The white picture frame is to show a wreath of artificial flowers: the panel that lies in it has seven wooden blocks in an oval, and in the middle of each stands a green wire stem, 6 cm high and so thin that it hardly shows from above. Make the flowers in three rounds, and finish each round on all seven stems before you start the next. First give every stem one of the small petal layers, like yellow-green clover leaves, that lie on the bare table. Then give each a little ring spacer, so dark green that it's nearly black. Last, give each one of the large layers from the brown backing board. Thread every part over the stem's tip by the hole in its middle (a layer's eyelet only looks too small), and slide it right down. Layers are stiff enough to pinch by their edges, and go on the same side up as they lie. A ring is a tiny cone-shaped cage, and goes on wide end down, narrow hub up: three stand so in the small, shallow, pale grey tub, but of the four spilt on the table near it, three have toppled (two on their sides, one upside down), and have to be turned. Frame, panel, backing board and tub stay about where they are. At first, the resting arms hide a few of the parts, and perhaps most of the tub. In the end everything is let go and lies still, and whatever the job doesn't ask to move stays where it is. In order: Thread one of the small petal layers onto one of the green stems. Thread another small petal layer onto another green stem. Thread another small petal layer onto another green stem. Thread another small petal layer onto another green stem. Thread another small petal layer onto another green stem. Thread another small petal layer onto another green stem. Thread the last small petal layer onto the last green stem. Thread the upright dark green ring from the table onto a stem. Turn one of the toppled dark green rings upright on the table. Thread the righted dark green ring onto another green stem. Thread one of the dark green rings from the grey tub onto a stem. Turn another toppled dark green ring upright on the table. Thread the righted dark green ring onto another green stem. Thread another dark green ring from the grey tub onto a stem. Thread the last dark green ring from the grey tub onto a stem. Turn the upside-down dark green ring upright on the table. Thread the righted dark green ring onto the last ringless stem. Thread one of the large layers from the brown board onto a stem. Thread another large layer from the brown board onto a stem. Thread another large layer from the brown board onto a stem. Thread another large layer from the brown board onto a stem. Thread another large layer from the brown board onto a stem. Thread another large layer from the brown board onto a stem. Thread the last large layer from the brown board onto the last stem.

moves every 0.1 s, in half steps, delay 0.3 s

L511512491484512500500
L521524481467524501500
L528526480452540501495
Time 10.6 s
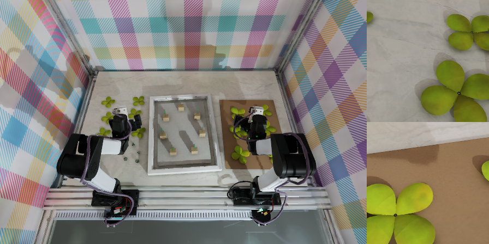C560 R577723388507546588599506489093 L423722388484547587598499518093

L530510487446552498495
L526490504450552499487
L523490504453552502489
L521490516461548506494
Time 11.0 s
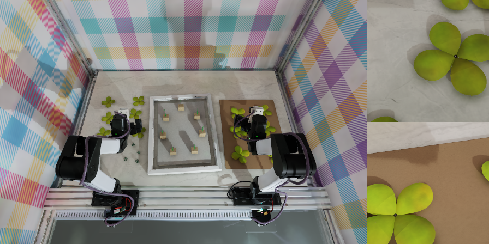C560 R577723388507546588599506489093 L425727386494564577600501507089

L515494526467544508500
L511514533472536508500
L508522536476530506500
L508530531480522504500
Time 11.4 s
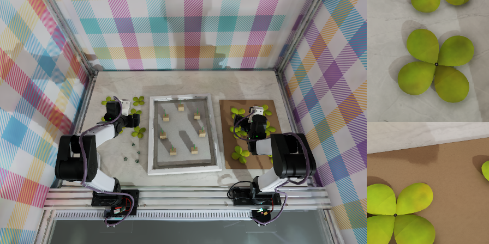C560 R577723388507546588599506489093 L426723391507576565599502487078

L508528528485516502500
L506514518492510501500
L505504512496508499500
L505494510500506497500
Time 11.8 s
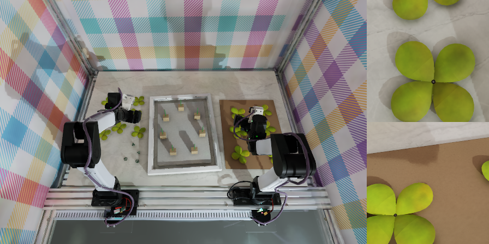C560 R577723388507546588599506489093 L427729396511583555597503476078

L505490512501506498500
L504490511501506498500
L504490511
L502492510
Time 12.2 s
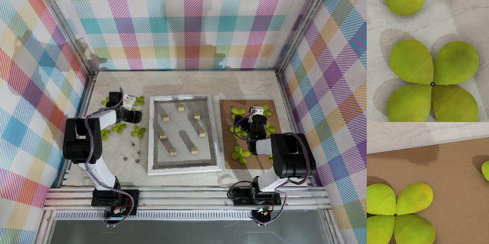C560 R577723388507546588599506489093 L427730396511584553597503475078

L502498504
hold
hold
hold
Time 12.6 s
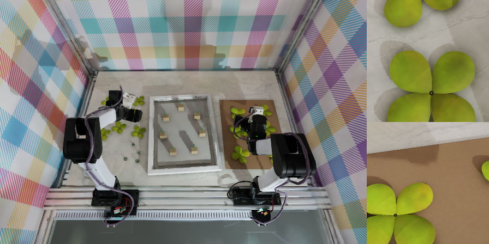C560 R577723388507546588599506489093 L428729398513583554596502473078

hold
hold
L500500506
L502502510500502500500
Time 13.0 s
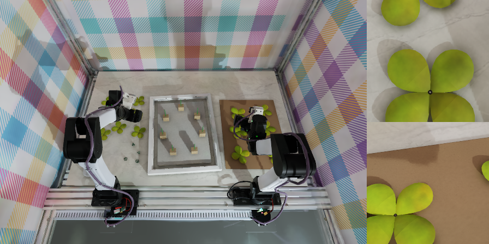C560 R577723388507546588599506489093 L428729398513584553596502473078

L505516510496502499500
L505528507493502499500
L506536500490502499500
L504538493489502501500
L504532493492502501500
L504526495494502500500
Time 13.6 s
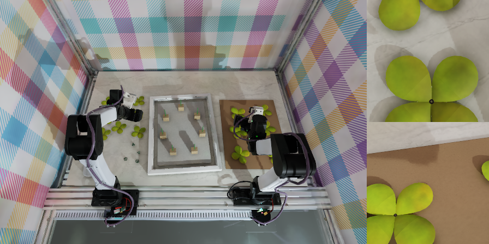C560 R577723388507546588599506489093 L428733399514585551596501472078

L503514497
L504508498
L504508498497500500495
L504508498497500500495
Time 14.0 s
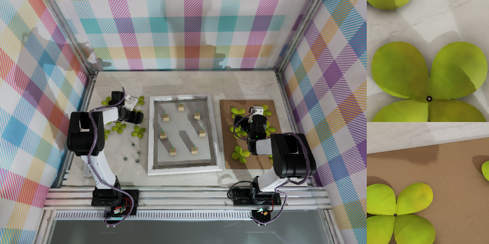C560 R577723388507546588599506489093 L428737398514587547596500472078

L504508498497500500490
L504508495497500500490
L504508495497500500490
L502508494498500499490
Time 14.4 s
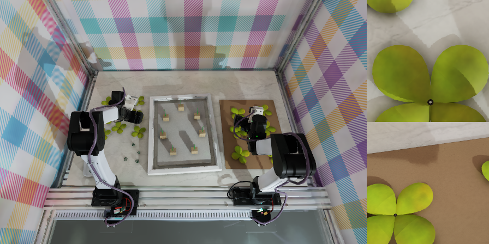C560 R577723388507546588599506489093 L428737399514587547596500471072

L502508494498500499490
L502506494498500499490
L502506494497500500495
L500506494498500499495
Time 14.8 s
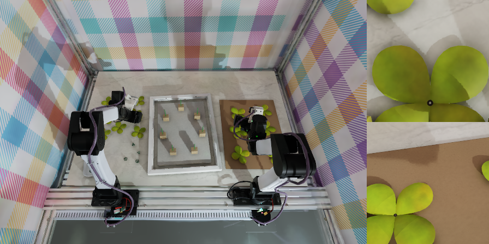C560 R577723388507546588599506489093 L428737399514587547596500471062

L500506494498498499495
L500506494497498500505
L502506494
L500506494
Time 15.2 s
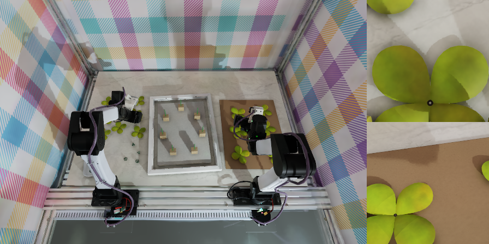C560 R577723388507546588599506489093 L428737399514587547596500472062

L500506494
L500506494
L500506494
L500506494
L500506494
L500506494
L500506494
L500506494
L500506494
L500482500504500501500
L499460507510500501500
L500422494513500501500
L499384483513500501500
L504332490511500499500
L508290512513500501500
L537286522514504499500
L567300511513508501500
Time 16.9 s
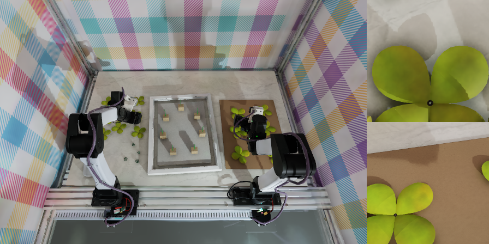C560 R577723388507546588599506489093 L428731394514588545596499472062

L612356481508518499500
L638398466507526501500
L653426464510532501500
L658428473514534499500
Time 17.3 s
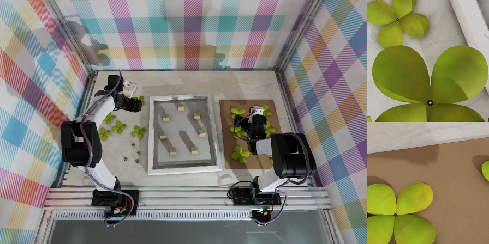C560 R577723388507546588599506489093 L438707398518586547594499467062

L661424486521534497500
L664426497522534496500
L657442499520532496500
L649450500518530494500
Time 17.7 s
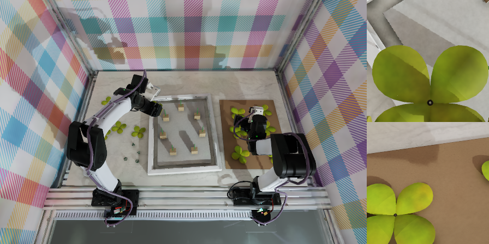C560 R577723388507546588599506489093 L466705389528588539585497447062

L615448505518522494500
L591442511518516492500
L557438520518508492500
L534440525518504492500
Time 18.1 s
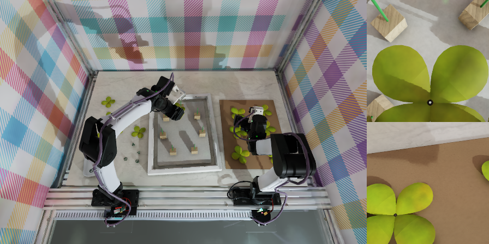C560 R577723388507546588599506489093 L492706384535587533572497431062

L523442523517502493500
L524444521517502493500
L527446521517502493500
L528450519515504495500
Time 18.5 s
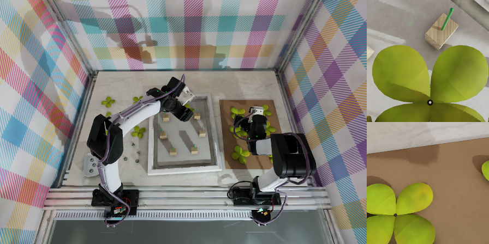C560 R577723388507546588599506489093 L498705384538587533569497428062

L526472522511502496500
L523490523508502499500
L519490521508502499500
L519478521510502498500
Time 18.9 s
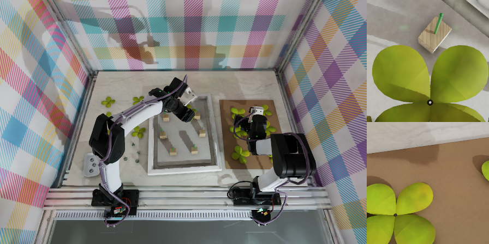C560 R577723388507546588599506489093 L500707384538587532568497427062

L516458524514500496500
L516448524517500493500
L516444524517500493500
L514444523517500493500
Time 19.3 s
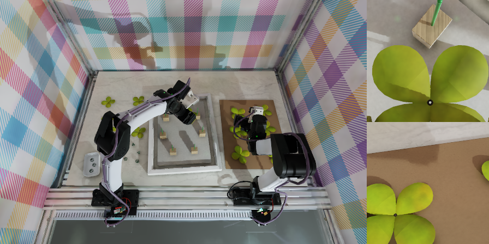C560 R577723388507546588599506489093 L501713384535590527568496426062

L513444525517500493500
L513444525517500493500
L511450520515500492500
L508462512511502494500
L505474507508502497500
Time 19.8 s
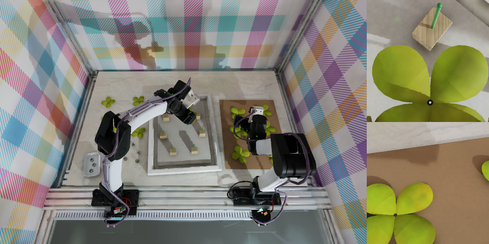C560 R577723388507546588599506489093 L502711385535589530568498427062

L503474505507502495500
L503476505507502495500
L502480504505502497500
L502480504505502497500
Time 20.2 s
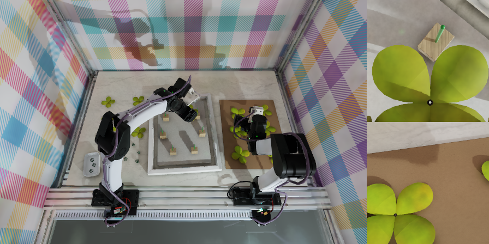C560 R577723388507546588599506489093 L502709386536588532568499427062

L503484503
L503490503
L502496504
hold
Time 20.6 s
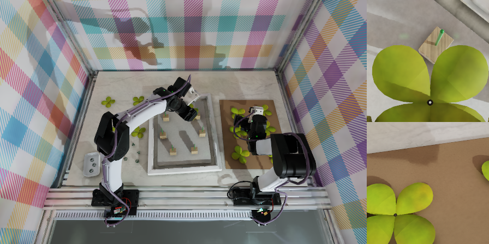C560 R577723388507546588599506489093 L503707386537587533568499426062

hold
hold
hold
hold
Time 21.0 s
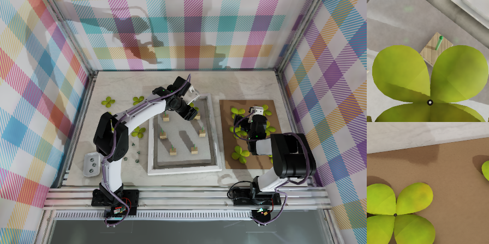C560 R577723388507546588599506489093 L503706387538586534567500426062

L506494502501500498500
L513486506503500497500
L529478515505502494500
L543476521508504494500
L545500518
L542536515
L527568508489502509500
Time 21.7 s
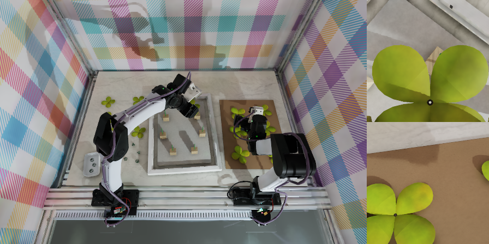C560 R577723388507546588599506489093 L506699390542582539567501426062

L513578503485500511500
L504564501488500508500
L501548498491500508500
L501542498492500506500
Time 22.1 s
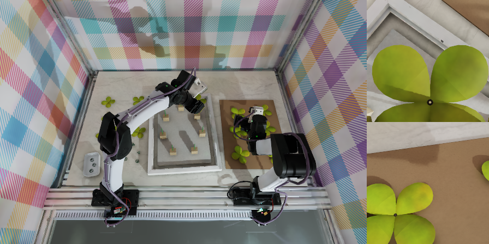C560 R577723388507546588599506489093 L512699392544581539565501424062

L500542500492500506500
L501542498492500506500
L500544497492500506500
L498540499492500506500
L498530499493500505500
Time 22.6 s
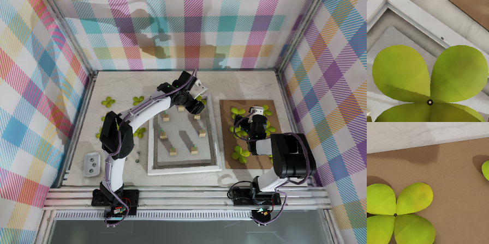C560 R577723388507546588599506489093 L512700392544581539565501424062

L498518499
L497506497
hold
hold
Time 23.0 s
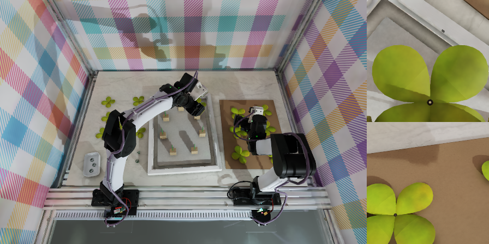C560 R577723388507546588599506489093 L512705392542583536565501424062

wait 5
L498506499
L500510497497500503500
L500522497496500505500
L500534497493500505500
L501540498493500505500
L501542498492500506500
L501540498493500505500
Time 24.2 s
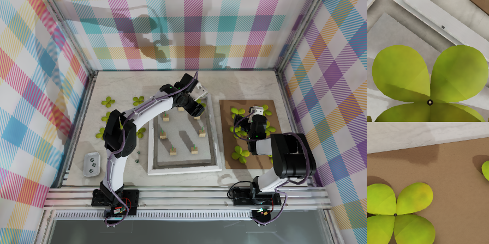C560 R577723388507546588599506489093 L511706392541584535565500424062

L501536498493500505500
L503526500
L503522503
L503518503
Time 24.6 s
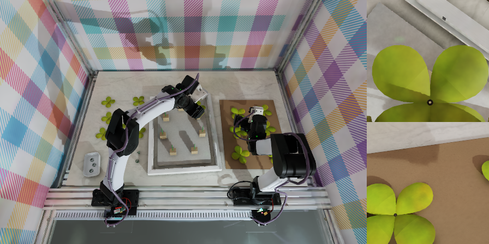C560 R577723388507546588599506489093 L511710392539586533565500424062

L503516503
L503514500
L503510500
L502508501
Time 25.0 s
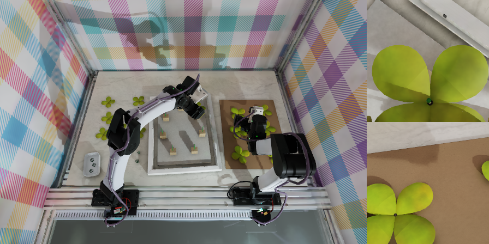C560 R577723388507546588599506489093 L512712392538587532565500424062

L502508501
L502506501
L503504500
hold
hold
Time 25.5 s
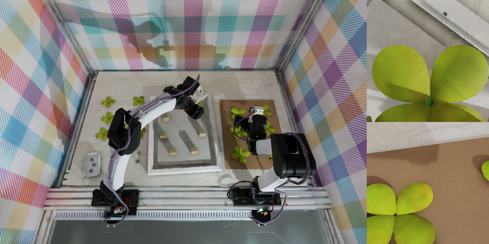C560 R577723388507546588599506489093 L512713392538587532565499424062

hold
hold
hold
L500508500
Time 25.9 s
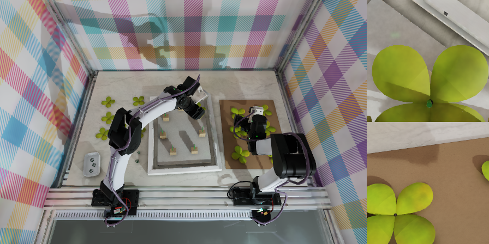C560 R577723388507546588599506489093 L512713392538587532565499424062

L500514500499500502500
L500534500496500505500
L502552501492500506500
L502560501491500508500
L503558503492500506500
L502534501496500505500
L502516501
L502504501500500500515
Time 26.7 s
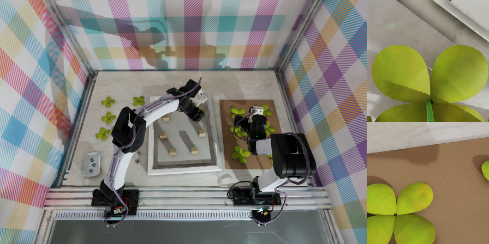C560 R577723388507546588599506489093 L512723392534590527565498424062

L502502501500500500515
L502502501500500500510
hold
L500504500
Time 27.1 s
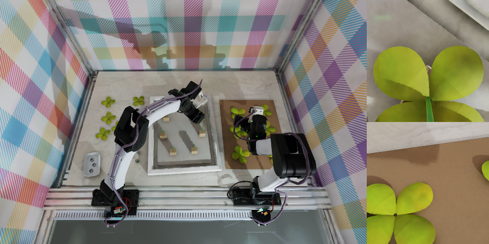C560 R577723388507546588599506489093 L512724392533591526565498424076

L500504500
hold
hold
hold
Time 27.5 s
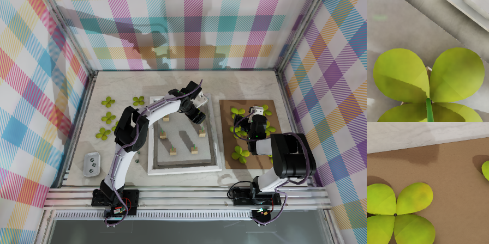C560 R577723388507546588599506489093 L512724392533591526565498424076

hold
L502480501504500495500
L503460503508500494500
L502416504515498489500
L502370504521496481500
L481354513523486480500
L456352520523474480500
L409392532515454486500
L365440542502438494500
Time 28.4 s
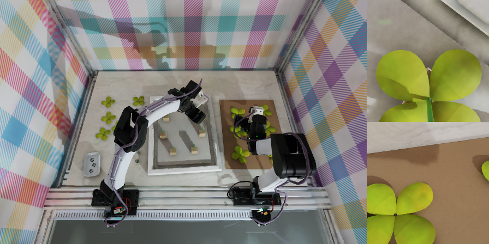C560 R577723388507546588599506489093 L512718392536588530566499424076

L325476558498428499500
L310486563497426500500
L307480557500426500500
L314468556504428498500
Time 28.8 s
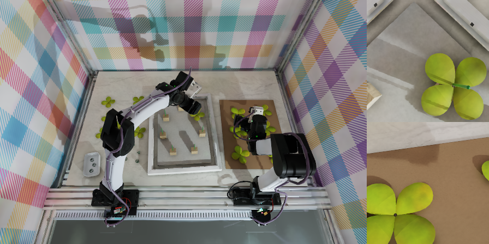C560 R577723388507546588599506489093 L502706397535585539578497437076

L316464550507430498500
L317466545507430498500
L320474545508434499500
L323480545507438501500
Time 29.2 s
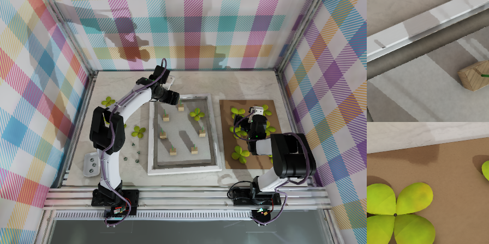C560 R577723388507546588599506489093 L470707410517587547596496473076

L349500552510450501500
L375520564513460501500
L418566548506472502500
L450606530497482503500
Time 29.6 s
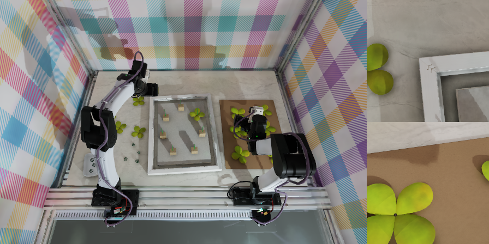C560 R577723388507546588599506489093 L443707417502586550600495504076

L472608505490490505500
L481606486485492505500
L482570487490494505500
L484540491496494505500
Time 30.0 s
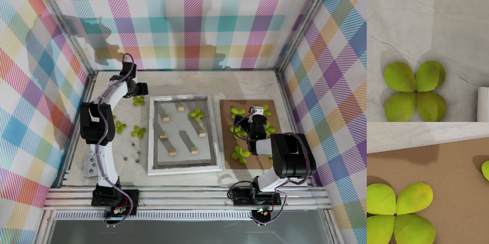C560 R577723388507546588599506489093 L434720422497588548599496513076

L484516497502494504500
L484508500503494503500
L484510497502494504500
L484510494502494504500
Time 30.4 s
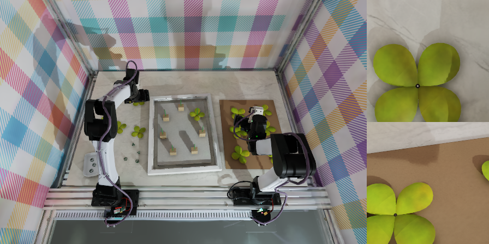C560 R577723388507546588599506489093 L434728421497590543599497513076

L484510494502494504500
L485508495500494503500
L487500499502494501500
L492494503
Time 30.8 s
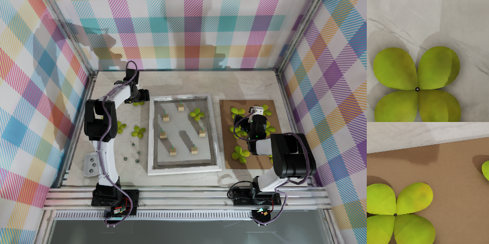C560 R577723388507546588599506489093 L433730420496590543599498514076

L494496500
L498496499
L500496497
L500494500
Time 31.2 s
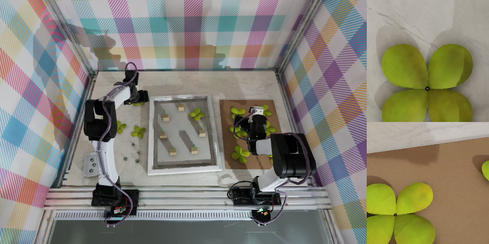C560 R577723388507546588599506489093 L432730420494590544599499516076

L500494500
L500494500
L500496500
L501496498
L500496500
L501496498
L501496498
L505496504
L508498507
L509510508499502502500
L511522509496502502500
L509532508493502502500
L509544505490502502500
L506550502490502502500
L507548501490502502500
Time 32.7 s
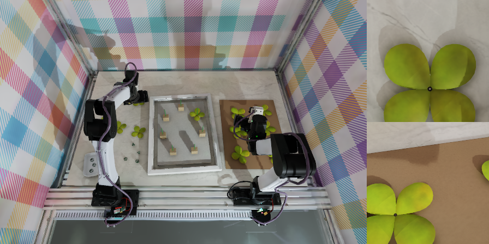C560 R577723388507546588599506489093 L432730420494590543599499516076

L507536501492502501500
L507528504494502500500
L509524505
L509522505
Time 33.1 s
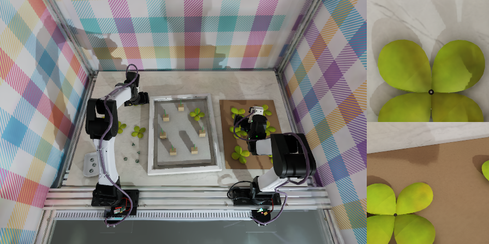C560 R577723388507546588599506489093 L431735420494591540599500517076

L509522505496502502495
L509522505496502502495
L507518504496502502490
L503508503497500500490
L504506498497500500490
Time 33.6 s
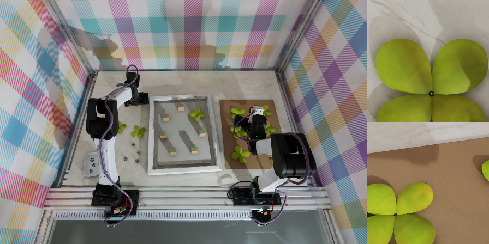C560 R577723388507546588599506489093 L432737420493592539599500517072

L504506495497500500490
L502506494497502500490
L502506494497500500495
L502506494497500500495
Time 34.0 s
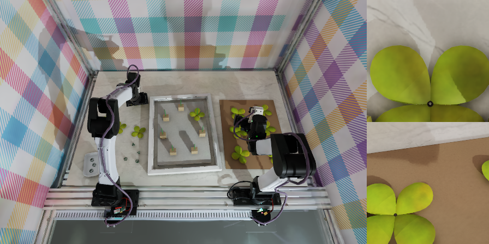C560 R577723388507546588599506489093 L431737421493592540599500517062

L502506494497500500495
L502504494497500500505
L502504494
L502504494
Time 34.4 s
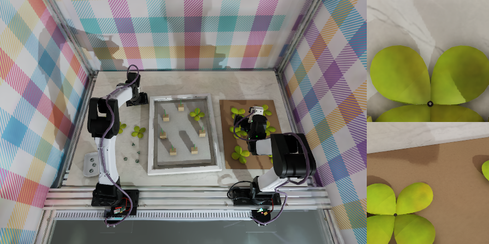C560 R577723388507546588599506489093 L432737421493592540599501517062

L502504494
L501504496
L503504497
L503504497
L503504497
L503504497
L503504497
L501504498
L501502498
L501504498
L501504498
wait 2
L502480501504502498500
L502458507510502498500
L503418500511504499500
L502378491513506498500
L529328485513528498500
L549280492517548499500
L591270487524580497500
L622290463521602497500
L644352429515606498500
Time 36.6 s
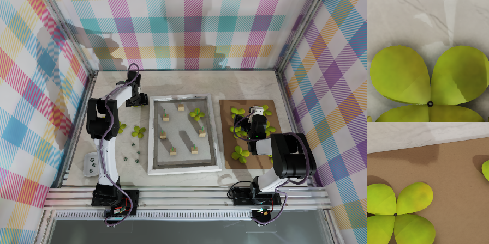C560 R577723388507546588599506489093 L435728417496594535600501509062

L652402417513602498500
L642432419511586496500
L628442426512572495500
L598444445515552495500
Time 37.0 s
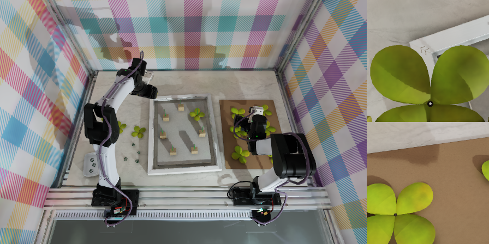C560 R577723388507546588599506489093 L457708410515592535593500463062

L575442462518536492500
L543438484518522492500
L523436498519514490500
L512434508519510490500
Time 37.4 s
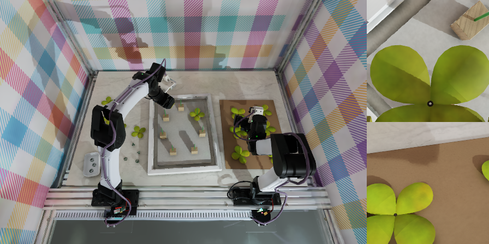C560 R577723388507546588599506489093 L477709399524593526577498436062

L512434510520508489500
L516434512520508489500
L521434513520508489500
L522450514516508490500
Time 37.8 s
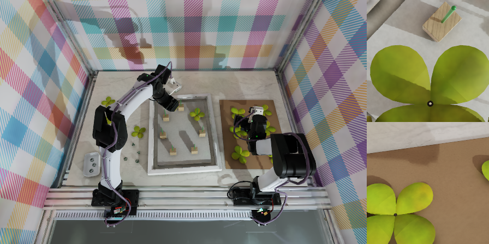C560 R577723388507546588599506489093 L479709398525593525574498433062

L520464517514508491500
L515470519512508492500
L513478519511506494500
L511476520511506494500
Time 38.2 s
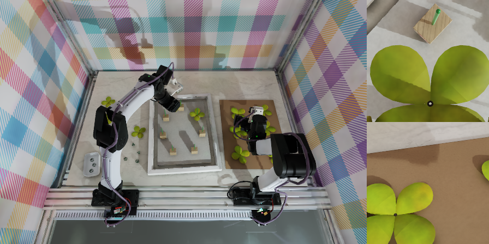C560 R577723388507546588599506489093 L481709397526593525573498432062

L510470519512506492500
L510462519515504492500
L509458521515504492500
L509458521515504492500
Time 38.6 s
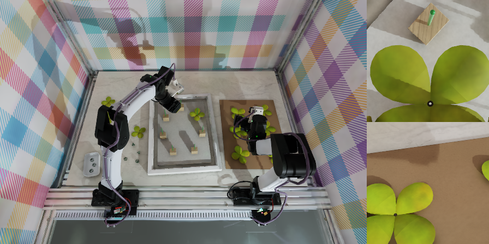C560 R577723388507546588599506489093 L482711397525594523573498431062

L509458521515504492500
L507460519514504491500
L507466517512504492500
L504470514511502494500
L502472513510500495500
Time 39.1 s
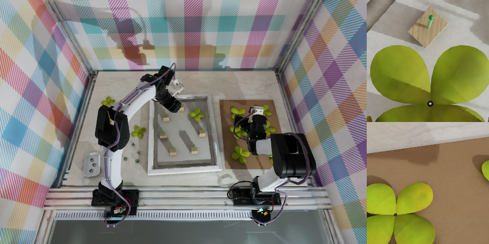C560 R577723388507546588599506489093 L483710398526593524572498430062

L501476508507500495500
L500478506505500497500
L499482502
L497488500
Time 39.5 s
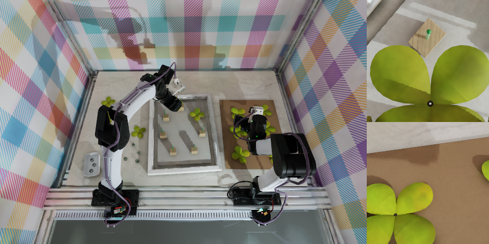C560 R577723388507546588599506489093 L484709399528592526570499429062

L497496500
hold
L497506500
L497506500
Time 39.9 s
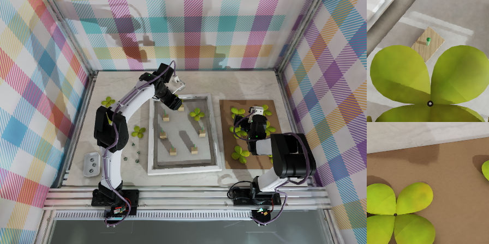C560 R577723388507546588599506489093 L484706399530591528570499429062

L497506500
L497506500
L497506500
L497506500
L498504499
L498504499
L498504499
L505496504501500498500
L511488509504500498500
L524478521508502497500
L536474531511504494500
L536498529505504497500
L533534523
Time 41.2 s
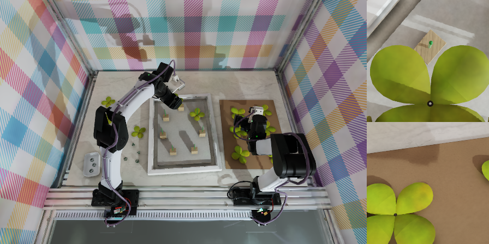C560 R577723388507546588599506489093 L485703401531590531570500429062

L525560508490504505500
L521564500489504506500
L518548494490504505500
L517536493493504505500
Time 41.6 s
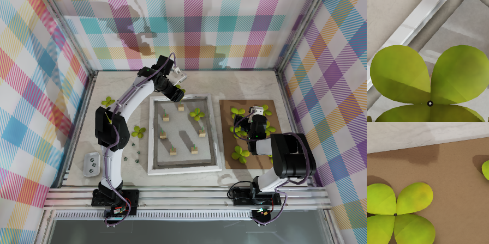C560 R577723388507546588599506489093 L487698406534587537570503429062

L517534493495504503500
L517536493495504503500
L517536493495504503500
L517536493495504503500
L515534495495502503500
L508528497495502503500
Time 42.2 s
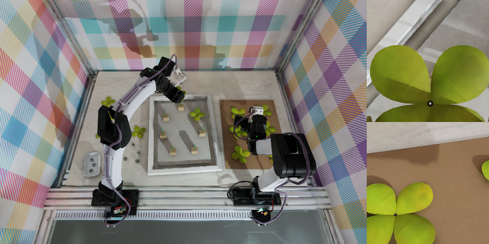C560 R577723388507546588599506489093 L488701406533588535570502429062

L500518500
L497506500
L497500500
L496498502
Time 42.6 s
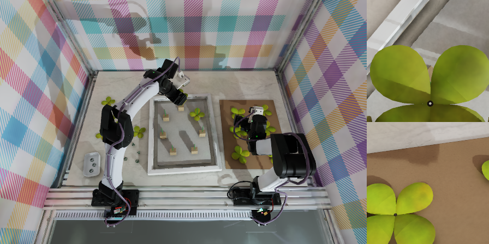C560 R577723388507546588599506489093 L490704405533589532569501427062

L496498502
L497498500
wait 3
L497504500
L497510500497498500500
L498522499495498503500
L501534498492500503500
L501542498492500503500
L498540499492498503500
L498532499495500503500
L498528499495500503500
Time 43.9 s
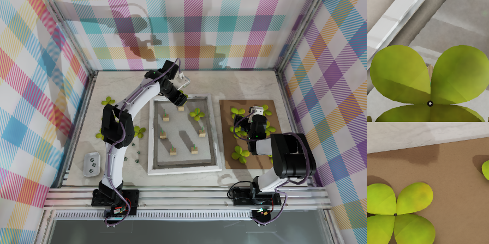C560 R577723388507546588599506489093 L490708405531590530569500427062

L500528500495500503500
L502526501
L502518501
L500512500
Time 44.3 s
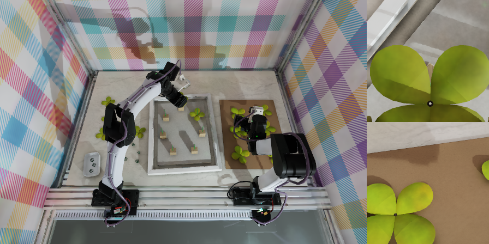C560 R577723388507546588599506489093 L490711405531591529569500427062

L500504500
hold
hold
hold
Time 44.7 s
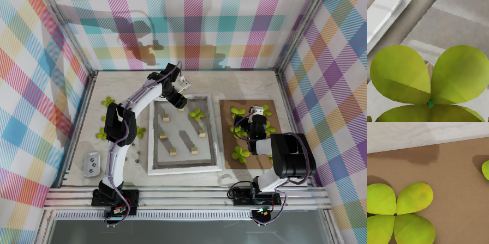C560 R577723388507546588599506489093 L490713406530591527569499427062

hold
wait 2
L499496502
L500504500
L498514499496500502500
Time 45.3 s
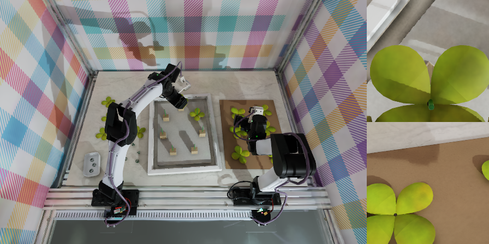C560 R577723388507546588599506489093 L490714406530591527569499427062

L498536499492500503500
L498554499489500506500
L500560497489500506500
L500556497489500506500
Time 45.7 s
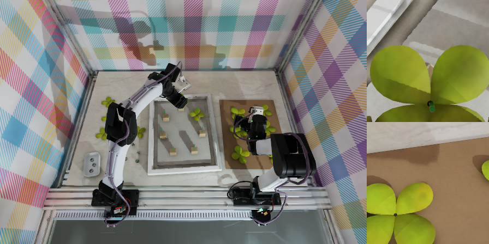C560 R577723388507546588599506489093 L491715406530592527569499427062

L498534499495500503500
L500518500
L500504500500500500515
L500502500500500500515
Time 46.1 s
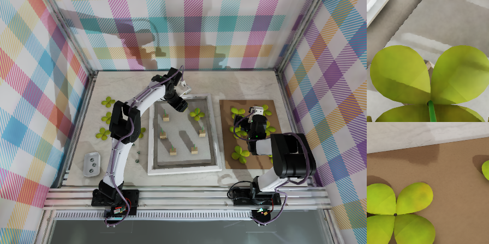C560 R577723388507546588599506489093 L490724406527594521569497427062

L500502500500498500510
hold
hold
hold
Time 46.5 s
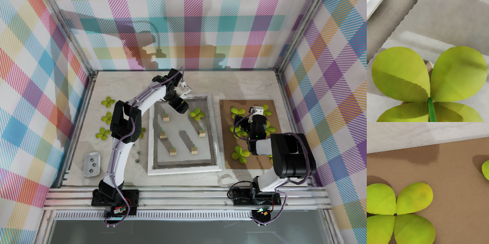C560 R577723388507546588599506489093 L490724406526594521569497428076

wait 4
L500484503504500498500
L500466503507500495500
L495418503515498492500
L490370502525498487500
L462344488527496487500
L434334475528496490500
L400368463521494494500
L381410457513494498500
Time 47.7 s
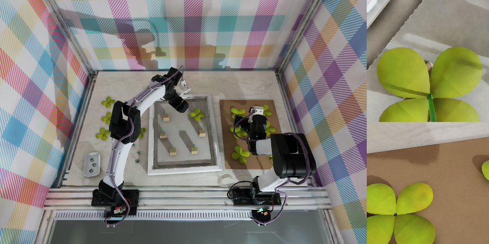C560 R577723388507546588599506489093 L490717405529592525569498427076

L369454450506496502500
L370472448503498503500
L370472445506500500500
L368466444512500495500
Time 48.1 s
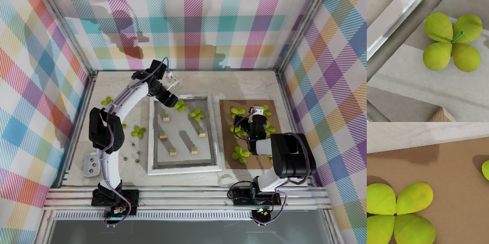C560 R577723388507546588599506489093 L472701400528590533574502433076

L364464437517500493500
L362464433519502493500
L365464439524502494500
L367468445528504495500
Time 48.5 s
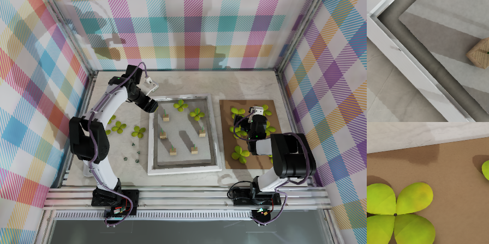C560 R577723388507546588599506489093 L448702391524591534579502438076

L361466459537500500500
L355464469544496504500
L348482474547488509500
L345498474546482514500
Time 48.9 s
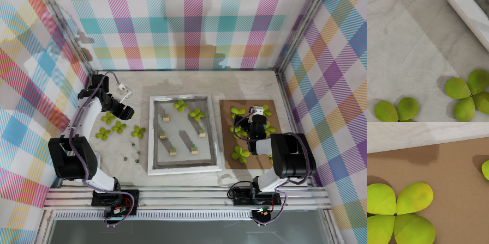C560 R577723388507546588599506489093 L421699382521588543584506446076

L375542470535482512500
L400570474526484510500
L456596478511494502500
L489608482502502494500
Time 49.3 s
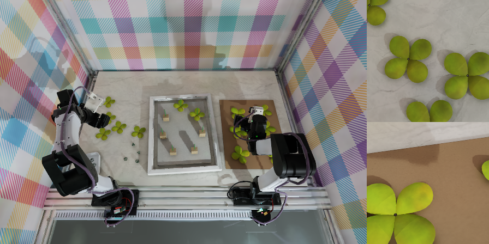C560 R577723388507546588599506489093 L393704375508581558592516464076

L509600489494506489500
L516586488491506486500
L512544495498506490500
L510518498504506495500
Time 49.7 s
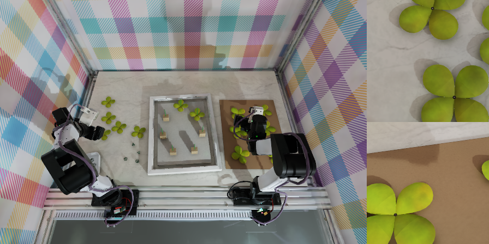C560 R577723388507546588599506489093 L388723369507584554594512469076

L510504501505506497500
L511500499505506497500
L511502496504506495500
L512502495504506495500
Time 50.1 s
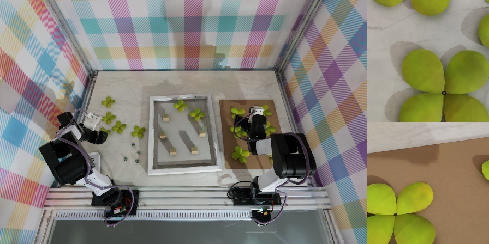C560 R577723388507546588599506489093 L388729369509585552594509468076

L512502495504506495500
L511502496504506495500
L507500498
L503496500
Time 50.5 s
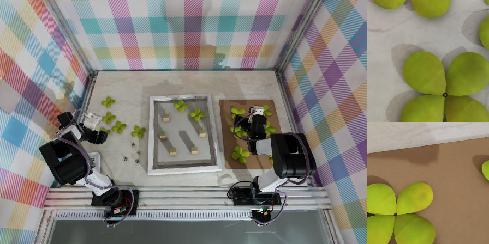C560 R577723388507546588599506489093 L389729369511585552594508467076

hold
hold
hold
hold
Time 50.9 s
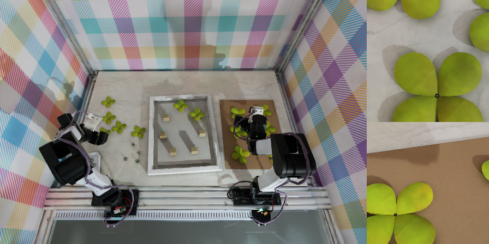C560 R577723388507546588599506489093 L390729368513584553594507466076

hold
L500502503499500502507
L500504506497500500507
L502518507494502498500
L503532505491502495500
L503540503488502492500
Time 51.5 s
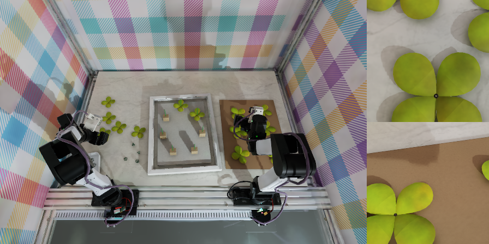C560 R577723388507546588599506489093 L390729368513584553594507465083

L503538503488502492500
L503526505491502495500
L501518508494502498500
L498508511
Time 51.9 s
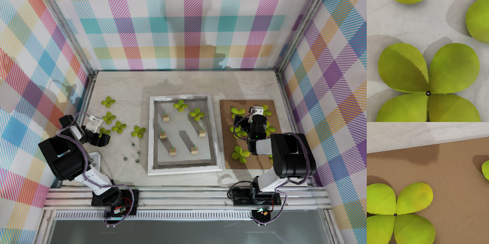C560 R577723388507546588599506489093 L391735367517586548594501465083

L498508509
L499506507496500499495
L499506507496500499495
L500506506496500499490
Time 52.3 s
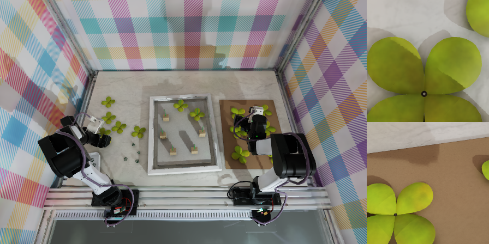C560 R577723388507546588599506489093 L391737367518586547594500465083

L499506504496500499490
L502506501494500498490
L504506498494500498490
L505506497494500498490
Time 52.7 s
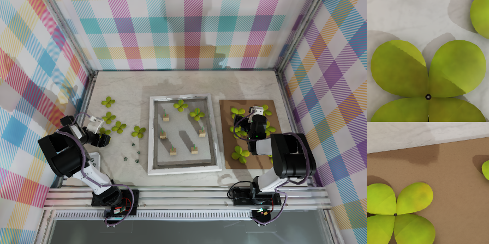C560 R577723388507546588599506489093 L390737368517586548594500465070

L505506494496500499490
L505506494496500499490
L504506493496500499495
L504506493496500499495
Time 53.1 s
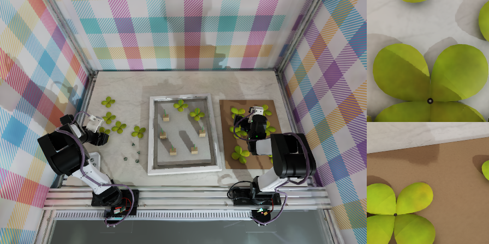C560 R577723388507546588599506489093 L390737369518586548593501464062

L504506493496500499495
L504506493496500499505
L504504493
L504506493
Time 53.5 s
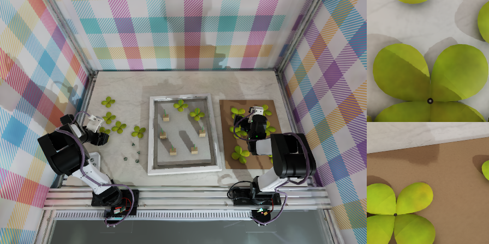C560 R577723388507546588599506489093 L390737369518586547593500464062

L504504493
L504504493
L504504493
L504504493
L504504493
L502504494
L502504494
L502504494
L502504494
L502504494
L497480500505498504500
L493456508512498508500
L495410506522498517500
L495364509536498523500
L509332514543494521500
L524322515542490515500
L563362504533484502500
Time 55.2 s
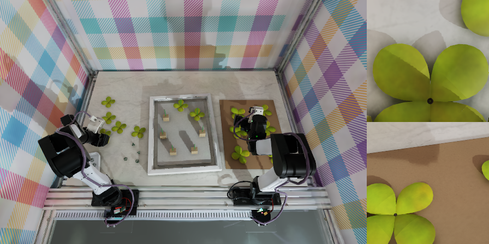C560 R577723388507546588599506489093 L392732365517588545593501464062

L589396495526478491500
L613428492523482488500
L624452486522484487500
L633460491522492490500
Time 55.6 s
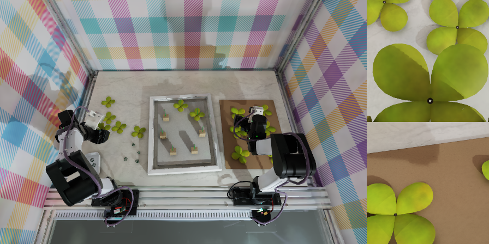C560 R577723388507546588599506489093 L402713363512583555594507467062

L636456499525496490500
L645450504526512491500
L654448506526524488500
L636448512523528488500
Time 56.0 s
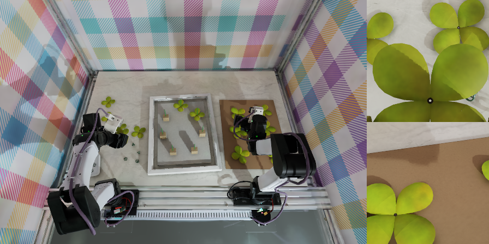C560 R577723388507546588599506489093 L428713355519584551592502461062

L619446519523526488500
L579444537525514487500
L556432551530504484500
L543422561533500481500
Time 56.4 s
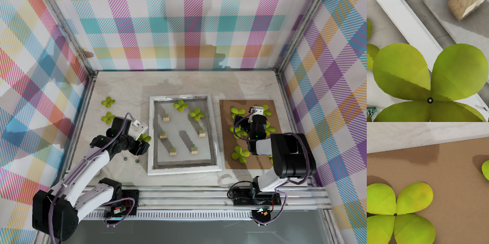C560 R577723388507546588599506489093 L451715347529586541581500441062

L538422563533498481500
L541424562533500481500
L538426560533500481500
L538428560531500479500
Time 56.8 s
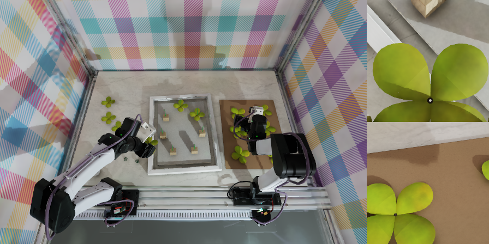C560 R577723388507546588599506489093 L456715346530588537578500438062

L540426561531500479500
L538426560531500479500
L538426557532500478500
L534428556532498478500
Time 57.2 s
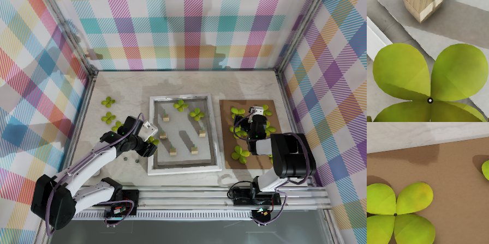C560 R577723388507546588599506489093 L457715347530589536577500437062

L534428556532498478500
L532428554532498478500
L531428556532498478500
L531434553531498479500
L526442546529498482500
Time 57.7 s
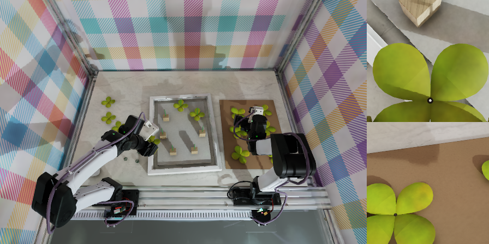C560 R577723388507546588599506489093 L458715347530588536577500436062

L520456538523498486500
L516468530519500490500
L513478522514500493500
L508486515510500495500
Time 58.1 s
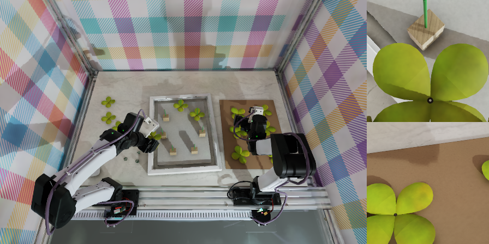C560 R577723388507546588599506489093 L460709351534584543578501437062

L505492510505500497500
L503496505
hold
hold
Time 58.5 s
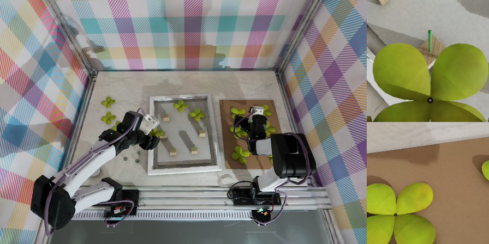C560 R577723388507546588599506489093 L461706354536580548578502437062

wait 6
L503492503500500500500
L508484509504502498500
L520474523
L529472531501504498500
L535490536495506503500
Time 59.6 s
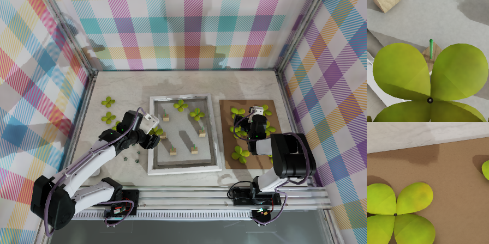C560 R577723388507546588599506489093 L462705355537579549578502437062

L531512532490504505500
L520528517488504508500
L512532505489504506500
L506520500493502505500
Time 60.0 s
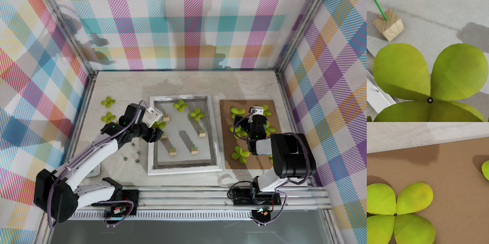C560 R577723388507546588599506489093 L467700362538578550577503436062

L504512498
L504510498
L503510500
L501510498
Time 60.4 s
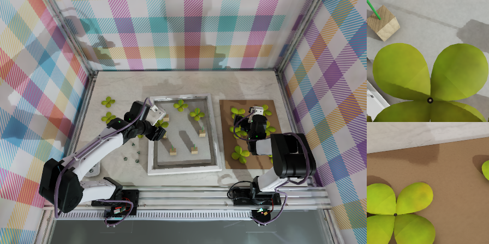C560 R577723388507546588599506489093 L468703362537580546577502436062

L501508498
L501504498
L498502499
hold
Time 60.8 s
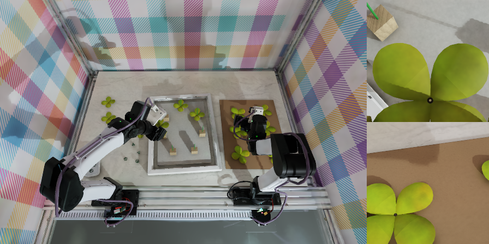C560 R577723388507546588599506489093 L468704362537581546576502435062

L498504499
L498504499
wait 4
L498508499497500500500
L498514499496500502500
L498526499492500503500
L498534499489500506500
L498534499489500506500
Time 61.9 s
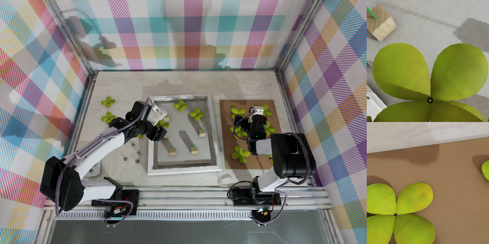C560 R577723388507546588599506489093 L469705362537582545576501435062

L497530497490500505500
L497522500493500505500
L498520499495500503500
L499516502
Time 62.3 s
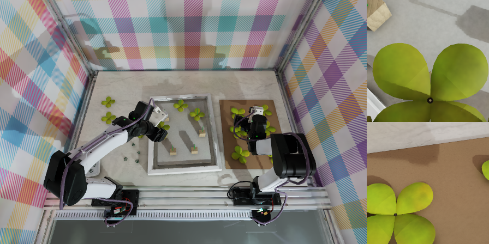C560 R577723388507546588599506489093 L469710362534585540576500435062

L499514502495500503500
L498512499
L500506500
hold
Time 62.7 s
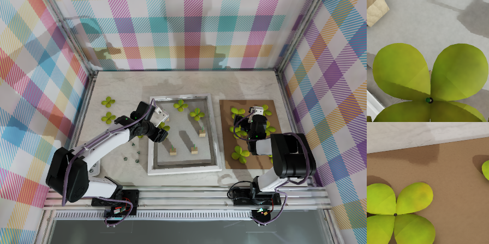C560 R577723388507546588599506489093 L469712362533586538576500435062

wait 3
L498506499497500500500
L498514499496500502500
L498532499489500506500
L500548500485500508500
L499554502482500508500
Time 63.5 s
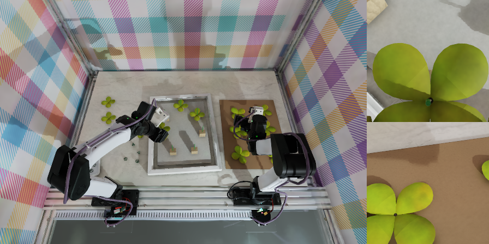C560 R577723388507546588599506489093 L469713363532587537576500435062

L500552500482500508500
L499532502489500504500
L500518500493500502500
L498506499497500500515
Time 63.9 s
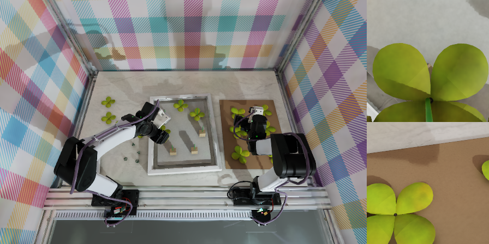C560 R577723388507546588599506489093 L469722363527592529576498435062

L501502498498500499515
L498502499498500499510
hold
hold
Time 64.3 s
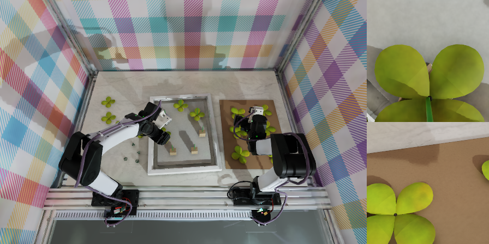C560 R577723388507546588599506489093 L469724363526593527576498435076

hold
L500502497
L501502498
L501502498
L500502497
L500502497
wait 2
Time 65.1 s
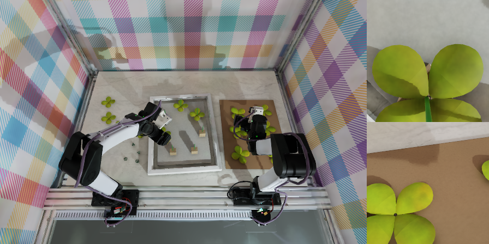C560 R577723388507546588599506489093 L469724363526593527576497435076

L502482501505500497500
L502460504511500494500
L495414509527500487500
L488366511542500479500
L453366515547504483500
L420396513541510493500
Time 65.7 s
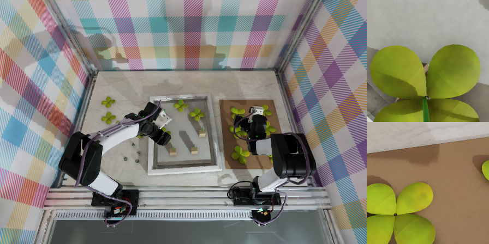C560 R577723388507546588599506489093 L469721363528592529576497435076

L379458514529510506500
L358500511522512514500
L344516515514502515500
L341508521512492510500
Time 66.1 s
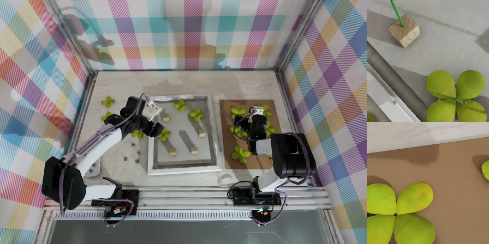C560 R577723388507546588599506489093 L458700369535578552578506438076

L348498529510484506500
L349500533506476505500
L372506550510478506500
L389500570519482506500
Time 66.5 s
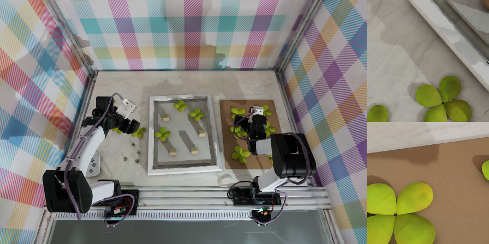C560 R577723388507546588599506489093 L429702374524577559585513449076

L433534556517492504500
L464568538511500502500
L496598507497504500500
L511624481483506496500
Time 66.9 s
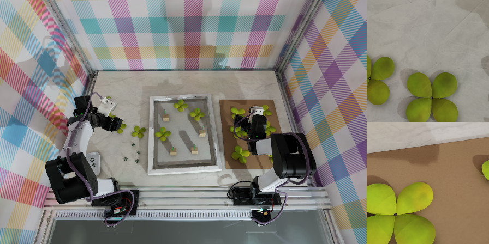C560 R577723388507546588599506489093 L408708379514578561592513462076

L511596481484504494500
L508564488490504496500
L504526498
L504510501
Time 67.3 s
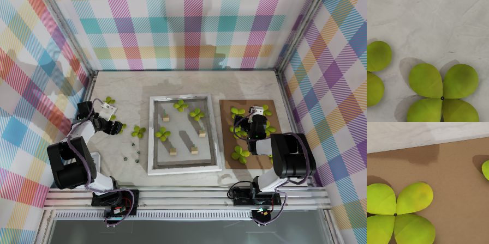C560 R577723388507546588599506489093 L408723378516582555592508461076

L506506500
L505508497
L505508497
L507508495
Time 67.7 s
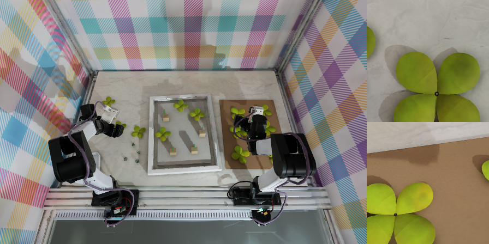C560 R577723388507546588599506489093 L408728378517584552592506461076

L507508495
L505508494
L504504498
hold
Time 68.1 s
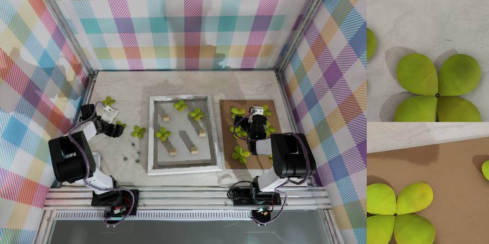C560 R577723388507546588599506489093 L408729378517583553592506461076

hold
hold
hold
L502502504500502500506
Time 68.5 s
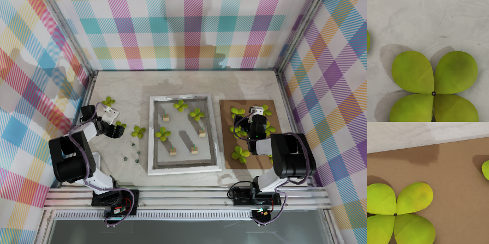C560 R577723388507546588599506489093 L409729378518583553591506460076

L502502510498502499506
L502514510496502499500
L502522510491502498500
L502522510491502498500
L501520511493502499500
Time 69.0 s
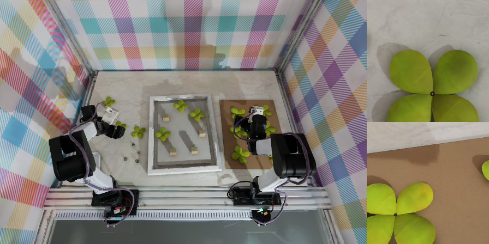C560 R577723388507546588599506489093 L409730377518584551591505460082

L501510514496502499500
L500506516497502500500
L502506510
L502506504
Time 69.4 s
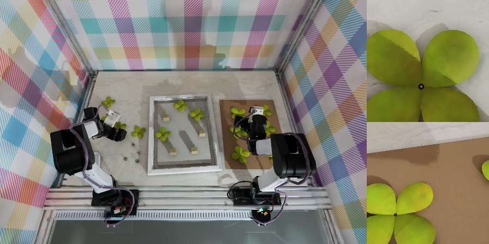C560 R577723388507546588599506489093 L409737376520587545591500459082

L503506500
L503506500
L504506498496500499495
L504506498496500499495
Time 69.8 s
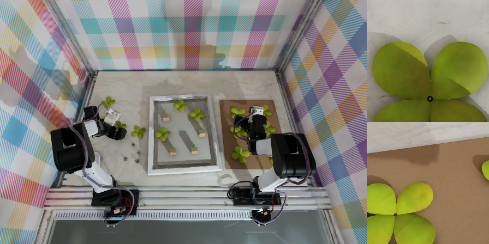C560 R577723388507546588599506489093 L409737378521586546591501459082

L503506497494500500490
L504506495493500499490
L502506494493500499490
L501506490494498500490
L499504489494498500490
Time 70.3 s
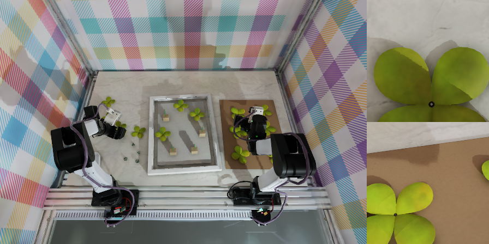C560 R577723388507546588599506489093 L409737379521586547591501458069

L499504489494498500490
L499504489494498500490
L499504489494498500495
L499504489494498500495
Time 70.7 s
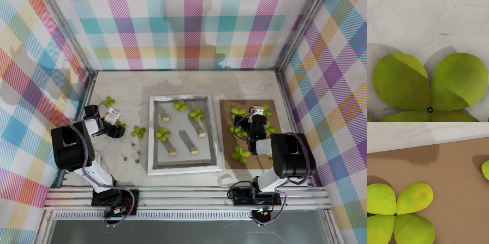C560 R577723388507546588599506489093 L409737379521586547591501458062

L499504489496498499495
L501504490496498499505
L501504490
L501504490
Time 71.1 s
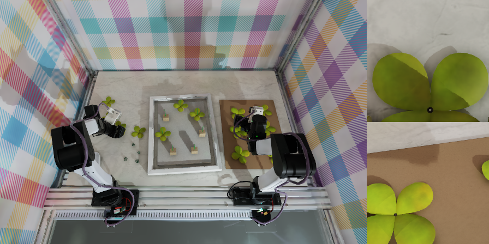C560 R577723388507546588599506489093 L409737379521586546591500458062

L501504490
L501504490
L501504490
L501504490
L501504493
L501504493
L500504494
L500504494
L501504496
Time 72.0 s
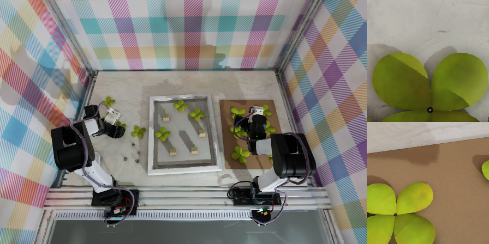C560 R577723388507546588599506489093 L410737379521586546591500458062

L501504496
L501504496
L501504496
L501504496
L501504496
L501504496
L501504496
L500480503506500502500
L496456510515500505500
L499414507522500508500
L497372513535502512500
L510334522543504511500
L523310531549508511500
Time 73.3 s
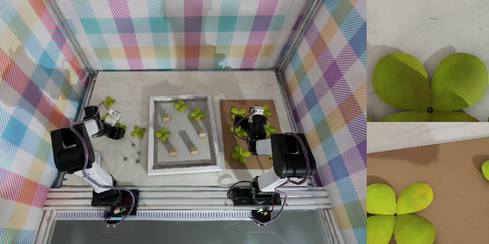C560 R577723388507546588599506489093 L411736374521589541591497459062

L559340511541510501500
L586366495534512495500
L606400478532512491500
L614428464532510491500
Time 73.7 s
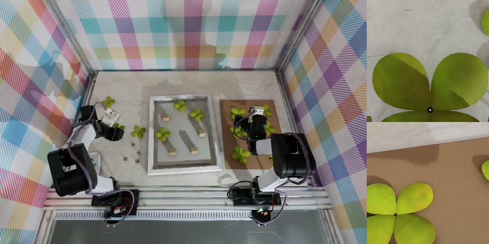C560 R577723388507546588599506489093 L414721368520587546591501459062

L622448455532510491500
L623446462536512492500
L635436469540524487500
L647432471540536484500
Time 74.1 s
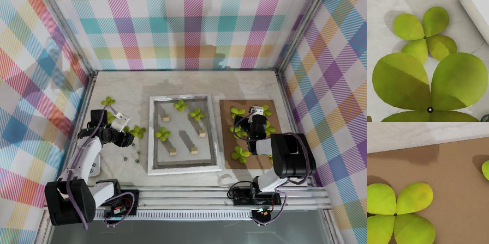C560 R577723388507546588599506489093 L435714353527585544587498450062

L642430477536542483500
L636430483533544481500
L605428507528530480500
L587428525528520477500
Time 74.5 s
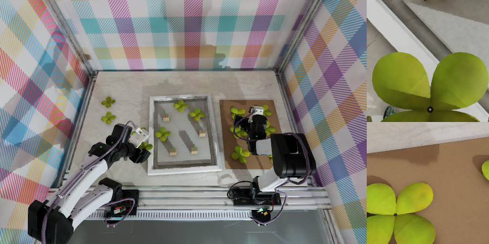C560 R577723388507546588599506489093 L456715337537585538572499431062

L571422543529510475500
L568416553531508474500
L571408556533508471500
L572404557533508468500
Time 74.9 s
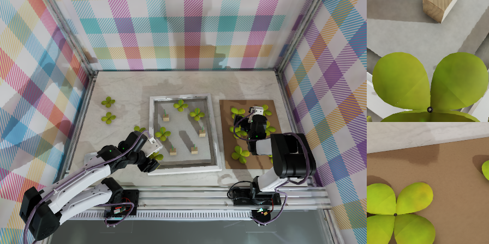C560 R577723388507546588599506489093 L463718330538587530562499422062

L575404557533510468500
L575406557533510468500
L575406557533508468500
L573406556533508468500
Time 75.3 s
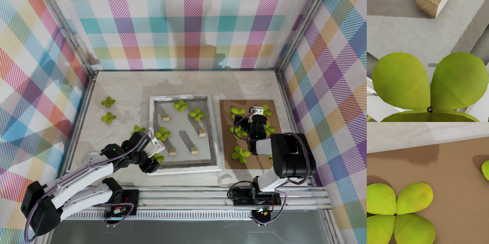C560 R577723388507546588599506489093 L464718330537588528561499421062

L569404558535508466500
L568404559535506466500
L566406558535506466500
L565406559535506466500
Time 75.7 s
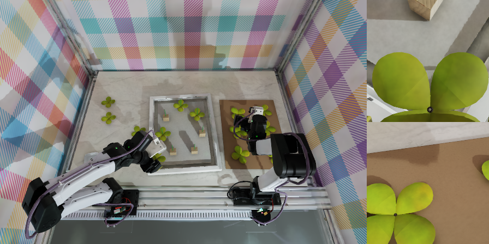C560 R577723388507546588599506489093 L465718330537589526560499420062

L561414555532506469500
L553432546528504471500
L541450535523504477500
L532464528517504483500
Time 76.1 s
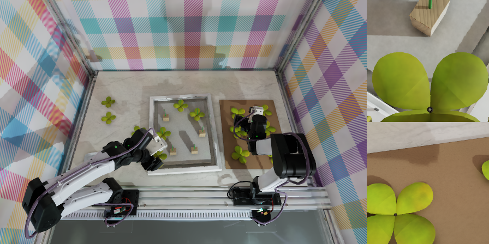C560 R577723388507546588599506489093 L468712333541586530559500420062

L526470522515504486500
L522474517513502488500
L516482512508502491500
L510488506505502494500
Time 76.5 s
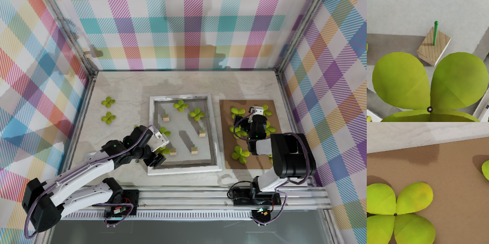C560 R577723388507546588599506489093 L471709336546581535559502419062

L503494503
hold
hold
hold
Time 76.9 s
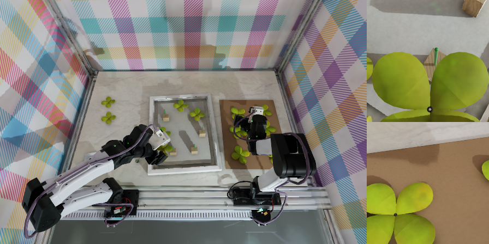C560 R577723388507546588599506489093 L474707338549578538558503418062

hold
hold
hold
hold
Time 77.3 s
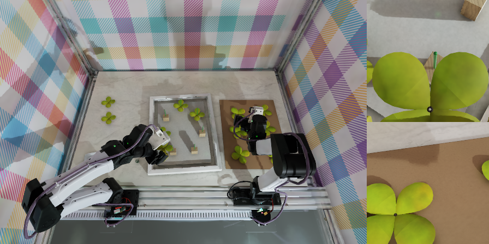C560 R577723388507546588599506489093 L474706337550578538557503418062

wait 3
L503492503500500500500
L509482505501500498500
L525472514501502498500
L538470520500504500500
L541494520493506508500
L537520516488504511500
L522530508488502511500
L511528502489502509500
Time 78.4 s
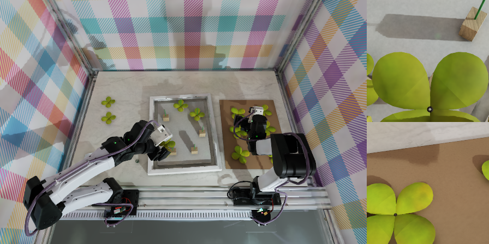C560 R577723388507546588599506489093 L479700341552576539556503417062

L506516500495502506500
L506508500
L504510498
L503510497
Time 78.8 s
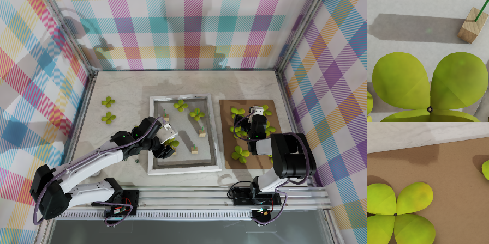C560 R577723388507546588599506489093 L481703342549580535556502417062

L503510497
L503510497
L503510497
L500508497
L498504499
hold
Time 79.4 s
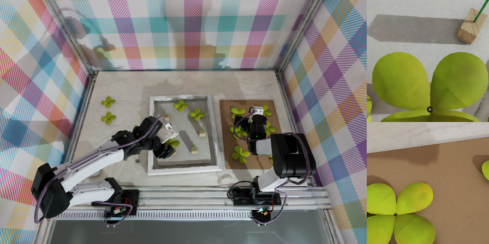C560 R577723388507546588599506489093 L482704342549580534555502416062

hold
L498508499497500503500
L498514499496500505500
L498526499492500506500
L497532500491500508500
L498532499491500508500
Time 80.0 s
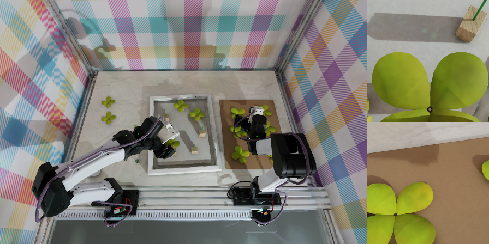C560 R577723388507546588599506489093 L482705342548581533555502416062

L498530499491500508500
L498526499492498506500
L497524500493498505500
L499516502495498503500
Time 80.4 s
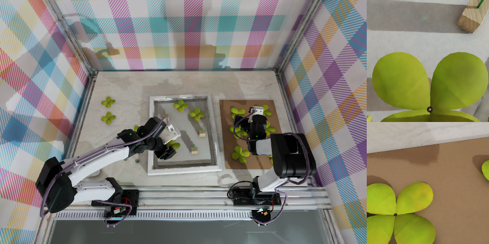C560 R577723388507546588599506489093 L482710342544585530555501416062

L500512500
L499508502
L499504502
hold
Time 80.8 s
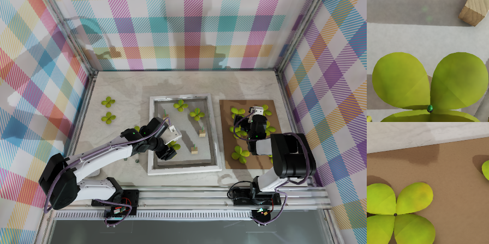C560 R577723388507546588599506489093 L482712342542587527555500416062

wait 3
L500508500496500502500
L502516501495500503500
L502534501489500509500
L502546501487500512500
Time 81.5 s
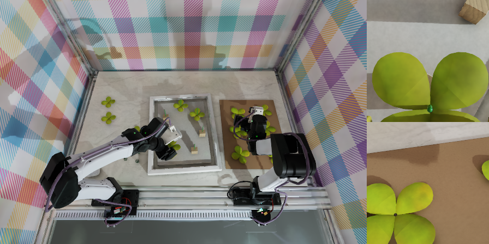C560 R577723388507546588599506489093 L482713342542587527554500416062

L502552501485500514500
L502548501487500515500
L500532500492500509500
L500520500495500506500
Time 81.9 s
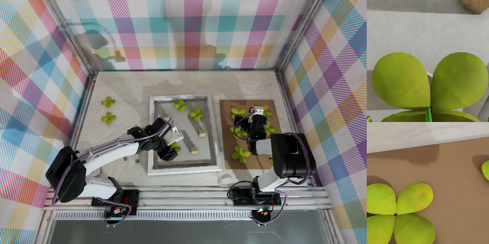C560 R577723388507546588599506489093 L482720342536591520554497416062

L499506502499498502515
L499502502499498502515
L499502502500498500510
hold
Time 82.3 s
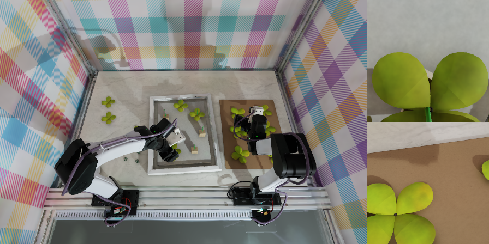C560 R577723388507546588599506489093 L482724342532593517554496416066

hold
hold
hold
hold
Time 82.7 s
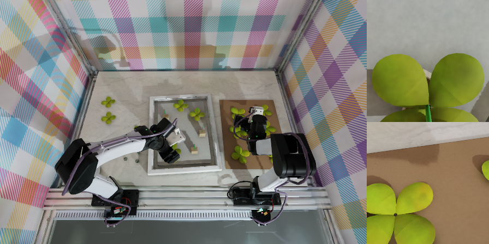C560 R577723388507546588599506489093 L483724342532593517554496416076

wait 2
L502482501505500494500
L503460505510500488500
L496428510520496480500
L488400516526492473500
L451424532523476480500
L414466541512462489500
L376500567507444495500
L357504585508432497500
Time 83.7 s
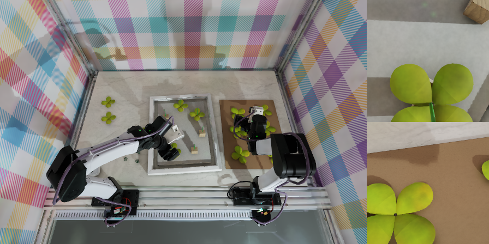C560 R577723388507546588599506489093 L482711345542586529557500418076

L349492597517428493500
L348482601523428491500
L363480593531436492500
L380476586532446494500
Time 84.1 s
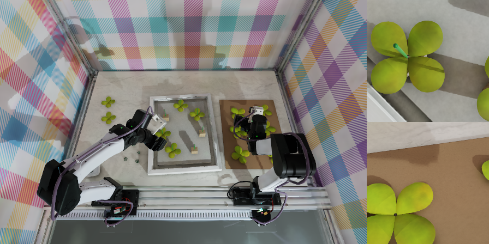C560 R577723388507546588599506489093 L461711358532584543581499441076

L420486568536464495500
L446494556538476496500
L472550520517486499500
L481590497500492503500
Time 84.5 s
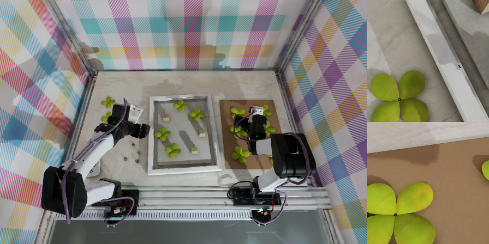C560 R577723388507546588599506489093 L441710371519577560595500469076

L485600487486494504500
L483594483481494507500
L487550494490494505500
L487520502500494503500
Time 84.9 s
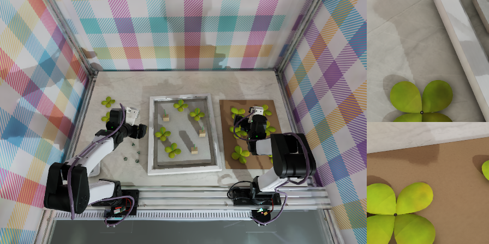C560 R577723388507546588599506489093 L438723371517578560596500472076

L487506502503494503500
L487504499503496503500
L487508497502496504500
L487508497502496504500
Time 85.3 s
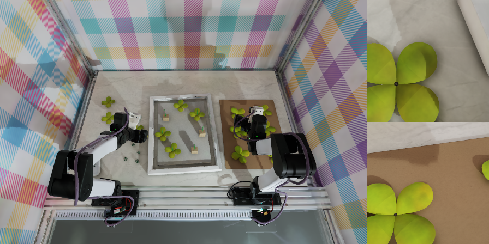C560 R577723388507546588599506489093 L438728370517581556596499472076

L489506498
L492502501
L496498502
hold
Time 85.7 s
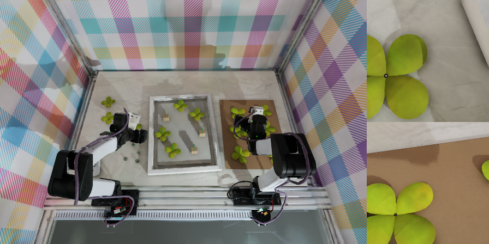C560 R577723388507546588599506489093 L437729370515581556596500473076

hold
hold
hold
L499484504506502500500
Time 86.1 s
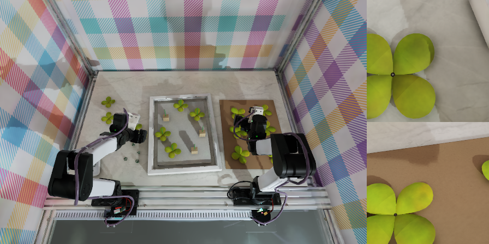C560 R577723388507546588599506489093 L437729370514581557597501474076

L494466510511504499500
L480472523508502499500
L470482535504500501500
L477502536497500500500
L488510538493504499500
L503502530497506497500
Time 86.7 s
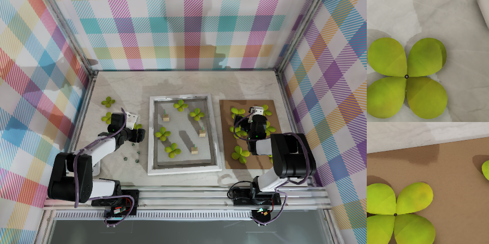C560 R577723388507546588599506489093 L432728371511580559598503478076

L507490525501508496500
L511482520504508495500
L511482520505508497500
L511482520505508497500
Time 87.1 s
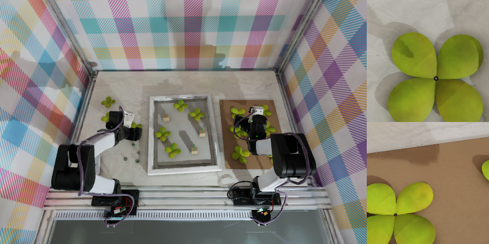C560 R577723388507546588599506489093 L429731373509583555598503480076

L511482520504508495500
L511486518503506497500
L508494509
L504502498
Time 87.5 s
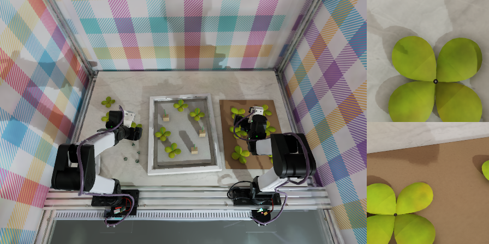C560 R577723388507546588599506489093 L430730375510582556598503478076

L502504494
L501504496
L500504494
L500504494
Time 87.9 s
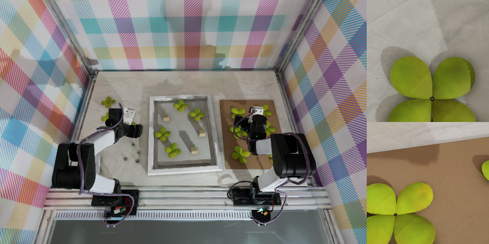C560 R577723388507546588599506489093 L431729377512581557597502477076

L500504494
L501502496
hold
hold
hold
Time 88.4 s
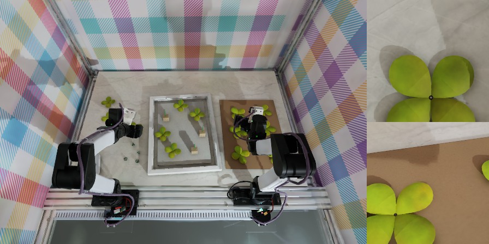C560 R577723388507546588599506489093 L431729376512582556597502477076

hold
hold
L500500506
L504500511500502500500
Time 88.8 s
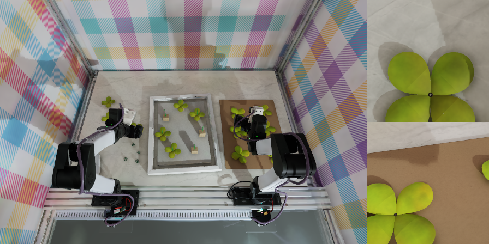C560 R577723388507546588599506489093 L431729376512582556597502477076

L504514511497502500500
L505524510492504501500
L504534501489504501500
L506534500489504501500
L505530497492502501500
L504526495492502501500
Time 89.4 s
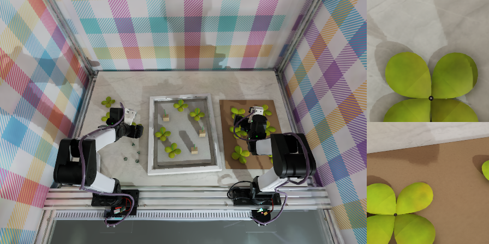C560 R577723388507546588599506489093 L431733377512585552597501476076

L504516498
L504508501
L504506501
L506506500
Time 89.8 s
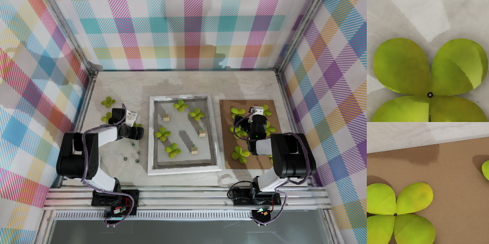C560 R577723388507546588599506489093 L431737376511587548597500476076

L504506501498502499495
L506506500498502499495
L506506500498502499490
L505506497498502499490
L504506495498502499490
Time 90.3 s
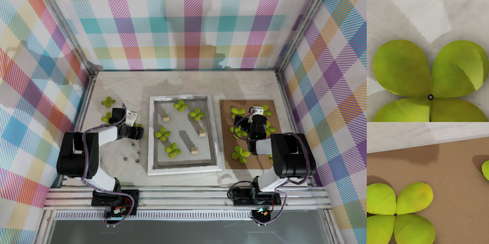C560 R577723388507546588599506489093 L431737376511587548597500476073

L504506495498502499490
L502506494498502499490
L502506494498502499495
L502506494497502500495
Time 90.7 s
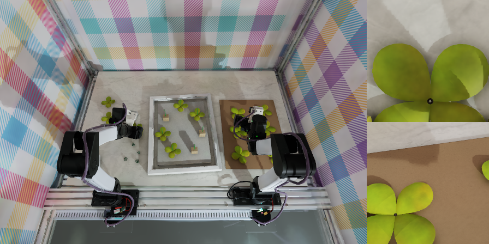C560 R577723388507546588599506489093 L431737376511587548597501476062

L501506493497500500495
L501506493497500500505
L501506493
L501506493
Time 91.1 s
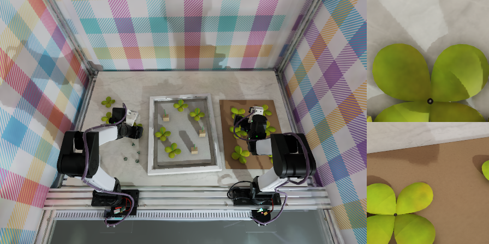C560 R577723388507546588599506489093 L431737377512587548597500475062

L501506493
L501506493
L499506492
L498504493
L498506493
L498504493
L498504493
L498504493
L498504493
L499480502506500500500
L501456508514500499500
L500416500523500498500
L500378494528500498500
L517332499534506498500
L535308499532512496500
L574306482530526497500
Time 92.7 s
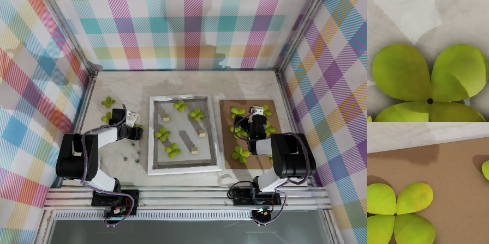C560 R577723388507546588599506489093 L432733373512586549597501475062

L601304469532536494500
L628346444531546492500
L635384430528550490500
L639424425520554489500
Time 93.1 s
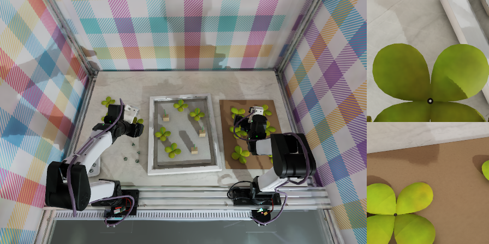C560 R577723388507546588599506489093 L443709369521579557592503462062

L638440429518552489500
L640446434515552489500
L642444438514550491500
L625444457512540489500
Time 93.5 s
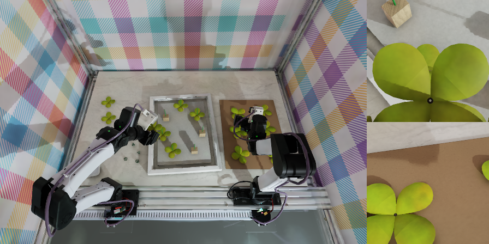C560 R577723388507546588599506489093 L467701354542577548573503432062

L610434477513530488500
L578428502516514485500
L560428513517506483500
L541430523516500482500
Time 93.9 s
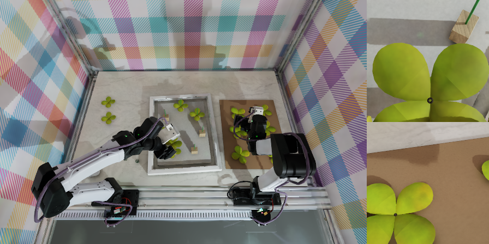C560 R577723388507546588599506489093 L486704339552580530549501413062

L535432527516496482500
L533438532514496483500
L535444530513496485500
L535470527509496492500
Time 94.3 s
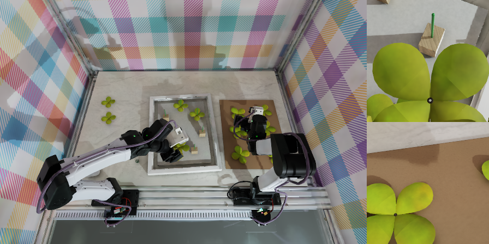C560 R577723388507546588599506489093 L491703337553581527544501410062

L536492526505498497500
L532496528504496498500
L531490532505496497500
L529466533512494489500
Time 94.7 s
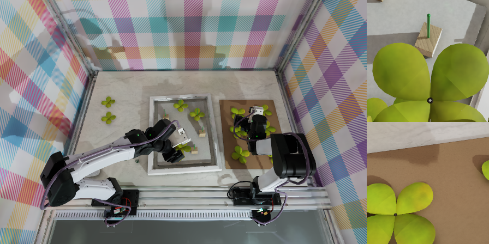C560 R577723388507546588599506489093 L493707336550584523542500409062

L529450533513494485500
L529442533516494482500
L529442533516494482500
L529442533516494482500
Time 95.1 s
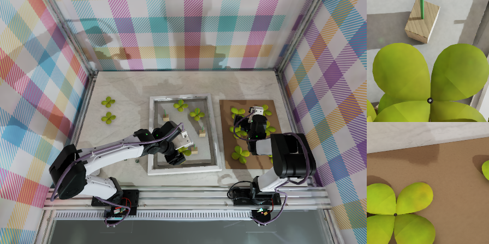C560 R577723388507546588599506489093 L493713336544588519542498409062

L529442533516494482500
L526446531514494483500
L519458524512496486500
L510474516509498492500
L504484511507498495500
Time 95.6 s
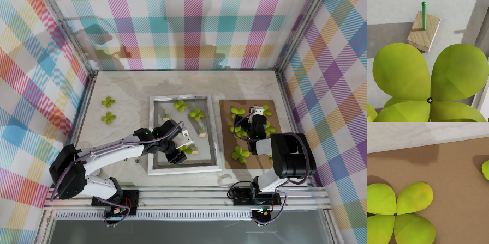C560 R577723388507546588599506489093 L496710338548585521543499410062

L501488508505498497500
L500490506
L500494503
hold
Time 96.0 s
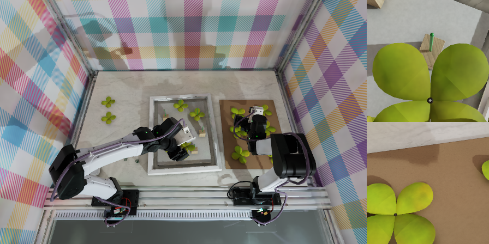C560 R577723388507546588599506489093 L497707340550583524544500410062

hold
hold
L507492501501502498500
L513484503501502496500
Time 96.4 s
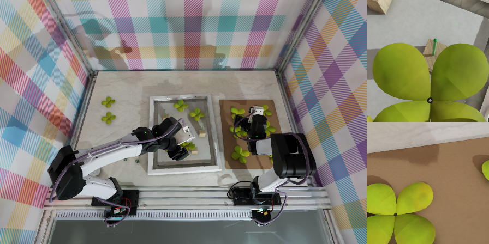C560 R577723388507546588599506489093 L497706340550582526544501410062

L529476509502504494500
L544474514502504494500
L548494512500506500500
L544522507493506508500
L527542500492506512500
L514544496492504512500
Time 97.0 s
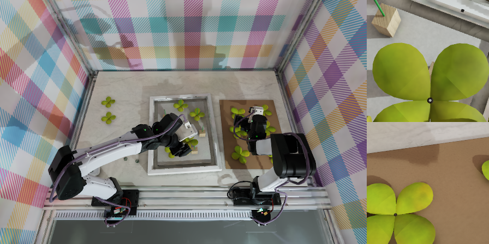C560 R577723388507546588599506489093 L503699343556578529544502410062

L507534492492504509500
L505526491493504508500
L504524493495504506500
L502526491495504506500
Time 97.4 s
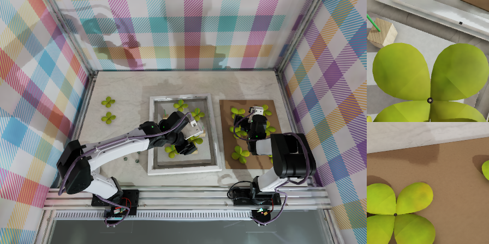C560 R577723388507546588599506489093 L505701344554580527543502410062

L502526491495504506500
L502526491495504506500
L502524491495502506500
L501518493496502505500
L500510494
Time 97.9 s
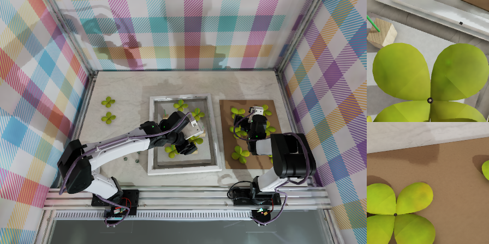C560 R577723388507546588599506489093 L506702344553580526543502410062

L498506496
L497504497
L497504497
L497504497
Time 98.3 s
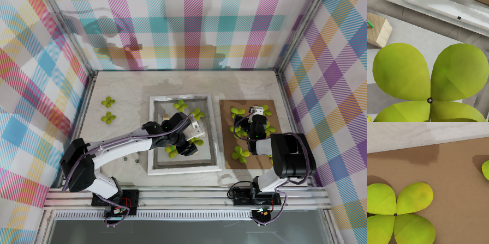C560 R577723388507546588599506489093 L506704344552582525542501409062

L497504497
L497504497
L497504497
L497504497
L497504497
L497504497
L498510496497500503500
L498518496496502505500
L498528496495502509500
L500538494494502510500
L500538494494502510500
L498532496493500508500
L498526496495500506500
L498524496495500506500
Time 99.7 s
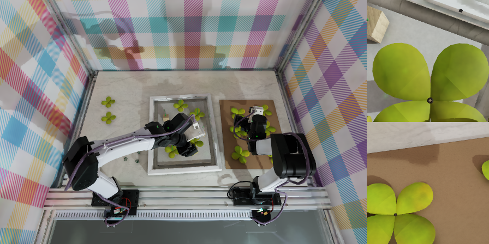C560 R577723388507546588599506489093 L506708344549584523542501409062

L500522497495502506500
L501516498496502505500
L501510498
hold
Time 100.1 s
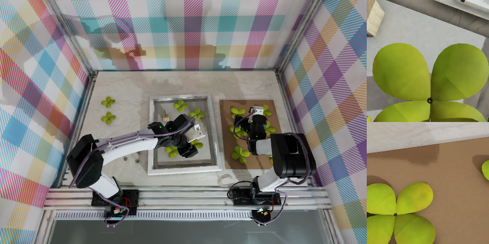C560 R577723388507546588599506489093 L506711344547586521542500409062

hold
hold
hold
hold
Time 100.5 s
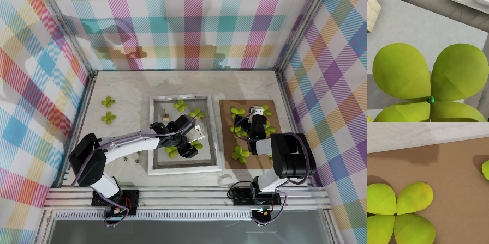C560 R577723388507546588599506489093 L506713344546587520542499409062

L503506500499500502500
L502512501499500504500
L502530501495500509500
L503544503492500512500
L503548503492500512500
L503546503492500512500
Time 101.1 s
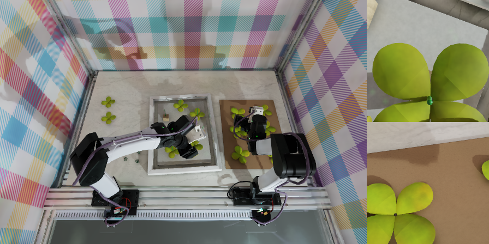C560 R577723388507546588599506489093 L506715343544588519541499409062

L503528503495500509500
L503514503
L502502501499500502515
L502496501500500500515
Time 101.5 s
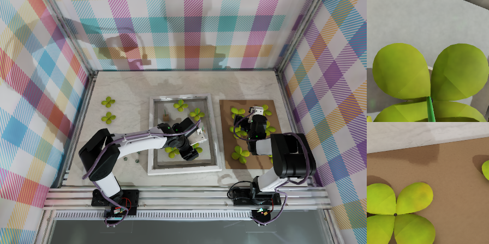C560 R577723388507546588599506489093 L506724343538591515542497409062

L502494501500500500510
L502494501
L502494501
L502494501
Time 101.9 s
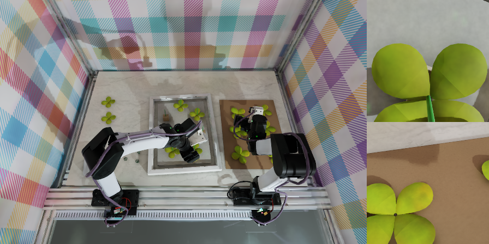C560 R577723388507546588599506489093 L506725343537592514542497409076

L503494503
L503494503
L503496503
hold
hold
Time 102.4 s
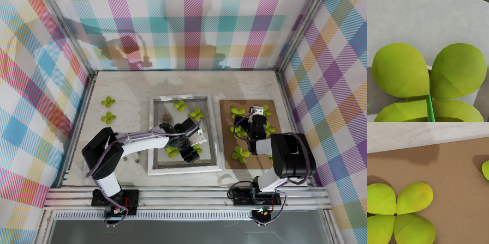C560 R577723388507546588599506489093 L507724343537592514541497409076

hold
L502480501504500495500
L505460504508500491500
L503414503514500481500
L502368501522502469500
L483344507527506465500
L465348512529508470500
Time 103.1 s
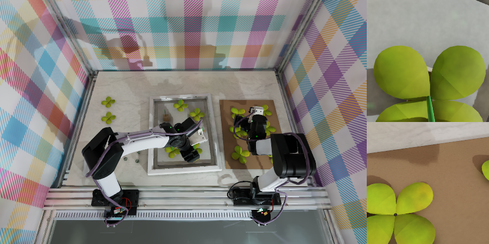C560 R577723388507546588599506489093 L506723343537592514541497409076

L424402524523510486500
L386448539520508499500
L356480553517502504500
L340500549516498506500
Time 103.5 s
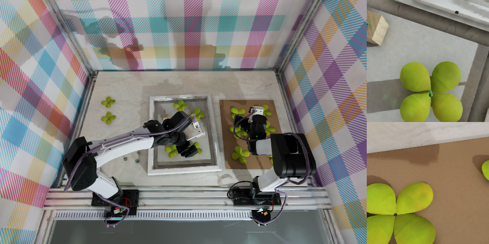C560 R577723388507546588599506489093 L504701345553582524539503408076

L336506548516494506500
L340504549517494504500
L345500553519490506500
L346500555519488506500
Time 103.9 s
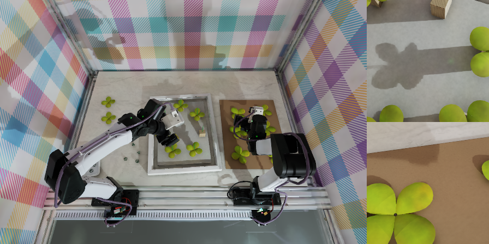C560 R577723388507546588599506489093 L479697357549580535546510412076

L346500555516486506500
L346502555515484507500
L347500560515482507500
L349496570513482506500
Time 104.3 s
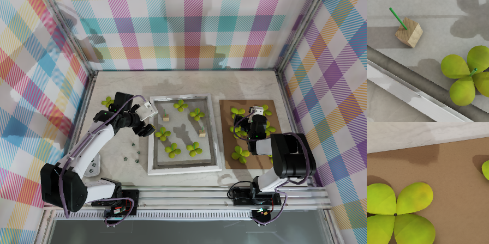C560 R577723388507546588599506489093 L455697368542579546556517419076

L344484585519480506500
L339474593524478505500
L348504577517478504500
L356536563507478501500
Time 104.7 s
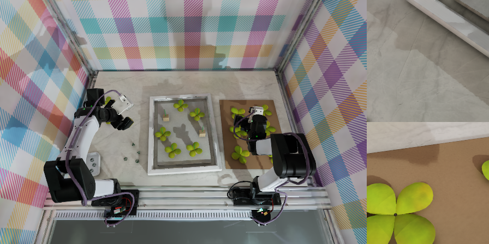C560 R577723388507546588599506489093 L424699380529579554570521432076

L384576548495482496500
L405598542488486492500
L443606532487492491500
L468604525485498490500
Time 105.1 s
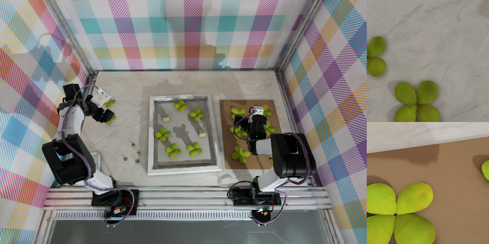C560 R577723388507546588599506489093 L399706389520580557580520444076

L486580517489500491500
L491560513494502492500
L492526512
L492504512506500500500
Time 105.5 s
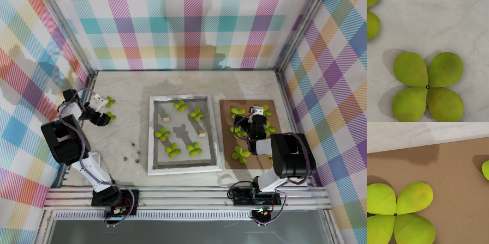C560 R577723388507546588599506489093 L393726391524586545583506445076

L492492512508500499500
L491490511508500499500
L492492509508500499500
L492492509507500501500
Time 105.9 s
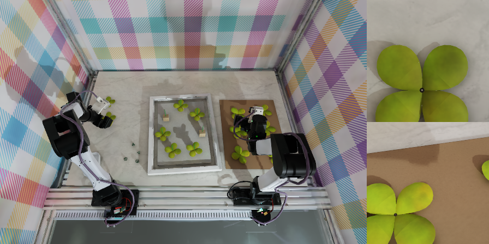C560 R577723388507546588599506489093 L393730391525587543583503444076

L495494506506500500500
L497496503
hold
hold
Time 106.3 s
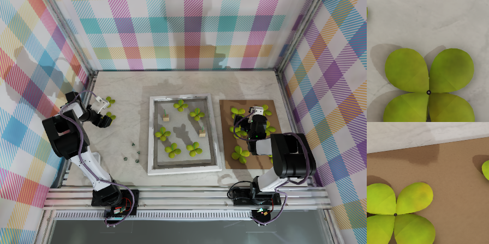C560 R577723388507546588599506489093 L392730392525586545583504445076

hold
hold
L500504503499500502508
L499506504499502502508
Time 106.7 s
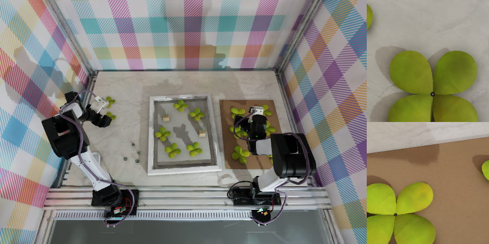C560 R577723388507546588599506489093 L392729393526585546583505445076

L500520506496502499505
L502536504493502496500
L504546498488500495500
L507550492487500494500
L507536495490500496500
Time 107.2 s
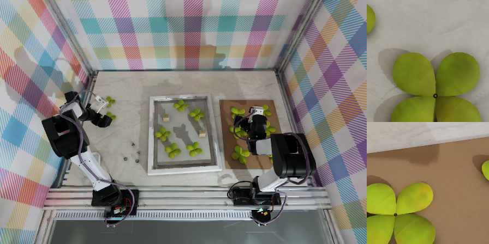C560 R577723388507546588599506489093 L391730394526585546583505444084

L505528497493500496500
L504516498
L503512500
L503508500497500500495
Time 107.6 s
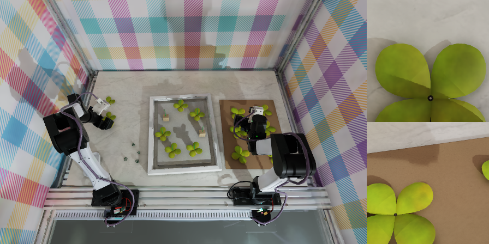C560 R577723388507546588599506489093 L392736392528587541583500444084

L503508500497500500495
L503510500497500500490
L504510498496500499490
L504508498496500499490
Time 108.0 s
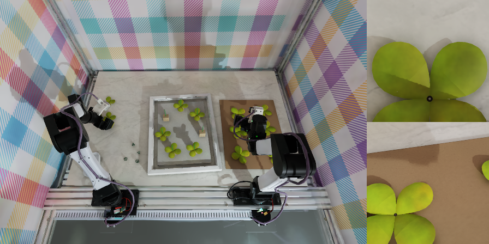C560 R577723388507546588599506489093 L392737392528587541583500444080

L504508498496500499490
L504508495496500499490
L504508493496500499490
L502508491496500499490
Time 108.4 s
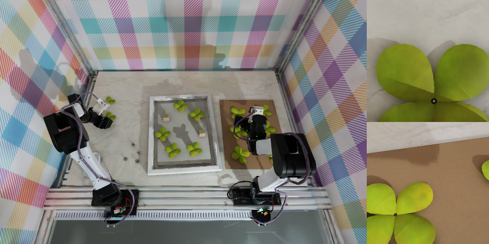C560 R577723388507546588599506489093 L392737393528587541583500444065

L502508491496500499495
L502508491496500499495
L504506493496500499495
L502506494497500500505
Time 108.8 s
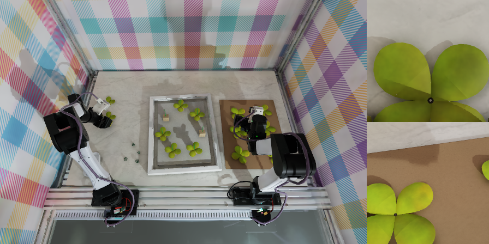C560 R577723388507546588599506489093 L392737393528587542583500444062

L502506494
L502506494
L502506494
L502506494
L502506494
L502506494
L501506496
L501506496
L501506496
L501506496
L501506496
L499482502503500503500
L496460505509500505500
L497416503516498509500
L499370502525498514500
L521326494529498512500
L538294496534500513500
L580300493533502508500
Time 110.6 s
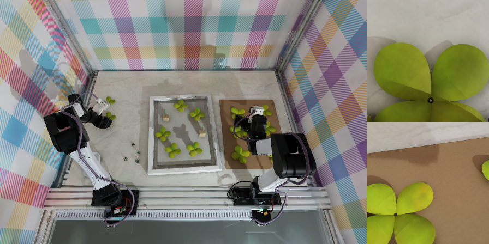C560 R577723388507546588599506489093 L392735391527587541583500444062

L611322488527504502500
L643374473517508496500
L657416459509510492500
L661450449504512490500
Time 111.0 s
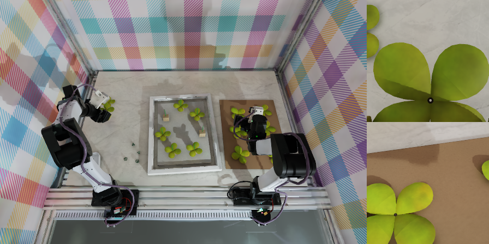C560 R577723388507546588599506489093 L402708391524582552580513442062

L658462452504512490500
L655458462505514491500
L657452469505514491500
L658448473508516491500
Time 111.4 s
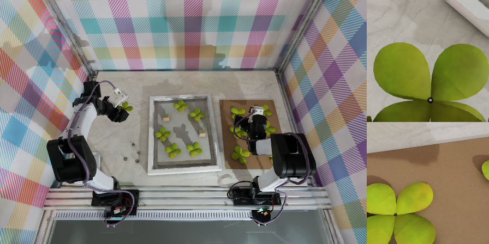C560 R577723388507546588599506489093 L431704383534583545572508431062

L658448473508516491500
L659446476508518491500
L663444483511520491500
L665442490512524489500
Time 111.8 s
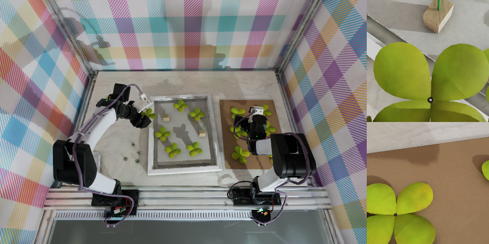C560 R577723388507546588599506489093 L459705374541585533559502420062

L665444490513526488500
L641444496515522486500
L622442500515518486500
L584442510516510485500
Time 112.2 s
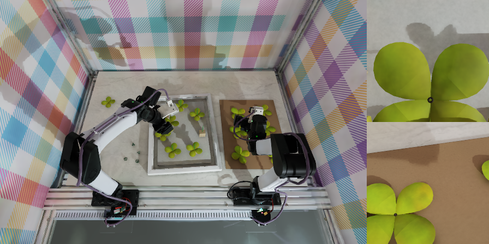C560 R577723388507546588599506489093 L486705367546586522542500409062

L559440517516504485500
L538442520516500485500
L534440525516498485500
L533442523514498483500
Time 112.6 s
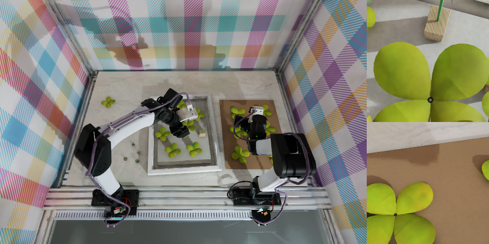C560 R577723388507546588599506489093 L499705363548586516532500405062

L534442522513498485500
L533462520510498488500
L535480520508500491500
L531490519504498493500
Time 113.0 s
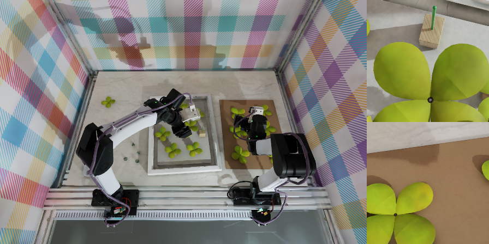C560 R577723388507546588599506489093 L502705363548586516531500405062

L528490522504498493500
L527470524509498489500
L526452525513496485500
L526442525514496483500
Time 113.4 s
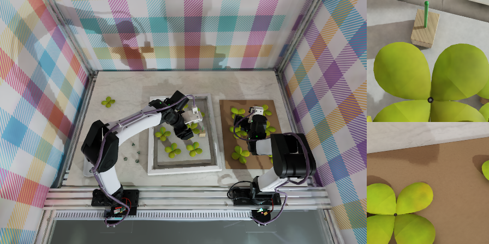C560 R577723388507546588599506489093 L503712362545589511530496405062

L526442525514496483500
L526442525514498483500
L526442525514498483500
L523446523513498485500
L515458516510498488500
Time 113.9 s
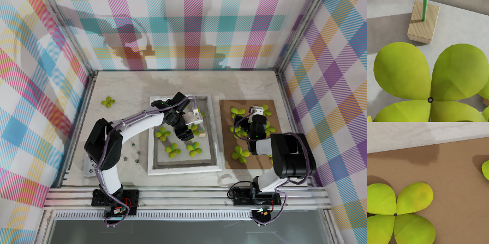C560 R577723388507546588599506489093 L503713363544589510530496405062

L511468509508498491500
L505476504507500492500
L503478503505500494500
L502484501
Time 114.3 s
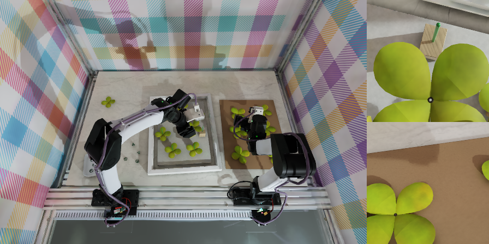C560 R577723388507546588599506489093 L506709365548587514531498405062

L501496498
hold
L500504497
L500506497
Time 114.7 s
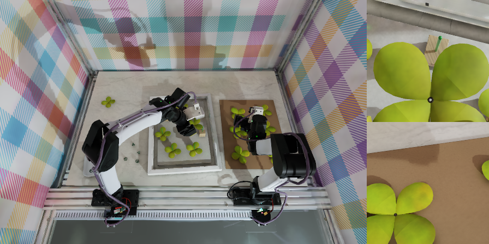C560 R577723388507546588599506489093 L506706366550585517531500405062

L500504497
L498504499
L498504499
L498504499
L498504499
L498504499
L506498500500502500500
L513490501501502498500
L533482502505506497500
L550474504507508495500
L553490506504508495500
L546516508499508502500
L526540507495504506500
L515544505493502508500
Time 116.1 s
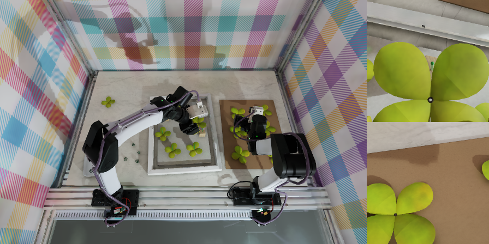C560 R577723388507546588599506489093 L513699366555581519527504404062

L507532501495502506500
L506524502496502505500
L506524502
L506524502
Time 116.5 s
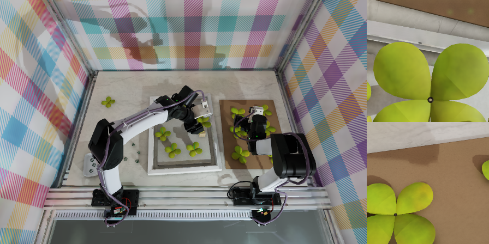C560 R577723388507546588599506489093 L516702366555582517526503404062

L506524502
L506524502
L504522501
L501512498
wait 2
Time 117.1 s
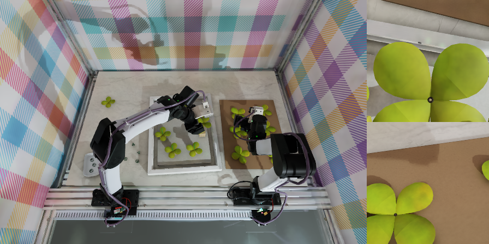C560 R577723388507546588599506489093 L516704367553583516526502403062

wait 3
L498506499
L498512499497500503500
L498524499496500505500
L498536499493500508500
L498540499493500508500
L498536499493500508500
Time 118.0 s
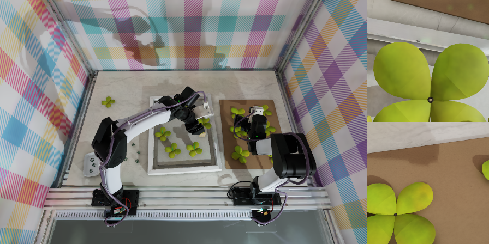C560 R577723388507546588599506489093 L517705367553583515526501403062

L498530499495500506500
L498526499496500505500
L500520500
L500516500
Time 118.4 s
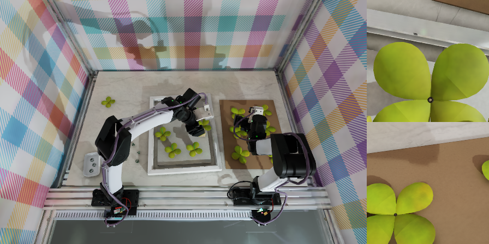C560 R577723388507546588599506489093 L517710367550586513526499403062

L500516500
L500516500
L500514500
L500512500
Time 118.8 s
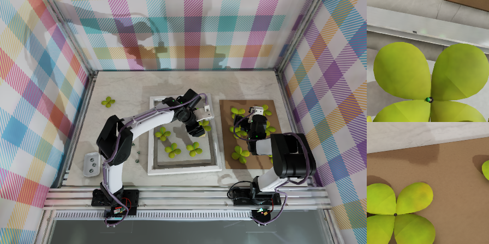C560 R577723388507546588599506489093 L517711367550586512526499403062

L500508500
L500504500
hold
hold
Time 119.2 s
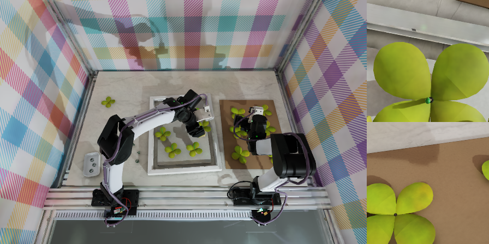C560 R577723388507546588599506489093 L517713367549586512526498403062

L500510500499500502500
L500516500497500503500
L500534500495500506500
L502548501492500509500
L502554501491500511500
L502552501491500511500
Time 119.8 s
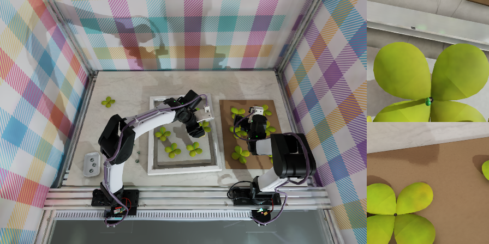C560 R577723388507546588599506489093 L517715367548587511526498403062

L500534500495500506500
L498516499
L498502499499500502515
L498500499499500502515
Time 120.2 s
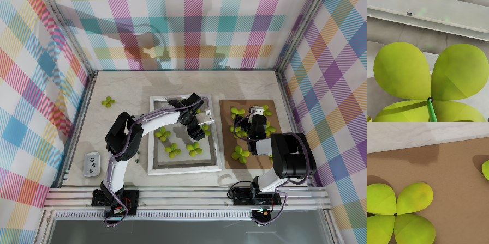C560 R577723388507546588599506489093 L517724367543590506526494404062

L498500499499500502510
hold
hold
hold
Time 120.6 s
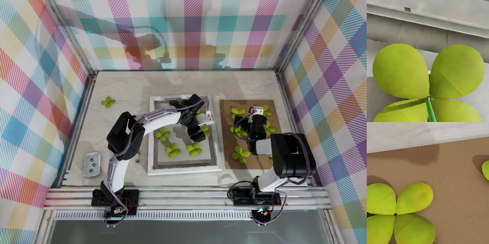C560 R577723388507546588599506489093 L517724367543590506526494404076

hold
hold
L497502497
L497502497
hold
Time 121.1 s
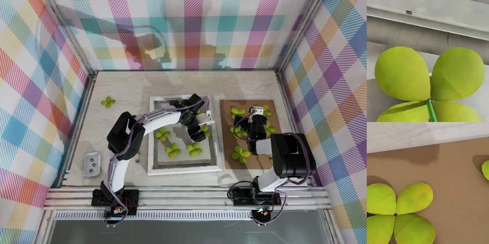C560 R577723388507546588599506489093 L517724367543590506526494404076

hold
hold
hold
L503480503504500495500
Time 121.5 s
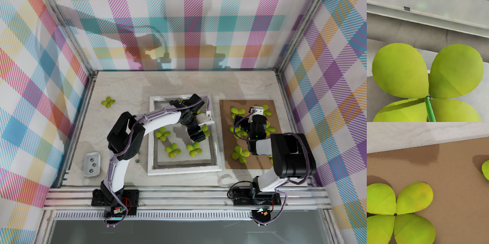C560 R577723388507546588599506489093 L517724367543590505526494404076

L505460504507500492500
L496410510514494483500
L489360519524488476500
L447336533522462474500
L407338546518436476500
L354394564506408487500
L321450578494388495500
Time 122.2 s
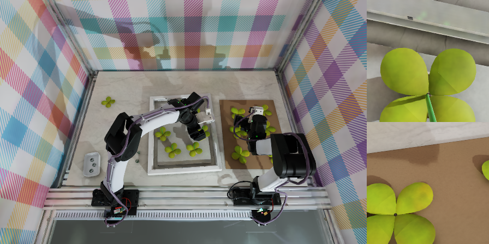C560 R577723388507546588599506489093 L517713368549587512528497404076

L307490582490384499500
L306500577490388499500
L307492573497392497500
L308482572503396497500
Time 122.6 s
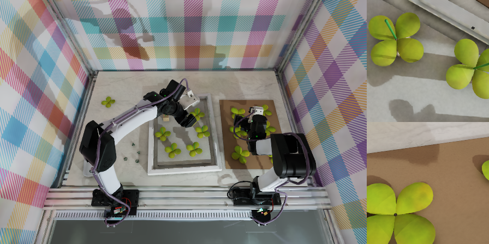C560 R577723388507546588599506489093 L495699379543584534567495426076

L309478567507396498500
L309480564508396499500
L307482560510396498500
L304482560513394498500
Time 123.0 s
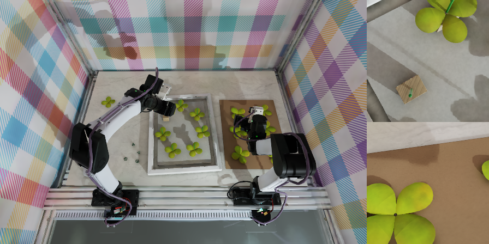C560 R577723388507546588599506489093 L468700391522585547594493468076

L307480563515394498500
L311480569517394499500
L314482574520396499500
L315488570521398500500
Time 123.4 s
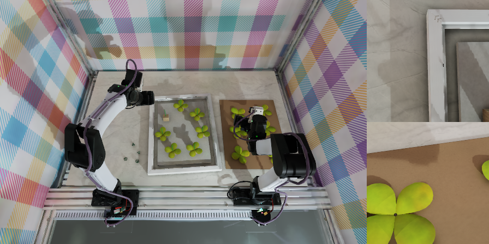C560 R577723388507546588599506489093 L439700400498585553598492517076

L320508566517408502500
L327524565513418503500
L351558556503438505500
L374586544496452507500
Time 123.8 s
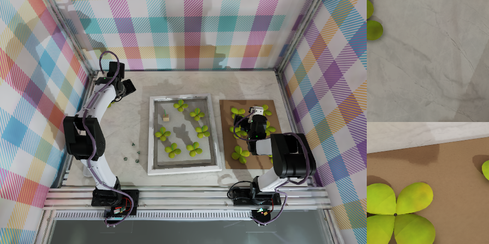C560 R577723388507546588599506489093 L414700412475582552580487559076

L414604529492468506500
L442606521492478506500
L462584510493486508500
L469562505496488507500
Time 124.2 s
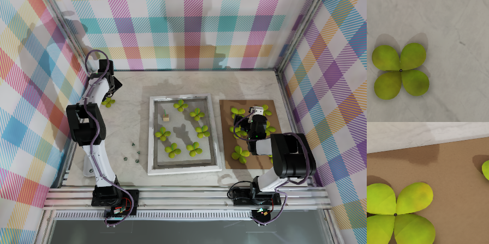C560 R577723388507546588599506489093 L396715420464584540563491577076

L469528505502488510500
L469508505505488510500
L469498505506488511500
L469494505506490511500
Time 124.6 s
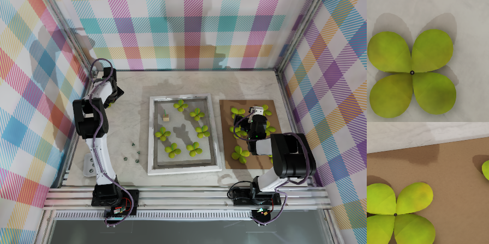C560 R577723388507546588599506489093 L395730420464588532562497578076

L469494505506490511500
L469494505506490511500
L470496503505490510500
L475496502506490508500
L479500500503492505500
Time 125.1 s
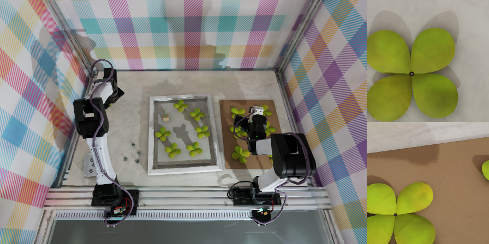C560 R577723388507546588599506489093 L394730420464587532562497579076

L489500498
L495504496
L501506496
L504506495
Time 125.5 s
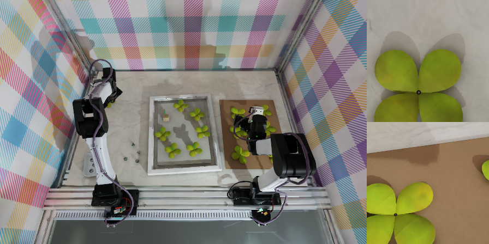C560 R577723388507546588599506489093 L391729421459585533558497581076

L504506495
L504506495
L504506495
L504506495
L504506495
L503506497
L503504497
hold
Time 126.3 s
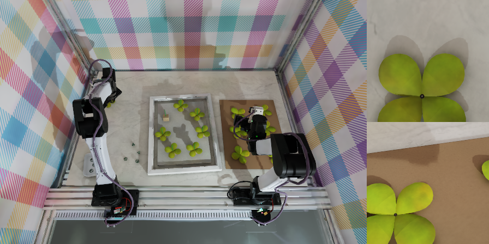C560 R577723388507546588599506489093 L391729421459585533558497581076

hold
hold
hold
hold
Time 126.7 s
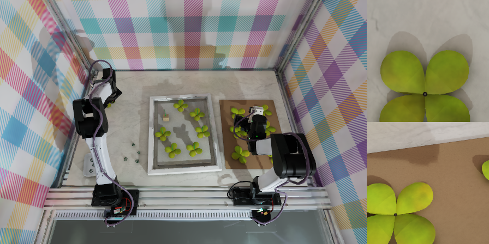C560 R577723388507546588599506489093 L391730420459585532558498581076

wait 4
L500500503500500500507
L499504504500498500507
L499518504498498499500
L499530504496498499500
L497538503493498499500
L499536504494498498500
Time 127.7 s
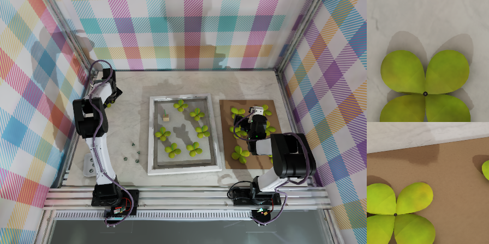C560 R577723388507546588599506489093 L391730420459585532558498581083

L499522507
L498508509500498500500
L498508509
L498508509
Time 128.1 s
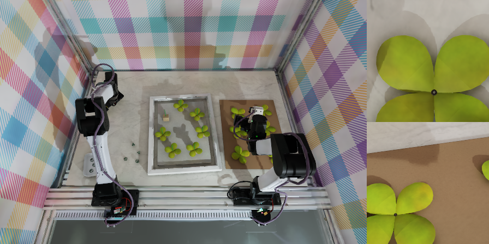C560 R577723388507546588599506489093 L391737419459587527558502582083

L499508507500498500495
L499508507500498500495
L498508506498498499490
L499506504497500500490
L499506502497500500490
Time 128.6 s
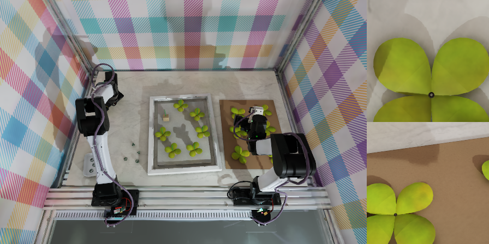C560 R577723388507546588599506489093 L391737419459587528557501582079

L501506496497500497490
L502506494497500497490
L502508494497500497490
L502508494497500497490
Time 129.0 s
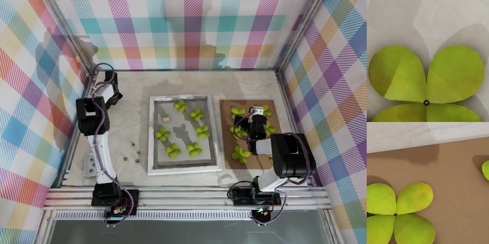C560 R577723388507546588599506489093 L390737421458586528557501582064

L502506494497500497495
L502506494497500497495
L503506497498500499495
L503506497498500499505
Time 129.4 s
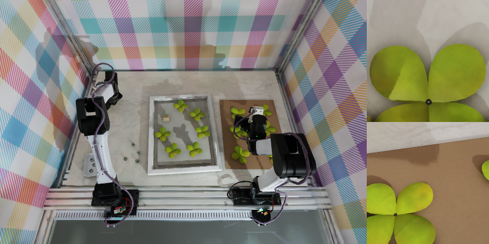C560 R577723388507546588599506489093 L390737421458586528557501582063

L503506497
L503506497
L503506497
L503506497
L501504496
L500504497
L500504497
L500504497
L500504497
L500504497
L500504497
L500482503503500500500
L500460506507500501500
L509412502514506502500
L520364499521514503500
L558324476520546504500
L588288463519576509500
L629286456521610513500
L660308451519632514500
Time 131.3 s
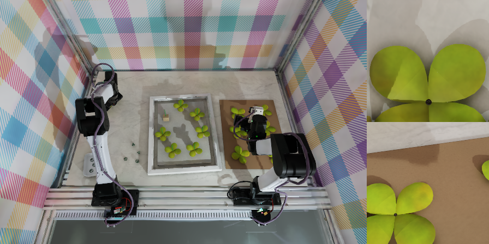C560 R577723388507546588599506489093 L393734416462589528560501580063

L671366437515634513500
L671408431514628512500
L665432423516616509500
L662434421522610506500
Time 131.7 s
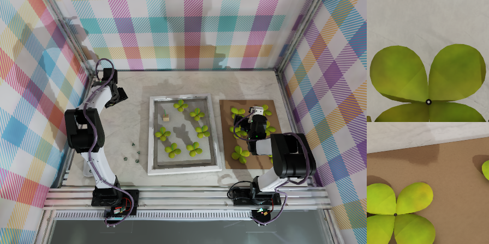C560 R577723388507546588599506489093 L414711406483588545592498538063

L653428421528600501500
L647424426531592498500
L628426441532574496500
L613430455532560496500
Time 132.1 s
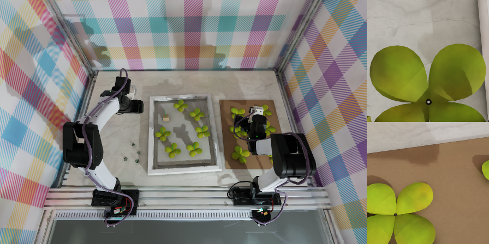C560 R577723388507546588599506489093 L440712390508590542599498486063

L581436477530542497500
L556436496530530497500
L535434512529518494500
L528434519529514494500
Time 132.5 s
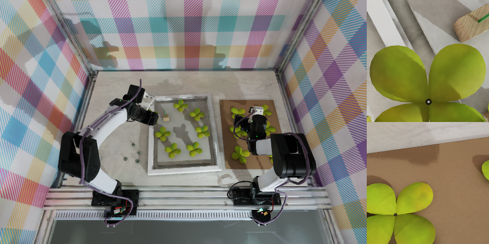C560 R577723388507546588599506489093 L458711378523590538589496455063

L529432525531512495500
L532430530532512494500
L534428535536512492500
L532428539538512490500
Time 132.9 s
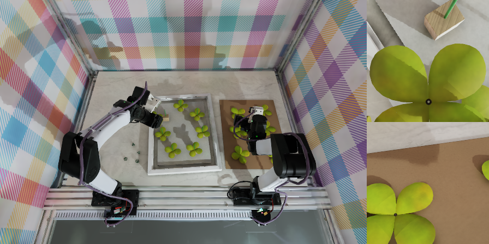C560 R577723388507546588599506489093 L461711377524590537587496451063

L528446535533512492500
L523464528525510495500
L522466524524510497500
L519466521522510496500
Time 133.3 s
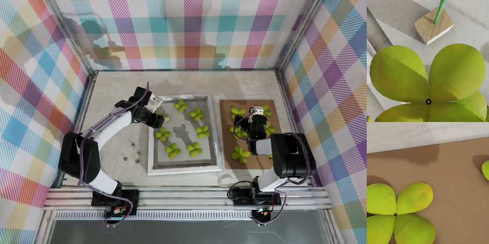C560 R577723388507546588599506489093 L463710378526589539586497450063

L517460523525510495500
L517454523525510495500
L517454523525508495500
L517454523525508495500
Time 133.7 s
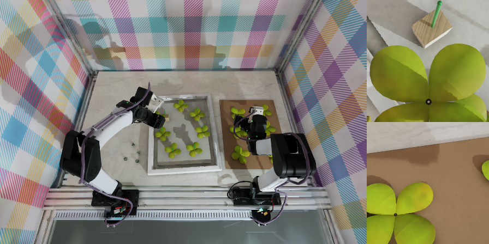C560 R577723388507546588599506489093 L463712378526589538586496449063

L513456522524508494500
L508460518520504496500
L505466512515502498500
L502476507510500498500
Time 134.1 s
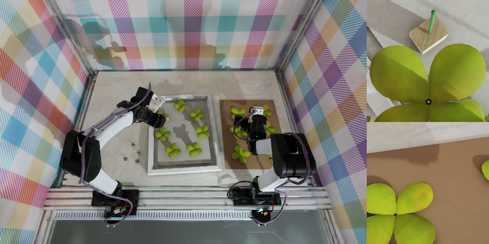C560 R577723388507546588599506489093 L465711379528587540585498447063

L499488504
L497498503
L497502500
L497502500
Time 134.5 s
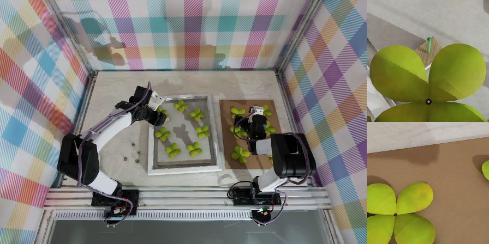C560 R577723388507546588599506489093 L466706381530584546584500445063

hold
L500494506501500498500
L506486511504500498500
L517476526507502498500
L527466542508502497500
L533474550507502498500
L530498548
L519522530495502503500
L510526519492500503500
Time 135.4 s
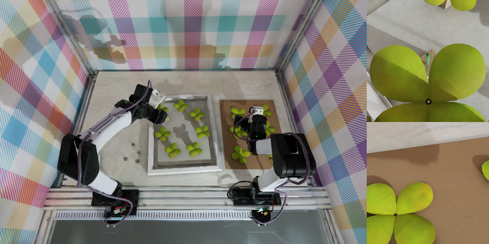C560 R577723388507546588599506489093 L468701385532581549583501444063

L507510517
L507502514
L505502512
L505506510
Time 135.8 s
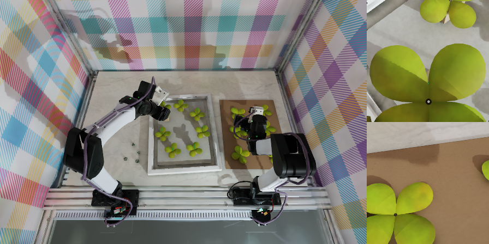C560 R577723388507546588599506489093 L470704387532582547583501444063

L505506510
L502506507
L500506500
L498506499
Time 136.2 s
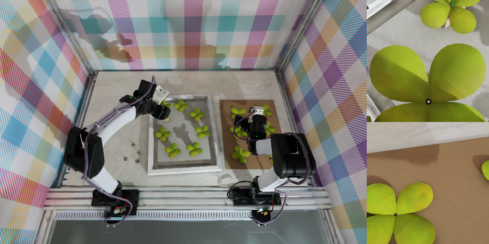C560 R577723388507546588599506489093 L471704388532582548583501444063

L498504496
hold
hold
hold
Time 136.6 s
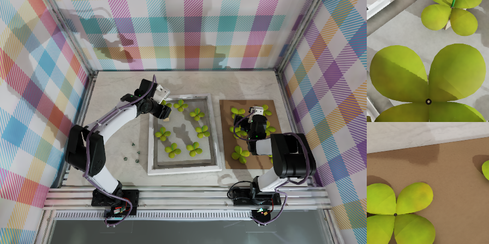C560 R577723388507546588599506489093 L471704388531583547583500444063

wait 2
L500506500
L500512500499500502500
L500524500496500502500
L500536500492500503500
L500538500492500503500
L500534500492500503500
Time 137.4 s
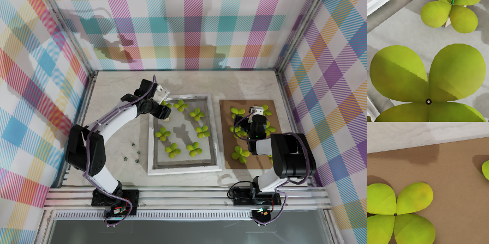C560 R577723388507546588599506489093 L471705388531583546583500444063

L500526500
L500522500496500502500
L500516503
L502516504
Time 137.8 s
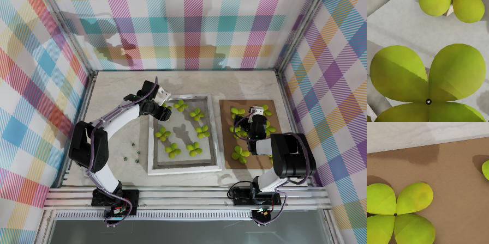C560 R577723388507546588599506489093 L471711388529586542583499444063

L502516504
L500516503
L500514500
L500508500
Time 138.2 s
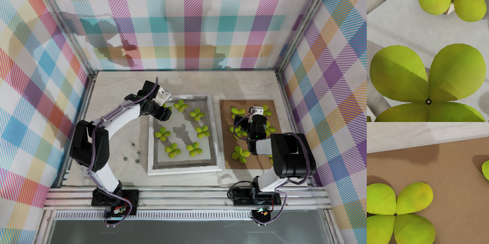C560 R577723388507546588599506489093 L471711389529586542583499444063

L500506500
L500506500
L500506500
L500504500
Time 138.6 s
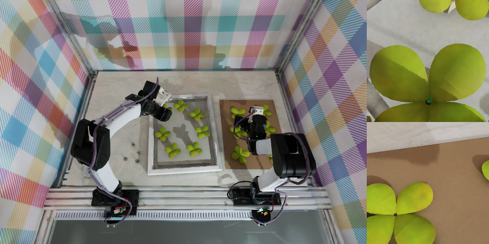C560 R577723388507546588599506489093 L471712389529587541583499444063

L500504500
L500504500
L498504499
L498506499
L497506497
L498506496
L498504496
hold
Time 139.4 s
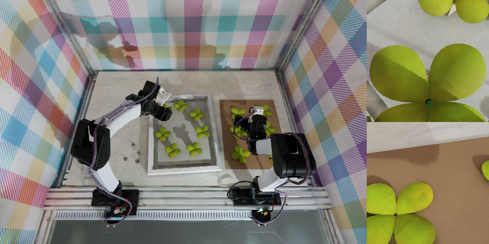C560 R577723388507546588599506489093 L471712389529586542583499444063

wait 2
L500506500497500500500
L500514500496500502500
L500532500490500505500
L500548503488500505500
L500552503486500507500
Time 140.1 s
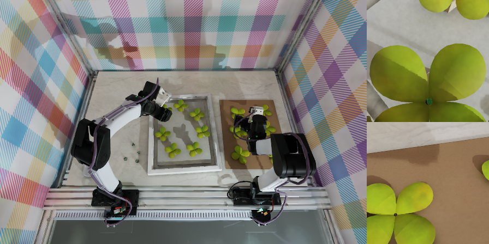C560 R577723388507546588599506489093 L471714389529587541583499444063

L500548503488500505500
L500526503492500503500
L500510503
L500498503497500503514
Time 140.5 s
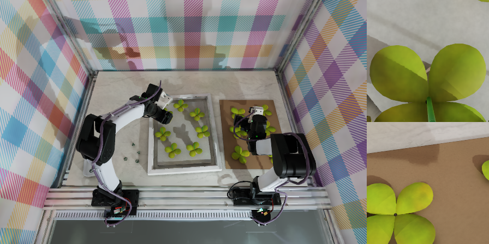C560 R577723388507546588599506489093 L471723389526590534583498444063

L500496503499500502514
L500494503499500502510
L500492503
L500492503
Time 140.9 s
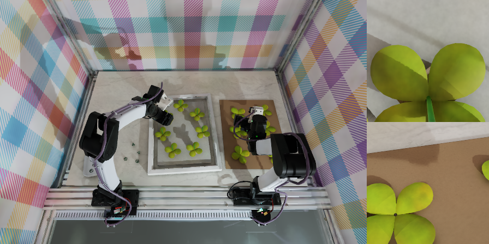C560 R577723388507546588599506489093 L471725388525591533583497444076

L500492503
L500492503
L500492503
L502494501
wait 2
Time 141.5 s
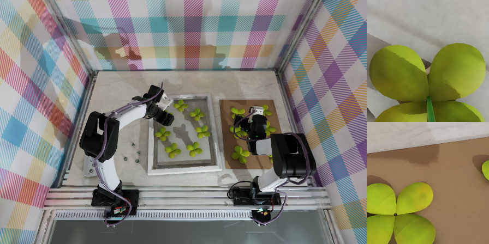C560 R577723388507546588599506489093 L471725389525591533583497444076

hold
hold
hold
hold
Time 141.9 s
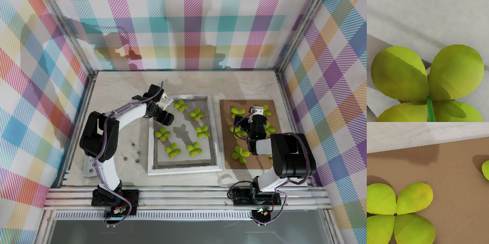C560 R577723388507546588599506489093 L471724389525591532583497444076

L502478504505500497500
L503458505510500495500
L500414503518498492500
L499372502526498488500
L484342488526488488500
L470334477523480488500
L438380438512468495495
L411432404500460500495
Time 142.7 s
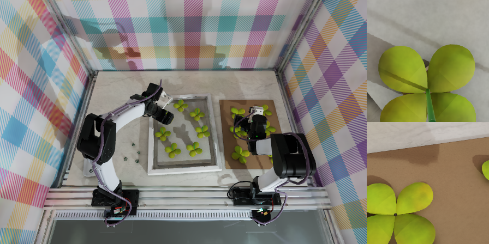C560 R577723388507546588599506489093 L471714388527589538583499444076

L382486355489462504475
L367522321482468508478
L361528318483468507468
L369516333489468504479
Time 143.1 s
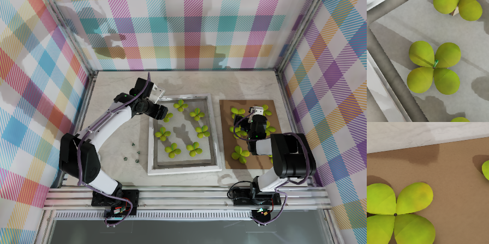C560 R577723388507546588599506489093 L463697378524585547589500455062

L382504371507464498487
L389502393521460494500
L405528420524460494500
L419550440520462496500
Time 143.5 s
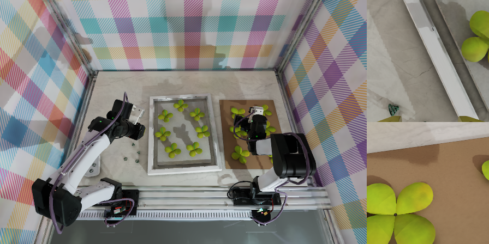C560 R577723388507546588599506489093 L442697352516586548595500468029

L446598458504472498500
L467632468496480499500
L485646471486490501500
L491638477482494500500
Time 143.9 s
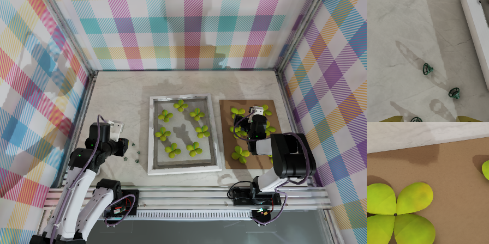C560 R577723388507546588599506489093 L428702340507580559599500487028

L494596495480494501500
L496568507477494502500
L497536516487494499500
L498516517
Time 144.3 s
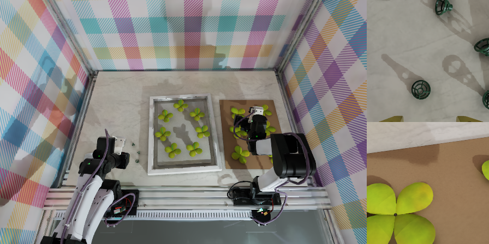C560 R577723388507546588599506489093 L427725333505589545599500489028

L497500519511494499500
L498496517513496498500
L497496513511496499500
L496498510510496498500
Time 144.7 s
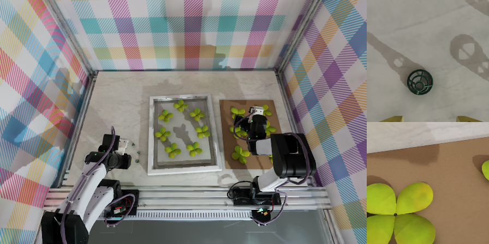C560 R577723388507546588599506489093 L426731333504594534599500489028

L496500507507496498500
L499504502
L501508496
L501508496
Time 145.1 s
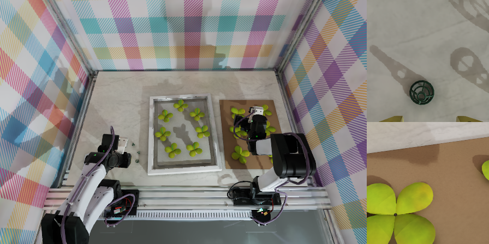C560 R577723388507546588599506489093 L426729335503592539600500491028

L501504496
hold
hold
hold
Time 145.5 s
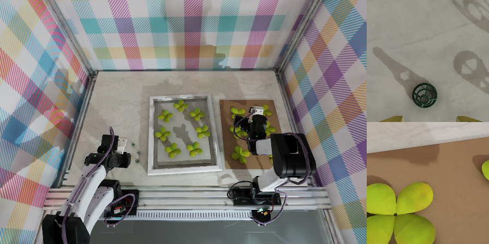C560 R577723388507546588599506489093 L426730335503592539600500492028

L501502517506500500500
L500500534510500501500
L500510537506500500500
L498520533500500500500
L498530514490500502500
L499530502487502502500
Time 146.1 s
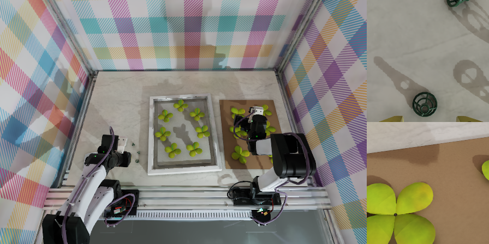C560 R577723388507546588599506489093 L426730338504591542600500492028

L498520499490502502500
L500512497494502500500
L500506500
L498504499
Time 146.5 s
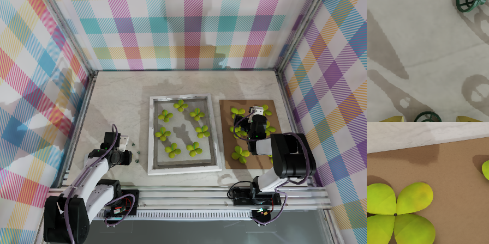C560 R577723388507546588599506489093 L426735338503594535600500493028

L500506497
L500506497
L500506497
L500504497
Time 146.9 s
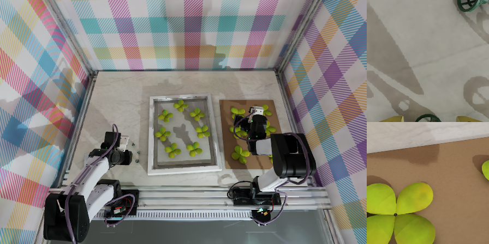C560 R577723388507546588599506489093 L426735338503594535600500493028

hold
hold
hold
L500504497496502502500
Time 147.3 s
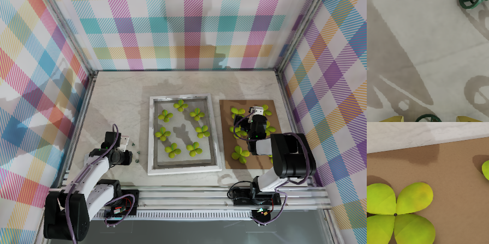C560 R577723388507546588599506489093 L426736338503594534600500493028

L500508494
L498510493493502502500
L500508494493502502500
L500506494
L500504497
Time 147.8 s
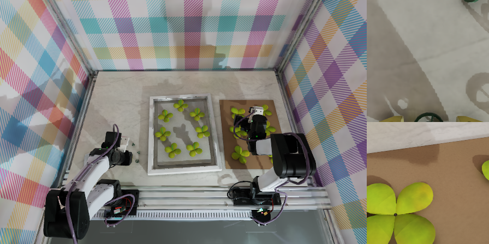C560 R577723388507546588599506489093 L426737337502595532600500492028

L500502497497500500495
L500502497497500500495
L500502497497500500494
L501502496497500500494
L501502496497500500494
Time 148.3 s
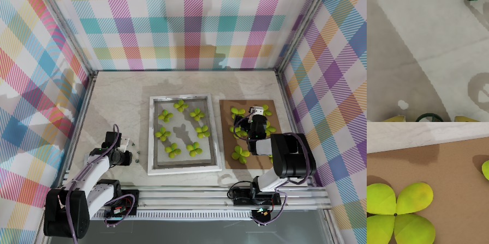C560 R577723388507546588599506489093 L425737338502595532600501492024

L502502494497500500494
L502502494497500500494
L502502494497500500494
L500502494497500500495
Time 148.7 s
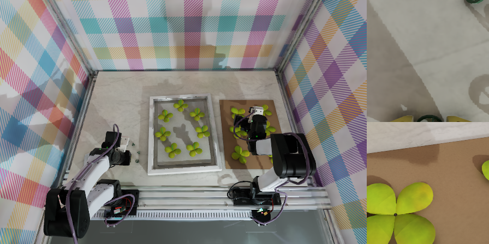C560 R577723388507546588599506489093 L425737338502595532600501492016

L500502494497500500495
L500502494497500500507
L500502494
L500502494
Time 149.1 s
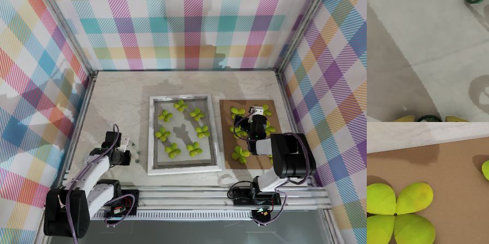C560 R577723388507546588599506489093 L425737338502595532600501492016

L500502494
L500502494
hold
L500474506520500499500
L501444517542500497500
L500416500534500498500
L499394492517500499500
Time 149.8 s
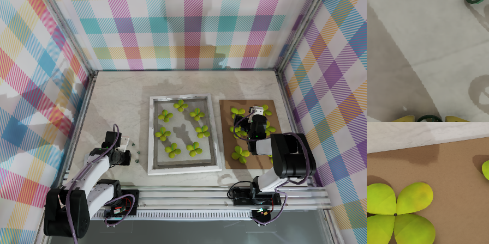C560 R577723388507546588599506489093 L425737338502595532600501492016

L504368493507502498500
L510338506515502498500
L548326531529516491500
L581330544533528486500
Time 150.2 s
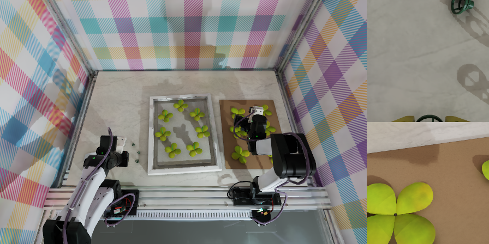C560 R577723388507546588599506489093 L425724336503590543600501493016

L626376541529546485500
L653418535519558487500
L663466520510564495500
L660478520510562498500
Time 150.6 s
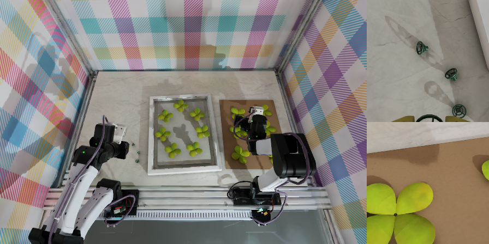C560 R577723388507546588599506489093 L437699341515584553597498475016

L668468535511554496500
L678456549512548495500
L691446560515542492500
L697446560516540490500
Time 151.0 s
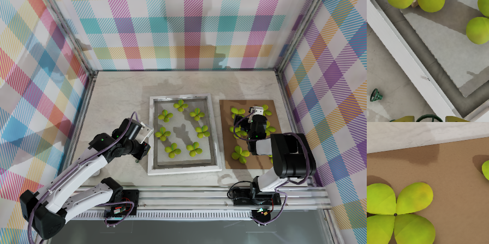C560 R577723388507546588599506489093 L461704337528590533580497440016

L682450552518534489500
L665454545517528486500
L626456535516520485500
L597458529516514485500
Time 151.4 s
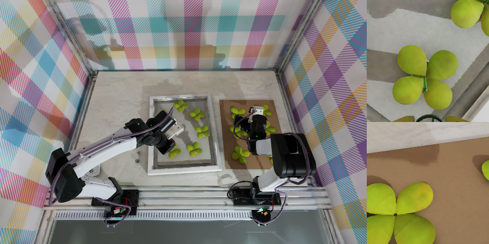C560 R577723388507546588599506489093 L489703342530592523564498423016

L565462522516508485500
L551462518515506486500
L542464518515506486500
L543464521515504486500
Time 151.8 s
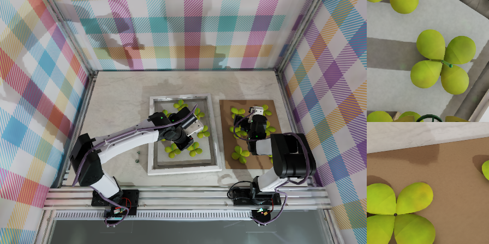C560 R577723388507546588599506489093 L502702344533592521558498419016

L541468520513504488500
L542470518513504488500
L542484518511504491500
L540500518508504494500
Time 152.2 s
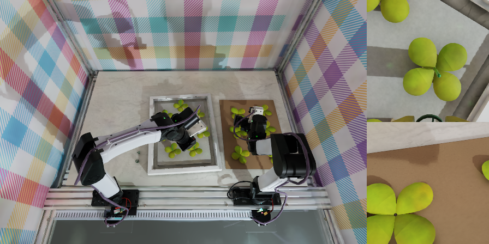C560 R577723388507546588599506489093 L504702344533592521556498417016

L535498520508504494500
L534488522511502491500
L534474522512502486500
L534468522512502486500
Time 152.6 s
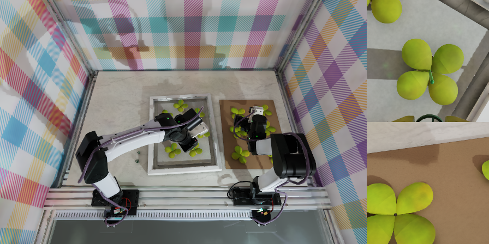C560 R577723388507546588599506489093 L505706343530594518555498417016

L534468522512502486500
L534468522512502486500
L533470520512502486500
L530474518510502488500
L521482513509502492500
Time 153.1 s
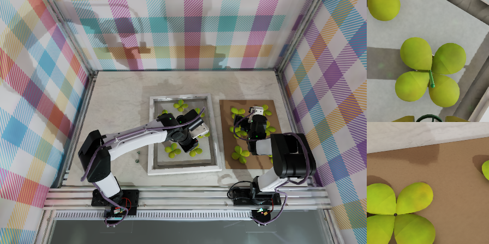C560 R577723388507546588599506489093 L506706343530593519555498417016

L511490509507502495500
L503498505
hold
hold
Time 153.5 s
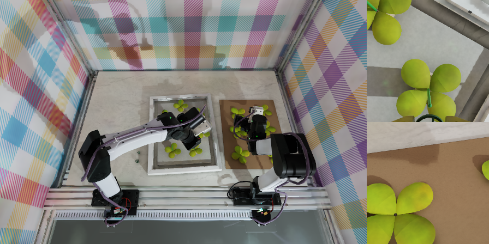C560 R577723388507546588599506489093 L510703345536591522554499416016

L496502499
L496502499
L496502499
L496504499
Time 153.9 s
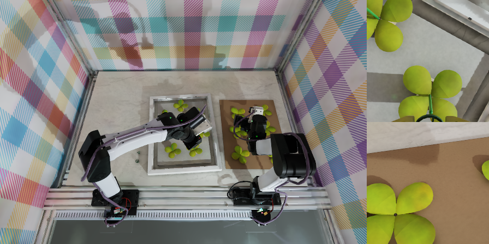C560 R577723388507546588599506489093 L510703346536590523554500416016

L497502497
L497502497
L496502499
L497510497497500503500
L497516497
L497530495495500509500
L497546495492500512500
L497552495491500513500
L497550492491500513500
L495542493492500512500
L495538493494500510500
L495538493494500510500
L495538493494500510500
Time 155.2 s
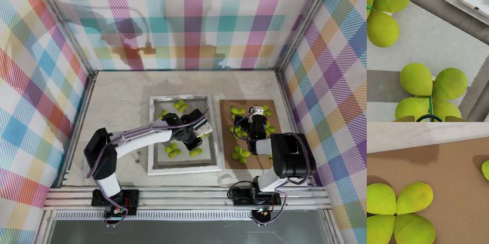C560 R577723388507546588599506489093 L510709346531593520554500416016

L495532493495500509500
L495526493495500506500
L495518493496500505500
L495516493
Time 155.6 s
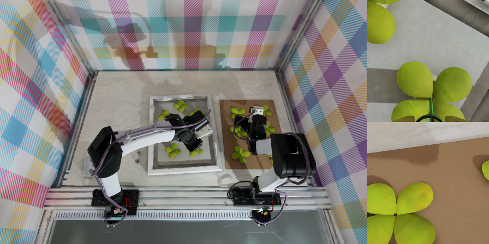C560 R577723388507546588599506489093 L510713346528594518554500416016

L497514495
L497514495
L495516493
L497514495
L497510495
L497508495
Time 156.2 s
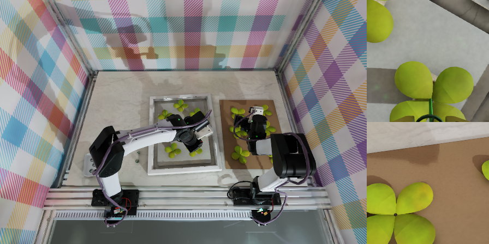C560 R577723388507546588599506489093 L510714346527595518554500416016

L495504496
L497502497
hold
hold
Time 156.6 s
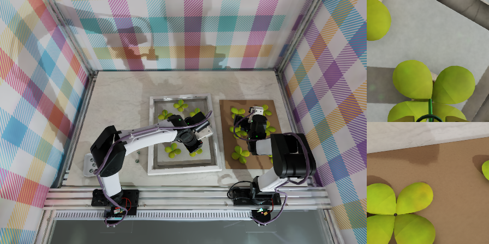C560 R577723388507546588599506489093 L510715345526595517554500416016

hold
L498508499497500503500
L498514499
L498534499495500509500
L498550499491500513500
L498554499491500513500
L498546499492500512500
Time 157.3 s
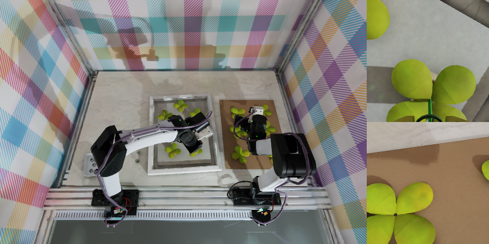C560 R577723388507546588599506489093 L510717345525596516554500416016

L498520499495500506524
L498506499497500503523
L497502500497500503515
L496502502
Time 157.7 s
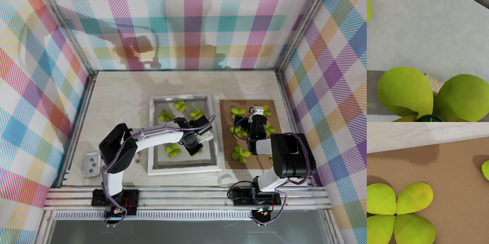C560 R577723388507546588599506489093 L510725345519597512553500415025

hold
hold
hold
hold
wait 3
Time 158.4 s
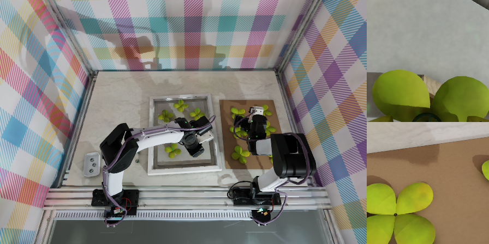C560 R577723388507546588599506489093 L510725345519597512553500415039

hold
hold
L502480501504500495500
L505460504508500491500
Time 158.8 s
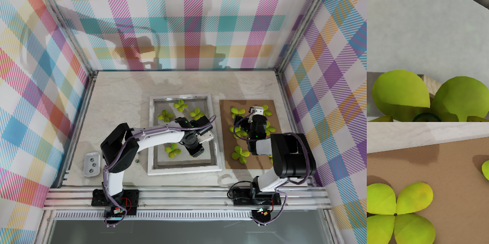C560 R577723388507546588599506489093 L510725345518598512553500415039

L500414500511498481500
L497370497516498472500
L493334496515484465500
L488320495512472462500
L458358493494444471500
L428400488477424477500
L380440486466410484494
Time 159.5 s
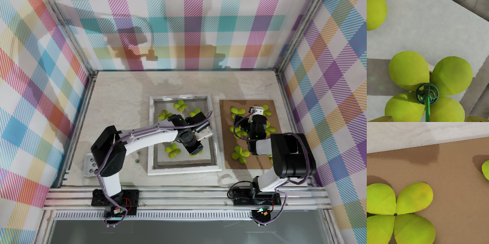C560 R577723388507546588599506489093 L508709344527595517557499418039

L350458484462406486494
L331470481466408481491
L333474482470410477494
L343474501486414467494
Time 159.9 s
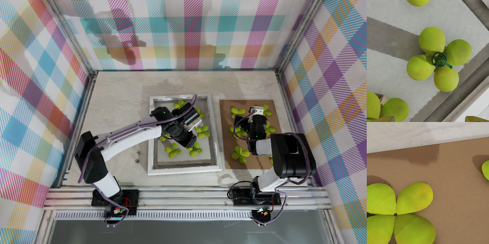C560 R577723388507546588599506489093 L494699345526595518583487446034

L354470519500418460500
L359494528513424464500
L368514536521428470500
L400564511510446482500
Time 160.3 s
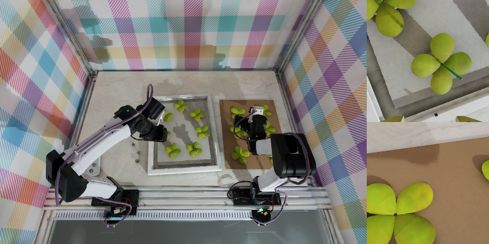C560 R577723388507546588599506489093 L465696346526594520596475492026

L427600490501460490500
L468620482490480494500
L491620489483490496500
L505594510481496497500
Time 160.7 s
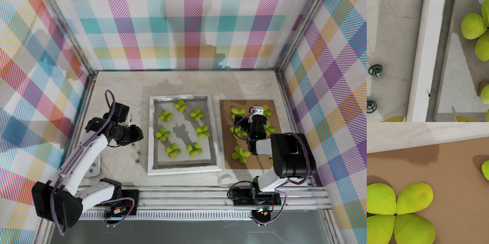C560 R577723388507546588599506489093 L443707346522594527592471527026

L510580519477496499500
L510546519489496498500
L508522518
L510498519511496494500
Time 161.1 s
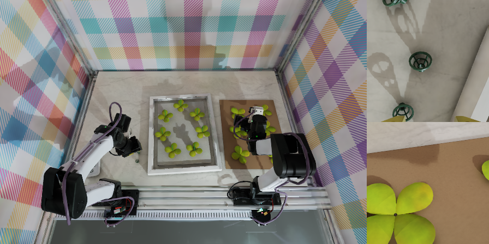C560 R577723388507546588599506489093 L441727341518598508592481535026

L508492518511496494500
L507492514509496492500
L506494511508496494500
L506494511508496494500
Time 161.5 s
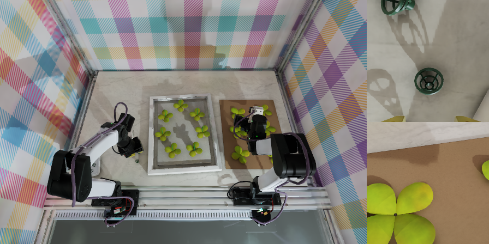C560 R577723388507546588599506489093 L441730342517598504592483536026

L506492511508498494500
L506494508508498494500
L505494507507498495500
L503496503
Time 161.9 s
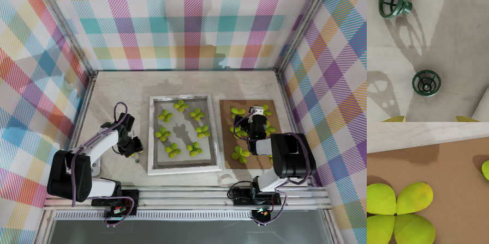C560 R577723388507546588599506489093 L441730342518598505591481536026

hold
hold
hold
hold
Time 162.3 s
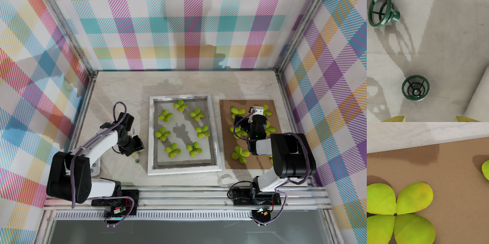C560 R577723388507546588599506489093 L442729343520598508591478536026

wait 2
L499500510500496500500
L497502521500492500500
L497514519494490500500
L497526516487490502500
L499534510483494504500
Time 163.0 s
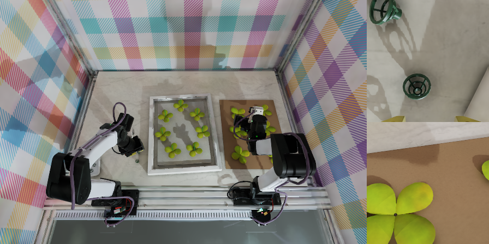C560 R577723388507546588599506489093 L442729343520598509590478538026

L501532508483498504500
L501522511487500502500
L501514514490500502500
L503506518
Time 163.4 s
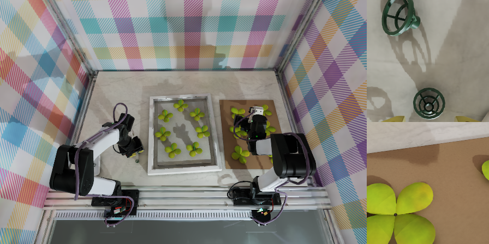C560 R577723388507546588599506489093 L441735342518598501589483543026

L504502517
L502502513
L502502513
L502502513499500502495
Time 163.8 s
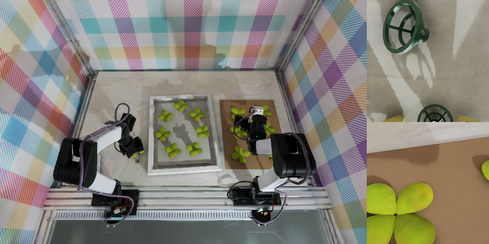C560 R577723388507546588599506489093 L441737343518598498589485543026

L502502513499500502495
L502500510499500502494
L502500504499500502494
L500500503499502502494
L502500501500502500494
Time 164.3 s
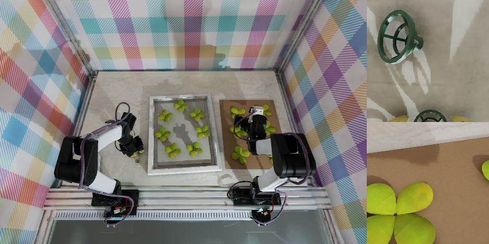C560 R577723388507546588599506489093 L441737344518598497589485544020

L500500500500502500494
L500500500500502500495
L500500500500502500495
L500500500500502500507
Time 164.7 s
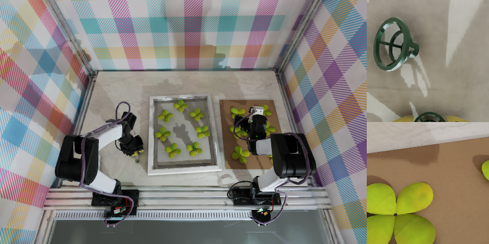C560 R577723388507546588599506489093 L441737345518598497589485544016

hold
hold
hold
L502476510513500498500
L504450520525500495500
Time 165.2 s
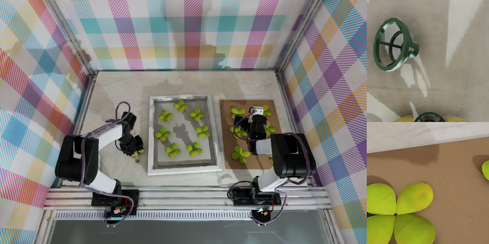C560 R577723388507546588599506489093 L441737345518598497589485544016

L501416511538504496500
L497390500545508494500
L477410502516530509500
L462444507484552528500
L444480552466572542500
L427498585465586546500
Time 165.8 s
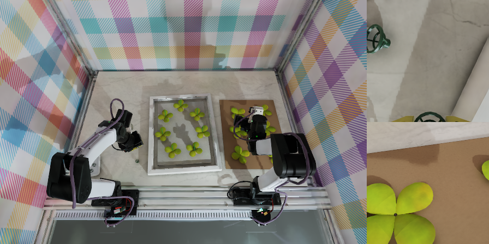C560 R577723388507546588599506489093 L442722348522596518589473536016

L419500596478568537500
L421494603492548527500
L436508577494528519500
L450524557490514515500
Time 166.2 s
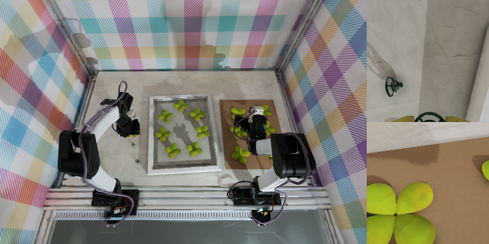C560 R577723388507546588599506489093 L435720366508600500599492507016

L468550522480508511500
L476564500472506508500
L482550484476504506500
L483528483482502506500
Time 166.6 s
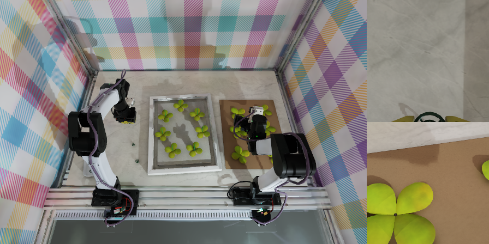C560 R577723388507546588599506489093 L429724380502600499600498498016

L486506485490502505500
L486498488493502505500
L486498485493500505500
L486498485493500505500
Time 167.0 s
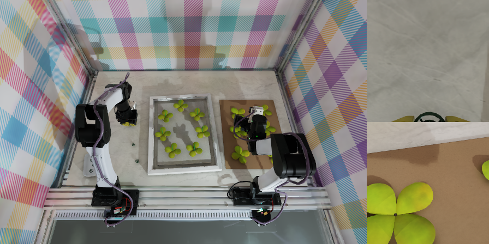C560 R577723388507546588599506489093 L428731380501600491600498497016

L486498485493500505500
L486498485493500505500
L488498487493500505500
L491500489495500503500
L495500493
hold
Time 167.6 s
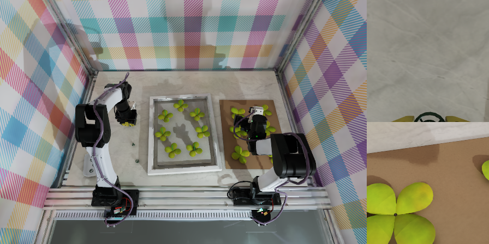C560 R577723388507546588599506489093 L427731379500599489600499497016

hold
hold
L500506503
L500512506
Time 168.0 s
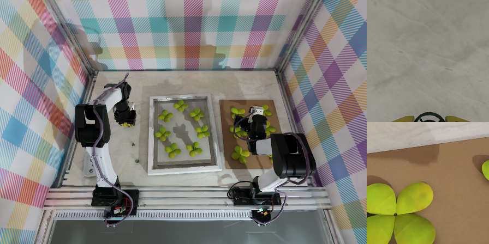C560 R577723388507546588599506489093 L426730378499599488600500497016

L502522504494500500500
L502532504492500501500
L500530503492500501500
L501526496494500500500
L503512497
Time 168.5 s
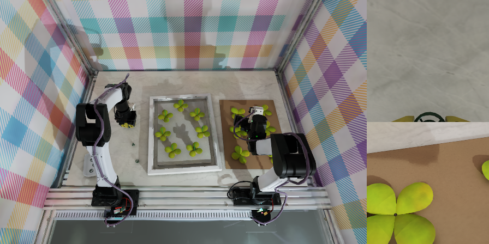C560 R577723388507546588599506489093 L426733378499599485600500496016

L503506500
L503506500
L503506500
L503506500500500500522
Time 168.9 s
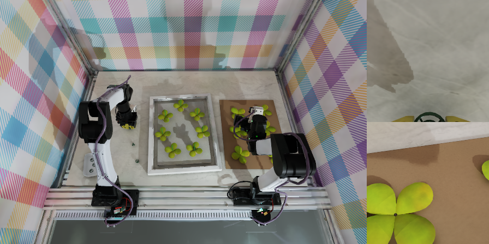C560 R577723388507546588599506489093 L426736378499598482600500496016

L501506498500500500522
L501504498500500500514
L503504500
L502504501
L500504500
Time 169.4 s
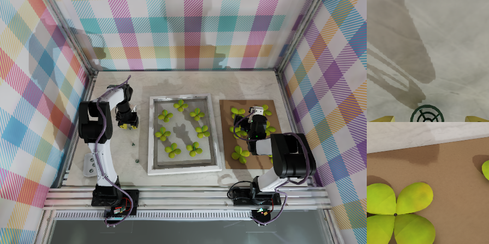C560 R577723388507546588599506489093 L426736378499598482600500496038

L500504500
hold
hold
hold
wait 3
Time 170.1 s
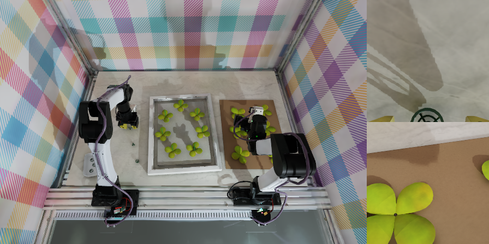C560 R577723388507546588599506489093 L426736378499598482600500496038

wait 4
L502482504506500500500
L502466510511500499500
L501454517524500500500
L502442523537500497500
L501438535566500497500
L501440554592500495500
L503440558610500495494
L504434572622500494494
L504428575616500495494
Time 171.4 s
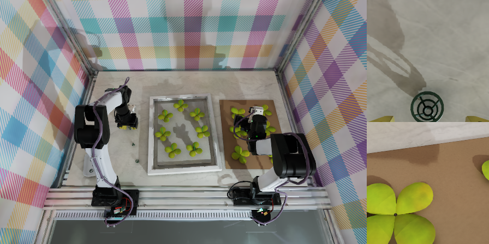C560 R577723388507546588599506489093 L426734375500600499600500496038

L504420578607500495500
L504416575599500496500
L502416565592500495500
L501414557588500497500
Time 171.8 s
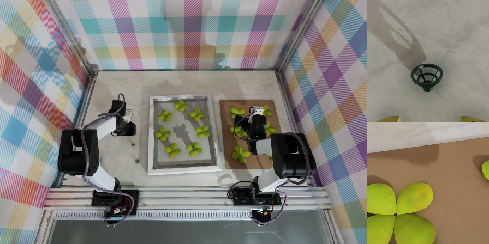C560 R577723388507546588599506489093 L426733373502592540600500496030

L502410552585500497500
L503414545578500496500
L501420538572500496500
L499436528555500498500
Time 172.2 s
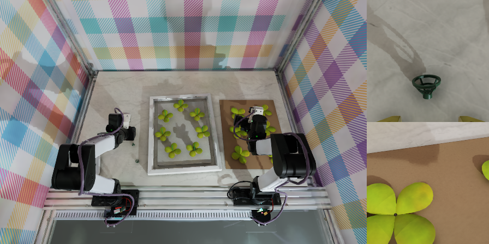C560 R577723388507546588599506489093 L426733373503577563600500496030

L500452518544500498500
L502452523535500499500
L500454524530500499500
L501450530527500500500
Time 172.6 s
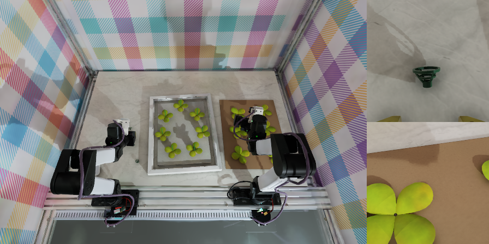C560 R577723388507546588599506489093 L426734370503567574600500496030

L501450533525500498500
L501452530523500498500
L502454528523500498500
L502454528523500498500
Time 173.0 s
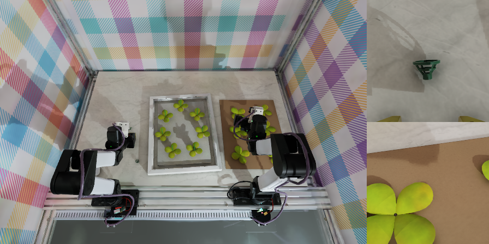C560 R577723388507546588599506489093 L426734370503565576600500496030

L502454528523500498500
L502458525520500499500
L501464520517500499500
L501472514511500499500
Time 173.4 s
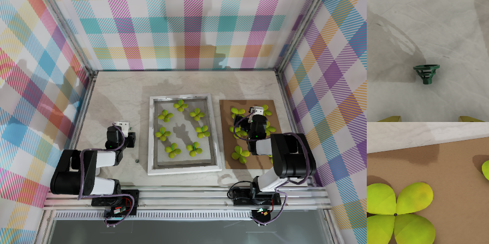C560 R577723388507546588599506489093 L426733371503563578600500496030

L501484508507500498500
L500494506
hold
hold
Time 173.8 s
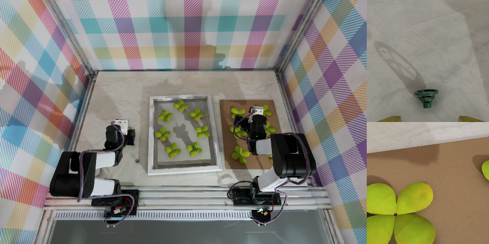C560 R577723388507546588599506489093 L426728373503557582600500496030

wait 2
L501490511503496500500
L500478521506490500500
L501466535508484497500
L502454549511478494500
L502474544505478494500
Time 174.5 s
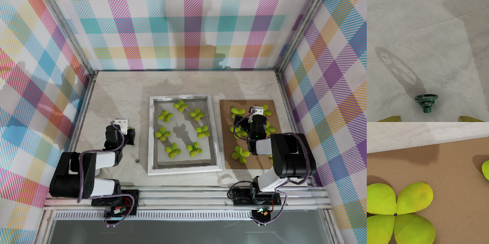C560 R577723388507546588599506489093 L426728374502557582600500497030

L499502528495480496500
L495530509489486498500
L496536502486490501500
L497536500486494501500
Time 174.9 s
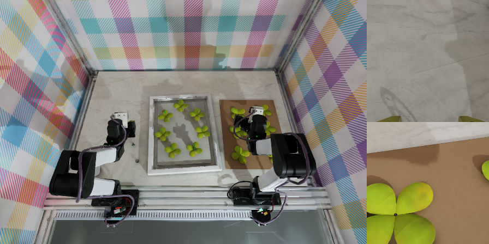C560 R577723388507546588599506489093 L426721381497551586600497505030

L499534502486496501500
L502534501486496501500
L500534500486496501500
L501536498486496501500
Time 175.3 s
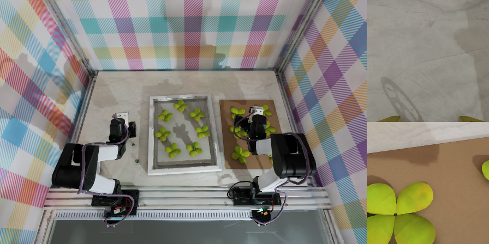C560 R577723388507546588599506489093 L426726381495556583600498508030

L501538496485498502500
L501534496487498502500
L501530496487498502500
L501522498490498502500
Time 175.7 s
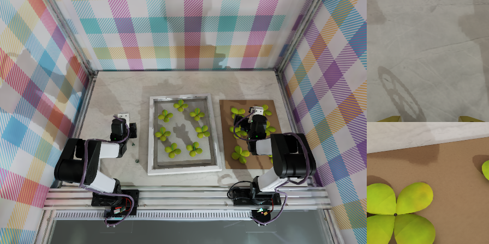C560 R577723388507546588599506489093 L426730381495559580600498508030

L502516501493498502500
L502512501493498502500
L500512500495498503500
L500510500
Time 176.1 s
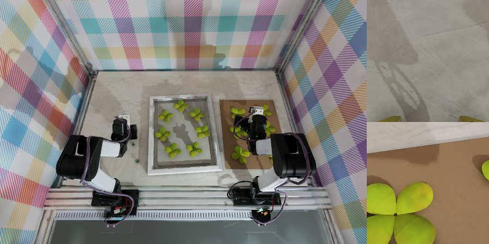C560 R577723388507546588599506489093 L426733380494562578600499508030

L501512498495498503500
L501510498
L501508498
L500506497
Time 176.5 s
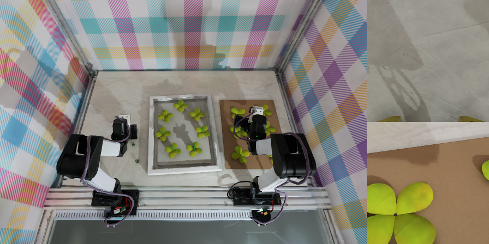C560 R577723388507546588599506489093 L426733381494563578600499509030

L500504497
L500502497
hold
hold
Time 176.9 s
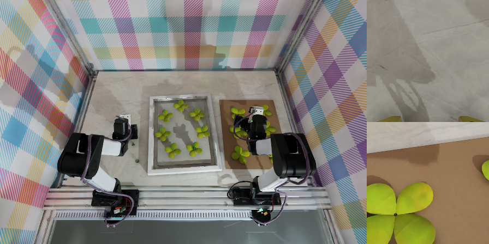C560 R577723388507546588599506489093 L426734380493563577600500509030

hold
hold
L500502500
L501504498498500499500
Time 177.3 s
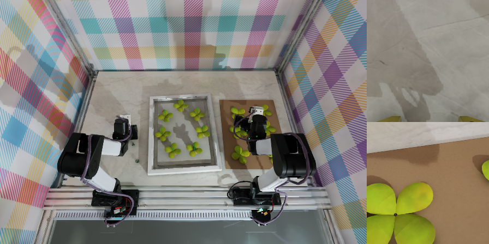C560 R577723388507546588599506489093 L426735380493564576600500509030

L500508497
L500512497496500499500
L500512497
L501508498
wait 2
L501504498500500500495
L501504498500500500495
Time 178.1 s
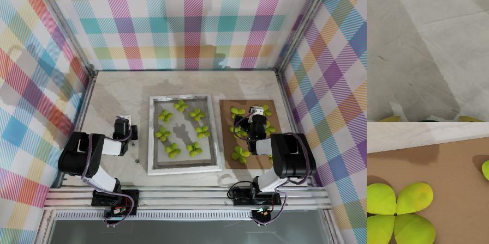C560 R577723388507546588599506489093 L426736380492565575600500510030

L501502498500500500494
L500500500500500500494
L500498500500500500494
L500498500500500500494
L500498500500500500494
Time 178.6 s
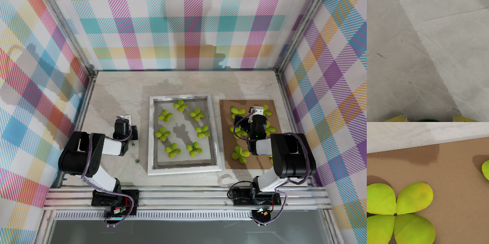C560 R577723388507546588599506489093 L426736380492566575600500510021

L500498500500500500494
L500498500500500500494
L500498500500500500495
L500500500500500500495
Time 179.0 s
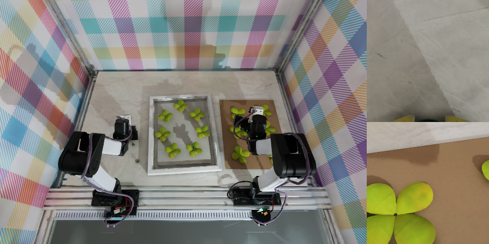C560 R577723388507546588599506489093 L426736380492566575600500510016

L500498500500500500507
hold
hold
hold
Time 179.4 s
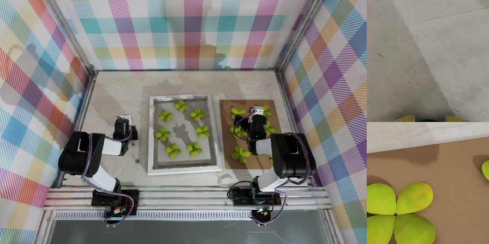C560 R577723388507546588599506489093 L426736380492566575600500510016

L500482506507500498500
L502464510513500498500
L498460496507502498500
L496462480501502498500
L493494447467504498500
L493528420433506498500
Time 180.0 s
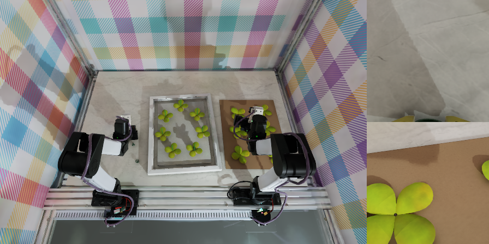C560 R577723388507546588599506489093 L426733380493564577600500510016

L492534408405506497500
L490528401390506492500
L490522393394506490500
L487532380397506490500
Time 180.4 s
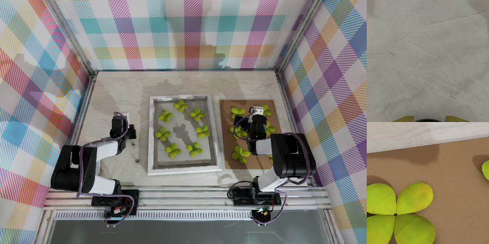C560 R577723388507546588599506489093 L425730376493576565600501510016

L488538368399508491500
L487526375403508490500
L486508388409508489500
L487498393409506489500
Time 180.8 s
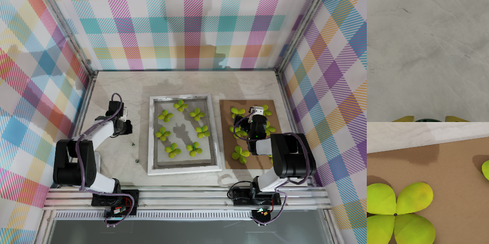C560 R577723388507546588599506489093 L422728368495596529599503510016

L488498407415504487500
L487502420421502487500
L488508434437500487500
L489512445451498486500
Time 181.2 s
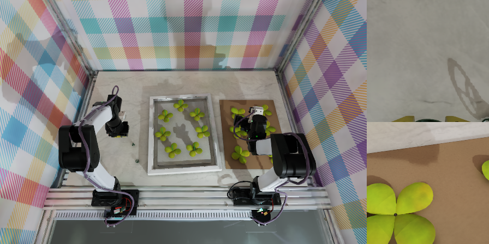C560 R577723388507546588599506489093 L419728361496600494600505508016

L493514447461498487500
L498516451465498488500
L502512454472500489500
L507508458475500489500
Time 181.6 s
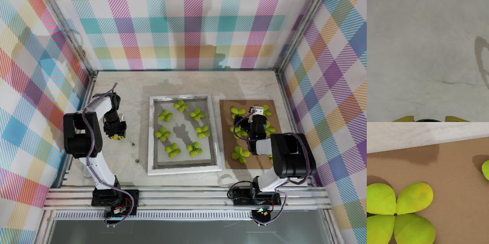C560 R577723388507546588599506489093 L416730359498597475599505510016

L507502461479500490500
L507502461479500490500
L507502461479500490500
L507502461479500490500
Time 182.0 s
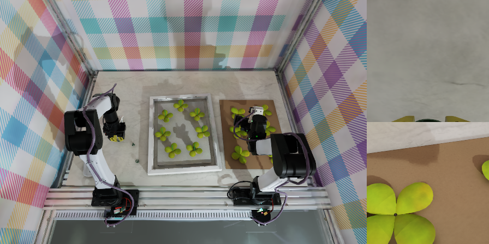C560 R577723388507546588599506489093 L415731358498596472599505510016

L506502466482500490500
L505502473485500493500
L504500483491500495500
L504500490
L501500496
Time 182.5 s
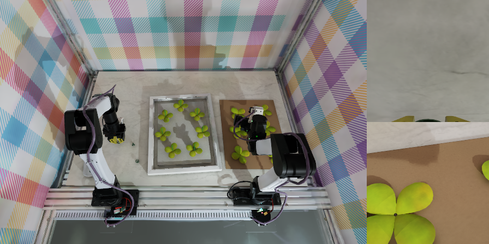C560 R577723388507546588599506489093 L416731354502594466599502510016

hold
hold
hold
L499508502
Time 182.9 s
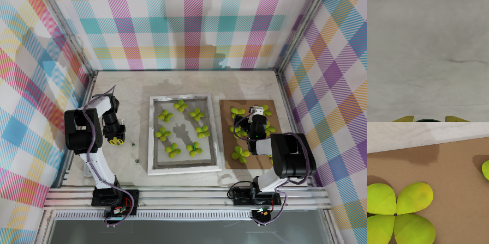C560 R577723388507546588599506489093 L416731353503593464600501510016

L498512506497500500500
L499524504492500501500
L499532504489500501500
L498528506492500501500
L499520507494500500500
L499508510
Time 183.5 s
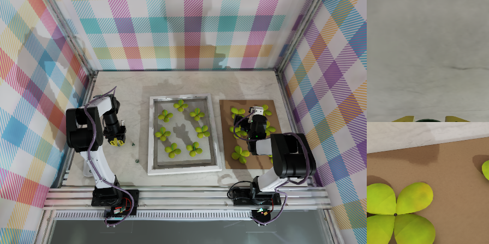C560 R577723388507546588599506489093 L416734352503591458600501510016

L498504511
L498502511
L498502511
L498502511504500501522
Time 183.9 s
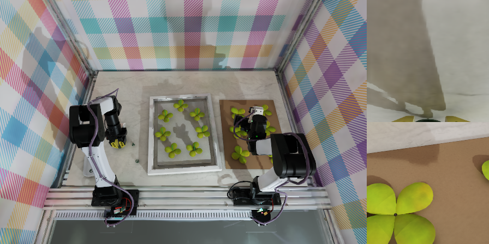C560 R577723388507546588599506489093 L417737351504589454600501510016

L498502511504500501522
L498502511504500501513
L498502511
L499502510
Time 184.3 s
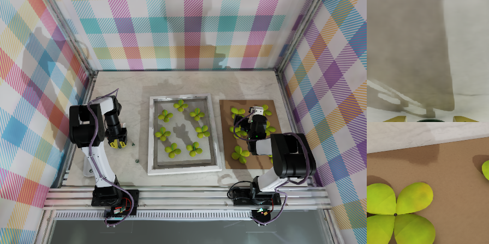C560 R577723388507546588599506489093 L417737351504589454600501510037

L499502507
L499502504
hold
hold
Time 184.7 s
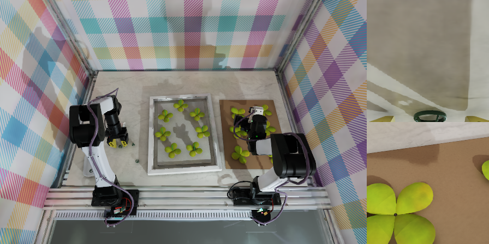C560 R577723388507546588599506489093 L416737352504589455600501510037

hold
L499484510509500502500
L498466517517500502500
L496458523531500503500
L496452529546500505500
L497458531576500507494
L496476529597500510494
L497480521614500512492
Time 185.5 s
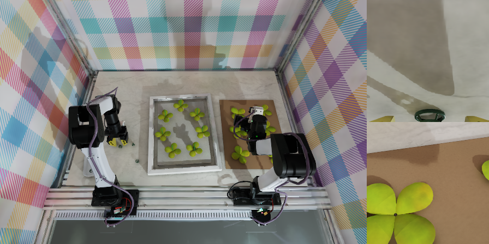C560 R577723388507546588599506489093 L416734355503594465600501510037

L497474531627500512500
L496478529606500510500
L497484521578500507500
L497488524549500505500
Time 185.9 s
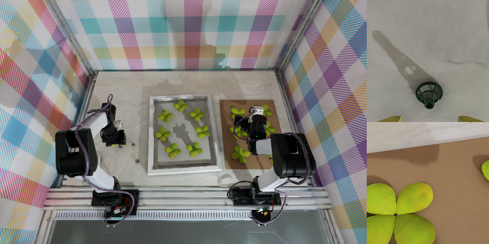C560 R577723388507546588599506489093 L417732350499600509600500510028

L497492516531500503500
L497490519524500503500
L496490517520500501500
L497490516517500502500
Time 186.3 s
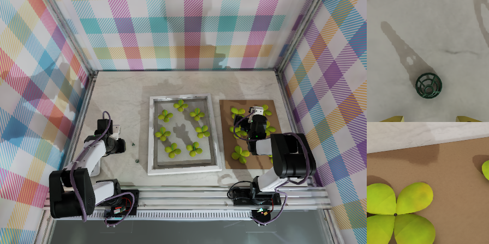C560 R577723388507546588599506489093 L417732349496594534600500510028

L497490516516500503500
L500490516514500502500
L498490514514500502500
L499490513513500501500
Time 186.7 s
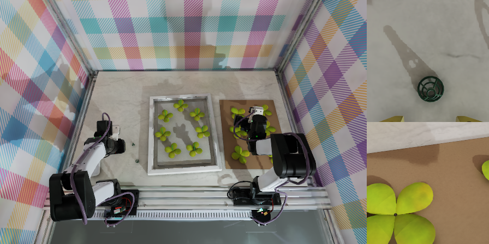C560 R577723388507546588599506489093 L416732350496593536599500510028

L499492510510500501500
L499496507
hold
hold
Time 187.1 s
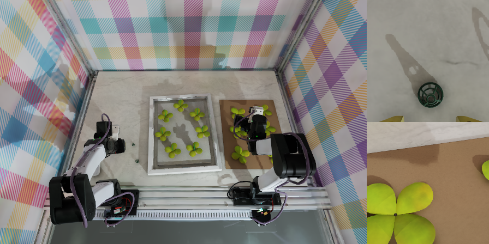C560 R577723388507546588599506489093 L416730351496591541599500510028

hold
hold
hold
L501496511500500500500
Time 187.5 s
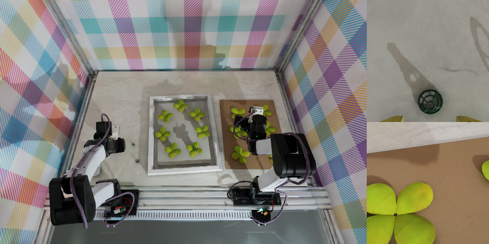C560 R577723388507546588599506489093 L416730352495590543599500510028

L503490524503502500500
L503496530500502500500
L504502532496502499500
L502508528493500499500
L502510523493500499500
L502514515490500499500
L504516511490500499500
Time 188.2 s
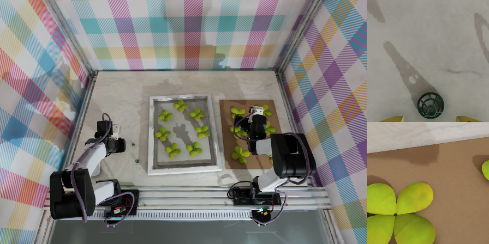C560 R577723388507546588599506489093 L416733352496592538599500510028

L502514513490500499500
L502510513493500499500
L502506510494500500500
L505506504494500500500
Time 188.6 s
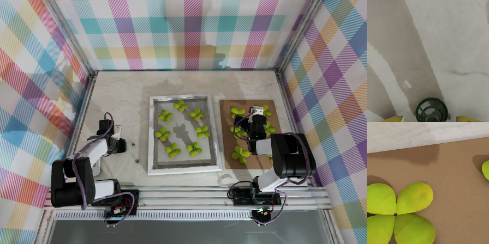C560 R577723388507546588599506489093 L416737352496595532599500510028

L504506501493500499495
L504506501493500499495
L506506500493500499494
L506506500493500499494
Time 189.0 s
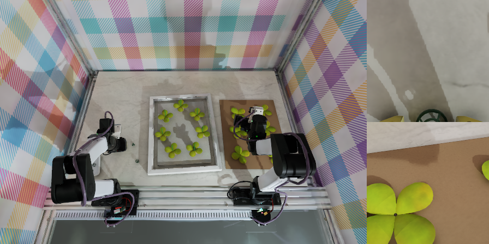C560 R577723388507546588599506489093 L416737353496595532599501510026

L505506497493502499494
L505506494493500499494
L504506493496500499494
L504506493496500499494
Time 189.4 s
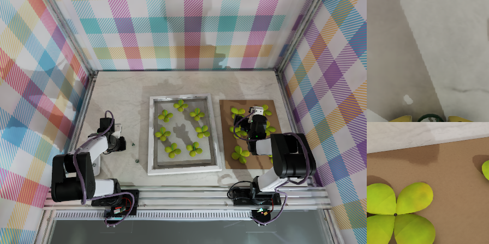C560 R577723388507546588599506489093 L416737354496595532599501510017

L504506493496500499495
L504506493496500499495
L502506491496500499507
L502506491
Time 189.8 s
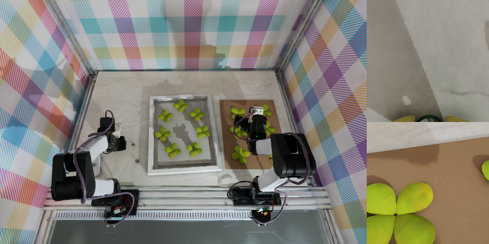C560 R577723388507546588599506489093 L416737354496595532600501510016

L502506491
L502506491
L502506491
L502506491
L502506491
L502506491
L502506491
L502506491
L502506491
L502506491
L502506491
L502482501507500501500
L501456511520500501500
L501424498527500502500
L500396484534498503500
L512374484510504501500
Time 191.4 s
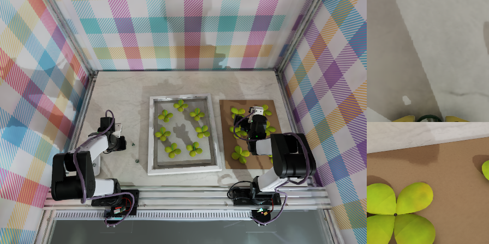C560 R577723388507546588599506489093 L417736354496595532600501509016

L525370487480510499500
L552360529469522499500
L575356557472530499500
L601398564480536501500
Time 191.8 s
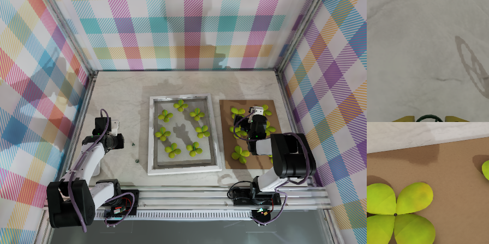C560 R577723388507546588599506489093 L419718355497591542600501506016

L612434566487538502500
L618472568493534502500
L617484578496530502500
L615486587500526500500
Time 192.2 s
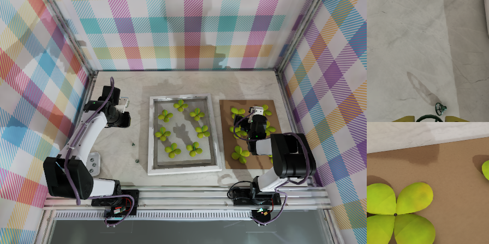C560 R577723388507546588599506489093 L435700370505594533599500485016

L614484591504522498500
L610484587506518500500
L608486583504516498500
L608480592511514496500
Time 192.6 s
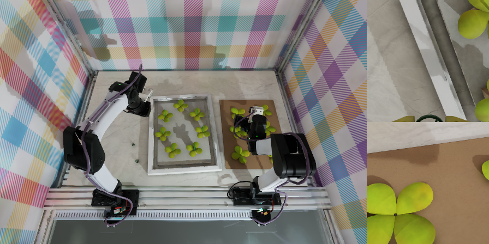C560 R577723388507546588599506489093 L456701384510596527594500466016

L608478599517514493500
L591478587518510492500
L577478570518508492500
L550482543512506495500
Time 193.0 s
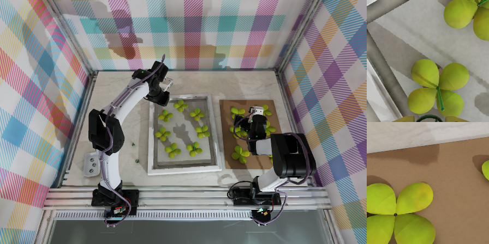C560 R577723388507546588599506489093 L476701399514594529590500456016

L533482526510504495500
L519484514507502498500
L512484510507502498500
L512484510507502498500
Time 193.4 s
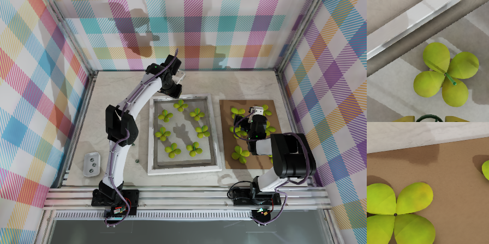C560 R577723388507546588599506489093 L488701408519592534588500452016

L513486509507502498500
L514486512507502498500
L516488512507502498500
L514498512504502498500
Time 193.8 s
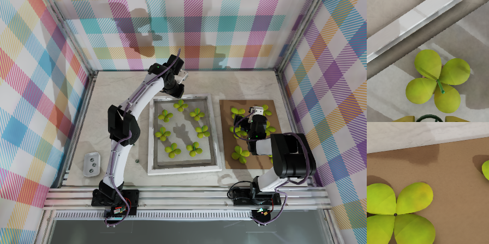C560 R577723388507546588599506489093 L489701407520592535587500451016

L509512511502502501500
L505510512
L502504513
L502490513
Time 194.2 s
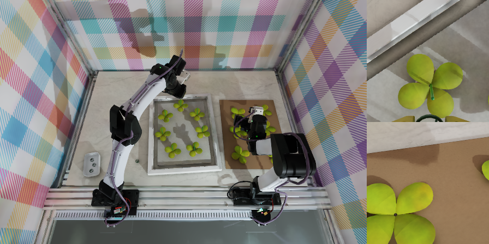C560 R577723388507546588599506489093 L492702407520592534587500450016

L501482511507500498500
L501482511507500498500
L502482513507500498500
L502482510505500497500
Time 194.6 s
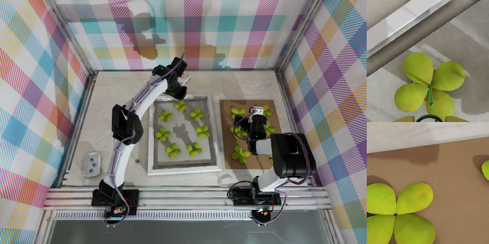C560 R577723388507546588599506489093 L492705407519593532586500450016

L501486508
L499496504
hold
hold
hold
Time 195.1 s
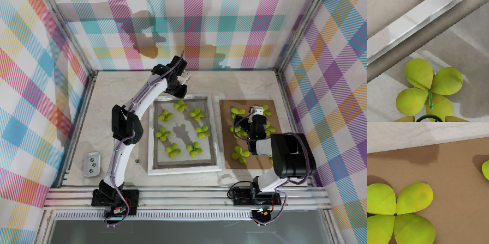C560 R577723388507546588599506489093 L492703408520592534586500450016

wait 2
L500506503
L502512501499500502500
L503528500496500505500
L503542500493500505500
L503548500492500506500
L501546498492500506500
L501540498493500505500
L501534498495500503500
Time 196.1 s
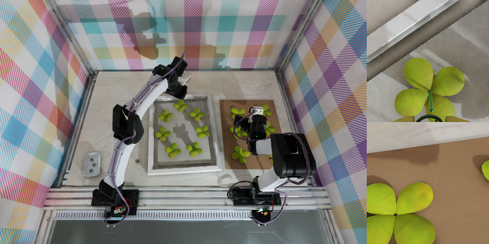C560 R577723388507546588599506489093 L492707408519593532586500450016

L501532498495500503500
L501536498493500505500
L501532498495500503500
L501526498
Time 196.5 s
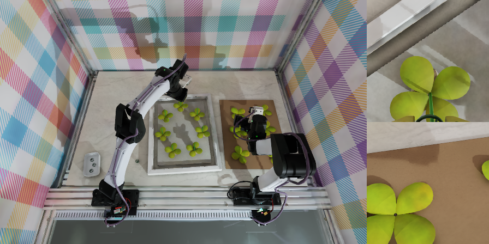C560 R577723388507546588599506489093 L492711408517594529586500450016

L501512498
L500510497
L500510497
L500510497
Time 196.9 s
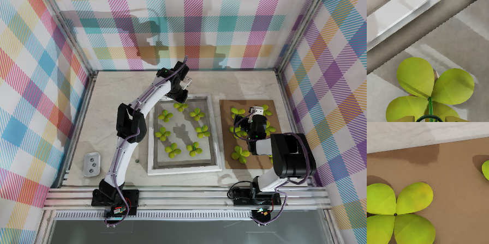C560 R577723388507546588599506489093 L493714408516595528586500450016

L500510497
L500510497
L500512497
L498510496
L500508497
L500504497
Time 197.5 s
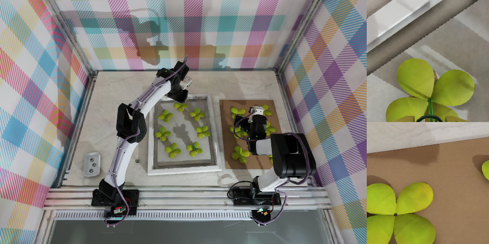C560 R577723388507546588599506489093 L493714409516595528586500450016

hold
hold
L500508497497500503500
L500514497
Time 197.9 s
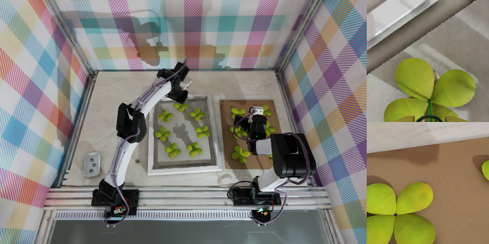C560 R577723388507546588599506489093 L493715408516595527586500450016

L498534499493500505500
L498548499490500505500
L500552500489500506500
L500546500492500506500
L500522500495500503524
L500498500500500500524
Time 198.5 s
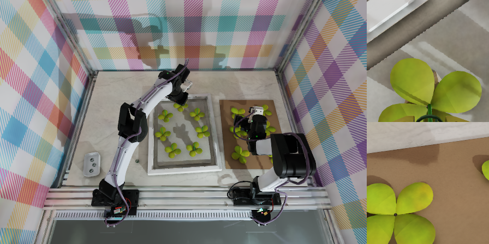C560 R577723388507546588599506489093 L493722408514596523586500450016

L498498499499500502514
hold
hold
hold
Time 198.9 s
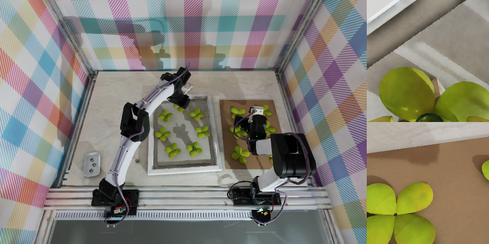C560 R577723388507546588599506489093 L493725408513597522586500449039

hold
hold
hold
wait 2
L500480503504500498500
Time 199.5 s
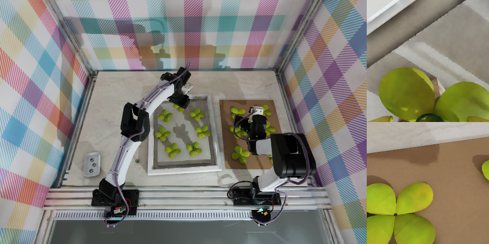C560 R577723388507546588599506489093 L493725408513597522586500449039

L502460504507500495500
L496414502516496490500
L489368501523494486500
L465350483523480486500
L441340470522466484500
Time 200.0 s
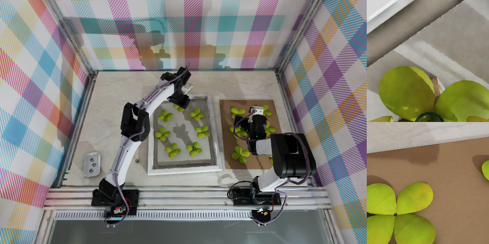C560 R577723388507546588599506489093 L493725408512597521586500449039

L414372452513454488500
L401412446508446491500
L383450443502450494493
L377466443504458495493
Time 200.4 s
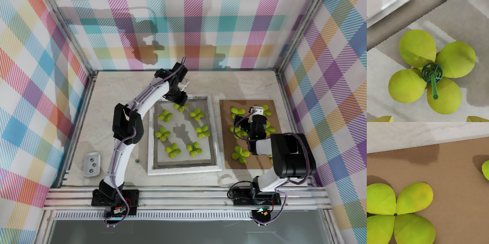C560 R577723388507546588599506489093 L487707402514595527590499457039

L368466436505458494487
L363460429509458492490
L358458419512452492487
L357464415512450492492
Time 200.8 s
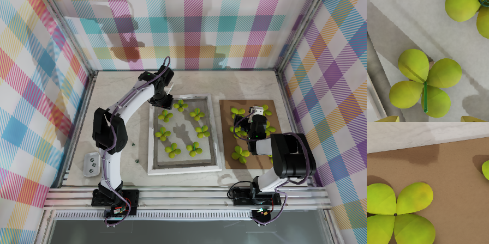C560 R577723388507546588599506489093 L468706389506597523597499477028

L355470414514448493500
L357478415515450495500
L358482414518452497500
L359484412521454500500
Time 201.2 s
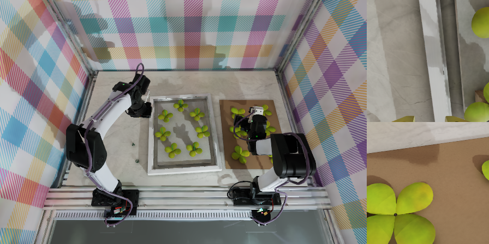C560 R577723388507546588599506489093 L445703374502597523600498501016

L358486411524448503500
L358488411526446504500
L359492409523442507500
L362494409521442510500
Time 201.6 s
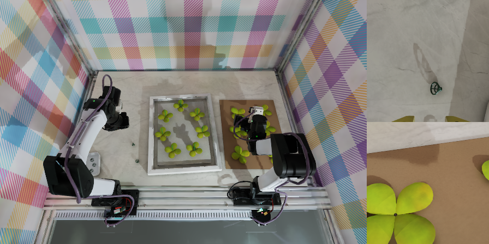C560 R577723388507546588599506489093 L421701358495596527596497529016

L369492428522442514500
L374488446524444515500
L399498479531460519500
L415510503537472524500
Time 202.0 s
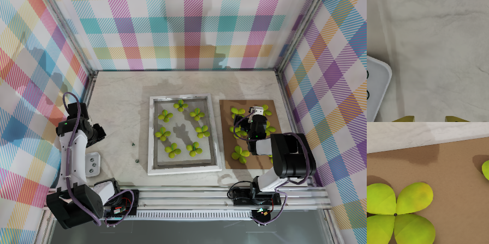C560 R577723388507546588599506489093 L397700343480593530578496563016

L454550510530488521500
L477578512524496518500
L493602502509500505500
L501610493497502497500
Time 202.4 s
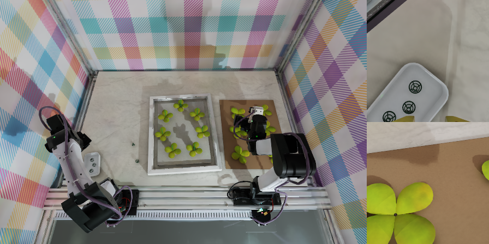C560 R577723388507546588599506489093 L385703338470590531564495577016

L500584497494502495500
L498566499492502493500
L493532505
L491512508506500502500
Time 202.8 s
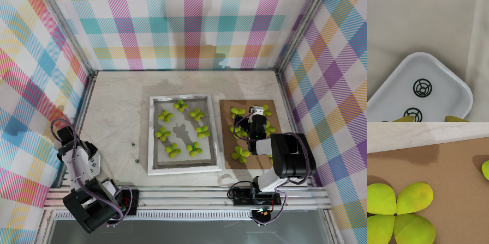C560 R577723388507546588599506489093 L387724334474593524563497578016

L493502508509500505500
L493502505509500505500
L495502503509500505500
L495502503509500505500
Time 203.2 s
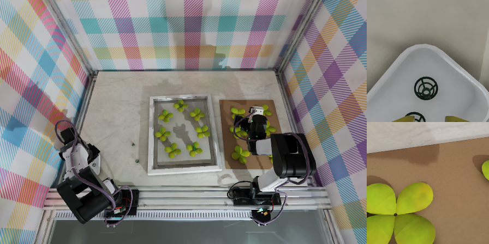C560 R577723388507546588599506489093 L387727334477595521563498578016

L497500503507502504500
L498496506507502504500
L498494506505502504500
L499496504
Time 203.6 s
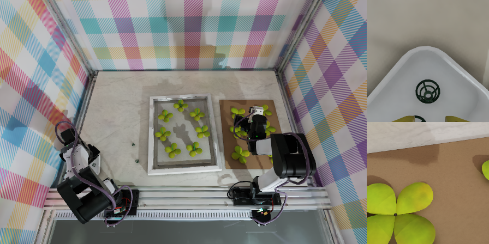C560 R577723388507546588599506489093 L386729333476595522562498578016

hold
hold
hold
L498500506
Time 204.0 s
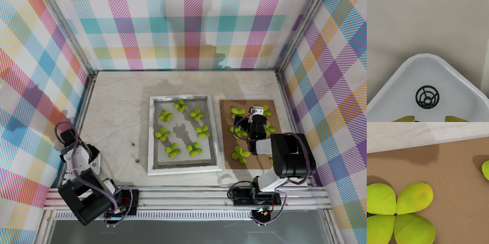C560 R577723388507546588599506489093 L386728334474593524563497578016

L492500512
L491508513497498497500
L490516515494498495500
L491518511492498493500
L492518509491498492500
L494506510495500496500
L492498512
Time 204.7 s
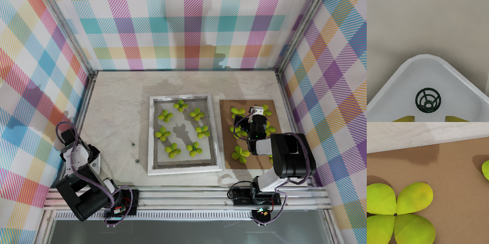C560 R577723388507546588599506489093 L386731334477595520563499578016

L490490515
L490490515
L491490513
L491490513
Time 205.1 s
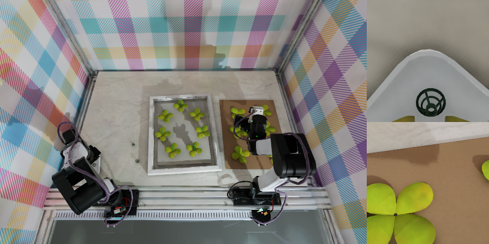C560 R577723388507546588599506489093 L386734334479596517563500578016

L492492512
L496494507
hold
hold
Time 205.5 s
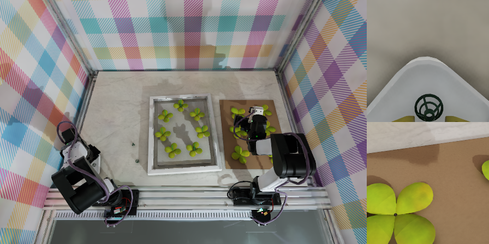C560 R577723388507546588599506489093 L385732335478596518563499578016

hold
L499500502
L496500505497498497500
L499510502494498495500
L503518497491498492500
L508522491491498492500
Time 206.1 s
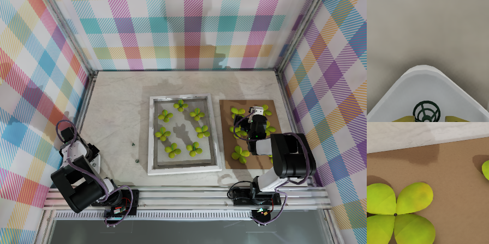C560 R577723388507546588599506489093 L384732336478596518563499578016

L508518491492498493500
L505508494
L504506495
L503502497
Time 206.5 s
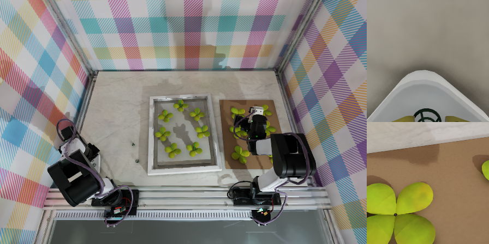C560 R577723388507546588599506489093 L384735336482597514563501578016

L503502497
L503502497498498499495
L503502497498498499495
L501502496498498499495
L501502496498498499495
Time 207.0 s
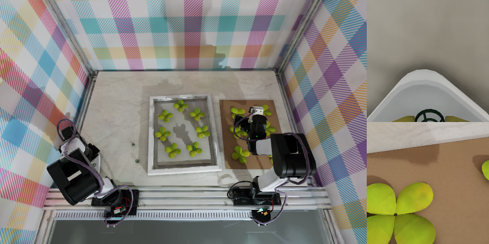C560 R577723388507546588599506489093 L385735336482597513563501578014

L501502496498498499495
L503502497498500499507
L503502497
L503502497
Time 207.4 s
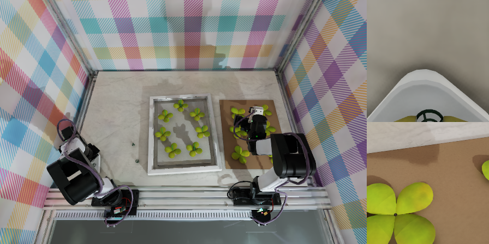C560 R577723388507546588599506489093 L385735336482597513563501578014

L503502497
L503502497
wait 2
L495474506512500508500
L490448515522500517500
L498412506530498523500
L507388492533498523500
L527370497521504516500
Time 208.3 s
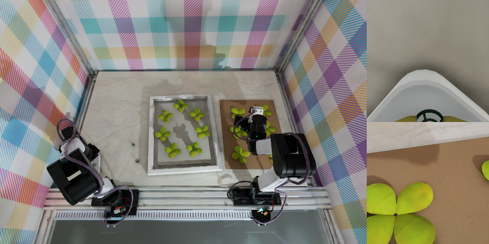C560 R577723388507546588599506489093 L384733336481597515563500578014

L540358511508514507500
L574374543494532498500
L606402555485546493500
L635460559478556492500
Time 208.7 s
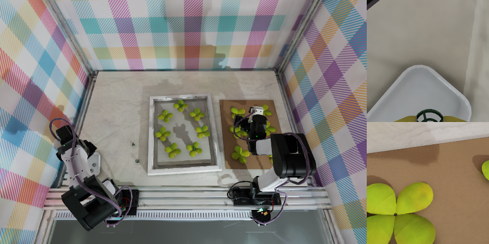C560 R577723388507546588599506489093 L386713338471590531565494576014

L640494558477558493500
L636504563479558500500
L632498577485558505500
L630492589493556508500
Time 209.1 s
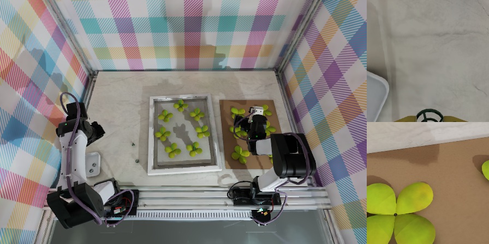C560 R577723388507546588599506489093 L407701352487593533586494551014

L628490593498552509500
L627492595501548508500
L630490600503546508500
L630492597508540507500
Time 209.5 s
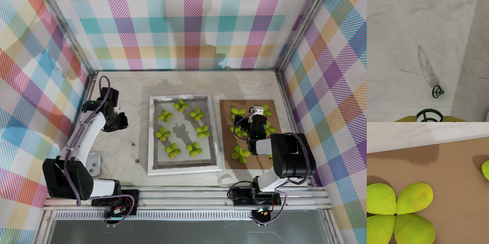C560 R577723388507546588599506489093 L431702365498596527598496519014

L630492594510536506500
L612494581512528505500
L594494571513524503500
L560496547512516505500
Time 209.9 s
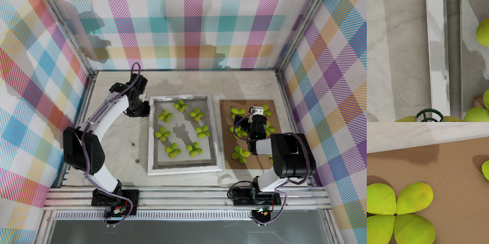C560 R577723388507546588599506489093 L455702382505596527600496497014

L538494533510512506500
L521494521509510505500
L514494517508508507500
L511496512508508507500
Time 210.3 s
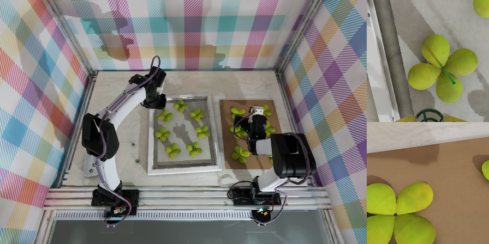C560 R577723388507546588599506489093 L468702390508595529599495488014

L512498510508508507500
L512498510508508507500
L514498512508508507500
L509498514508508507500
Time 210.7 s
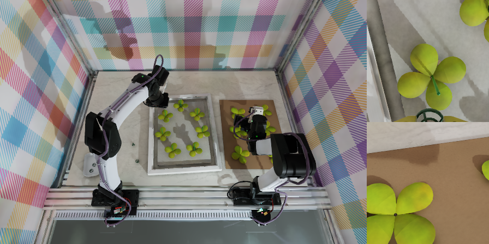C560 R577723388507546588599506489093 L471702391509595530599495486014

L508498512508506507500
L505498512506506505500
L502496513506506505500
L502496513506506505500
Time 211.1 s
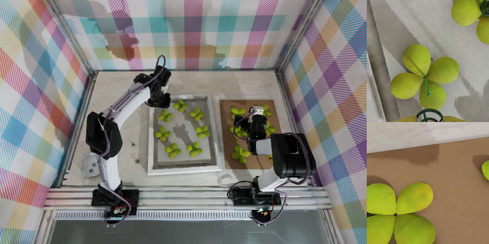C560 R577723388507546588599506489093 L472702391509595530599495485014

L502498510506506505500
L501498508505506507500
L501498508505504507500
L501498508505502504500
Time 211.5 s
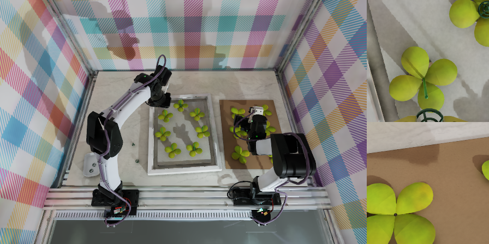C560 R577723388507546588599506489093 L473701391509595530599495485014

L499500504
hold
hold
hold
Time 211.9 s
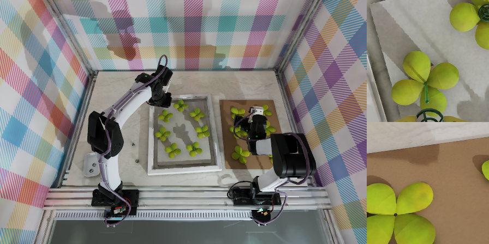C560 R577723388507546588599506489093 L473701392508595532598498483014

hold
L500506500500500500500
L501512498497500500500
L501528498495500503500
L501542496490500505500
L501550496489500506500
L501550496488500505500
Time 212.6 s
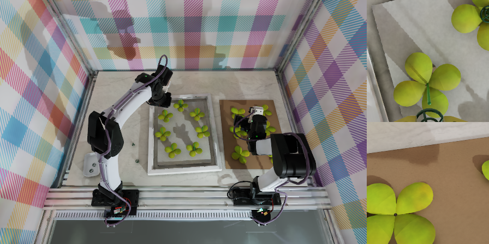C560 R577723388507546588599506489093 L473702392507594532598498483014

L500544494490500505500
L500540494490500505500
L500538494490500505500
L498540493490500505500
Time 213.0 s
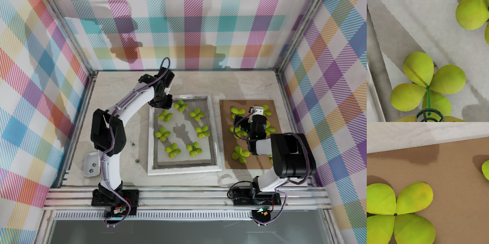C560 R577723388507546588599506489093 L473708393505596528598500483014

L498532493492500503500
L498524493493500502500
L498522493
L500520494
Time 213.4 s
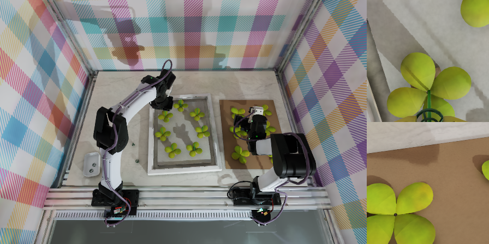C560 R577723388507546588599506489093 L473711393503597525598501482014

L500520494
L500518494
L500516494
L500514494
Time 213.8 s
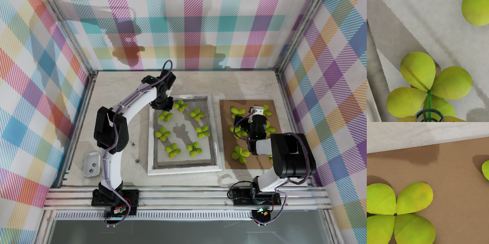C560 R577723388507546588599506489093 L473712392503597524598502482014

L500512494
L500510497
L500506497
hold
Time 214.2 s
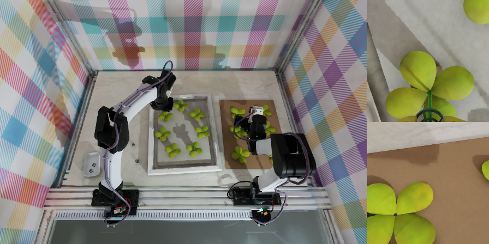C560 R577723388507546588599506489093 L473713392502597523598502482014

hold
hold
L500498497
hold
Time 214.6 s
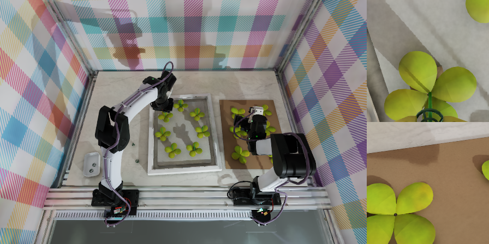C560 R577723388507546588599506489093 L473714392502597523598502482014

L500496497
L501496498
L500494500
L500494500
L500494500
L500502500
L500510500499500502500
L500530500493500505500
L500548500489500506500
L502558501488500508500
L502556501488500508500
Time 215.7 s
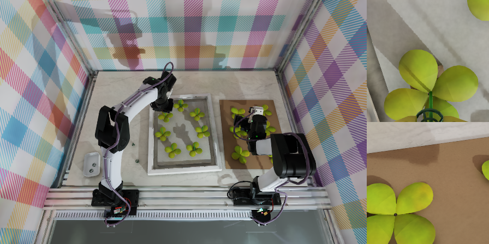C560 R577723388507546588599506489093 L473715392502598522598502482014

L500532503493500505526
L502514501496500502526
L503504503499500502515
L502502504
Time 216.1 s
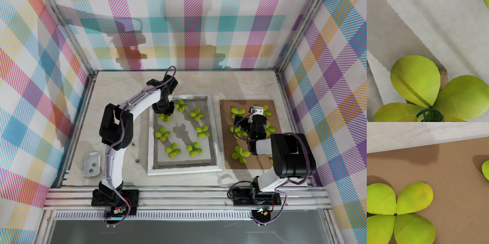C560 R577723388507546588599506489093 L472723391498599516598504482024

L502502504
L502502504
L502502504
hold
hold
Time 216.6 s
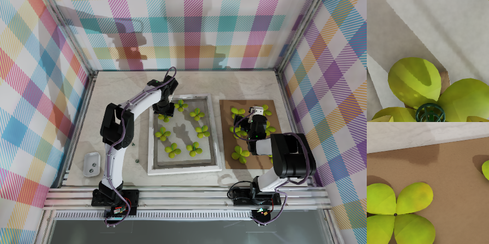C560 R577723388507546588599506489093 L473724392498599516598505482039

hold
hold
hold
hold
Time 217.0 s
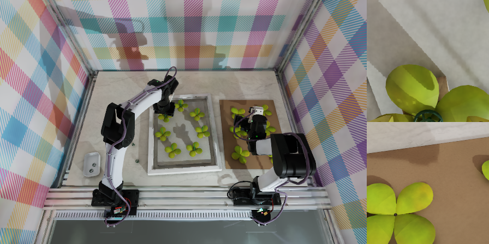C560 R577723388507546588599506489093 L473724392499599516598504482039

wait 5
L502482501504500498500
L503466503508500494500
L497422497517508493500
L491378492523514491500
L476340476525550498500
L458322460527580508500
L435348446523610523500
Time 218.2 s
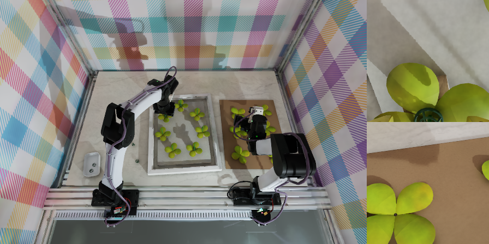C560 R577723388507546588599506489093 L473721392499598518598504481039

L420382436518628534500
L404432430514626542500
L396468425512620545500
L397492424512612545493
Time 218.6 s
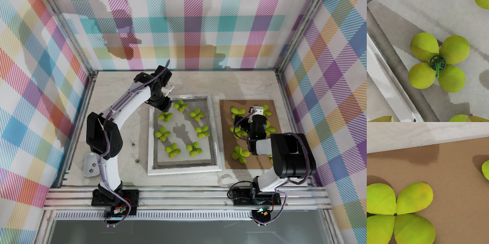C560 R577723388507546588599506489093 L468696386506595530580513442039

L400494432517608541493
L401516425513604540493
L402538420508598539500
L418562448508574531500
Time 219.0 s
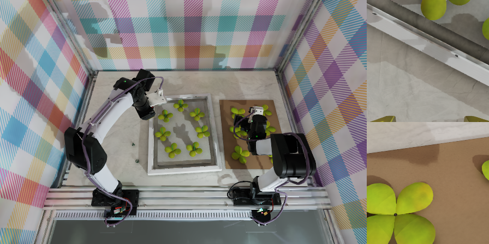C560 R577723388507546588599506489093 L452694373502596527534525409033

L436574479509552523500
L453588502509528514500
L465598507509514508500
L473604495500506506500
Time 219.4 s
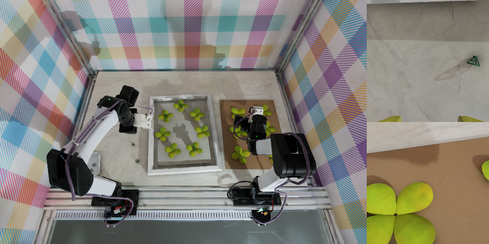C560 R577723388507546588599506489093 L438704360498597523494523403030

L478604486492504506500
L484586488488502505500
L486570488488502505500
L490538496
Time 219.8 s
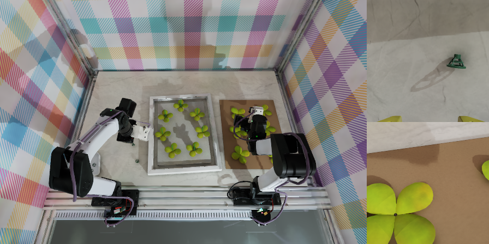C560 R577723388507546588599506489093 L434721357495598518488517402030

L490520499
L491510498
L490510494
L490510494
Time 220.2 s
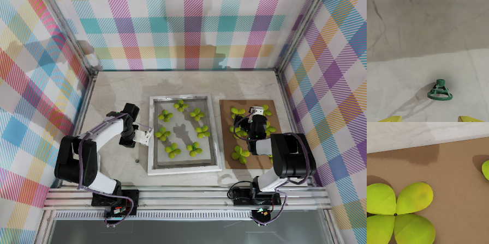C560 R577723388507546588599506489093 L434728356493599512487511402030

L488510492
L490506494
L493502499
L499496502
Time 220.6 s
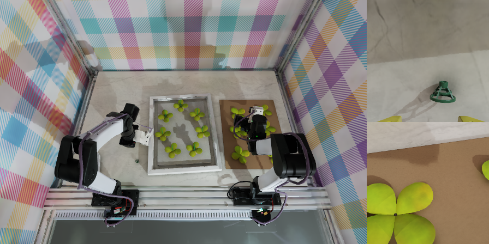C560 R577723388507546588599506489093 L433730356493599512486511402030

L500494503
L499494502
L500496500
L500496500
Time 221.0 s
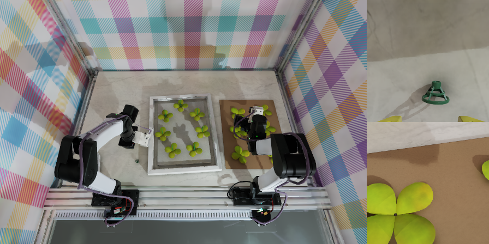C560 R577723388507546588599506489093 L432730355493599512486511402030

hold
hold
hold
hold
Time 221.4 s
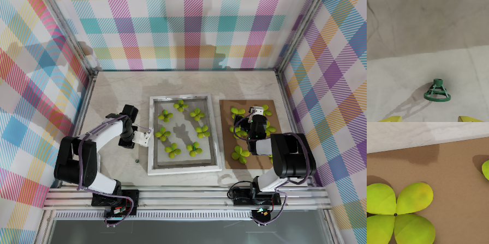C560 R577723388507546588599506489093 L432730356493599513486512402030

L506504502497500500500
L512506505496502502500
L513520501490502502500
L511534496483502504500
L511542496480502504500
L510540498480502504500
L510524506487502502500
L512514510493500502500
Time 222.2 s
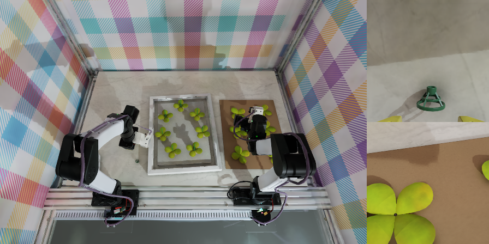C560 R577723388507546588599506489093 L432734354491599506486505401030

L512504513
L511502512
L511502512
L511502512
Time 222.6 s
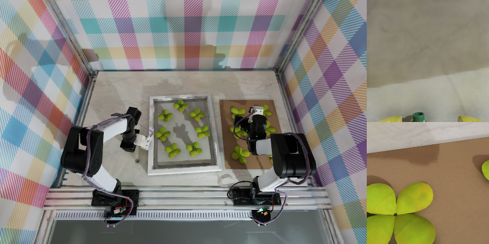C560 R577723388507546588599506489093 L432737353490599501485500401030

L511502512500500500495
L511502512500500500495
L509502508500500500494
L505502504500498500494
L502500501500498500494
L500500500500498500494
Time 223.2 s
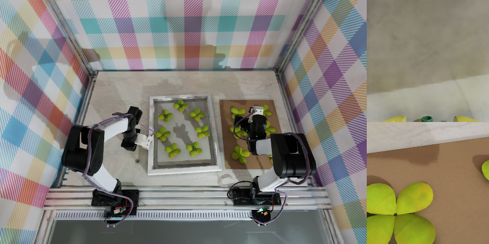C560 R577723388507546588599506489093 L433737354490599501484500401024

L500500500500500500494
L500500500498500499494
L500500500498500499494
L500500500498500499495
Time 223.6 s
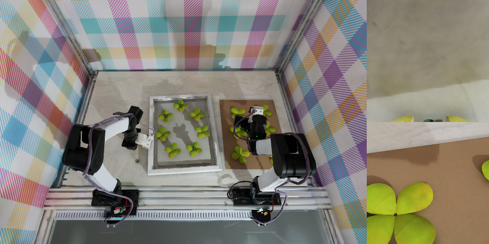C560 R577723388507546588599506489093 L434737354490599501485500401016

L500500497500500500507
hold
hold
hold
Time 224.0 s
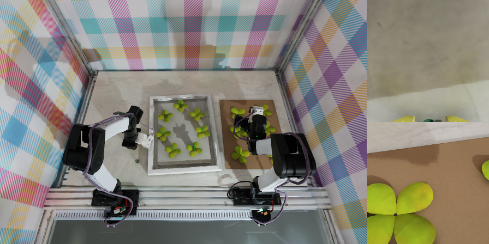C560 R577723388507546588599506489093 L434737355490599501485500401016

hold
L502478507508500497500
L502458515518500494500
L504430522530494487500
L503406527538486480500
L513424540526460461500
L523454549507436440500
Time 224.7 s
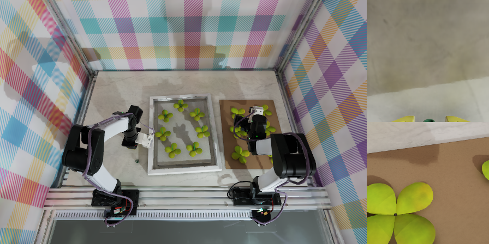C560 R577723388507546588599506489093 L434734356491599507485506401016

L522472591503412418500
L523472626507400403500
L515472629521408412500
L512466627533422425500
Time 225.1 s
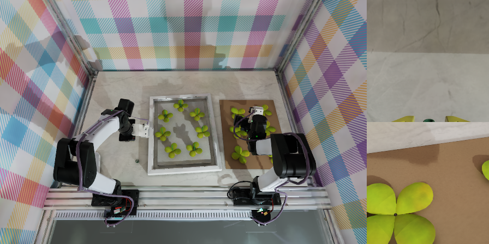C560 R577723388507546588599506489093 L434724364508598519514517403016

L509464606540436439500
L505470589542442446500
L498480570541446453500
L495472567542450457500
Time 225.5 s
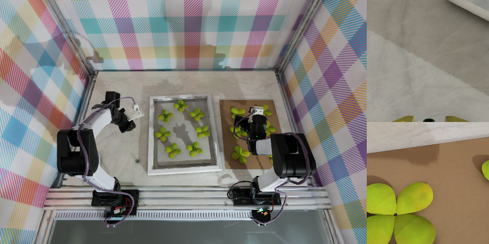C560 R577723388507546588599506489093 L433722381528589537560514421016

L492456573550452461500
L490444576556452464500
L487438573559454466500
L484434571560454467500
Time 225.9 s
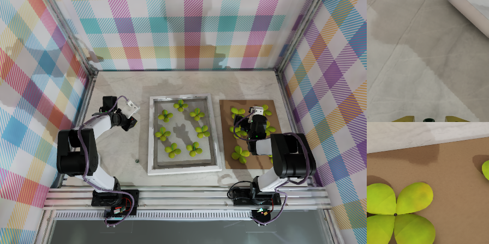C560 R577723388507546588599506489093 L432725387529579553581509442016

L480430572563454473500
L478432571562454477500
L482438566560456480500
L486444559558458482500
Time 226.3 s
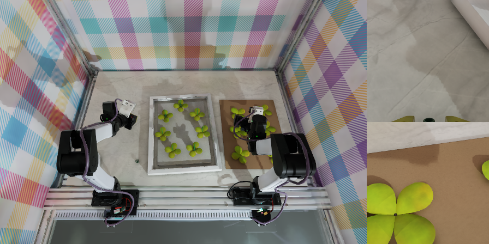C560 R577723388507546588599506489093 L430723393525564573593505464016

L498446551557466483500
L506446545555474482500
L509450542553478485500
L504454538550482488500
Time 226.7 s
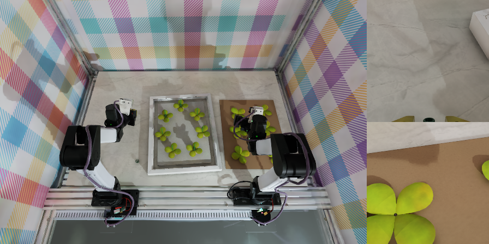C560 R577723388507546588599506489093 L429722400514548587598503482016

L496484529536484492500
L491512519524488494500
L491522513514492496500
L495520509510494498500
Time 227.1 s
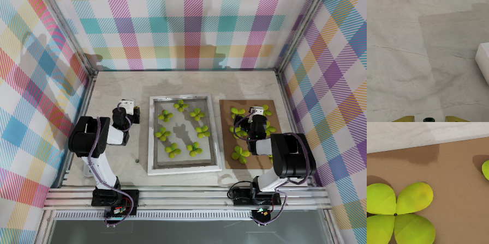C560 R577723388507546588599506489093 L431724405509535593599500490016

L497492513514496499500
L497470516518496497500
L498460517520498499500
L498458517520498499500
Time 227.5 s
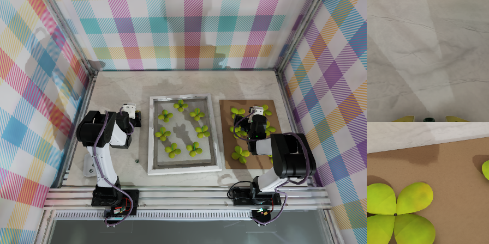C560 R577723388507546588599506489093 L430735404507540591600500492016

L498460517520498499500
L498460517520498499500
L500462516518498500500
L499470513514498499500
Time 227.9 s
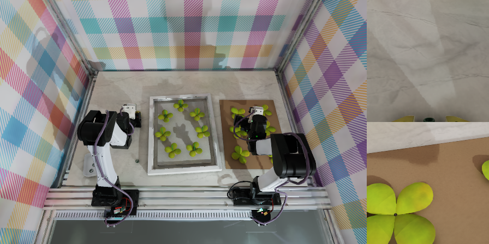C560 R577723388507546588599506489093 L430734404507539592600499492016

L501480508511498499500
L500488506506500500500
L502496501
hold
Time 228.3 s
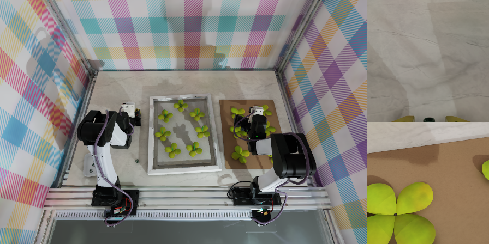C560 R577723388507546588599506489093 L430730406506533594600500493016

hold
L502508501
L503512503
L502524501494500500500
L501534498492500501500
L500532497492500501500
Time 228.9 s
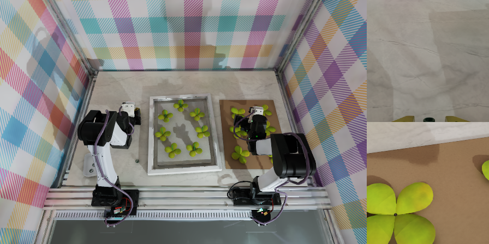C560 R577723388507546588599506489093 L430730407506531595600500494016

L500530494492500501500
L500520497494500500500
L500512497
L500508497
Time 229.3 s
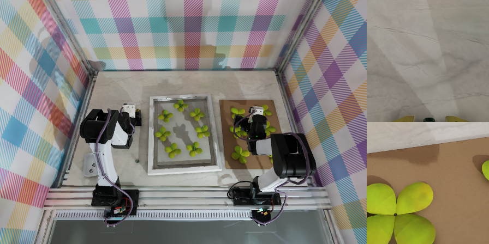C560 R577723388507546588599506489093 L430734407506534594600500494016

L500508497
L500506497497500500522
L500506497497500500522
L500506497497500500513
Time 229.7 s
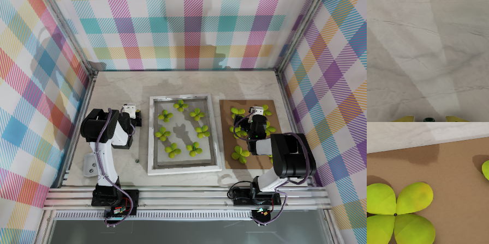C560 R577723388507546588599506489093 L430735406506535594600500494016

L500506497
L500506497
L500506497
L500506497
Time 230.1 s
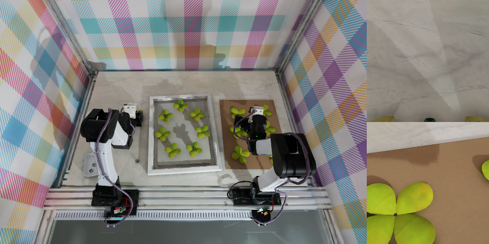C560 R577723388507546588599506489093 L430735406506535593600500494037

L500506497
L500506497
L500506497
L500506497
L500506497
L500504497
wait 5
L500484503503500500500
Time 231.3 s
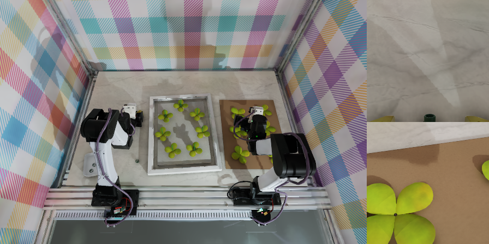C560 R577723388507546588599506489093 L430736406506536593600500494037

L500470506508500499500
L500466503503500500500
L500462497497500500500
L499482483475500502500
L498502469455500503500
L499514462438500504500
L499520462428500506500
L499512465432500505492
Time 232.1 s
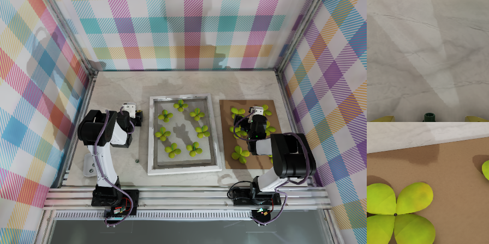C560 R577723388507546588599506489093 L430734404506545589600500494037

L499510459438500504492
L497508452441500504494
L497502455444500504500
L497488460446500504500
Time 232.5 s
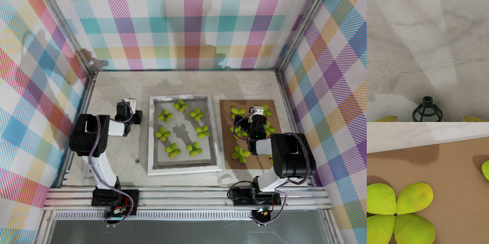C560 R577723388507546588599506489093 L430735402505569573600500493030

L499486459446500504500
L499484465452500503500
L501490469455500503500
L500498479460502503500
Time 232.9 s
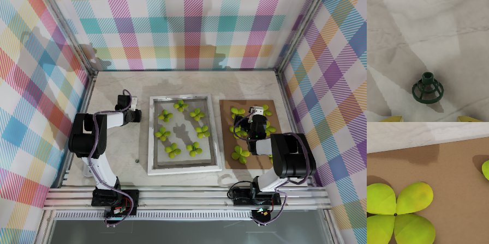C560 R577723388507546588599506489093 L430735400503584554600500494029

L502502486463502503500
L501498496475500502500
L503492505483502501500
L502494501489502501500
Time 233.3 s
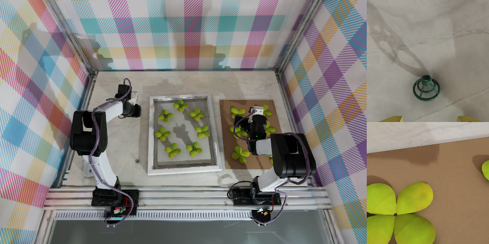C560 R577723388507546588599506489093 L430731401503591541600500493029

L503498497492500501500
L502500491493500499500
L501500490494500500500
L500500494
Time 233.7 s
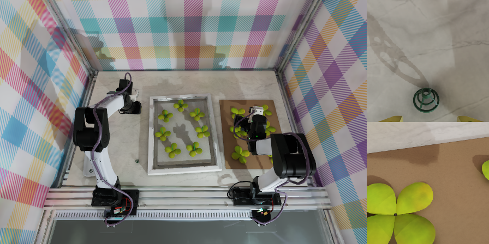C560 R577723388507546588599506489093 L431730403502593537600500493029

L500500494
L500500494
L501498496
hold
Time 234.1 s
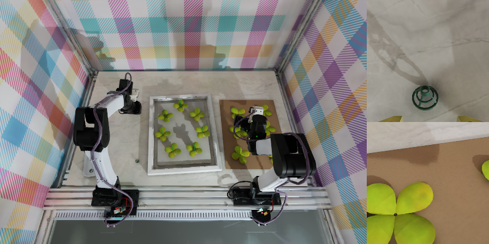C560 R577723388507546588599506489093 L431730402502593536600500493029

hold
hold
hold
hold
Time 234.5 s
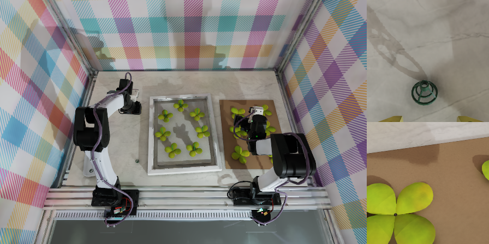C560 R577723388507546588599506489093 L431730402502594535600500493029

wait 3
L497506479483500501500
L496512456466500502500
L493510447446500504500
L490506438432498505500
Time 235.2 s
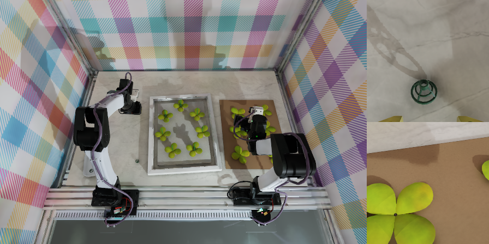C560 R577723388507546588599506489093 L431730401502594534600500493029

L491502450435498505500
L491498452438498504500
L491500468452496503500
L492500488463496503500
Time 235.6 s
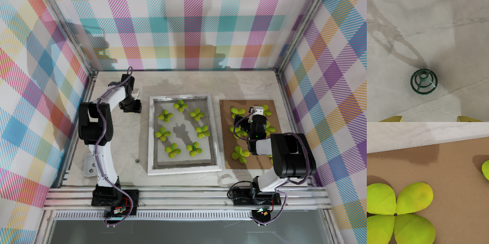C560 R577723388507546588599506489093 L431730401500599513600500493029

L490502496476496500500
L490504502484498500500
L491504489487498499500
L493504483489498501500
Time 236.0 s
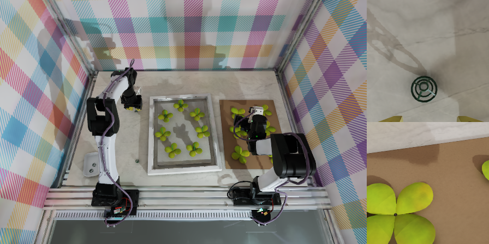C560 R577723388507546588599506489093 L431729405499600500600501494029

L493504478489498501500
L493506481490498499500
L492506482490498499500
L493506483492498501500
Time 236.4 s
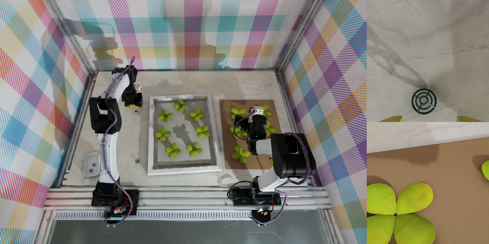C560 R577723388507546588599506489093 L431729406499600498600501494029

L493506486493500499500
L494504489
L495504493
L497504495
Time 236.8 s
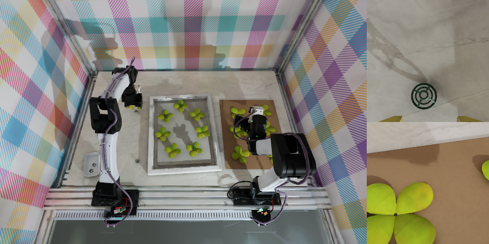C560 R577723388507546588599506489093 L431730404499600496600501494029

L498504496
L500504497
L501504496
L501502496
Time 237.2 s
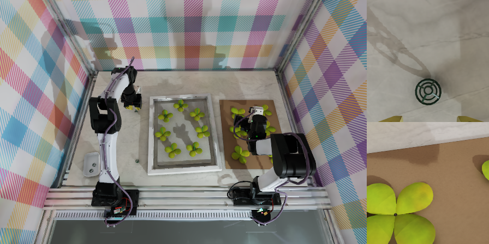C560 R577723388507546588599506489093 L430730404499600495600501495029

L500502497
L500504497
L500502497
L500502497
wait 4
L503502505
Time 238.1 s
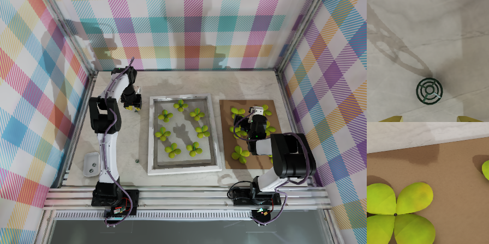C560 R577723388507546588599506489093 L430730404499600494600501494029

L506504511503502500500
L507516514500502500500
L508524515
L508528515499502502500
L508526515500502500500
L508516518
L507506519506502500500
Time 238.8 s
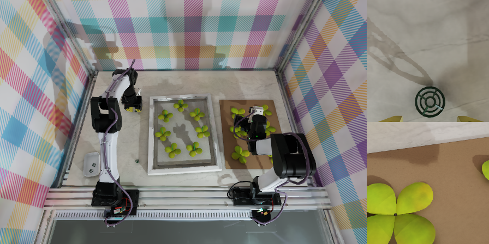C560 R577723388507546588599506489093 L430735403499599490600501494029

L509500521506502500500
L509500521506502500500
L509500521506502500500
L508500518506502500500
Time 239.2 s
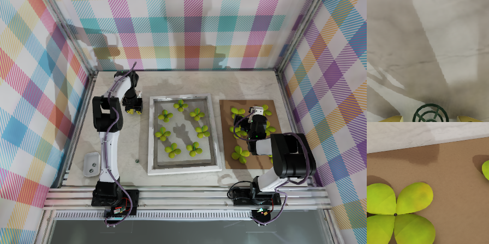C560 R577723388507546588599506489093 L430737402499599488600501494029

L508500518506502500495
L507500517506502500495
L505500512506500500494
L505500510506500500494
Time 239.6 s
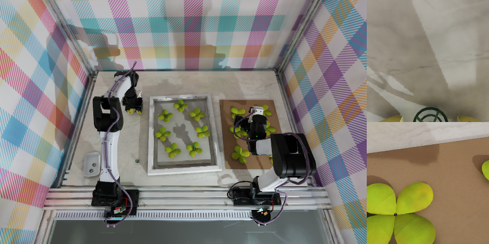C560 R577723388507546588599506489093 L430737403498599488600501494026

L503500508503500500494
L505500507503500500494
L503500505503500500494
L503500503501500498494
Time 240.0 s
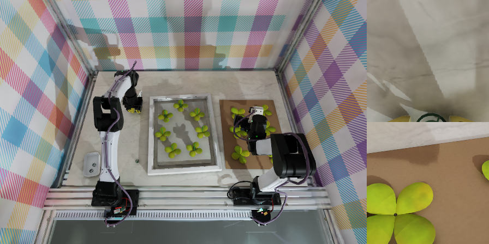C560 R577723388507546588599506489093 L430737404498599489600501494018

L504500501501500498495
L504500501501500498495
L504500501501500498507
hold
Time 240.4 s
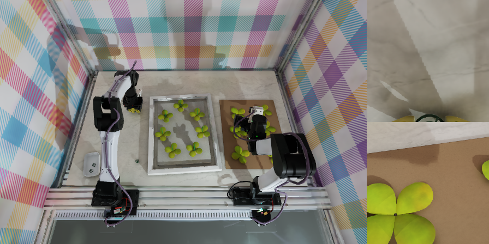C560 R577723388507546588599506489093 L430737404498599490600501494016

hold
hold
L502478504506500500500
L503456508511500499500
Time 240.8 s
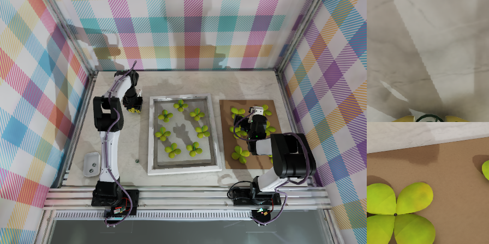C560 R577723388507546588599506489093 L430737405498599490600501494016

L503410508523500498500
L503364508532500496500
L521320497541504496500
L538294493546510495500
L581302489548520494500
L618322486548528494500
L649374481538536493500
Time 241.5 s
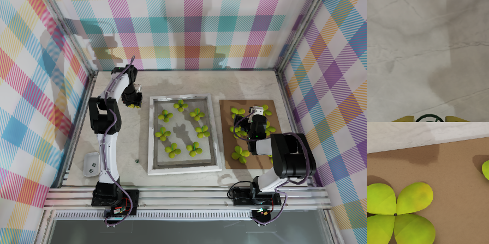C560 R577723388507546588599506489093 L433720406500600506600500492016

L662410482533538492500
L663436483529538491500
L661444486530536489500
L661444489533534486500
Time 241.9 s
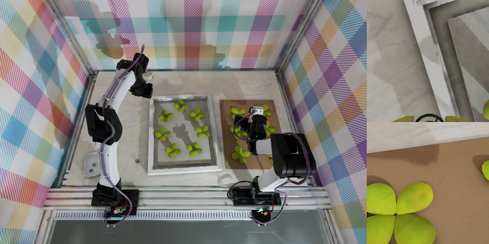C560 R577723388507546588599506489093 L458702404508597524596500471016

L665446493536532483500
L651454491531530482500
L638466488526526485500
L603476494520518489500
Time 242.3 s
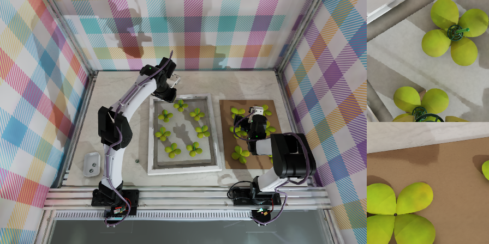C560 R577723388507546588599506489093 L487699398518594530586499449016

L578484502515512492500
L543480511512506495500
L525472519511500494500
L520464528516498490500
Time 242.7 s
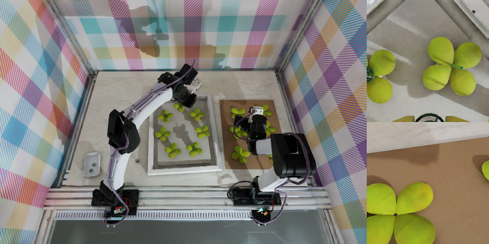C560 R577723388507546588599506489093 L507699392528590533577499437016

L526458534519500487500
L529466531520500486500
L529472528520500486500
L517506514511500494500
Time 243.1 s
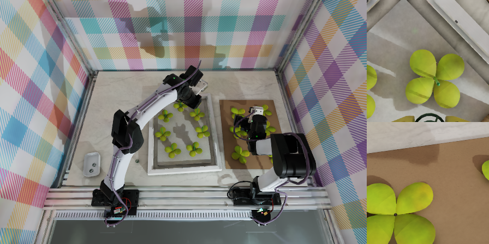C560 R577723388507546588599506489093 L511699393530589534576499435016

L501540498500500503500
L494536495
L494520500500498503500
L498500509
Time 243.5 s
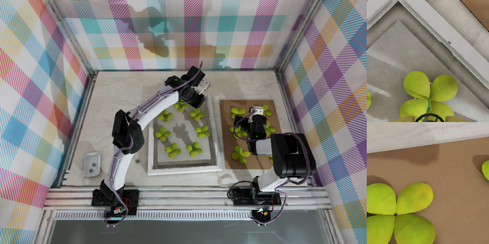C560 R577723388507546588599506489093 L514701394533587536575499434016

L499488513507498498500
L499488513507498498500
L498490511507498498500
L498490511506498500500
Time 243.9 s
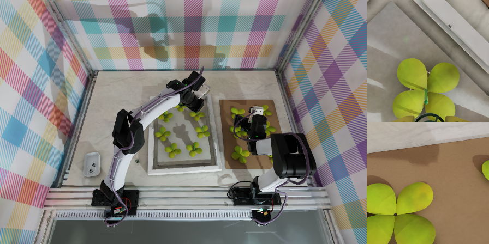C560 R577723388507546588599506489093 L513705393531588534575499434016

L498490509
L496490507
L496490507
L498490506
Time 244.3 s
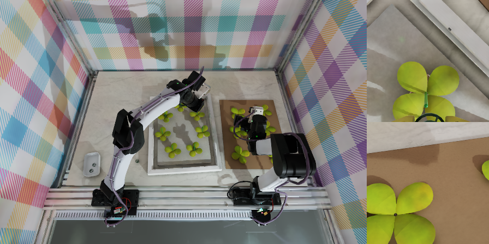C560 R577723388507546588599506489093 L514705393532588535575499434016

L498492506
L496492505
L496492505
L497492503
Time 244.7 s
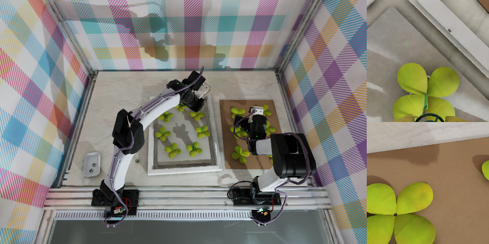C560 R577723388507546588599506489093 L514705393532588535575499434016

L497492503
L499492502
L500492503
L499494502
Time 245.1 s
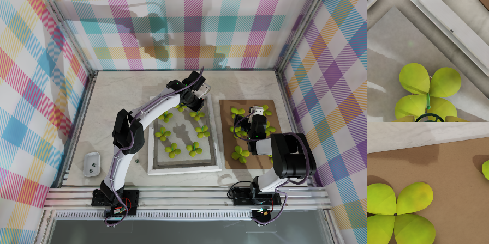C560 R577723388507546588599506489093 L513705393531588536575500434016

L499492502
L499494502
L500494503
L502494501
L502494501
L502494501
L502500501
L502506501500500500500
L503522503496500502500
L503538503493500505500
L503546503492500506500
L504556501491500508500
L503564500489500509500
L501568498489500509500
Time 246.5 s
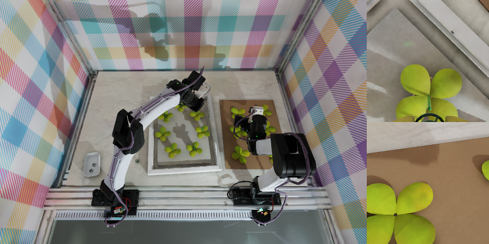C560 R577723388507546588599506489093 L514705394532588537575500434016

L500564500489500509500
L500562500489500509500
L500556500491500508500
L500550497492500506500
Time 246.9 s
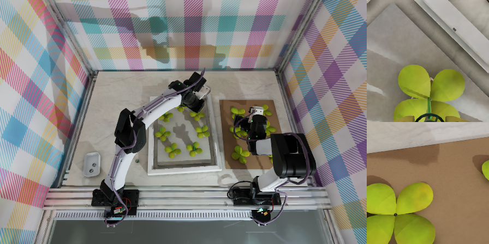C560 R577723388507546588599506489093 L514709394530589534575500434016

L500542497493500505500
L500538497493500505500
L498540496493500505500
L498540496492500506500
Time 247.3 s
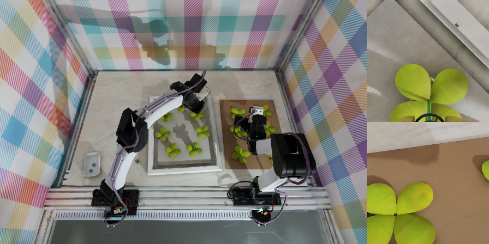C560 R577723388507546588599506489093 L514712394529590533575500434016

L498540496492500506500
L498538496492500506500
L498526496495500503500
L500510497
L500506497
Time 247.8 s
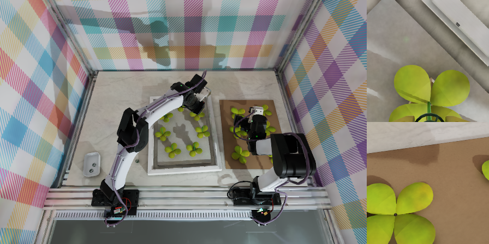C560 R577723388507546588599506489093 L514715394527591532575500434016

L501504498
L500504500
L500504500
L501504498
L501504498
L501504498
L500504500
L498504499
L498504499
L498512499499500502500
L500518500497500503500
L500532500495500506500
L500544500492500506500
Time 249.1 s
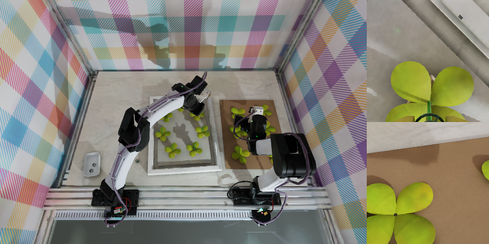C560 R577723388507546588599506489093 L514716394527591531575500434016

L500536500493500505500
L502520501
L502500501500500500524
L500500500499500502524
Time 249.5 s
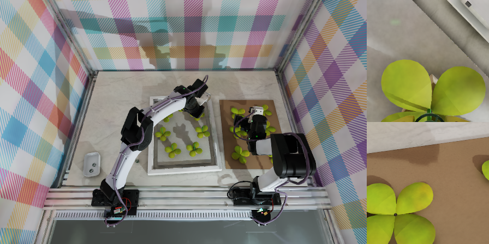C560 R577723388507546588599506489093 L514725393523594527575500434016

L498500499499500502514
L497498497
L497498497
L497498497
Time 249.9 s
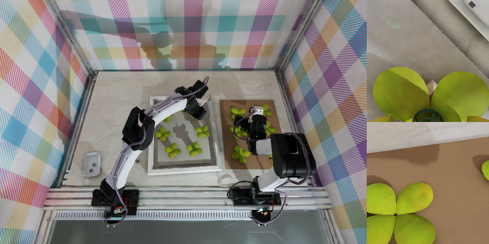C560 R577723388507546588599506489093 L514725394524593528575500434039

L497498497
L497498497
L497498497
L497498497
L497498497
L498498496
L498498496
L497498497
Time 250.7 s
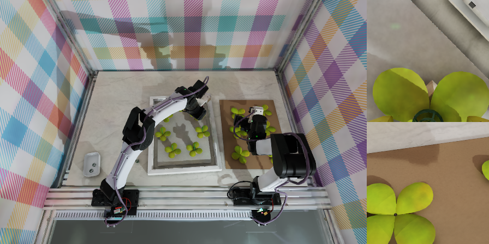C560 R577723388507546588599506489093 L514725394524593527575500434039

L497498497
hold
hold
L500480500501500498500
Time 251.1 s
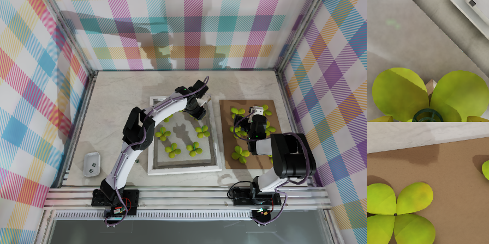C560 R577723388507546588599506489093 L514725394523593527575500434039

L502460501505500494500
L496412502512494489500
L490368502519490482500
L460346489518466479500
L435338478517444475500
L400374463510416477500
L381414460503398479500
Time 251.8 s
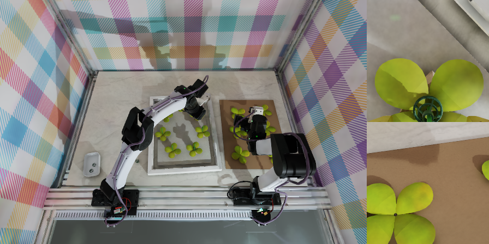C560 R577723388507546588599506489093 L513721393524593528576500435039

L366456453497396482493
L360470450497398482493
L353472441500402479487
L351466437503406476490
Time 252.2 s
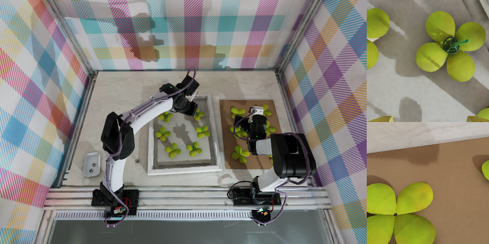C560 R577723388507546588599506489093 L497704384518591537595493470036

L345466431505408473488
L340470428507410474493
L334482417504418483500
L331490408501426490500
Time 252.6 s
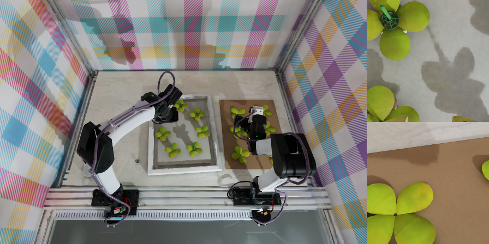C560 R577723388507546588599506489093 L474704372507593537598487514020

L334494411501436496500
L338494415500440500500
L344494420504440501500
L349494424507438501500
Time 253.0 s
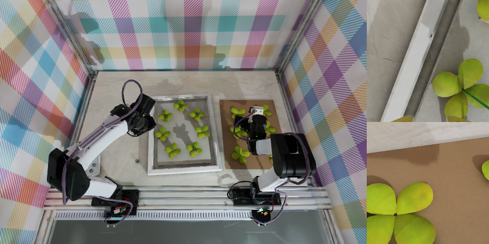C560 R577723388507546588599506489093 L448702358500593537585481550017

L346494430516430500500
L345492437523424501500
L344488444529418504500
L345486453532414506500
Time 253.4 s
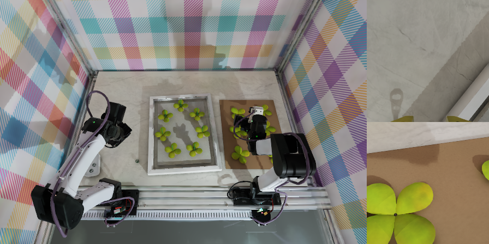C560 R577723388507546588599506489093 L423700347488592537562478575017

L369512452523424507500
L392536457516436506500
L433572471509460505500
L460592489507478504500
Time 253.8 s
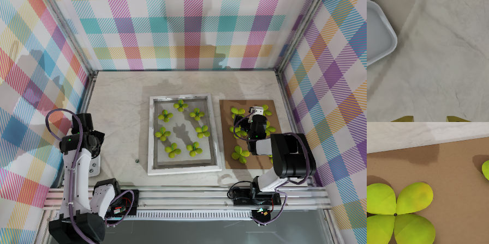C560 R577723388507546588599506489093 L397699336468588535519470593017

L480604504494492498500
L485604511484498491500
L487582512481498491500
L493572505481498491500
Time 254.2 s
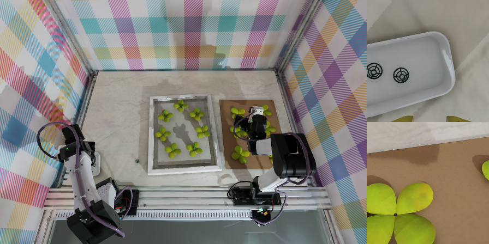C560 R577723388507546588599506489093 L391715328466591523502477597017

L493536505
L491512508505500504500
L491504508508498507500
L493504505508500507500
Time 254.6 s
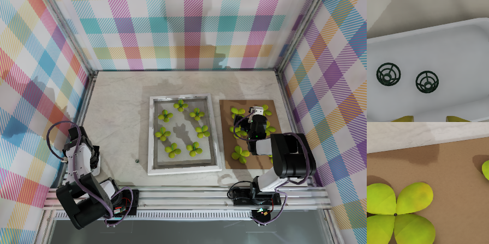C560 R577723388507546588599506489093 L391727328475597507500493600017

L495504503506500505500
L495504503506500505500
L496502502506500505500
L495498503506500505500
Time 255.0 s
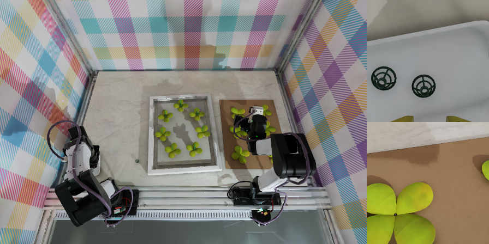C560 R577723388507546588599506489093 L391728329474596508500492600017

L495496503
L496496502
hold
hold
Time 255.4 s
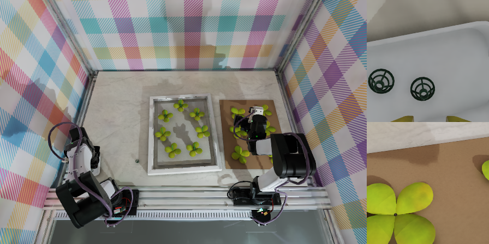C560 R577723388507546588599506489093 L391728329473596510500489599017

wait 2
L493506499497498500500
L486512501
L486522501493496499500
L489530498488498495500
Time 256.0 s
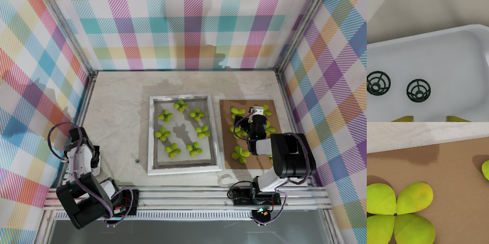C560 R577723388507546588599506489093 L390728329472595511500489599017

L494526498488498495500
L497518497493500496500
L498510499
L498508499
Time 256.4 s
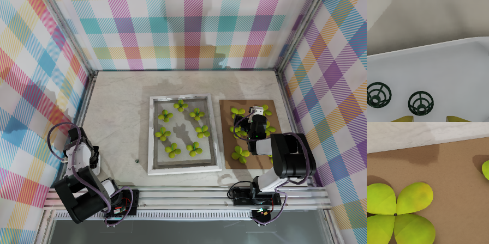C560 R577723388507546588599506489093 L389731329474596507498493600017

L501508498
L501506498
L503506497
L503506497
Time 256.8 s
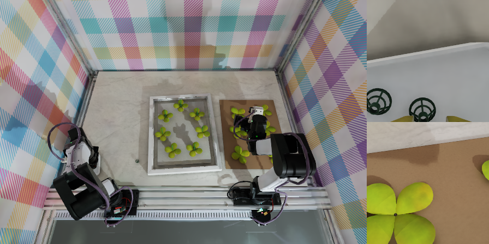C560 R577723388507546588599506489093 L388731329473596507498492600017

L501506498
L501504498
hold
hold
hold
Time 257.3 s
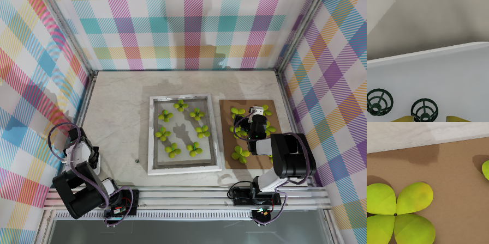C560 R577723388507546588599506489093 L388732329474597505498494600017

L496498505
L495498509498500499500
L496506507493500496500
L496512505491500495500
L496508507493500496500
L495500509496500499500
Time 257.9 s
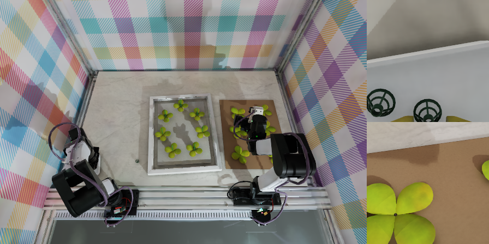C560 R577723388507546588599506489093 L389734328476597502498497600017

L492494512
L494492510
L494492510
L494492510
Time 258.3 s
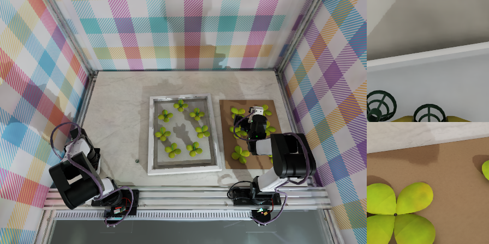C560 R577723388507546588599506489093 L389736327479598498498502600017

L494492510502498501495
L494492510502498501495
L495492509502498501494
L496492507503498503495
L498494506503500503495
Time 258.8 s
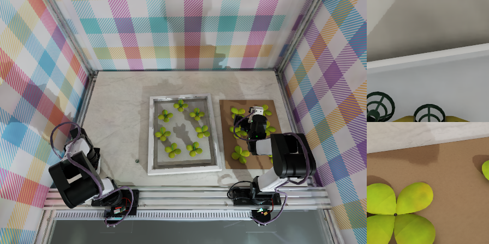C560 R577723388507546588599506489093 L389736328479598497498502600016

L499496504502500501507
L500496503
L500496503
hold
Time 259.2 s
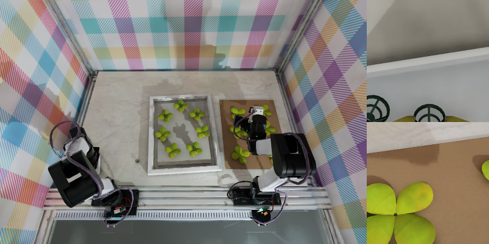C560 R577723388507546588599506489093 L388736328478598498498502600016

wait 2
L495472509516498509500
L490446518530498518500
L499416502532500518500
L517404475522502511500
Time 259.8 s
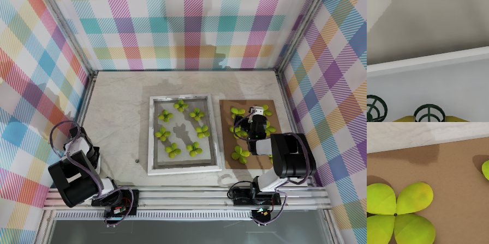C560 R577723388507546588599506489093 L388735329477597499498500600016

L544392459502512501500
L562378459488524492500
L588368487485548493500
L608370504485566495500
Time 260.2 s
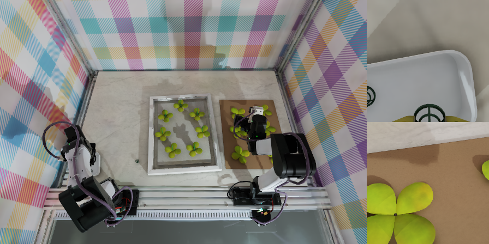C560 R577723388507546588599506489093 L388718330465592518499481598016

L634408516496588499500
L644440517505598504500
L653478513506608508500
L655490520508616512500
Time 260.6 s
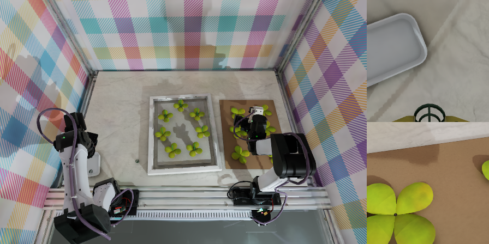C560 R577723388507546588599506489093 L403693336472591532531477592016

L654492530511620518500
L654492539517622523500
L658494534521624521500
L664498531523624523500
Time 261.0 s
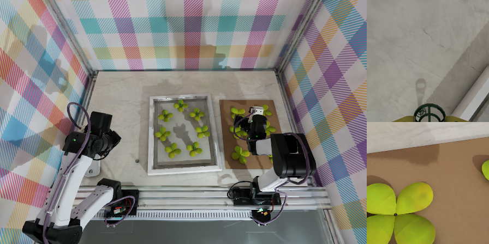C560 R577723388507546588599506489093 L430689338496588547580475554016

L655508520520618520500
L650514511517612517500
L642510517508592512500
L639500523503574508500
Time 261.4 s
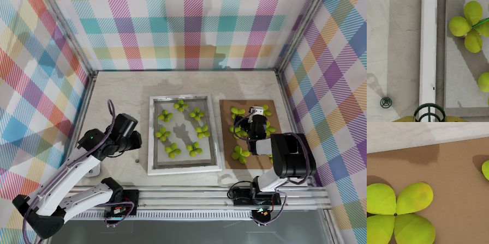C560 R577723388507546588599506489093 L454690340516586548599485494016

L621490528502552501500
L602488523501538496500
L567492511501526493500
L547494504501518493500
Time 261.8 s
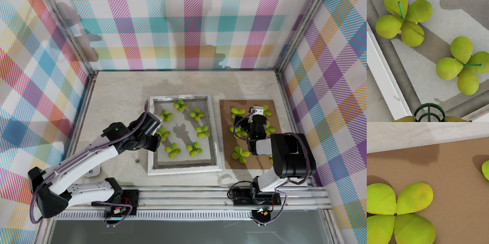C560 R577723388507546588599506489093 L472693343523589540591495458016

L537498500500516494500
L537498500500514494500
L536508502497514497500
L534520500494512500500
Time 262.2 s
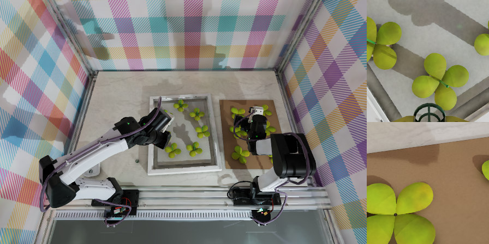C560 R577723388507546588599506489093 L478692344526588539587495452016

L534542500489512506500
L533562499485512511500
L528554501486510509500
L524538500489510504500
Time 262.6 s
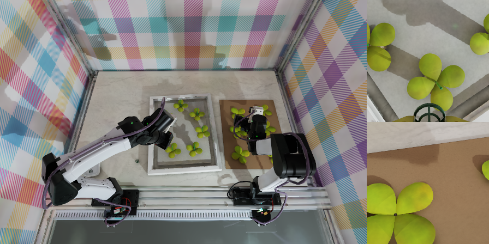C560 R577723388507546588599506489093 L480694344524590536587497450016

L521520500494510498500
L520510499495510496500
L520510499497508495500
L518510497495508496500
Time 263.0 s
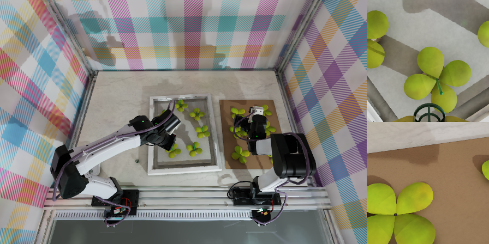C560 R577723388507546588599506489093 L481700344519593531586500449016

L518510497495508496500
L518510497495508496500
L517510499495508496500
L513506498498506496500
L507504498
hold
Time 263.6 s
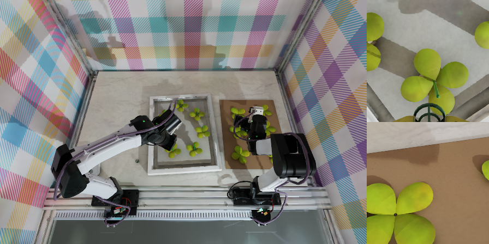C560 R577723388507546588599506489093 L482701344520593530585499448016

L498504499
L496504499
L494504498
L494504498
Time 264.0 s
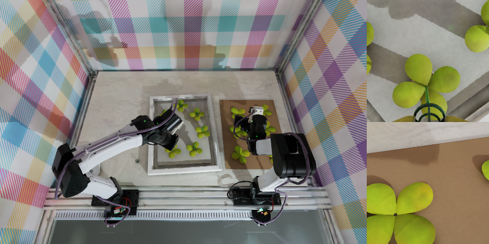C560 R577723388507546588599506489093 L484701344523593530584497446016

L494504498
L494504498
L496504499
L496502499
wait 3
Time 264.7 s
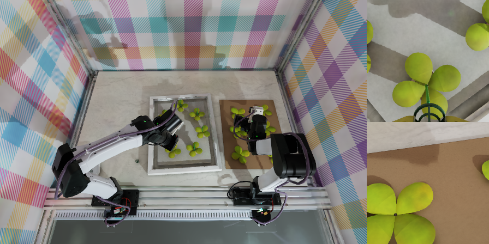C560 R577723388507546588599506489093 L484702344522593529584497446016

hold
L500504500499500502500
L500510500496500505500
L500526497493500508500
L500540497490500512500
L500546497490500515500
L500548497490500515500
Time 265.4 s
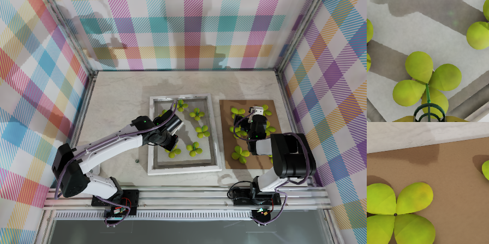C560 R577723388507546588599506489093 L483702344522593529584497446016

L500542497491500513500
L501538496490500512500
L501536498491500511500
L501534498491500511500
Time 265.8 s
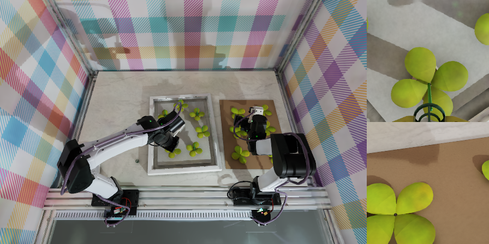C560 R577723388507546588599506489093 L483708343516596525584500446016

L501526498493500508500
L501520498495500506500
L501514498496500505500
L501512498
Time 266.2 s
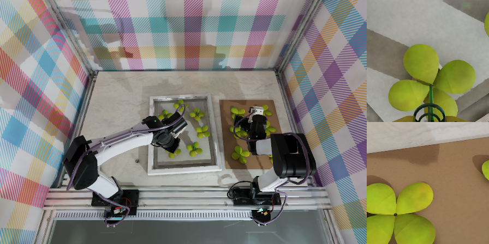C560 R577723388507546588599506489093 L483712343512597521584502446016

L501512498
L501510498
L501510498
L501508498
hold
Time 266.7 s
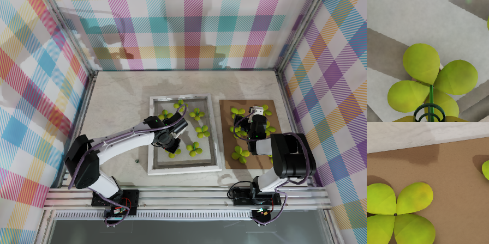C560 R577723388507546588599506489093 L483713343511597521584502446016

hold
hold
hold
L502506501499500502500
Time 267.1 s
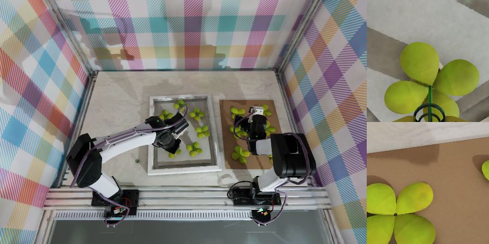C560 R577723388507546588599506489093 L483715343510598519584502446016

L502512501496500505500
L502530501494500510500
L503544503491500513500
L503542503491500513500
L506532505492500509500
L506512505496500505524
L508498507500500500524
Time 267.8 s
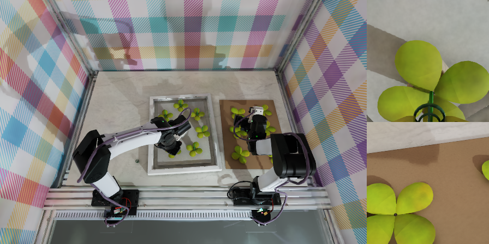C560 R577723388507546588599506489093 L483722342502599513583506445016

L506490508503500497515
L503494505
L503494505
L503494505
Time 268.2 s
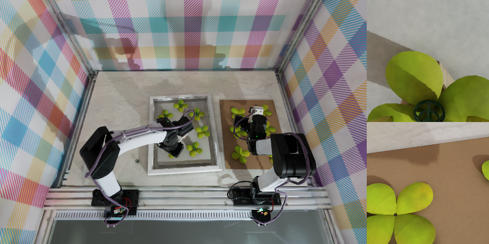C560 R577723388507546588599506489093 L483725343500599512583507445039

L502494504
L502494504
L502494504
L502494504
L502496501
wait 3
L503478503505500494500
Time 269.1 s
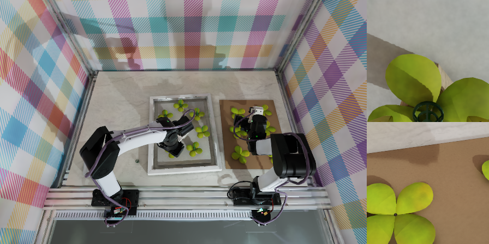C560 R577723388507546588599506489093 L484724343500599512583506445039

L506458505509500489500
L505414504518498476500
L502376504525496466500
L494378500522480466500
L484402494511464475500
L458454485495436485500
L431490479484414491500
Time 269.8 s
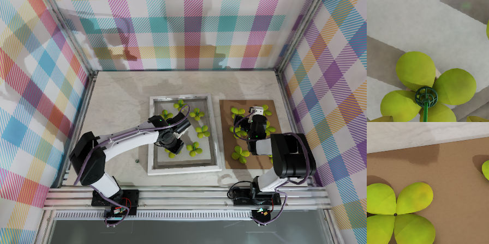C560 R577723388507546588599506489093 L485709344516596524584500446039

L397504472481396491487
L369510468484386491487
L351514464485380493483
L347514462488380495489
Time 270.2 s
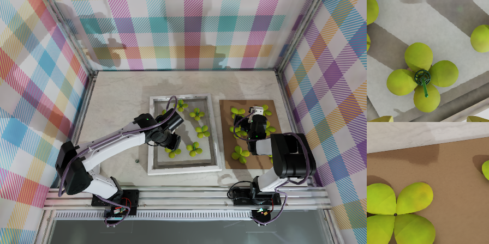C560 R577723388507546588599506489093 L480701343518595526596489474034

L350516465491382495492
L353518465491386498500
L356520465496390499500
L359518465497392500500
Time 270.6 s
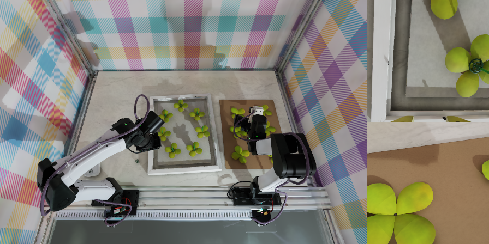C560 R577723388507546588599506489093 L460700338510595528594481529016

L360518466502396501500
L362516467504396501500
L363516468507396501500
L365516470510396501500
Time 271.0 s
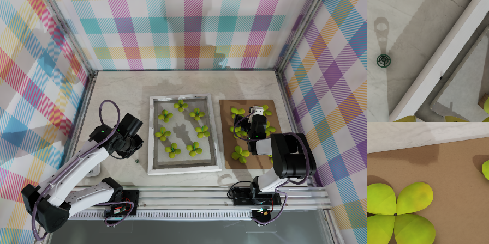C560 R577723388507546588599506489093 L441700336501595532565475572015

L365516470510394504500
L365516470507392504500
L366518465503390505500
L368518462502390504500
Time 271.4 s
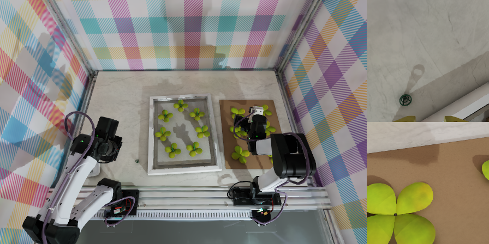C560 R577723388507546588599506489093 L420699333486592536517466592015

L376518472503402505500
L381514484506412505500
L401518501509434508500
L417520513512452510500
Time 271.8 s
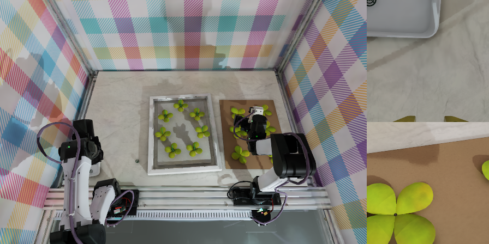C560 R577723388507546588599506489093 L400699328467591526464463586015

L454558498502472507500
L483598474489482501500
L498630466473488492500
L497632473464490487500
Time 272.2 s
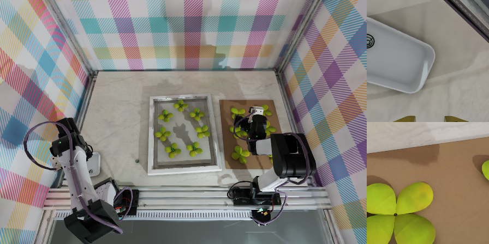C560 R577723388507546588599506489093 L387702329461590519443460572015

L492606482464490487500
L493590483461492487500
L493552483477492496500
L493526483487492502500
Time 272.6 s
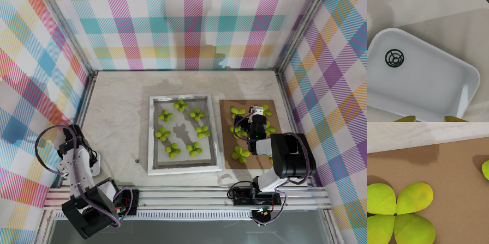C560 R577723388507546588599506489093 L389721325470596502439480577015

L494512482492492506500
L497512479492494506500
L497512479490494505500
L497512476490494505500
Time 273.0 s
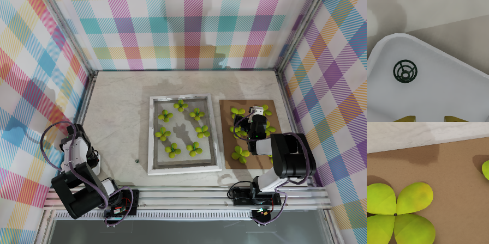C560 R577723388507546588599506489093 L388726326474596496438487577015

L500512479492494503500
L502510483493496502500
L501504490
L501502496
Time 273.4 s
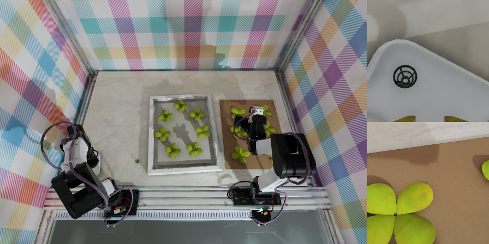C560 R577723388507546588599506489093 L388727325472596494437487576015

hold
hold
hold
hold
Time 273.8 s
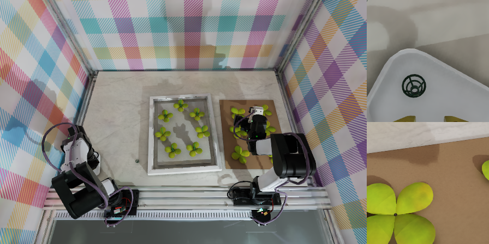C560 R577723388507546588599506489093 L388727323471595491436487575015

hold
L498500499501496498500
L496500499504490501500
L493508496503480500500
L491516492501474498500
L492522491495474496500
L494524489493478496500
L495516493494486498500
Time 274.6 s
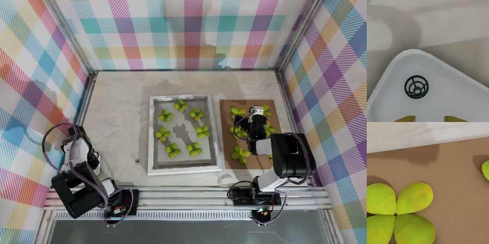C560 R577723388507546588599506489093 L388728322472595489431488572015

L493508496497490500500
L493502499502494501500
L493500499
L493498499
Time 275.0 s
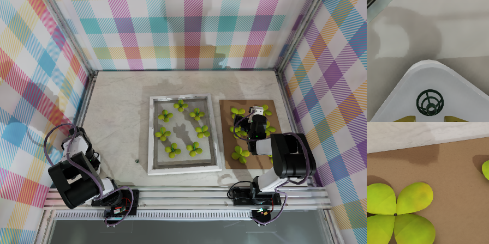C560 R577723388507546588599506489093 L388732321476596483426494567015

L494498498
L496498499
L497498500
hold
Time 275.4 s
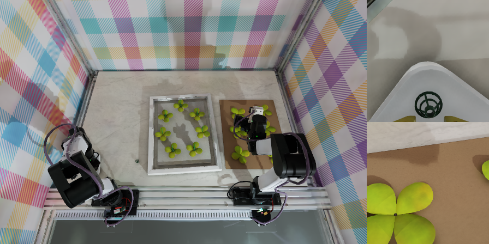C560 R577723388507546588599506489093 L387732321476596483425493566015

hold
L495498506
L492498512500498500500
L496508507493500496500
L497514503488500492500
L496510505491500495500
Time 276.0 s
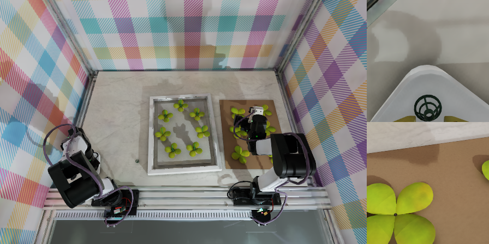C560 R577723388507546588599506489093 L387732320476596482425493566015

L495504509494500498500
L496504507
L496502507
L496502507
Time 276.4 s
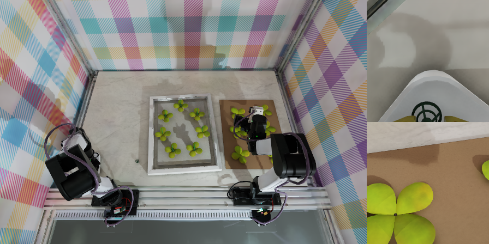C560 R577723388507546588599506489093 L387735320480595477424500565015

L496502507
L496502507500500500495
L496502507500500500495
L496502507500500500495
L495502509500500500495
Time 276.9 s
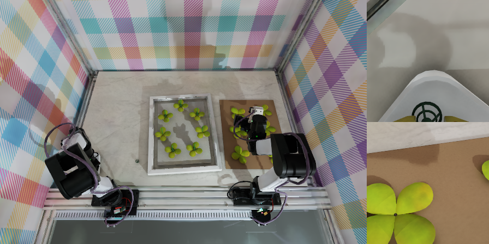C560 R577723388507546588599506489093 L388735319480595476424501565013

L495502509500500500495
L495502509502500501495
L495502509502502501507
L495502509
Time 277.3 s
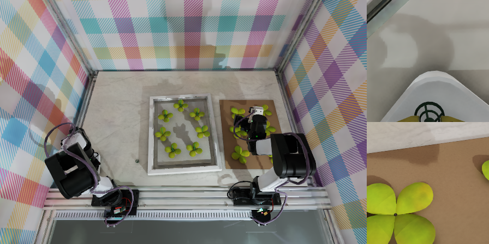C560 R577723388507546588599506489093 L388735319481595475424502565011

L495502509
L496502507
L496502507
L496502507
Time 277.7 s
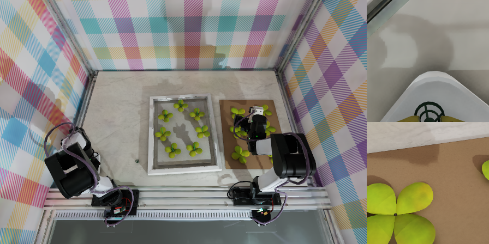C560 R577723388507546588599506489093 L387734320481595475424502565011

L496502507
L496502507
L496502507
L496502507
L496502507
L496502507
L496502507
L490478518518500510500
L485454527531500519500
L495416512534500522500
L512390486530500518500
L519368472513500506500
L518352473
L512368486495504496500
L515396486492508493500
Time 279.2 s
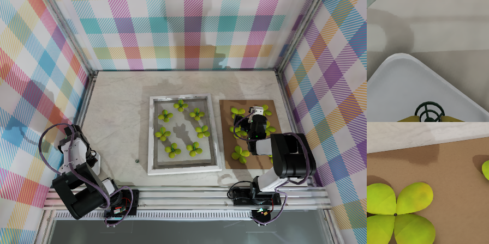C560 R577723388507546588599506489093 L386720322468594494426478563011

L526446480487518491500
L530474484484526491500
L545490500487548494500
L558490519491566498500
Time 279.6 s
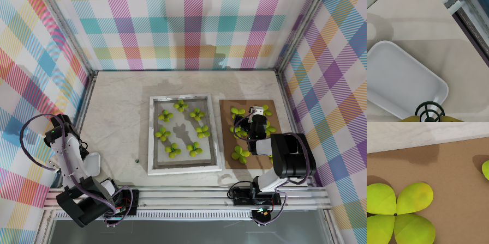C560 R577723388507546588599506489093 L384702324466594497426475562011

L576488537496588502500
L591488545499602504500
L601492548496612507500
L603496550498616509500
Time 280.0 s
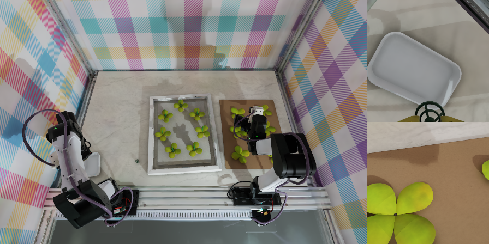C560 R577723388507546588599506489093 L391700327466594502445479581011

L602496554501620514500
L600494558504622517500
L601488564511622520500
L603484568516622522500
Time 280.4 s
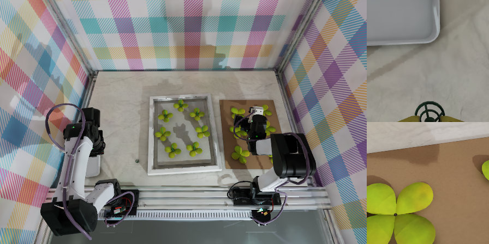C560 R577723388507546588599506489093 L408700336470593519500479598010

L601486564519622527500
L603484561522624530500
L602496544515628532500
L604504530511630533500
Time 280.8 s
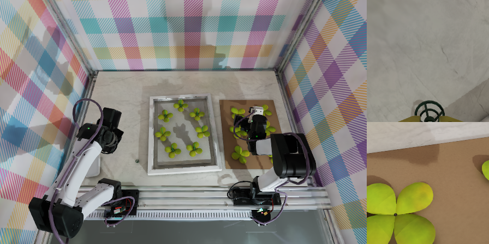C560 R577723388507546588599506489093 L424700345481590538558479579009

L613504529505632528500
L626504535497634524500
L628492551498632517500
L635472564504632511500
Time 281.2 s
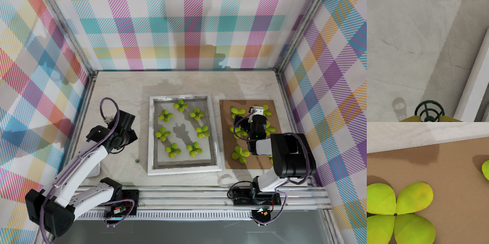C560 R577723388507546588599506489093 L438701349493587548595490531009

L625458569511610499500
L614460564512590495500
L594468547509564492500
L580472535508546491500
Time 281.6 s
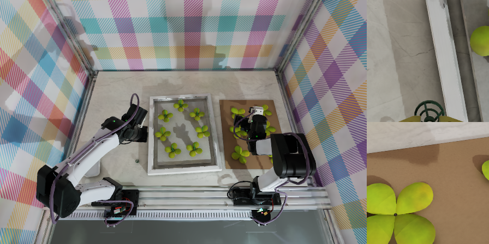C560 R577723388507546588599506489093 L453704357508592539597502476009

L567470524508534488500
L558470516509526487500
L552468511509522487500
L550470509509518487500
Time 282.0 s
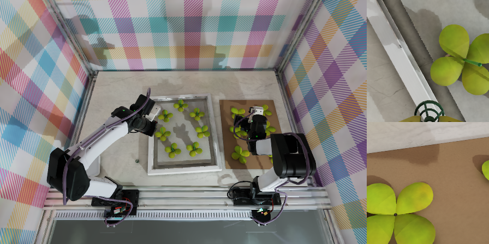C560 R577723388507546588599506489093 L461705362514592536590504456009

L549470511509518487500
L548470512508516488500
L548470512506516487500
L548470512506516487500
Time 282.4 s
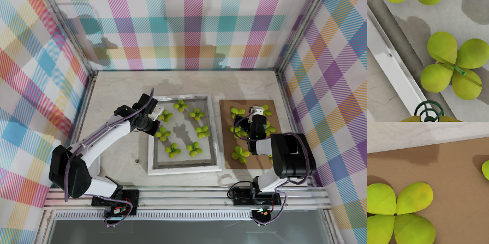C560 R577723388507546588599506489093 L463704363515592536588504453009

L543472508506516487500
L540472506506514487500
L539472504506514487500
L537472506506514487500
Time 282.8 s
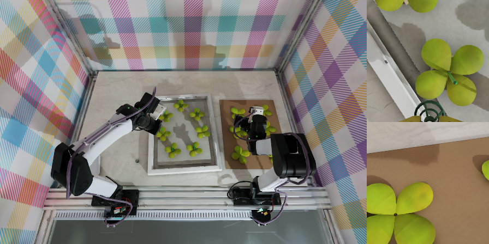C560 R577723388507546588599506489093 L465704364516592536588504452009

L537472506506514487500
L537472506508514488500
L530476505506512490500
L520484504505508491500
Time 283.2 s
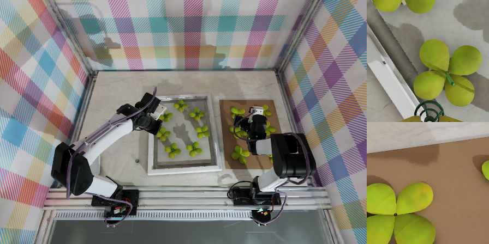C560 R577723388507546588599506489093 L466704363517592535587503451009

L509492502502504494500
L503494503
L500496503
L499496502
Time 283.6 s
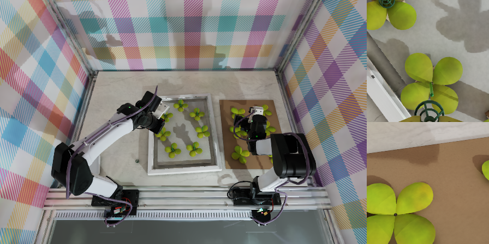C560 R577723388507546588599506489093 L470701364523590536584500447009

L496496502
L497498500
L497498500
hold
L497498500
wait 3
L499504502499498502500
L499510502497498503500
L499526502493498505500
L500540503489498509500
L499548504486498509500
L499554504485498511500
L500548503486498509500
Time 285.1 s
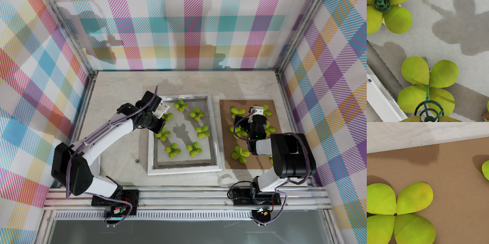C560 R577723388507546588599506489093 L470702364523590536584500446009

L500544503486498509500
L499542502488498511500
L499542502489498509500
L497534500491498508500
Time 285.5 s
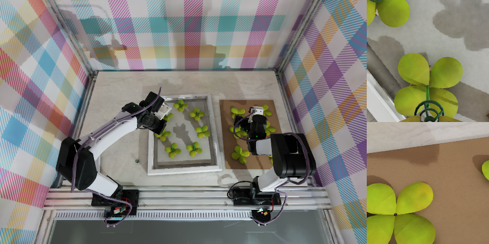C560 R577723388507546588599506489093 L470707364520593531584500446009

L497528500492498506500
L497526500492498506500
L497522500493498505500
L497522500493498505500
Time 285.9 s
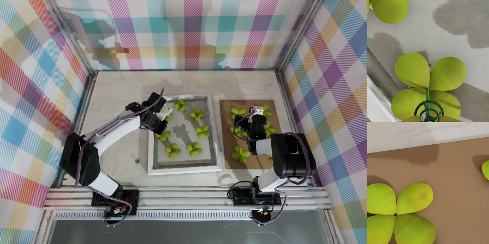C560 R577723388507546588599506489093 L471710365518594528584500446009

L497520500493498505500
L496518499495500506500
L497516497495500506500
L497508497
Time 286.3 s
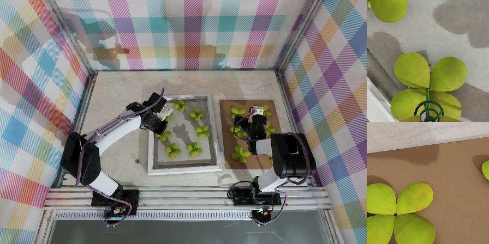C560 R577723388507546588599506489093 L471711365518594528584500446009

L497506497
L497502497
hold
L497500497
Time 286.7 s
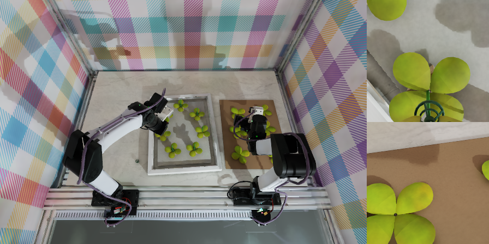C560 R577723388507546588599506489093 L471713365516595526584500446009

L497500497
L497502497
L497502497
hold
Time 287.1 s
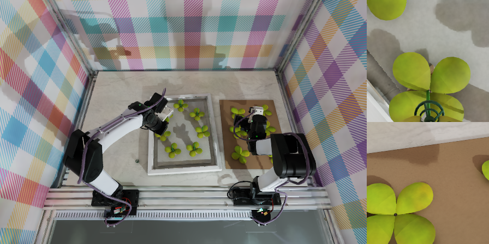C560 R577723388507546588599506489093 L471713365516595525584500446009

L497502497
hold
L498508499499500502500
L498516499496500502500
L498536499489500506500
L500552500486500509500
L502552501486500509500
L502542501489500506500
L500520503495500503530
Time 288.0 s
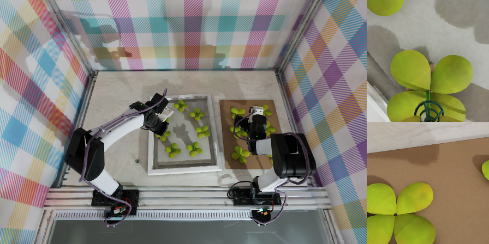C560 R577723388507546588599506489093 L470717365513597521584500446009

L502508501497500500530
L502500501500500500518
hold
hold
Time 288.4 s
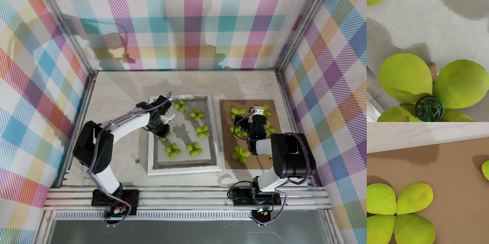C560 R577723388507546588599506489093 L470723364510598516584500446038

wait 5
L495484493496498502500
L491470486490496505500
L492448488490482502500
L493436486490468499500
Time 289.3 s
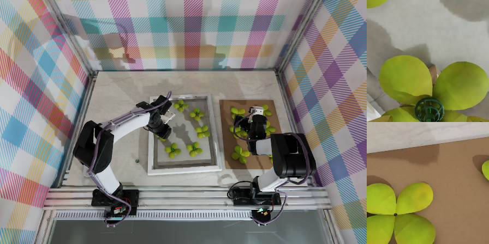C560 R577723388507546588599506489093 L470722365510598516584500446039

L488454477485448495500
L482472469484436491500
L463488436476422485496
L451490410472412478500
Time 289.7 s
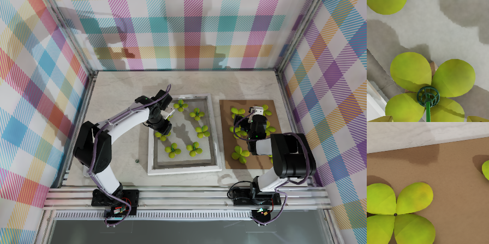C560 R577723388507546588599506489093 L471714366509598516589499455039

L428490379463408476492
L418490360456408475494
L419494371456414475500
L421498384459420475500
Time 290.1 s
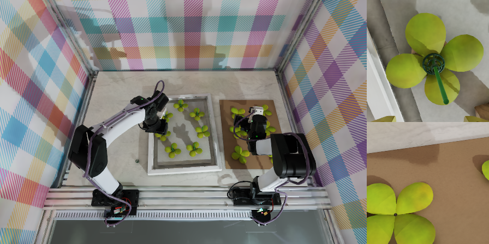C560 R577723388507546588599506489093 L464713357511599509599490492034

L431500418477432475500
L439502445494444473500
L457514452499460480500
L471526457496472486500
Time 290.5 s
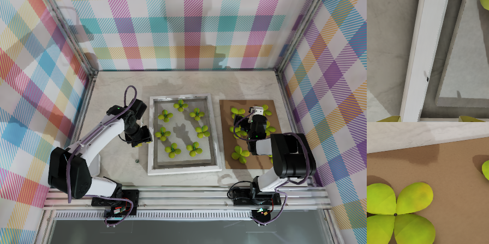C560 R577723388507546588599506489093 L450711343520598502592481535031

L490562454484486491500
L495590454473492495500
L502596464460496500500
L506590478451496502500
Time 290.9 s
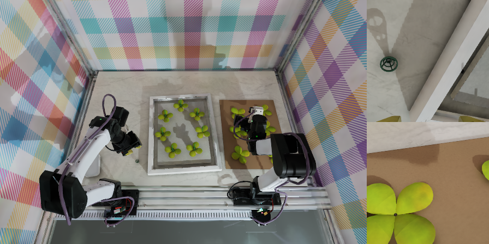C560 R577723388507546588599506489093 L442714337523597504583478551031

L508560491466496500500
L510530495481496497500
L510502504498496493500
L510498501499496492500
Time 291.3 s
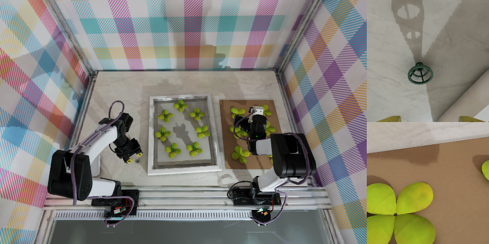C560 R577723388507546588599506489093 L441729332519596479583496555031

L510498498498496493500
L508500494498496493500
L508500494497496495500
L508500494497496495500
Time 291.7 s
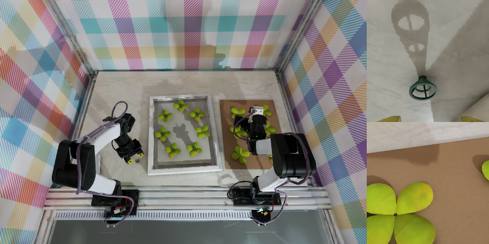C560 R577723388507546588599506489093 L441729333519596480583495555031

L507500492497496495500
L504500493497496497500
L502500494
L500502494
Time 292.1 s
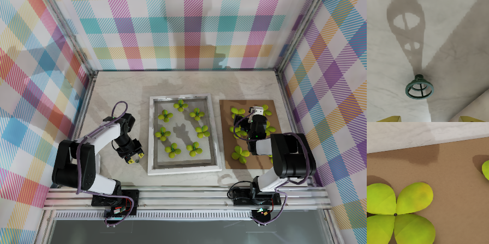C560 R577723388507546588599506489093 L442729333521596480583494556031

L500502494
L498502496
L498502496
L498502496
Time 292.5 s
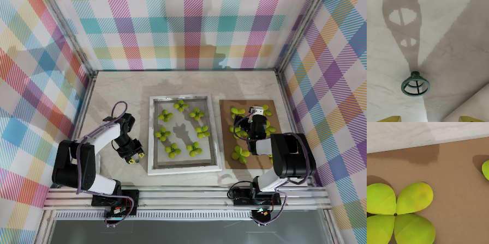C560 R577723388507546588599506489093 L443729333522595480582493557031

L498502496
L498502496
L498502496
L493508505
L490514515500498500500
L487528512493498502500
L486538509487498502500
L492538506486502501500
L496530505487504502500
L499518507494506500500
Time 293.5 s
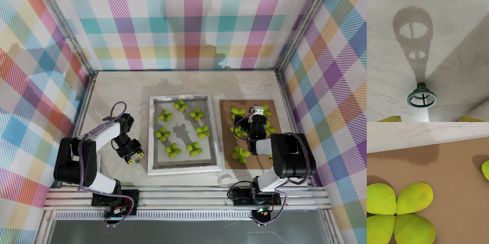C560 R577723388507546588599506489093 L441733333522594475580497560031

L499508510498506499500
L499500513503506500500
L499500513504506498500
L499500513503506500500
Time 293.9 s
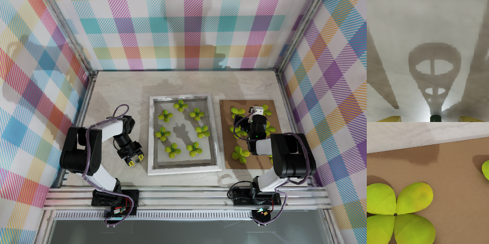C560 R577723388507546588599506489093 L440737332521592468579503561031

L499500513503506500500
L501500511503506500495
L501500511503504500495
L501500508503502500494
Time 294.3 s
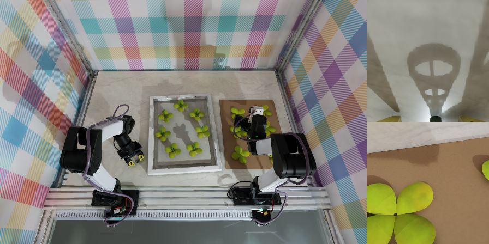C560 R577723388507546588599506489093 L440737332521592468580503560030

L498500506503502500494
L499500504502502501494
L499498502502500501494
L497500500502500501494
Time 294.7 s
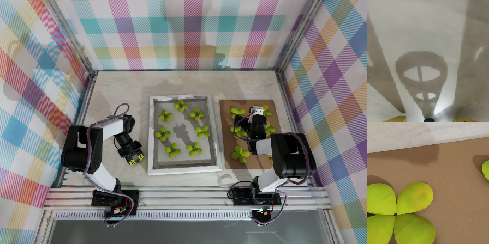C560 R577723388507546588599506489093 L441737333522592469581501559022

L498498499500500500494
L498498499500500500494
L498498499500500500495
L498498499500500500495
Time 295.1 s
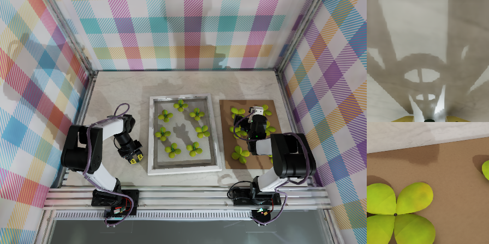C560 R577723388507546588599506489093 L441737333522593469581501559016

L498498499500500500507
hold
hold
hold
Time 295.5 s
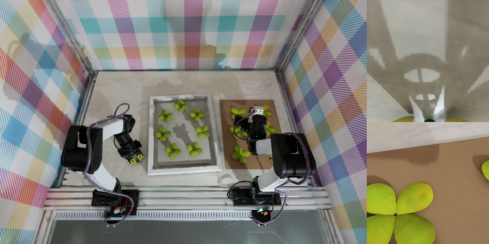C560 R577723388507546588599506489093 L441737333522593469581501559016

L501478511514498499500
L502458523527498497500
L494430534548502499500
L486414538560506504500
L485436566561524518500
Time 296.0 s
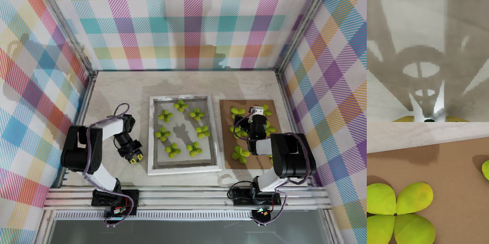C560 R577723388507546588599506489093 L441735335522594473581497559016

L487464592556540530500
L489484623564550539500
L489480650582554537500
L487476643587548531500
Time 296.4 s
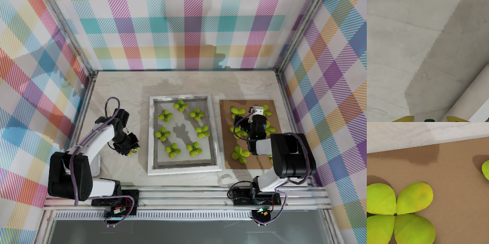C560 R577723388507546588599506489093 L439723343517599502586485549016

L486472629585544524500
L492472604579540519500
L497466598579538513500
L493462597579532513500
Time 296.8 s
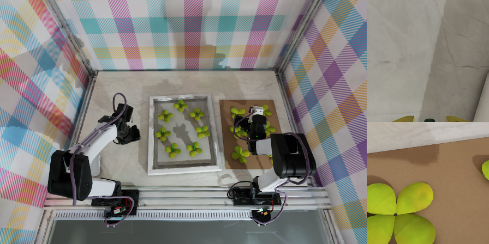C560 R577723388507546588599506489093 L437723360506595531597487521016

L488458596579528516500
L490452594576524513500
L491446593575520512500
L494452583566514510500
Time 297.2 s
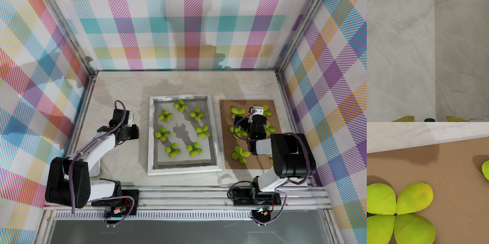C560 R577723388507546588599506489093 L435723368507585553599490504016

L499466571557512507500
L502506547536508505500
L499534526519506503500
L501536514507504501500
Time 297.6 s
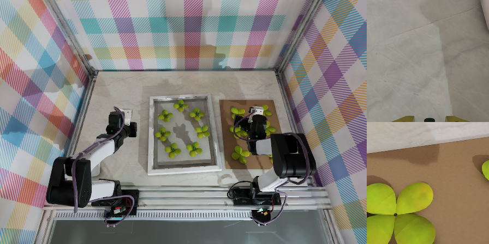C560 R577723388507546588599506489093 L431721378507568573600498493016

L504528511506502500500
L508506515510502498500
L508494515513502498500
L509488514514502496500
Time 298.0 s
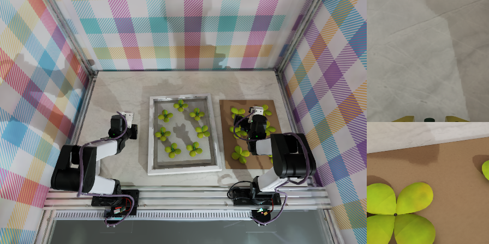C560 R577723388507546588599506489093 L430730378505569572600501492016

L509488511514504496500
L509490511511504496500
L508490509511504496500
L508490509511502496500
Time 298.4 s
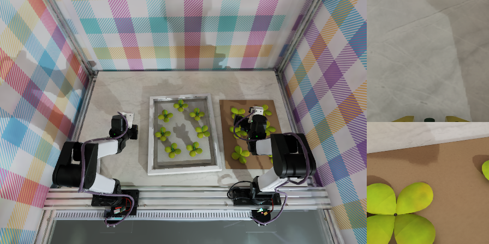C560 R577723388507546588599506489093 L430731379505569572600501492016

L508490509510502498500
L508492509507502498500
L506492508
L503494505
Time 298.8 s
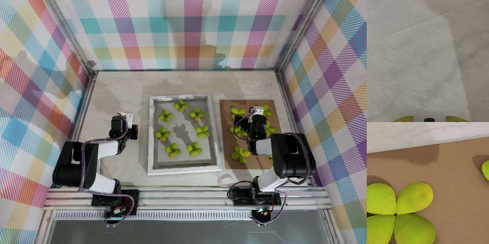C560 R577723388507546588599506489093 L430731379505567574600501492016

L503496503
hold
hold
L500502503
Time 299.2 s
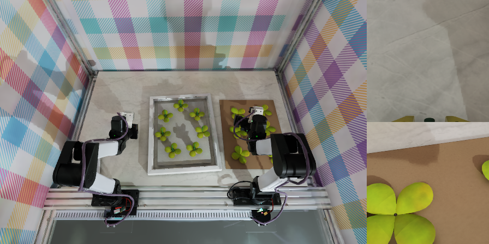C560 R577723388507546588599506489093 L431730380506565576600500492016

L500506506497500500500
L502518504493500499500
L500526506490500499500
L500524506492500501500
L501516508494500500500
L501500511
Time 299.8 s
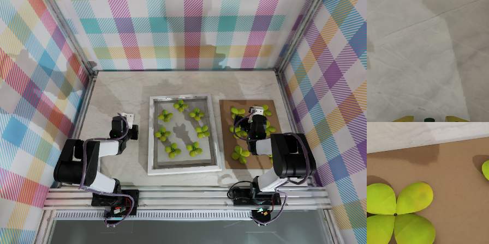C560 R577723388507546588599506489093 L431733379506569573600500491016

L499500510
L499500507
L500500506
L500500506497500500522
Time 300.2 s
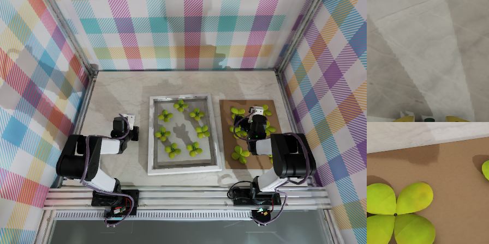C560 R577723388507546588599506489093 L431736379506570571600500491016

L500500506497500500522
L500498506497500500513
L500498503
L500500500
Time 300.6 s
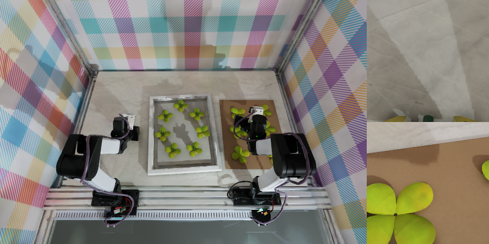C560 R577723388507546588599506489093 L431736379507570571600500491037

hold
hold
hold
hold
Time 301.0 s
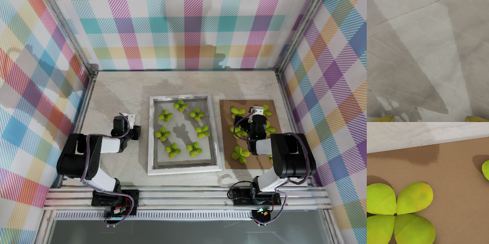C560 R577723388507546588599506489093 L431736380507571571600500491037

hold
hold
hold
L501478508508500499500
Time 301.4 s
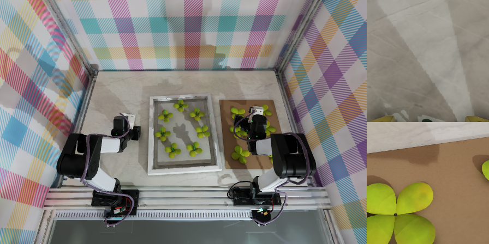C560 R577723388507546588599506489093 L431736379506571570600500491037

L501458514514500499500
L500458500506500500500
L499462486499500502500
L496488462463500503500
L493516441430498508500
L491518437403498511495
L492518427389500512495
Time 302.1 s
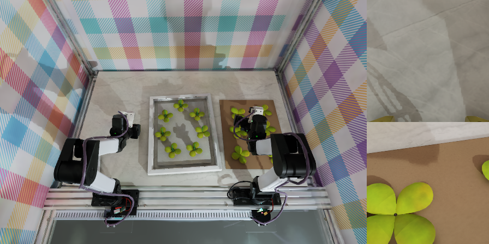C560 R577723388507546588599506489093 L431731379507571570600500491037

L488530416386498512494
L487532402392498512500
L489526397400500511500
L489512406406500511500
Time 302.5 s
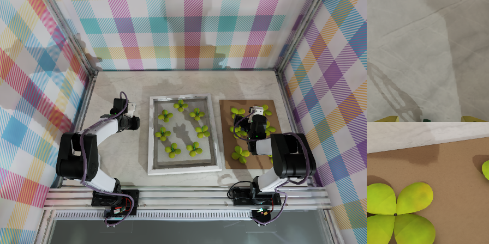C560 R577723388507546588599506489093 L431727382504592539600500491032

L490500420410500509500
L491494426411500510500
L493498441423500510500
L494502455434500509500
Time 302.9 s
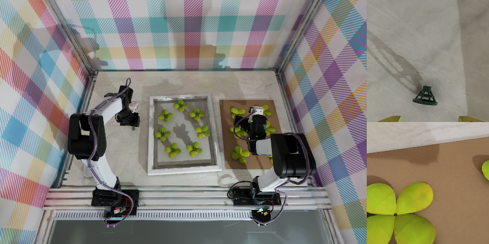C560 R577723388507546588599506489093 L431728378500600502600500491030

L494506468451500505500
L496508478464500505500
L495506469470500503500
L496506462475500505500
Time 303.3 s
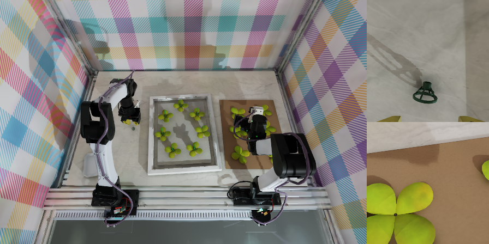C560 R577723388507546588599506489093 L431729381498598480600500491030

L494504455476500503500
L496504456476500503500
L494506458479500503500
L494506461479500503500
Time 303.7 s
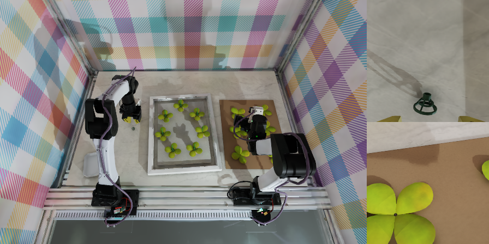C560 R577723388507546588599506489093 L431729382497597477600501491030

L493506465482500503500
L495506469485500502500
L497502479490500502500
L498500487493500502500
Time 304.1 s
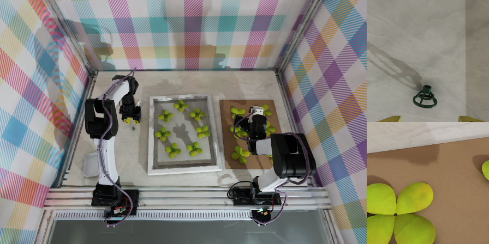C560 R577723388507546588599506489093 L431729380497596472600501491030

L498502490
L497502495
hold
hold
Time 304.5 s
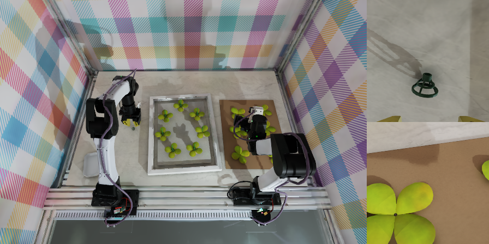C560 R577723388507546588599506489093 L431729377496595468600501491030

hold
L500502503502506501500
L500500506503512500500
L502508510503520500500
L502514513502528501500
L502528513497528503500
L501540511495526503500
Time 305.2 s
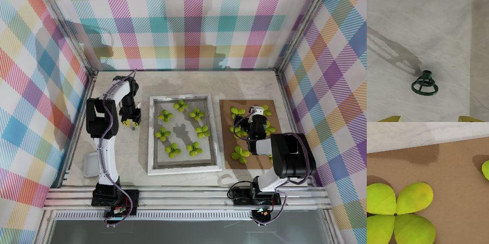C560 R577723388507546588599506489093 L431729377496594467599500489030

L499536513497518503500
L498526514500512503500
L499512520506510502500
L500506521509508502500
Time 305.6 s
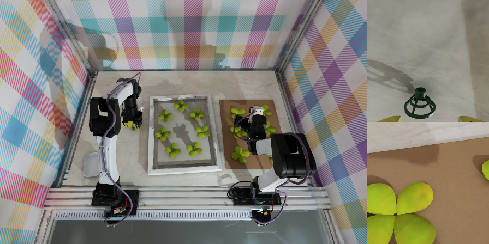C560 R577723388507546588599506489093 L431735375492592461598499479030

L502504523509506502500
L502502523510506501500
L503502524510506501500
L503502524510506501500
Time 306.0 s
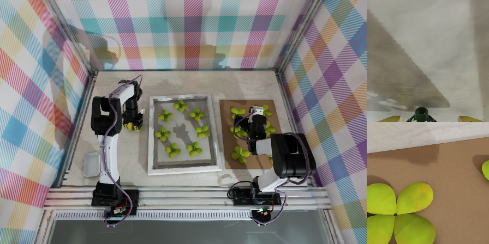C560 R577723388507546588599506489093 L430737375491591459597499477030

L503502524510506501495
L503500521510504501495
L503500518507504501494
L499500513506502500494
L499500510503500500494
L499500502500500500494
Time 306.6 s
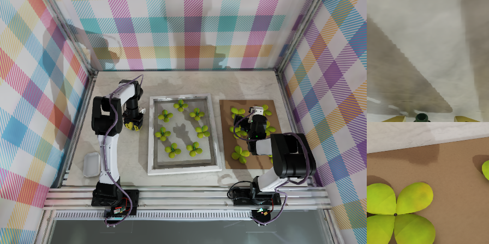C560 R577723388507546588599506489093 L431737376490592462597500475024

L500500500500500500494
L500500497500500500494
L500500497500500500494
L500500497500500500495
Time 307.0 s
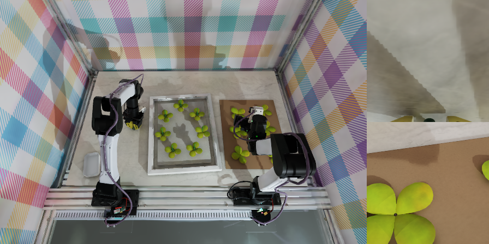C560 R577723388507546588599506489093 L431737378490593464597500474016

L500500497500500500495
L500500497500500500507
hold
hold
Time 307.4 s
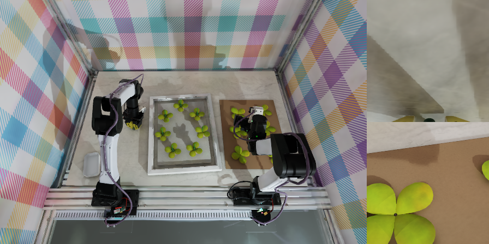C560 R577723388507546588599506489093 L431737378490593464597500474016

hold
L499484502504498498500
L499470507510498498500
L501442530528498495500
L504416554548496491500
L505410576574494485500
L505418592594490481500
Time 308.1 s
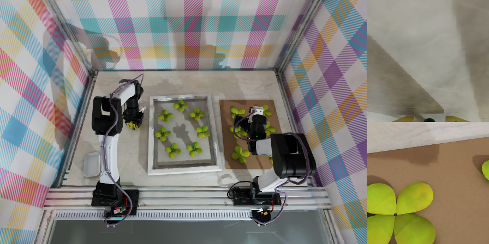C560 R577723388507546588599506489093 L431737378490593465597501474016

L505436589603490479500
L504448596610488477500
L505452597602488477500
L507444602595490479500
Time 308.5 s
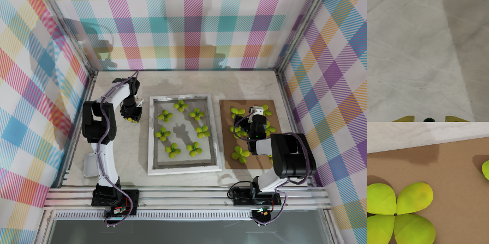C560 R577723388507546588599506489093 L431727385495600499597505476016

L509436603588490478500
L507434593585488478500
L506430582579488479500
L506424579579490479500
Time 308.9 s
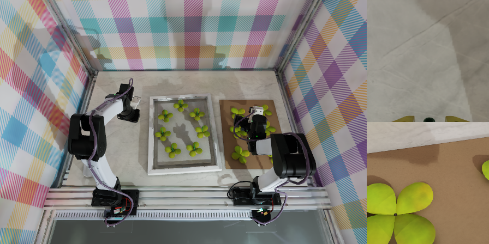C560 R577723388507546588599506489093 L431727390499594534598508480016

L504420578578490478500
L504416575578492478500
L504414572577492479500
L503410569577494479500
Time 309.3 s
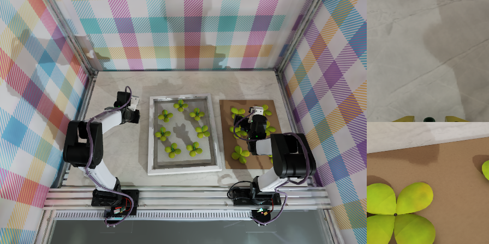C560 R577723388507546588599506489093 L431728394502582557599508485016

L503406566577494479500
L503404564577496479500
L503406561575496481500
L501416557572498481500
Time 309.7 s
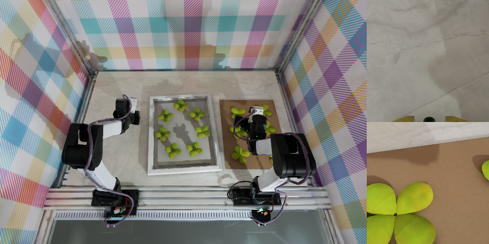C560 R577723388507546588599506489093 L431727397503570572599507489016

L501428548567498481500
L499432541563498483500
L500436537557500483500
L500442534553500485500
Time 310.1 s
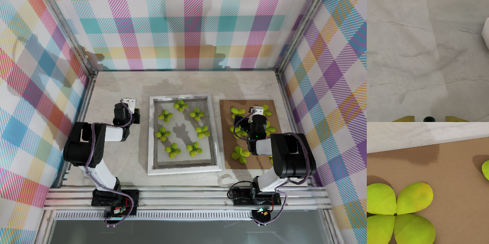C560 R577723388507546588599506489093 L431724402504549587600505492016

L499470526537500487500
L499498520526500488500
L498508514516500490500
L498510511512500489500
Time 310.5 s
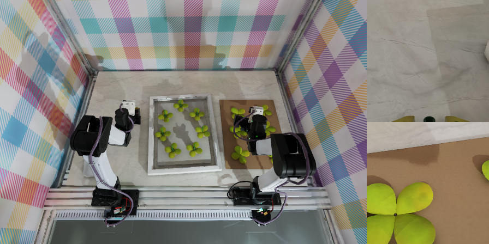C560 R577723388507546588599506489093 L431726404505536593600504493016

L498486514516502490500
L498468517519502490500
L500458518519502490500
L501456517519502490500
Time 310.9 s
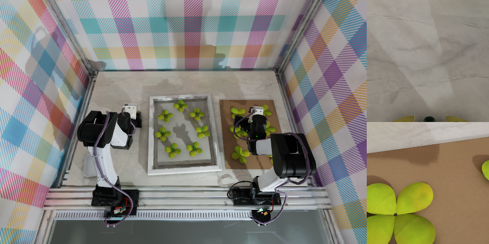C560 R577723388507546588599506489093 L431734403505540592600503494016

L501458517519502490500
L501458517519502490500
L500462516518500492500
L502468513514500493500
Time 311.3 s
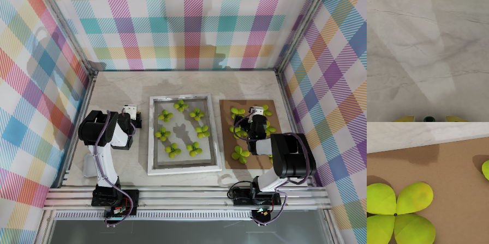C560 R577723388507546588599506489093 L431734404505539592600503494016

L502478510510500495500
L502486507
L500492506
L500496503
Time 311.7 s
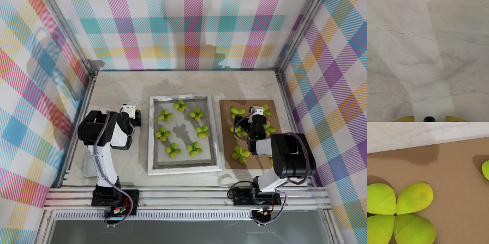C560 R577723388507546588599506489093 L431730405506533594600500493016

hold
hold
L499504504
L500508506499500502500
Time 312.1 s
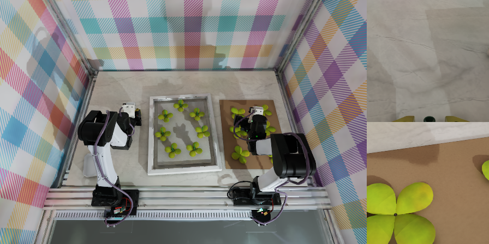C560 R577723388507546588599506489093 L431730405507531595600499493016

L499520504496500502500
L499532504493500502500
L500536500492500503500
L498534499492500503500
L498522499
L499512502
L499508502
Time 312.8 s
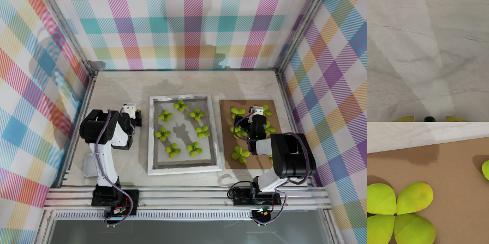C560 R577723388507546588599506489093 L431733405507534594600499493016

L499506502
L499506502499500502522
L500506503499500502522
L499506502499500502513
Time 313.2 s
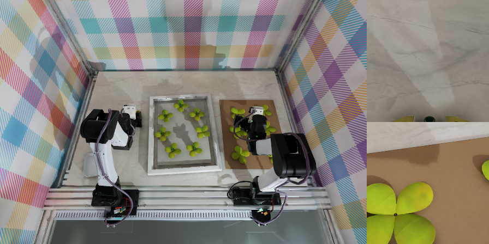C560 R577723388507546588599506489093 L431735405507535593600499493016

L499506502
L498506499
hold
hold
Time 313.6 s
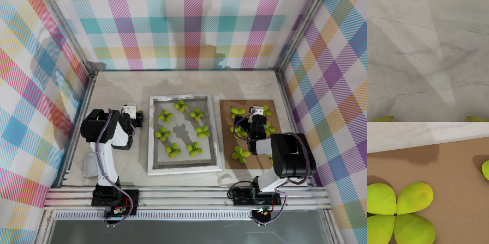C560 R577723388507546588599506489093 L431735406506535593600499493037

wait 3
L500484503504500501500
L500470506507500501500
L500466503502500501500
L500464497496500502500
L499482483473500503500
L498506469451500505500
L497522460434500506500
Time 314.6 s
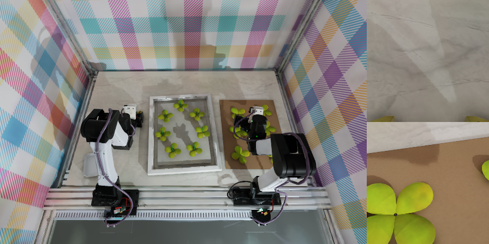C560 R577723388507546588599506489093 L431735405506536593600499494037

L497534452423500507500
L496536446423500507493
L496532441425500507493
L496526438431502506493
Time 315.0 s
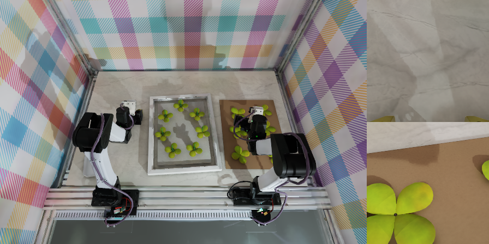C560 R577723388507546588599506489093 L431732405506554584600499494037

L496516438437502506500
L496506441439502506500
L496496444441502504500
L498492451445502505500
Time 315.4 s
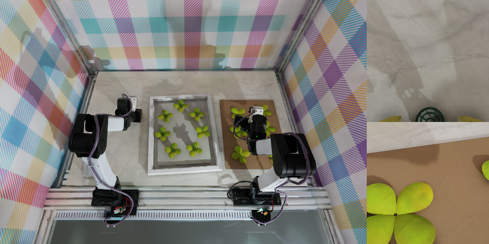C560 R577723388507546588599506489093 L430735402504576565600500494028

L498498453446502504500
L499508459451502505500
L500516463455502503500
L501512472466500502500
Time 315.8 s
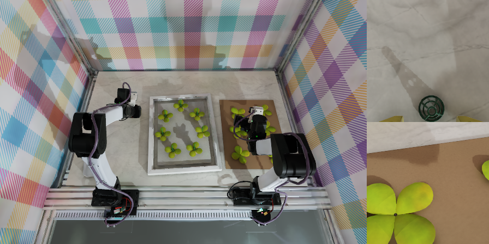C560 R577723388507546588599506489093 L430730403503586551600500494028

L502504483475500502500
L502504483480500501500
L500508479483500501500
L499512470483500501500
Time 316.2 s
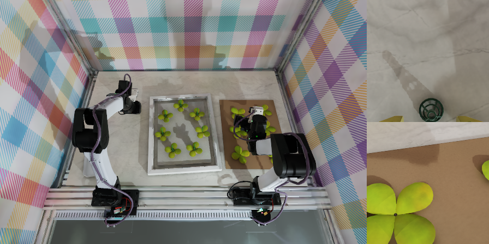C560 R577723388507546588599506489093 L430729404502591541600500494028

L501512469486502501500
L501512472486500501500
L501512472486500501500
L501510474489500501500
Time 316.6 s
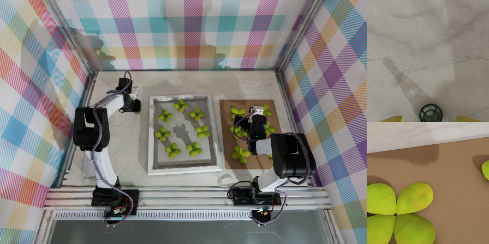C560 R577723388507546588599506489093 L430729405502592540600500494028

L500508482492500501500
L502504489
L502502494
hold
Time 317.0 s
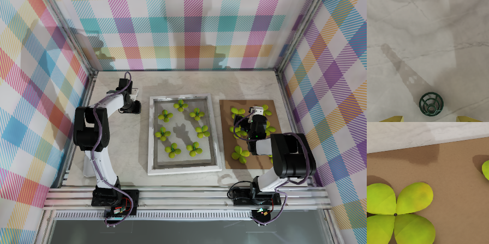C560 R577723388507546588599506489093 L430730403502593536600500494028

hold
hold
hold
L503496508
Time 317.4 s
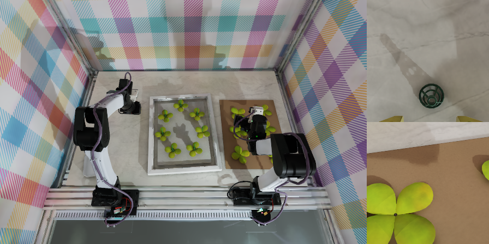C560 R577723388507546588599506489093 L430730402502594535600500494028

L508494518503502500500
L509504521
L510514522500502500500
L508524512494502500500
L508528509
L507528504494502500500
L507526501494502500500
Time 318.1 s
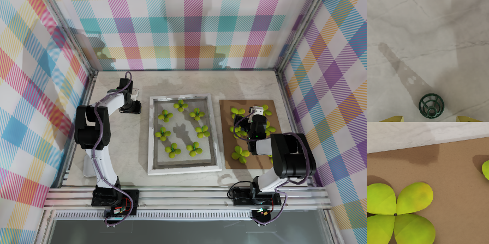C560 R577723388507546588599506489093 L430732404502594533600500494028

L509520502
L507514504
L509504505
L509504505
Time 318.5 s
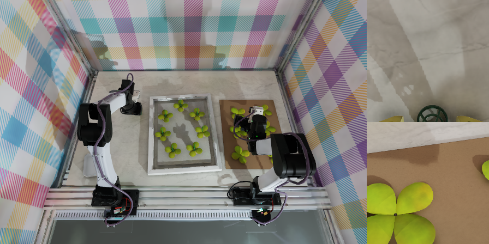C560 R577723388507546588599506489093 L430737403501596529600500494028

L509504505500500500495
L509504505500500500495
L509504505500502500494
L506504502500502500494
L504504501500500500494
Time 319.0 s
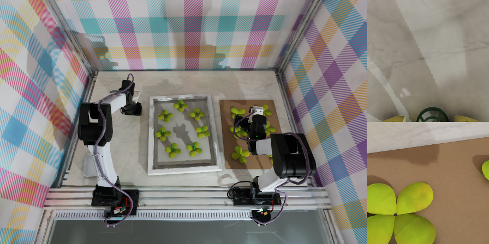C560 R577723388507546588599506489093 L430737403501596529600501494023

L502504501500500500494
L499504502500500500494
L499504502500500500494
L497504500500500500495
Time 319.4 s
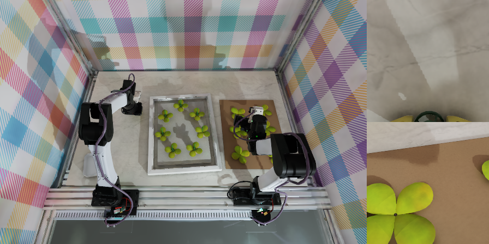C560 R577723388507546588599506489093 L431737404501596530600501493016

L498504499500500500495
L498504499500500500507
hold
L497504500
hold
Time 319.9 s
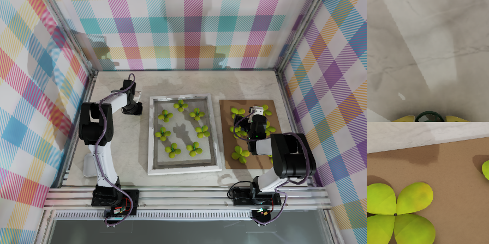C560 R577723388507546588599506489093 L431737404501595530600501493016

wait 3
L500504497
L500504497
L500504497
L500504497
L500504497
L501504496
L502480501503500500500
L502458507510500498500
L500418497513500498500
L501378490515500498500
L520326486515504498500
L539286483515510498500
L582290473514522499500
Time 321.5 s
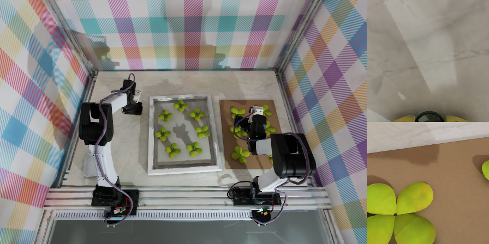C560 R577723388507546588599506489093 L431736404502595531600501493016

L617312451510532498500
L644372416503540500500
L652414404500544500500
L649438405500544500500
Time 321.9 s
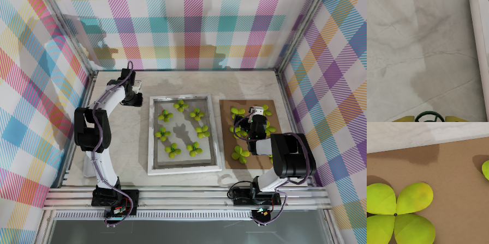C560 R577723388507546588599506489093 L442712404506593537599500484016

L647442410504544498500
L646442415508542497500
L649440420510542495500
L649440426511542494500
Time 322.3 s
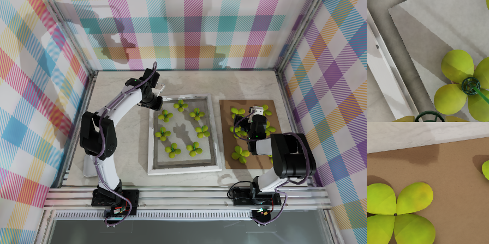C560 R577723388507546588599506489093 L469708391514594530591500458016

L653440434512540492500
L641454442511536494500
L625466444508532494500
L589466458507522495500
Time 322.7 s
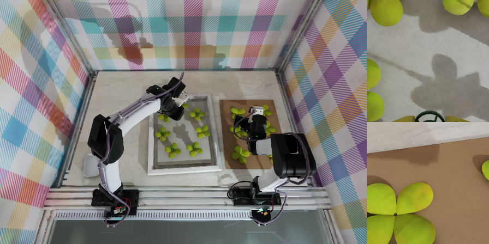C560 R577723388507546588599506489093 L496705378524593528577500436016

L563460473508514494500
L536456489508508494500
L521456494508504494500
L514458496507502495500
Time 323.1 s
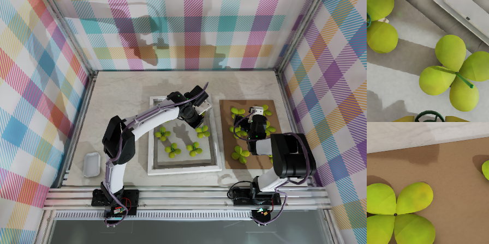C560 R577723388507546588599506489093 L514706370529593525566500425016

L515458495505502494500
L518456494505504494500
L518458494507504495500
L515462495505504497500
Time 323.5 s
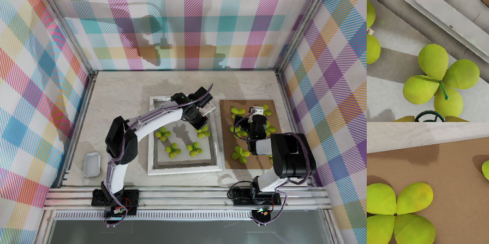C560 R577723388507546588599506489093 L517706369530592525565500424016

L514468493505502497500
L508470494
L505470497504502498500
L504468498
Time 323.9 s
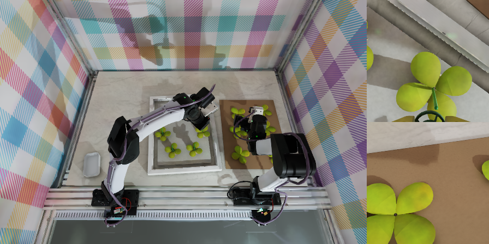C560 R577723388507546588599506489093 L519706369530592524564500423016

L504468498
L503462497504500495500
L503458497505500494500
L503458497505500494500
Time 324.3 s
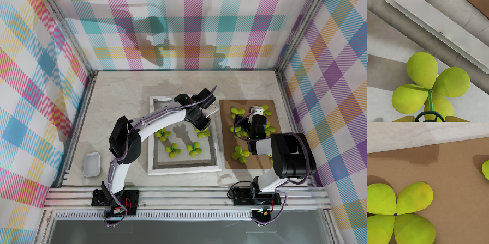C560 R577723388507546588599506489093 L519708368530593524563500423016

L501458498507500495500
L501458498505500497500
L501462498504500495500
L498468499
L496480499
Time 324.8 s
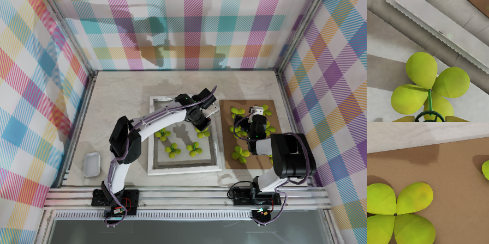C560 R577723388507546588599506489093 L520707368530592524563500422016

L496482499
L497482500
L499486502
L500492503
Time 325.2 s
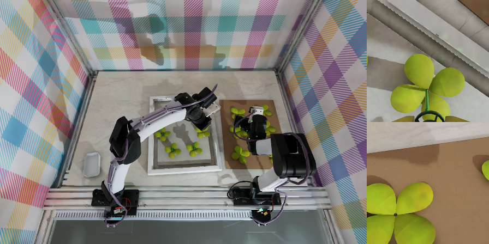C560 R577723388507546588599506489093 L520705368530592524563500422016

hold
L500502503
L500504503
L500504503
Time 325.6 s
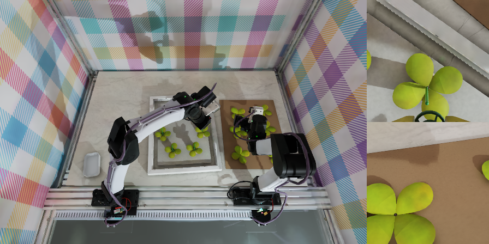C560 R577723388507546588599506489093 L520703368532592525563499422016

L500504503
L500504503
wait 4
L502510501
L502516501499500502500
L502530501498500506500
L502546501495500509500
L502554501494500510500
L502562501491500511500
L503570500490502512500
L501570498490502512500
L501566498491502511500
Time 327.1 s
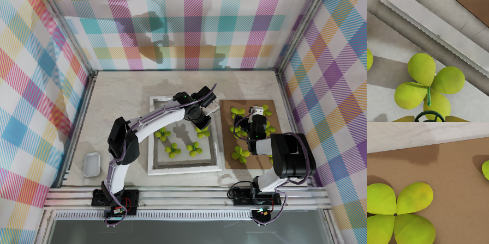C560 R577723388507546588599506489093 L520704368530592525563500422016

L501562498491502511500
L501558498492500509500
L501554498492502509500
L501548498493502508500
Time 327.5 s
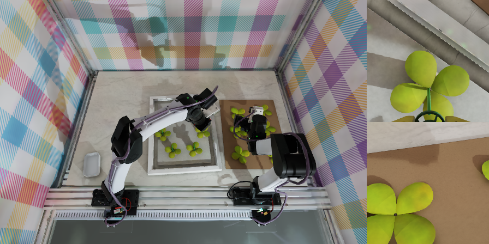C560 R577723388507546588599506489093 L520708368527593523563500422016

L500542500495500506500
L500540500495500506500
L500540500495502506500
L501540498495502506500
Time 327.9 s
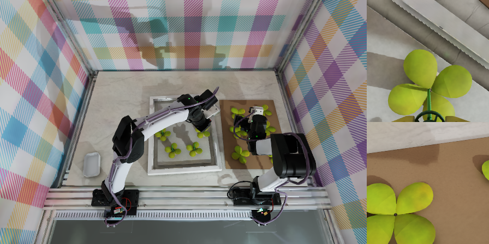C560 R577723388507546588599506489093 L520710368526594522563500422016

L501536498495502506500
L500526497
L498512499
hold
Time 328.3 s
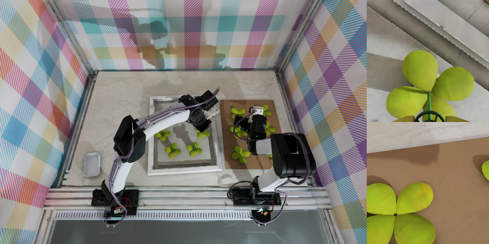C560 R577723388507546588599506489093 L520714368525595520563500422016

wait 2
L498508496
L500516497497500503500
L498536496495500506500
L497552497491500511500
L497556497491500511500
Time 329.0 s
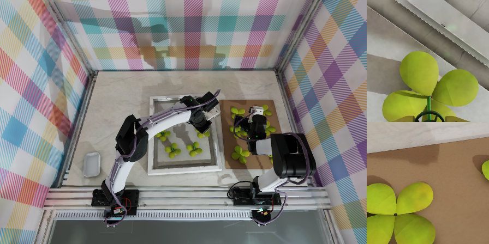C560 R577723388507546588599506489093 L520716368524595520563500422016

L498550499492500509500
L498524499495500506524
L498508499497500503524
L498500499499500502514
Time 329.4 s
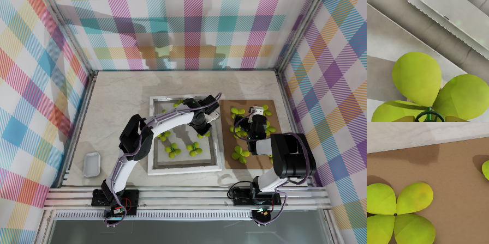C560 R577723388507546588599506489093 L520724368519597516563501422016

hold
hold
hold
hold
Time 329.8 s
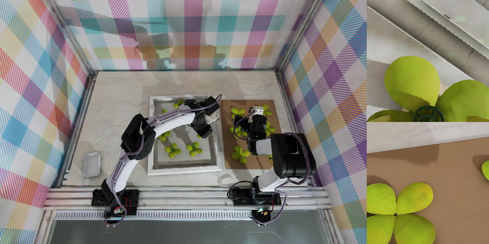C560 R577723388507546588599506489093 L520725368519597516563500422039

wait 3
R498520490486500501500 L500484500501500498500
R496540480469500502500 L502466501504500495500
R491546477453500502500 L497420503512500486500
R487540478445498502500 L493374505517498478500
R482518487446498504500 L463346500519494475500
R479512487448496502500 L433330492522492474500
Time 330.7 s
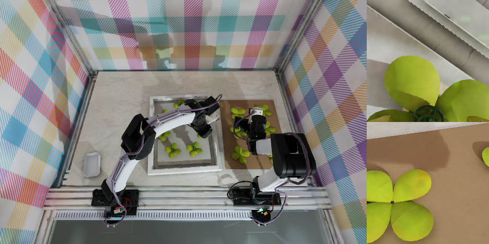C560 R577726386507553584599506488093 L520725368519597515563500422039

R477508493451496502495 L391362488516484482500
R474504499455494500495 L367406488509480489500
R474506509460494500500 L350452486503472497500
R474516515465494501500 L343478483497468500500
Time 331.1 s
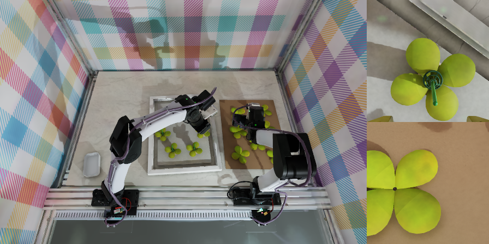C560 R575726389506570571599503489091 L513704367528593524565500424039

R475530513467496501500 L341482481498466499500
R477536514473496500500 L340476483504464495500
R481534507479496500500 L337472483509460492500
R486530501483498501500 L337472483514458491500
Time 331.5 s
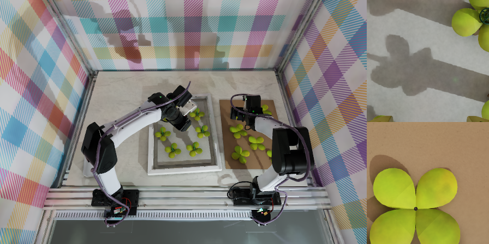C560 R571724395504578563600502492089 L489701366523594526575500434039

R491520495486500501500 L337476483516454490500
R493514496489500501500 L340480483518452492500
R493510496490500502500 L340482486522448493500
R494512495490500502500 L343484488525444493500
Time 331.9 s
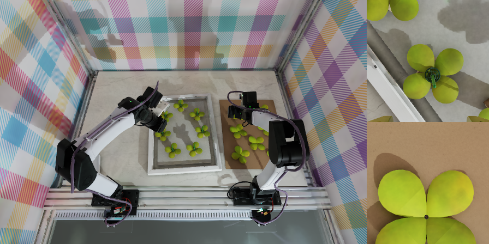C560 R570727397503581558600501493089 L461699363517593532589500454039

R492514493490500502500 L360486490527448494500
R492514493490500502500 L376486493525452495500
R494512495492500501500 L416496496518466497500
R497506495 L442504497514478499500
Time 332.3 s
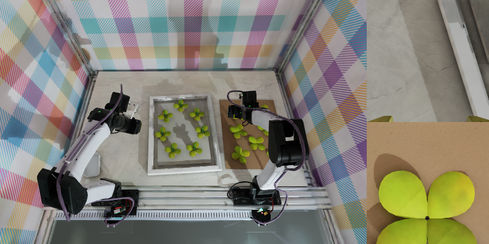C560 R570727397503582558600501493089 L434699360506591542599500485039

R498504496 L474504499511490499500
L490498502513496501500
L498488506514500499500
L499486507514500499500
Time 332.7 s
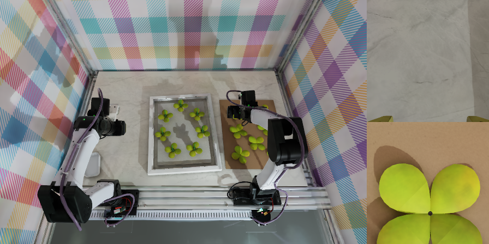C560 R569728396503584555600501493089 L422701358499590543600501502039

L500488506514500499500
L499488507514500499500
L499488504513500501500
L499492504508500499500
L499496504
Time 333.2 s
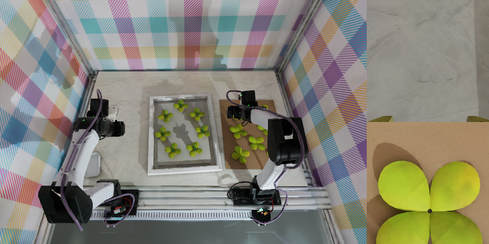C560 R569728396503584555600501493089 L422700358499589545600501502039

hold
hold
L503504500
L503502500
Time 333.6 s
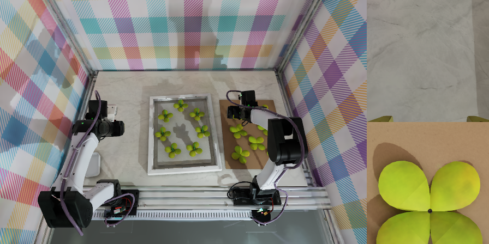C560 R569728396503584555600501493089 L421699359498587549600500503039

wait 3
R500502506
R502502510
R502516510497500500500
R504524511494500500500
R505530507493500499500
R505530504493500499500
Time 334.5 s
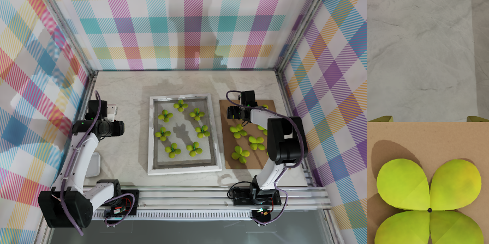C560 R569730396503585553600501493089 L421699359499587549600500502039

R506522502
R506516505496500499500
R505508507
R505506504
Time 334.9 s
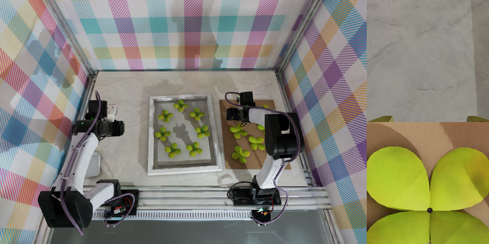C560 R569736395504588548600500493089 L421699359499587549600500502039

R506508500498500499495
R507508498498500499495
R507508498498500499490
R505508497498500499490
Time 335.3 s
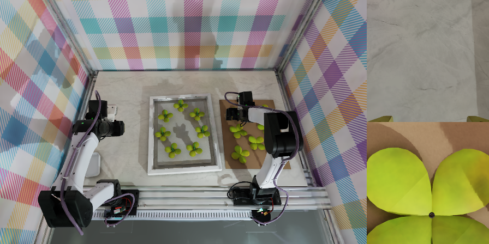C560 R569736396503587549600500493087 L421699359499587549600500502039

R504508498498500499490
R503506497498500499490
R503506497497500500490
R501506496497500500490
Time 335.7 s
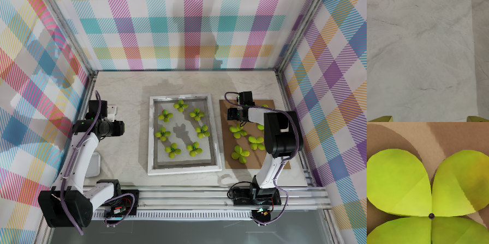C560 R569736397503587549600500493074 L421699359499587549600500502039

R501506496497500500495
R501506496497500500495
R501506496498500499495
R501506496498500499505
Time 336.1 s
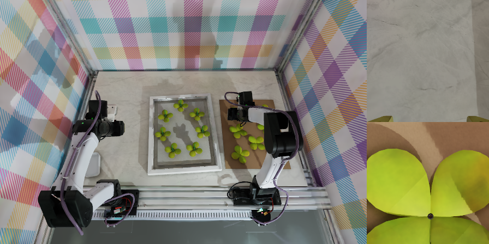C560 R569736397503587549600500493073 L421699359499587549600500502039

R501506496
R501506496
R502506494
R502506494
R502506494
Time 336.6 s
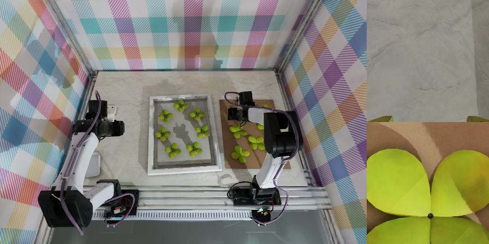C560 R569736397503587549600500493073 L421699359499587549600500502039

R502506494
R502506494
R502506494
R502506494
R502506494
R502506494
R500482500504500501500
R500460506510500501500
R498420496513498501500
R499382486517496502500
R476334482516480500500
R451296489517466502500
R408312475511444502500
R372340458507426501500
R346394424504420501500
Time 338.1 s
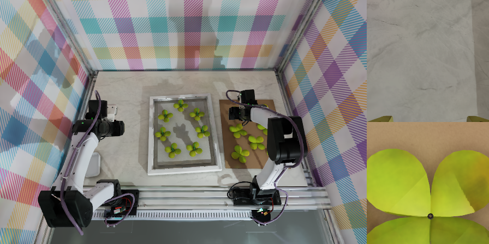C560 R568724394502587550600499499073 L421699359499587549600500502039

R341426412503422503500
R358438422509436505500
R377442438512448508500
R414444459513466509500
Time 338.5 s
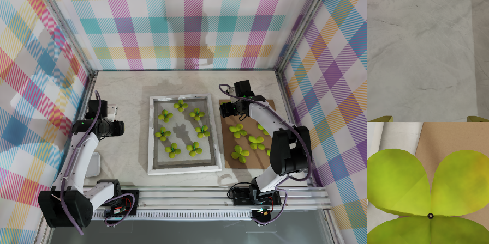C560 R547711387484588545594499535073 L421699359499587549600500502039

R440448474512478508500
R461446490513488509500
R470446498513492509500
R472446505513494509500
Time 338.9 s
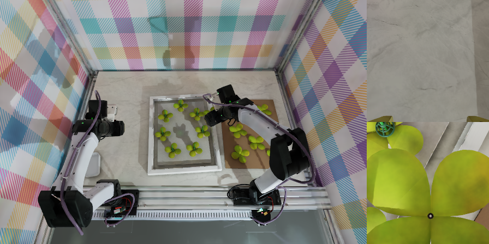C560 R532710379474588539583499555073 L421699359499587549600500502039

R471446509513494509500
R470446511513494509500
R467446514513494509500
R468458515509494508500
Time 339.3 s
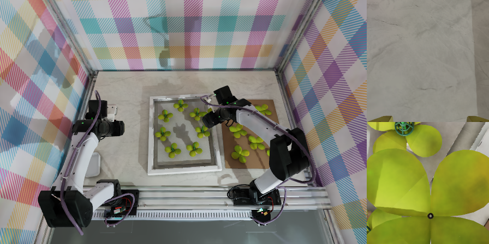C560 R530710378474588539582499557073 L421699359499587549600500502039

R470468513508496507500
R474466512508496507500
R477458512509496508500
R478450513511498509500
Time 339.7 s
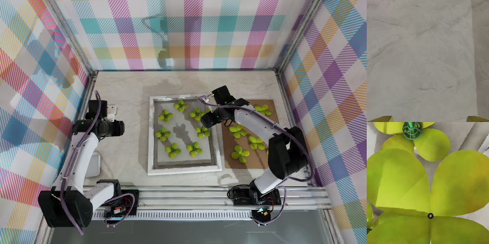C560 R528711378474589537581500559073 L421699359499587549600500502039

R480446514513498509500
R480448511513498509500
R480448511513498509500
R482450511511498509500
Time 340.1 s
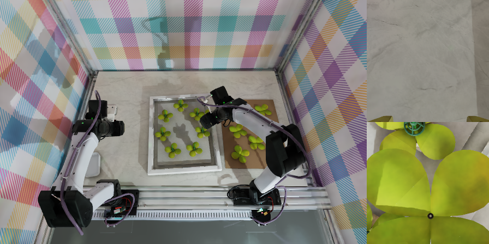C560 R527713378474590536581500559073 L421699359499587549600500502039

R489458506509500508500
R496470502508500507500
R500482497
R500488497
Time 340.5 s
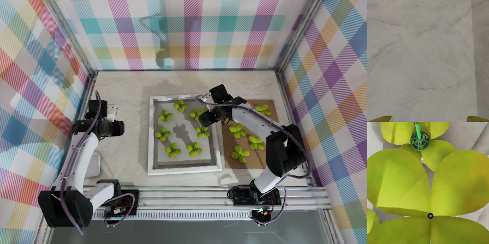C560 R525709380472588539580500560073 L421699359499587549600500502039

hold
R501506498
R501506498
R501506498
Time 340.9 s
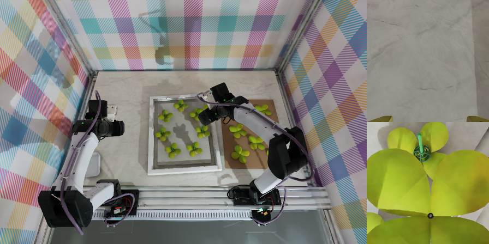C560 R525706380470586541580499560073 L421699359499587549600500502039

R501506498
R501506498
R501506498
R501506498
R501506498
R500504500
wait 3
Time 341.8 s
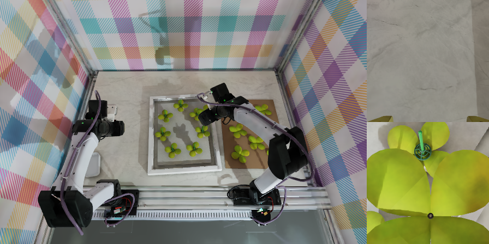C560 R525706379470587540580500560073 L421699359499587549600500502039

R495492506
R490484512504498501500
R476474527507498504500
R463466539510496504500
R453466554510494504500
R448482560506494502500
R460510550
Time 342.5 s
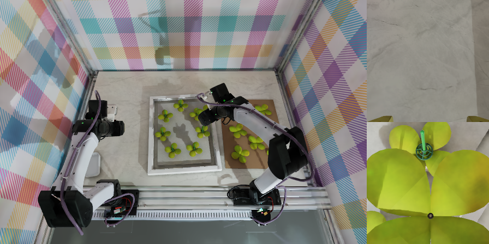C560 R523704381469585542579500561073 L421699359499587549600500502039

R469526536497498497500
R479520524
R482508524500498500500
R486498522
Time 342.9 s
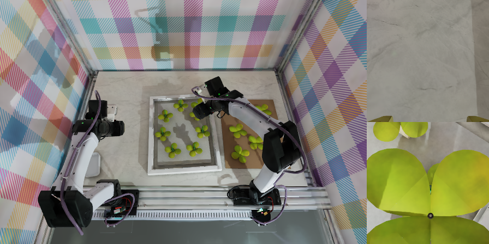C560 R518704386467585542578499562072 L421699359499587549600500502039

R487496524
R489498522
R487500521
R491502516
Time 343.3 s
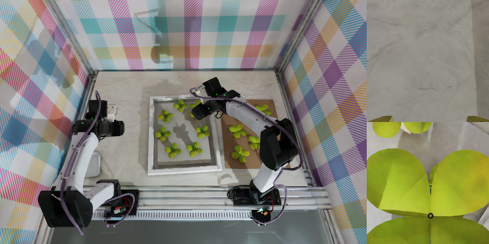C560 R517705387467585541578500563072 L421699359499587549600500502039

R495502509
R498498506
R498496506
R499496504
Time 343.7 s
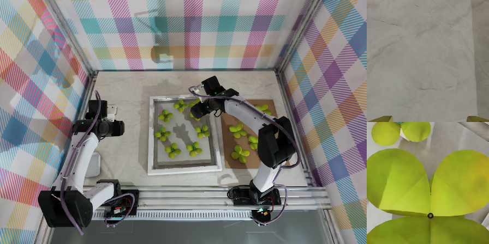C560 R516705389467585541578500563072 L421699359499587549600500502039

hold
hold
hold
R502508501498500499500
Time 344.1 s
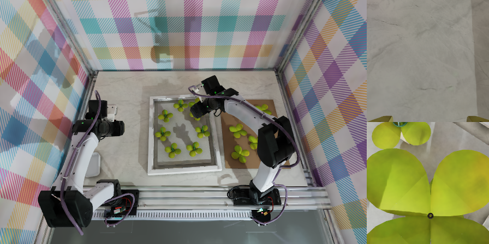C560 R515705389467585541578500563072 L421699359499587549600500502039

R503514503497500497500
R504524501495500496500
R504530501494502495500
R503530500494500495500
R503530500494500495500
R504526498494500495500
R504524498494500495500
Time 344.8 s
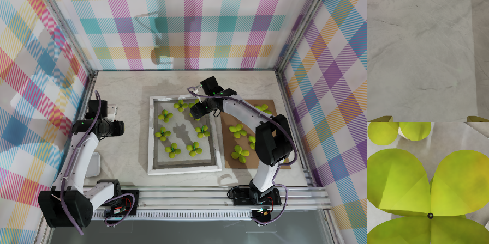C560 R515709389468587539578500563072 L421699359499587549600500502039

R504520498495500496500
R503518500495500496500
R503510500
R503504500
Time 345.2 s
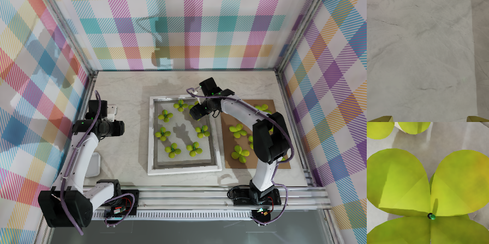C560 R515712390470588537578501563072 L421699359499587549600500502039

R504502498
hold
R503502497
hold
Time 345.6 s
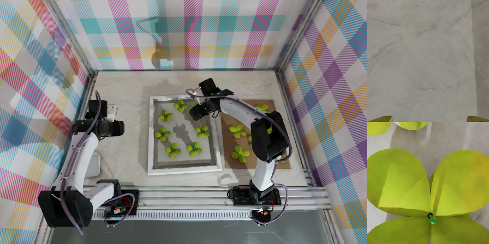C560 R515713390470588536578501563072 L421699359499587549600500502039

R503502497
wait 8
R501508498
R501516498494500498500
R501532498491500495500
R501546498490500494500
R500544497490500494500
R501534498493500496500
R501516498496500499515
R501506498497500500515
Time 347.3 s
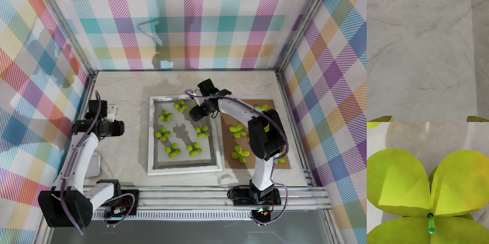C560 R515718390472590533578501563072 L421699359499587549600500502039

R500502500500500500510
hold
R500504497
R501504498
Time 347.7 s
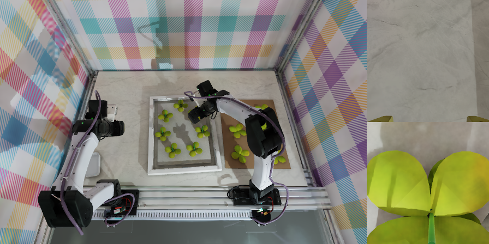C560 R515720390473591531578501563086 L421699359499587549600500502039

R501504498
R501504498
R500504497
R501504498
R501504498
R501504498
R501504498
R501504498
R501504498
hold
R501504498
R501504498
hold
R500484500503500503500
R499464502507500504500
R507422504518502510500
R513380506527502515500
R550376506528502514500
R583388508528500511500
R628428508520502504500
R649460508514500499500
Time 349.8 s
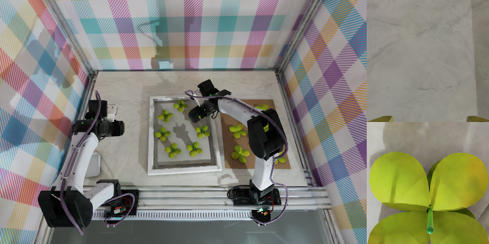C560 R517712391471588537578500563086 L421699359499587549600500502039

R660470512513504501500
R660466512514506502500
R657460512516510503500
R654458512517512502500
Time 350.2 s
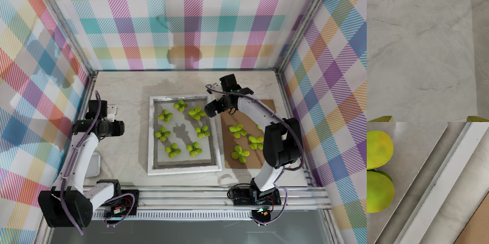C560 R542708394474587543582497557086 L421699359499587549600500502039

R654460512517514502500
R655462513517516502500
R659462527521520500500
R662460545527522497500
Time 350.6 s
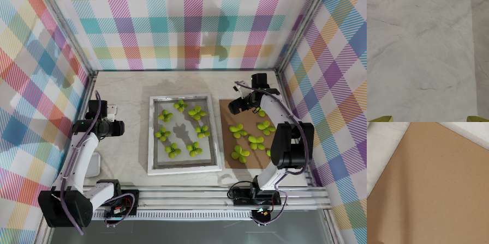C560 R571708397481586548589495545086 L421699359499587549600500502039

R639486557528520495500
R618512560528516495500
R563558534513508501500
R525594511500502506500
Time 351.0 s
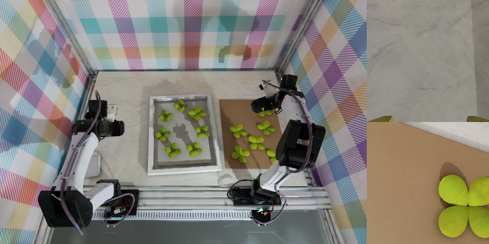C560 R599708399491583555596492528086 L421699359499587549600500502039

R498600493492498509500
R491586489489496509500
R494538500499496507500
R499504510506496502500
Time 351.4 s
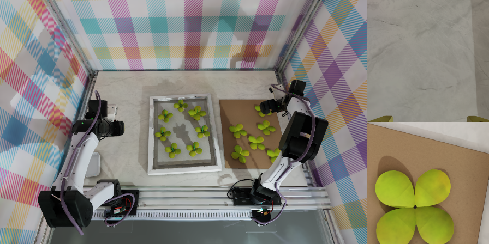C560 R606723400492585553597494524086 L421699359499587549600500502039

R499490510509498502500
R498490509506498502500
R498490506506498502500
R498492506505498504500
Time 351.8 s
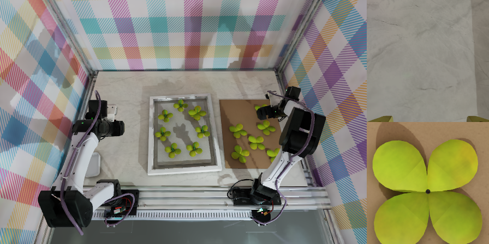C560 R606729399491586550597496524086 L421699359499587549600500502039

R499492504
R500492503
R500494503
R500494503
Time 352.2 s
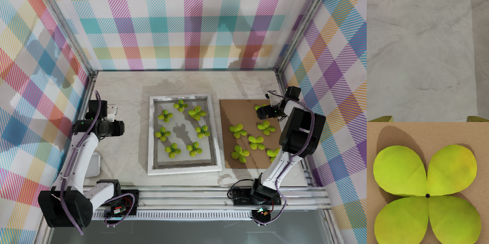C560 R606729399490585551597497525086 L421699359499587549600500502039

R500496503
R500496503
R502496501
R502496501
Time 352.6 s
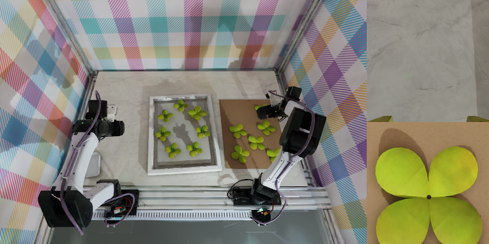C560 R606729399489585551597498525086 L421699359499587549600500502039

R502496501
R502496501
R502496501
hold
R498490511503496497507
R497484521504492498507
R496492526501490498500
R495502527500490500500
R491526513492492503500
R487544499486496507500
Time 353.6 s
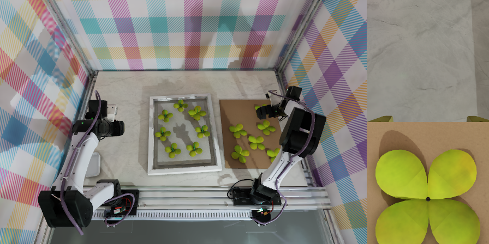C560 R606727401489584553596495527092 L421699359499587549600500502039

R488546495486498507500
R488540495486498507500
R490538496488498505500
R490538496488498505500
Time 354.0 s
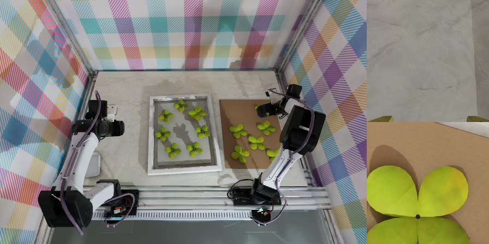C560 R607730403488585552596496529092 L421699359499587549600500502039

R490532496490498505500
R491524498490498505500
R492516501492498503500
R492512501495498503500
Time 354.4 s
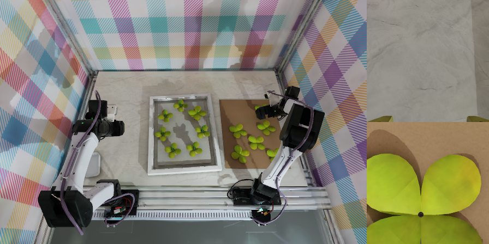C560 R606735402486586548596499529092 L421699359499587549600500502039

R490512496495498503495
R490512496495498503495
R490512496493498502490
R490512496495498503490
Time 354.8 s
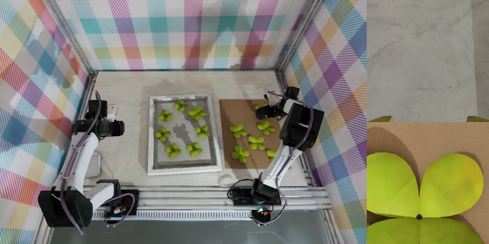C560 R606735403486586548596499529091 L421699359499587549600500502039

R491510495495498503490
R491506495495498503490
R494504495496500502490
R495506493496500502490
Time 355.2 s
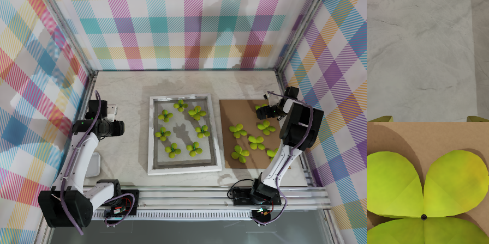C560 R606736403485587548596500529077 L421699359499587549600500502039

R497504495497500500490
R497504495497500500495
R497504495497500500495
R498504496497500500495
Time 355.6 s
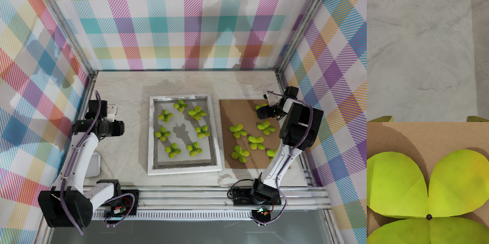C560 R606736403485587547595500530072 L421699359499587549600500502039

R498504496497500500505
R498504496
R498504496
R500504497
R500502497
R500504497
R500504497
R503502497
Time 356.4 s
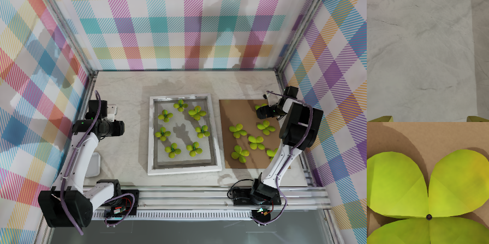C560 R605736403485587547595501530072 L421699359499587549600500502039

R503502497
R503504497
R503502497
R501502498
R503480503505502497500
R505458507510502495500
R501418498512502495500
R498380490514502493500
R482328493514502493500
R472288508517504493500
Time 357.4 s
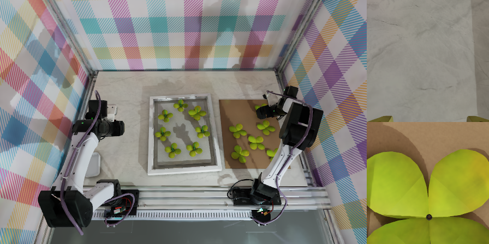C560 R605736402484587546595501530072 L421699359499587549600500502039

R433292510515502495500
R396318492510502498500
R359382467502496501500
R345424458499494502500
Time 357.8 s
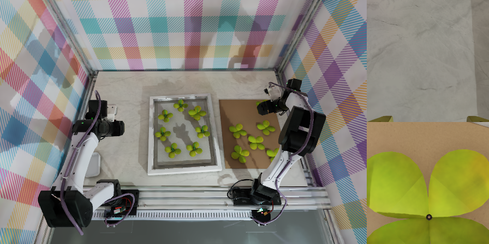C560 R600714403485587547595499532072 L421699359499587549600500502039

R344448463503492500500
R347460465504492498500
R349466467506490500500
R349466472508490499500
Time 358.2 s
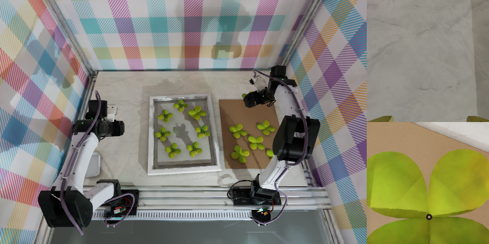C560 R573703398479589541591502542072 L421699359499587549600500502039

R348464474511488502500
R347462475513488503500
R344460481515486505500
R342460490516484506500
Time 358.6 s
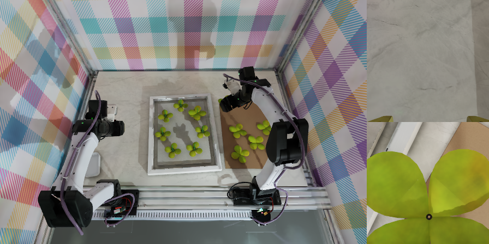C560 R544703391475591533584503555072 L421699359499587549600500502039

R337462499518482507500
R334470499516480509500
R351470500518482510500
R365468502516484512500
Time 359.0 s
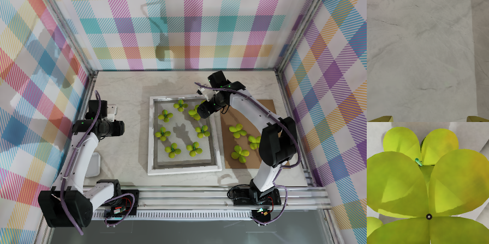C560 R516702384469591529573503568072 L421699359499587549600500502039

R403466511516492512500
R430462519516496512500
R459464523515502510500
R472464523515504510500
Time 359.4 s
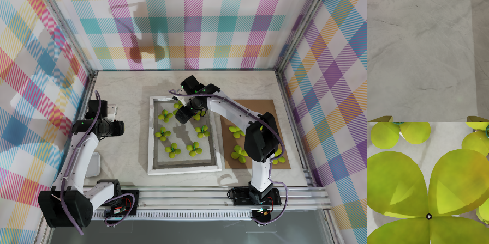C560 R495703380465590526563502578072 L421699359499587549600500502039

R475466523515504510500
R474468520514504512500
R470476522512504510500
R469482523511504509500
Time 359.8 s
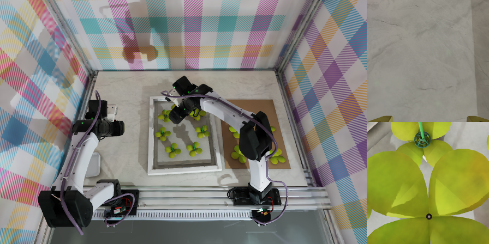C560 R489703379463589526560502580072 L421699359499587549600500502039

R471498525508504507500
R475514523505504504500
R480504523506504505500
R483490522509506508500
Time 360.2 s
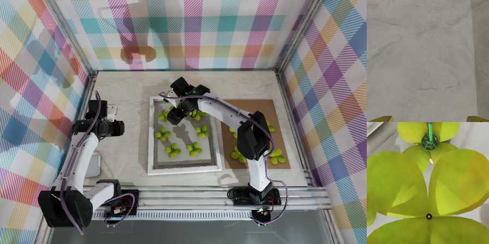C560 R487705379464590524559502581072 L421699359499587549600500502039

R483472522512506510500
R483464522514506512500
R485464524514504512500
R485464524514504512500
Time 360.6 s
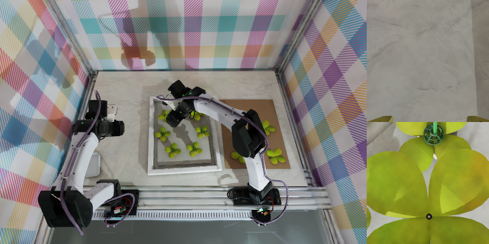C560 R486710379467592521559503581072 L421699359499587549600500502039

R485464524514504512500
R485466524512504510500
R486468519512502510500
R491474513509502508500
R498484506505500504500
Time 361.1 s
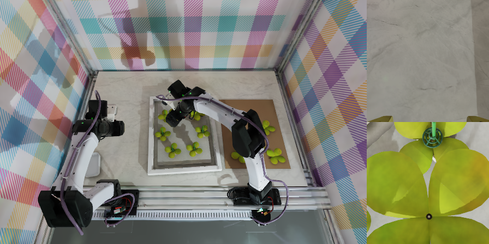C560 R485709380466591523560502580072 L421699359499587549600500502039

R500488500
R501490498
R501490498
R501490498
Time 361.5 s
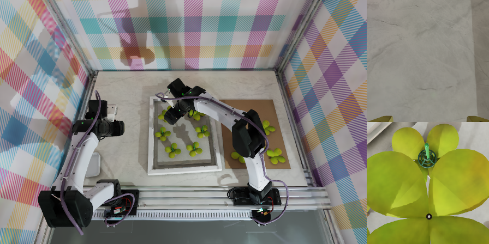C560 R484708382463589526560501580072 L421699359499587549600500502039

R501490498
R501492498
R501494498
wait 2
R503504497
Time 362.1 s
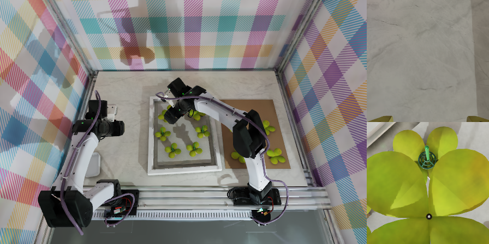C560 R484706382463589527560501580072 L421699359499587549600500502039

R503504497
R503504497
R503504497
R503504497
R503504497
R503504497
R497494500502500501500
R492486506503500503500
R474476517508500507500
R459466528511498509500
R455488530508498507500
R456524526
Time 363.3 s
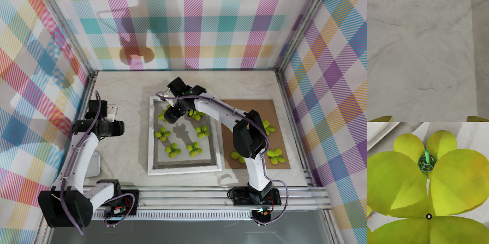C560 R483704383461588529560501580072 L421699359499587549600500502039

R470568513492498491500
R481592507488498487500
R490584499488498487500
R493564499491498489500
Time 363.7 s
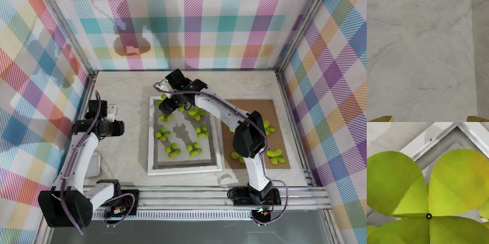C560 R477694388454582535560499580072 L421699359499587549600500502039

R493556499492500491500
R493556499492500491500
R493556499492500491500
R493556499492498491500
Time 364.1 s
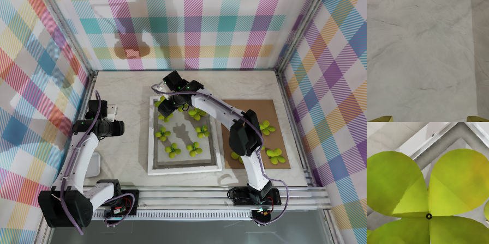C560 R476698388456583533560499580072 L421699359499587549600500502039

R496550499494500492500
R500534500494500495500
R502512501
hold
hold
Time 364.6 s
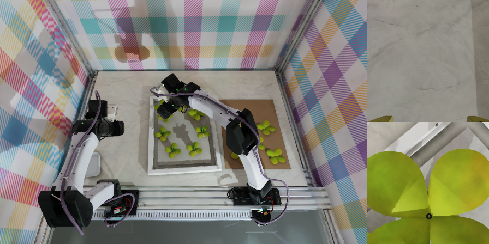C560 R475705388459586530559500581072 L421699359499587549600500502039

hold
R502506501
R502512501498500499500
R502524501497500497500
R500536500494500495500
R502540501494500495500
R502538501494500495500
R502528501
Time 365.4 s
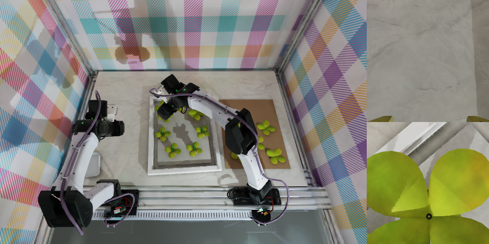C560 R475706388459587529559500581072 L421699359499587549600500502039

R502524501497500497500
R500524500
R499526502
R499524502
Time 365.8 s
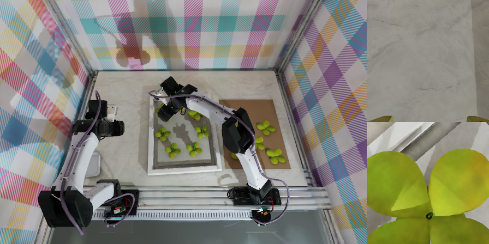C560 R475710388461588528559501581072 L421699359499587549600500502039

R499516502
R499508502
R499506502
R499506502
R499506502
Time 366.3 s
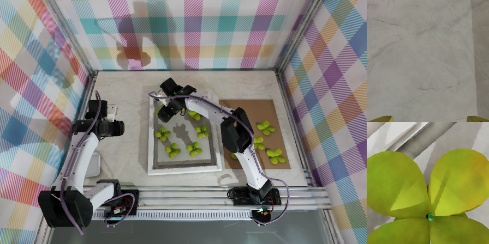C560 R475713388462589527559501581072 L421699359499587549600500502039

R499504502
hold
hold
hold
hold
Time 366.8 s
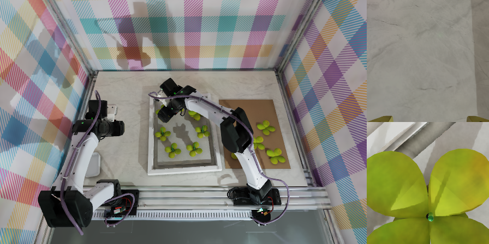C560 R475713388463589527559501581072 L421699359499587549600500502039

R499506502498500499500
R499514502
R499530502495500496500
R499538502494500495500
R499534502495500496500
R497524500
R497508500498500499515
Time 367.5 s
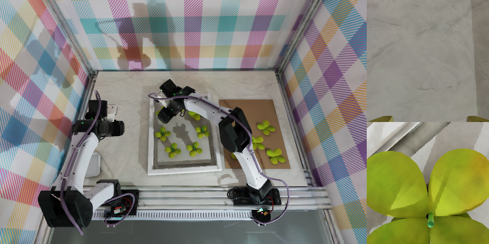C560 R475718388464590525559501581072 L421699359499587549600500502039

R499500502500500500515
R499498502500500500510
R499494502
R499492502
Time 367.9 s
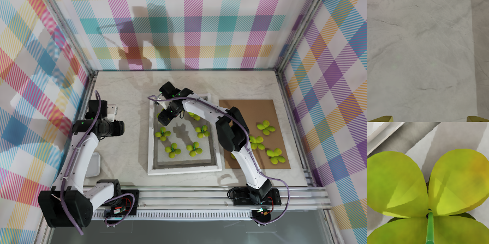C560 R475722388466591523559502581086 L421699359499587549600500502039

R499492502
R499492502
R499492502
R500496500
hold
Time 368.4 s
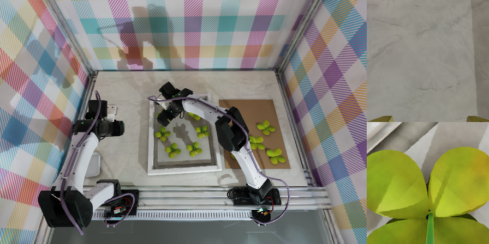C560 R475722388466591523559502581086 L421699359499587549600500502039

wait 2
R501482498502500501500
R500464500505500504500
R506414500511500512500
R513366501518502519500
R542346491520506520500
R568338482520508517500
R606376476512514510500
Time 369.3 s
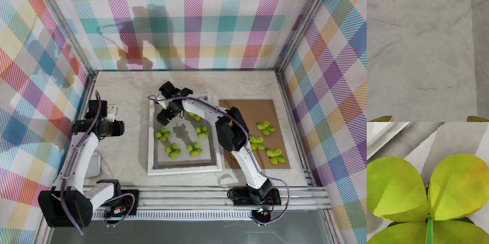C560 R475719388465590524559501581086 L421699359499587549600500502039

R626424477505518504500
R640468473498520499500
R640484473497520497500
R647482468503520500500
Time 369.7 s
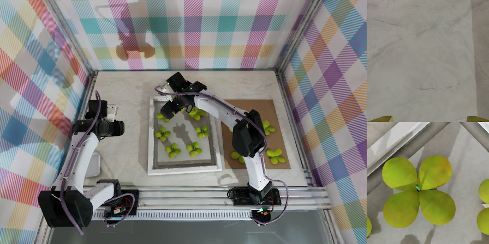C560 R486698386459585534563500577086 L421699359499587549600500502039

R652474468510518501500
R655468465516516503500
R651464470523512507500
R646460484532512512500
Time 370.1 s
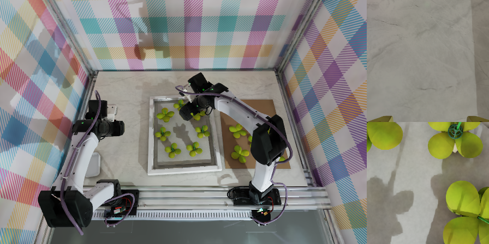C560 R511699381468588534573500569086 L421699359499587549600500502039

R643458494541510514500
R645474504549516514500
R649490508553522512500
R632532504544524507500
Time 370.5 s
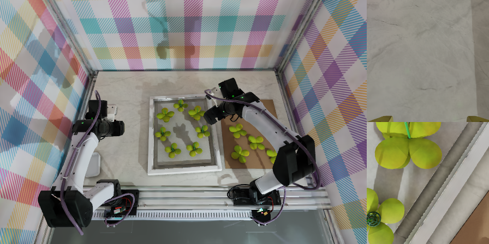C560 R538696377472585545581496559086 L421699359499587549600500502039

R614560503539524504500
R566594497521514503500
R535612488509506502500
R509598489499500502500
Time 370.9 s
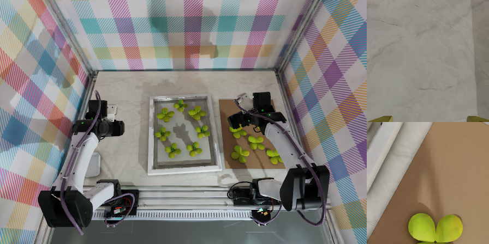C560 R564704375480577560591491541086 L421699359499587549600500502039

R498592490492496503500
R497558497495496503500
R497530500
R496506505507498504500
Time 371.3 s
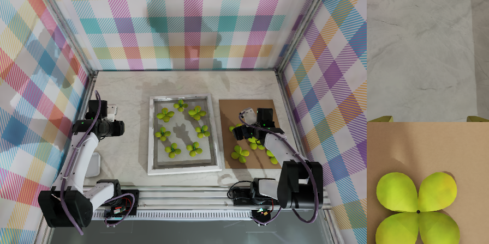C560 R569724370483582554592494538086 L421699359499587549600500502039

R496500502509498502500
R496502499506498502500
R496504499506498502500
R496504499506498502500
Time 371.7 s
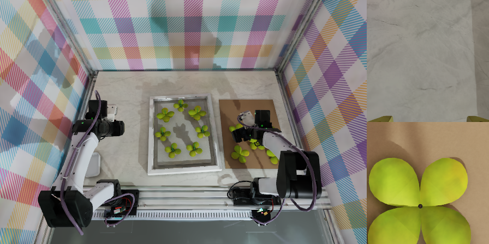C560 R569727370483583553592495538086 L421699359499587549600500502039

R496504499506498502500
R497502497505498504500
hold
R499496502
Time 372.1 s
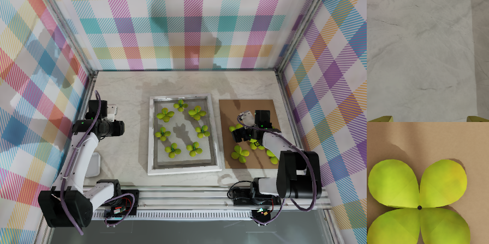C560 R569728370483583553592495538086 L421699359499587549600500502039

R499494502
R500496500
R500496500
R500496500
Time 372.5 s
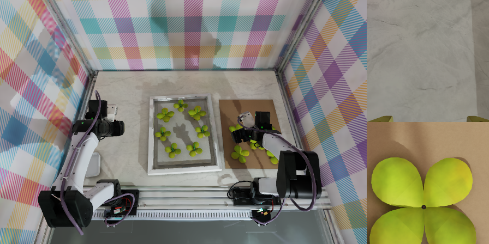C560 R568729369481582554592496539086 L421699359499587549600500502039

R498492509501498498506
R494490516501496498506
R493500518498494499500
R490510521493494499500
R493520518490496499500
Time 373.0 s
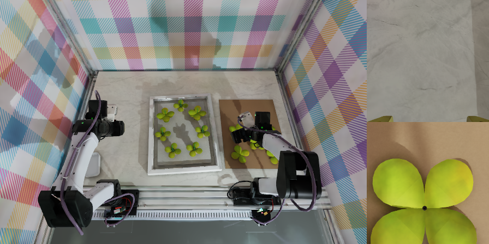C560 R568728369481582554592496539091 L421699359499587549600500502039

R494524516487496499500
R495526512489498501500
R495524512489498501500
R495520509489498501500
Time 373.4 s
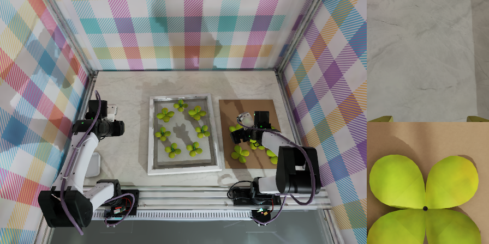C560 R568732369480584550591498541091 L421699359499587549600500502039

R495516512492498501500
R495506515
R495504512
R495504509497498500495
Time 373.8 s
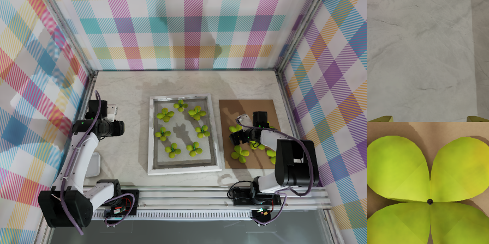C560 R568736369480587545591500541091 L421699359499587549600500502039

R496504510497498500495
R496504510497498500490
R495504509496498499490
R496504507496500499490
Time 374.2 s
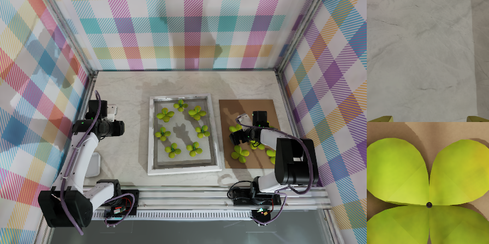C560 R568736369480587545591500541087 L421699359499587549600500502039

R497504503496500499490
R497504500496500499490
R498504496496500499490
R498504496496500499490
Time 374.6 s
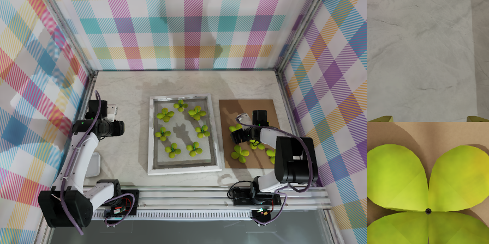C560 R568736371479587545591500542073 L421699359499587549600500502039

R501504496497502500495
R502504494497502500495
R501504493496502499495
R502504494497502500505
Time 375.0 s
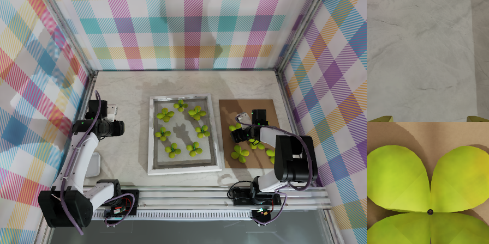C560 R567736371479587545591500542072 L421699359499587549600500502039

R502504494
R502504494
R502504494
R502504494
R502504494
R502504494
R502504494
R501502496
R501502496
R501502496
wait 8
R499476504508500499500
R499452513517500499500
R500414503525500498500
R500384497531500498500
R483350498525500498500
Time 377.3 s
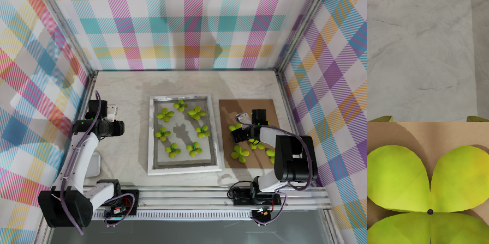C560 R567735370479587544591501541072 L421699359499587549600500502039

R466338502514500502500
R421344503504492501500
R389354499502486504500
R355404480499474502500
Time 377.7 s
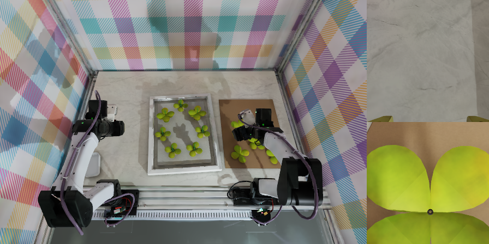C560 R565717368479582553591497540072 L421699359499587549600500502039

R344440473499466502500
R338468476498462499500
R333478485500458500500
R328474494504458501500
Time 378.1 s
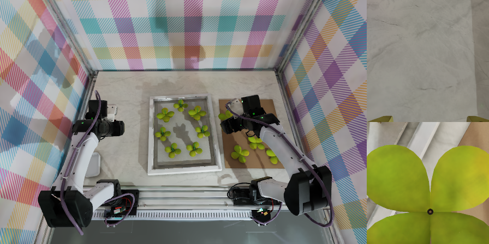C560 R542701365469583548583499555072 L421699359499587549600500502039

R323466497507458504500
R327464501512460505500
R334464502512464508500
R366468505513472509500
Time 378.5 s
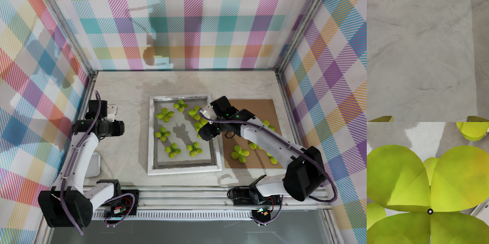C560 R515702359462587532566502575072 L421699359499587549600500502039

R391468509513480509500
R424468514513488509500
R445466518512492510500
R457468519512494510500
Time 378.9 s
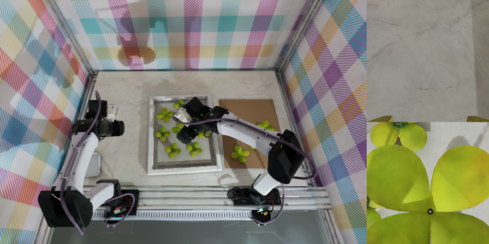C560 R495702355457587525553502585072 L421699359499587549600500502039

R460472518512494510500
R457476516511494509500
R454480516509494508500
R456498517507494504500
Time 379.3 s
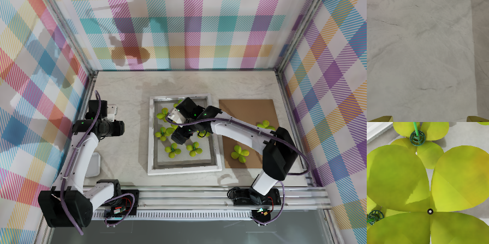C560 R491702355456587524551501586072 L421699359499587549600500502039

R459518517503494500500
R464520517503494500500
R467508516506496502500
R469488518509496508500
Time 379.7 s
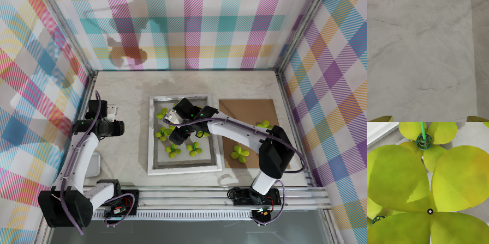C560 R489705355458588522549502587072 L421699359499587549600500502039

R469476518511496509500
R469476518511496509500
R470476519511496509500
R469476518511496509500
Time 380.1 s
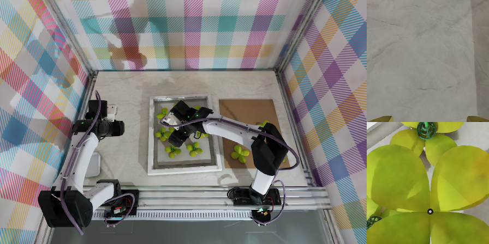C560 R488709354461590519549503587072 L421699359499587549600500502039

R469476518511496509500
R473478516511496509500
R480484514509496508500
R487490512508498507500
R488492511506498505500
R491494508
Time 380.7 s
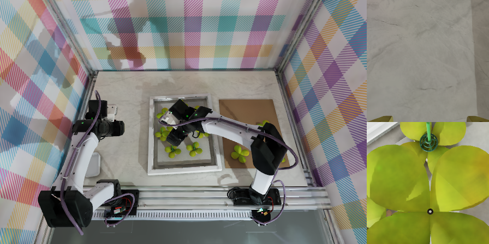C560 R486707355459589521548502587072 L421699359499587549600500502039

R496496505
hold
hold
hold
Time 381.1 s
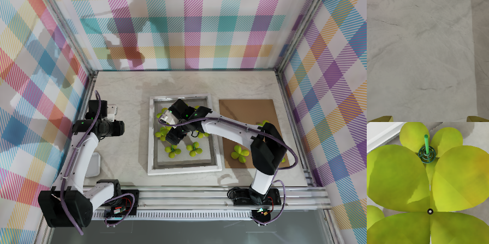C560 R484706357457587523548501588072 L421699359499587549600500502039

hold
R496492502502500501500
R489484506503500503500
R471474515505498507500
R456470520506498508500
R452488519503496505500
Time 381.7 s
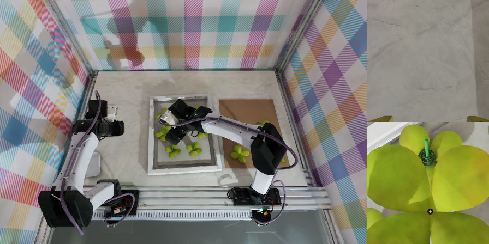C560 R484706357456587523547500588072 L421699359499587549600500502039

R456506514
R471520509497498497500
R482522503
R490514499
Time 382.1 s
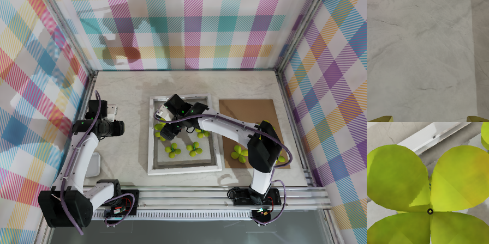C560 R477702361452584526546499589072 L421699359499587549600500502039

R494506498
R496500499
hold
R496500499
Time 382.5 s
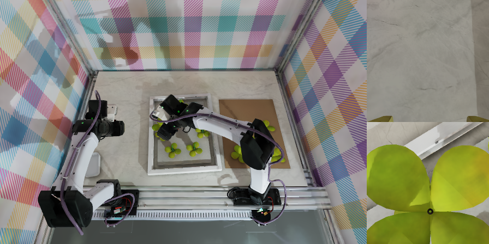C560 R475705362453585524546500589072 L421699359499587549600500502039

hold
hold
hold
hold
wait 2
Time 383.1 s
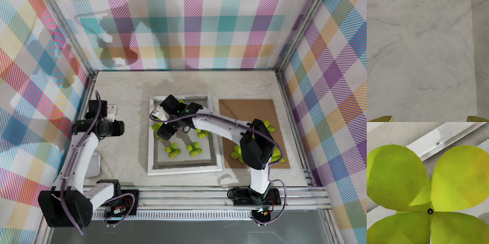C560 R474705362453585524546500589072 L421699359499587549600500502039

R500506500498500499500
R500514500497500497500
R501524498495500493500
R501534498494500492500
R503532497494500492500
R505530497495500493500
R505526497495500493500
R505524497495500493500
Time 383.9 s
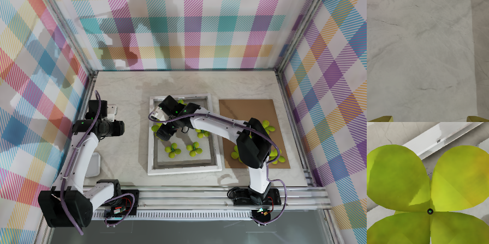C560 R474709362456587523546500589072 L421699359499587549600500502039

R504522498497500495500
R503518497
R503510497
R501506498
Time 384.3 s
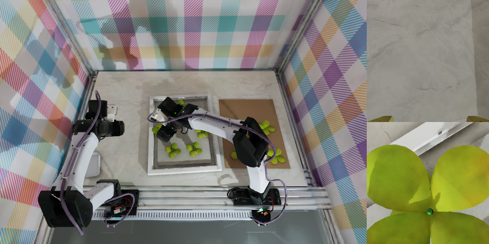C560 R474712362458588521546501589072 L421699359499587549600500502039

R504506498
R504506498
R504506498
R504506498
R504506498
R504506498
R504506498
R504506498
R504506498
R504504498
R504504498
R504504498
R504504498
R503512497497500497500
R503518500495500496500
R501534498494500492500
R501546498492500491500
R500538500494500492500
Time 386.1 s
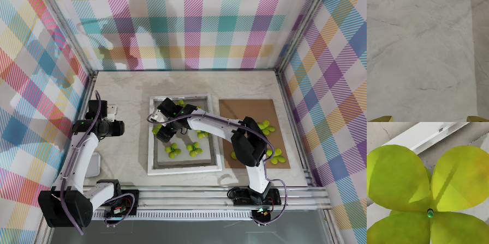C560 R474714362458589521546501589072 L421699359499587549600500502039

R499522502495500496500
R499506502497500497515
R500496500498500499515
R500496500498500499510
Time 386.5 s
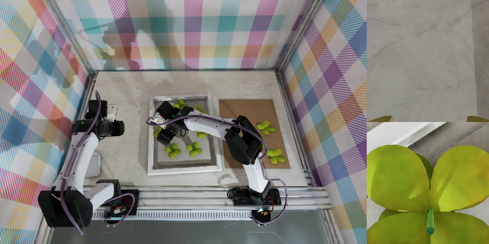C560 R474721362463591518546501589072 L421699359499587549600500502039

R500492500
R499492502
R499492502
R500492500
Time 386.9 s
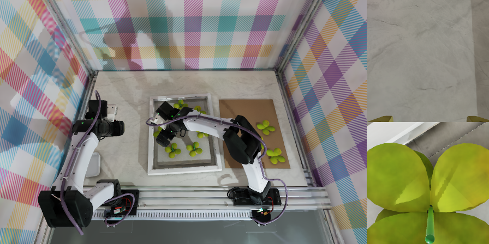C560 R474722362463591517546501589086 L421699359499587549600500502039

R501494498
R505498497
R504500498
R503500497
hold
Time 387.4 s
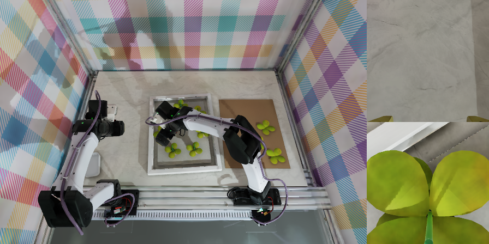C560 R474721362463591518546501589086 L421699359499587549600500502039

hold
hold
hold
R499480502503500505500
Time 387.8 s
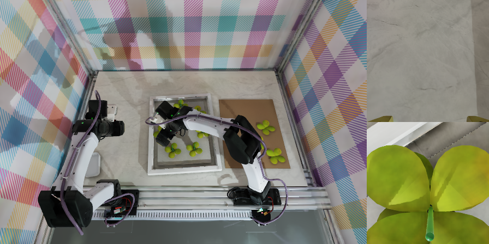C560 R474721362464592517546502589086 L421699359499587549600500502039

R497462503505500510500
R499420504511504518500
R502378504516506524500
R524366505513532527500
R551368505509556526500
R602412496501588520500
R645460483492608512500
R677490471491616513500
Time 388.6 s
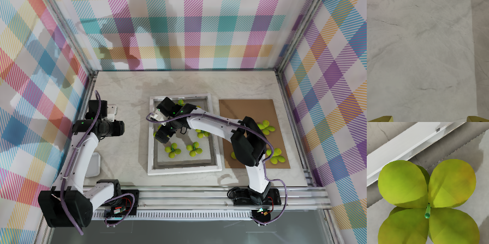C560 R475706363456586526554502584086 L421699359499587549600500502039

R688488467497614519500
R698488458504612522500
R702486456509610526500
R710498447509608521505
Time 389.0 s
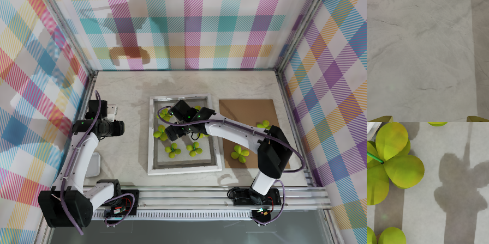C560 R497703357470587540587507549086 L421699359499587549600500502039

R721512441504606514505
R701506452507596517500
R682498462511588518500
R650494480523574525500
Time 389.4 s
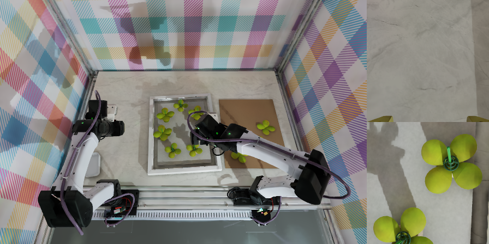C560 R526700348484583554598517503090 L421699359499587549600500502039

R630498491531566532500
R606540494521550518500
R581572496509540505500
R555616489495524490500
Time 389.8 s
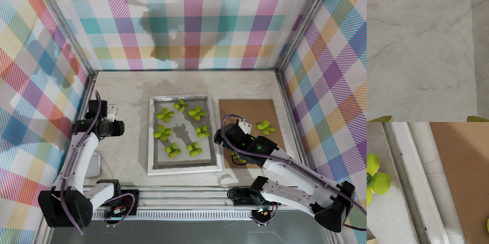C560 R550698344495576565589533469090 L421699359499587549600500502039

R543642481489514485500
R529628488483510480500
R518600500480508477500
R505556515488508484500
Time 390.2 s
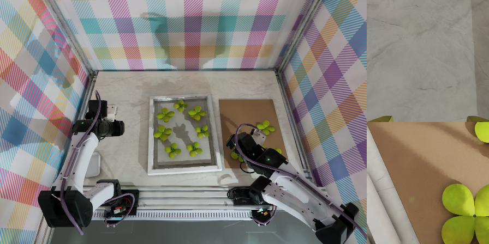C560 R561714339506579561585528456090 L421699359499587549600500502039

R504534517496506489500
R505512515507506498500
R505500512511506502500
R508500509510506501500
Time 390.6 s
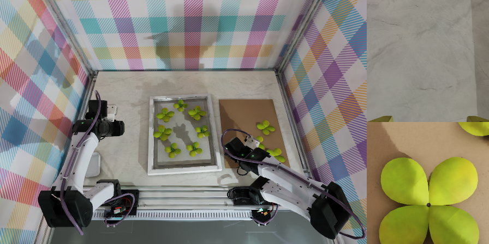C560 R563728337518586547587508452090 L421699359499587549600500502039

R509502508510506501500
R509502508508506499500
R510502506508506499500
R510502504506504500500
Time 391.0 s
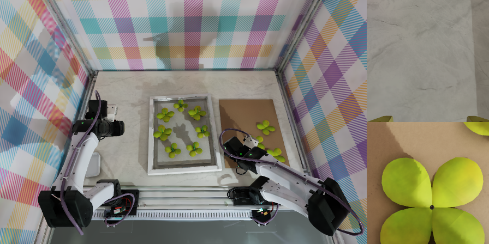C560 R562728338517586548587510452090 L421699359499587549600500502039

R507502501
hold
hold
hold
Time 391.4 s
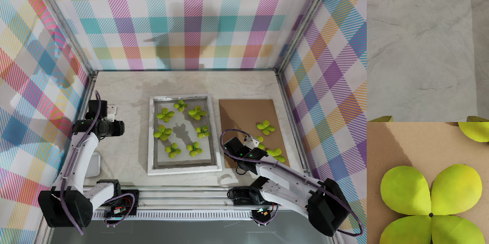C560 R563728339518584551586511450090 L421699359499587549600500502039

hold
R489504506502496501500
R478508513503494503500
R477520512498494499500
R479532509492494493500
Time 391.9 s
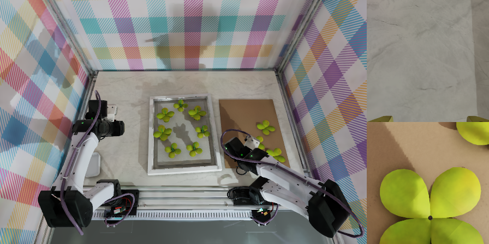C560 R563728339518584551586512450090 L421699359499587549600500502039

R490538499486494488500
R498536493486496488500
R501524493489496491500
R500514494494496495500
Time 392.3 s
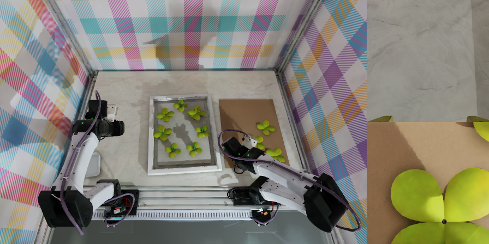C560 R561732341520585549587508451090 L421699359499587549600500502039

R500510494495496496500
R500508494495496496500
R500506494495496496500
R498506496495496496500
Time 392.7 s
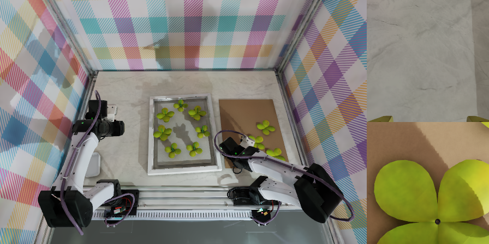C560 R562734340522586547587505451090 L421699359499587549600500502039

R498506496495496496500
R498504496495498496500
R497502497
hold
hold
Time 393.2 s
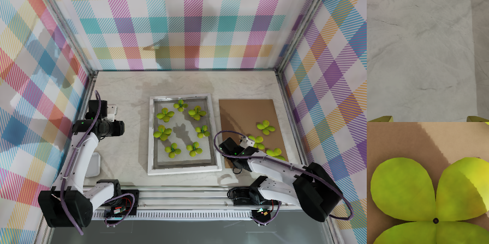C560 R562735340522586546587503451090 L421699359499587549600500502039

hold
hold
hold
hold
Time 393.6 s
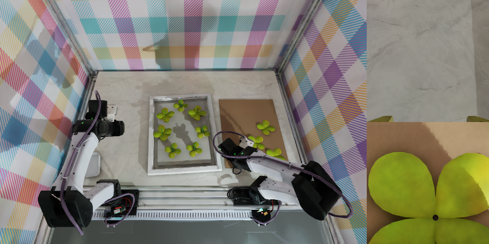C560 R561735339523586545588502452090 L421699359499587549600500502039

R499496502
R497496503
R499498502500500500500
R500502500498500499500
R503506497494500498500
R504510495494500498500
R503506497
R503506497
R503506497496500499495
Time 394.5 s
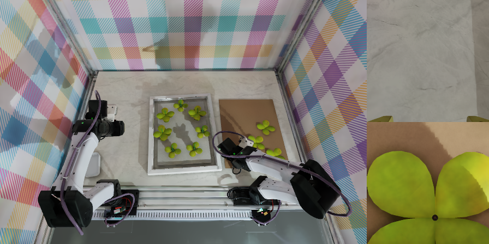C560 R561736339524586544588501452090 L421699359499587549600500502039

R501506496497498500495
R501504496497498500490
R502506494497498500490
R502506494497498500490
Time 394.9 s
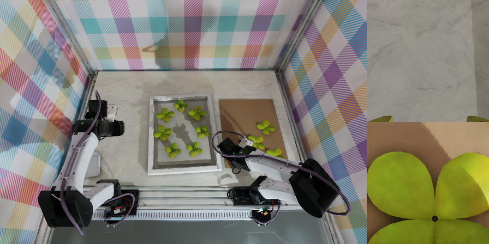C560 R561736340524586544588500452086 L421699359499587549600500502039

R501504496497498500490
R501504496497498500490
R501506496497498500490
R501504496497500500495
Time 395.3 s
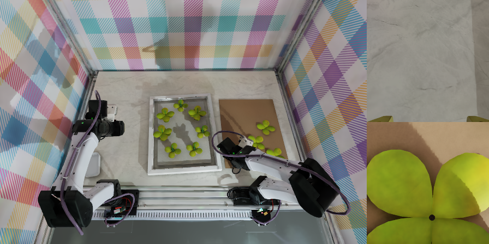C560 R561736340524586544588500452073 L421699359499587549600500502039

R502504494497500500495
R502504494497500500495
R501504496497500500505
R501504496
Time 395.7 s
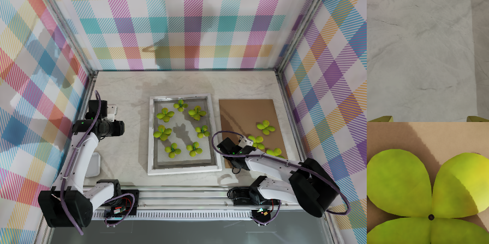C560 R561736340524586544588500452073 L421699359499587549600500502039

R501504496
R501504496
R501504496
R501504496
R501504496
R501504496
R501504496
R501504496
R501504496
R501504496
R495478503514500515500
R488452511533500529500
R497420500527500524500
R511398491513500509500
R516376488504500498500
R512352492507502501500
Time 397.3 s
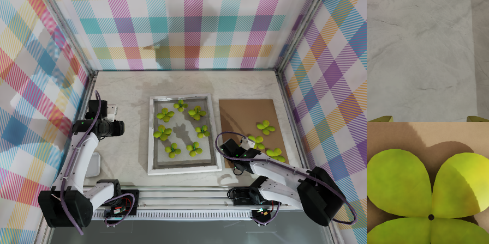C560 R560731340514583553587516453073 L421699359499587549600500502039

R507360501510500501500
R503376505510498501500
R496418510507486492500
R487442515508474488500
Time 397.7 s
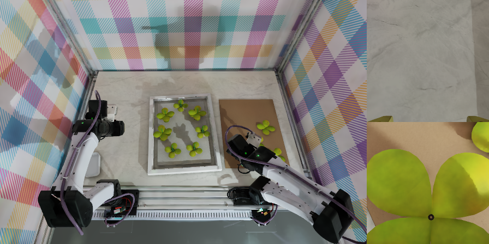C560 R560712339510582556587521454073 L421699359499587549600500502039

R468458525512458489500
R447458533518444492500
R422454544527426497500
R404450549534412500500
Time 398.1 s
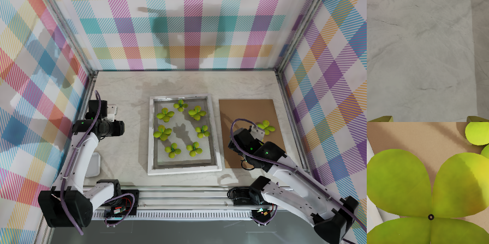C560 R559704340507581558592517464073 L421699359499587549600500502039

R403468538534398495500
R410486525532388488500
R414484532533386481500
R415474546534388476500
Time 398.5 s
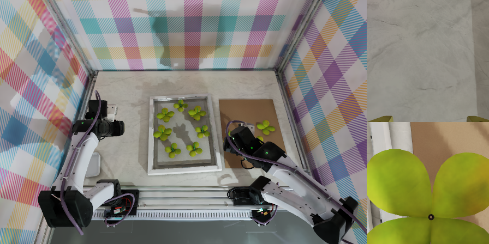C560 R550704343488580559599513502073 L421699359499587549600500502039

R419462562527412484500
R424462572516436490500
R430446572516460500500
R437436570520474507500
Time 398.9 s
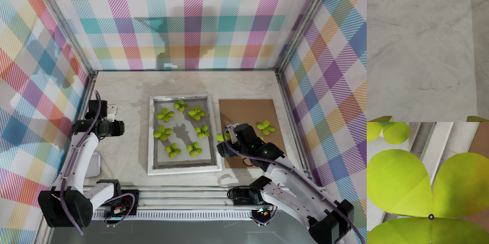C560 R543709344470581550587501550073 L421699359499587549600500502039

R448436553522484511500
R455444543519490511500
R459448538519492511500
R460448537516494512500
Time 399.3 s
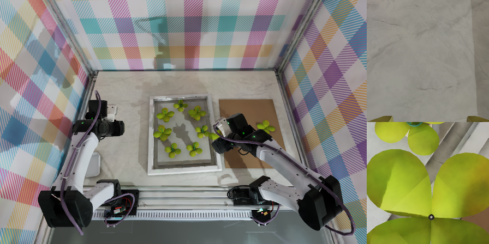C560 R537709350467585542577499564073 L421699359499587549600500502039

R457448537516494512500
R456448536516492512500
R457462531513492509500
R460474531510494506500
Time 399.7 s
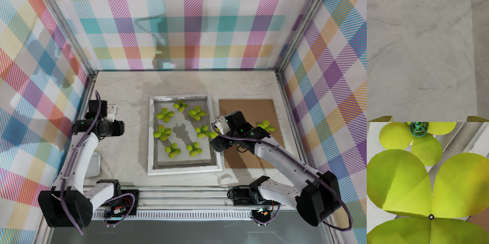C560 R535709351467585540576499565073 L421699359499587549600500502039

R462476531510496506500
R464472532512496508500
R467462535515498510500
R467456535516498512500
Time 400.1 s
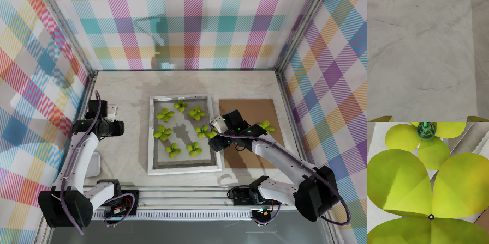C560 R534711351468587536574500567073 L421699359499587549600500502039

R467454535518498513500
R467452535518498513500
R468454533518498513500
R468454533518498513500
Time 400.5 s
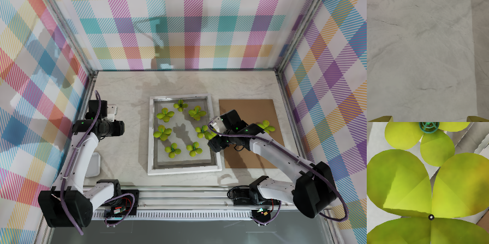C560 R534712351468588535574500567073 L421699359499587549600500502039

R472460529516498512500
R480474520510500506500
R491490511
R497498503
hold
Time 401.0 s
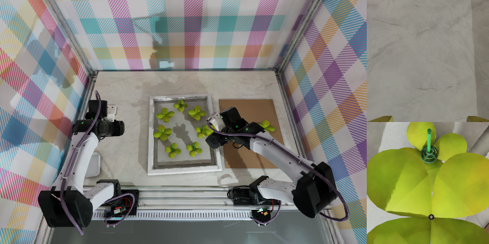C560 R530707355463583541573499568073 L421699359499587549600500502039

R503502500
R503502500
hold
hold
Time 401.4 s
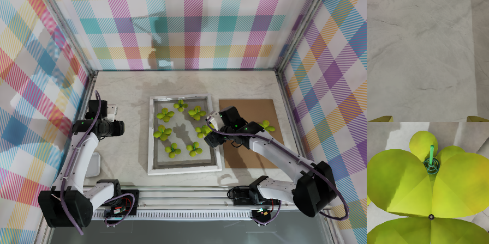C560 R529706355463583542573499568073 L421699359499587549600500502039

hold
hold
hold
hold
R499494504502500501500
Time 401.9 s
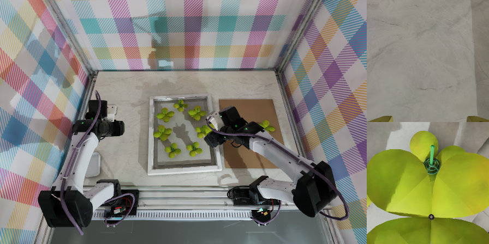C560 R529706355463583542573499568073 L421699359499587549600500502039

R494484510504498501500
R482474524
R470466538506498502500
R466480542502496501500
R469498539497496497500
R479512527494498495500
R486518517494498495500
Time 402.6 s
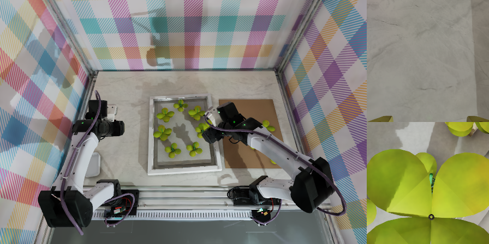C560 R525702360461581543573499568073 L421699359499587549600500502039

R492510506
R497504503
hold
hold
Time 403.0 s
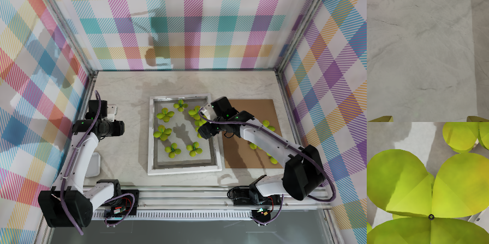C560 R522705364463584540573499569073 L421699359499587549600500502039

hold
R500504503498498499500
R499510502
R500522500494498495500
R501532498492498493500
R501534498490498494500
R501530498491498495500
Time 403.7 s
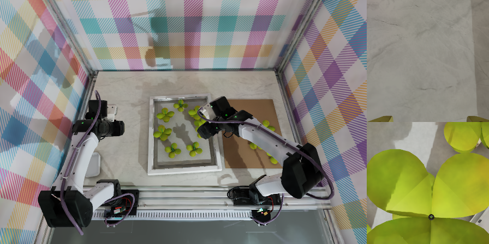C560 R522706364464585539572500569073 L421699359499587549600500502039

R501526498494498495500
R501524498494498495500
R502520501495498496500
R500522500494498495500
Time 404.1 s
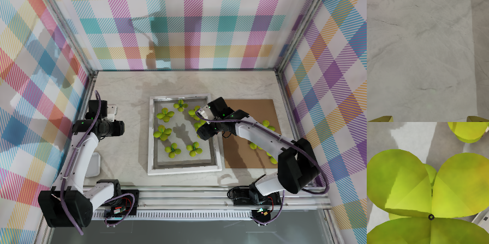C560 R522710364466587535572501569073 L421699359499587549600500502039

R501518498495498496500
R501508498
R501504498
hold
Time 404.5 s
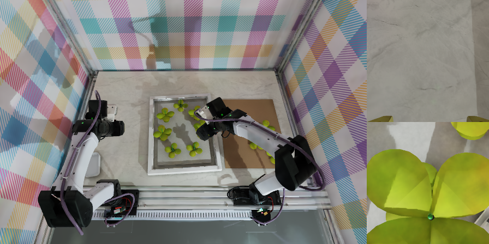C560 R521713364467589533572501569073 L421699359499587549600500502039

R501504498
R501504498
R501504498
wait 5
R501508498496500499500
R501516498494500498500
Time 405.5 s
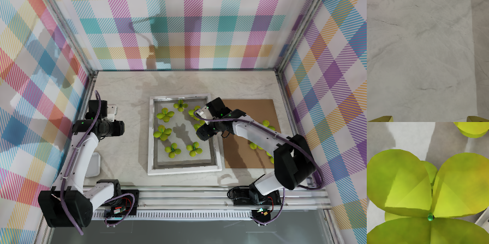C560 R521713364468589533572501569073 L421699359499587549600500502039

R500530500491500495500
R500540500488500492500
R500536500488500492500
R500526500491500495500
R500510500496500499515
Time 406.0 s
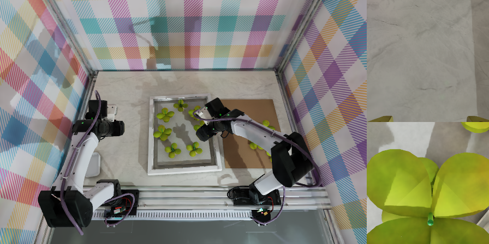C560 R521717364470591529572501569073 L421699359499587549600500502039

R500500500497502500515
R500498500500500500510
hold
hold
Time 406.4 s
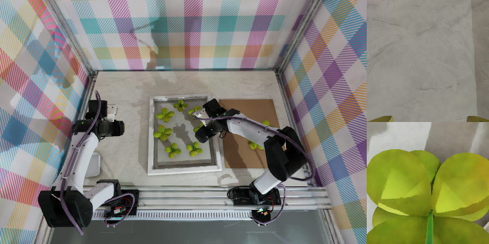C560 R521721364472592526572502570086 L421699359499587549600500502039

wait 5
R500480500505502504500
R499460502509502508500
R500420503519502514500
R500382503533502520500
R524388494531506519500
R546416484524510513500
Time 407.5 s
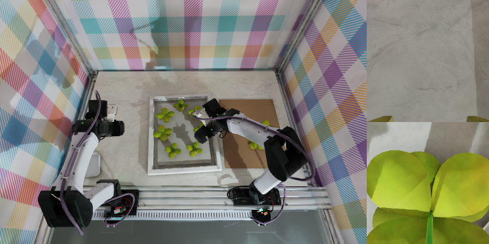C560 R521719365471592528572502570086 L421699359499587549600500502039

R594468468507522504500
R637512455494534495500
R671528447491546492500
R678522448494552495500
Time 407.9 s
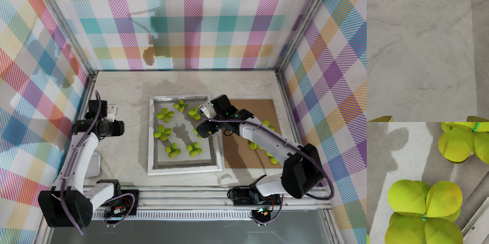C560 R524701366462581545574498567086 L421699359499587549600500502039

R680512455502556494500
R677506463509556492500
R671504471514558491500
R667502478516558490500
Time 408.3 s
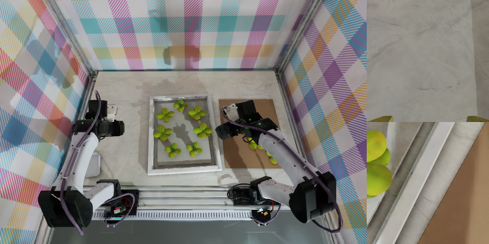C560 R552701362477581554590497543086 L421699359499587549600500502039

R631536468504550493500
R601566460495540496500
R555598476484522500500
R531608498483510501500
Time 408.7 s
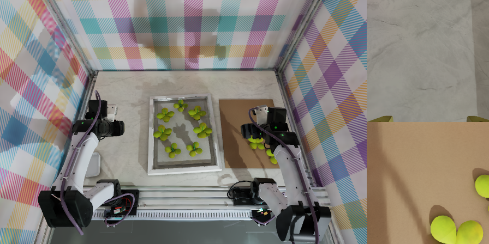C560 R581699359501577564599492508086 L421699359499587549600500502039

R513614503478504504500
R504622495471502506500
R501592487476502506500
R501558490486500504500
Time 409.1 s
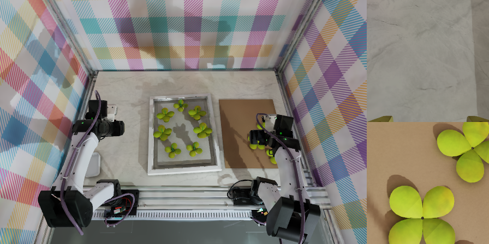C560 R587715355505584553600494500086 L421699359499587549600500502039

R503528497
R502520494
R502516491
R502514491
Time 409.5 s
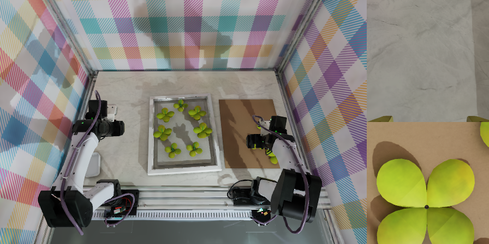C560 R587726354502591542600497500086 L421699359499587549600500502039

R501516490
R501516490
R501514490
R501506493
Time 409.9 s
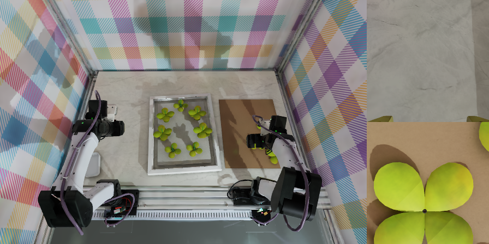C560 R587727354503591542600497500086 L421699359499587549600500502039

R501500498
R499498502
hold
hold
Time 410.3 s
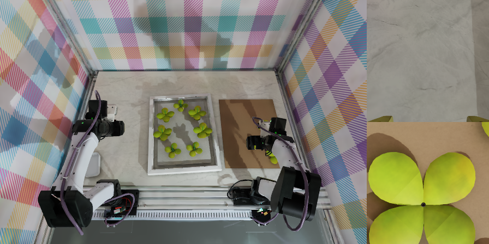C560 R587729353503591541600497500086 L421699359499587549600500502039

hold
R498498509
R497498516
R496510517496498502500
R497522516490498502500
R495530512486498504500
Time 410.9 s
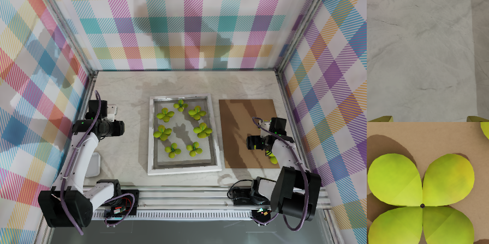C560 R587728353503591542600497500086 L421699359499587549600500502039

R496528507486500504500
R498520509487500502500
R498518509490500502500
R498508511493500502500
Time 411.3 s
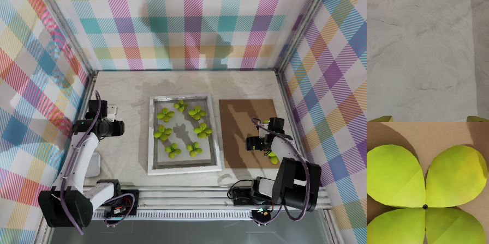C560 R587734352501594534600499501086 L421699359499587549600500502039

R498506509
R497504503
R497506503494500500500
R499506502494500500495
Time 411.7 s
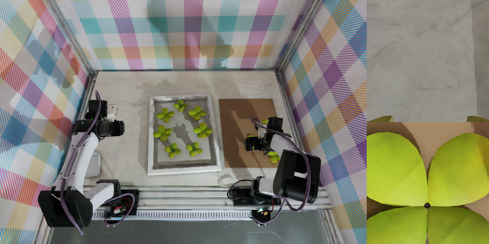C560 R587736353500595532600500501086 L421699359499587549600500502039

R499506502494500500495
R497504500494500500490
R497504497494500500490
R495506496494500500490
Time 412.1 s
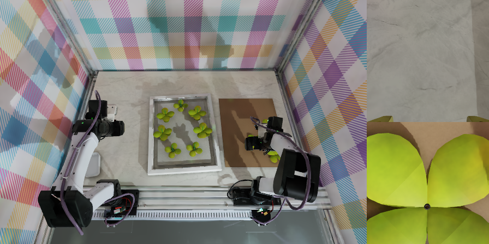C560 R587736354500595532600500501083 L421699359499587549600500502039

R497506495493502502490
R497504495493502502490
R498504493494502500495
R498504490494502500495
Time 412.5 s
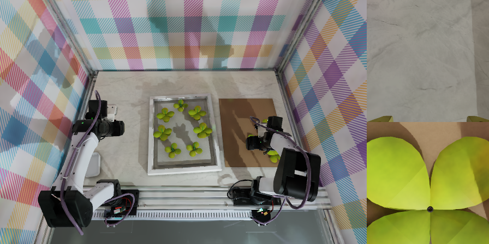C560 R586736354499595532600500502072 L421699359499587549600500502039

R498504490494502500495
R498504490494502500505
R499504492
R499504492
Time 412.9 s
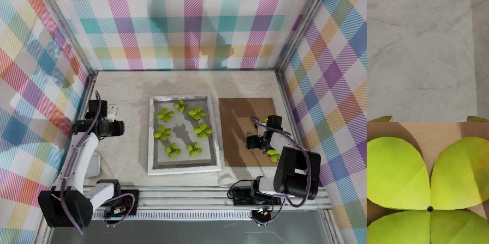C560 R586736355500595532600500501072 L421699359499587549600500502039

R499504492
R499504492
R499504492
R499504492
R499504492
R499504492
R501504493
R501504493
R501502493
R503476503510500498500
R505450512524500494500
R502410504535500490500
R500376506549498489500
R482354506545494491500
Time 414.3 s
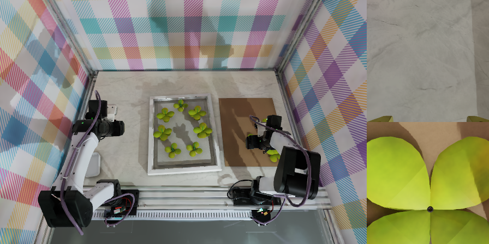C560 R586736353500595530600500501072 L421699359499587549600500502039

R463352500532488496500
R425380488519478503500
R399400482516472506500
R370436464519458509500
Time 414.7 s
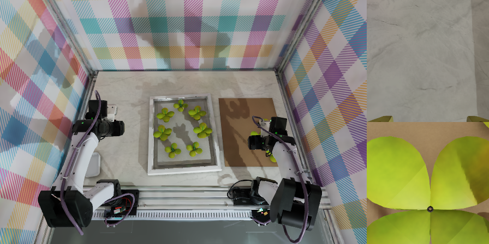C560 R583719350502590543600496503072 L421699359499587549600500502039

R354454458524448513500
R344458460524438513500
R340468459516432512500
R340478459505430507500
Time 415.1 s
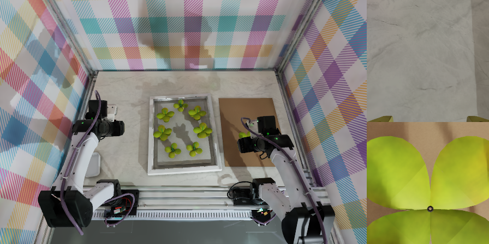C560 R563710342489590542596498529072 L421699359499587549600500502039

R340474464502432504500
R356464486503446505500
R368452502508460512500
R405452521512480516500
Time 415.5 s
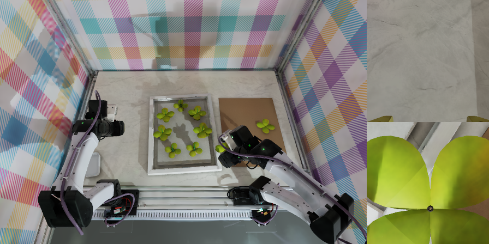C560 R540712329475593528574499568072 L421699359499587549600500502039

R427450532516492522500
R446454538516498522500
R452456540517502523500
R453456544516502524500
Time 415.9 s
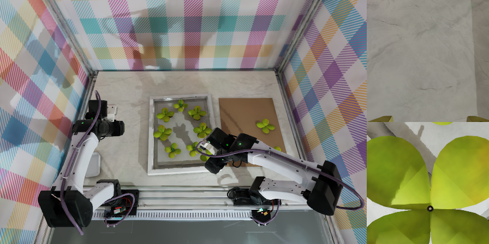C560 R528712326478596518561499579072 L421699359499587549600500502039

R455456546516504524500
R454456547516504524500
R454456547516504524500
R455456543516502524500
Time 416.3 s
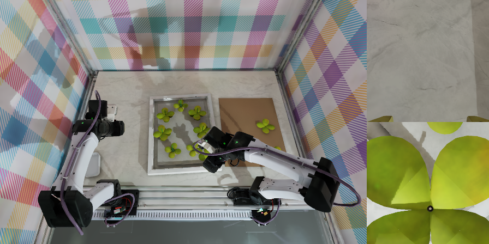C560 R528712327479596517561499579072 L421699359499587549600500502039

R455456543516502524500
R456456539516500524500
R457456537517500526500
R459456536517500526500
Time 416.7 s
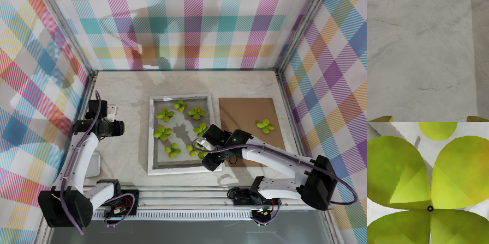C560 R527712329480596517563499578072 L421699359499587549600500502039

R459458536517500526500
R458460533517500523500
R464464527516498522500
R470472519511498518500
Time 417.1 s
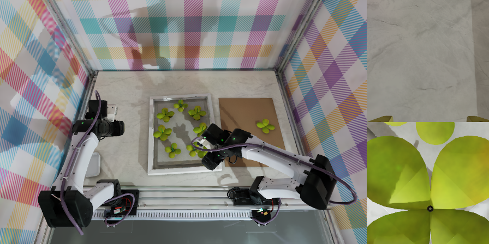C560 R526711330479596518563499577072 L421699359499587549600500502039

R478480513509498514500
R485488508506498508500
R490494505
R496498502
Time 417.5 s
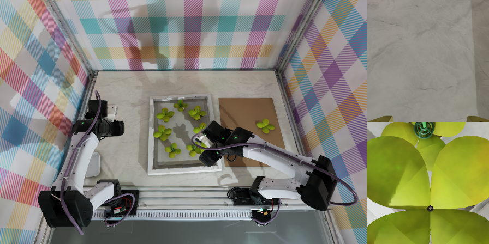C560 R523708333472593523564500577072 L421699359499587549600500502039

hold
hold
hold
R496494502502500501500
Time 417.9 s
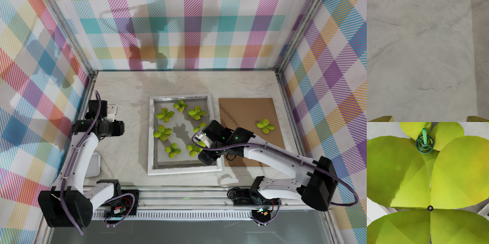C560 R522707334470592525563500577072 L421699359499587549600500502039

R489486506502500504500
R473476516
R461472524502498504500
R456492526497498497500
R462518523492498491500
R475534513489498488500
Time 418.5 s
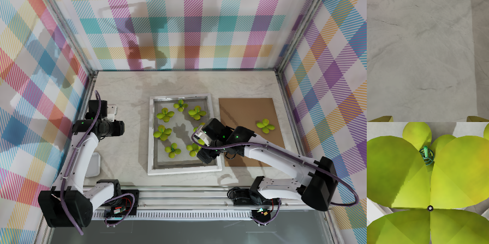C560 R518701337466590528563500577072 L421699359499587549600500502039

R485534505489498488500
R493526499494498492500
R497518497494498495500
R498518496494498495500
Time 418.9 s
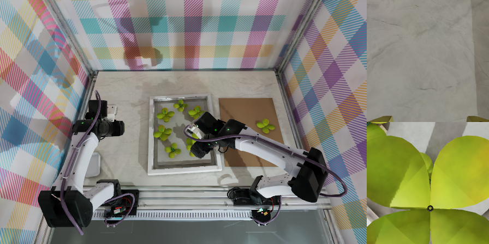C560 R513703340469592526563499578072 L421699359499587549600500502039

R498518496494498495500
R498516496494500495500
R498516496494500495500
R501516496495500496500
R501510496
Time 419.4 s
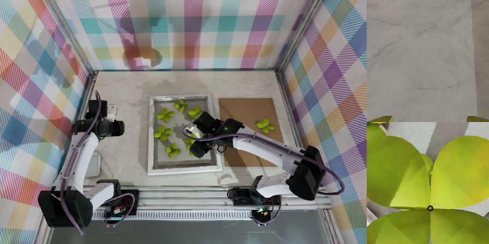C560 R513703340470592525563499578072 L421699359499587549600500502039

R501506496
R501506496
R503506497
R503506497
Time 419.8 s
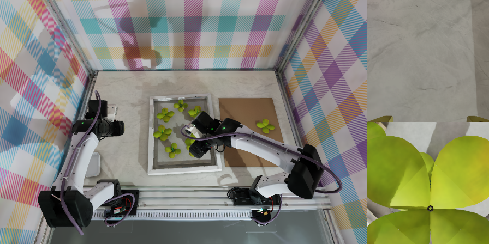C560 R513704340471593524562500578072 L421699359499587549600500502039

R503504497
R503504497
R503504497
R503504497
R504504498
R504504498
R504510498498500496500
R504516498497500495500
R504528498494500492500
R504536498492500488500
R504536498492500488500
R504532498492500491500
R504526498494500492500
R504524498494500492500
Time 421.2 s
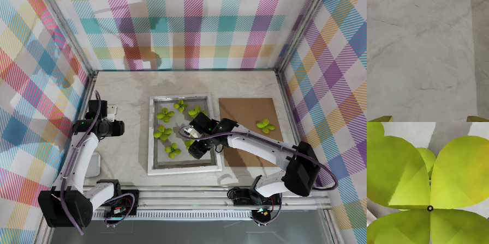C560 R513709340475595520562500578072 L421699359499587549600500502039

R503520500495500493500
R501520498495500493500
R501510498
R503504500
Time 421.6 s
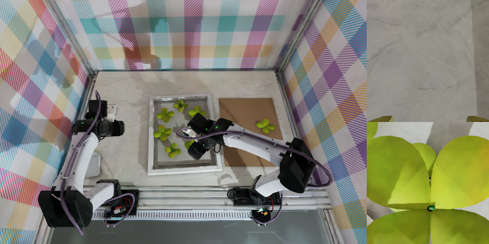C560 R512712340478596518562499578072 L421699359499587549600500502039

hold
hold
hold
hold
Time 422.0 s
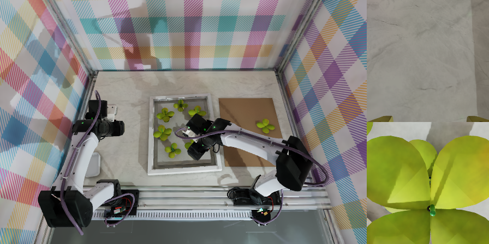C560 R513713340479596517562499578072 L421699359499587549600500502039

R501508498497500497500
R501514498494500495500
R500530500492500491500
R500540500489500488500
R500534500491500489500
R500522500492500491500
R500506500495500496515
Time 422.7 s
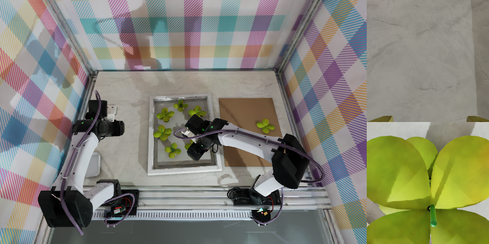C560 R512718340483598514562499578072 L421699359499587549600500502039

R499496502498500499515
R499492502500500500510
R499490502
R499490502
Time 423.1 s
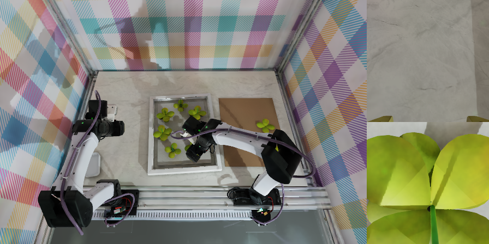C560 R512722340487598511562499578086 L421699359499587549600500502039

R499490502
R499490502
R502492501
R503496500
R504500498
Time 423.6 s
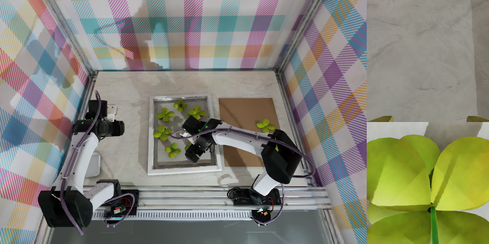C560 R512721341486598512562499578086 L421699359499587549600500502039

hold
hold
hold
hold
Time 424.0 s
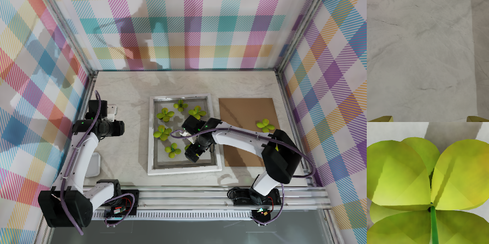C560 R512720341487598511562499578086 L421699359499587549600500502039

R499482502503500505500
R497464503508500512500
R500422506519502524500
R505380507529502536500
R544390498531502532500
R584426491526504522500
R632482482519502503500
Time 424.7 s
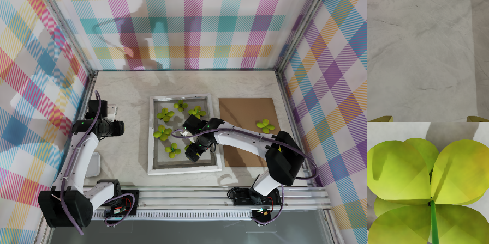C560 R512713341479596517562500578086 L421699359499587549600500502039

R657516472514496491500
R657520472517496493500
R649512475521494500500
R638506485527500502505
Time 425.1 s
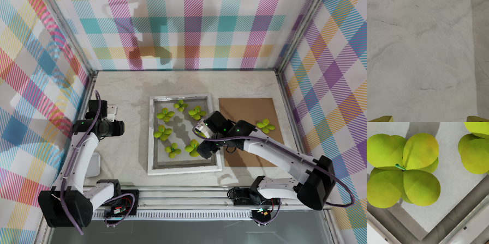C560 R528702340471591531566496575086 L421699359499587549600500502039

R628504492533502502505
R625502503538504493500
R624502510542506486500
R631500514537510476500
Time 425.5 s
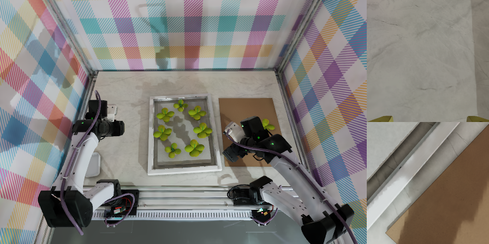C560 R555700339474585546574487566090 L421699359499587549600500502039

R637500516531512471500
R639506507518522479500
R641514503509530489500
R634524508505530497500
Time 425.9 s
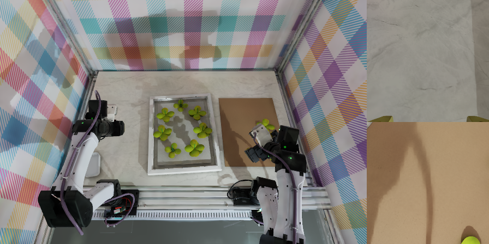C560 R581699340494577564584470544090 L421699359499587549600500502039

R630524518508526497500
R603538528511514494500
R582556534514506491500
R537590522506498500500
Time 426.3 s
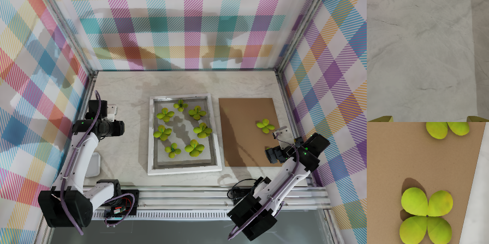C560 R603704337508580560593473524090 L421699359499587549600500502039

R505618507497498513500
R490602502494496519500
R487584499493498520500
R498544506501498508500
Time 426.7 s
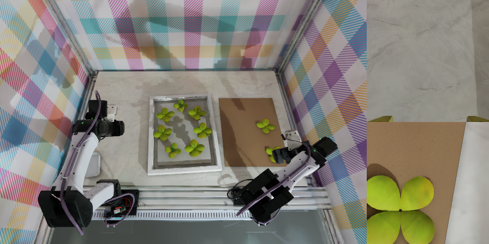C560 R609718338505583556596481521090 L421699359499587549600500502039

R499522507507498501500
R501510508508498497500
R498508506507498498500
R496510505507498498500
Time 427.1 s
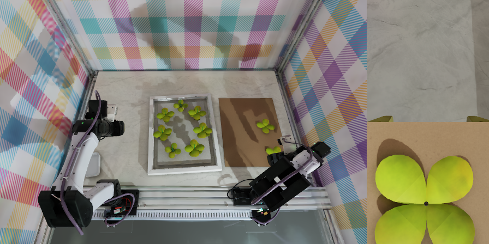C560 R608727337496586550597491522090 L421699359499587549600500502039

R496510505507498498500
R496506505506498500500
R500500506
R503498505
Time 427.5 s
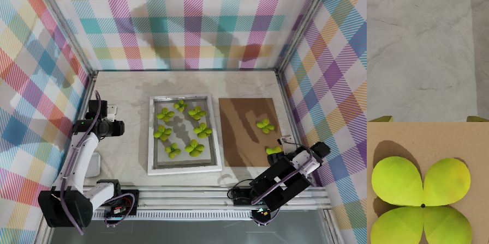C560 R608728337496586551597491522090 L421699359499587549600500502039

hold
hold
hold
hold
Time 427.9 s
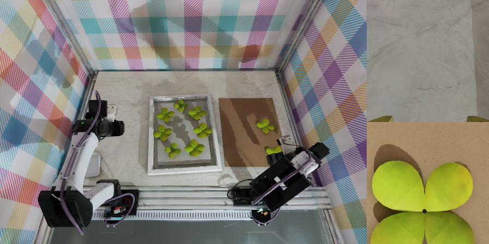C560 R608728338497584553597489523090 L421699359499587549600500502039

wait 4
R505502504501500498500
R513504509
R514516512499498502500
R514526512496498505500
R506528508495498509500
R503526505495498509500
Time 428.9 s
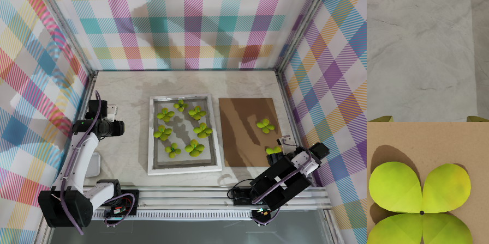C560 R608730338496585553597491523090 L421699359499587549600500502039

R502518504496498507500
R502510504496498505500
R503502505
R505498507
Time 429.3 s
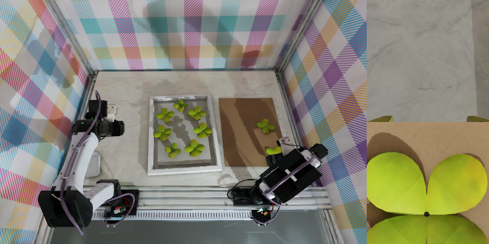C560 R608735338490587549597498523090 L421699359499587549600500502039

R506496508
R508496507
R506496505
R506496505
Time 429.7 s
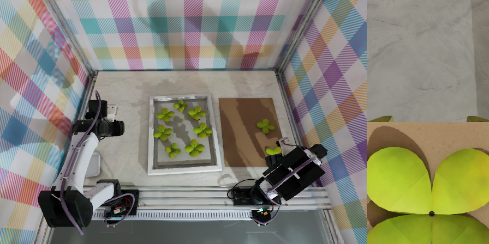C560 R607736338489587548597500523090 L421699359499587549600500502039

R506494508
R508494507
R509494505
R507494504
R503496503
hold
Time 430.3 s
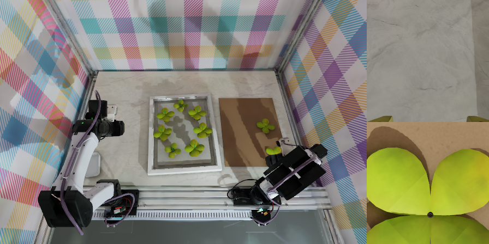C560 R608736338489587548597500523090 L421699359499587549600500502039

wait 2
R498502499
R497506497499500502500
R495508496497502503500
R495510496496502505500
R495510496
R497510495
R498506496497500503495
R498506496499500502495
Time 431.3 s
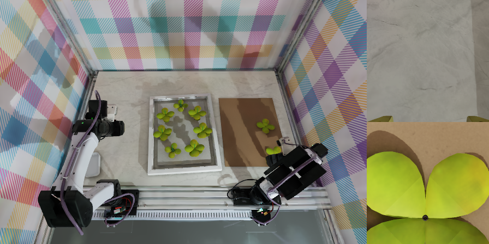C560 R608736339488587548597500524090 L421699359499587549600500502039

R498506496499502502490
R498506496497502503490
R498506496497502503490
R497506495499502502490
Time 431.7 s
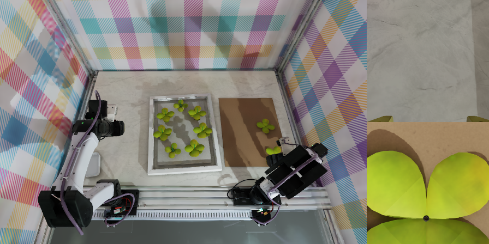C560 R608736339488587548597500524083 L421699359499587549600500502039

R495506496497500503490
R494506495497500503490
R494506495497500503495
R494504495499500502495
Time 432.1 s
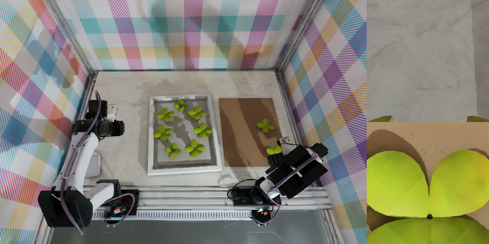C560 R608736339488587548597500524072 L421699359499587549600500502039

R495504496499500502495
R495504496499500502505
R495504496
R495504496
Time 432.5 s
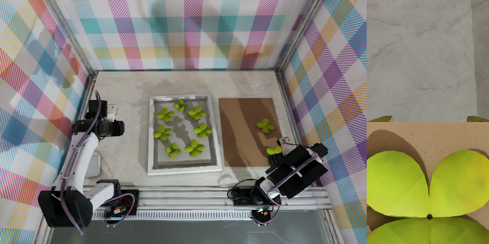C560 R608736339488587548597500524072 L421699359499587549600500502039

R495504496
R495504496
R497504497
R497504497
R497504497
R495504496
R494504498
R497504497
R497504497
R506480502506500490500
R513456509514500478500
R500424500516500472500
R490394494519502469500
R466370487512504486500
R445364478500506506500
R431356491496510520500
R422344504497514519500
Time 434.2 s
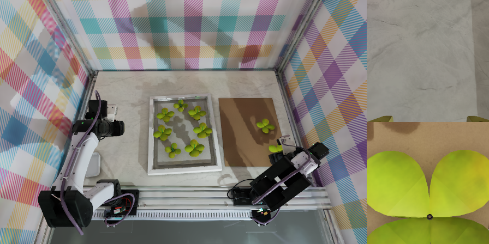C560 R608724338502583556596483523072 L421699359499587549600500502039

R394372512508506509500
R375402510517498502500
R357434509523490507500
R359448513526490512500
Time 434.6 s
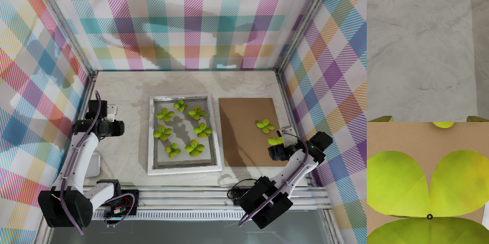C560 R597704341496582557596487525072 L421699359499587549600500502039

R354462516526484522500
R351462525526480528500
R347454526529472528500
R340444528530466529500
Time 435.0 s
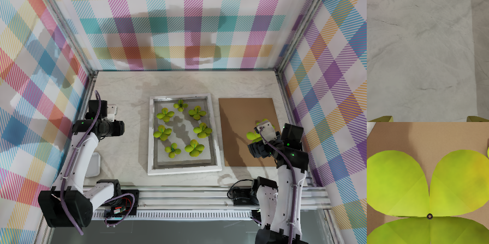C560 R568698340480578560588488546072 L421699359499587549600500502039

R338458516520460523500
R337476507508456515500
R335476510503458508500
R331464517503462505500
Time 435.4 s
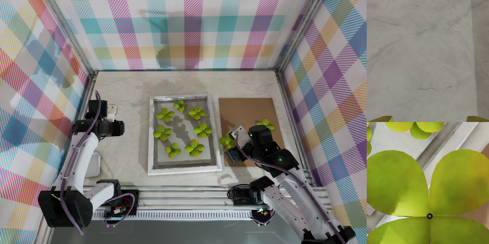C560 R541699337456574550571495570072 L421699359499587549600500502039

R336436530509470511500
R340414538514476517500
R375412537516486522500
R402422531516492522500
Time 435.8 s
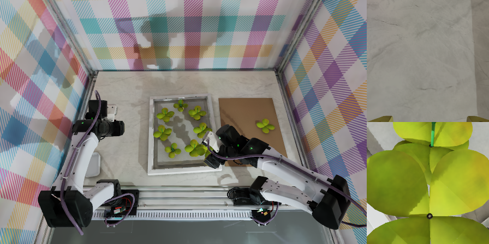C560 R518709333454585525548500588072 L421699359499587549600500502039

R434432524514496520500
R448436521514498520500
R452436522514500520500
R453436520514500520500
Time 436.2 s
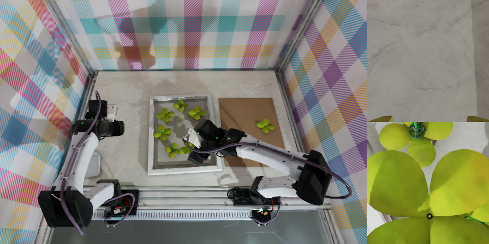C560 R506706335452585521541500591072 L421699359499587549600500502039

R450444520513500519500
R452452522511500515500
R453472520508500509500
R455488522505500507500
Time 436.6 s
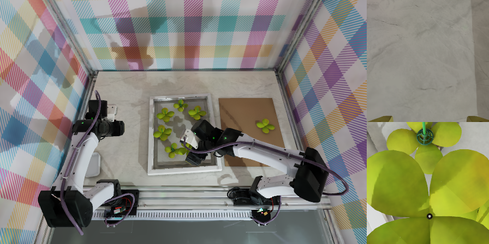C560 R504706334452586520539500592072 L421699359499587549600500502039

R460484521506502508500
R462470523508502512500
R463456524512504516500
R464454527512504516500
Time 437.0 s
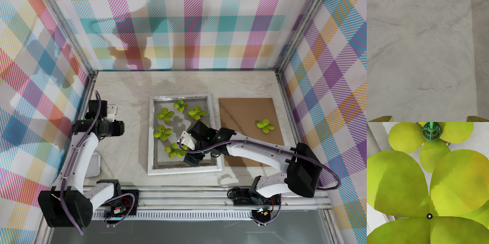C560 R502712334457589516538502593072 L421699359499587549600500502039

R464454527512504516500
R465452528512504516500
R465452528512504516500
R466452526512504516500
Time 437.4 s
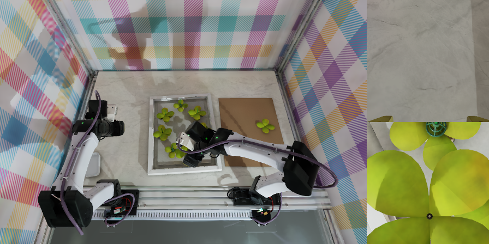C560 R502712333457589515537502593072 L421699359499587549600500502039

R471456525512504516500
R480468517508502512500
R491480508505502507500
R496488502
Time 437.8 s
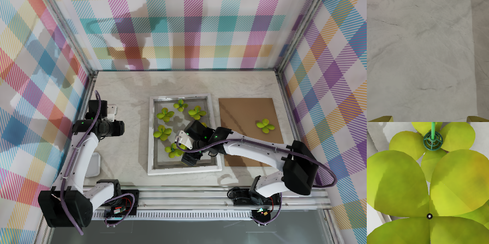C560 R499709336454587519538500592072 L421699359499587549600500502039

R500492500
R501494498
R500494497
R500494497
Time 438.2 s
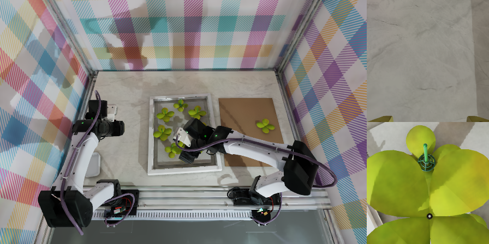C560 R497707337452585521539499592072 L421699359499587549600500502039

R500494497
R500494497
R501494498
R501496498
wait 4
R493494502502498501500
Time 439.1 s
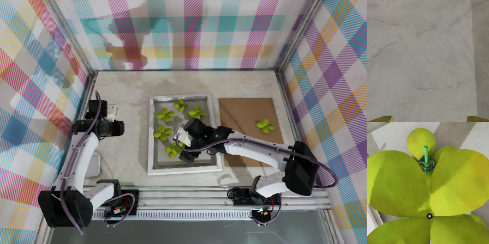C560 R497706337452585521539499592072 L421699359499587549600500502039

R488484505502498504500
R470476511503496505500
R456472514503496505500
R450492515500496500500
R453522515495496493500
R472548510491496486500
R485552505491498486500
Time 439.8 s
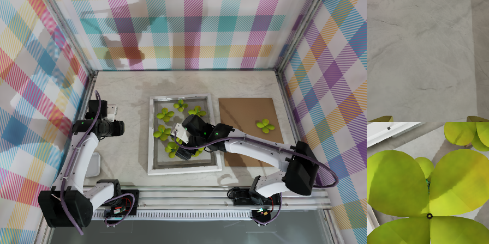C560 R491698339445580524538498592072 L421699359499587549600500502039

R494540500494498489500
R497530500494498492500
R497526500495498493500
R498528499495498493500
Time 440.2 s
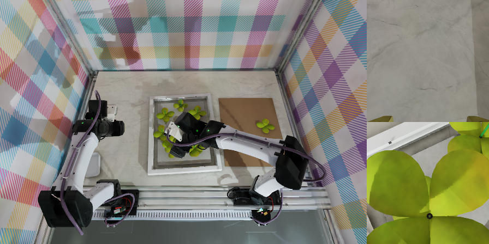C560 R488701341448582522537499593072 L421699359499587549600500502039

R498530499495498493500
R498530499494498492500
R500526497495498493500
R500518497
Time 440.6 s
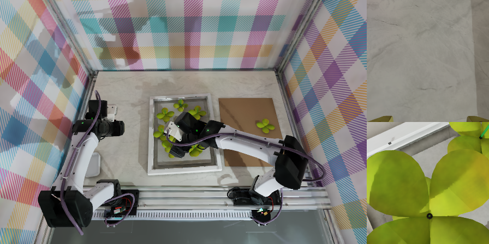C560 R487701341448582522537499593072 L421699359499587549600500502039

R501506498
hold
hold
R501508498500500497500
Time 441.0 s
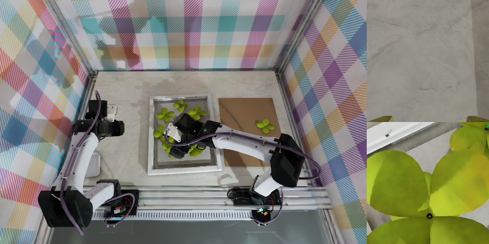C560 R487704341450584521537499593072 L421699359499587549600500502039

R501514498498500496500
R501526498495500493500
R501536498495500490500
R501536498495500490500
R501532498495500490500
R501526498495500493500
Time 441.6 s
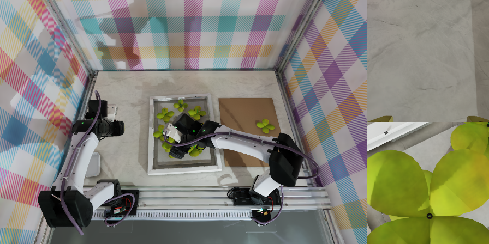C560 R487707341452586520537500593072 L421699359499587549600500502039

R501524498495500493500
R501518498497500495500
R500516500
R500510500
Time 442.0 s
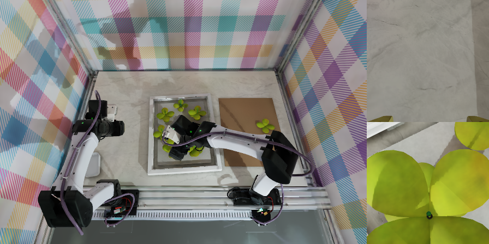C560 R487711341455588518537500593072 L421699359499587549600500502039

R500506500
hold
hold
hold
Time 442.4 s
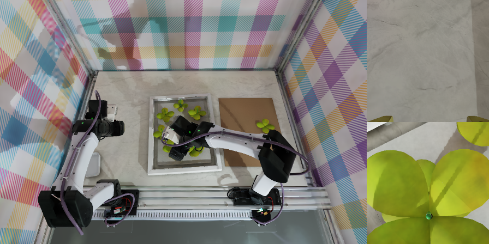C560 R487713341457589517537501593072 L421699359499587549600500502039

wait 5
R500506500498500499500
R500512500498500496500
R500528500495500493500
R500542500494500489500
R500538500494500489500
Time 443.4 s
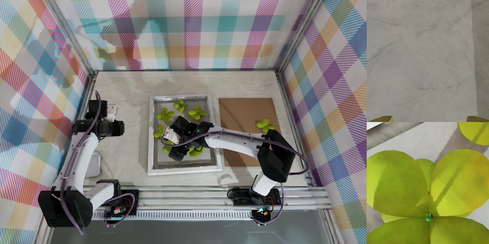C560 R487714341458589516537501593072 L421699359499587549600500502039

R500528500495500493500
R500510500497500497515
R500500500498500499515
R500500500500500500510
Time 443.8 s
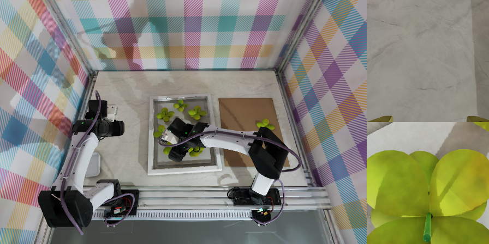C560 R487720341463592513537502593072 L421699359499587549600500502039

hold
R505504497
R505504497
R505504497
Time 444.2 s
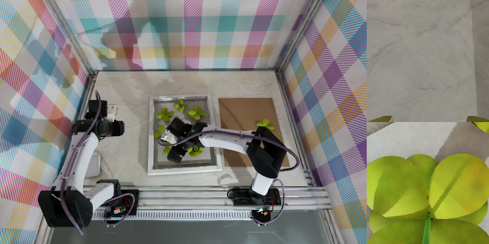C560 R486720341462592513537502593086 L421699359499587549600500502039

R504504498
R504504498
R504504498
R504504498
R504504498
R504504498
R504504498
R504504498
R504504498
R503502497
R503502497
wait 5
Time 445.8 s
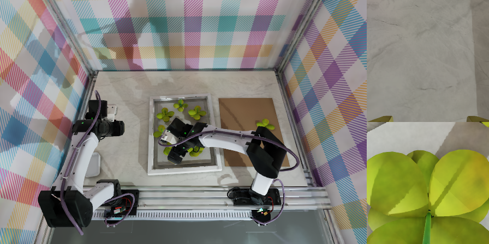C560 R487721341463592513537502593086 L421699359499587549600500502039

R499478502503500505500
R496460502505500510500
R503416505514500520500
R508372509521500531500
R547378517522500530500
R579410521521498521500
R626462532519500509500
R644488538519496503500
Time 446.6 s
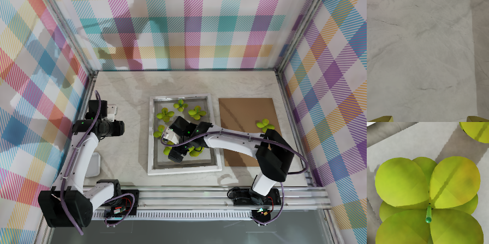C560 R488708341453586519537499593086 L421699359499587549600500502039

R652490539520498501500
R652484539523500504500
R650482538523504501500
R650484538521506500500
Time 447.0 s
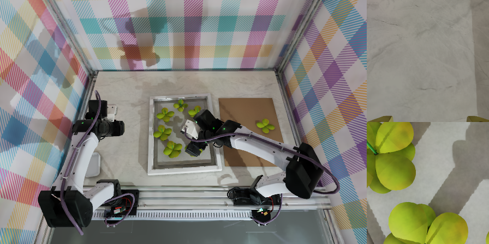C560 R512705349453583529542492590086 L421699359499587549600500502039

R650484543521510497505
R651486546521512494505
R651488546518514494500
R649488548517518493500
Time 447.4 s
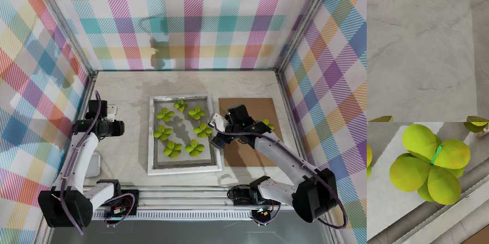C560 R539704358458579544553482583088 L421699359499587549600500502039

R652488547512520495500
R653490553510522495500
R654486557507526498500
R656478561508528499500
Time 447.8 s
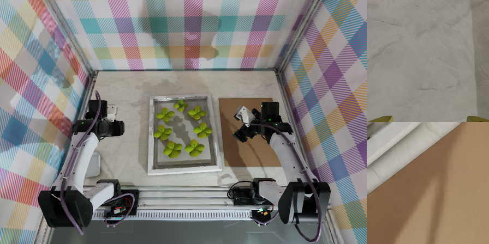C560 R568704366471578556567475570090 L421699359499587549600500502039

R641492564506524502500
R626512565502520504500
R589548559499512507500
R565570554498506509500
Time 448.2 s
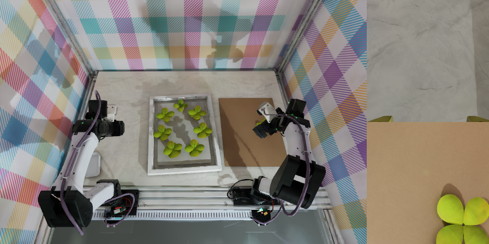C560 R594708372483581557580478556090 L421699359499587549600500502039

R529576533494500510500
R510572519492498512500
R504540514498498509500
R504520514503498505500
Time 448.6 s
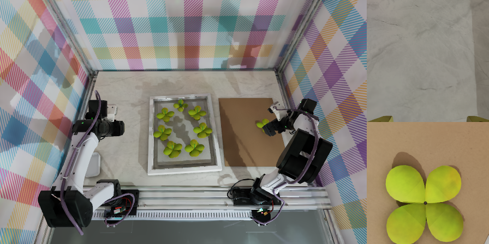C560 R605723376481585549585489552090 L421699359499587549600500502039

R502504513506498505500
R502500513506500505500
R502500510505500504500
R501500508505500504500
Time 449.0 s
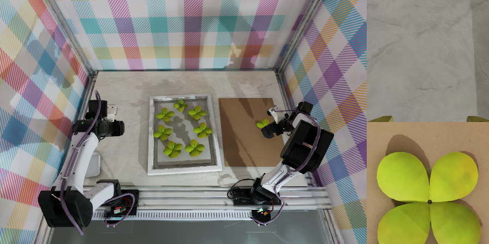C560 R605728377479586546585493552090 L421699359499587549600500502039

R501500508
R501500508
R500502506
R502500504
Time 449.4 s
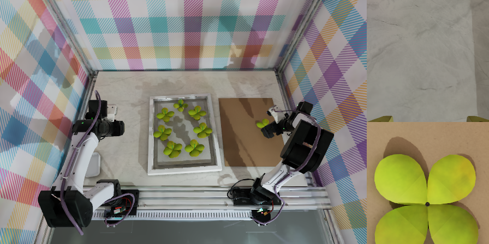C560 R605728377479586546585492552090 L421699359499587549600500502039

R502498504
hold
hold
hold
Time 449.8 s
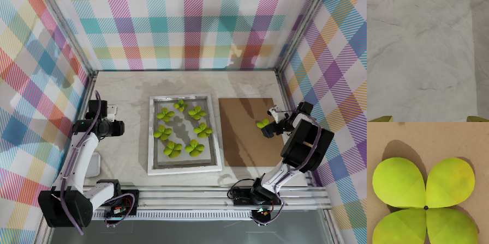C560 R605728377478585547585493552090 L421699359499587549600500502039

R502498507500498500500
R501498511500494500500
R502508513497494500500
R502512515496492502500
R499518510495494503500
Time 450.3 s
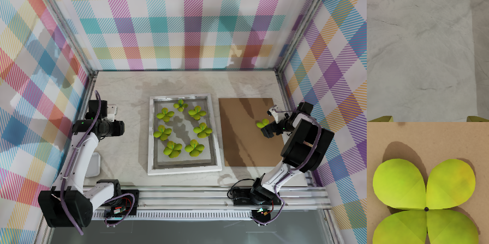C560 R605729377477585547585494553090 L421699359499587549600500502039

R496520505492496503500
R494518500492496503500
R496514502495496503500
R497506503
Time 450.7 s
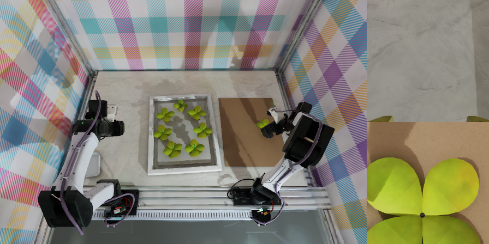C560 R605734378474586544584498554090 L421699359499587549600500502039

R497498503
R499494504
R499494504
R499494504
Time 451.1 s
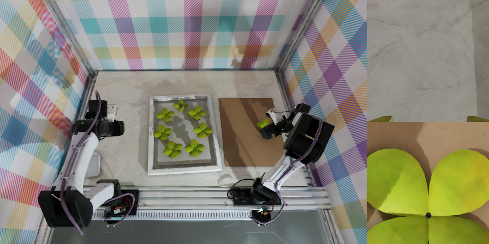C560 R605736378473587542584500555090 L421699359499587549600500502039

R499494504
R497494503
R496496499
R496500499
R495500496
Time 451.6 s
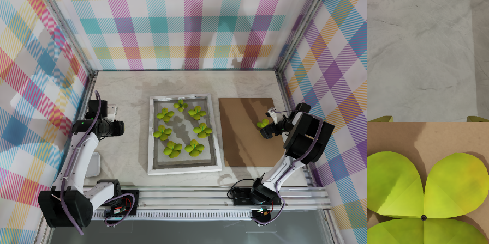C560 R605735379473586543583499555090 L421699359499587549600500502039

R495500496
R498500496
hold
hold
hold
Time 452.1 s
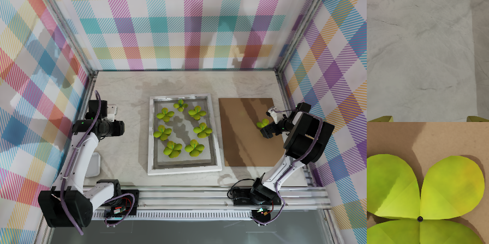C560 R605735379473586542583499555090 L421699359499587549600500502039

R498504499
R498508499497500500500
R497510497
R498512496496500502500
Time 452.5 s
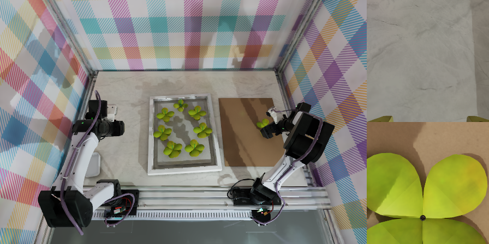C560 R605735379473587542583500555090 L421699359499587549600500502039

R500508497
R500506497
R500506497497502500495
R500506497497502500495
R498506496497502500490
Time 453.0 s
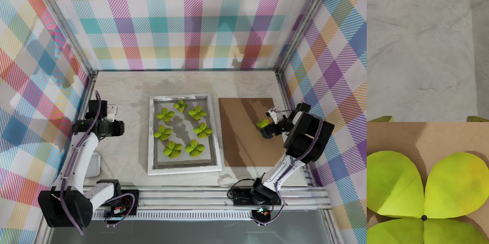C560 R605736379472587541583501555090 L421699359499587549600500502039

R500506497497500500490
R500506497497500500490
R500506497498500499490
R498506496497502500490
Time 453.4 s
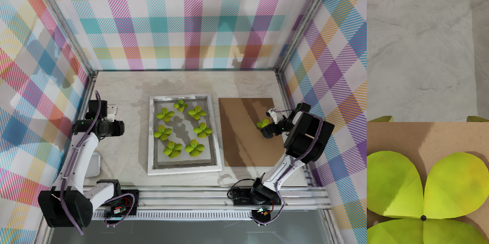C560 R605736379472587541583501555079 L421699359499587549600500502039

R497504495497500500490
R497504495497500500495
R497504495497500500495
R497504495497500500495
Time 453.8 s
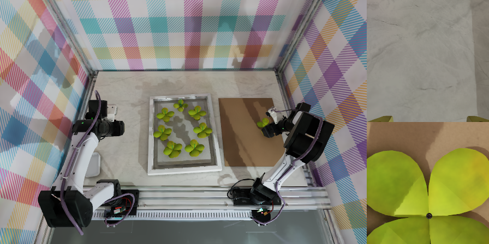C560 R605736379472587541583500555072 L421699359499587549600500502039

R497504495497500500505
R498504496
R498504496
R498504496
R498504496
R498504496
R498504496
R498504496
R498504496
R498504496
R498504496
R498504496
R502482501505500497500
R505458507512500492500
R502418501518502489500
R498376496522506487500
R486330504523514488500
R477306517522524493500
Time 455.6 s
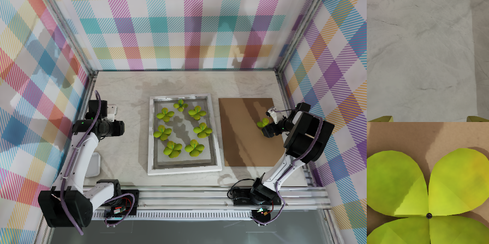C560 R605736378473587540583500556072 L421699359499587549600500502039

R437318530513530501500
R409332538509534505500
R374376539505526507500
R359410537502518507500
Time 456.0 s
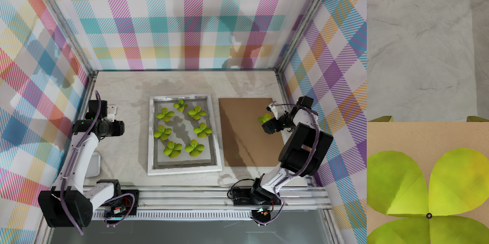C560 R599715378479587545586495551072 L421699359499587549600500502039

R354434540503512505500
R355440548507510504500
R354444558513508503500
R350452566513506503500
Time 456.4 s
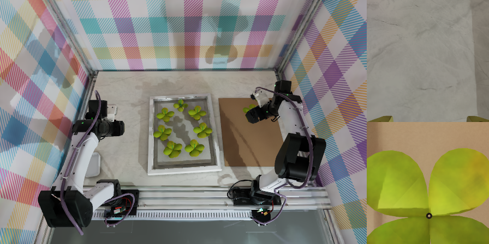C560 R576706381477589538587501549072 L421699359499587549600500502039

R346456567515504505500
R342452569519500506500
R339450567522496508500
R336448564525492511500
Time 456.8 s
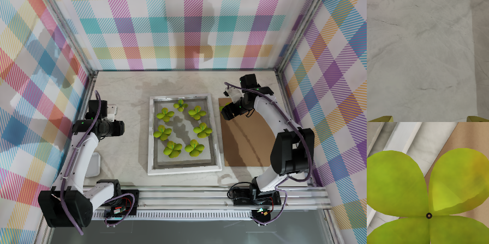C560 R545705384476592531583503555072 L421699359499587549600500502039

R357448561525490514500
R376448557525490514500
R417446553524496515500
R442444548522498514500
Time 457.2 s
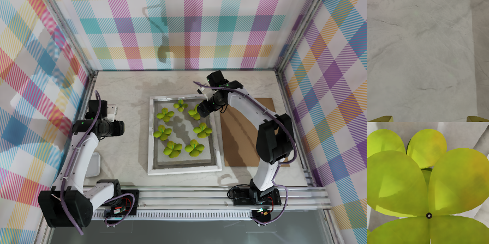C560 R518705388473592530577502564072 L421699359499587549600500502039

R465444544522502514500
R469444542521502513500
R472448539519500514500
R469448539519500514500
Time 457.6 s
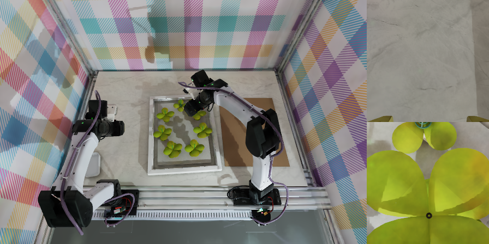C560 R508705390471591530574501567072 L421699359499587549600500502039

R470464538516500512500
R469478536515500510500
R471490536511500509500
R476496537511500509500
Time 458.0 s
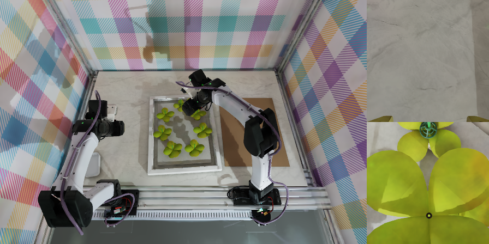C560 R506705391471591530574501568072 L421699359499587549600500502039

R480480538513502509500
R480462538516502512500
R480452538519502514500
R482452540519502514500
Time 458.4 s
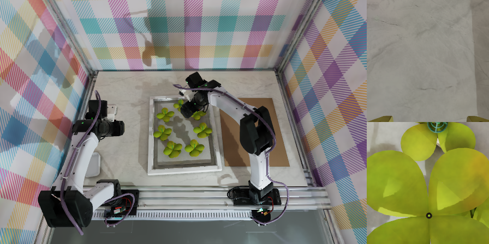C560 R504712390473593526573502569072 L421699359499587549600500502039

R483452538519502514500
R483452538519502514500
R483454538518502513500
R484458534516502512500
R488468526513502509500
R493482515508502507500
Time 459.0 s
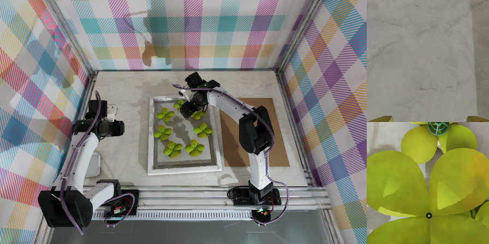C560 R503710392472592528573502569072 L421699359499587549600500502039

R499490507505502504500
R500492503
R500494500
R503496497
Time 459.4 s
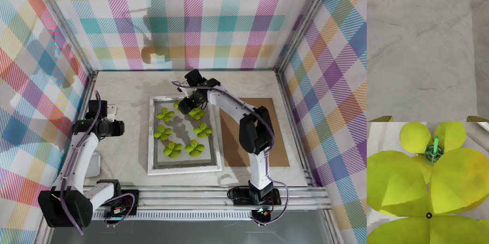C560 R501707395469589532573501568072 L421699359499587549600500502039

R503498497
R503496497
R503498497
R503498497
R503498497
R503498497
R503498497
R503498497
R503498497
R503502497
R503504497
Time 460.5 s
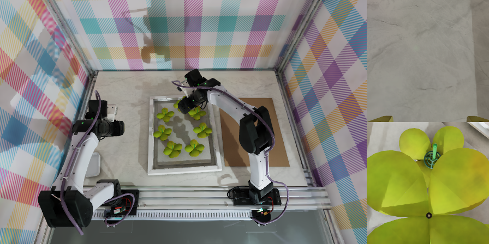C560 R501706395468589533573501568072 L421699359499587549600500502039

R503506497
hold
hold
R495490506503500503500
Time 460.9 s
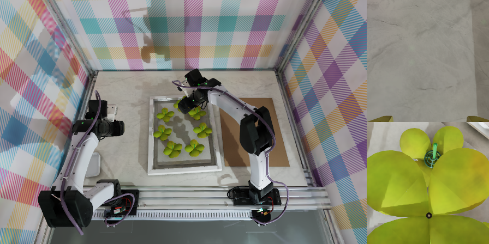C560 R501706395468589533573501568072 L421699359499587549600500502039

R491480513505498504500
R478470528510498506500
R468460543513498509500
R460468552513498509500
R458498554509498505500
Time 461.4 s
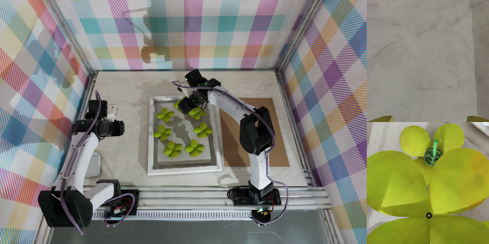C560 R501706395468589533573501568072 L421699359499587549600500502039

R469538539498498499500
R476564527491498495500
R484558515491498495500
R485536514495498496500
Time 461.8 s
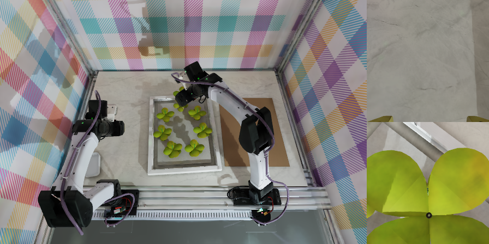C560 R497697402463583541573499568072 L421699359499587549600500502039

R487524512
R487522512
R487524512
R487524512
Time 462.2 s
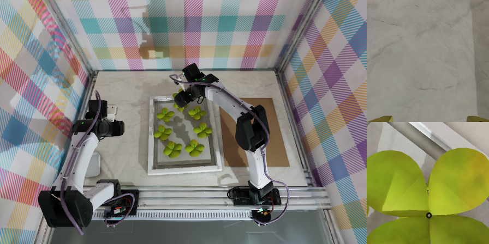C560 R496702402464585539573500568072 L421699359499587549600500502039

R491526508
R497524503
R499512502
hold
hold
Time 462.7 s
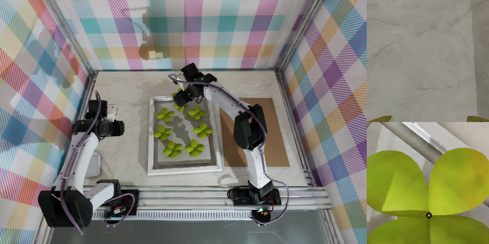C560 R495704404465586538573500568072 L421699359499587549600500502039

hold
hold
hold
R501508498
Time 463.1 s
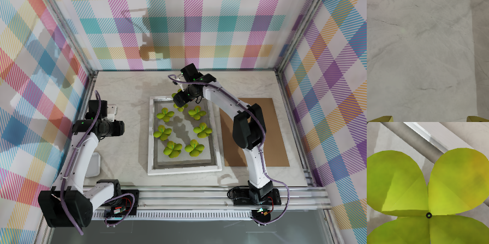C560 R495704404465585538573500568072 L421699359499587549600500502039

R501514498497500497500
R501526498494500498500
R501538498493500496500
R501538498491500495500
R500534497493498496500
R500528497494500498500
R501524496494500498500
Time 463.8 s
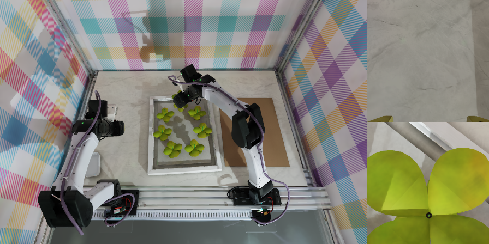C560 R495708404466587536573500568072 L421699359499587549600500502039

R500522497
R500524497
R500522497
R500516497
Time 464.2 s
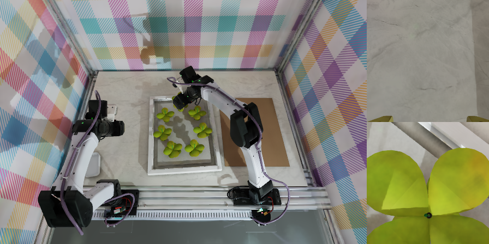C560 R495710404467588535573501568072 L421699359499587549600500502039

R501508498
R501504498
R501504498
R500504497
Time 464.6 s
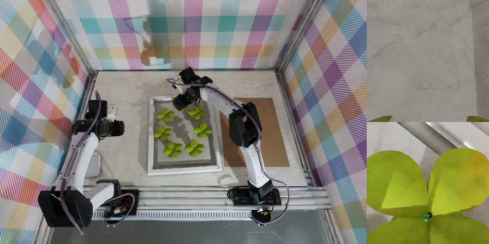C560 R495713404467588534573501568072 L421699359499587549600500502039

R500504497
R500504497
R501504498
R501504498
R501504498
R501504498
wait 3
R500510497498498499500
R498518499497500497500
R500534500494500495500
R500546500492500493500
R500538503494500495500
R500524503
R500506503498500499515
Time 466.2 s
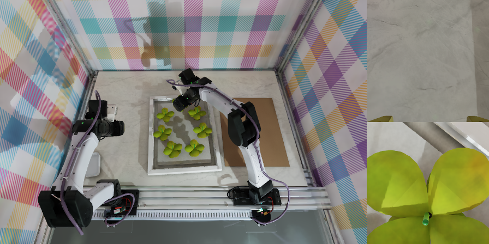C560 R495717404469590531573501568072 L421699359499587549600500502039

R500498503500500500515
R500496503500500500510
R499494502
R499492502
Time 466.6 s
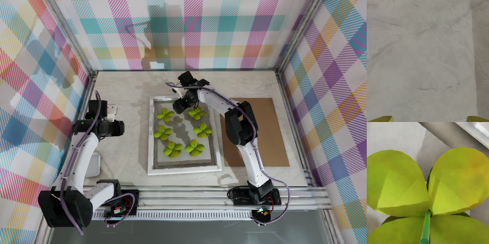C560 R495721404470591529573502568086 L421699359499587549600500502039

R499492502
R499492502
R500496500
hold
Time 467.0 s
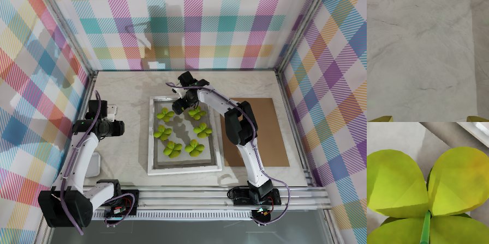C560 R495721404470591529573502568086 L421699359499587549600500502039

R503502497
R503502497
hold
hold
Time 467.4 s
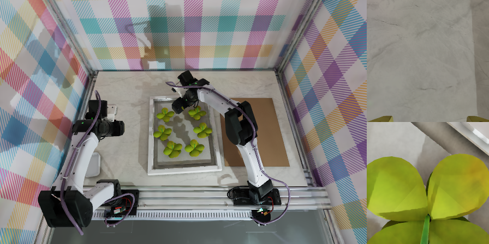C560 R494721404470591530573502568086 L421699359499587549600500502039

hold
hold
R499482502504500501500
R497464503507500504500
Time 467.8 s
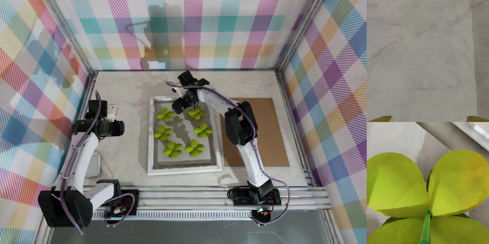C560 R495721404470591529573502568086 L421699359499587549600500502039

R504422501513502509500
R511378499521504513500
R537364485516514512500
R560358470513522509500
R594394452506534502500
R621440441495542496500
R637476428489540491500
R639486425491536492500
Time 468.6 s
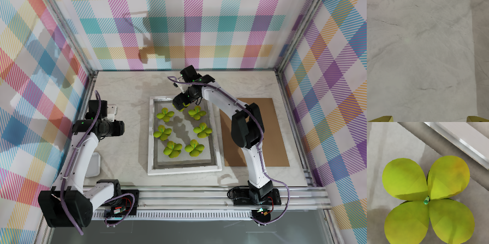C560 R499704401468587536576501564086 L421699359499587549600500502039

R646482418495532493500
R649474414500532497500
R654468414504534498500
R657472414506536500500
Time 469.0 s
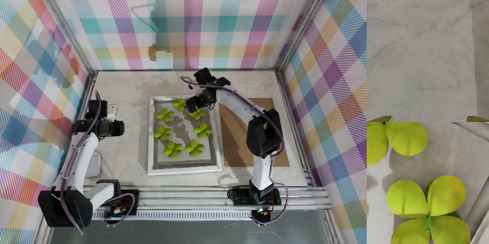C560 R519704390479592533586502551086 L421699359499587549600500502039

R657480411508540499500
R657488408508542499500
R651492409511546499500
R646494412513548501500
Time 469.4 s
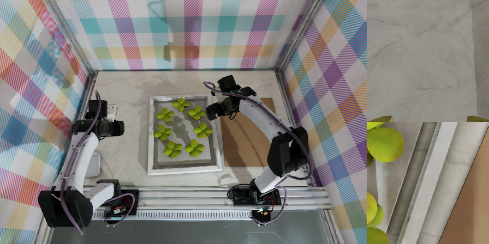C560 R543701377485592537594501535086 L421699359499587549600500502039

R618496425514542499500
R592500437511536499500
R555504458508522499500
R532508472506514500500
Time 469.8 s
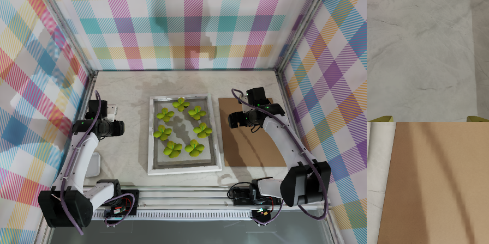C560 R567699365494589545599501511086 L421699359499587549600500502039

R514508481503508500500
R509506484
R507504485
R507504485
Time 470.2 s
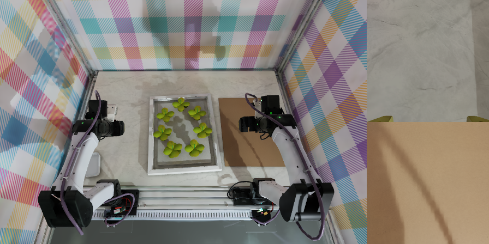C560 R573699361498588547600501503086 L421699359499587549600500502039

R507504485
R506502490
R505498497
hold
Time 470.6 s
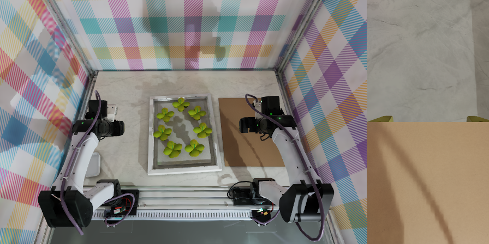C560 R573700360498588547600501502086 L421699359499587549600500502039

hold
hold
hold
hold
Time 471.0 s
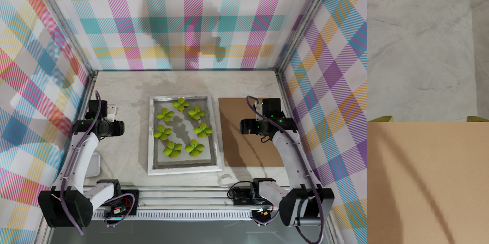C560 R574700359499588548600501501086 L421699359499587549600500502039

hold
hold
hold
hold
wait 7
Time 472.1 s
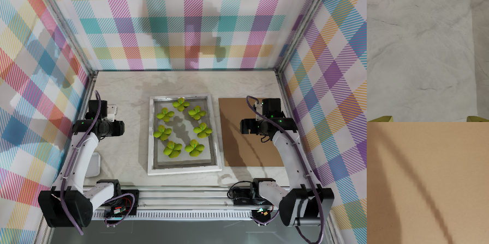C560 R574699359499588548600501501086 L421699359499587549600500502039

done
